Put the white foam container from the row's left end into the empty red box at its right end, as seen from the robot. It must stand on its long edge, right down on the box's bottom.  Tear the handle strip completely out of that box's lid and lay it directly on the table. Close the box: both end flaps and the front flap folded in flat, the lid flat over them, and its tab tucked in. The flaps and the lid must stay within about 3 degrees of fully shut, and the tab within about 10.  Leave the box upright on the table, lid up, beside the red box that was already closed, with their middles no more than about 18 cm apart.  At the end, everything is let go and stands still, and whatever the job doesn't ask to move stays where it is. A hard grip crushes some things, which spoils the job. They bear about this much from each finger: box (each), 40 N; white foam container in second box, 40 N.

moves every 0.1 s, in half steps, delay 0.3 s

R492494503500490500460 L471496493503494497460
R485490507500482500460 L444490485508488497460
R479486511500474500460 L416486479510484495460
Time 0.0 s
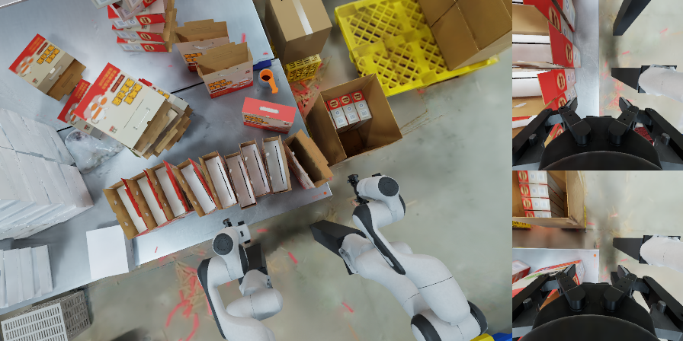C582 R612798266501600500533500406085e650713154 L469798217501600498533497405085e505712106

R481488510498476499460 L422486481510486497460
R481488512498474499468 L417486477511488498460
R481488512496472499478 L414486478511486498460
R480488514496468499488 L406486477511486498460
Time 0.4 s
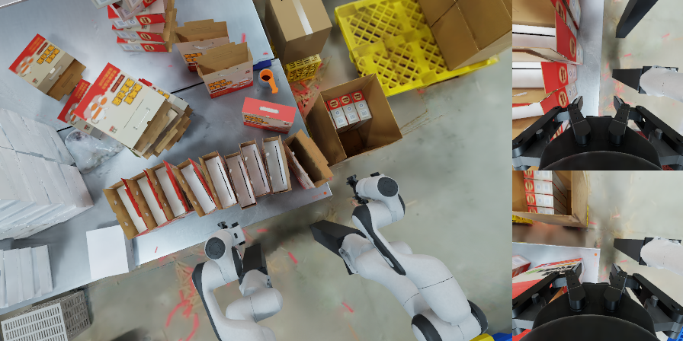C582 R609797267501600501541501409052e650713155 L461796215504600501540500408054e505713105

R485490511496474499500 L420488480510488497464
R486490510496472499500 L418488480510488497474
R486488510496470499500 L413488480510488497483
R483486511495468496500 L403488478510486497493
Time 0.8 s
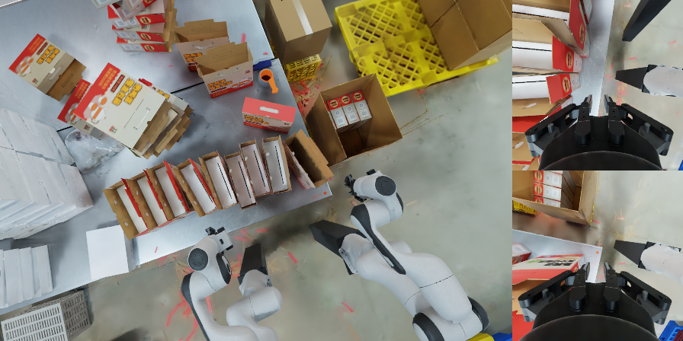C582 R606794269500600502553502415030e651712158 L448794212506599509548505412012e506713104

R488488508495474496500 L417492481507488498500
R486488510495474496500 L415492481507488498500
R486488510495472496500 L411492481508488497500
R486486510495468496500 L401492479508486497499
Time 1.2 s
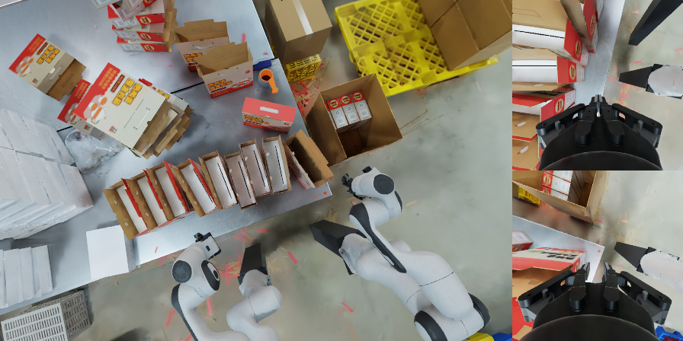C582 R603792270500600503564502423030e651711160 L437791209507599516555509417001e505713105

R489488507495474496500 L416494483506488496499
R488488508495472496500 L414494484506488496499
R488486508495470496500 L411492486508488495499
R486486510495468496500 L403490485511486493499
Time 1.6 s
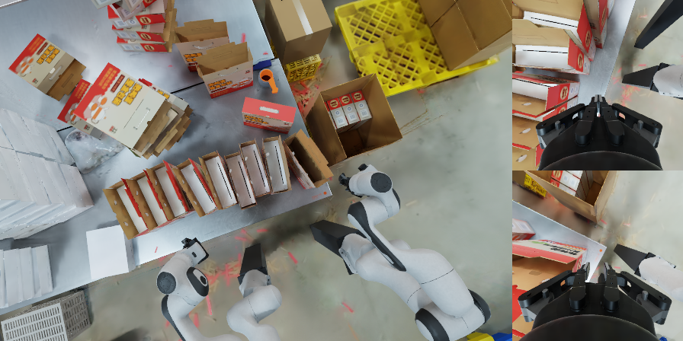C582 R600790272499600503573502432030e652710163 L425789206507598521562512422001e504712107

R488488508495474496500 L419494488508488495499
R488488508495474496500 L417494488509486493499
R488488508493470495500 L414492489511486493499
R486486510493468495500 L404490487512484492499
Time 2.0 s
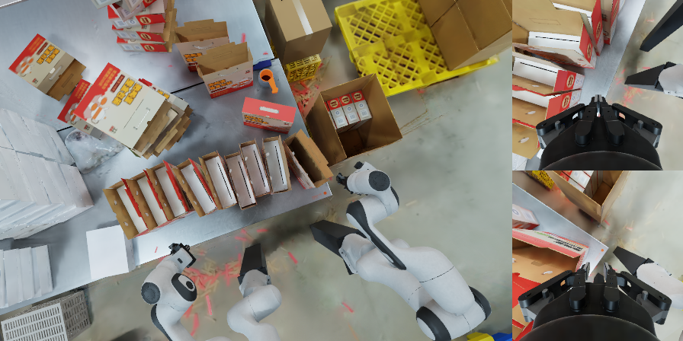C582 R597789273499600503580503441030e652709165 L414788203507596525567514427001e501711109

R488488508495474496500 L417492488510488495499
R488488510495474496500 L412492488508488495499
R488488510495470496500 L411492487511486493499
R486486510496468494500 L402490487511484493499
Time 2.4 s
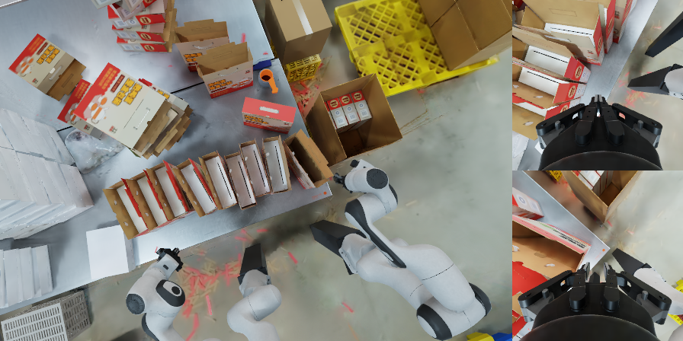C582 R594787275499600502587502451030e651708168 L403786200507595531573516434001e497709113

R488488508496474494500 L416494490508488495499
R488488508496472494500 L414494489508488495499
R488488510495470496500 L411492492511486493499
R485486511495468496500 L402490488511486493499
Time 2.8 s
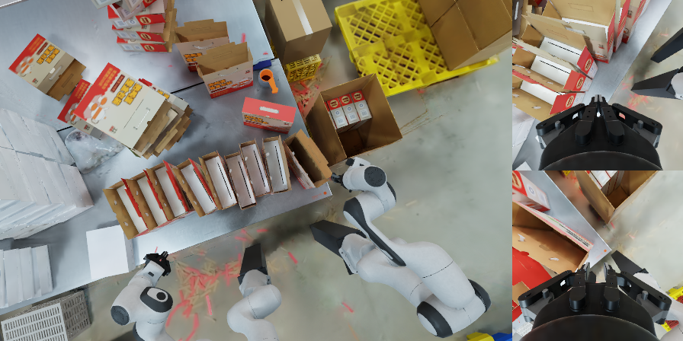C582 R591785276499600502593502463030e651708171 L391784197507593537579518441001e492708117

R490488509495474496500 L418494490508490495499
R488488510495474496500 L416496491509490493499
R488488510496472494500 L414498495510488491499
R485486511496468494500 L407498492510486491499
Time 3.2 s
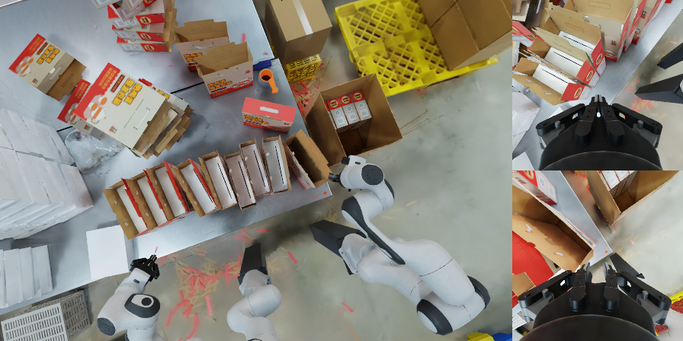C582 R588783278498600502597502475030e650707173 L379782193505590543584520449001e487706123

R488488508496474494500 L421500494507490492499
R488488510495472496500 L417508494507488492499
R488488510495470496500 L413512497510488491499
R485486511495468496500 L401518495510484491499
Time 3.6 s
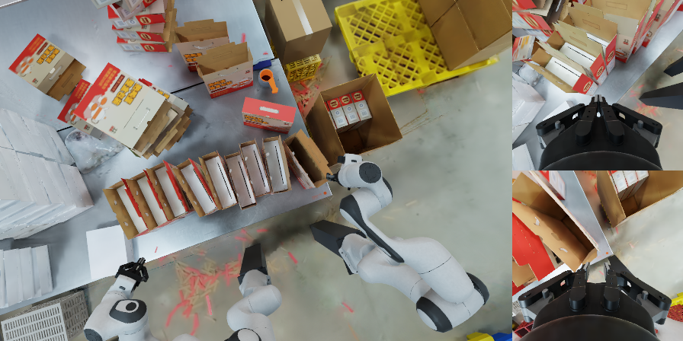C582 R585781279498600502599502488030e650706176 L368781191503587549588520458001e481706131

R488488510496474494500 L416518496507488494499
R486488510496474494500 L412526495507488494499
R485488511496472494500 L412532496509486493499
R484486513495468496500 L401538495512482490499
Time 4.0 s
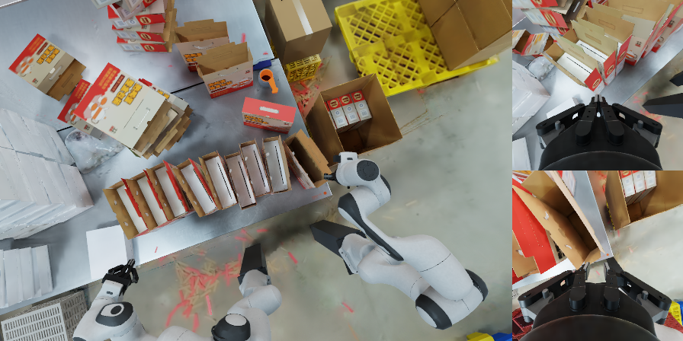C582 R582778281498600502600502502030e648706178 L355782190501583556593520469001e472708142

R489488511495474496500 L417538492509486493499
R488488510495472496500 L415546493509486493499
R486488510495470496500 L415550500512484492499
R483486511496468494500 L407552503514482490499
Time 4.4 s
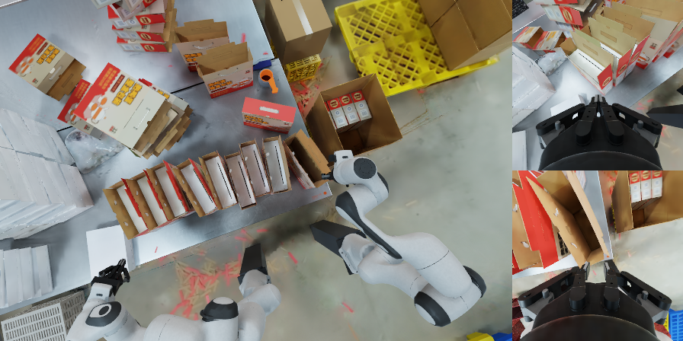C582 R580776282498600502599502513030e647705181 L345785189498580561596519479001e465711151

R486488510495474496500 L423546501511486493499
R486488510495474496500 L420550502511486493499
R485488511495472496500 L418550503512484492499
R483486511495468496500 L411552505516482491499
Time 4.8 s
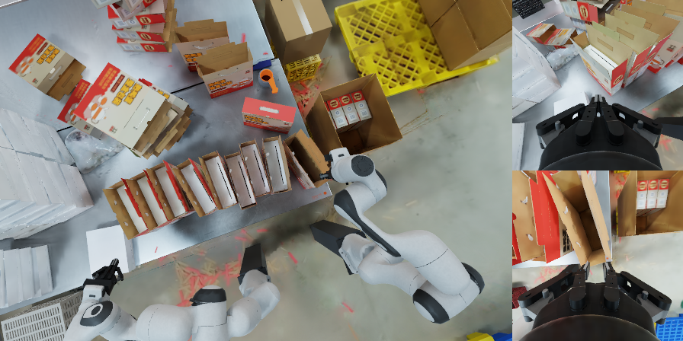C582 R576774284498600502596501527030e646705183 L333792189494576565598516491001e454717158

R486490510495474496500 L424546503512484490499
R484488509495474496500 L422550503512482490499
R483488511495472496500 L417550505515480489499
R481486510495468496500 L408550506517478489499
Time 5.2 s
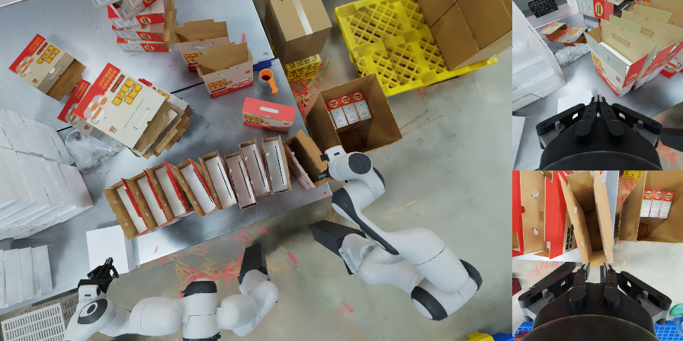C582 R574772285498600502592501539030e644705186 L323799189489572569599515500001e445724161

R484488509495474496500 L421544504514482490499
R492494505495482496500 L418548503514482490499
R497498503495490496500 L413548503516480491499
R502500501495494496500 L402552504516478491499
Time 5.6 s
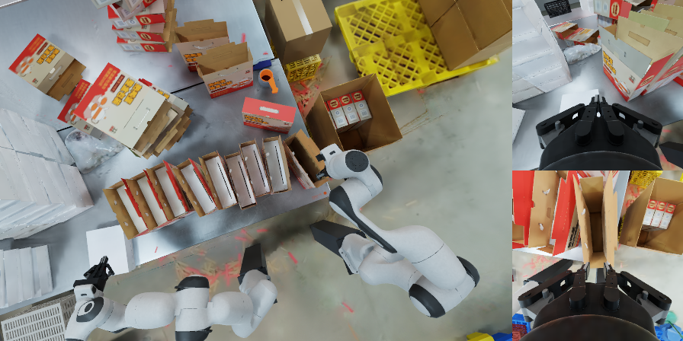C582 R571770286499600502587500550030e643705188 L314804189485568572599511510001e438731162

R503502499494496498500 L416546500514482492499
R503502497496496499500 L415554504514480492499
R503502497496496499500 L414560508515478493499
L410566511515474493499
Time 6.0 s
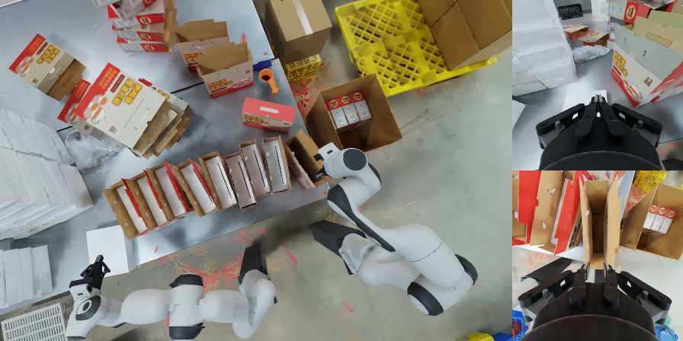C582 R570770287499600502585500552030e642705189 L304811189481563575598506519001e431739161

L426556508513480494499
L439566515508486497499
L447572521505492498499
L457556518504494500499
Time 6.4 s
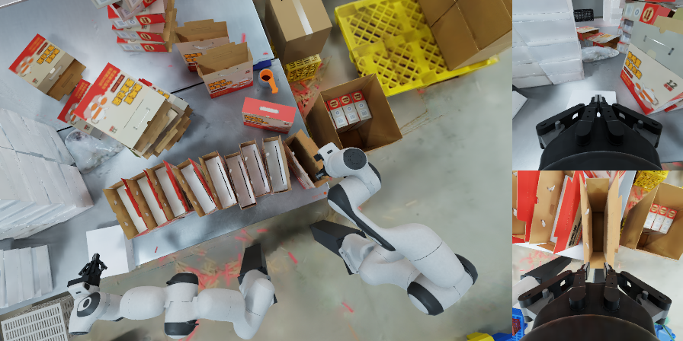C582 R571770287500600500585500553030e642705189 L295819190476559577596501529001e425747160

L462562520
L469560520
L471558519
L475544514
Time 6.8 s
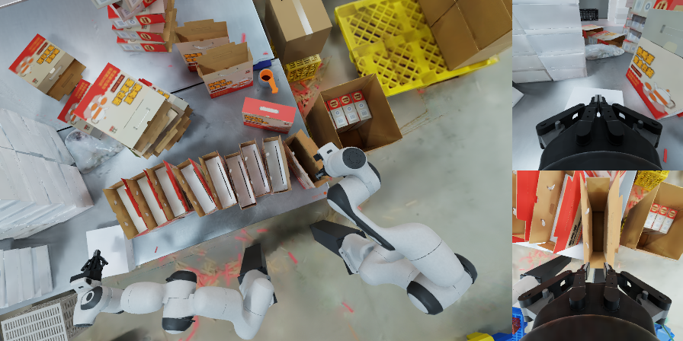C582 R571770287500600500584500553030e641705189 L292829193475558577595500531001e421756160

L476538512
L476532508
L476530508
L478528507
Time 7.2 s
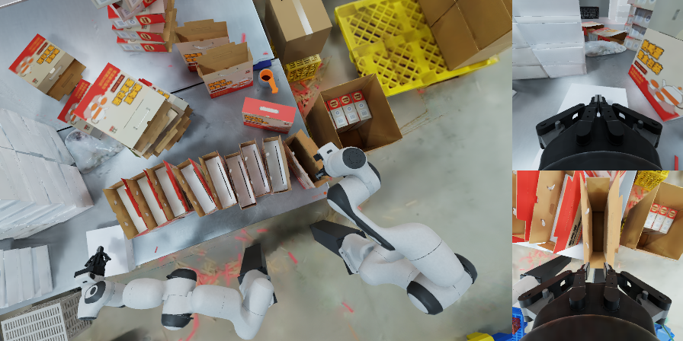C582 R571770287500600500584500553030e641705189 L291836196475559577595499532001e419760161

L478526507
L478524507
L479524505
L481524506
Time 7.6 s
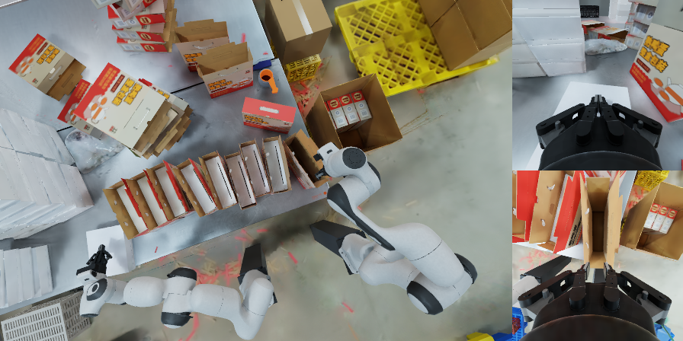C582 R571770287500600500585500553030e641705189 L290839197475559577595499532001e418762161

L481520504
L482514502
L480508501
L481506499
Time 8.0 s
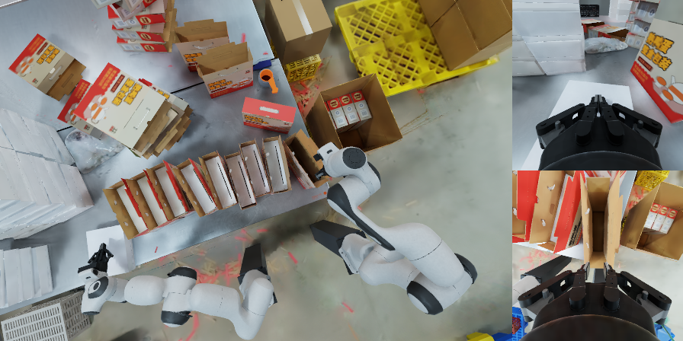C582 R571770287500600500585500553030e641705189 L290842198475559577595498532001e418764161

L481504499
L484506498
L485506499
L490506498
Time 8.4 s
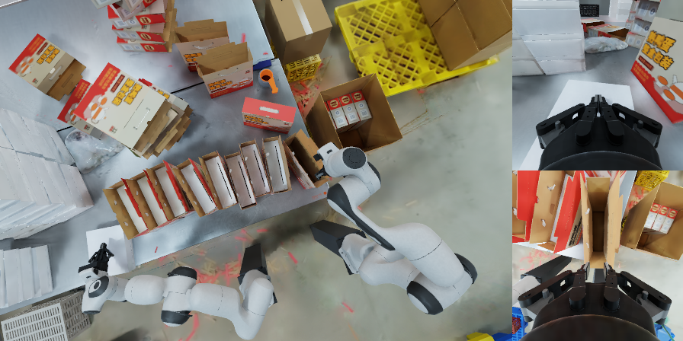C582 R571770287500600500585500553030e641705189 L289842198475559577595499532001e418765161

L494504500
hold
hold
L501496503
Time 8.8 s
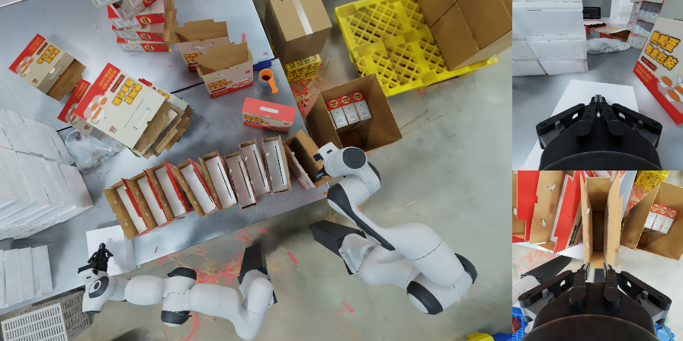C582 R571770287500600500585500553030e641705189 L288843198473557578594499533001e417767160

hold
hold
hold
hold
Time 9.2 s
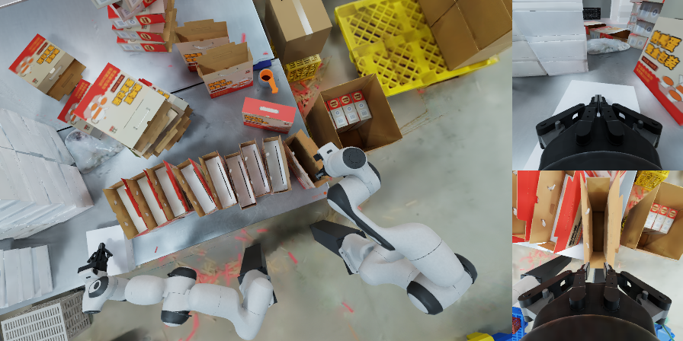C582 R571770287500600500585500553030e641705189 L287843198473557578594500533001e417768160

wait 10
L503514499
L502530501
L501542503
L501552503
L498554499
L498550495
L495546492
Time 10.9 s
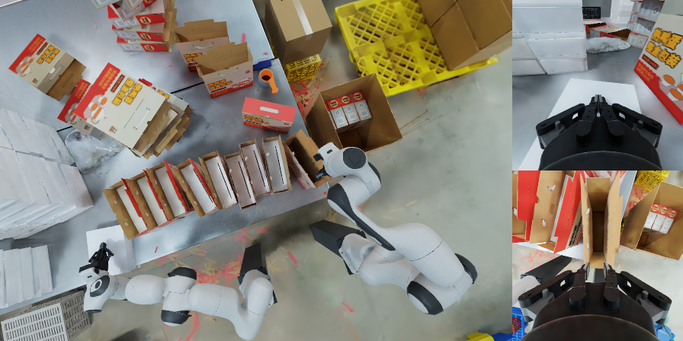C582 R571770287500600500585500553030e642705189 L288848199473558577594499533001e416769160

L496550488e489540485
L497554480
L502558473
L506558462
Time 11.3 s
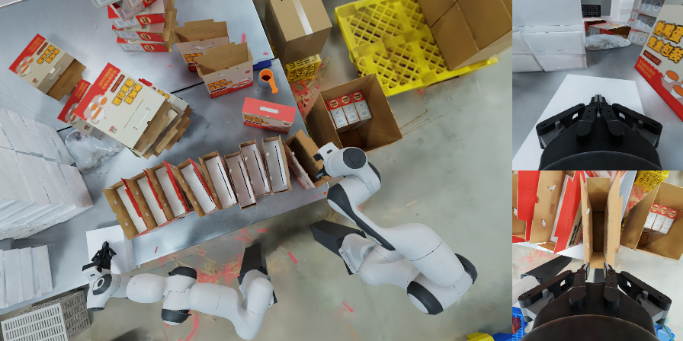C582 R571770287500600500585500553030e642705189 L288849199473557578594499533001e416770160

L510558452
L514558441494502498499
L519558434493502497499
L523556428493502497499
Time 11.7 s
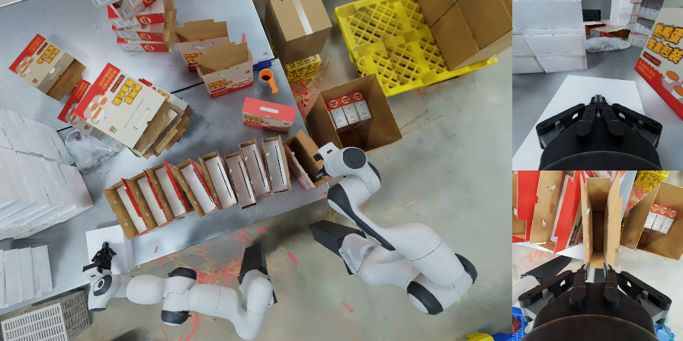C582 R571770287500600500585500553030e642705189 L288849198472555579594500533001e416770159

L527556424493502495499
L530558428491502495499
L531558428491504495499
L534558432491504495499
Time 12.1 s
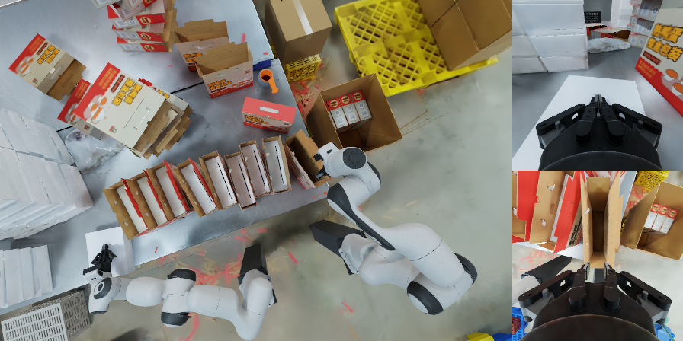C582 R571770287500600500585500553030e642705189 L288849194471554579594501534001e416769157

L536558432489504494499
L537558431489504494499
L538560433490504492499
L538562433490504492499
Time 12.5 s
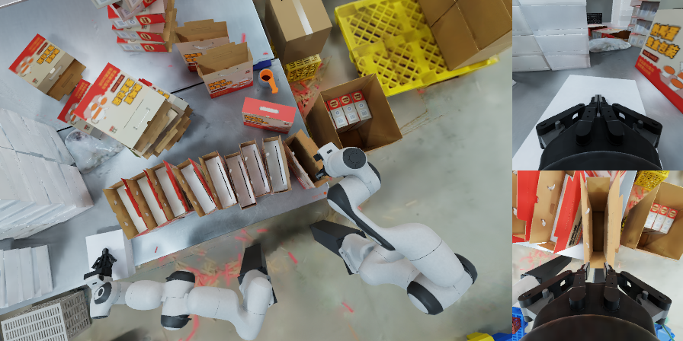C582 R571770287500600500585500553030e642705189 L289849189470553579594501535001e416767156

L537562435490506492499
L537564437490506492499
L537564435489506494499
L538566433489506494499
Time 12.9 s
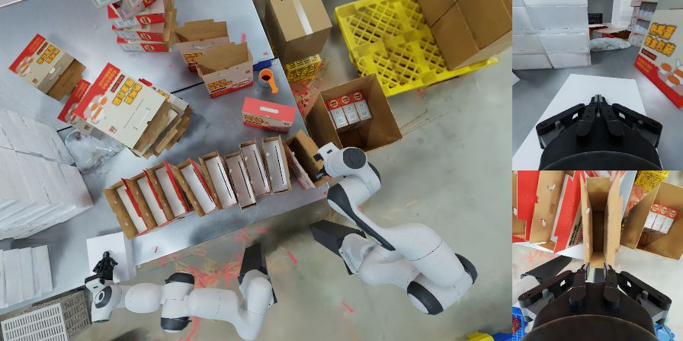C582 R571770287500600500585500553030e642705189 L290849185470553579594501535001e416765155

L539566431488504493499
L537568441488504491499
L537568441488504491499
L536568445488506491499
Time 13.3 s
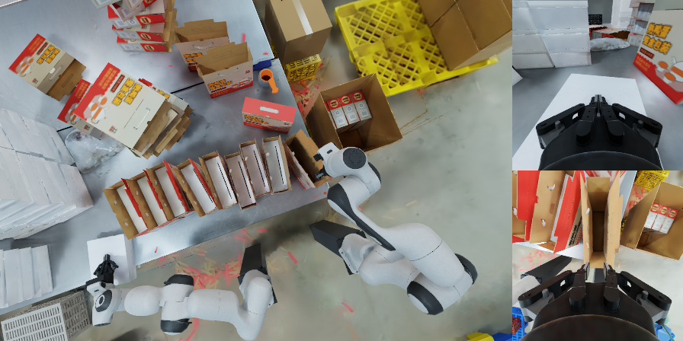C582 R571770287500600500585500553030e642705189 L292849181470552580594501535001e416764153

L536568445488506491499
L534556449488506491499
L533546453488506493499
L532546456488506493499
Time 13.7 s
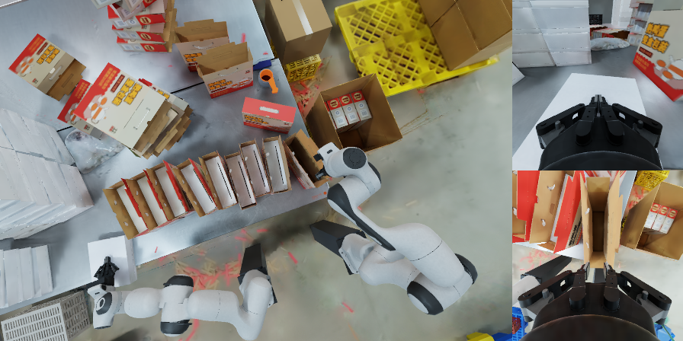C582 R571770287500600500585500553030e642705189 L292849179470552580594501535001e416763153

L529548464488504493499
L527550469490504492499
L524552475490504492499
L500500500500500500499
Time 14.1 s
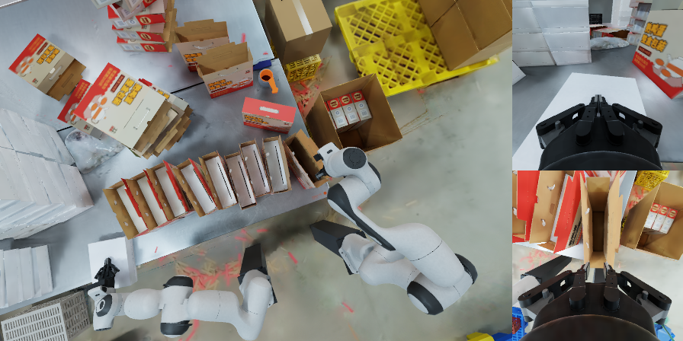C582 R571770287500600500585500553030e642705189 L293849177470553580594501535001e416763152

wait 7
R501514503 L504472491505498491540
R503528503 L508442484512494485540
R505542504 L511416476517492479540
R505536504 L515424478516494480540
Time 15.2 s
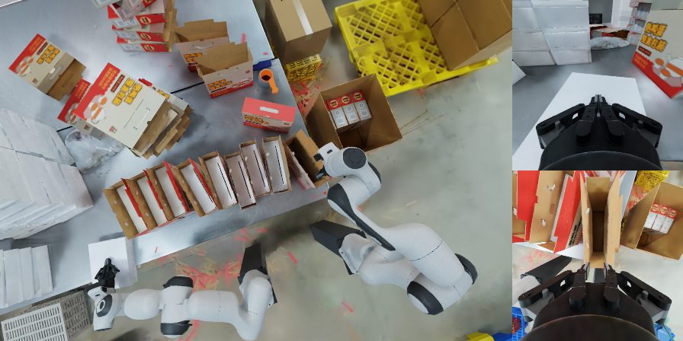C582 R571770287500600500585500553030e642705189 L293849177470553580594501535004e417762152

R507546505499498497500 L528442459521494474540
R508554507 L544464446526492465540
R507564509 L557484430532490456540
R508572512 L565492420533488453537
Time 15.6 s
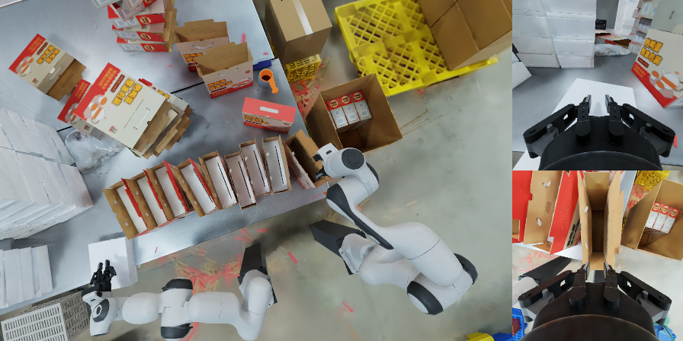C582 R571776287500600500585500553030e642705189 L293839174469549582591492540039e417758150

R506570513 L566492416535488453528
R506564513 L567490419537488454519
R504558512 L566488422537488454511
R503554510 L563486425539486455500
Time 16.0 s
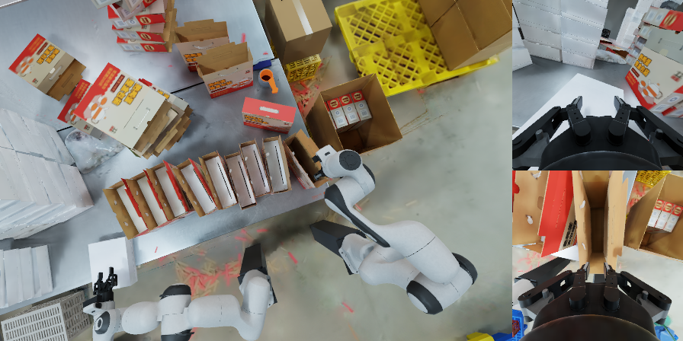C582 R572785287500600500585500552030e641705190 L299839163472542586585469543074e418756144

R501552509 L563484425539486455500
R501554509 L562484427539486455500
R500554511 L561482425539486455500
R500554511 L559482424540486455500e511492436
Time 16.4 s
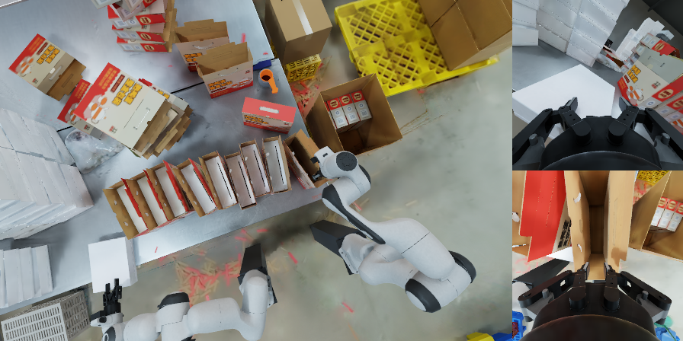C582 R573794287500600500585500552030e640705191 L309839149472533590570443542085e418755136

R500556511 L555488429540486455500e510496435
R500556511 L553492434540486455500
R500540511 L546508447539488455500
R500524511 L539520459539488455500
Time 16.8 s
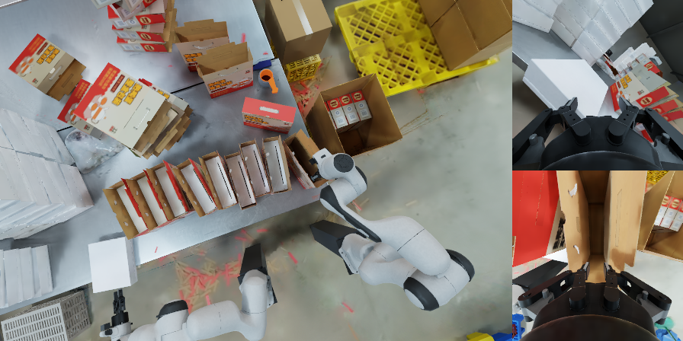C582 R573800287500600500585500552030e639705192 L315840139470524592555425537085e419754129

R500510511 L526540476540488455500
R498504510 L516556487540488455500
R498502510 L504566495539486459500
R498504510 L499566497538488463500
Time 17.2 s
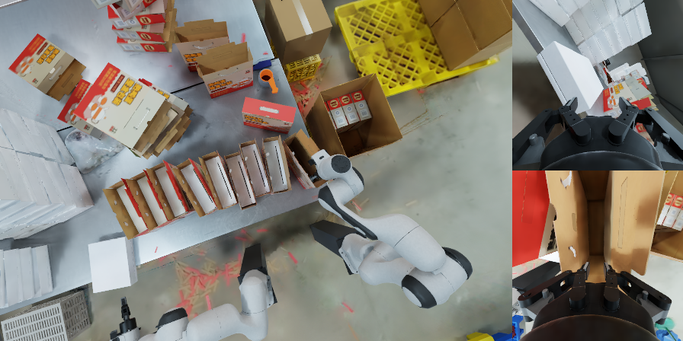C582 R573805287500600500585500552030e638705194 L321843132466515593535410527085e419756123

R499502508 L496556499533490470500
R498502506 L493534495525496479500
R496500505 L490524492522498483500
R496498505 L489516489518498486500
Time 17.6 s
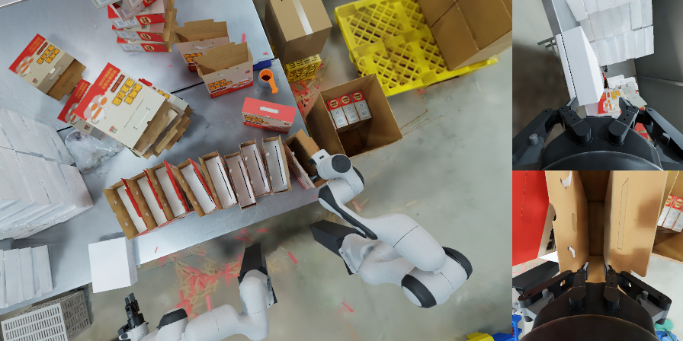C582 R573805288500600500584500554030e638705194 L323854132461508592516402515085e418762120

R497496503 L487514489518498486500
R497498501 L489516489518498487500
L489518489517498489500
L488518491517498489500
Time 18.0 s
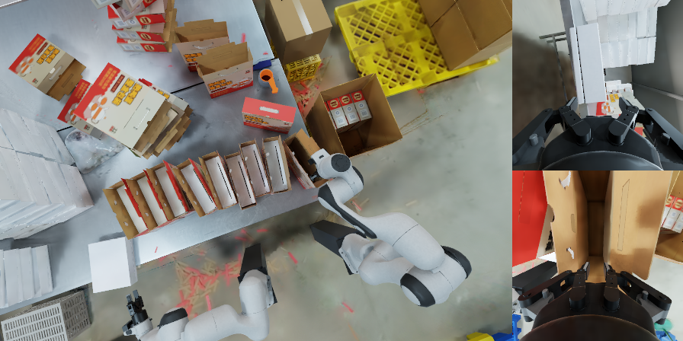C582 R573806289500600500584500554030e637705194 L323858133459506591508401510085e417766119

L488518491517498489500
L489516489514500490500
L489510489513500494500
L490504488510502495500
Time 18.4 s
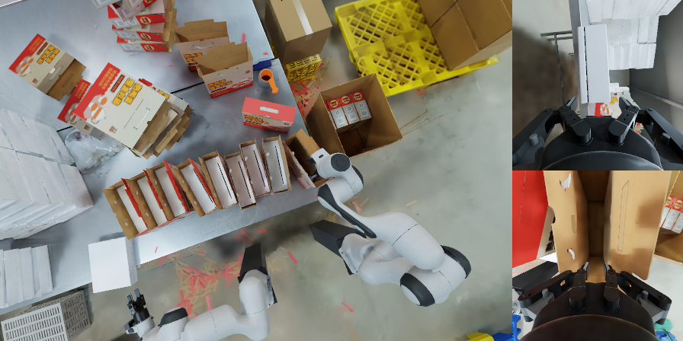C582 R573806289500600500584500554030e637705195 L323861133457503590503400505085e416768119

L490498488510502497500
L490496488509502499500
L491496490509502499500
L491496490509502499500
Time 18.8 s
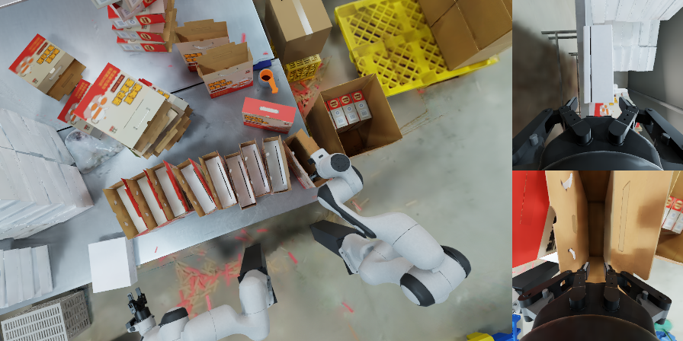C582 R572806289500600500584500554030e637705195 L323862133456503590500400503085e416770118

L493498491507502498500
L495500492
L497500497
hold
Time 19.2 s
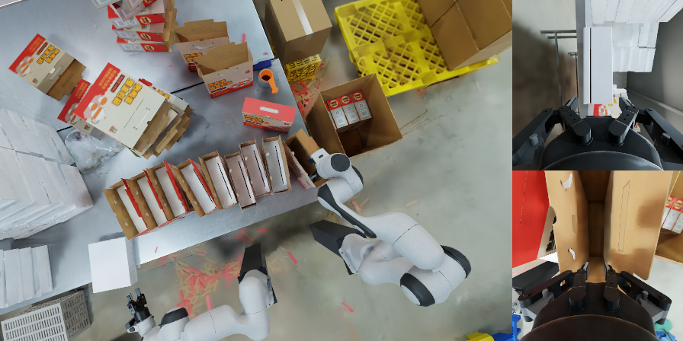C582 R573806289500600500584500554030e637705195 L322862132456501590500400501085e416771117

hold
hold
hold
hold
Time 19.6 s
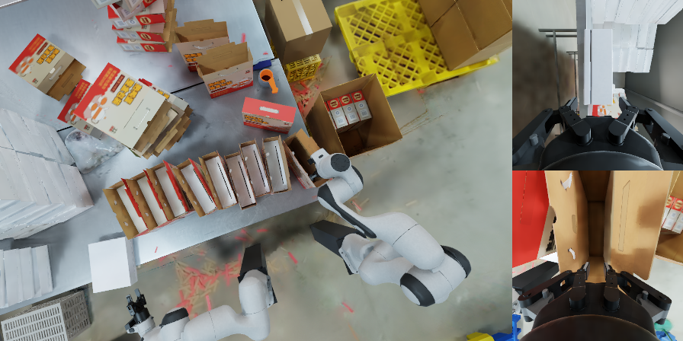C582 R573806289500600500584500554030e637705195 L321862132457500590500400499085e416773116

hold
R500498500500500500540 L495500513
R500498500500500500540 L488500525500502500500
R500498500500500500540 L483502534
R500498500500500500540 L478504541498504499500
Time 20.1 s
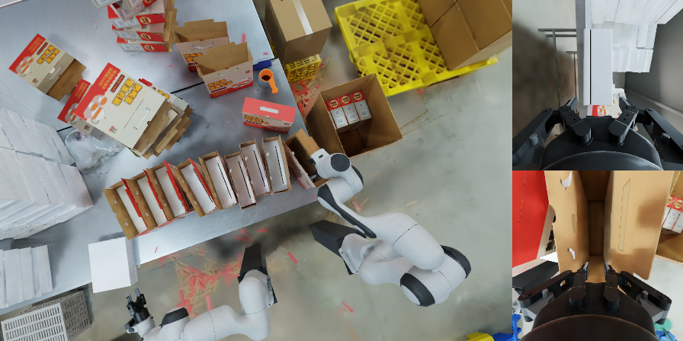C582 R573806288500600499584500554039e637705195 L321862132457499590500400499085e416773117

R500498500500500500533 L478508536
R500498500500500500524 L480512531
R500498500500500500515 L482514525494500498500
R500498500500500500506 L483514523494498498500
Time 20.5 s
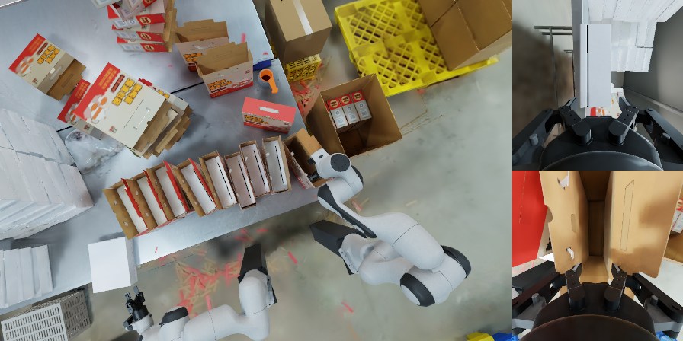C582 R573806288501600499584500554071e637705195 L320861137459497591500400497085e416773118

R500470500 L483514521494498498500
R500440500 L484514520494498498500
R500414500 L485514518494498498500
R499426497 L486514514494498498500
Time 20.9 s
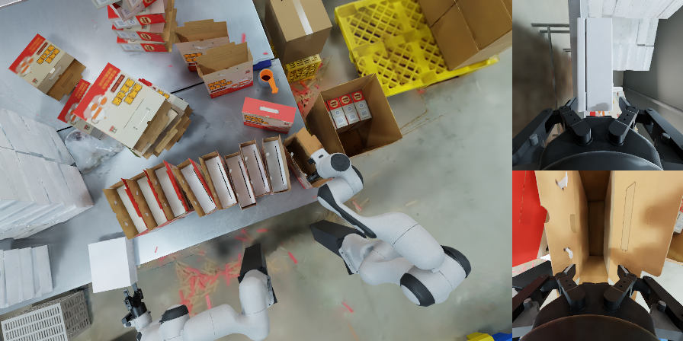C582 R573805289501600499584500554085e637705194 L318861140459497591501400497085e415774119

R500422496 L484514520494498498500
R500420496 L481514527494498498500
R500418496 L479514533494498498500
R499434497 L480514531494498498500
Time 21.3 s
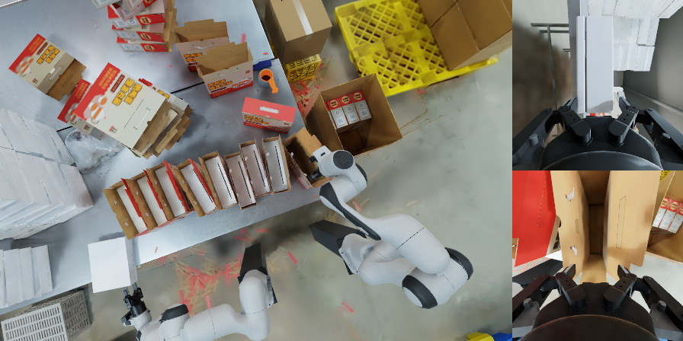C582 R573794289501600499584500554085e639705193 L318861141459497591500400497085e415774120

R499440497 L481514527494498498500
R497450497 L483512523494498498500
R497456497 L485512522494498498500
R497460497 L486512520
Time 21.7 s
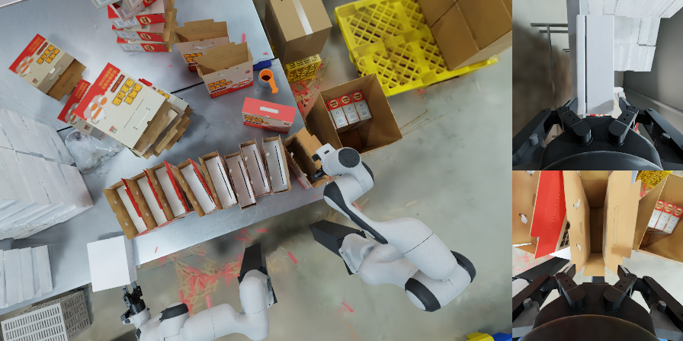C582 R573783289500600499584500554085e640705191 L316861144459497591500400497085e415774121

R498468495 L486512520
R496472494 L487512518
R496476494 L487512517
R496478494 L487512517
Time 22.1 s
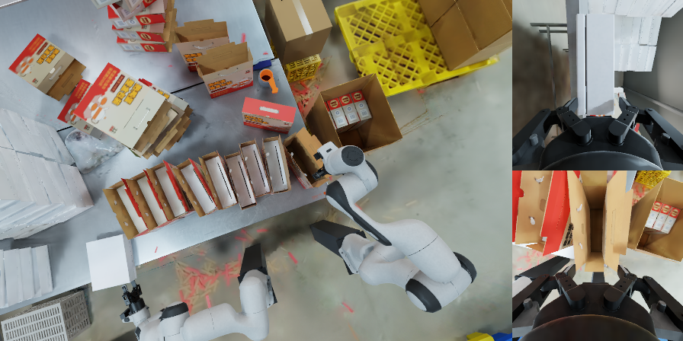C582 R573777289500600499584500554085e641705191 L315861146459497591500400497085e415774122

R496480494 L487512517
R498480495 L487510517
R498486495 L491508512
R498490495 L493506508
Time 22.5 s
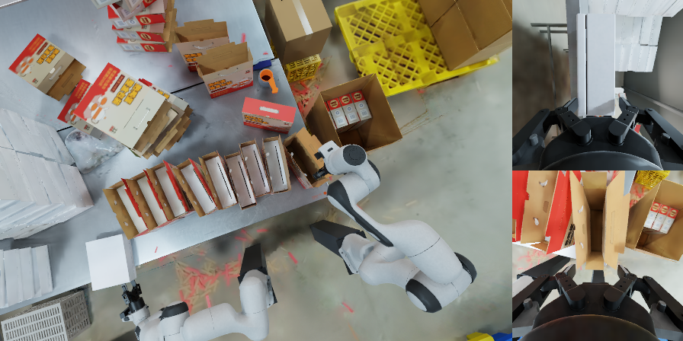C582 R573773289500600499584500554085e641705191 L315861147459498591500400498085e414774122

R496496494 L493506506
R496498494 L493506506
R496500494 L494506504
R496500494 L496504505
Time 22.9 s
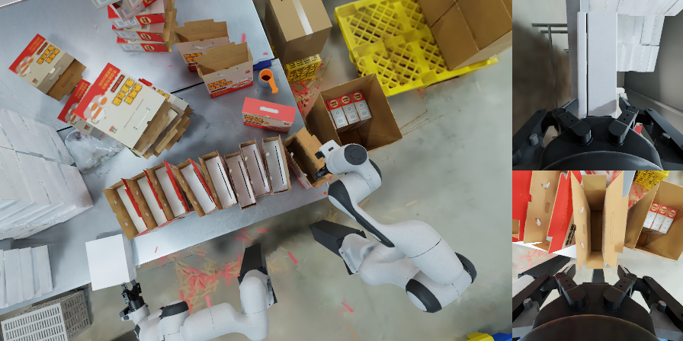C582 R573772289500600499584500554085e641705190 L314862148459499591500400499085e414774123

R498500495 L499504502
L501504496
L503502493
L503502493
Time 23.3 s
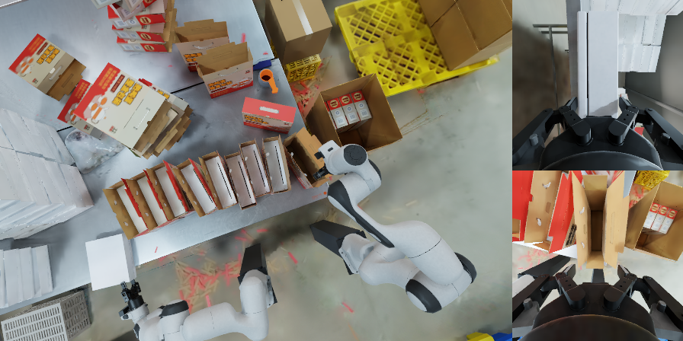C582 R572772289501600499584500555085e641705190 L313862149458500591500400500085e414774124

R504502500 L503500493
R504502500 L501498492
R504502501 L502498494
R502502501 L501498496
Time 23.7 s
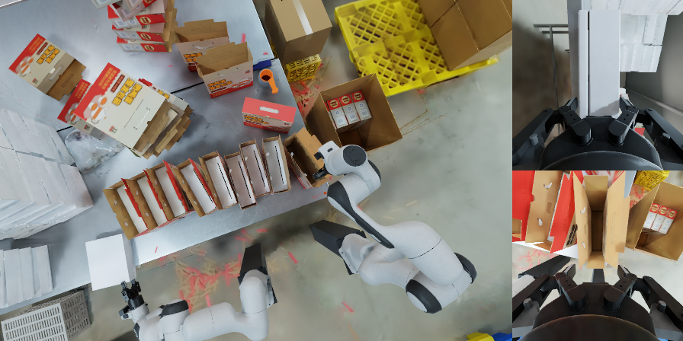C582 R572771288501600499584500554085e641705190 L313863149458500591499400500085e414774124

R503502499
hold
hold
hold
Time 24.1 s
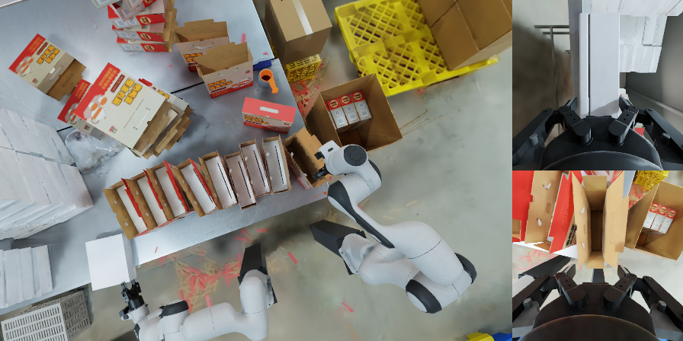C582 R573771288501600499584500554085e641705190 L313863148458500591499400500085e414774124

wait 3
L501496503
L501492503
L498492510
L498494516500498500500
L497494520500496500500
L495496526500494500500
L494496521500492500500
L494498521498492499500
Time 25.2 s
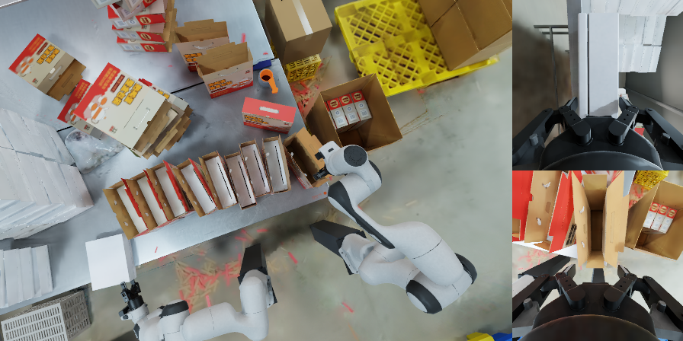C582 R573771288501600499584500554085e641705190 L313862149458500591500400500085e414774124

L496500522498490499500
L497502518496490499500
L499502515496490499500
L501500509496492500500
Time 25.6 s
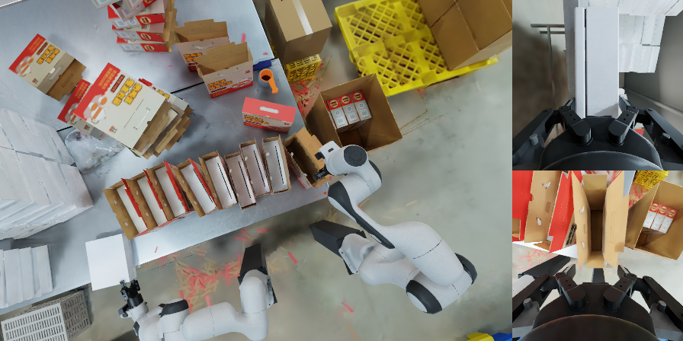C582 R573771288501600499584500554085e641705190 L312862152457498590500400498085e414774125

L502498505496492500500
L502496505496494500500
L502496505496494500500
L504496506496494500500
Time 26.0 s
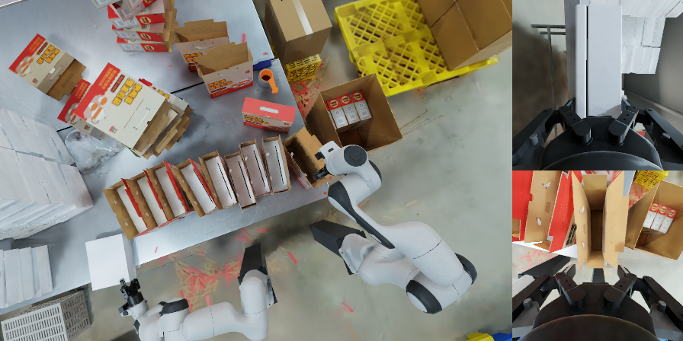C582 R573771288501600499584500554085e641705190 L311862153456498590499400498085e414774126

L505498504
L505500504
L504502501
hold
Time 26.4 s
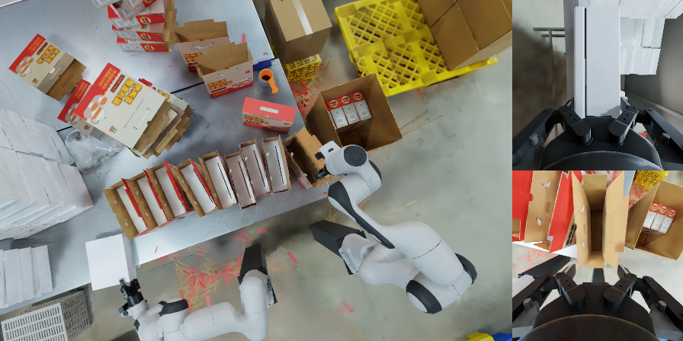C582 R573771288501600499584500554085e641705190 L311862153454500589500400499085e414772126

hold
L497502497
hold
hold
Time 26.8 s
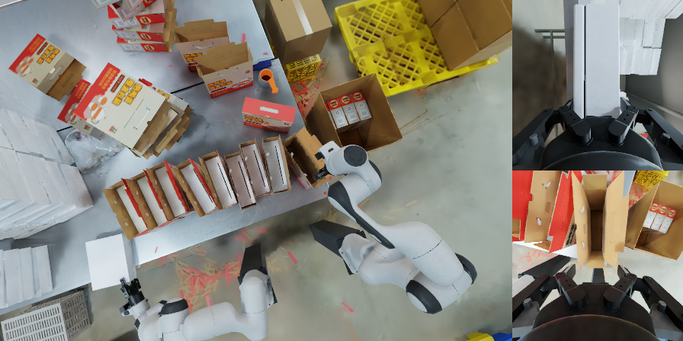C582 R573771288501600499584500554085e641705190 L312862154453500588500400500085e414770127

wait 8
L500504500
L500504500
hold
hold
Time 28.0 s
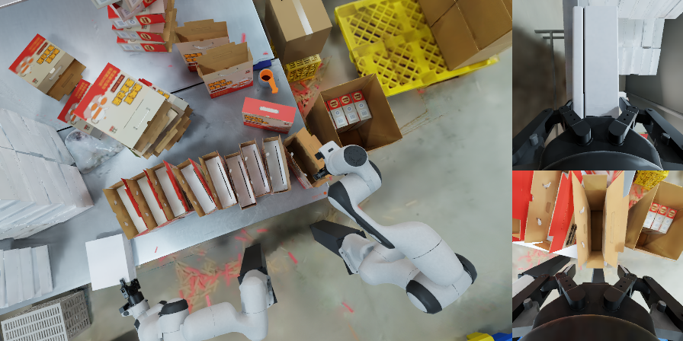C582 R573771288501600499584500554085e641705190 L312861153453500588500400500085e414770127

hold
hold
hold
hold
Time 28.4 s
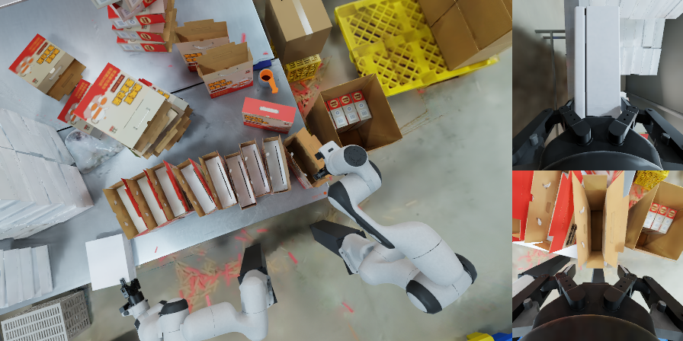C582 R573771288501600499584500554085e641705190 L312862153453500588500400500085e414771127

R498486489499516502500 L502498501501502498460
R498470478497530503500 L502498501501502498460
R498454467494546504500 L502500501500502500460
R497442456490554505500 L502498501500502500460
R498434448488558504500 L503476499500502500460
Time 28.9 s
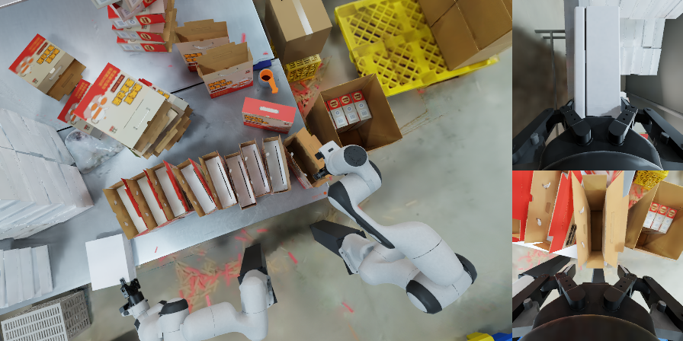C582 R573771288500600500586500551085e641705189 L311862153453500588500400500073e414771127

R496432447486560503500 L503454497500502500460
R496432447486560503500 L507430492500500494460
R496434447486560503500 L511406489501498487490
R496436449487560501500 L516384485503494475490
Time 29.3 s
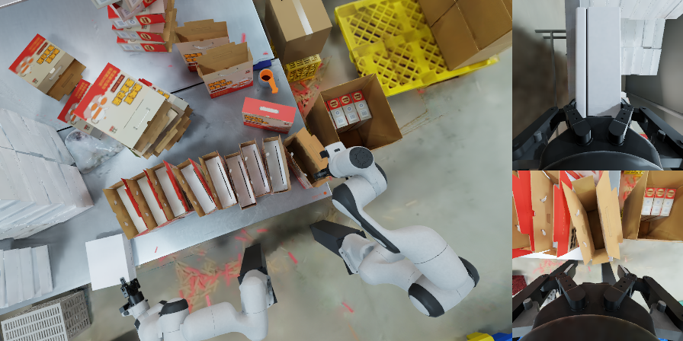C582 R573764284497600497596504528085e643705187 L311862153453500588500400500072e414770126

R496436447487560501500 L523366483503492465490
R496436447484560503500 L529354485505490459490
R496434447484560503500 L537348488506490457490
R498434448484558503500 L542348490506488455490
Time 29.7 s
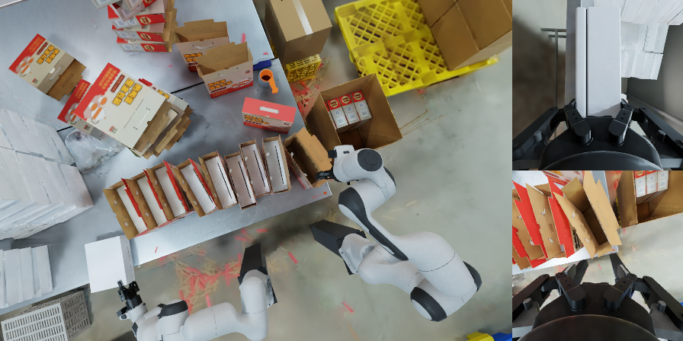C582 R572756278494600495600506500085e645705184 L311856149453506588487401500072e416763127

R498434450484558503500 L545348494509488454490
R498434448484558503500 L546358496506486455490
R498436448485560501500 L545368500504484456490
R498436448485560501500 L544376504502484456490
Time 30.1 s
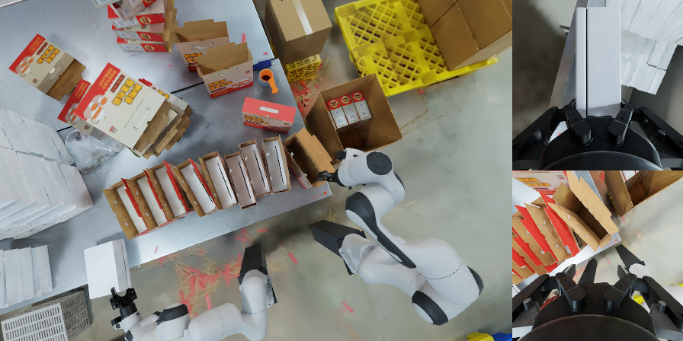C582 R572749272489599492596508473085e646705181 L313842145451519585463407499072e422748130

R499436446487560501500 L543380506502484456490
R499434446486558503500 L542382507502484456490
R499434446484558503500 L543382506502484456490
R499434446484558503500 L544386504502484456490
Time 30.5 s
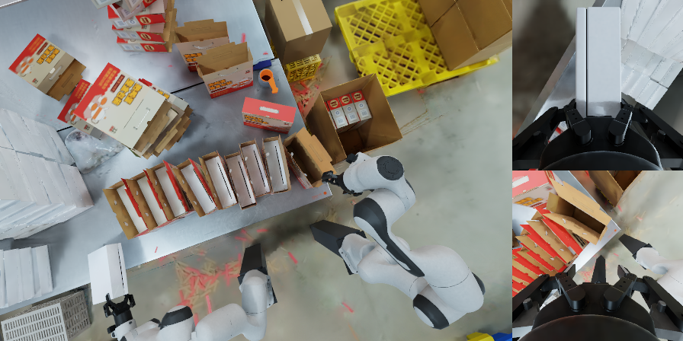C582 R572741267485598491584508447085e647706177 L316830142452533581440420497072e430735133

R499436446484558503500 L544388504502484456490
R499436446484558503500 L544390502501484458490
R501436447484558503500 L542392503501484458490
R501446453487550501500 L534410506502488471490
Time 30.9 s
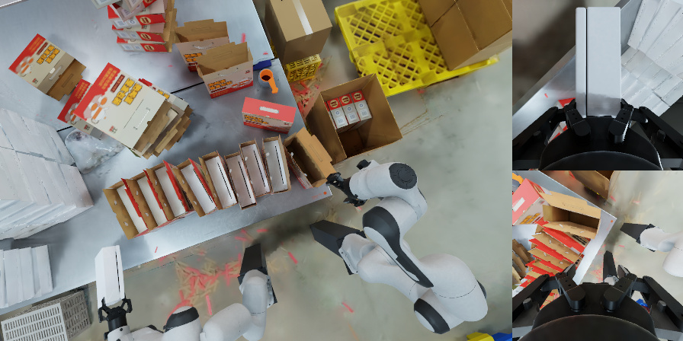C582 R571733261480598492567507426085e648707173 L319819141457547577422438494072e438726136

R502456460487538499500 L526428510505492487490
R502466467487530499500 L517446511505494498490
R501472470487524499500 L515458512506496502490
R502472473489522500500 L515462512
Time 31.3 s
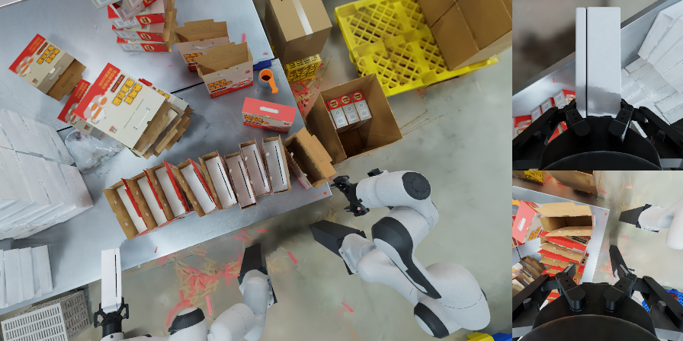C582 R571726256476597494547506412085e648707170 L323811140462556574412454490072e443722137

R502472473489522500500 L515460512505498504490
R502476473491518501500 L513460511504498506490
R503480475492512499500 L510462508502498505490
R502484477492508499500 L507472505
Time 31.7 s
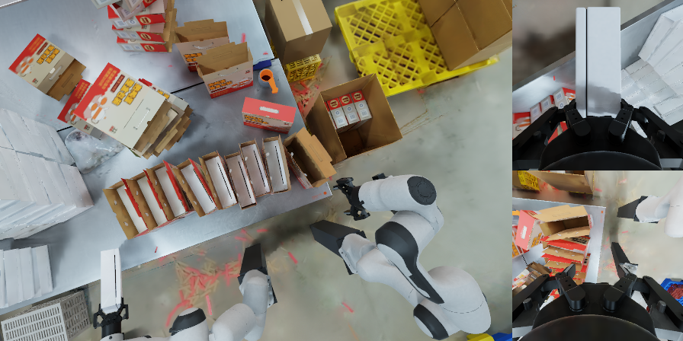C582 R571724255475597494538504408085e648708169 L323810140462556574411455489072e445720137

R501486479492506499500 L503486503
R503486482492506499500
R503488482492504499500 L496508499
R501488485494504500500 L494510498
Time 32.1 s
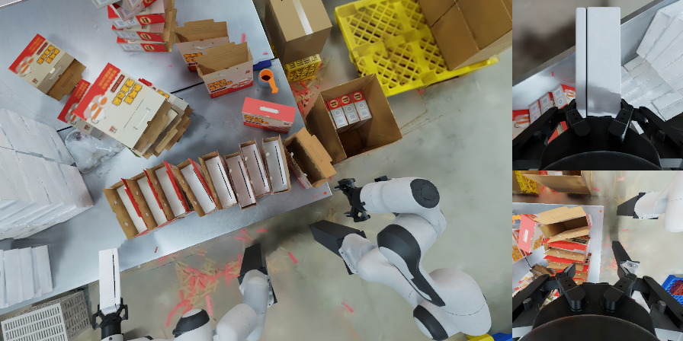C582 R571723254475597494535504406085e648708168 L325805141460554574413453488072e448718137

R499492491 L492506499
R499496497 L492504499
L492504499
L492504499
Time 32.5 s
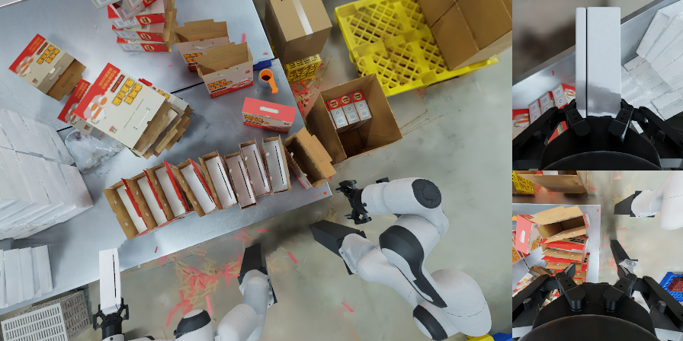C582 R571721251475596492533501406085e648708168 L326805141460555574412454487072e449718137

R499502504 L492502499
L492502499
L492498499
L492498499
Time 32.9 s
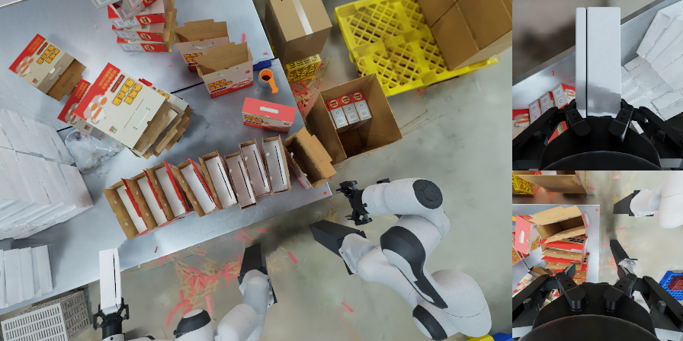C582 R571721251475596492533501405085e648708168 L326806141461555574412454487072e449718137

L494498500
hold
hold
hold
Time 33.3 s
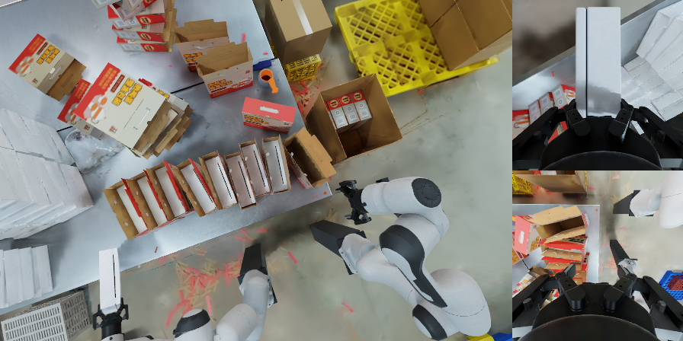C582 R571721252475596492533500405085e647708168 L325806141460555574412453488072e448718137

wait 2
L535478505495500485490
L567456508491498469490
L598436512484498453490
L620418516481496448490
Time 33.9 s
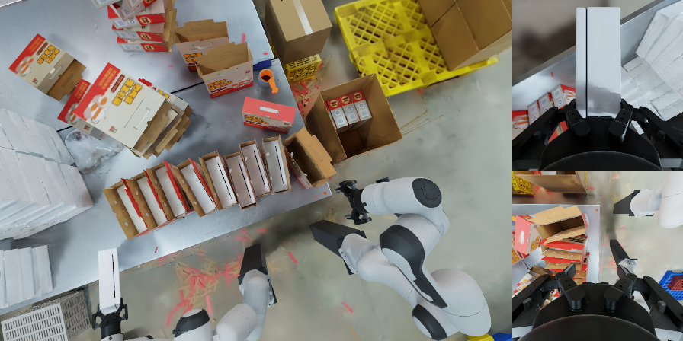C582 R571721252475596492533501405085e647708168 L324806141460555573412454488072e449717137

L628418519481494448490
L631428520482494451490
L615450518486494458490
L613462519489504468490
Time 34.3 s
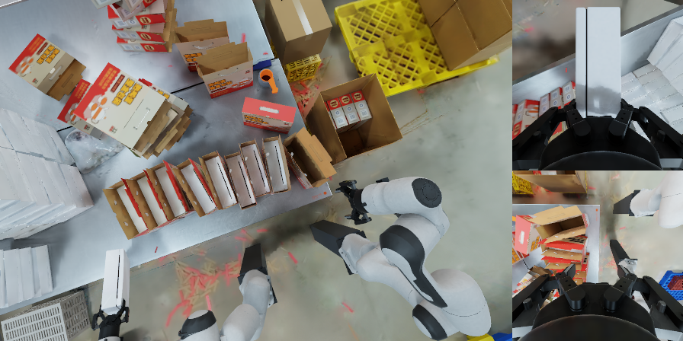C582 R571721252475596492533501405085e647708168 L336796143476571566404476490072e458713137

L610470520492512476490
L615472524493518480490
L592478518492514486490
L595480521493518489490
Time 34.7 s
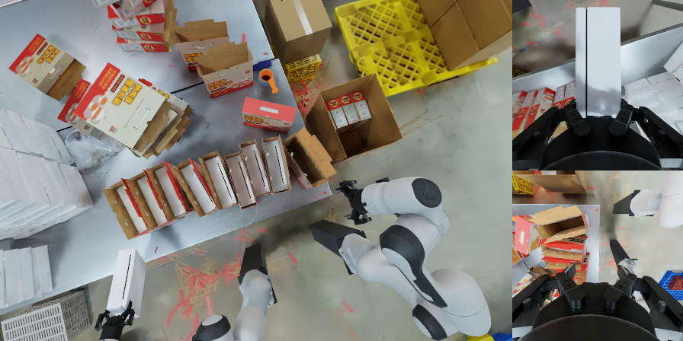C582 R571721252475596492533501405085e647708168 L348789146486576564401488493072e468709136

L599480527493522491490
L612480532493526491490
L598482529492522493490
L602482530493524495490
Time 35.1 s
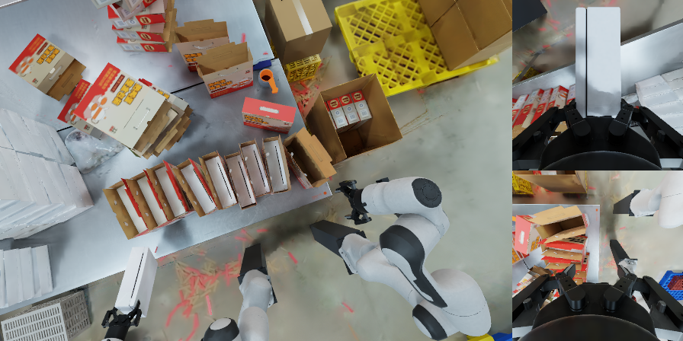C582 R571721252475596492533501405085e647708168 L360786149497577563400493504072e475707134

L606482530493526495490
L615482531493530495490
L600486525493526497490
L601486526493528497490
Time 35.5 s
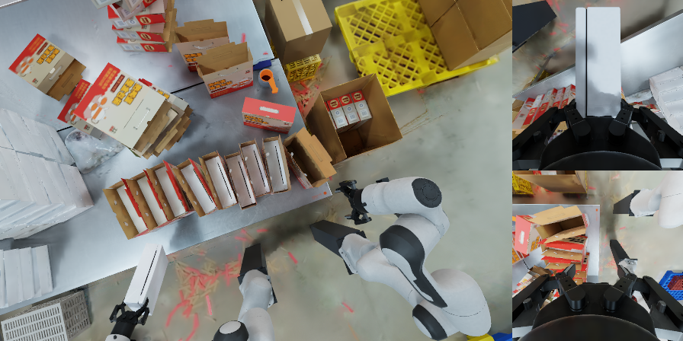C582 R571721252475596492533501405085e647708168 L370783153505578563401495514072e482706133

L603486526493530497490
L611484529491532496490
L596488524491526496490
L596488524493526497490
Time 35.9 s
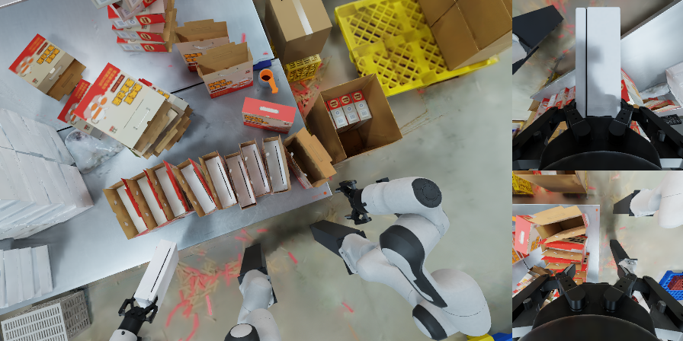C582 R571721252475596492533501405085e647708168 L382780158514578561404496527072e489705131

L600488525493528497490
L607486528493532497490
L592490522491526496490e557508474
L593490525492524499490e560510471
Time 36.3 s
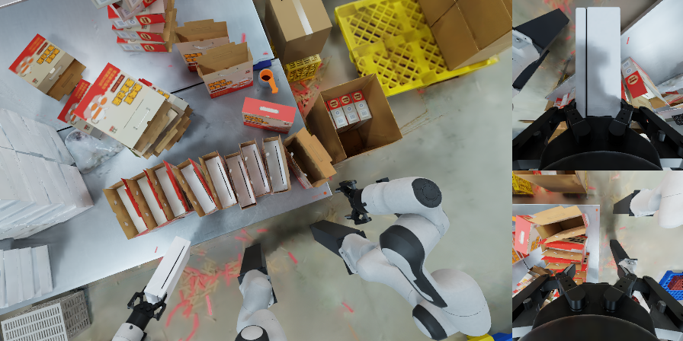C582 R571721252475596492533501405085e647708168 L393777163523578558408498540072e495705130

L595490525494522498490
L603488526495524496490
L591490520494520498490
L592490522493520497490
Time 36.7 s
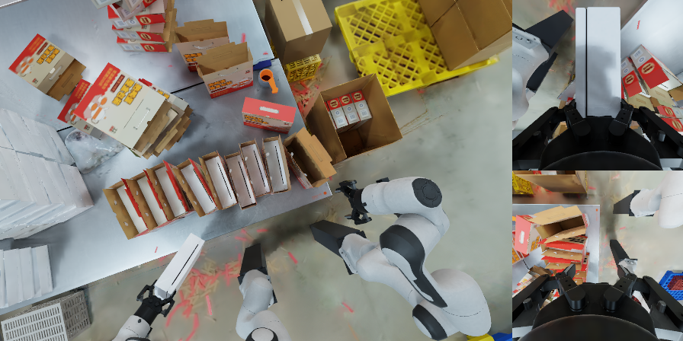C582 R571721252475596492533501405085e647708168 L404774169531578555414498551072e502706128

L593490525493520497490
L600490529493522497490
L585494524493518497490
L586492526493518497490
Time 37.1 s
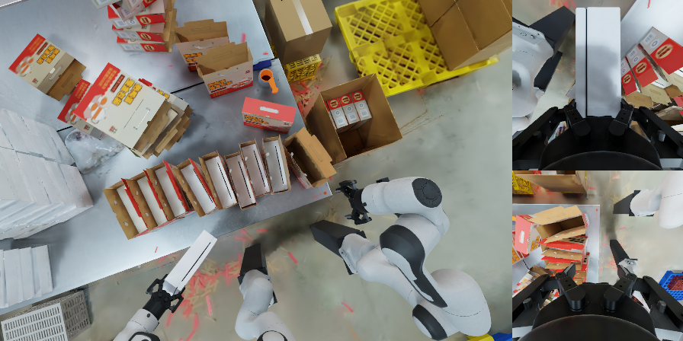C582 R571721252475596492533501406085e647708168 L417770175539576552421498561072e509707125

L588490527493518497490
L595488532493520495490
L582490527495514496490
L582488531495514496490
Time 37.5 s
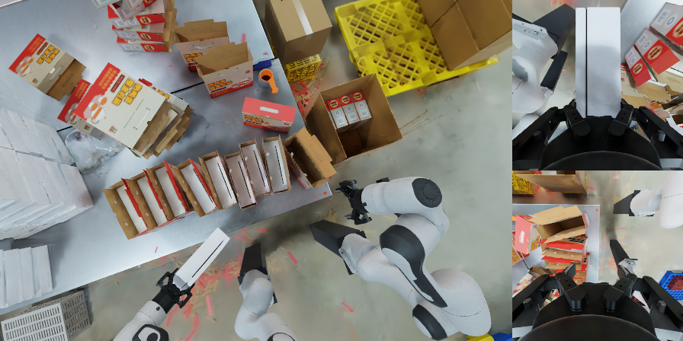C582 R571721252475596492533501406085e647708168 L426768180544576548427498569072e513709123

L585486534498514495490
L592484539496516494490
L580488532496512494490
L582488533496514494490
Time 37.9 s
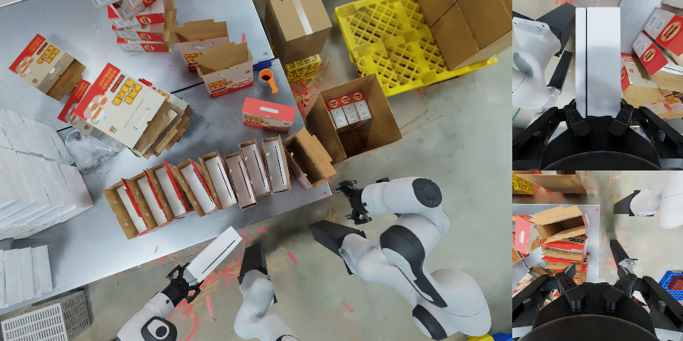C582 R571721252475596492533501406085e647708168 L437765185549576544435498576072e517710120

L583486534496514494490
L590484538496516494490
L578488532496512494490
L579488530496512494490
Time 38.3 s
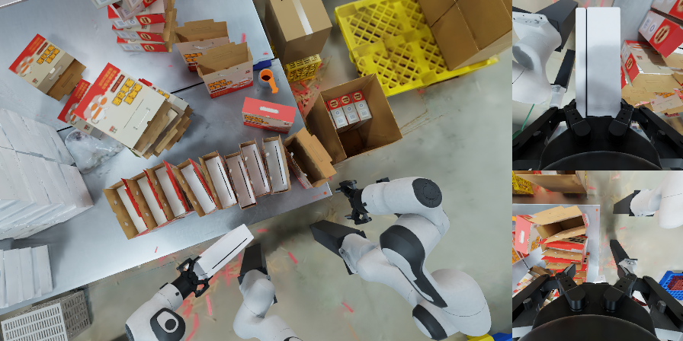C582 R571721252475596492533501406085e647708168 L448762191554575539443497582072e520712118

L580488531496510494490
L587484535494512493490
L575488528493508495490
L577488529493504495490
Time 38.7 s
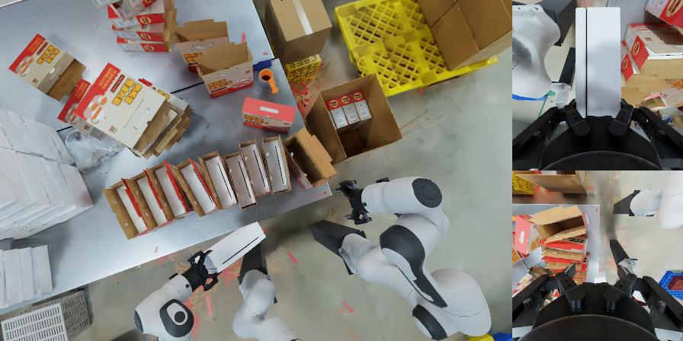C582 R571721252475596492533501406085e647708168 L459759197558573535452497587072e523713116

L576486531494500493490
L583484534494500493490
L571488527494498493490
L573488528494498493490
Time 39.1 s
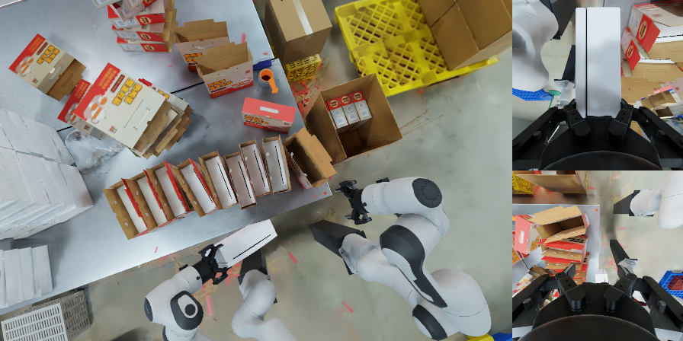C582 R571721252475596492533501406085e648708168 L469755203561573531457497590072e525715114

L574488530494496493490
L581484535494496493490
L568488530493496495490
L568488530493496495490
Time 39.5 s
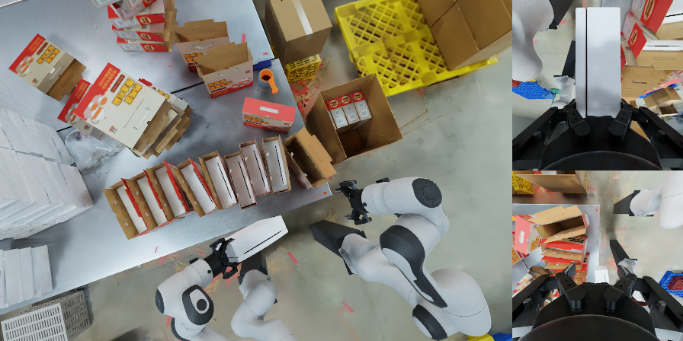C582 R571721252475596492533501406085e648708168 L480752209563571530460497592072e527717112

L568488534493496495490
L572484540494494493490
L559488535494494493490
L558484539495494496490
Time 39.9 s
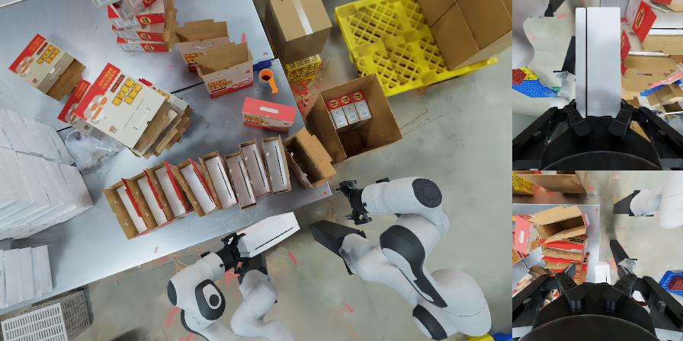C582 R571721252475596492533501406085e648708168 L492749214565570528462497593072e529718111

L558482544495494496490
L564478552497492497490
L553480546495492496490
L555478547495492496490
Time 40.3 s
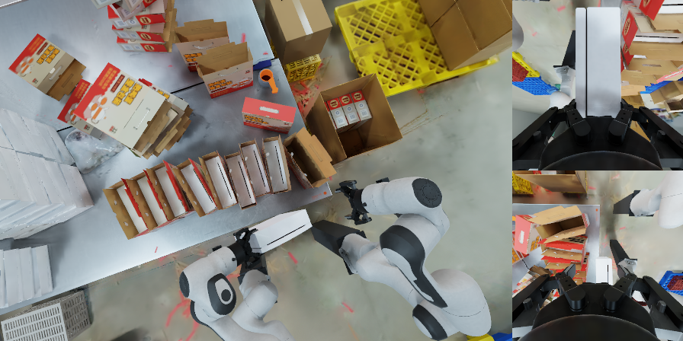C582 R571721252475596492533501406085e648708168 L503746218568569527465498594072e531720110

L557478547495492496490
L563474554495494496490
L550478549497492497490
L552476550495494496490
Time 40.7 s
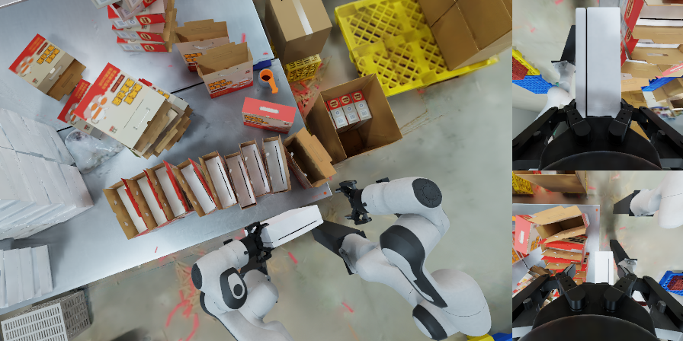C582 R571721252475596492533501406085e648708168 L514743224569567526467498594072e531720109

L552476554495492496490
L559474559496494494490
L550476555496492494490
L544478553496494494490
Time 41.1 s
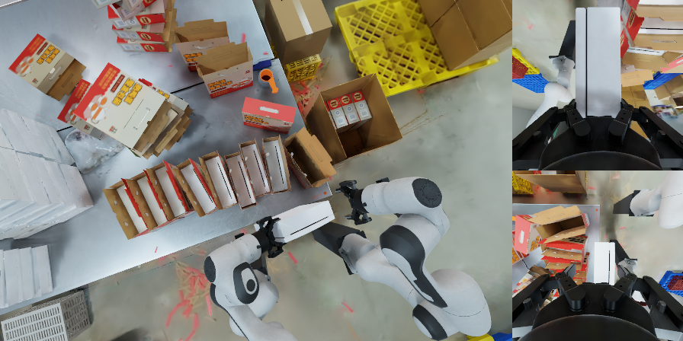C582 R571721252475596492533501406085e648708168 L526739229570567525468498595072e532720110

L533480549493492495490
L525482546493492495490
L520484544495492496490
L517484541496492494490
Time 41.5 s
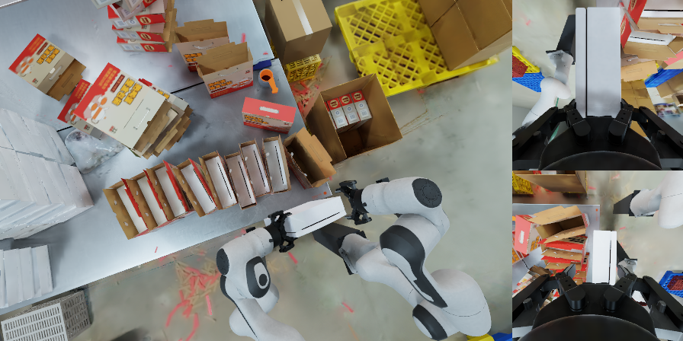C582 R571721252475596492533501406085e648708168 L534737234571566524470497595072e531720111

L512486537496490494490
L508488535496490494490
L505490532495490496490
L505490532495490496490
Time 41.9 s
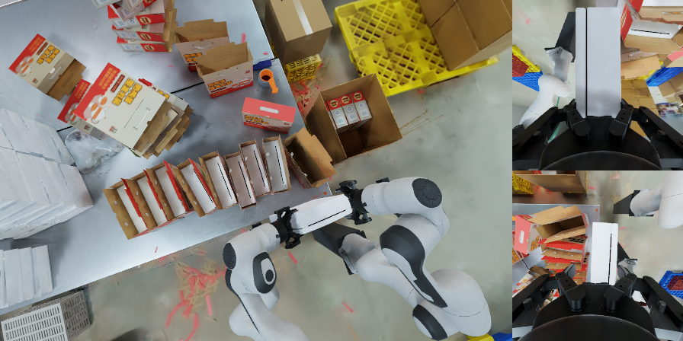C582 R571721252475596492533501406085e648708168 L539735236572566523471498596072e531719112

L504490534495490496490
L502490533495490496490
L498492529495490496490
L492494527495490496490
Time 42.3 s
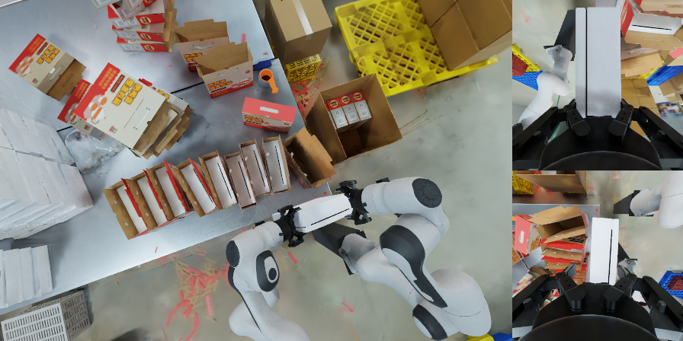C582 R571721252475596492533501406085e648708168 L541734238572565523472498596072e530718113

L491494524495490496490
L489496524495488496490
L489496524495488496490
L490496520497492497490
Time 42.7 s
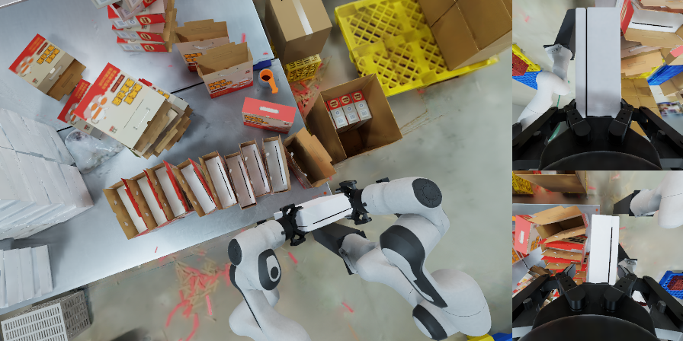C582 R571721252475596492533501406085e648708168 L542734238572565523472498596072e530718113

L493496512497494497490
L497498507
hold
hold
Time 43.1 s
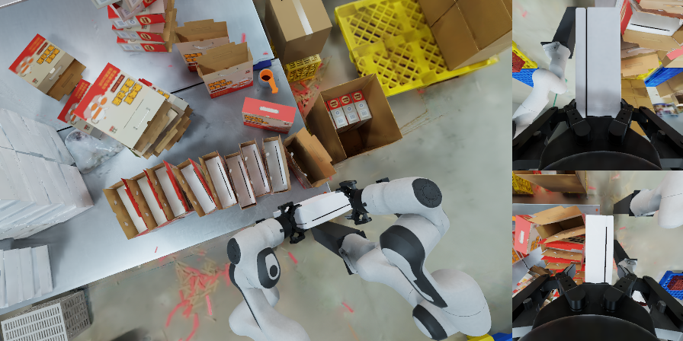C582 R571721252475596492533501406085e648708168 L541734241572565525468500595072e529717114

L500498496
L500498496
L500500496
L498500495
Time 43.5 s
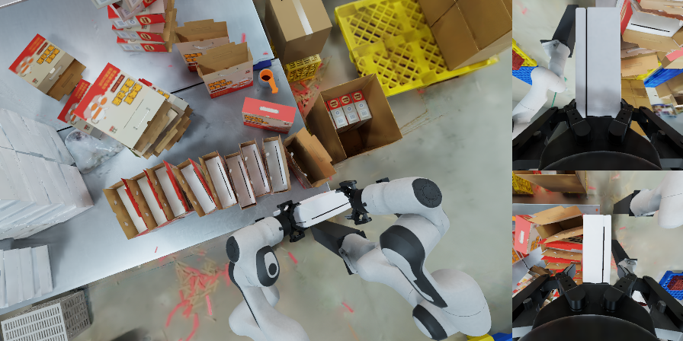C582 R571721252475596492533501406085e648708168 L541733242573564525467501594072e528717114

L497500497
R494516500 L499500497
R488532498499500497500 L500502496
R482548497 L500502496
R479556494 L499504497
R479552492 L499504497
R485546490 L499504497
R487534489 L499504497
R491526490 L499504497
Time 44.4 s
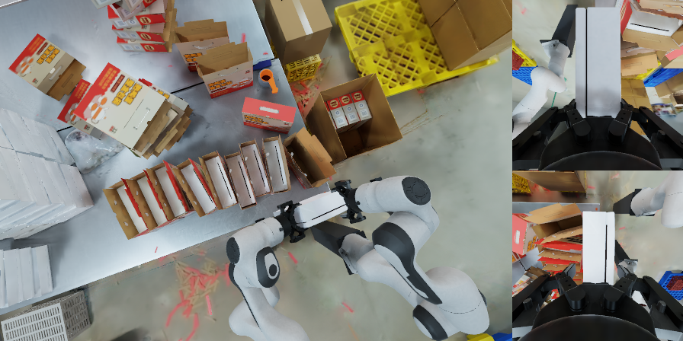C582 R568728252476597490533499406085e648708168 L541733242572564525467500594072e528717114

R491522490 L499504497
R489520489 L499504497
R489520489
R489520489
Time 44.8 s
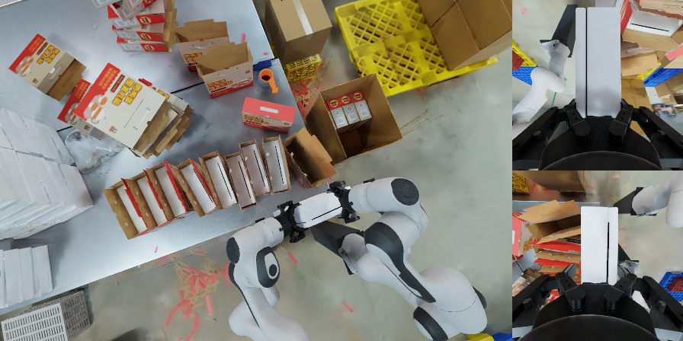C582 R567734251476597491533499406085e648708166 L541733241572564525467500594072e528717114

R490514492
R490514492
R490514492
R490512492
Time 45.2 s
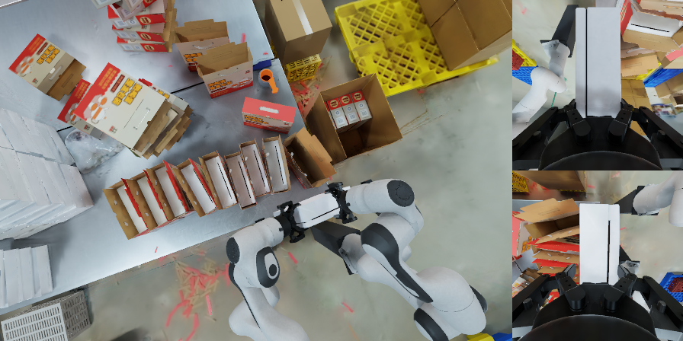C582 R566736251476597491534499406085e649709166 L541733241572564525467501594072e528717114

R492508493
R494504493
R494500493
R494498493
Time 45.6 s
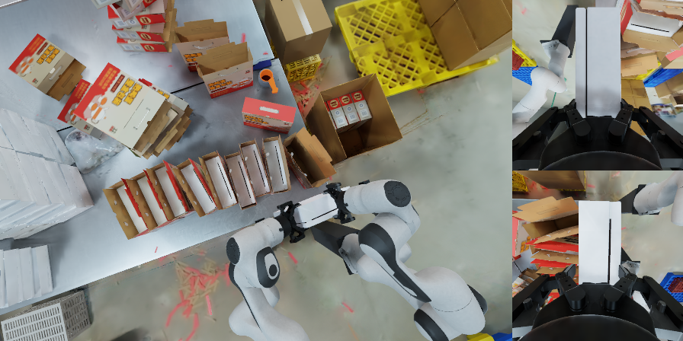C582 R565738251476597491534499406085e649709165 L541733241572564525467500594072e528717114

R496498494
R499498497
R500500500
hold
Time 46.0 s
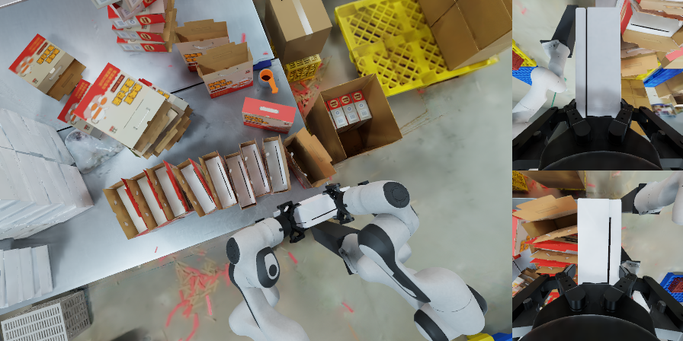C582 R564738250476597491534500406085e649709165 L541733241572564525467500594072e528717114

hold
hold
hold
hold
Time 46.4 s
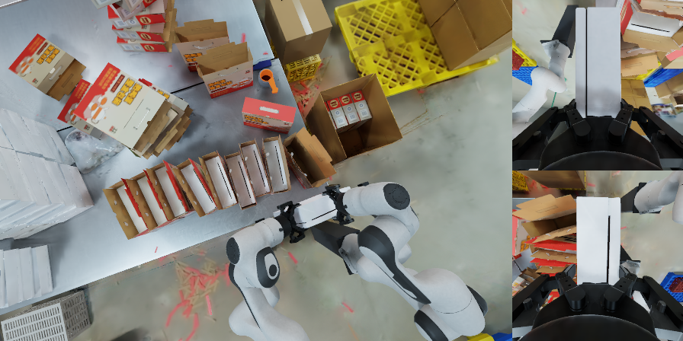C582 R564738250476597491533500406085e649709164 L541733241572564525467501594072e528717114

R500500500501500498460
R500500500501498498460
R500500500501498498460
R501498503501498498460
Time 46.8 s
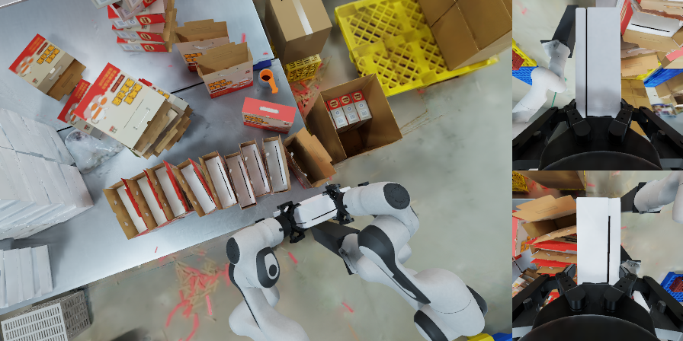C582 R564738250476597491533500405077e649709164 L541733241572564525467501594072e528717114

R501498503501498498460
R501498503501498498460
hold
hold
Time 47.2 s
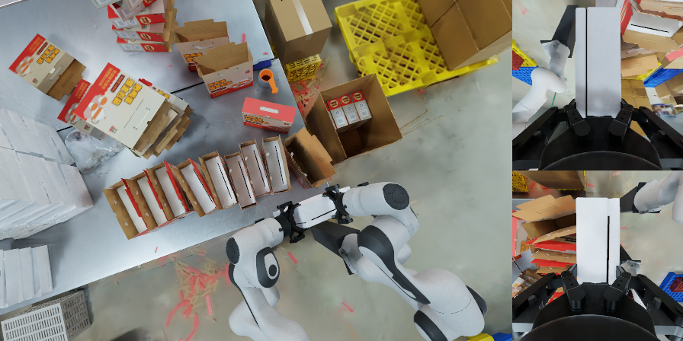C582 R564738250476597491533500405072e649709164 L541733241572564525467501594072e528717114

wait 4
R503496503503498486490 L504508501504502489490
R505494504507498475490 L506516502509502478490
R507492505511498466490 L507526503513500466490
R505492504512498462490 L508530501515500461490
R504494501509498471490 L509524499510498468490
R504494501508498473490 L509522499509498469490
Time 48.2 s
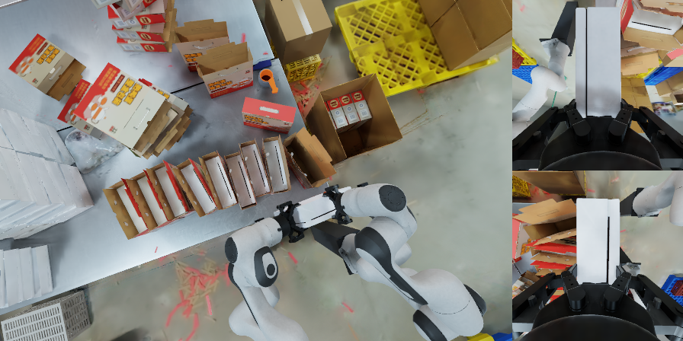C582 R565738250486599495532500405072e646708166 L541735242578557526468500595072e528717113

R506492500507498475490 L511518498509498471490
R508490501507498475490 L513516499511498472490
R506490500507498475490 L511516498511498472490
R506490500507498475490 L511518498509498471490
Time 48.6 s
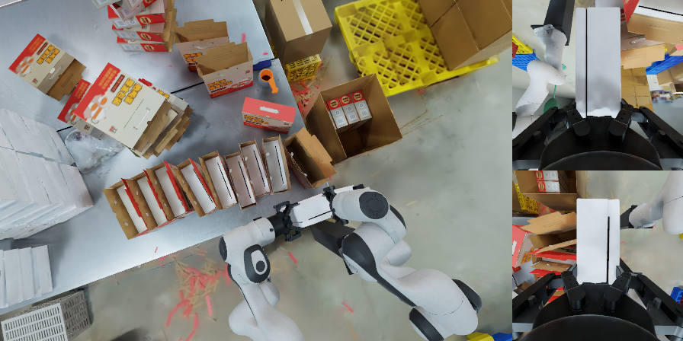C582 R565738250498600499532500405072e643707168 L541738242584546528468500595072e527717112

R506490500508498473490 L510518497509498471490
R504490500506498479490 L510514497507498475490
R504492500503498486490 L507508498505498482490
R504494500501498492490 L507504498502500488490
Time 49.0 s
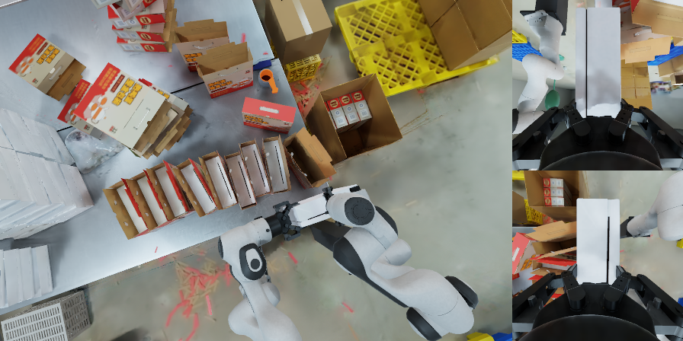C582 R565737250512599504533500405072e640707171 L542741242589533531467500595072e526717111

R506494500 L507500498503500493490
R506494500 L507500498502500494490
R506494500 L507500498502500494490
R504496500 L505502498
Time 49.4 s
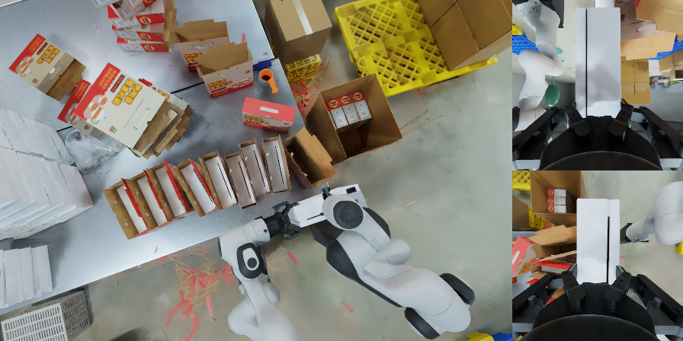C582 R565737250515599505533500406072e639706172 L542742242590529532467501594072e526717110

L503502499
hold
hold
hold
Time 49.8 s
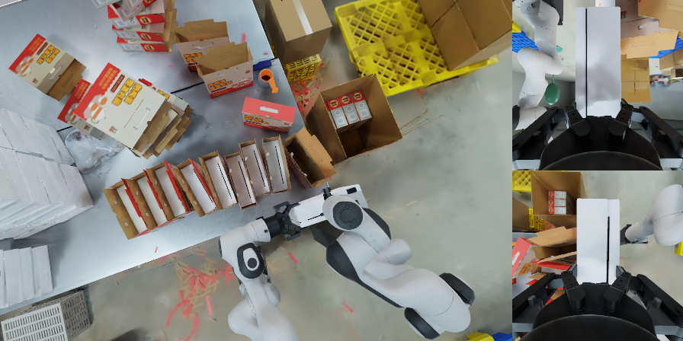C582 R566736250517598505533500406072e639706172 L543742242591527532467501594072e525717110

hold
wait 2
L501502498500500500514
L501502498500500500513
L501502498500500500513
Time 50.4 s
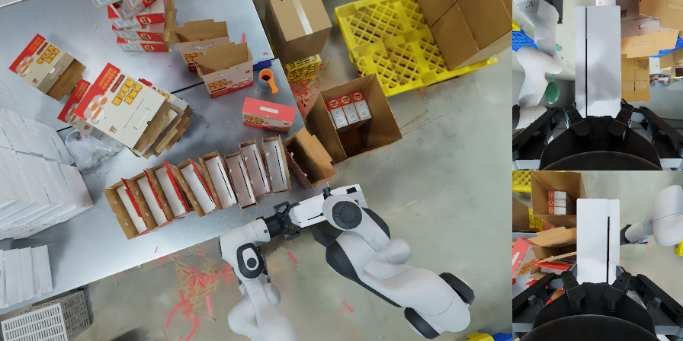C582 R566736250517598505533499406072e639706172 L542742242591526532467501594072e524717109

L501510498499500504508
R503492499 L499522497495500507500
R504488495 L498524499495500507500
R504488495 L498524499495500507500
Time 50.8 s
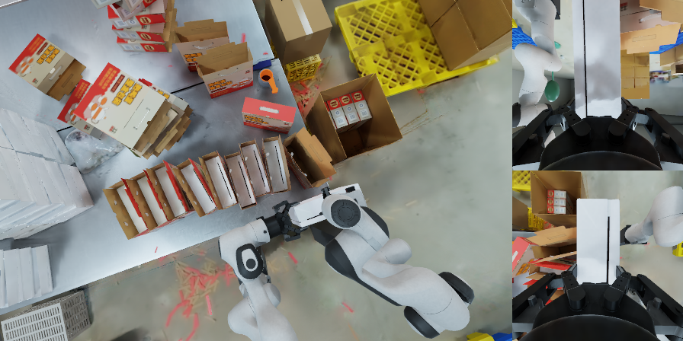C582 R565737251518598504534498406072e638706173 L543739242592523533467499594085e524717109

R502488494 L498524499495500507500
R502490494 L497520501495500507500
R500494496 L495512502
L494506504
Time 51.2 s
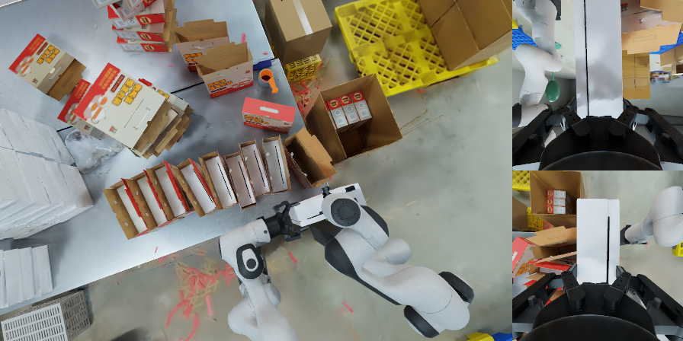C582 R566737251517598505534498406072e638706173 L543740242592525532467500594085e524717109

L468492494
R497504501 L442482484
R497504501 L439476479
R497504501 L429468473
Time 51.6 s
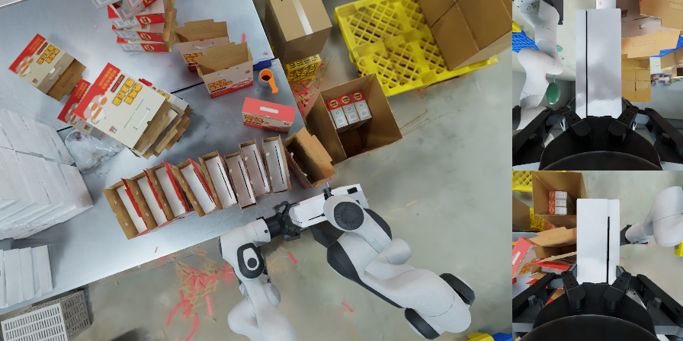C582 R566735250517598506534500406072e639706172 L542743242591527532467500594085e524717109

R497504501 L424464469
R497504501 L438466472
R494502521497486501490 L458472482531512508500
R492498544497470501490 L482480491559520518500
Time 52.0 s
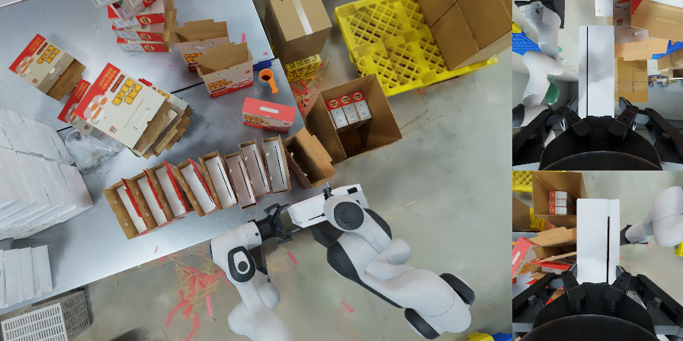C582 R566735250517598506534500406072e639706172 L532741239590528533466501594085e524716110

R489494564497454501490 L497488497595532532500
R483490579499446504490 L501490496617540540500
R479488584499444504490 L501490496632544546500
R478488581499442504490 L501488496638546548500
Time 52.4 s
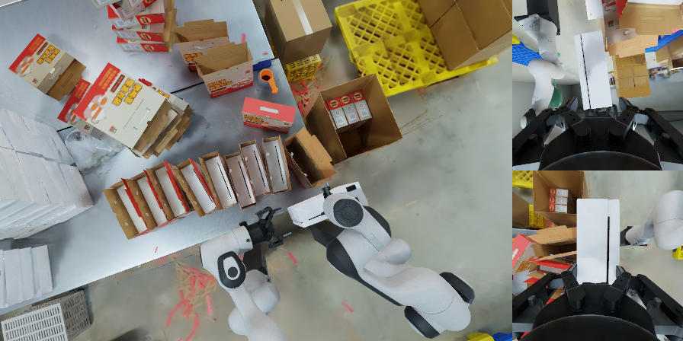C582 R566736255516599506545498411072e638706175 L526739237590528533475469592085e523716110

R477488577499440504490 L503488499642546548500e458490486
R477488572499440502490 L502488501641546547500e454490485
R480488552499456502490 L503490503605534533500
R482490549499456502490 L502492505606534536500
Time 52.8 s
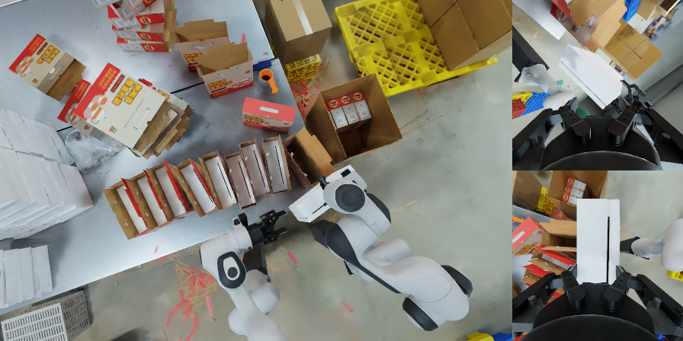C582 R565736265513599507565497424072e637705180 L526739236590528533503420560085e522716109

R481492550501452503490 L502492507615536540500
R481492557500446504490 L500492506625538543500
R480494563500442504490 L500492506627538542500
R481494566500442504490 L512516509592532546500
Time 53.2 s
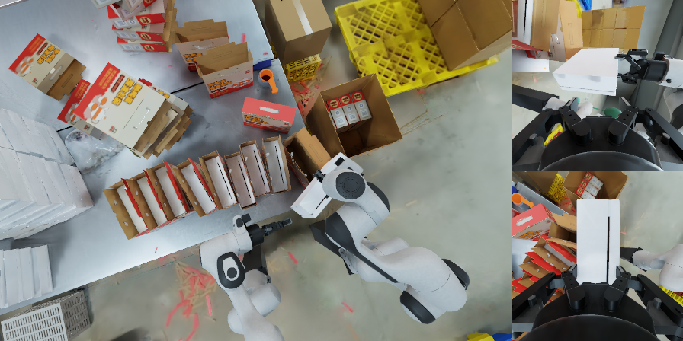C582 R564736272511599508580496440072e635705185 L526739236591527532527404504085e520715108

R480496565499440502490 L524544509558522550500
R480496565499440502490 L536564512533514553500
R478494564499440504490 L545570511522510555500
R477494566500440504490 L548570508519508556500
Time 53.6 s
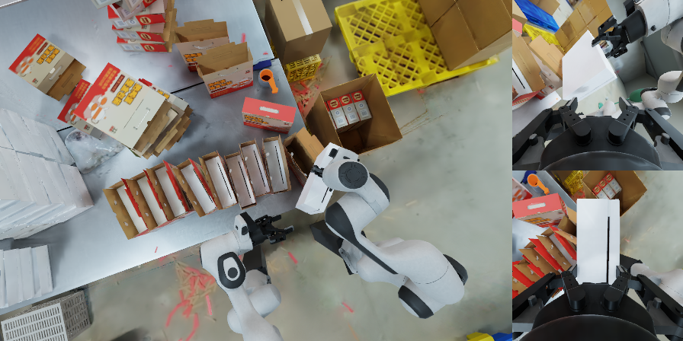C582 R563736281508599509594496466072e633705189 L527743236588535531546425452085e520716106

R476494564500440504490 L547570505517506556500e522528464
R474494563500440506490 L545572504517506556500e523530462
R475494561498440506490 L544574504517504556500
R473494560497440507490 L542578503517504556500
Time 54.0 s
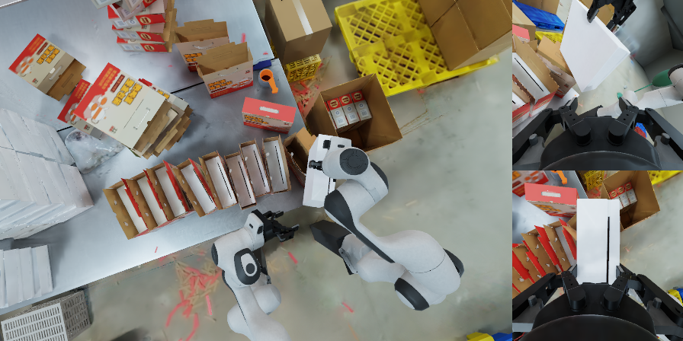C582 R562737289505599509599496490072e631705194 L533753238579554530560442445085e523718105

R471492560497440507490 L540580500517504556500
R472492558497444507490 L537574499516504553500
R471492553497450507490 L530564499515504546500
R472492545497456507490 L524550498513504539500
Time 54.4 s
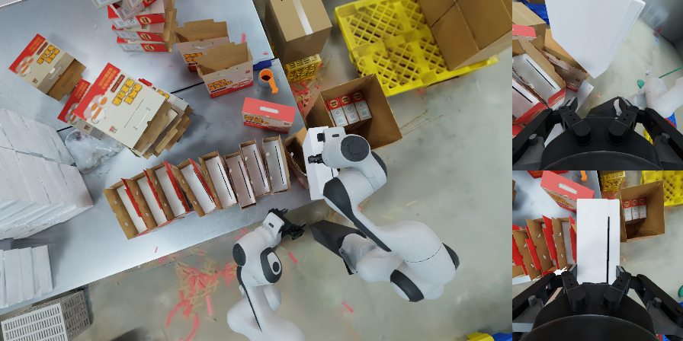C582 R561738297503600508598496518072e628706200 L540766239562572532572464441085e527722102

R477490532497470507490 L513530501512502526500
R480490525497474507490 L508522501509500521500
R484490520498476506490 L507518503509500516500
R485488516498478506490 L508518501509500516500
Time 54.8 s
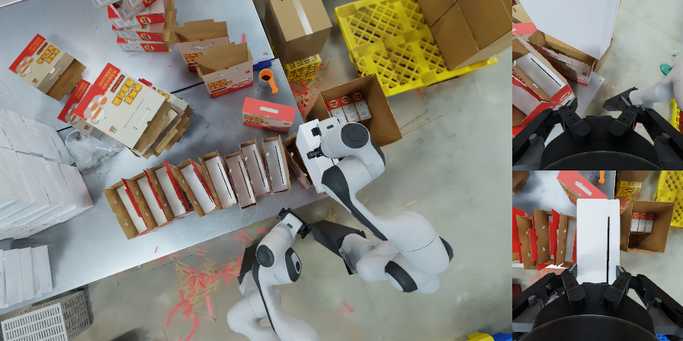C582 R559738304501600507593497538072e626707205 L544775239546582533576483437085e532727099

R488490515498480506490 L510518502509500516500
R489490513498482506490 L508514501508500514500
R491492512496482505490 L508512501508498514500
R491492512496482505490 L508512501508498514500
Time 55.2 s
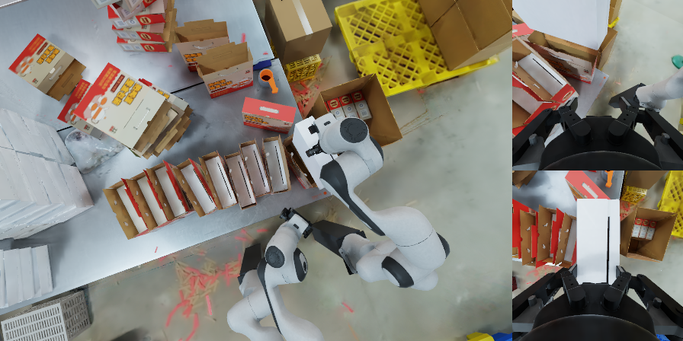C582 R558738306499600508589497546072e624708208 L546779239539585535577491436085e534729098

R492492510496484505490 L507510503508498512500
R493492506496488505490 L504504501505498508500
R495490502496492505490 L502498501505496504500
R494490498496494505490 L499494502506496502500
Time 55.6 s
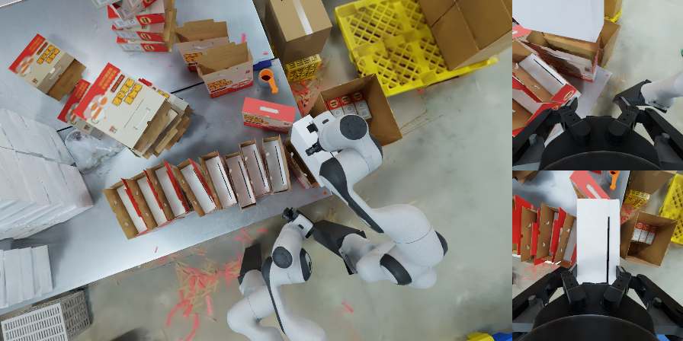C582 R558738308499600507586497551072e623708210 L547781239534587536576497435085e536730097

R494490498496494505490 L499494502504496500500
R496492499496496505490 L499494502504496500500
R498494499 L502494501
L503496499
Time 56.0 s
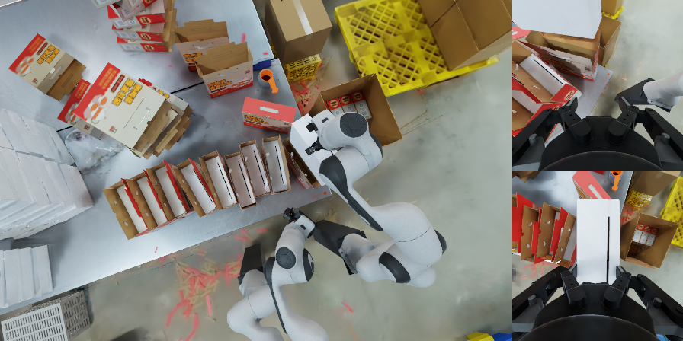C582 R557738309498600506584498554072e623709211 L547782239532587536576499435085e536731097

L505498498
R496502499 L505500498
R496502499 L505500498
hold
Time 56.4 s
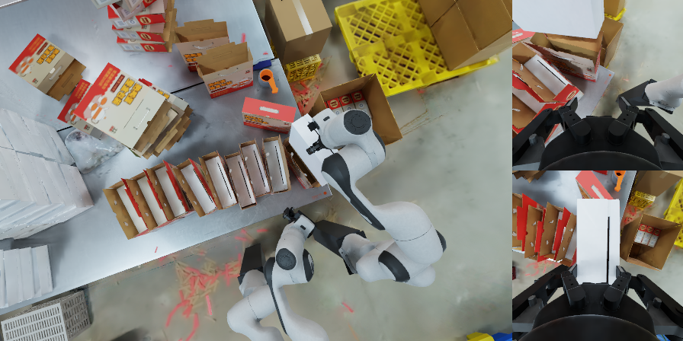C582 R557737309496600505584500555072e623709211 L547781240532587538577500436085e536731096

hold
hold
hold
hold
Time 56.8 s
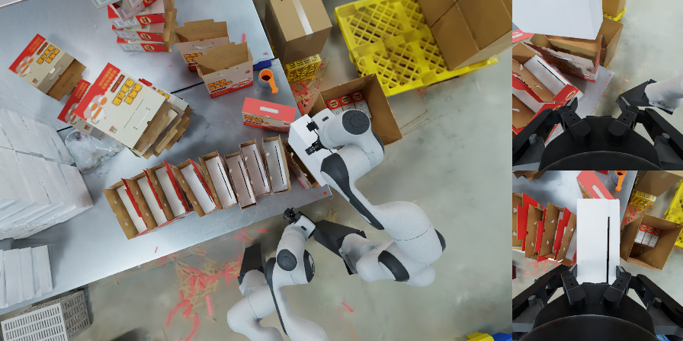C582 R557737309496600505584500555072e623709212 L547781239532587538577500436085e536732096

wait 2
R501528498
R501554498502500501490
R500580500
R502596501506500502490
R505594493
R509586486
R513574482
R513568482
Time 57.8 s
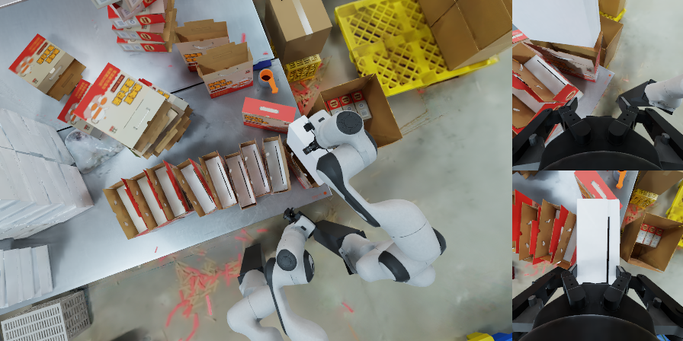C582 R555748311497600504584500555072e623709211 L547781239532587538577500436085e536732096

R513560483506500502490
R512554485
R511548489
R508544490505500504490
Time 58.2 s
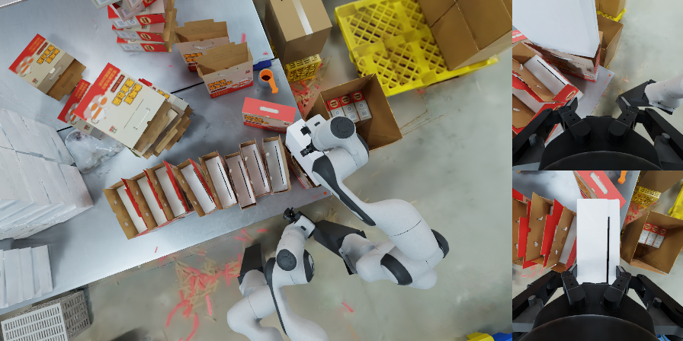C582 R556759311497600504584500555072e624708209 L547781239532587538577500436085e536731096

R503536499505500504490
R498532506505500504490
R493528512
R488528519
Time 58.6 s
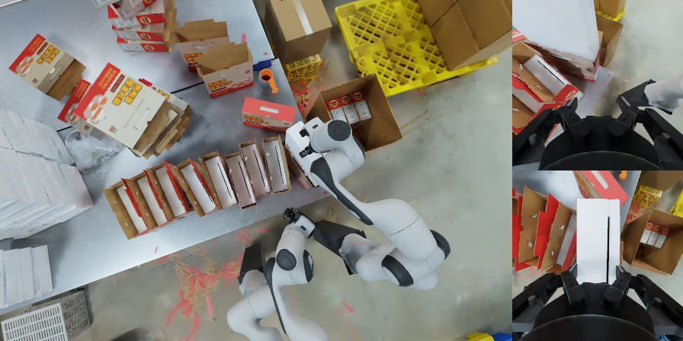C582 R556765311497600504584500555072e625708208 L547781239532587538577499436085e536731096

R490536515
R494544511506500502490
R499548502506500502490
R504552495507500503490
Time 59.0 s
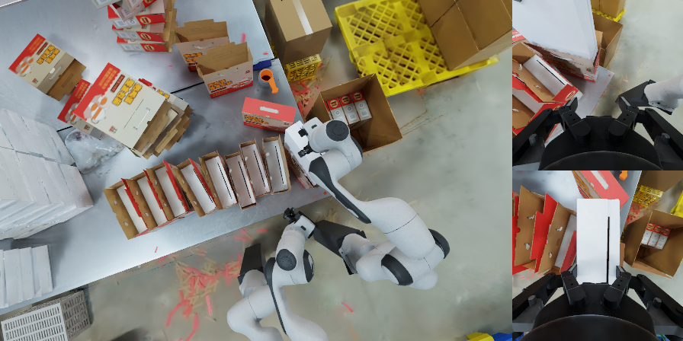C582 R555768313496600505584500555072e624708209 L547781239532587538577499436085e536731096

R509562486511500506490
R515570478514500508490
R521578467515500510490
R529582458517500511490
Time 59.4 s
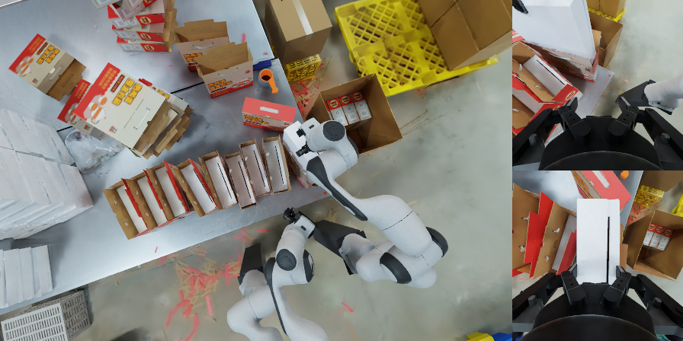C582 R554775314496600506584500555072e624708210 L547781239532587538577499436085e536731096

R536582451519498512490
R539582448519498512490
R554568460515486510490
R566554474511476506490
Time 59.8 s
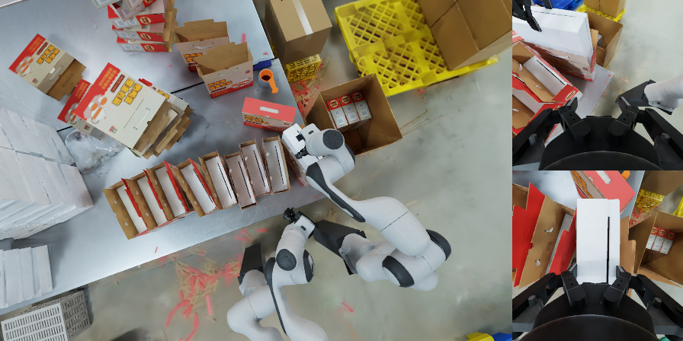C582 R555787313492599512584501554072e626707207 L547781239532587538577499436085e536731096

R576542490509468505490
R582534503507464505490
R580532509507462505490
R578534508507462503490
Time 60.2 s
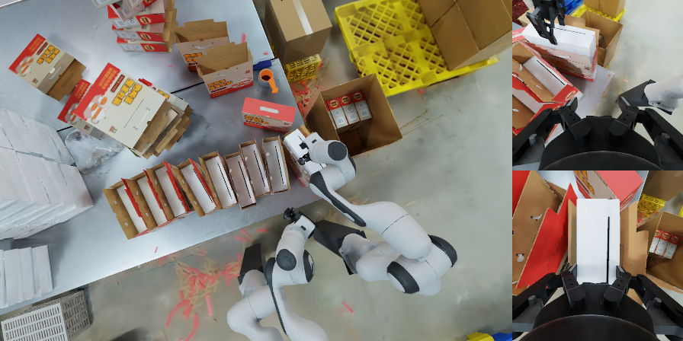C582 R562798311488598514578501562072e629706203 L547781239532587538577499436085e536731096

R564536507507470503490
R551538507507476503490
R532530501506484502490
R521532501506490502490
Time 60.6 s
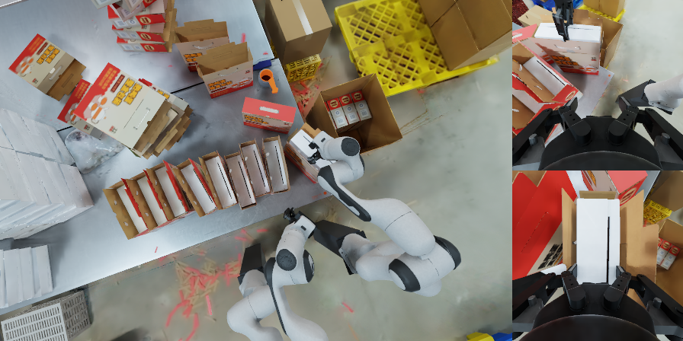C582 R571802314485598512569502573072e630706204 L547781239532587538577499436085e536731096

R515534501506494502490
R511528500506496502490
R510528497506496502490
R510526497506496502490
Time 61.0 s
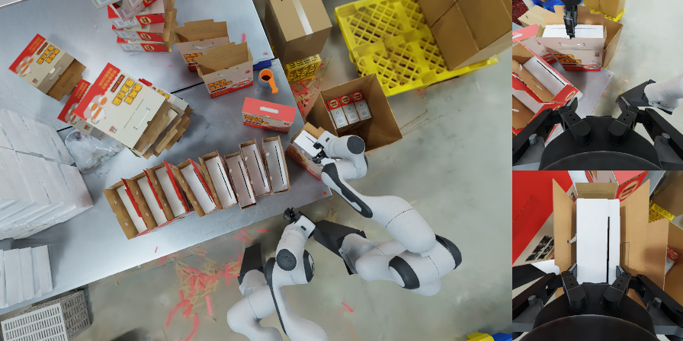C582 R575806315484598511565502576072e630706205 L547781239532587538577499436085e536731096

R508524495506496502490
R508524495506496502490
R509526493506496502490
R509526493506496502490
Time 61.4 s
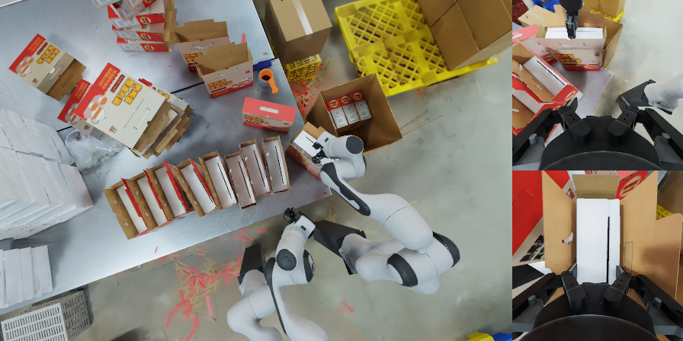C582 R575810316484598511564502576072e629707207 L547781239532587538577499436085e536731096

R509522493506498502490
R510516491506498502490
R510512491506498502490
R510508491506496502490
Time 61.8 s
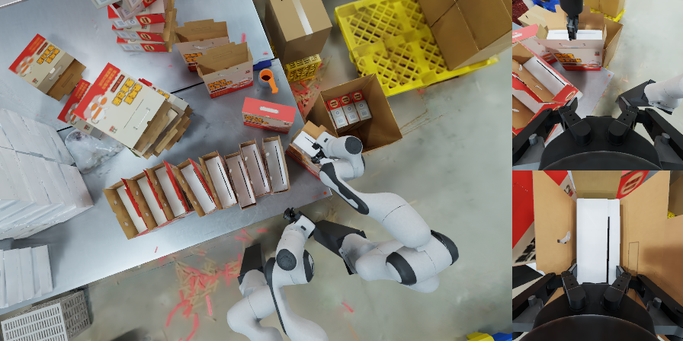C582 R575812316484598511564502577072e629707208 L547781239532587538577499436085e536731096

R510508491506496502490
R510508491506496502490
R511508489
R509506488
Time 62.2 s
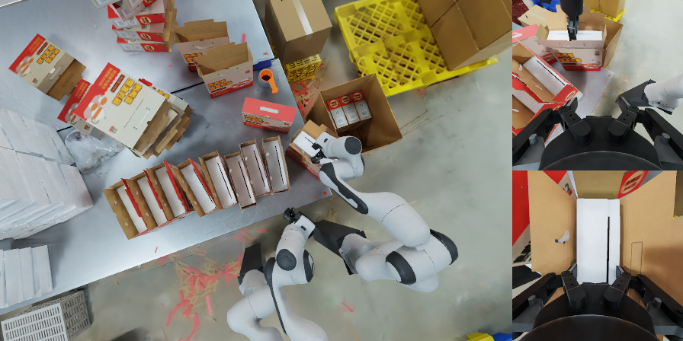C582 R575813316484598512564501577072e629707208 L547781239532587538577499436085e536731096

R507504488
R504500489
R501500492
R498498495
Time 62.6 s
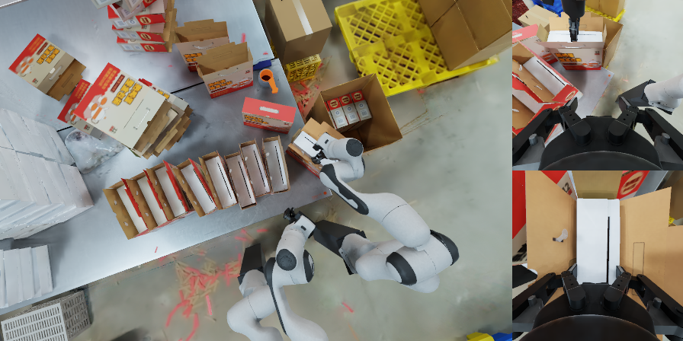C582 R576814316483597514563500578072e629707207 L547781239532587538577499436085e536731096

R494496498
R494496498
R496496500
R496496500
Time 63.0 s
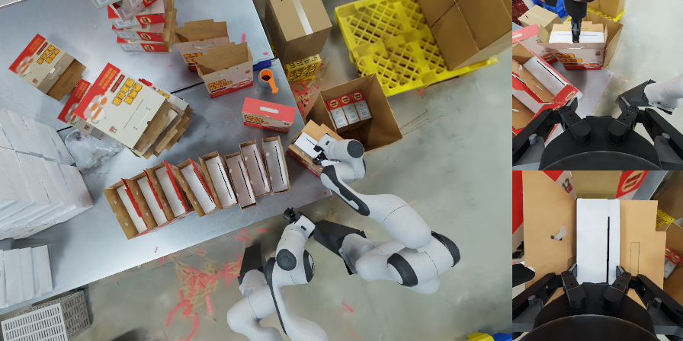C582 R576814315483598514563500578072e630707206 L547781239532587538577499436085e536731096

R497496501
R497496501500502500514
R497496501500502500511
R497496501500502500511
hold
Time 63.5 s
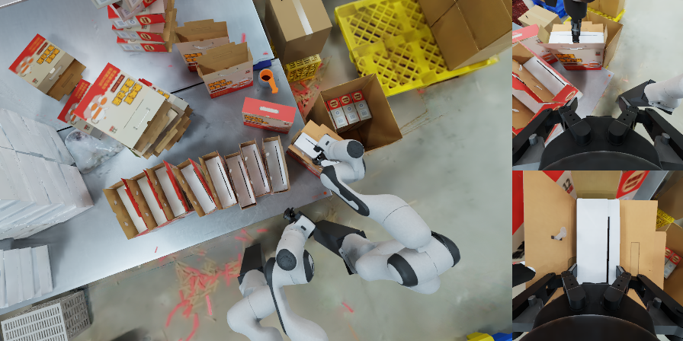C582 R576814315483598514563500578072e630707206 L547781239532587538577499436085e536731096

R501516496
R504526495495502496500
R504528495495502496500
R503524497
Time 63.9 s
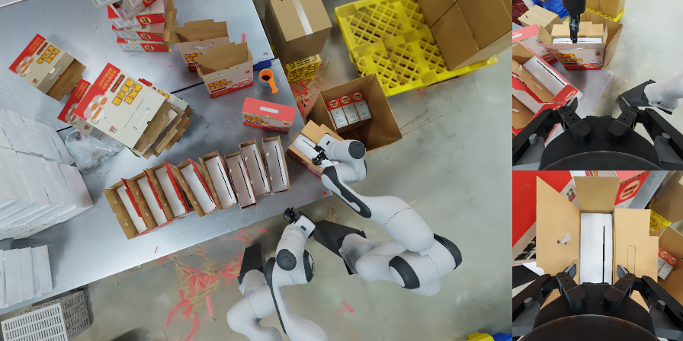C582 R575810316481597516563499578083e631706205 L547781239532587538577499436085e536731096

R502518501
R501508503
hold
hold
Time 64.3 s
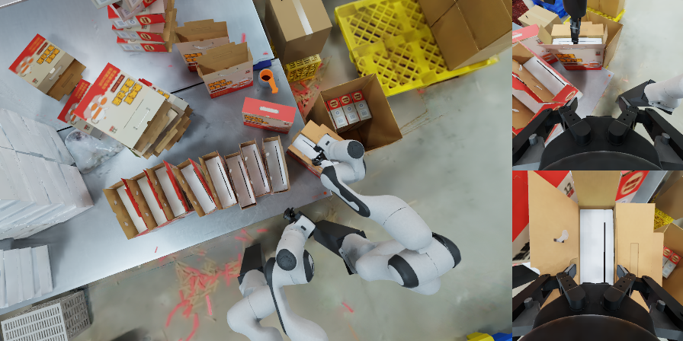C582 R576814315482597514564500577083e630707206 L547781239532587538577499436085e536731096

R500498504
R499496504
R499496504
R493450508491500490500
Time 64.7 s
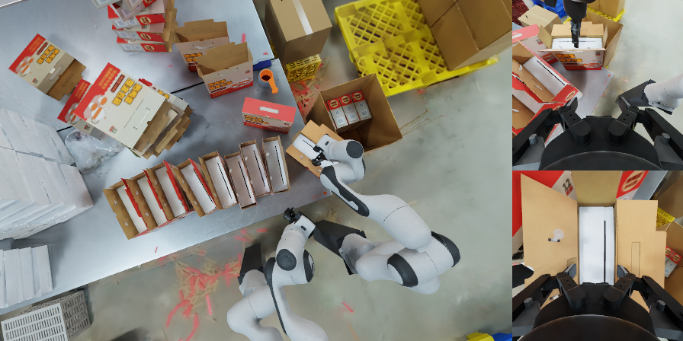C582 R576814315483598514564500577083e630707206 L547781239532587538577499436085e536731096

R488404510483500478500
R468372528478500474500
R448362547478500474500
R432400562487500484500
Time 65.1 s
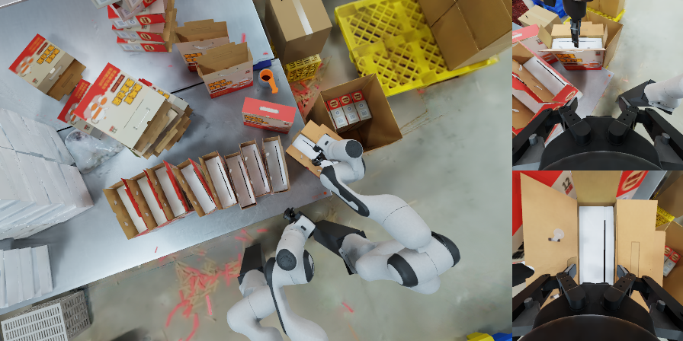C582 R576811314488599510563500577083e629707207 L547781239532587538577499436085e536731096

R421444573494500493500
R418480576497500501500
R439500558
R440500556499500504500
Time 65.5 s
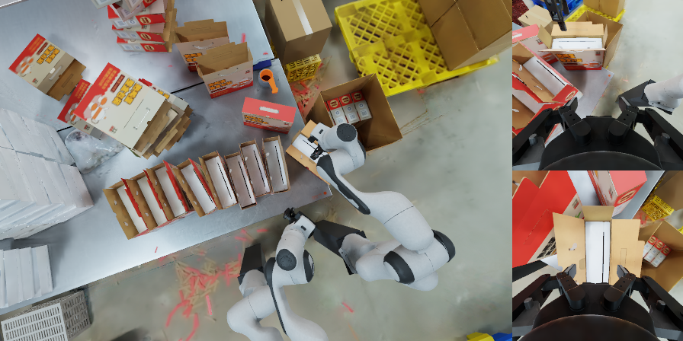C582 R568791320496600505563499577083e626709211 L547781239532587538577499436085e536731096

R436492557500500506500
R429484558502498507500
R437484549500498506500
R441486542498498506500
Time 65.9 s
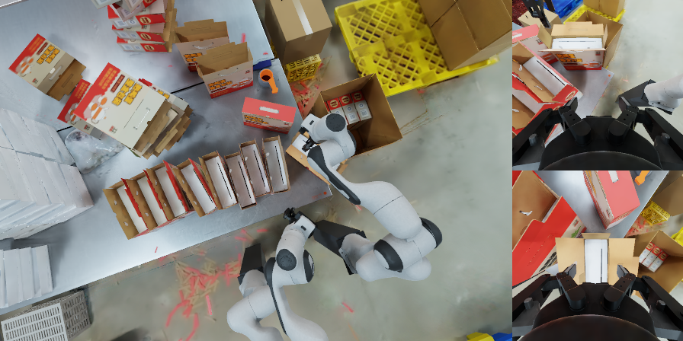C582 R560791329495600506564498577083e620713220 L547781239532587538577499436085e536731096

R447488538498500506500
R451488533498500506500
R457490529497500507500
R462490522498500506500
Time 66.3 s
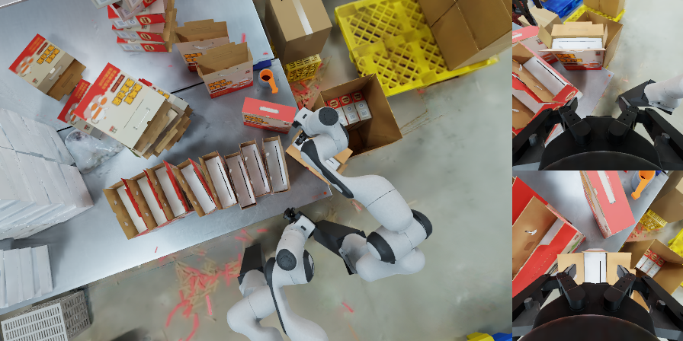C582 R552789335493599509563497577083e616716226 L547781239532587538577499436085e536731096

R468492518498500506500
R471492515496498505500
R472492511496498505500
R474494512496498505500
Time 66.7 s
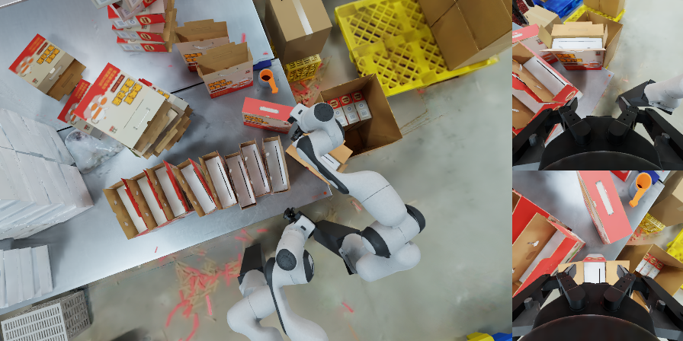C582 R547788340492599510564497577083e613720230 L547781239532587538577499436085e536731096

R474494512496498505500
R478494507496500505500
R482496502496500505500
R485496499496500505500
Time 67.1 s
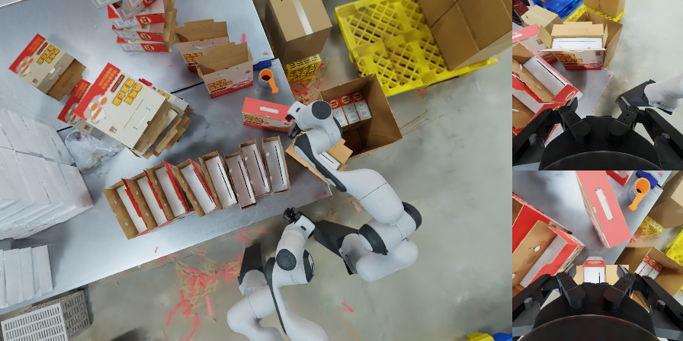C582 R545788342491599511563497577083e612721231 L547781239532587538577499436085e536731096

R489496496494498504500
R489496496494498504500
R491496495494498504500
R493496497
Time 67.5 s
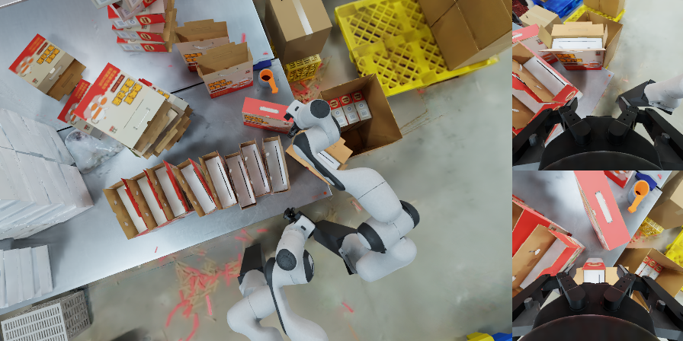C582 R544788343491599511564497577083e612722232 L547781239532587538577499436085e536731096

R494498498
hold
hold
hold
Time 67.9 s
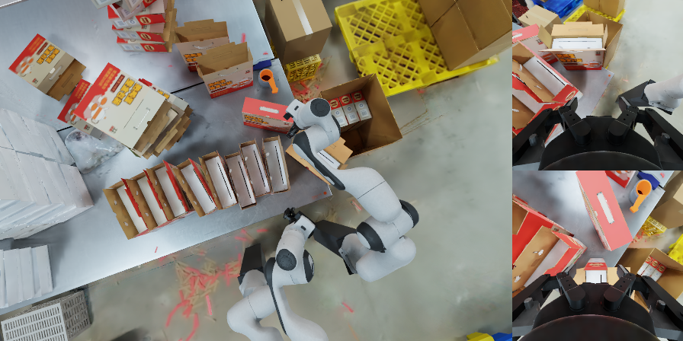C582 R543787342490599509564500577083e611723233 L547781239532587538577499436085e536731096

hold
hold
hold
R502500501500500500460
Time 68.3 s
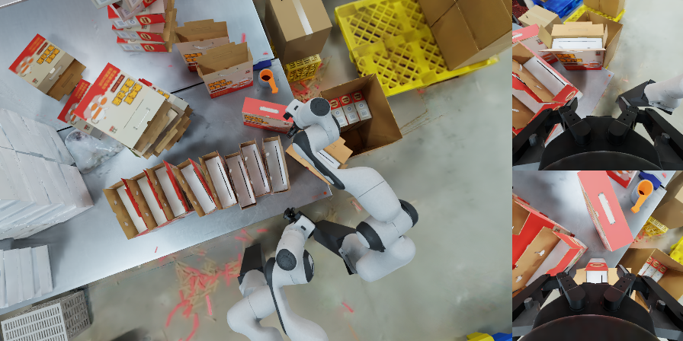C582 R542787342489599508563500577083e611723233 L547781239532587538577499436085e536731096

R502500501500500500460
R502500501500500500460
R502500501500500500460
R502500501500500500460
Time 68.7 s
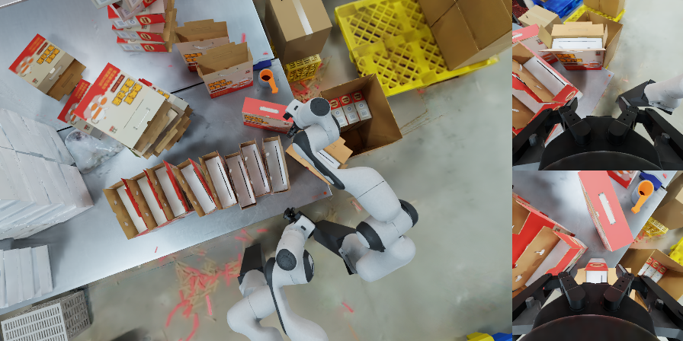C582 R542787342489599508563500578069e611723233 L547781239532587538577499436085e536731096

R502500501500500500460
R502500501500500500460
R502500501500500500470
R502500501500500500480
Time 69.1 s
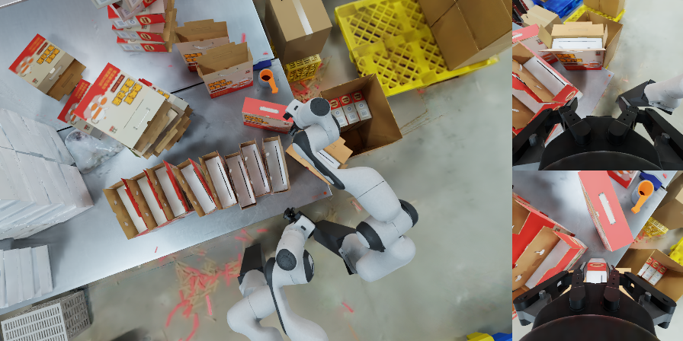C582 R542787342489599508563500578025e611723233 L547781239532587538577499436085e536731096

R501500498500500500490
R501500498
hold
hold
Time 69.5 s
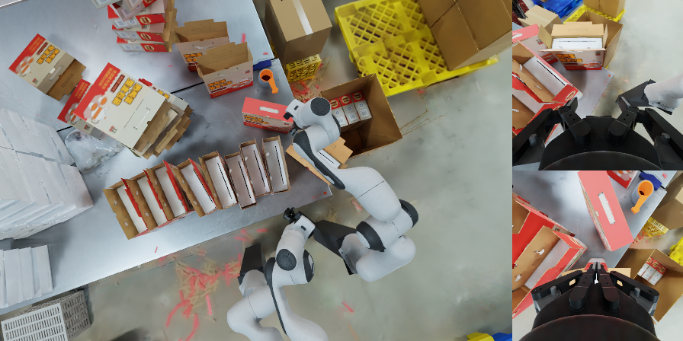C582 R543787342489599508563500578002e611723234 L547781239532587538577499436085e536731096

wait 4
R499530497499500497499
R498560499497498497499
R498558499
R497576501498498495499
R497584503500498496499
R496566505
R519552490
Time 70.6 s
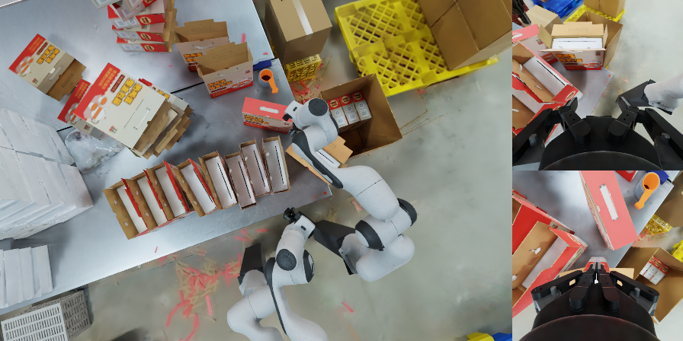C582 R543794341491600505562502578002e610724235 L547781239532587538577499436085e536731096

R540536474
R561526459505500498499
R577520444505500498499
R576526441507500498499
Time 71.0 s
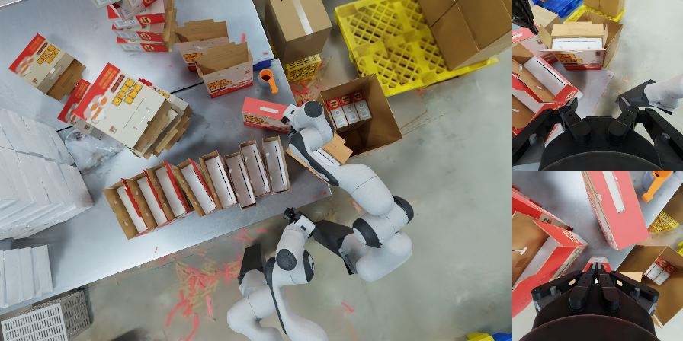C582 R544804340493600503562502578002e610725235 L547781239532587538577499436085e536731096

R569536443506498500499
R554544452506498500499
R543548461506500500499
R529534475506500500499
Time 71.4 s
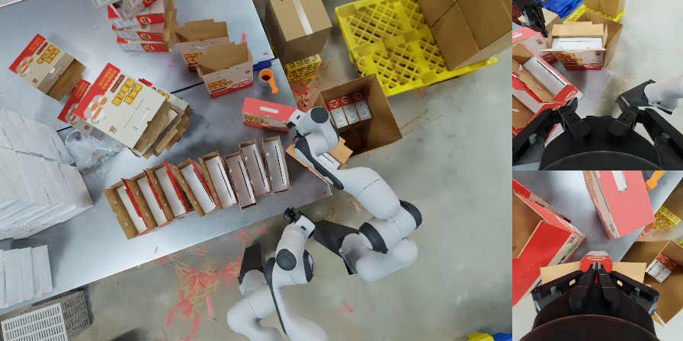C582 R552808335493600503562502578002e614721231 L547781239532587538577499436085e536731096

R519518484506500500499
R529464479503500497499
R544422468499500491499
R571400448496500488499
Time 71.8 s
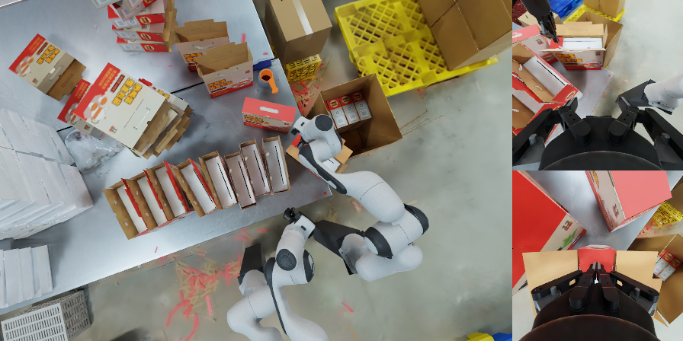C582 R556814331494600503562502578002e616717227 L547781239532587538577499436085e536731096

R592390432497498486499
R600416429500500489499
R601450425501500492499
R602478423
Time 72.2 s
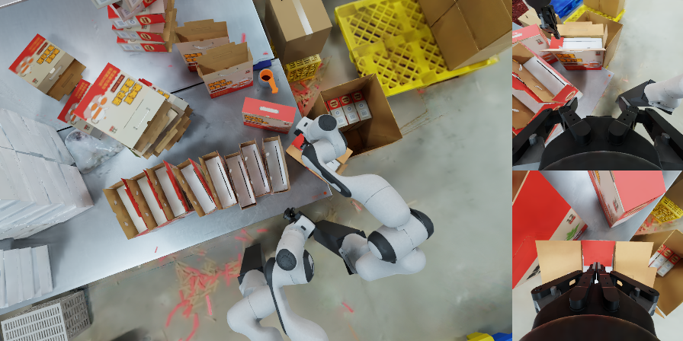C582 R562803326497600500562502578002e620714222 L547781239532587538577499436085e536731096

R600494422
R600496422
R597494424
R597490424505498498499
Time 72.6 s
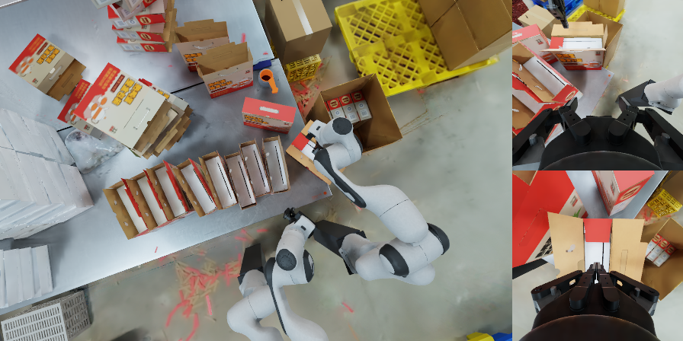C582 R574796317499600498562502578002e626709212 L547781239532587538577499436085e536731096

R595488425507498498499
R594488427507498498499
R594488427507500498499
R594488427507500498499
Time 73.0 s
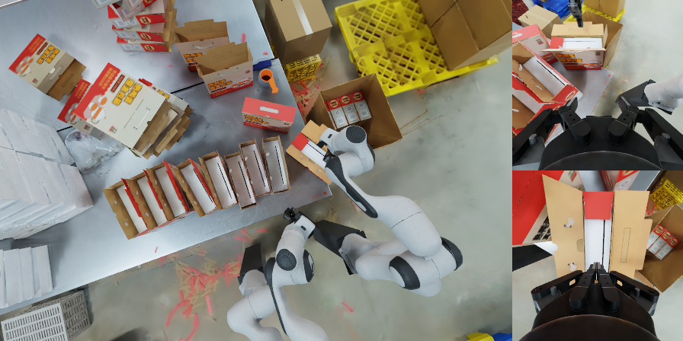C582 R586795307499600497562503578002e633706201 L547781239532587538577499436085e536731096

R594490427507500498499
R592504426505498498499
R590520425
R571524442
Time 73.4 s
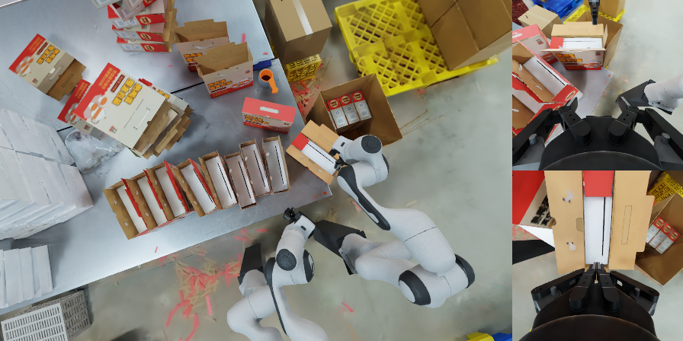C582 R599793298499600498562502578002e639705188 L547781239532587538577499436085e536731096

R545550461
R521570484507500498499
R491568514507500498499
R467558537507500498499
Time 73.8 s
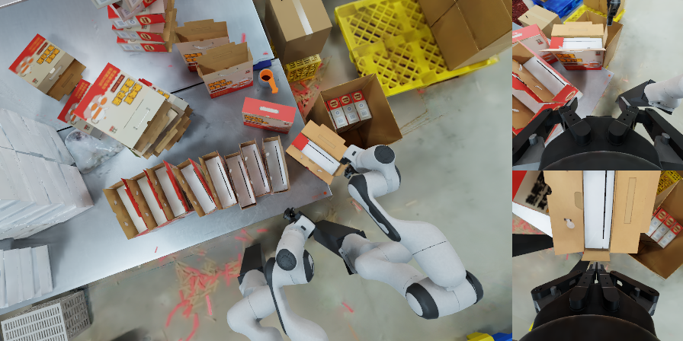C582 R608796289499600497562503578002e643705181 L547781239532587538577499436085e536731096

R448544553507500498499
R437534559505500498499
R443524553
R449526549504504500499
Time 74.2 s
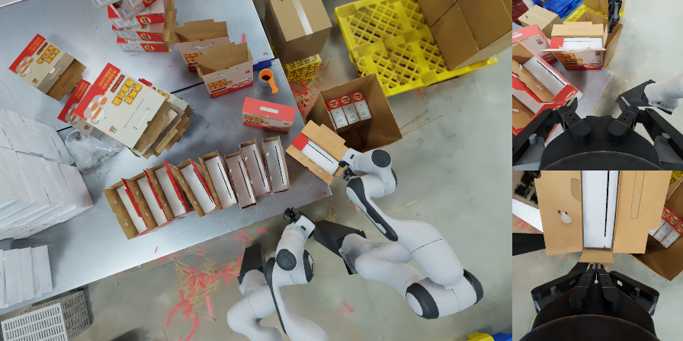C582 R606804291499600498561502579002e642705183 L547781239532587538577499436085e536731096

R460528543504506500499
R465528536504506501499
R469526531504506501499
R475518527504506501499
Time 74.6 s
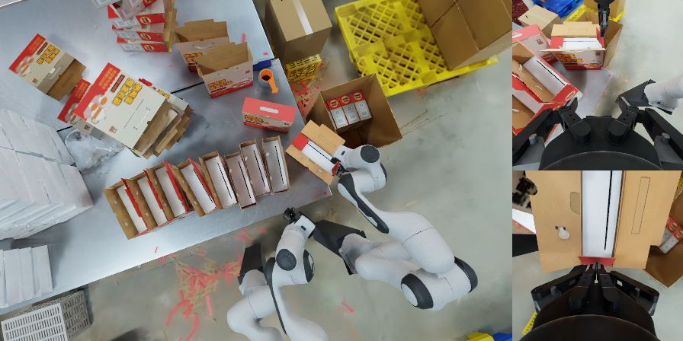C582 R599807296500600498560501580002e638705190 L547781239532587538577499436085e536731096

R478516524506506502499
R481516521506506502499
R480518520506506500499
R480520518504506500499
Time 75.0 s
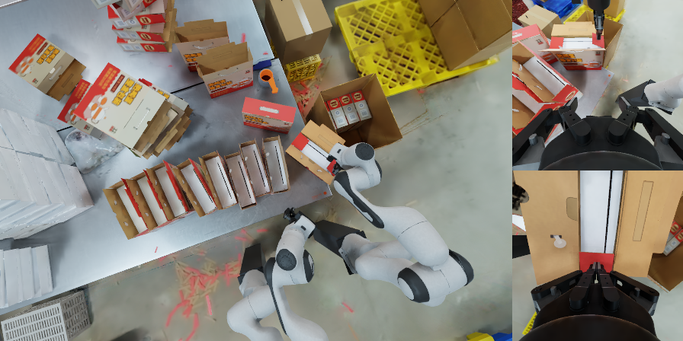C582 R597811298500600498559502580002e637705194 L547781239532587538577499436085e536731096

R480520518504506500499
R483516517504506501499
R485510518506506502499
R485506516506506502499
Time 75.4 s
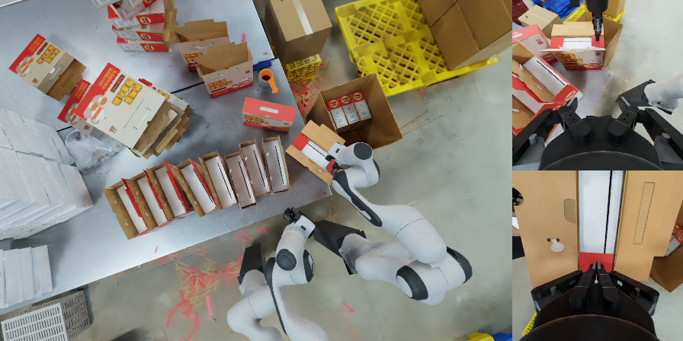C582 R596813299500600498560502580002e636705196 L547781239532587538577499436085e536731096

R486502514506506502499
R486502514506506502499
R488502515506506500499
R489502511504506500499
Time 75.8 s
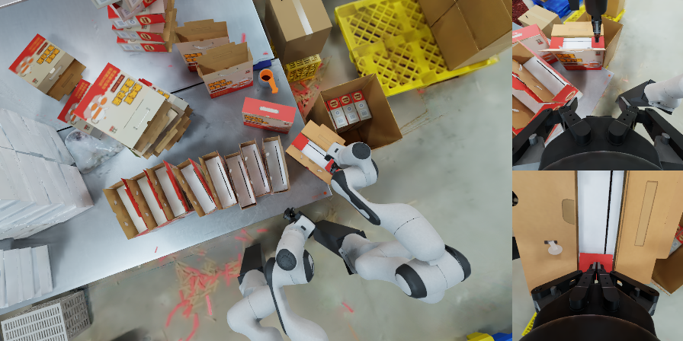C582 R596814299500600498560502580002e635705197 L547781239532587538577499436085e536731096

R493504506
R499502504
R503500503
R506500502
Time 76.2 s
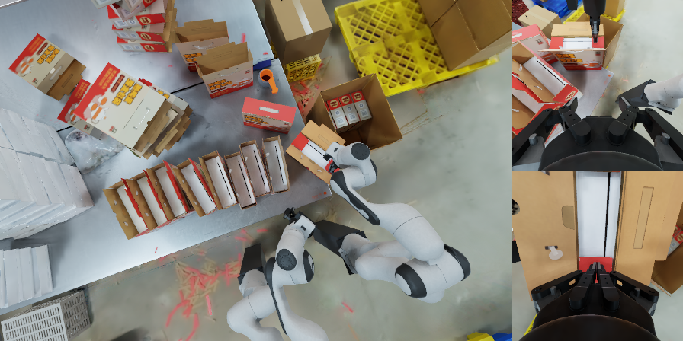C582 R594814301500600500562500579002e635705198 L547781239532587538577499436085e536731096

R506498502
R506500502
hold
hold
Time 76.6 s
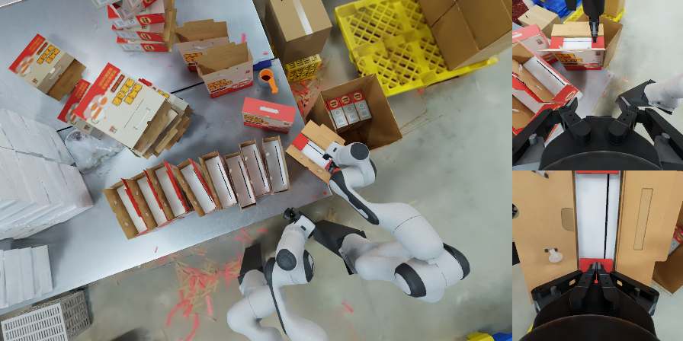C582 R594814301500600500562500578002e635705198 L547781239532587538577499436085e536731096

hold
hold
hold
R518484481503500510535 L500500500500500500460
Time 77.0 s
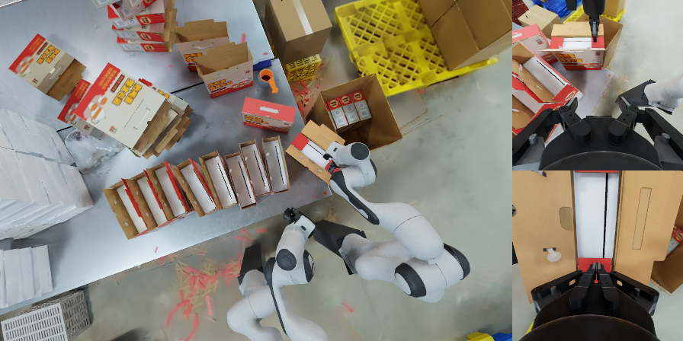C582 R594814301500600500562500578002e635705198 L547781239532587538577499436085e536731096

R536468462506500517535 L500500500500500500460
R548456448510500523531 L500500500500500500460
R562456434499498536522 L500500500500500500460
R569462426489498545513 L500500500500500500460
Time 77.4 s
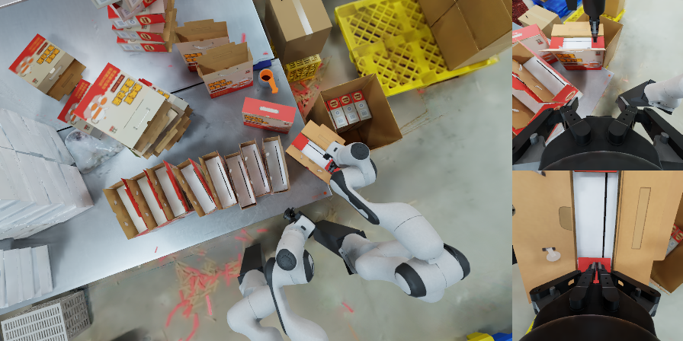C582 R596813301499600501563500578015e636705196 L547781239532587538577499436072e536731096

R574474428479498550500 L500500500500500500460
R575482432472498551500 L500500500500500500460
R557494451471496547500 L516516519503500499465
R538500467474496541500 L535530537505498498474
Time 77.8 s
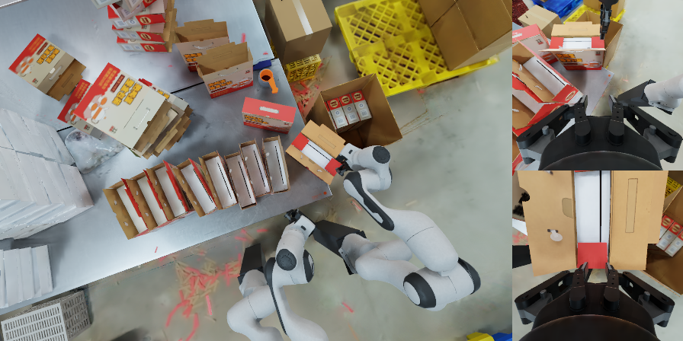C582 R606808296483598498564512576037e643705188 L547781239532587538577499436035e536731096

R525504484474494535500 L552542556508498495484
R511502493481494527500 L541536550508498497493
R507508509480494525500 L543536555507500494500
R507514515477494526500 L545534562509500493500
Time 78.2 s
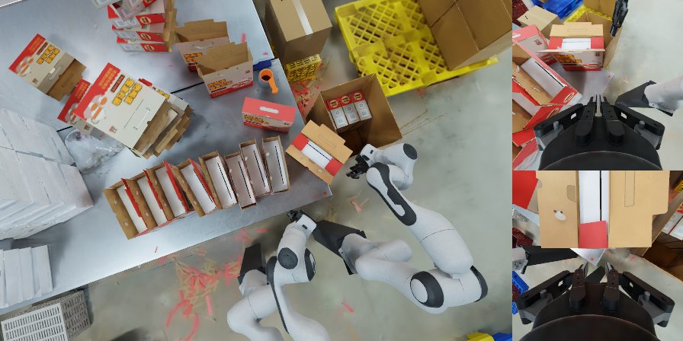C582 R615808290464592486561535571037e647705188 L551784242533586539577500436001e537731098

R509518521472494528500 L553538569510498491500
R507514520478494524500 L543530557507498492499
R509516527478494524500 L545532556507498492499
R508516529477494526500 L548532561510500491499
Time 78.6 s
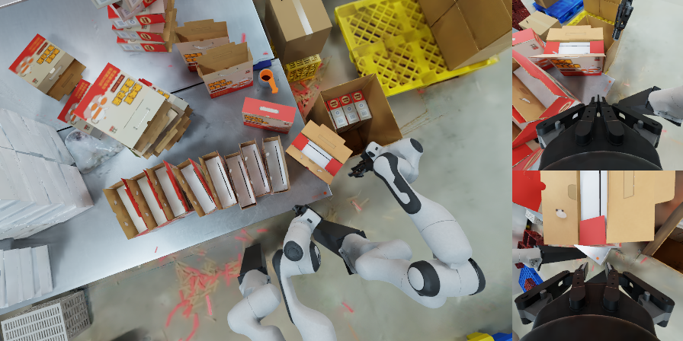C582 R618811291454585475557549566037e644705198 L559791250535584543577500437001e539728105

R510518530475494531500 L555538568512500492499
R509514527481496527500 L544532553509500493499
R512516530481496527500 L546532554507498492499e485462578
R510516530479496528500 L548530559509498493499e485464584
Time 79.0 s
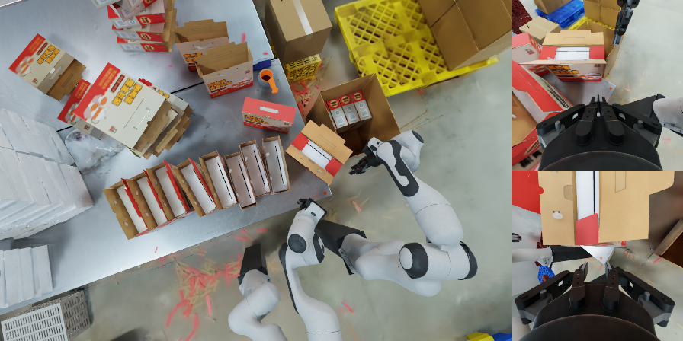C582 R619814293449579466553560560037e640707209 L565796257537581545578500437001e540725113

R511516532477496532500 L558536567510498491499
R508512529483496528500 L547526552507500492499
R511516532480498529500 L547524556505500493499
R511516534477498532500 L549520562504500495499
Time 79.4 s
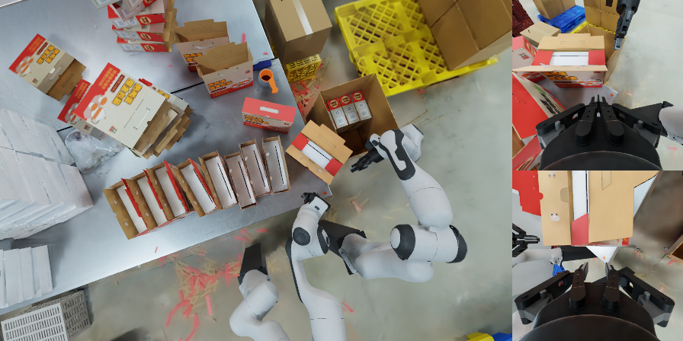C582 R622818296442570458547571553037e636712222 L571803264538579548578501437001e542722123

R512516537476498536500 L552522567506500496499
R519524546472498541500 L552492567503498499499
R523532553466498545500 L548462561
R523538558463498548500 L549442562498498506499
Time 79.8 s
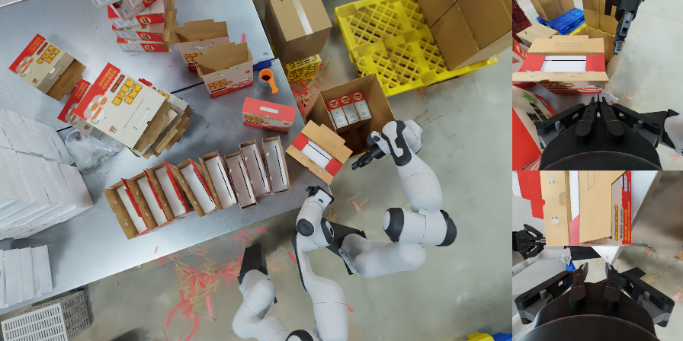C582 R624821299436559451541580543037e635720236 L578808272540578548577499437001e543722133

R526540561462500550500 L551442562495498509499
R505536570461498552500 L554462567491496512499
R485528578460498549500 L556482573491496514499
R456512582464498544500 L552506567490494515499
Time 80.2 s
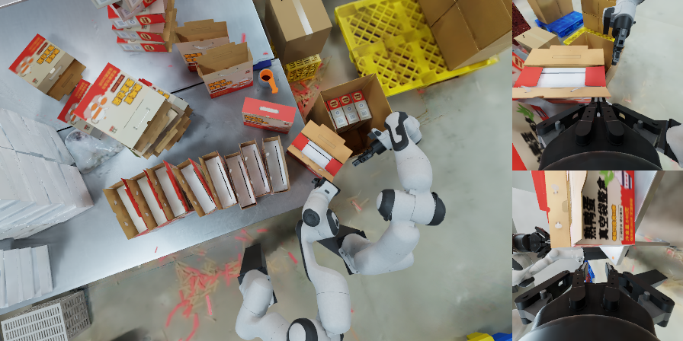C582 R628827304428538442528593526037e639736252 L585802281542578547577498436001e546724141

R437498581471496538500 L546522560492494516499
R428484577475496533500 L540532552492494516499
R448476559484496526500 L529528537495494513499
R451464556486498527500 L528534534495494513499
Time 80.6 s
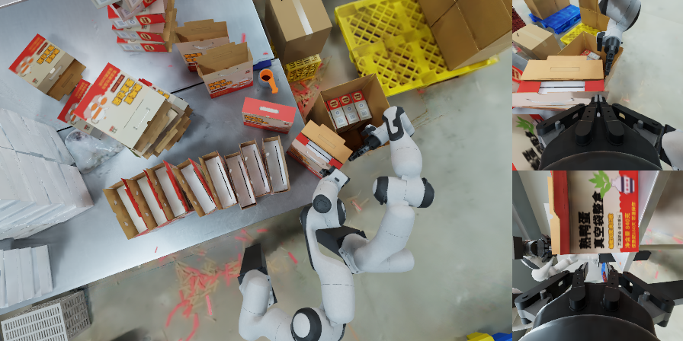C582 R623833313422512438511599506037e646757264 L593799291540581542576496435001e551729149

R453456557483500528500 L528540534495494513499
R449452560480502531500 L530544535492496514499
R457434550482502530500 L525548531492496514499
R467418541485502529500 L519550524495496513499
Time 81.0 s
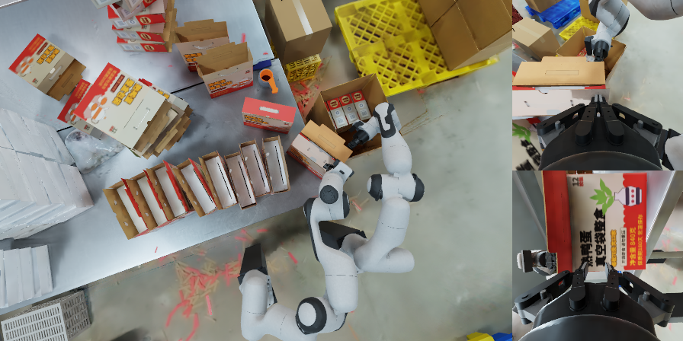C582 R611833320423500436503600496037e647770268 L597803296537584540577497436001e555735156

R477400526488502525500 L514550518495494513499
R484384515491502522500 L514550514496494511499
R484382498495502519500 L512534509498496510499
R479382481496504516500 L508520507499496508499
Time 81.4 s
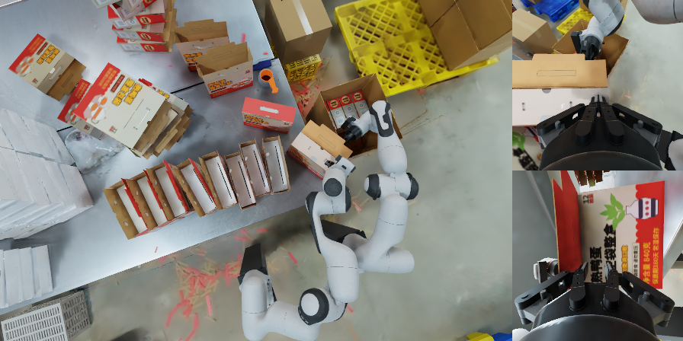C582 R602827325424487436495599486037e647777269 L599811299534587536577497436001e557740160

R479394477496506516500 L505518504499496508499
R476410474492506516500 L504518501499496508499
R471424476491506518500 L504518501500496506499
R470434478491508518500 L504518501500494506499
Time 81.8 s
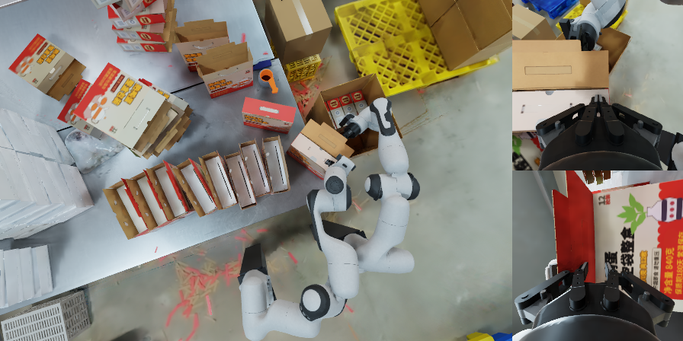C582 R599816325425484435492598484037e646772269 L600813300533587536577497436001e558742162

R478446485492508516500 L499488504502496507499
R486454492494508515500 L493458506502496507499
R494458498498510512500 L493444506502496505499
R497460501498510510500 L470446523510496497499
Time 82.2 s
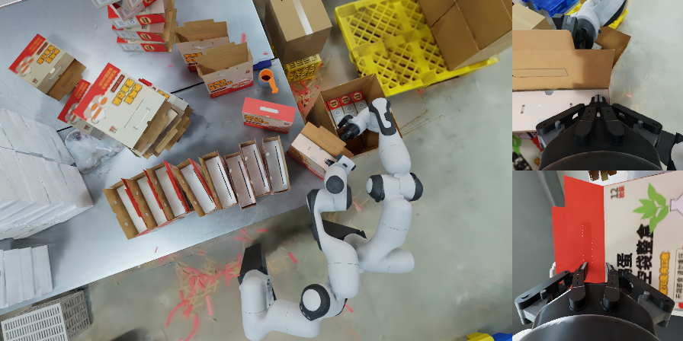C582 R595811321427479435490598480037e644766268 L600813300533588536577497436001e558742163

R499462504500510511500 L454458532514498492499
R499462504500510511500 L444472534515498489499
R501468503501508509500 L457480524515500489499
R502480501500506506500 L463484518515500489499
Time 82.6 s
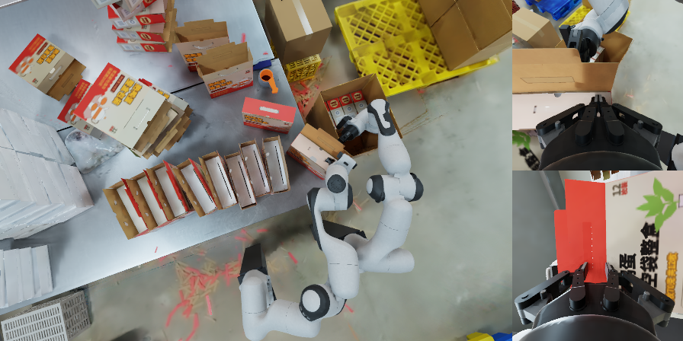C582 R594810321427477436488597479037e644764267 L597807304531587538578499437001e558742163

R502492501 L474486512513502488499
L477488509513502488499
R500506500 L479488509512502490499
R500506500 L481488506512500492499
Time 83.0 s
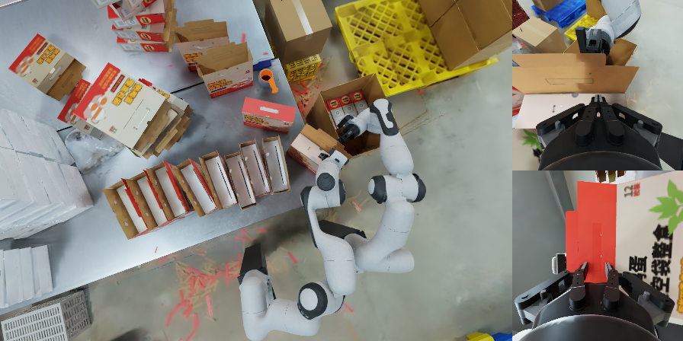C582 R594805321425475438485597479037e644761266 L590806309534583543578500438001e556741165

R499506502 L483486504510500491499
R501504503 L487488501510500491499
L487488501509502493499
L487488501509502493499
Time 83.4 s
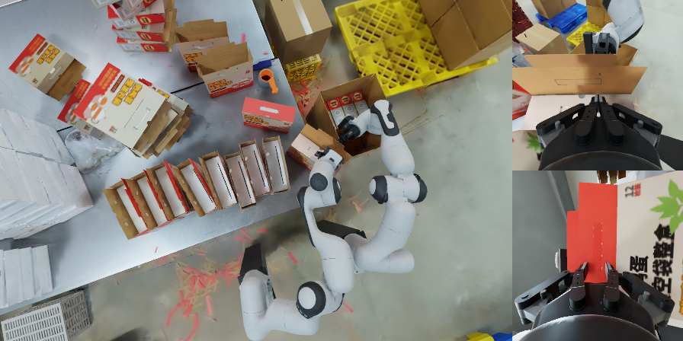C582 R594805321425474439484596479037e645761266 L586805312537580546578500438001e555740167

L489488500509500493499
L495488496507500494499
L498490493506500496499
L502490490506500496499
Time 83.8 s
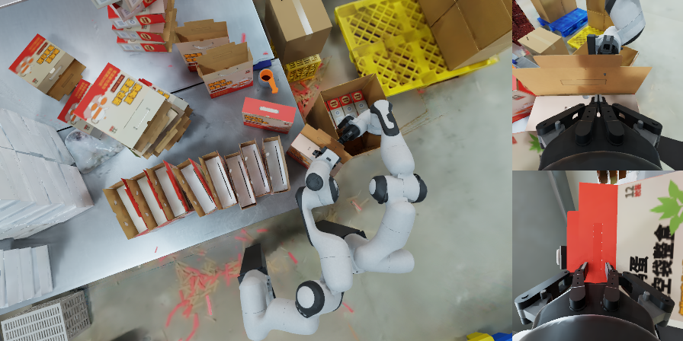C582 R594805321425474439483596479037e645761266 L584805313539579548578499437001e554739167

L502492490506500496499
R502504501 L502492490506500496499
R502504501 L500492489
R502504501 L500494489
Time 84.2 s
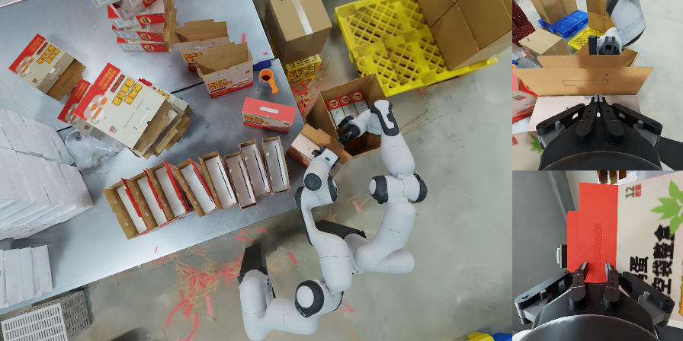C582 R594805321425474439483596480037e645761266 L584805314539578549578500438001e554739167

L502496490
L502498494
hold
hold
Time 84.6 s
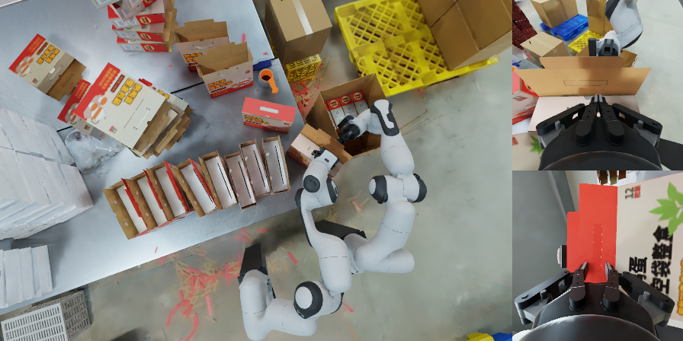C582 R594806322425474439483597480037e645761266 L584804313541577550578499437001e553737167

R501496496
R501498496
R501498496
R501498496
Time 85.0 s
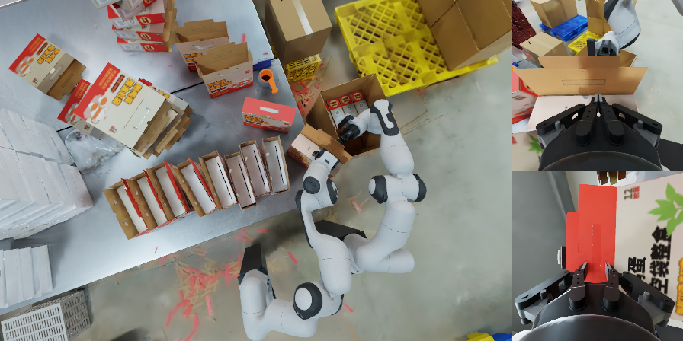C582 R594806321425474439484597480037e645762266 L584804312541576550578499437001e553737166

R501498496
R501498496
R501498496
R501498496
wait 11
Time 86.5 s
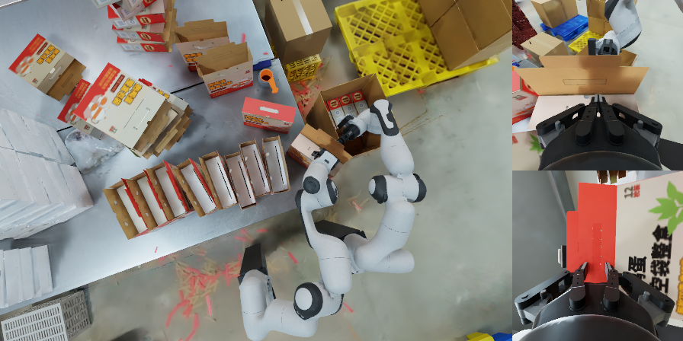C582 R594806321425474439484597480037e645762266 L584804312540577550578500437001e553737166

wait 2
R501498498 L509502510
R503496497 L516504519497498501499
R503496497 L518506520
R501496496 L522510521
R501496498 L523512519
R501496498 L521512517
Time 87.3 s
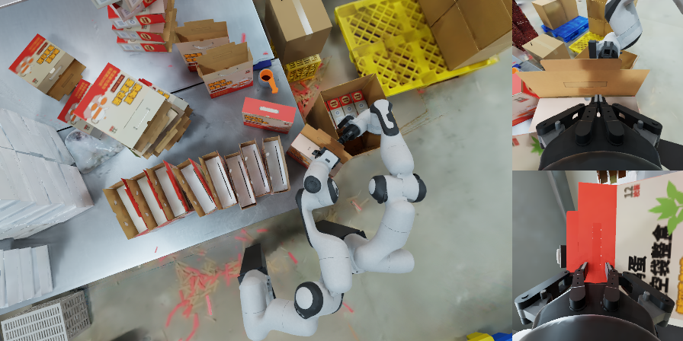C582 R595806321425474439484597480037e645762266 L585803314540576551578501438001e554739167

R501496498 L518510515
R499496497 L515508512
R499496497 L515506512
L515506510
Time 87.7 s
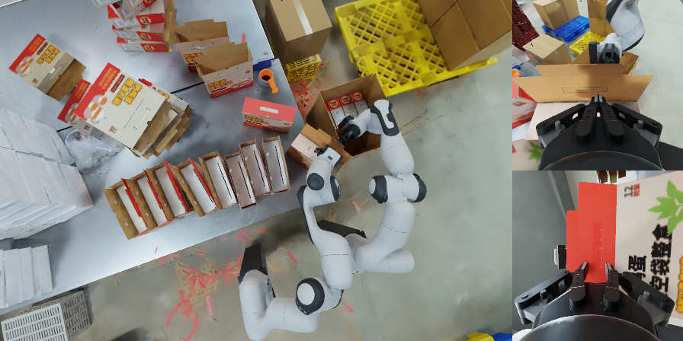C582 R595806321425474438484597480037e645762266 L588804317539576551578501438001e555742169

L515506510
L515506510
L512506507
L509504504
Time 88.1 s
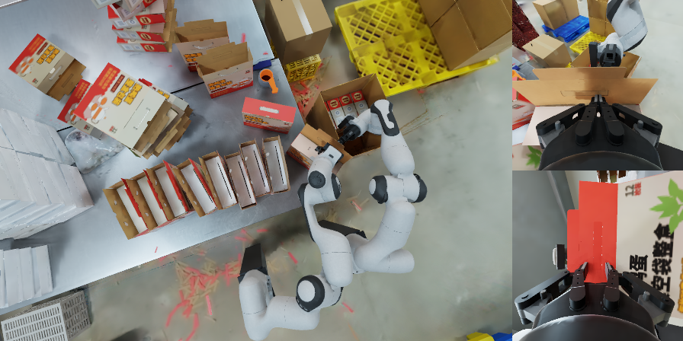C582 R595805321425474439484596479037e645761266 L589805319539577551578501438001e555743171

L508502501
L507502498
L507502498
L507502498
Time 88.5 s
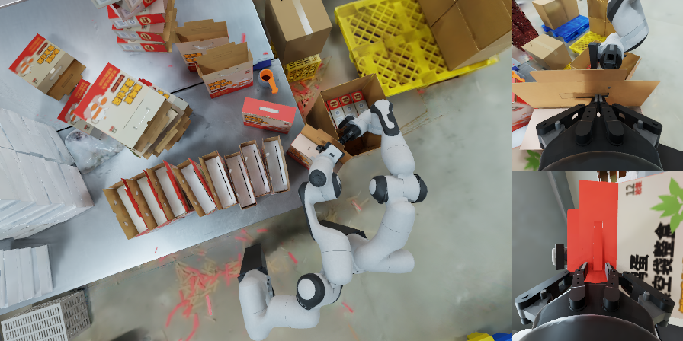C582 R595805321425474439484596479037e645761266 L589805320539577551579501438001e555744172

L507502498
L507502498
L505502498
R497502501502500501464 L505502498
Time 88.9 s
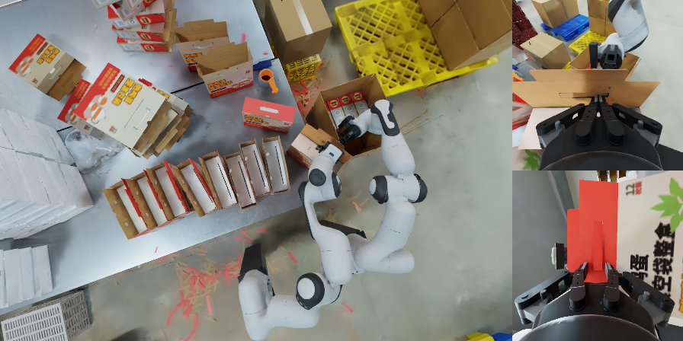C582 R595805321425474439484596479037e645761266 L590805320540577550579500438001e555744173

R497502501502500501464 L505502498
R497502501502500501467 L505502498
R497502501500500500477 L505502498
R497502501500500500483 L505502498
R497502501500500500483 L505502498
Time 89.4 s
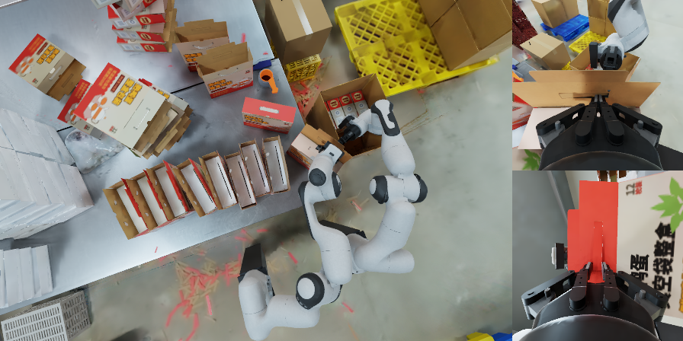C582 R595805321425474439484596479018e645761266 L590805320540577550579500438001e555744173

R497502501500500500483 L505502498
R497502501 L505502498
L505502498
L505502498
L505502498
L505502498
L505502498
L505502498
L505502498
R502506507502498501490 L494498483
R507510511502496501490 L482492468
R507510511 L482492468
R511512515 L474490456
R516512519502494501490 L468486449
R520514520502494501490 L464484448
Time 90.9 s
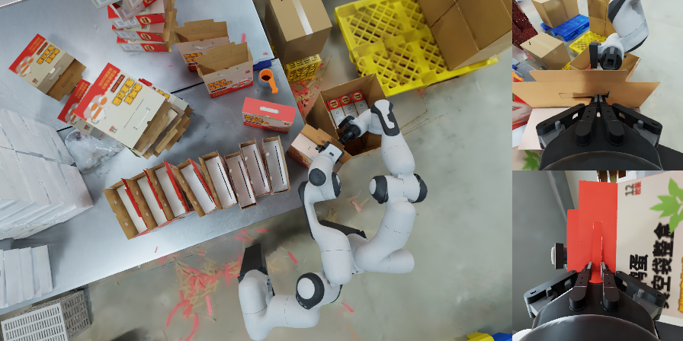C582 R595806321426474438484597480017e645762266 L589805320540577550579499439001e555744172

R521514519500494500490 L465484450
R525514520498494499490 L471488457
R526514521496492499490 L475494465
R526514521496492499490 L477496470
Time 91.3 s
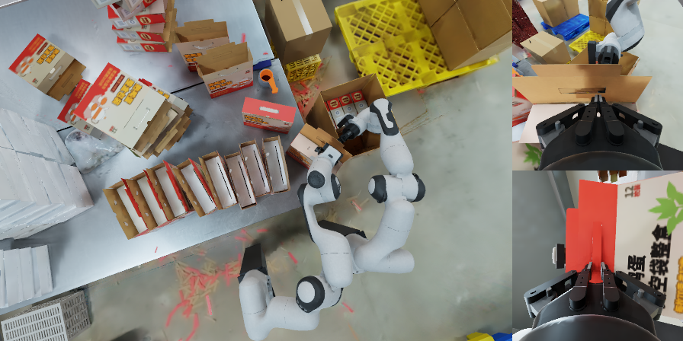C582 R595807322426475437483597481017e645765267 L588804317540577550579498439001e555742170

R526514521496492499490 L480496473
R527516519496492499490 L479496475
R527514519496492500490 L481496476
R525508514496492500490 L483496478
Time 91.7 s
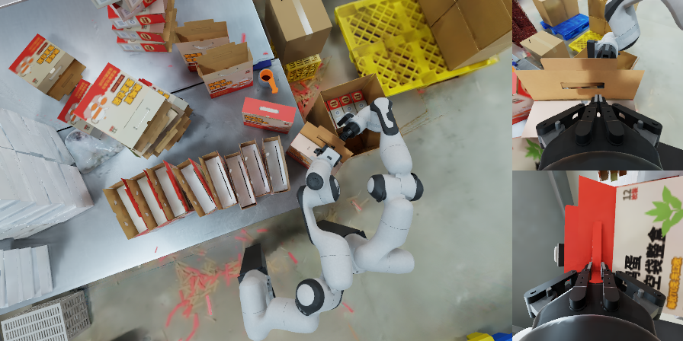C582 R596808324428476436483597482017e646770268 L587804315540577550579498439001e554740168

R526500510495492502490 L485498484
R528492506495494502490 L489502489
R528488504495494502490 L493504497
R528486504495496502490 L497502501
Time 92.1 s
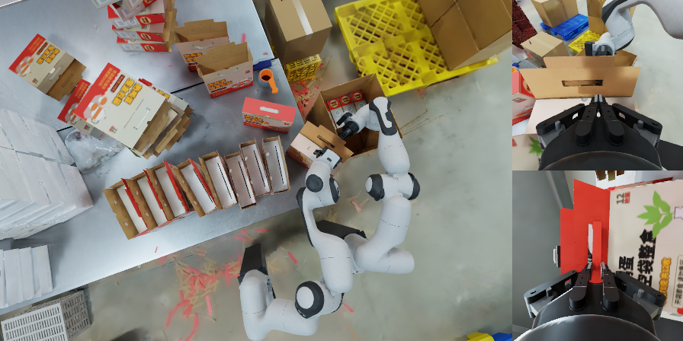C582 R596811326428476435484597482017e647774269 L586803313540577550578500438001e554738166

R526486504495496502490 L500502504
R524490505 L502500505
R516496504 L502500505
R506500502 L502500505
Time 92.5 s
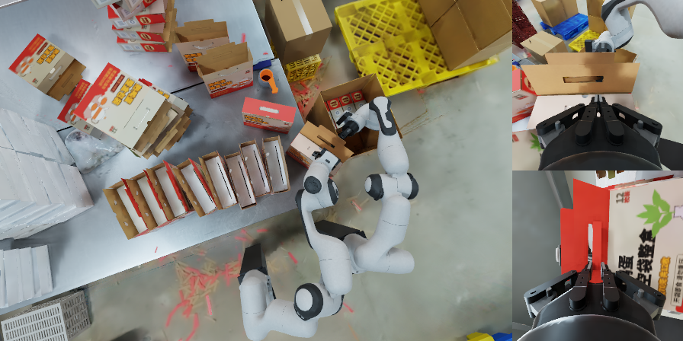C582 R598810326429475434484597481017e647777269 L584803312540577549578499438001e553737165

L502500505
R494500498 L502500505
R494498498 L502500505
R496498499 L502500505
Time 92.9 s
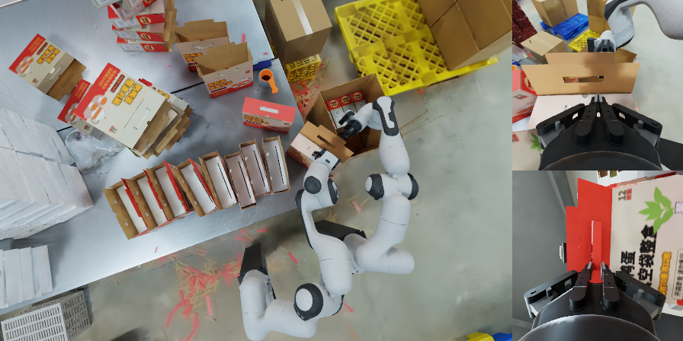C582 R600810327430474434484596479017e648779269 L584803312540577550578499438001e553737165

L502500505
L502500505
L500502504
L500502504
L499502504
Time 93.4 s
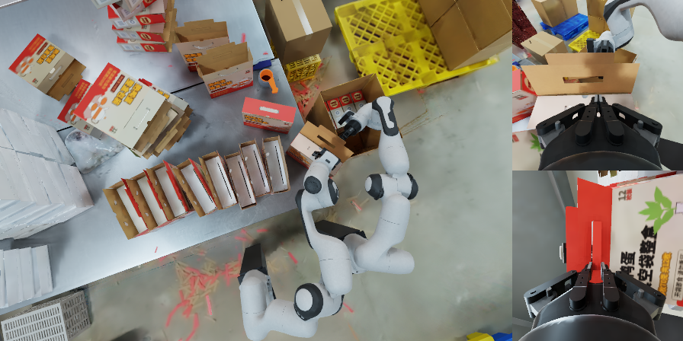C582 R600810327430474433483596479017e648779269 L585803312540577550578499438001e553737165

L499502504
L499502504
hold
hold
hold
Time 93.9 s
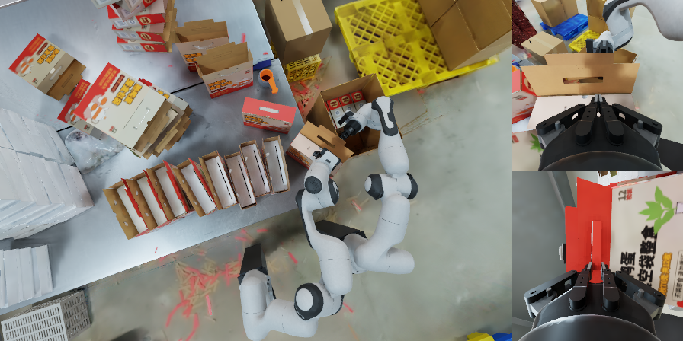C582 R599810327430474433483596479017e648779269 L585803312540577550578500438001e553737165

hold
hold
hold
hold
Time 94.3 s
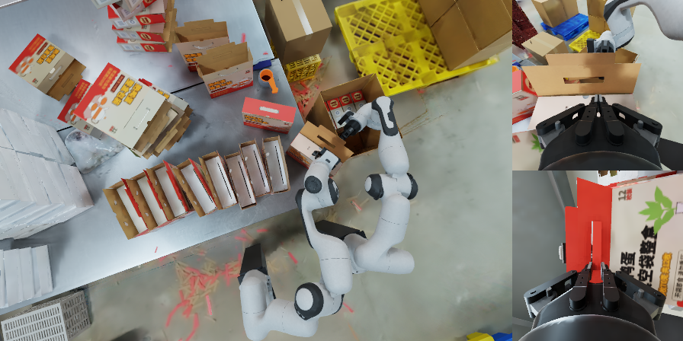C582 R600810327430474433484597480017e648779269 L584803312539577550579500438001e553738166

hold
hold
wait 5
R528498489508504495490 L493482478500500500540
R553496477515506489490 L485462456497500501540
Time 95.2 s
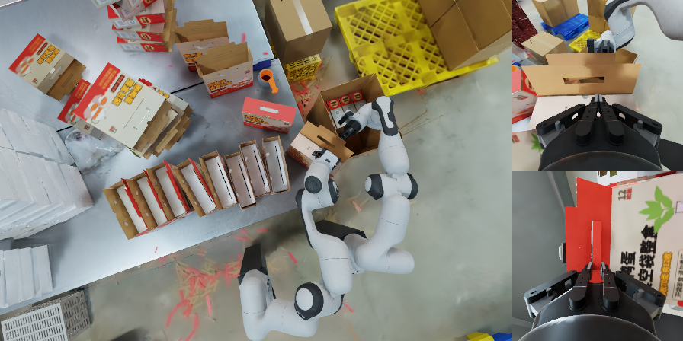C582 R600810327430474433484596479017e648778269 L584803312539577550579500438001e553738166

R579494468523508483490 L478446434497500503540
R566490472520506486490 L479452432495500502540
R569486471520508486490 L474452417491502501540
R568490468520508486490 L468456411489502502540
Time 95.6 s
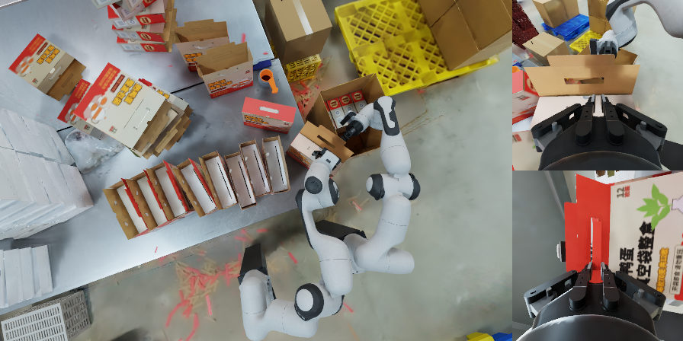C582 R607810324428482433489598485017e650772268 L584798310538577551579502439026e553735162

R576498464523510483490 L462454402489502502540
R557500473519508488490 L470466416489502500537
R558494471520510486490 L465472412487504499528
R558490466523510485490 L458478407485504501519
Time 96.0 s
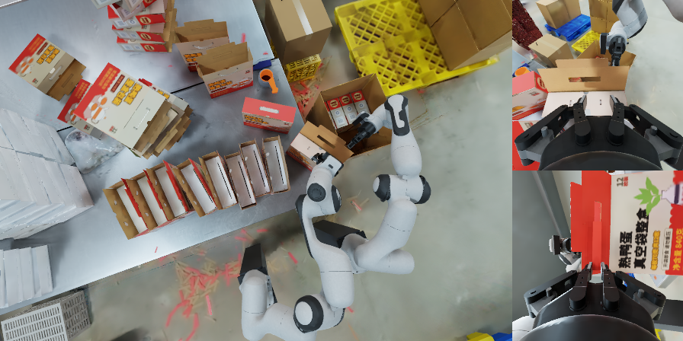C582 R617808320426492434495600494017e652762265 L581790303536578551579503439057e551731155

R564486460527510480490 L450474400484504503511
R548488469523508485490 L459484416487504501500
R534480472523504483490 L453492416487504499500
R520480475524500481490 L443502414485502501500
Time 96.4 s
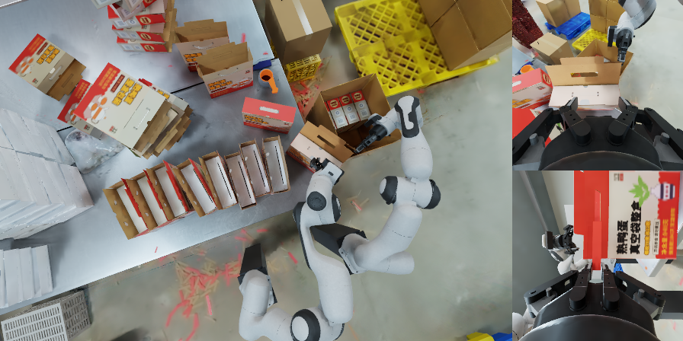C582 R627806316423504437503600503017e653752261 L577783294535580550579504439085e548726146

R516480474527496478490 L430502407485502501500
R507488481522496483490 L442508422487502501500
R503482482524494481490 L437514423489502502500
R498478482525494479490 L432522421489504502500
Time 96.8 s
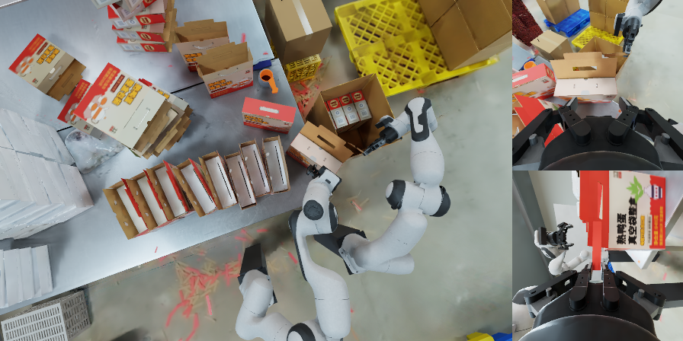C582 R633801312422517439511598513017e653741255 L571778285534581548579503439085e545723138

R499474480529492475490 L421522414488504504500
R499480485522494481490 L434522430490506505500
R497474484525494479490 L431522429492506505500
R496474483526494478490 L428524424492506505500
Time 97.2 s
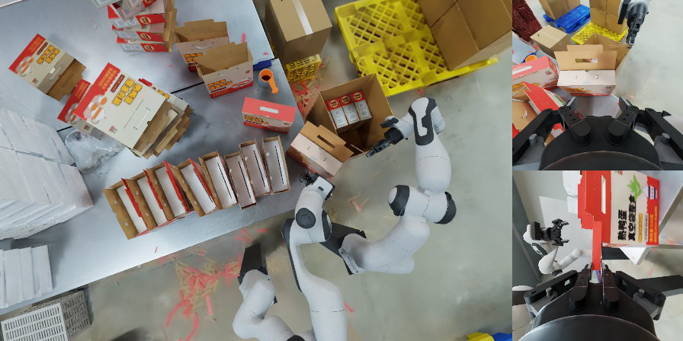C582 R634797309426530440520595523017e650732249 L563777277534582546580500440085e542721130

R496472481529492475490 L419524416489506507500
R494478487523494479490 L433524428492506505500
R490478486525494479490 L432522425492506505500
R489480485526494478490 L429524422492506505500
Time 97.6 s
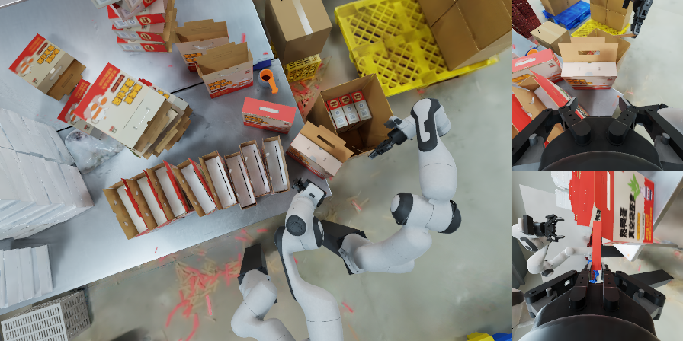C582 R634791306431543442528590533017e647724241 L554776270533583544580500440085e540721124

R488480481529494475490 L419524414489506507500
R490486488523494479490 L436524426490506505500
R483484483523494479490 L434524426490506505500
R479486481524496475490 L432524421490506505500
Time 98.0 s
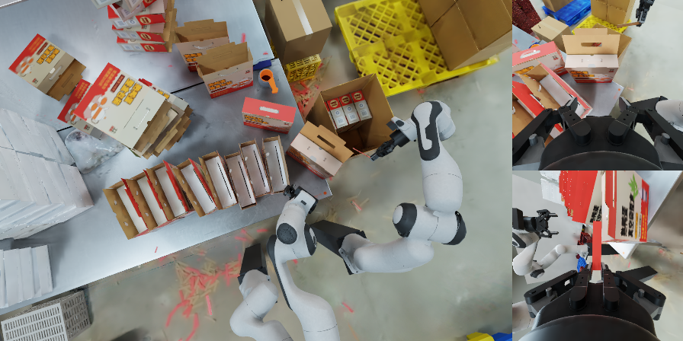C582 R633787303437555445535583543017e644717232 L545775263532585543580501440085e540723118

R474486477526496471490 L421524414490506505500
R476488484522498476490 L438526427492506503500e481508454
R468488482523500474490 L437526425492506503500e480508452
R465492480523500472490 L436528420490508503500
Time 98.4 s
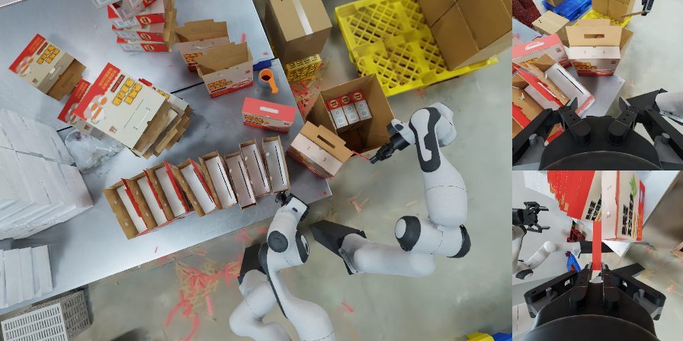C582 R631784299444566450540575553017e642711221 L536775256530586541580501440085e540725112

R460494476525500469490 L428526413489508502500
R466494483521500474490 L442526427489508500500
R462492481523502474490 L440528426490508503500
R462492481526502471490 L437528423490508503500
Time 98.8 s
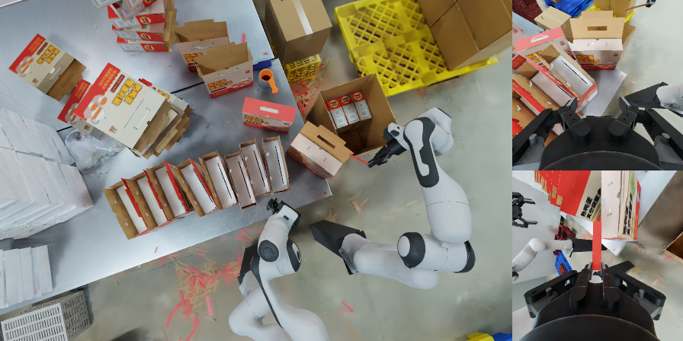C582 R626782294452576456546565561017e641707209 L526774248528587540580502441085e539727107

R458492480527502469490 L429528415489508502500
R464492487523502474490 L446528428491508501500
R463490484524502475490 L445528426491508501500
R464490487527502474490 L442530422489508500500
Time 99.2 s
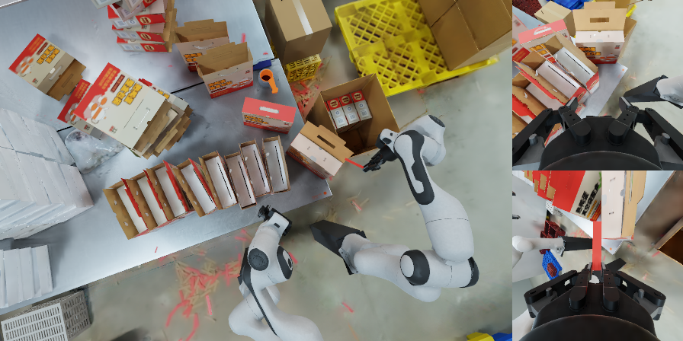C582 R620782290462584462552554567017e641705197 L517773241526588539581502441085e540729103

R460490483528502470490 L432528414489508502500
R468488490524502475490 L447528431489508500500
R458492486528502470490 L468530449492508499500
R450498485535502464490 L487532465493508497500
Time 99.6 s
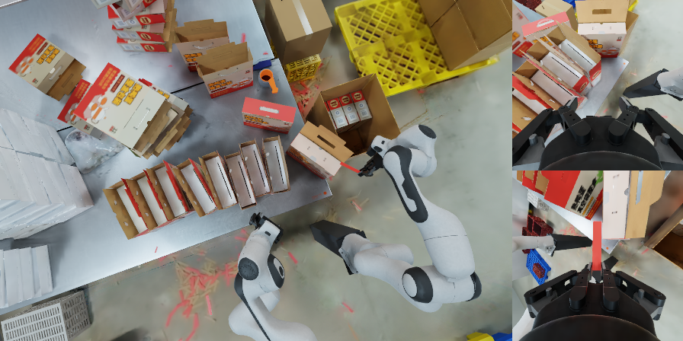C582 R615781285471591470556541572017e641705186 L508773233525589537581503441085e540732100

R439516485534506468490 L495534473493508497500
R427530483531508475490 L497534475493508497500
R432536487526512482490 L496532477493508497500
R441548499521514489490 L497528480493508497500
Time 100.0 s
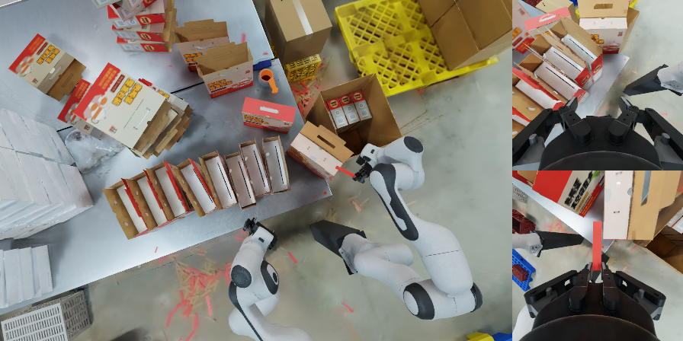C582 R608783280485597480559525577017e641706176 L504772229524590537581503441085e540733098

R445556509518516492490 L499518487494506498500
R443564515517516496490 L502508494
R454544519512514496490 L504500500
R448544519511514498490 L503498503
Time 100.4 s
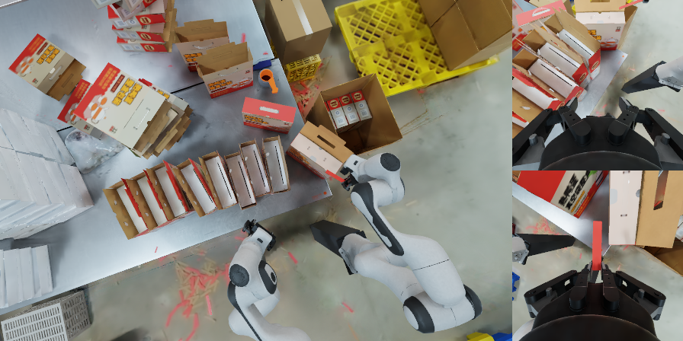C582 R599791276490599489564515576017e641707170 L503776226526591534579500439085e540733098

R441546520511514500490 L503498503
R429558522513516501490 L500498504
R436544521511512500490 L500498504
R433550519510512502490 L499496504
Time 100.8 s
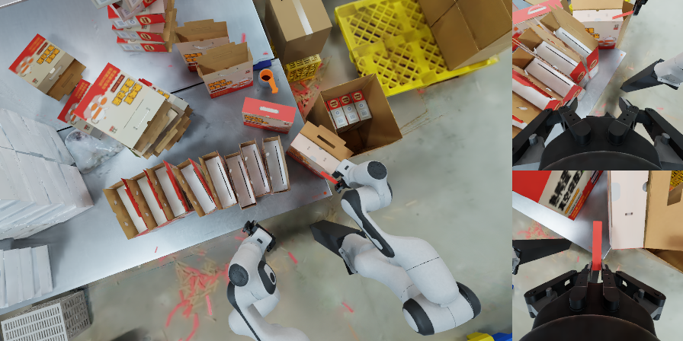C582 R593802274492600494569509572017e640707170 L504777226527591533578500438085e539733097

R429552522510514502490 L499496504
R423560522510516502490 L499494504
R432546521508514501490 L500496504
R428550520507512503490 L499496504
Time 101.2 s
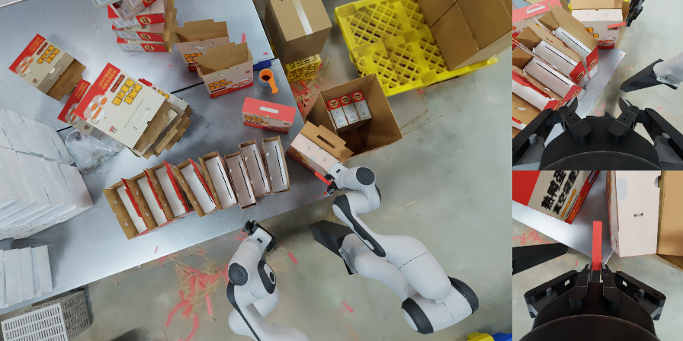C582 R588810274493600498572507569017e639706173 L504777226527591532578499438085e539732097

R423552522509514504490
R417562522511514504490
R426548519507512503490
R426554519507512503490
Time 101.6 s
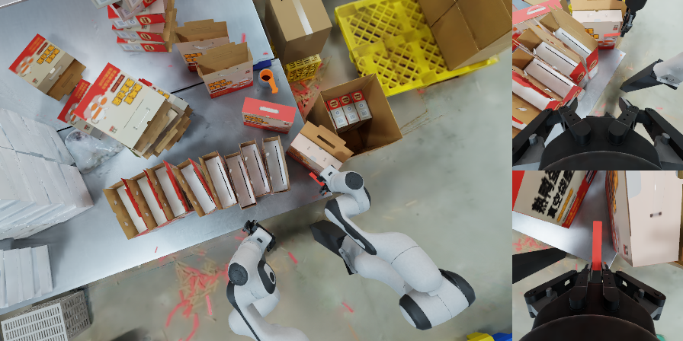C582 R583820273494600501575504566017e636705178 L504776226527591533578499437085e539732098

R426558521507514503490
R421568523510514502490
R429554522508510501490
R438562523507508503490
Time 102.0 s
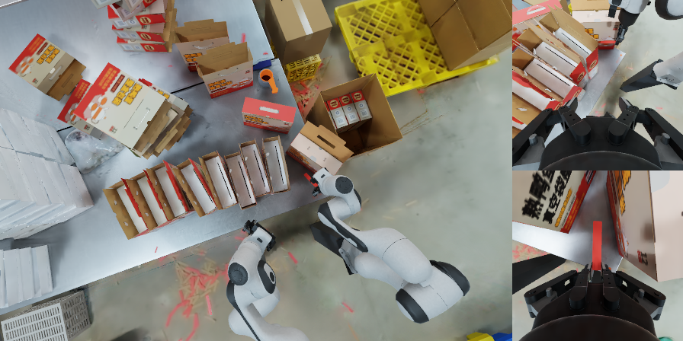C582 R576829272494600504579502561017e632705184 L504776226527591532578499437085e539732098

R445570526505506504490
R447582527505506504490
R452566525502504505490
R456572526502504505490
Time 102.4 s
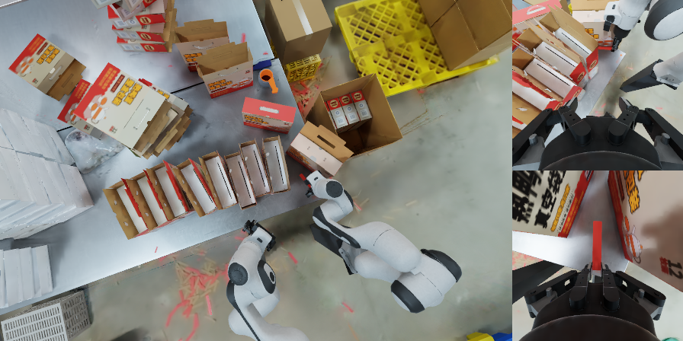C582 R572839272496600507581499558017e628705193 L504776226527591532578499437085e539732098

R459572529502502507490
R461572530503502508490
R463568531502504507490
R463548531502504507490
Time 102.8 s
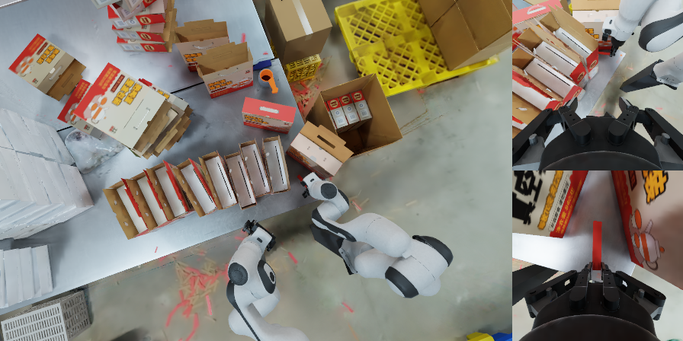C582 R570850271497600508581498558017e625707204 L504776226527591533578499438085e539732098

R463540531502504507490
R458532533503504508490
R455528534503504508490
R453520534502504507490
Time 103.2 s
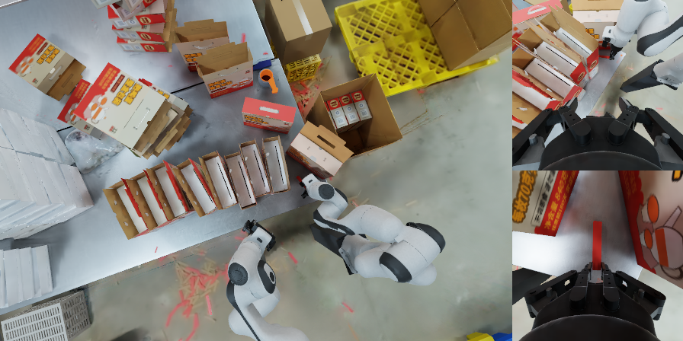C582 R571859271497600507581498558017e623710213 L504776227527591533578499438085e539732098

R454520532502502507490
R455518534502502507490
R455520534504502506490
R458522533504504506490
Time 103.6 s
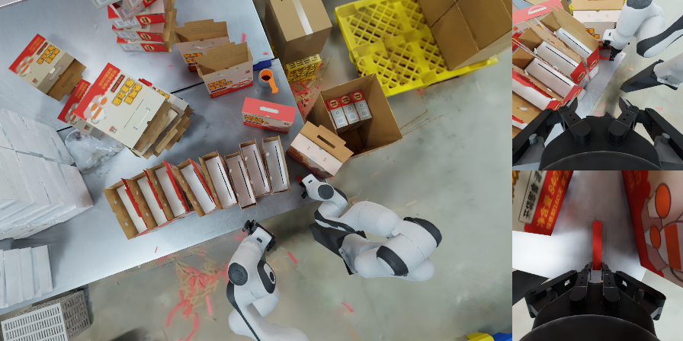C582 R571862271497600507582499558017e621711217 L504776227527591533578499438085e539732098

R456524532504504506490
R456520532502504507490
R458514533502502507490
R459508536502502507490
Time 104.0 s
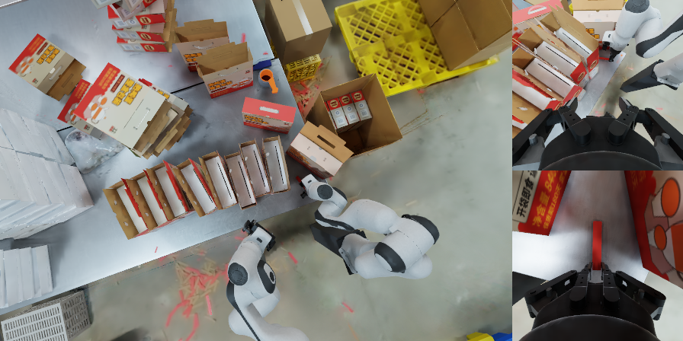C582 R571864271497600508582498558017e620712219 L504776227527591533578499438085e539732098

R459508534502502505490
R460506532502502505490
R460506532502502505490
R463506529502502505490
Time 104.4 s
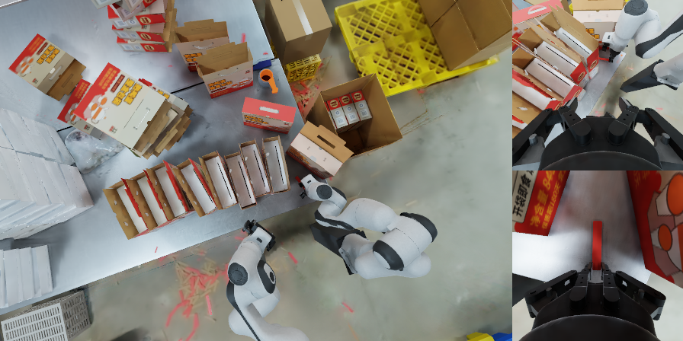C582 R571865271497600507582499558017e619713221 L504776227527591533578499438085e539732098

R470506523
R482504514
R491500507
hold
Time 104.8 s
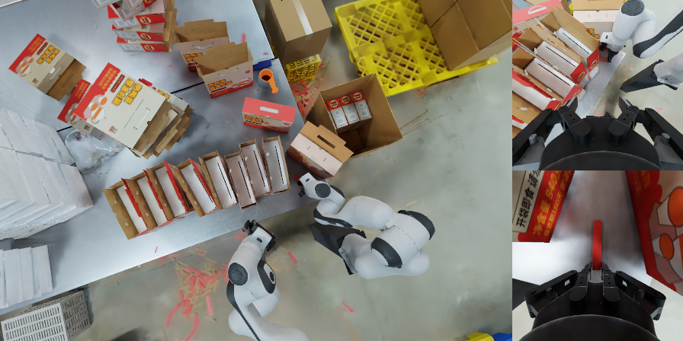C582 R567866274495600508582500557017e619714223 L504776227527591533578499438085e539732098

R503496497
R504496495
R504496495
R506496496
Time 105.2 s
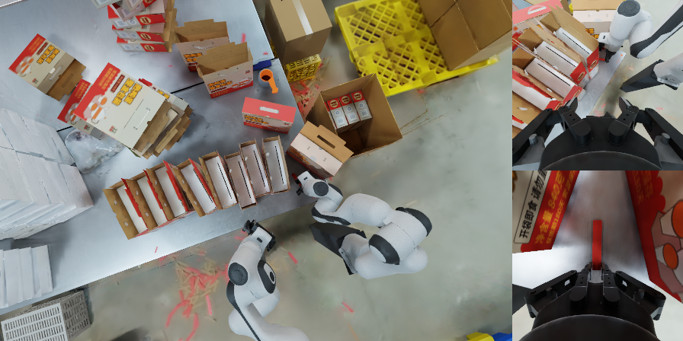C582 R565867275494599508582500557017e618715224 L504776227527591533578500438085e539732098

R505496498
R505496498
R505496498
R505496498
R505496498
R505496498
R505496498
R504496500
R502496501
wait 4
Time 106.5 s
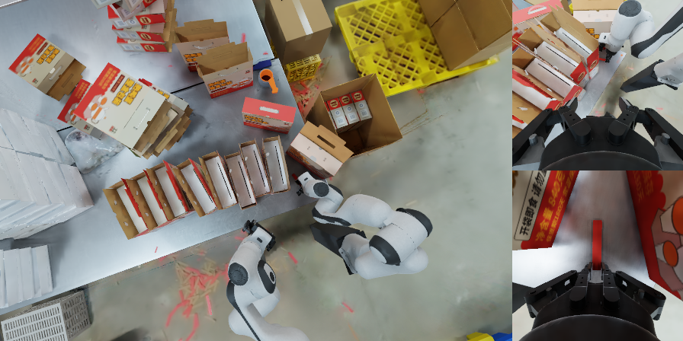C582 R566866275494599509582500557017e618715224 L504776227526591533578500438085e539732098

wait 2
R500502500500500500540
R500502500500500500540
R500502500500500500540
R500502500500500500540
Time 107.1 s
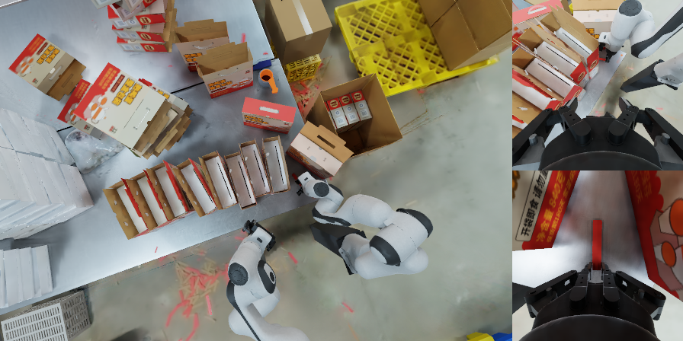C582 R566866275494599509582500557018e618715224 L504776227526591533578500438085e539732098

R500502500500500500534
R500502500500500500525
R498502499500500500515
R498500499500500500506
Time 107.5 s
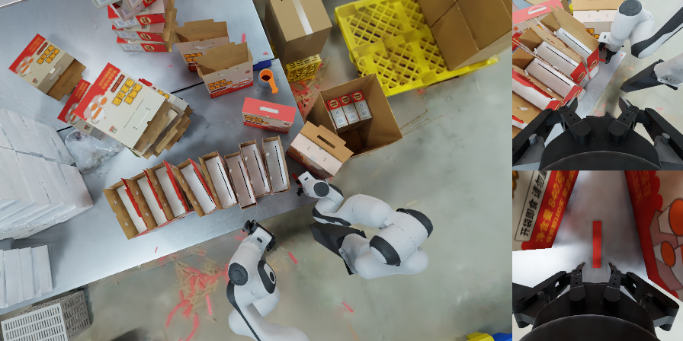C582 R566866275494599509582500557055e618715224 L504776227526591533578500438085e539732098

hold
hold
hold
hold
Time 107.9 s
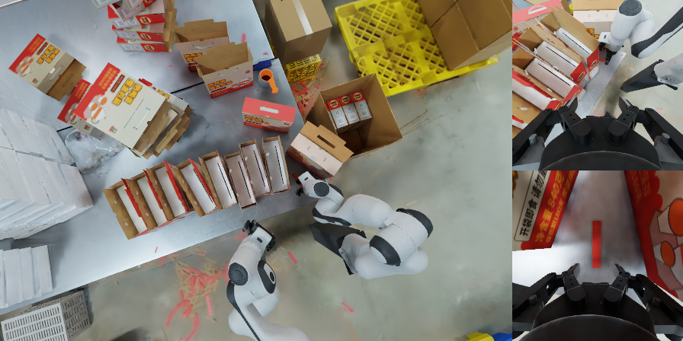C582 R566866275494599509582500557070e619714222 L504776227526591533578500438085e539732098

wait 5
R500456500
R500410500
R503366499
R513336501
R520326497501496496500
R524328492501494496500
R523332490501494498500
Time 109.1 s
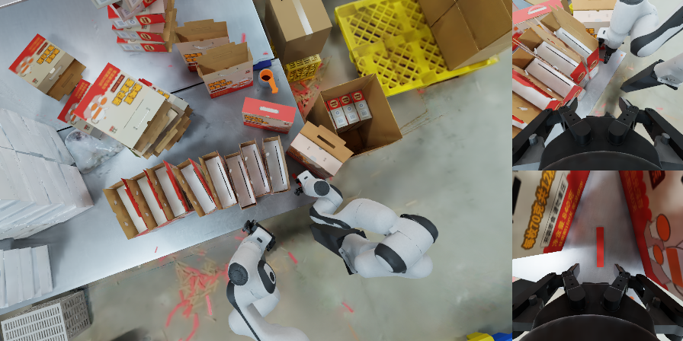C582 R563850276493599508584501555070e623710210 L504776227526591533578500438085e539732098

R519336490500494500500
R514338497500494500500
R513340505497494501500
R524350526496488499500
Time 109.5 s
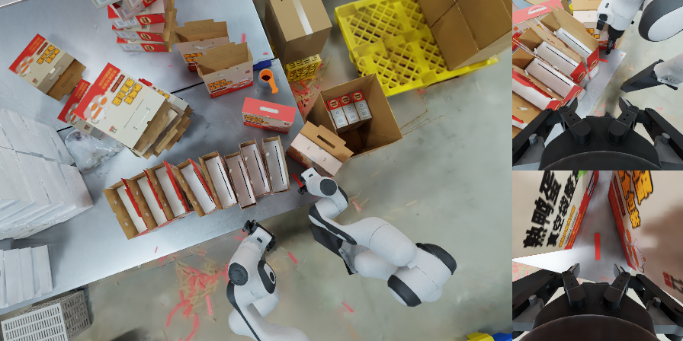C582 R566826276495599510584499555070e629705189 L504776227526591533578500438085e539732098

R534360545497482497500
R548384572496478494500
R561404592495474490500
R562428596496474488500
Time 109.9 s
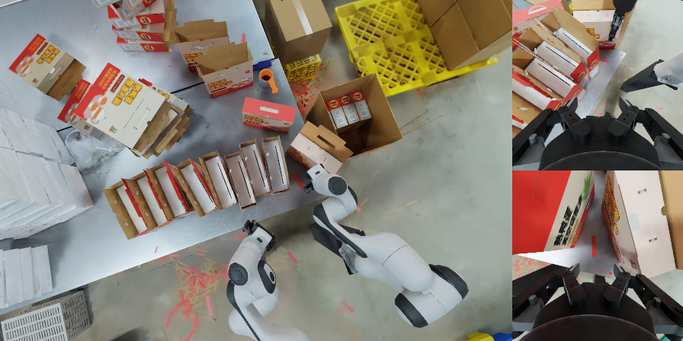C582 R569806279496599511583497556070e633705179 L504776227526591533578500438085e539732098

R556446594495476490500
R548458589493476489500
R530474563492482493500
R528472562494482493500
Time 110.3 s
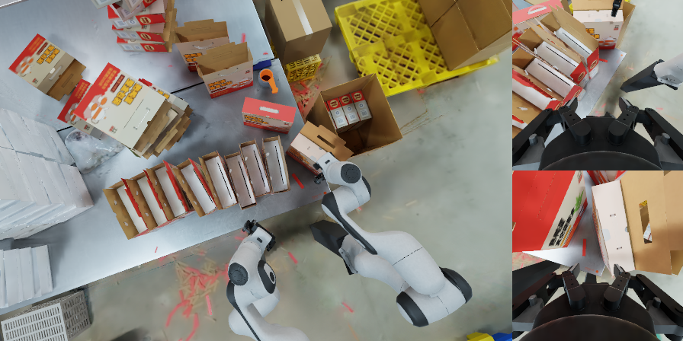C582 R578793292499599513577492563070e634705180 L504776227526591533578500438085e539732098

R531468565495480492500
R541462573495478490500
R533470560494482493500
R533468564494482493500
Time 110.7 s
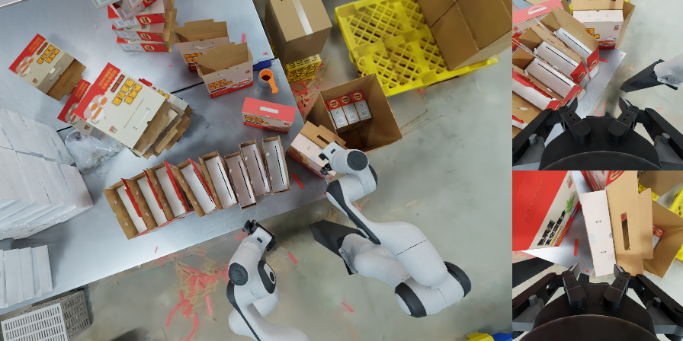C582 R584788301502599513573489568070e633705186 L504776227526591533578500438085e539732098

R536468567494482493500
R542462576495480492500
R532470561494482493500
R535492567494482493500
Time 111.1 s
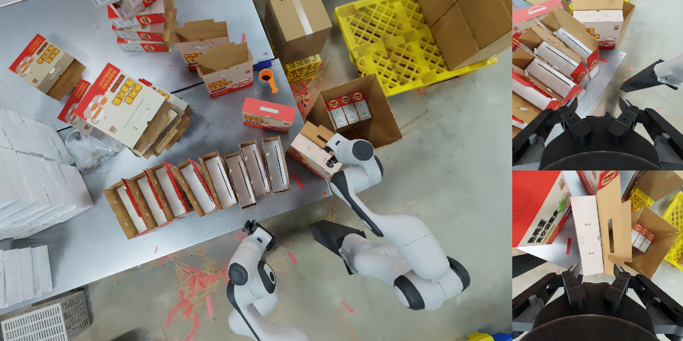C582 R590782310506599514568486572070e633705191 L504776227526591533578500438085e539732098

R536514569494482493500
R532522561494484493500
R524538550493486495500
R512546537496490499500
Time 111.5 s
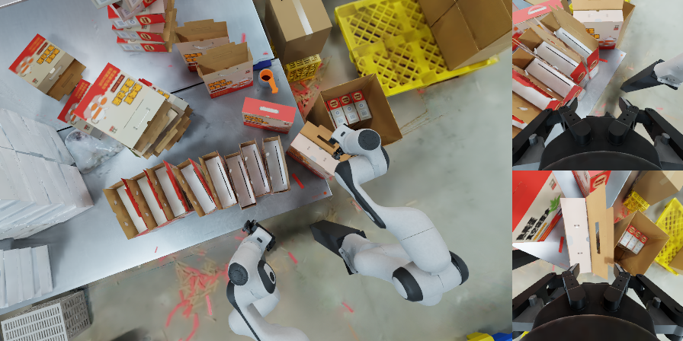C582 R595780317508599514564484575070e633705196 L504776227526591533578500438085e539732098

R505548527498490499500
R502546522499490502500
R503536516499492502500
R504532512499492502500
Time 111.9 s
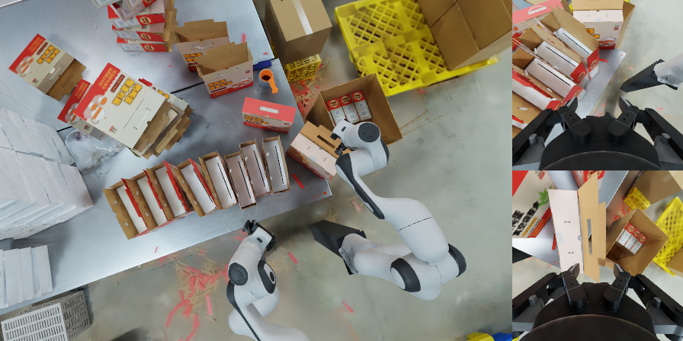C582 R598785322510599512562484577070e632706202 L504776227526591533578500438085e539732098

R505528510500492500500
R505526510500492500500
R505528510500492500500
R505528510501494503500
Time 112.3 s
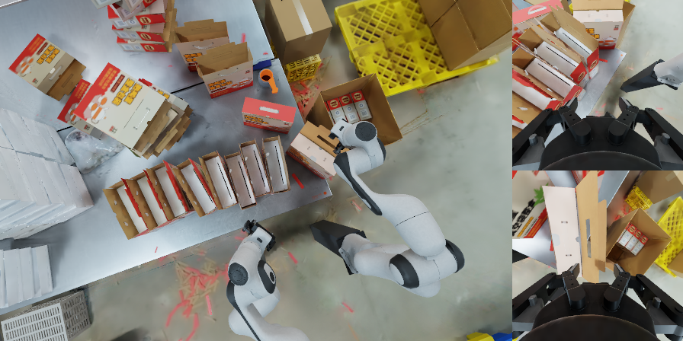C582 R598790323510599512562485577070e632706204 L504776227526591533578500438085e539732098

R505528510501494503500
R505524510501494503500
R505518508499494502500
R505512508499494502500
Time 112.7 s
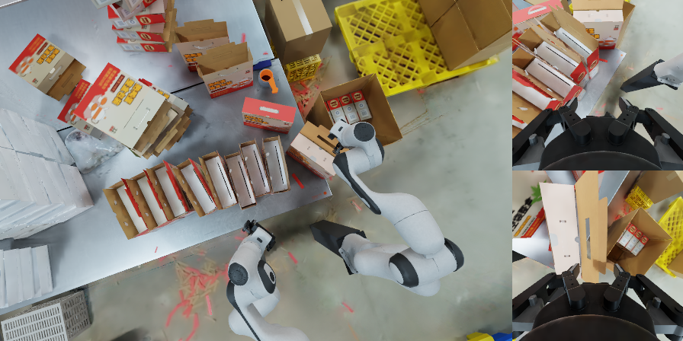C582 R598793324510599512561484577070e631706205 L504776227526591533578500438085e539732098

R503510508500494500500
R503508508500494500500
R503508508500494500500
R502508507499494502500
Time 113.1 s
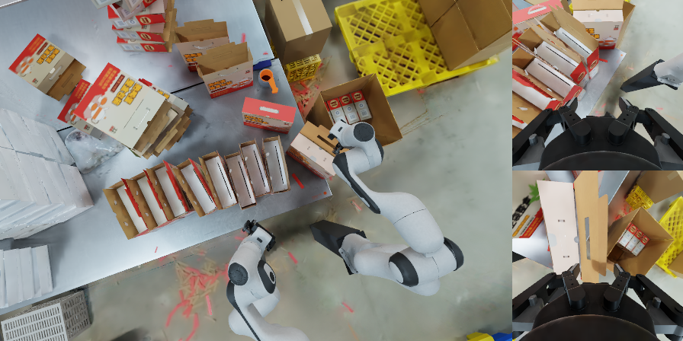C582 R599794324510599512561484578070e631706206 L504776227527591533578500438085e539732098

R502506505
R499504502
R496502500
R494500498
R494498498
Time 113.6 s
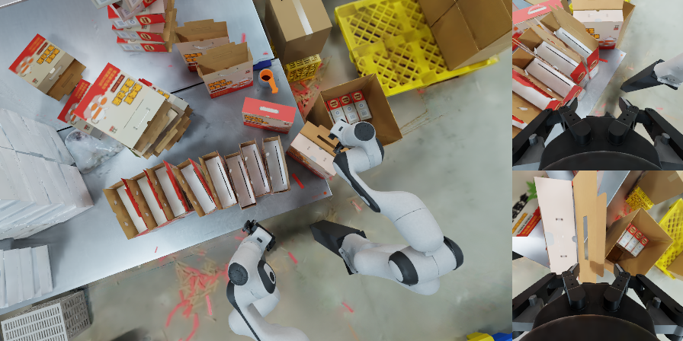C582 R600795325510599512559484579070e631707206 L504776227527591533578500438085e539732098

R496498499
hold
hold
hold
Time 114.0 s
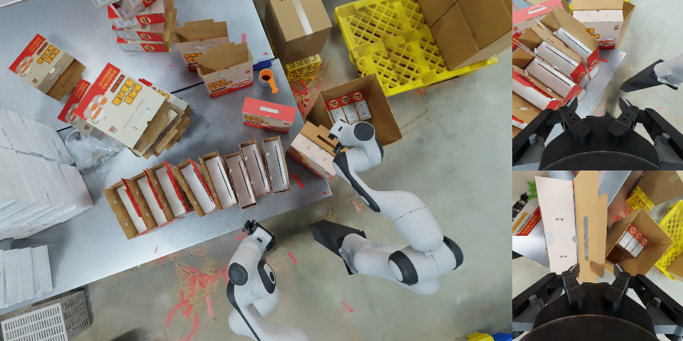C582 R599795325510599512559485579070e631707206 L504776227527591533578500438085e539732098

hold
hold
hold
R500498500502500501460
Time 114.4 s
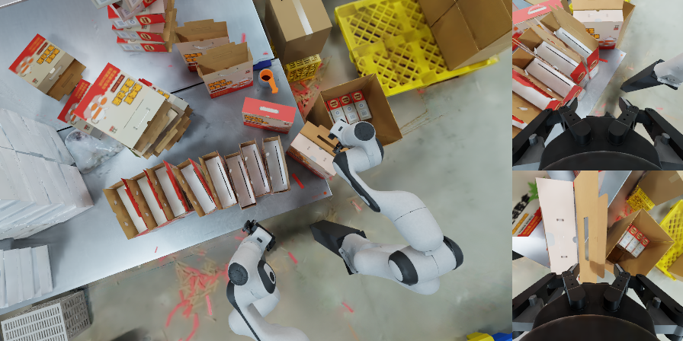C582 R599795325509599512559485579070e631707206 L504776227527591533578500438085e539732098

R500498500502500501460
R501498498500500500460
R501498496500500500460
R501498496500500500460
R501498496500500500463
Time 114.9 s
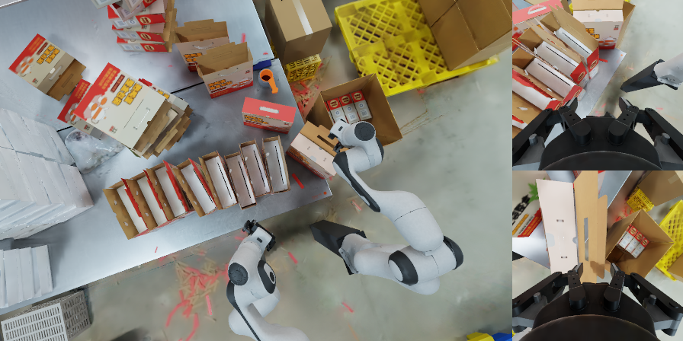C582 R599795325509599512559485579042e631707206 L504776227527591533578500438085e539732098

R501498496501500498473
R501500496500500500483
R501502496501500498493
hold
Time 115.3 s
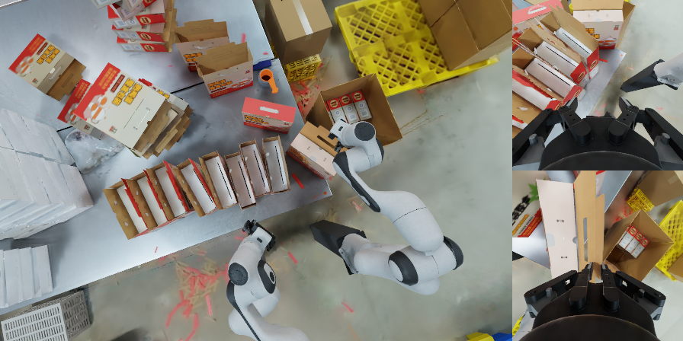C582 R599794325509599512559485579008e631707206 L504776227527591533578500438085e539732098

hold
hold
hold
hold
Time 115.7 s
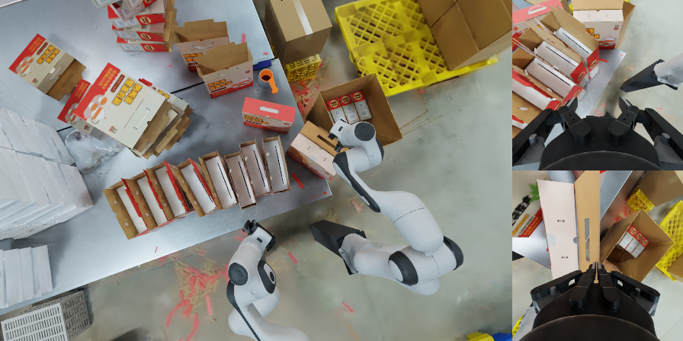C582 R599794325509599513559485579003e631707206 L504776227527591533578500438085e539732098

hold
hold
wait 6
R502502501507500494497
R502502501516500487497
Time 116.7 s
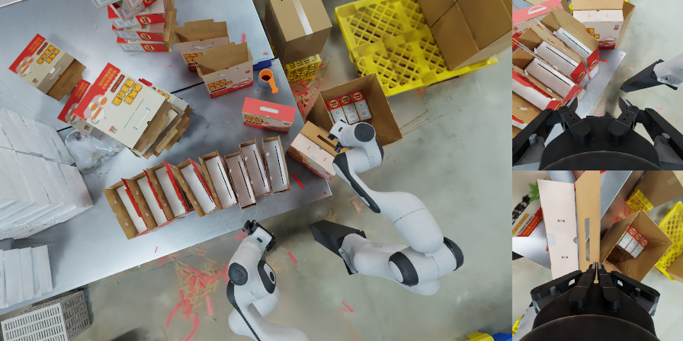C582 R599794325509599513559484579003e631706206 L504776227527591533578499438085e539732098

R501500498524500481497
R497498497527500480497
R496496494529500479497
R496496494529500481497
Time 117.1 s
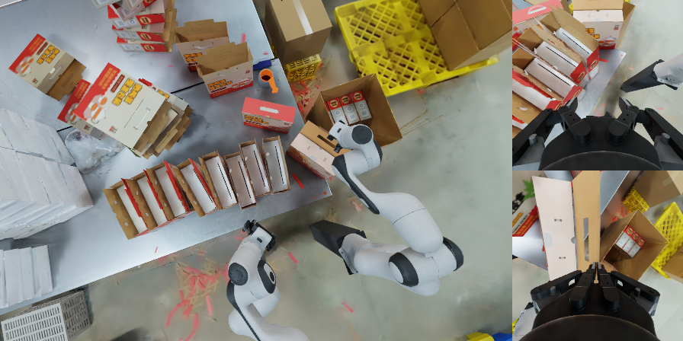C582 R599795326514597519558476578003e631706204 L504776227527591533578499438085e539732098

R498498495529500481497
R499498497529500481497
R499500497529500481497
R499500497529500481497
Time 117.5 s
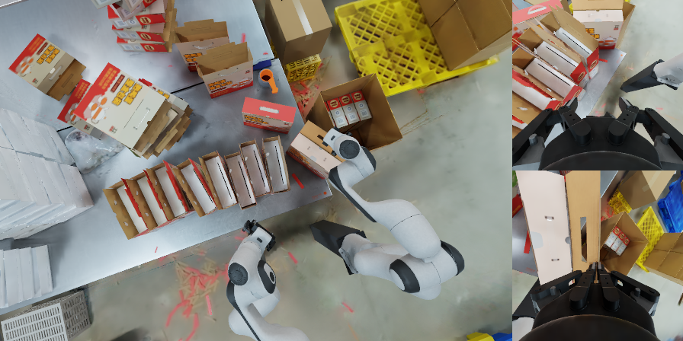C582 R599795325525591533554458573003e631706200 L504776227527591533578499438085e539732098

R499500497529500481497
R500502500529500481497
R500502500529500481497
R500502500529500481497
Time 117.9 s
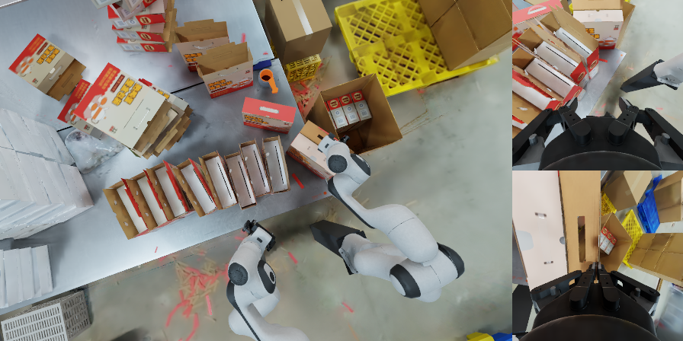C582 R599796325535581546548442566003e630705198 L504776227527591533578499438085e539732098

R502502501529502481497
R502502501529502481497
R502500501520504486497
R504500501511504493497
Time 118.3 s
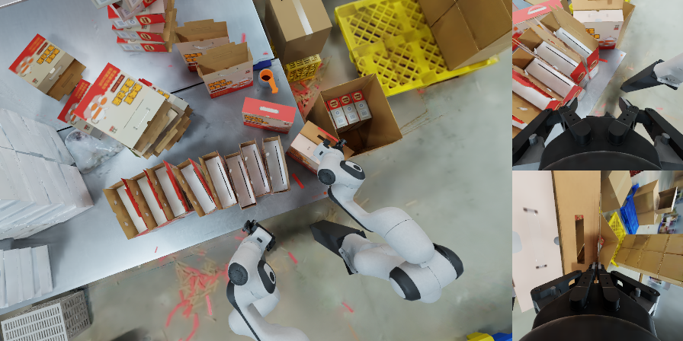C582 R598797325542569559540427556003e630705197 L504776227527591533578499438085e539732098

R505500504503506497497
R505500504
R505500504
R505500504
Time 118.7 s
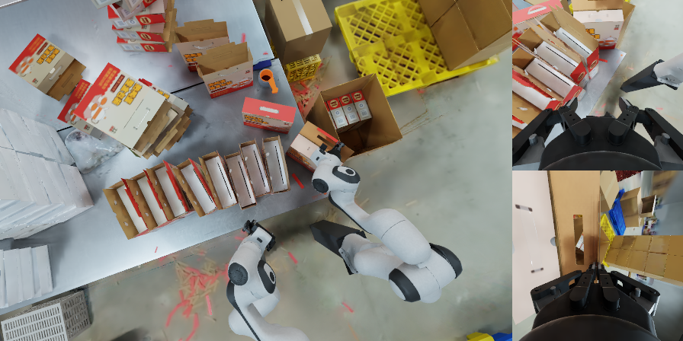C582 R598797324545561565535421550003e629705196 L504776227527591533578499438085e539732098

R505500504
R507500505
R504502506
R502502507
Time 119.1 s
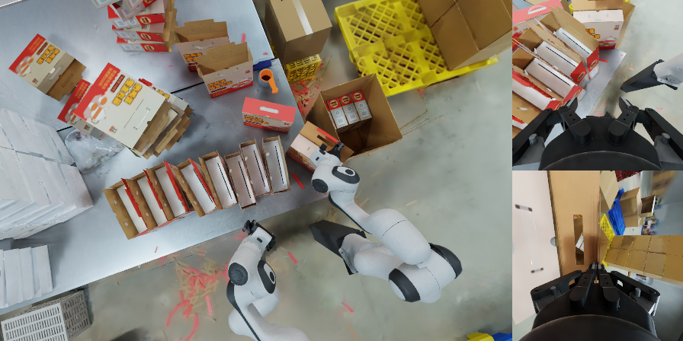C582 R598797324546561565535421550003e629705196 L504776227527591533578499438085e539732098

R502502507
R500500506
R500500506
R499500504
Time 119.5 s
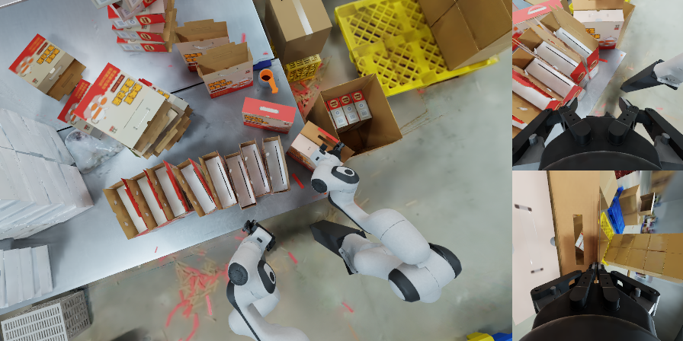C582 R599797324547560564536420549003e629705197 L504776227527591533578499438085e539732098

R497500503
R496500500
R496500500
R496500500
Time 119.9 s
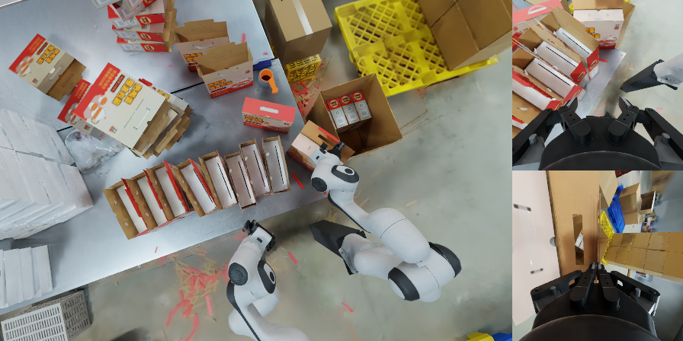C582 R599797324548561564536420549003e629705197 L504776227527591533578499438085e539732098

R496500500500498500514
R496500500500498500513
R496500500500498500513
R496498500500498500508
R496498500
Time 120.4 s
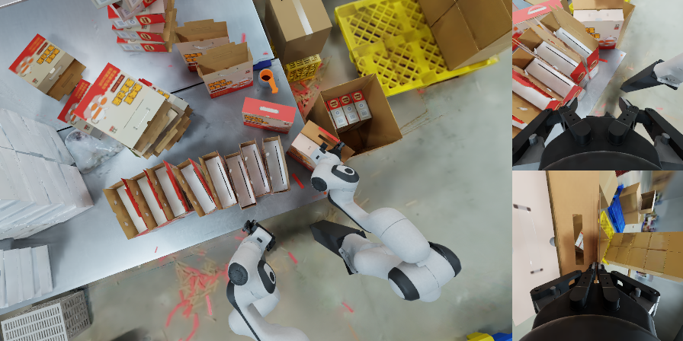C582 R599797324548561563536421549008e629705197 L504776227527591533578499438085e539732098

R496498499
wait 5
R486478480499498502500
R476456463
R485448466484500513500
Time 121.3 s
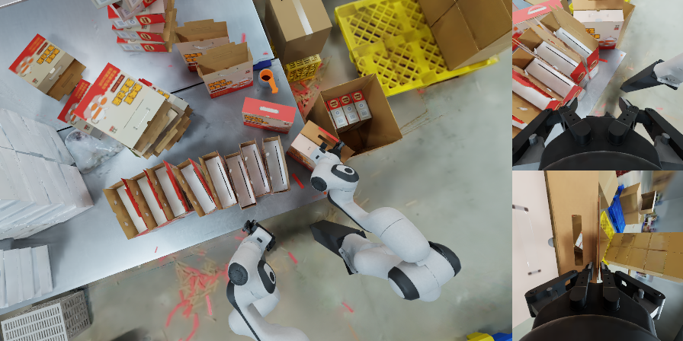C582 R599797325548561563536421549016e629705197 L504776227527591533578499438085e539732098

R503446475473500522500
R526448493464500527500
R539456510461500530500
R542466520459498534500
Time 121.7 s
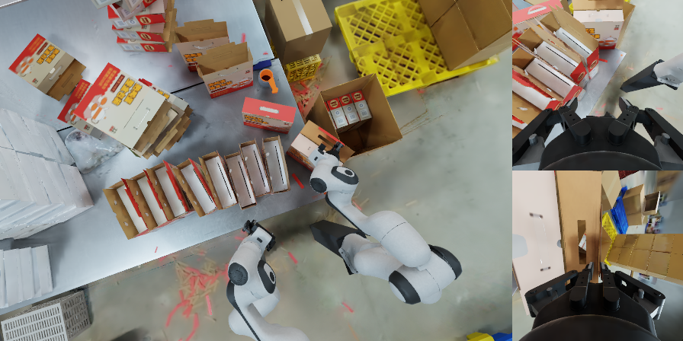C582 R595793321544568559540426555016e630705194 L504776227527591533578499438085e539732098

R536476522459498536500
R532484523457498535500
R529492524456498532500
R527504525454500532500
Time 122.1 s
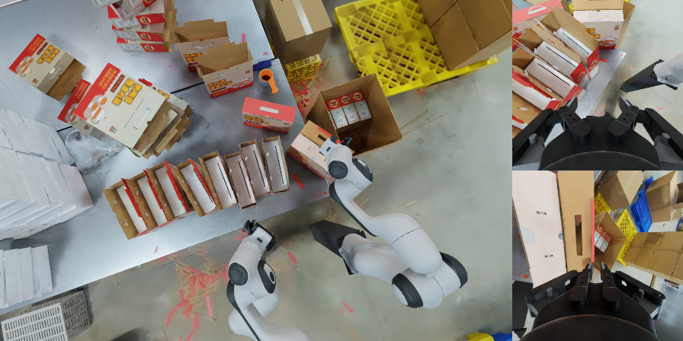C582 R601787322532585543550447568016e632705192 L504776227527591533578499438085e539732098

R525514531452500531500
R525522535451500533500
R528526538451500533500
R529528541451500533500
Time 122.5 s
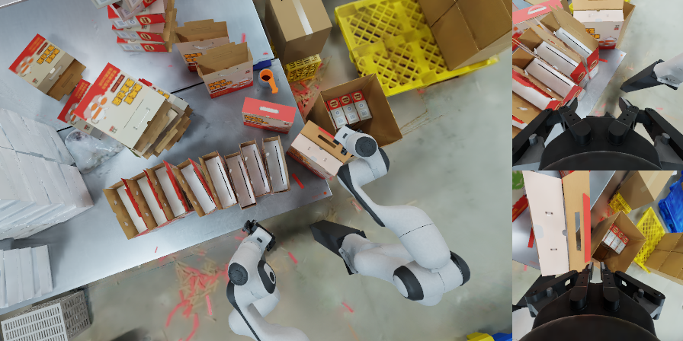C582 R607785324516596523557472577016e634705198 L504776227527591533578499438085e539732098

R533528542451500533500
R530528539453500534500
R526530538453500534500
R517548523453500534500
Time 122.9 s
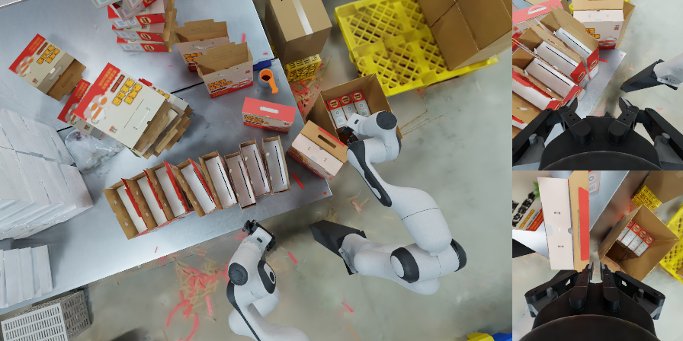C582 R612789328496600496559505580016e634709213 L504776227527591533578499438085e539732098

R508566512451498533500
R495582496453498534500
R489590485454500532500
R490568488466500523500
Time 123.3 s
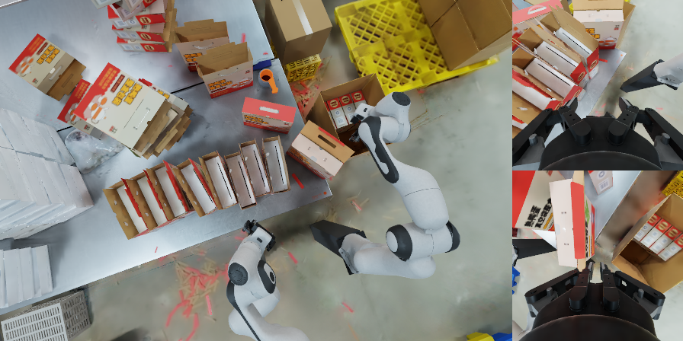C582 R614795330482596477556530577016e634714226 L504776227527591533578499438085e539732098

R480522473482500513500
R471476459497500501500
R459442439507502494500
R453430422512502490500
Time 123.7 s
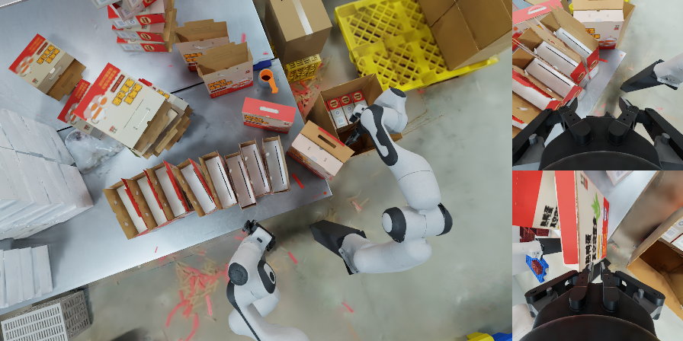C582 R611808327471587460550550570016e635719235 L504776227527591533578499438085e539732098

R459440416514506486500
R461466410517506483500
R463494405518508481500
R470512410518508481500
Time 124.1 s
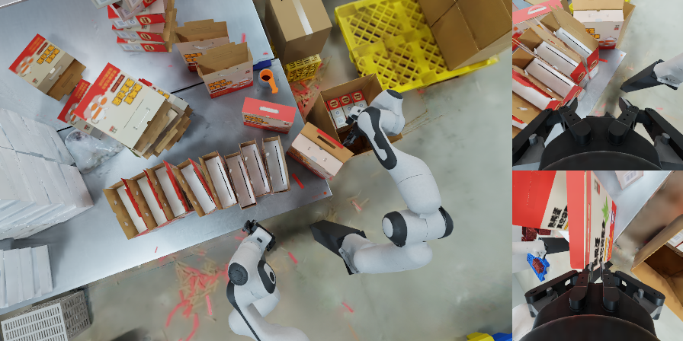C582 R603798320472589463549546574016e634715228 L504776227527591533578499438085e539732098

R472534410518508481500
R473550413518508481500
R480554422517508483500
R487570433517508483500
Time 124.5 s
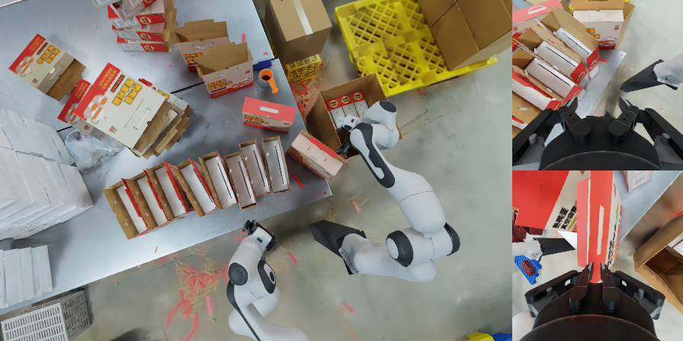C582 R596797311477593470551538577016e633710217 L504776227527591533578499438085e539732098

R493578444519508484500
R503582458516508485500
R508580467514508486500
R513554477511508489500
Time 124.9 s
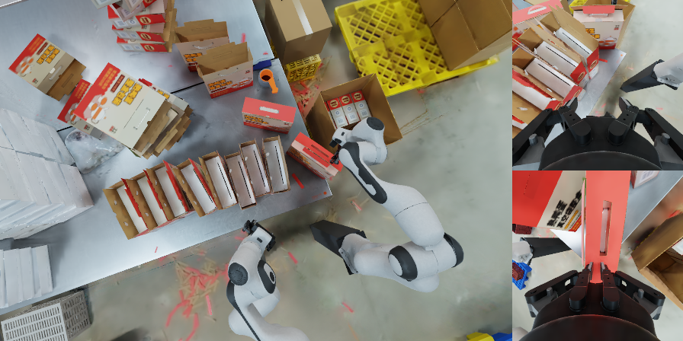C582 R591806303482596477554529579016e632707208 L504776227527591533578499438085e539732098

R515530484507508492500
R500500500500500500500
R500500500
hold
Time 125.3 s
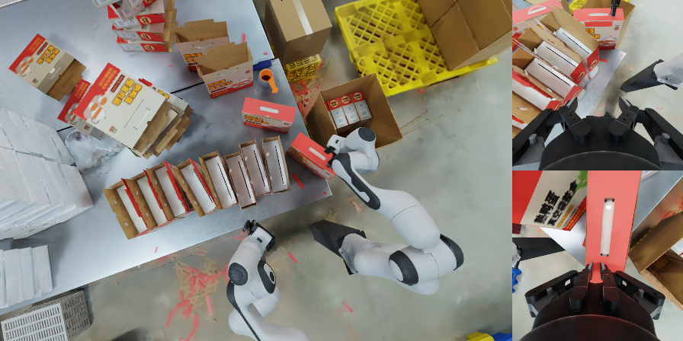C582 R589812301485597480554525581016e632707206 L504776227527591533578499438085e539732098

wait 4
R515468484501506496500
R527436468507512492500
R553442456517512494500
R577456448527512495500
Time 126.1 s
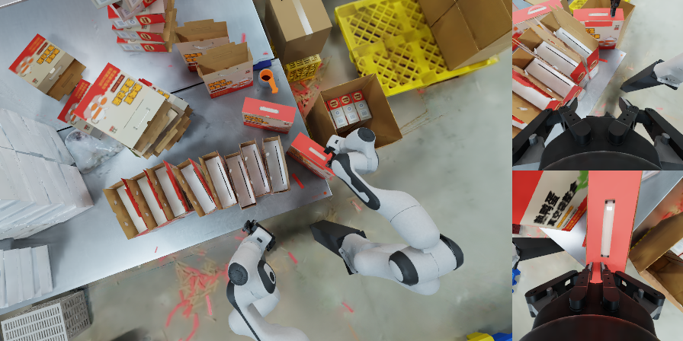C582 R589812301485597481554524581016e632706204 L504776227527591533578499438085e539732098

R585482445529510498500
R595504442534510500500
R599518441539506500500
R590520449536504501500
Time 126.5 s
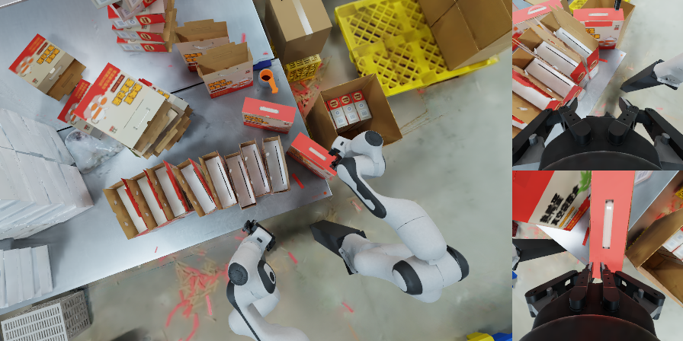C582 R595804298484598488557518580016e635705195 L504776227527591533578499438085e539732098

R575544456530504499500
R558558464526502499500
R542564473520502499500
R528564483515502499500
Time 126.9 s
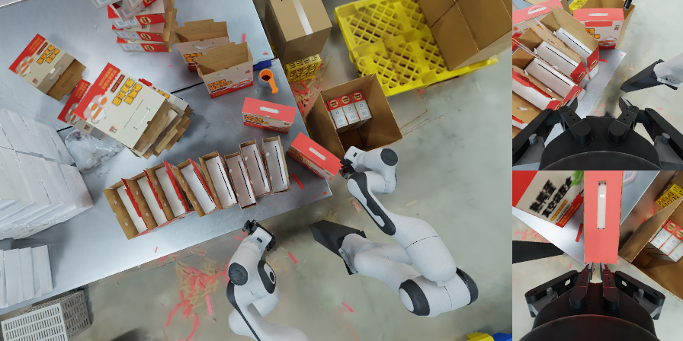C582 R606807292483598504559507580016e638705180 L504776227527591533578499438085e539732098

R516556491511502500500
R508546497509500499500
R502542501506500500500
R499536502
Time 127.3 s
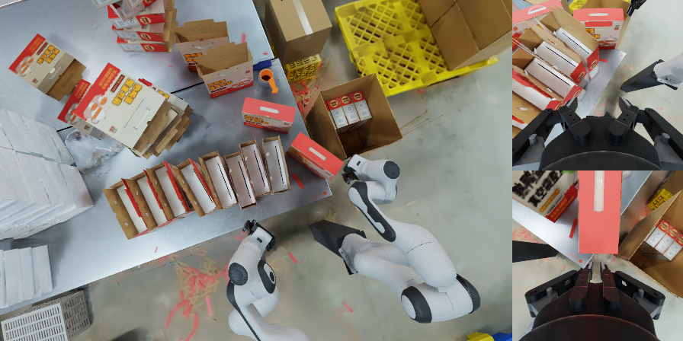C582 R610815289484598509560503580016e639705177 L504776227527591533578499438085e539732098

R497534503
R497532503
R497530501
R497530501
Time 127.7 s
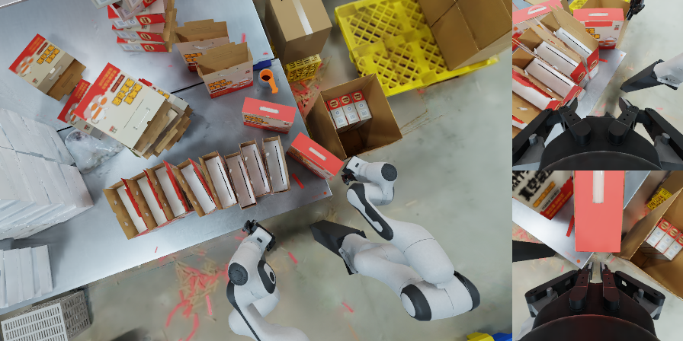C582 R610819289484598509559502580016e639705179 L504776227527591533578499438085e539732098

R497526501
R500520500
R500514500
R500510500
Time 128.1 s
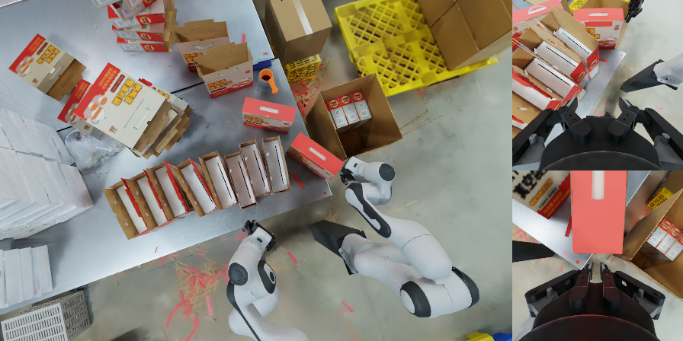C582 R610822290484598509559502580016e639705181 L504776227527591533578499438085e539732098

R500508500
R501508498
R501508498
R501506496
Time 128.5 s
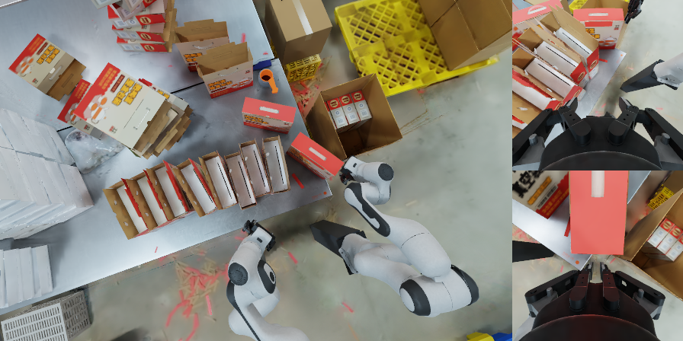C582 R610823290484598510559502580016e638705182 L504776227527591533578499438085e539732098

hold
hold
hold
R500496500
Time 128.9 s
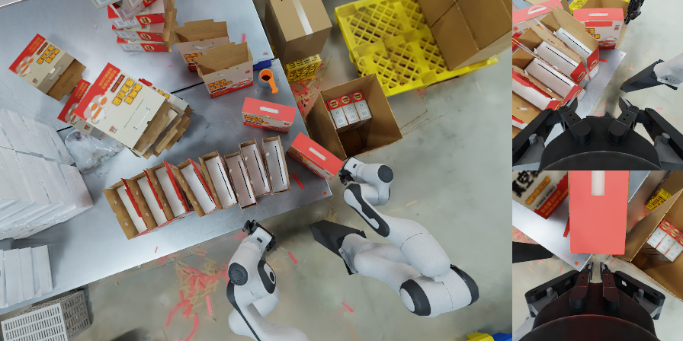C582 R610824290484598511560501580016e639705182 L504776227527591533578499438085e539732098

R500496500
R500496500
R500496500
R500496500
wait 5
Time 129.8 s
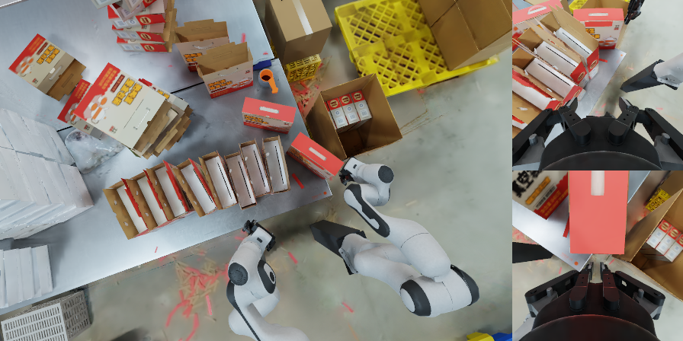C582 R610824290483598512560500580016e639705182 L504776227527591533578499438085e539732098

hold
R501512498500500500529
R501522498500500500529
R494528504500500500525
R488530510500500500517
R478526519500500500508
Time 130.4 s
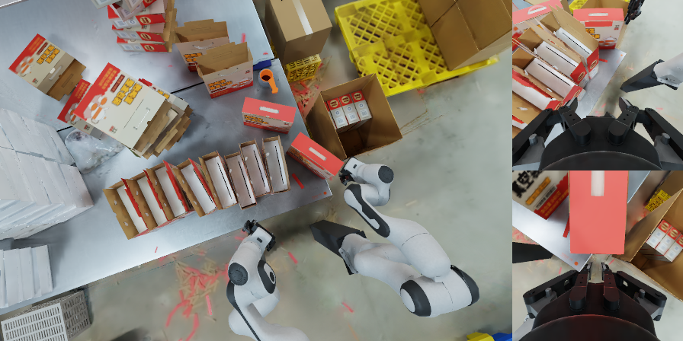C582 R610824290483598512560501580029e639705182 L504776227527591533578499438085e539732098

R473522526
R468516528
R463510531500504500500
R458508531500508500500
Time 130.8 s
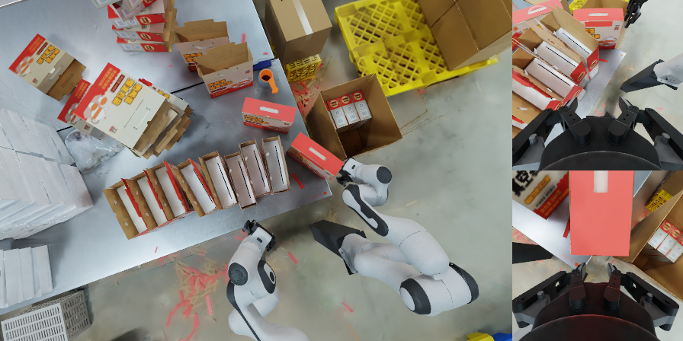C582 R608827290483598512559501581046e638705184 L504776227527591533578499438085e539732098

R455508528498510499500
R452508525499512497500
R448508525499512497500
R443508526499514497500
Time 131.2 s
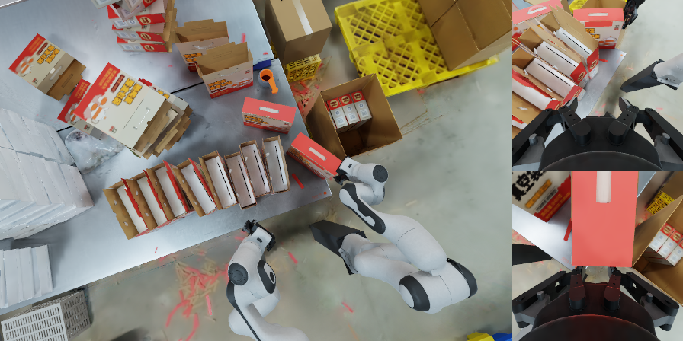C582 R604827291483598512560501580046e637705187 L504776227527591533578499438085e539732098

R443508527501514498500
R444508528501514498500
R446508529501514498500
R446508529501514498500
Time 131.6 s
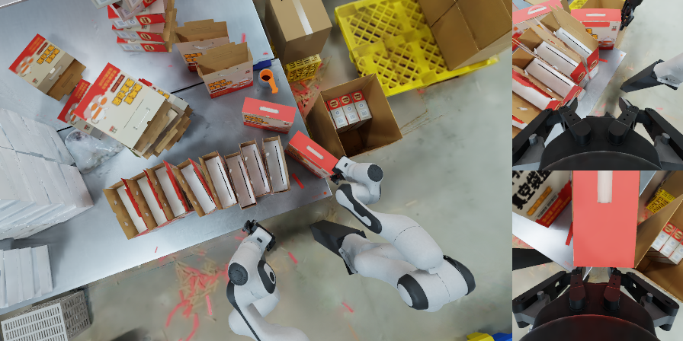C582 R598827292483598512563501577046e636705189 L504776227527591533578499438085e539732098

R446508529501514498500
R446508531501514498500
R446508531501514496500
R446508535501512496500
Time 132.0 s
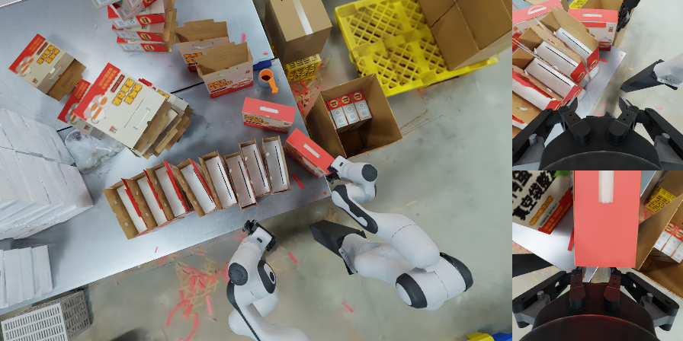C582 R593827292483598512567502574046e635705191 L504776227527591533578499438085e539732098

R446508540503512499500
R451508544503508499500
R459510546
R465510547501502498500
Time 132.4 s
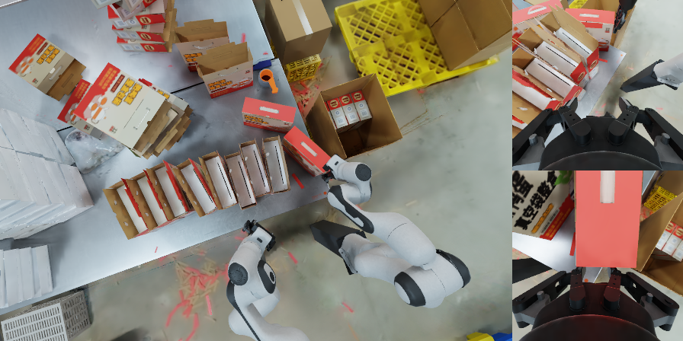C582 R589827294485598513569501572046e633705193 L504776227527591533578499438085e539732098

R472510541
R474510539501500498500
R476510540501498498500
R477510543501496498500
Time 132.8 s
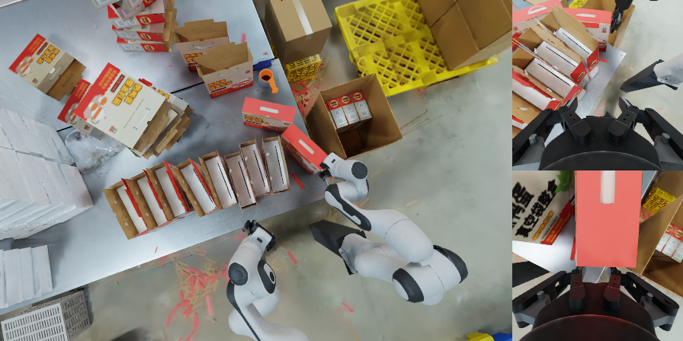C582 R586827297485598513570501572046e632705195 L504776227527591533578499438085e539732098

R477510545501494498500
R478510541
R480510535
R483512532
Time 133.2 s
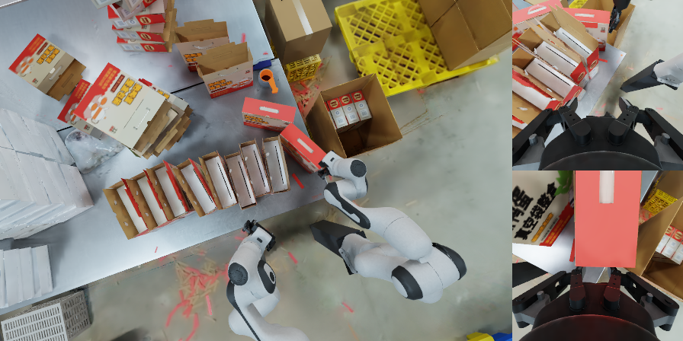C582 R585827298485598513569501572046e632705197 L504776227527591533578499438085e539732098

R485510529
R486510527
R486510527
R486510527
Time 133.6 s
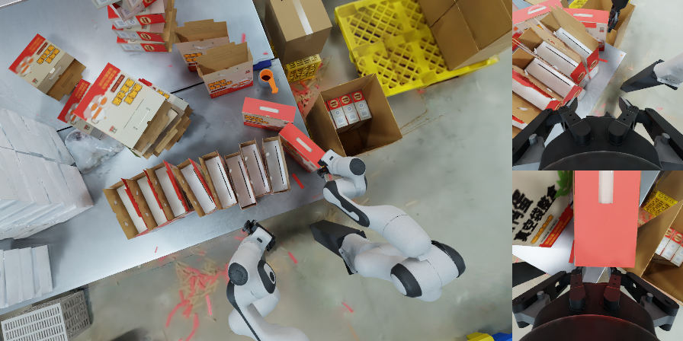C582 R584827299484598513568501573046e631705199 L504776227527591533578499438085e539732098

R486510525
R484510537500492500500
R482510547500488500500
R480510559500484500500
R478510564500482500500
R476510564498482499500
R474512563498482499500
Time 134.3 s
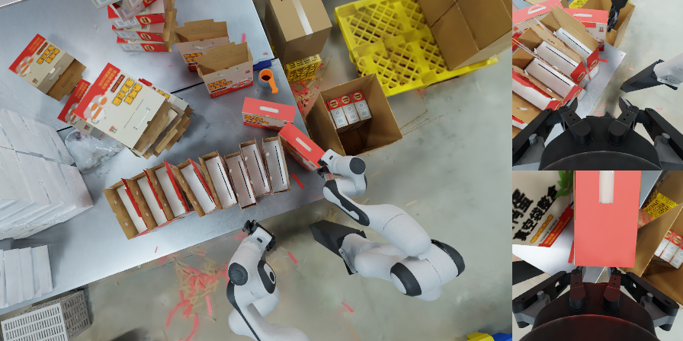C582 R584827302484598514565500576046e631706201 L504776227527591533578499438085e539732098

R473512560496482499500
R473512560496482499500
R471512560496482499500
R473512560496482499500
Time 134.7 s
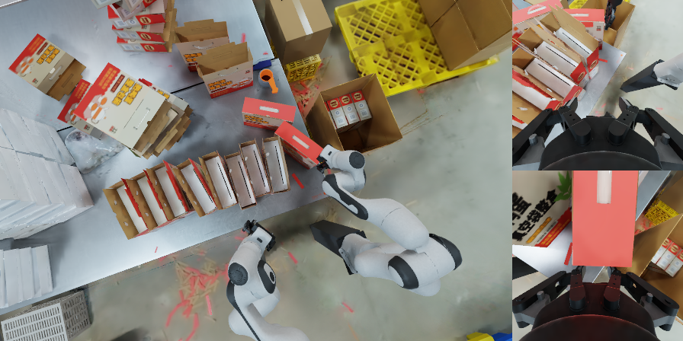C582 R583827307483598513559499581046e630707205 L504776227527591533578499438085e539732098

R472514558496484500500
R474514558496484500500
R472514556496484499500
R472514556498484499500
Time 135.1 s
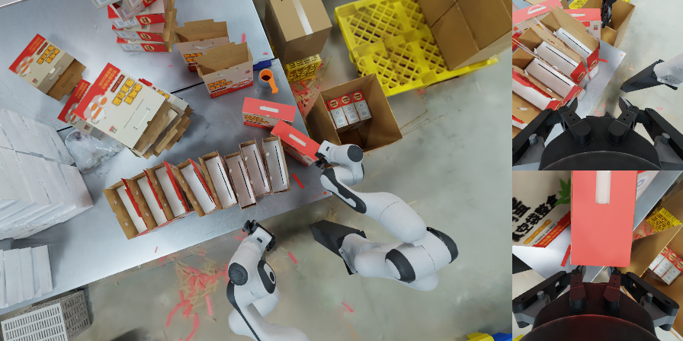C582 R580827313482598512553500585046e629708210 L504776227527591533578499438085e539732098

R471514555498484499500
R471516555496484499500
R471516555496484499500
R468516556496484499500
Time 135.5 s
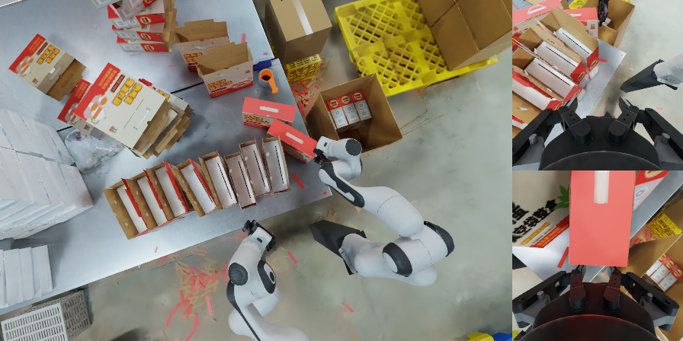C582 R578826318481598511547499588046e627710215 L504776227527591533578499438085e539732098

R466518556496484499500
R466518556496486499500
R468518552496486499500
R469518548496488499500
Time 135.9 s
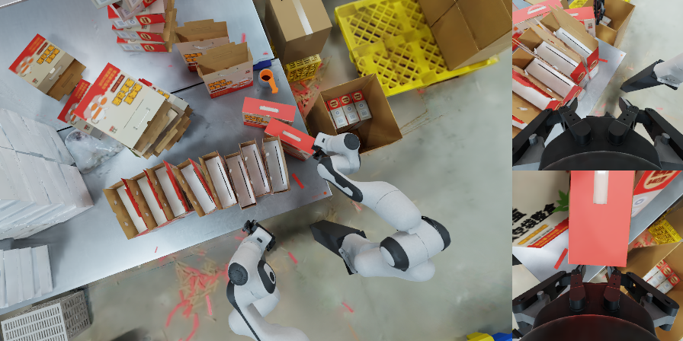C582 R576826323481598509541499591046e626711220 L504776227527591533578499438085e539732098

R471518542496488499500
R475516533496492499500
R476516529496492499500
R476516529498492499500
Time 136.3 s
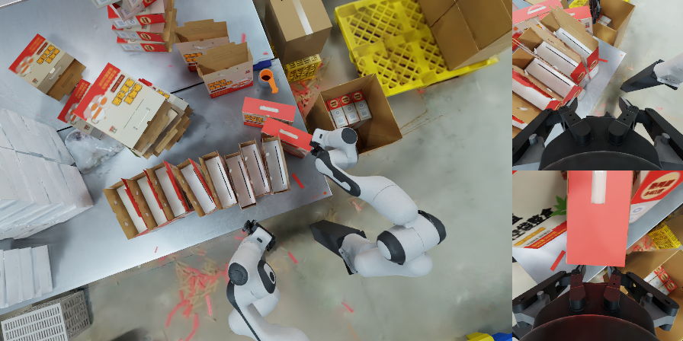C582 R573826328480598508536500593046e625713224 L504776227527591533578499438085e539732098

R476516529498490499500
R476516529496490499500
R479516526496492499500
R481516521496496499500
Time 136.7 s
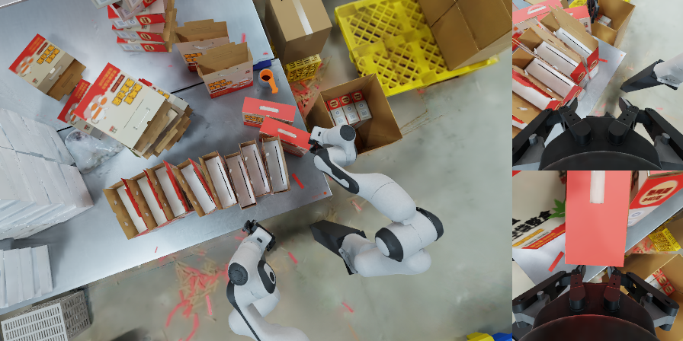C582 R572827330480598508534499594046e624715226 L504776227527591533578499438085e539732098

R485516518
R485516516
R486516514
R486516514
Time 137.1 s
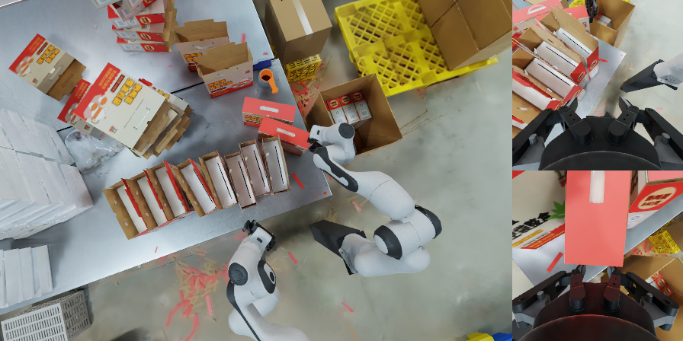C582 R571827332480598507532500595046e624716228 L504776227527591533578499438085e539732098

R487516512
R490514509
R492512503
R495508502
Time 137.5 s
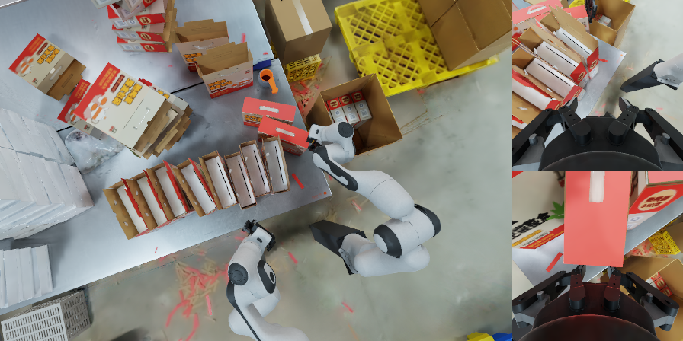C582 R570827333480598507531500595046e624716229 L504776227527591533578499438085e539732098

R496506500
R498504499
hold
hold
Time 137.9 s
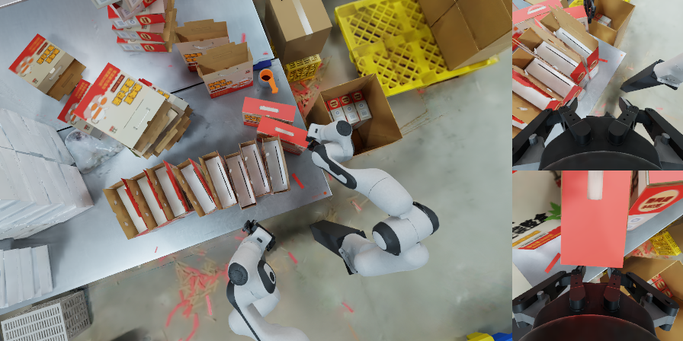C582 R570828334480598506531500595046e624717230 L504776227527591533578499438085e539732098

hold
hold
hold
hold
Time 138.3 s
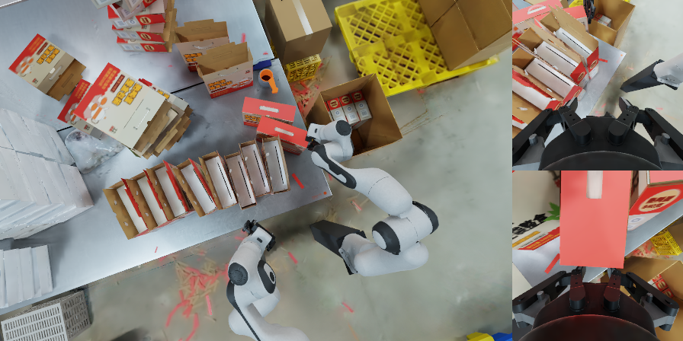C582 R569829334480598506531501595046e624718231 L504776227527591533578499438085e539732098

R519484484500502500540
R537468471500506500540
R544426470500506500536
R551386468500506500527
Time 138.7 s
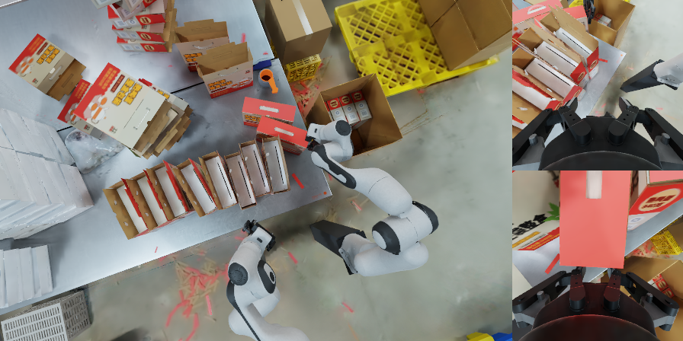C582 R569829333480598506531501595049e624717230 L504776227527591533578499438085e539732098

R549354467502504501518
R544338470502504501509
R538336472
R535342475
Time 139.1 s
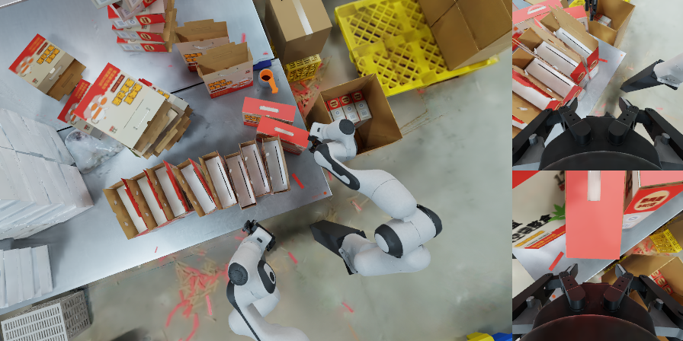C582 R573819332481598505533501594085e626714226 L504776227527591533578499438085e539732098

R529390481
R523436485
R519476488
R516496491
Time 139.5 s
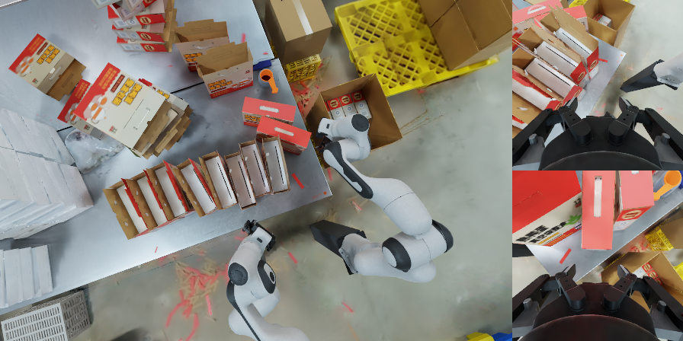C582 R576796330481598506533500594085e628710217 L504776227527591533578499438085e539732098

R514498492
R507498492
R504496491
R499496491
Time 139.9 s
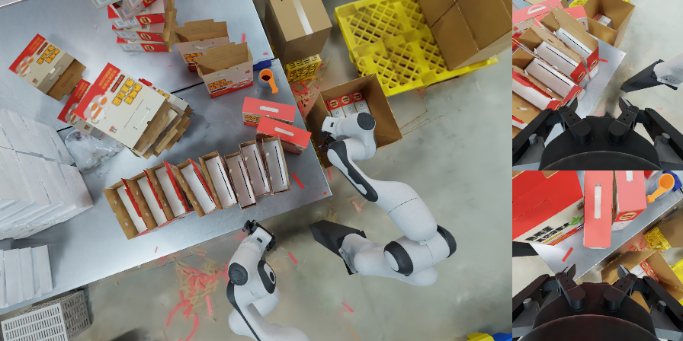C582 R578794329481598506534501594085e629709214 L504776227527591533578499438085e539732098

R499494491
R500496496
hold
hold
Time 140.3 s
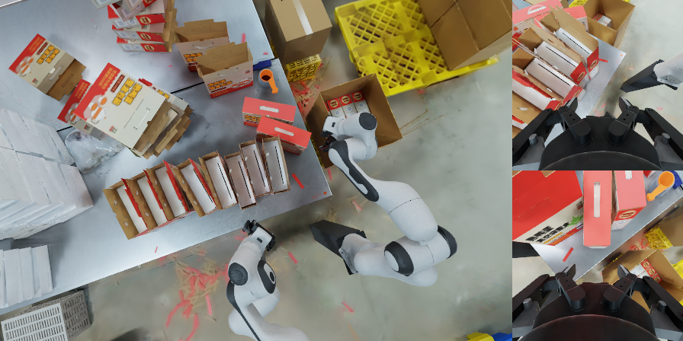C582 R579794329481598506535502594085e630709214 L504776227527591533578499438085e539732098

hold
R499502504
R499502504
R499502504
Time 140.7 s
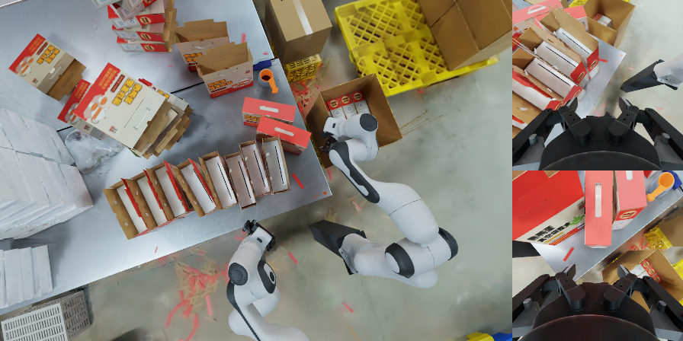C582 R579793328481598506535501594085e630708213 L504776227527591533578499438085e539732098

R499502504
R499502504
R499500504
R499500504
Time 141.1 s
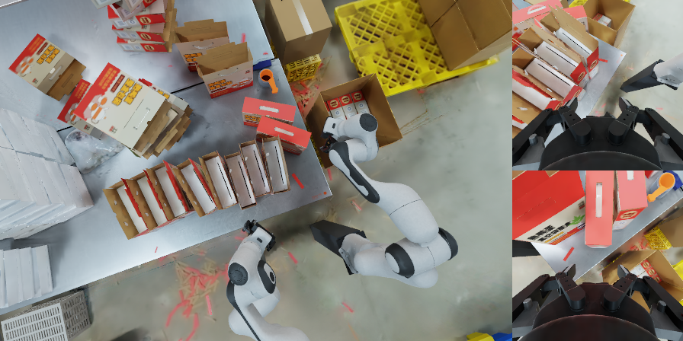C582 R579793328481598506534501594085e630708213 L504776227527591533578499438085e539732098

R499500504
R499500504
R499502504
hold
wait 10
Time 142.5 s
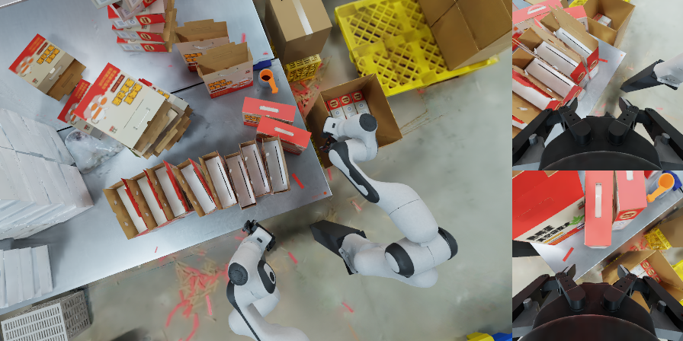C582 R579794328481598506534501594085e630709213 L504776227527591533578499438085e539732098

hold
hold
hold
hold
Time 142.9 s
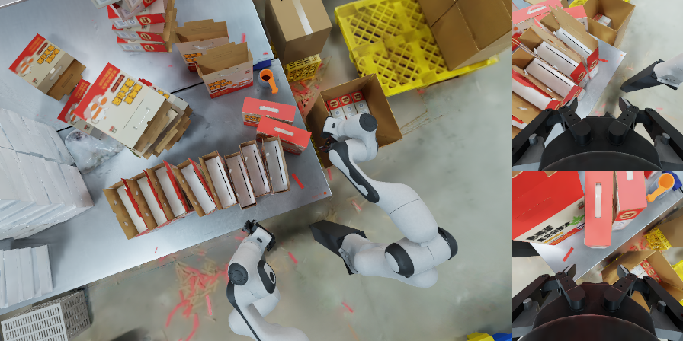C582 R579794328481598506534501594085e630709213 L504776227527591533578499438085e539732098

done
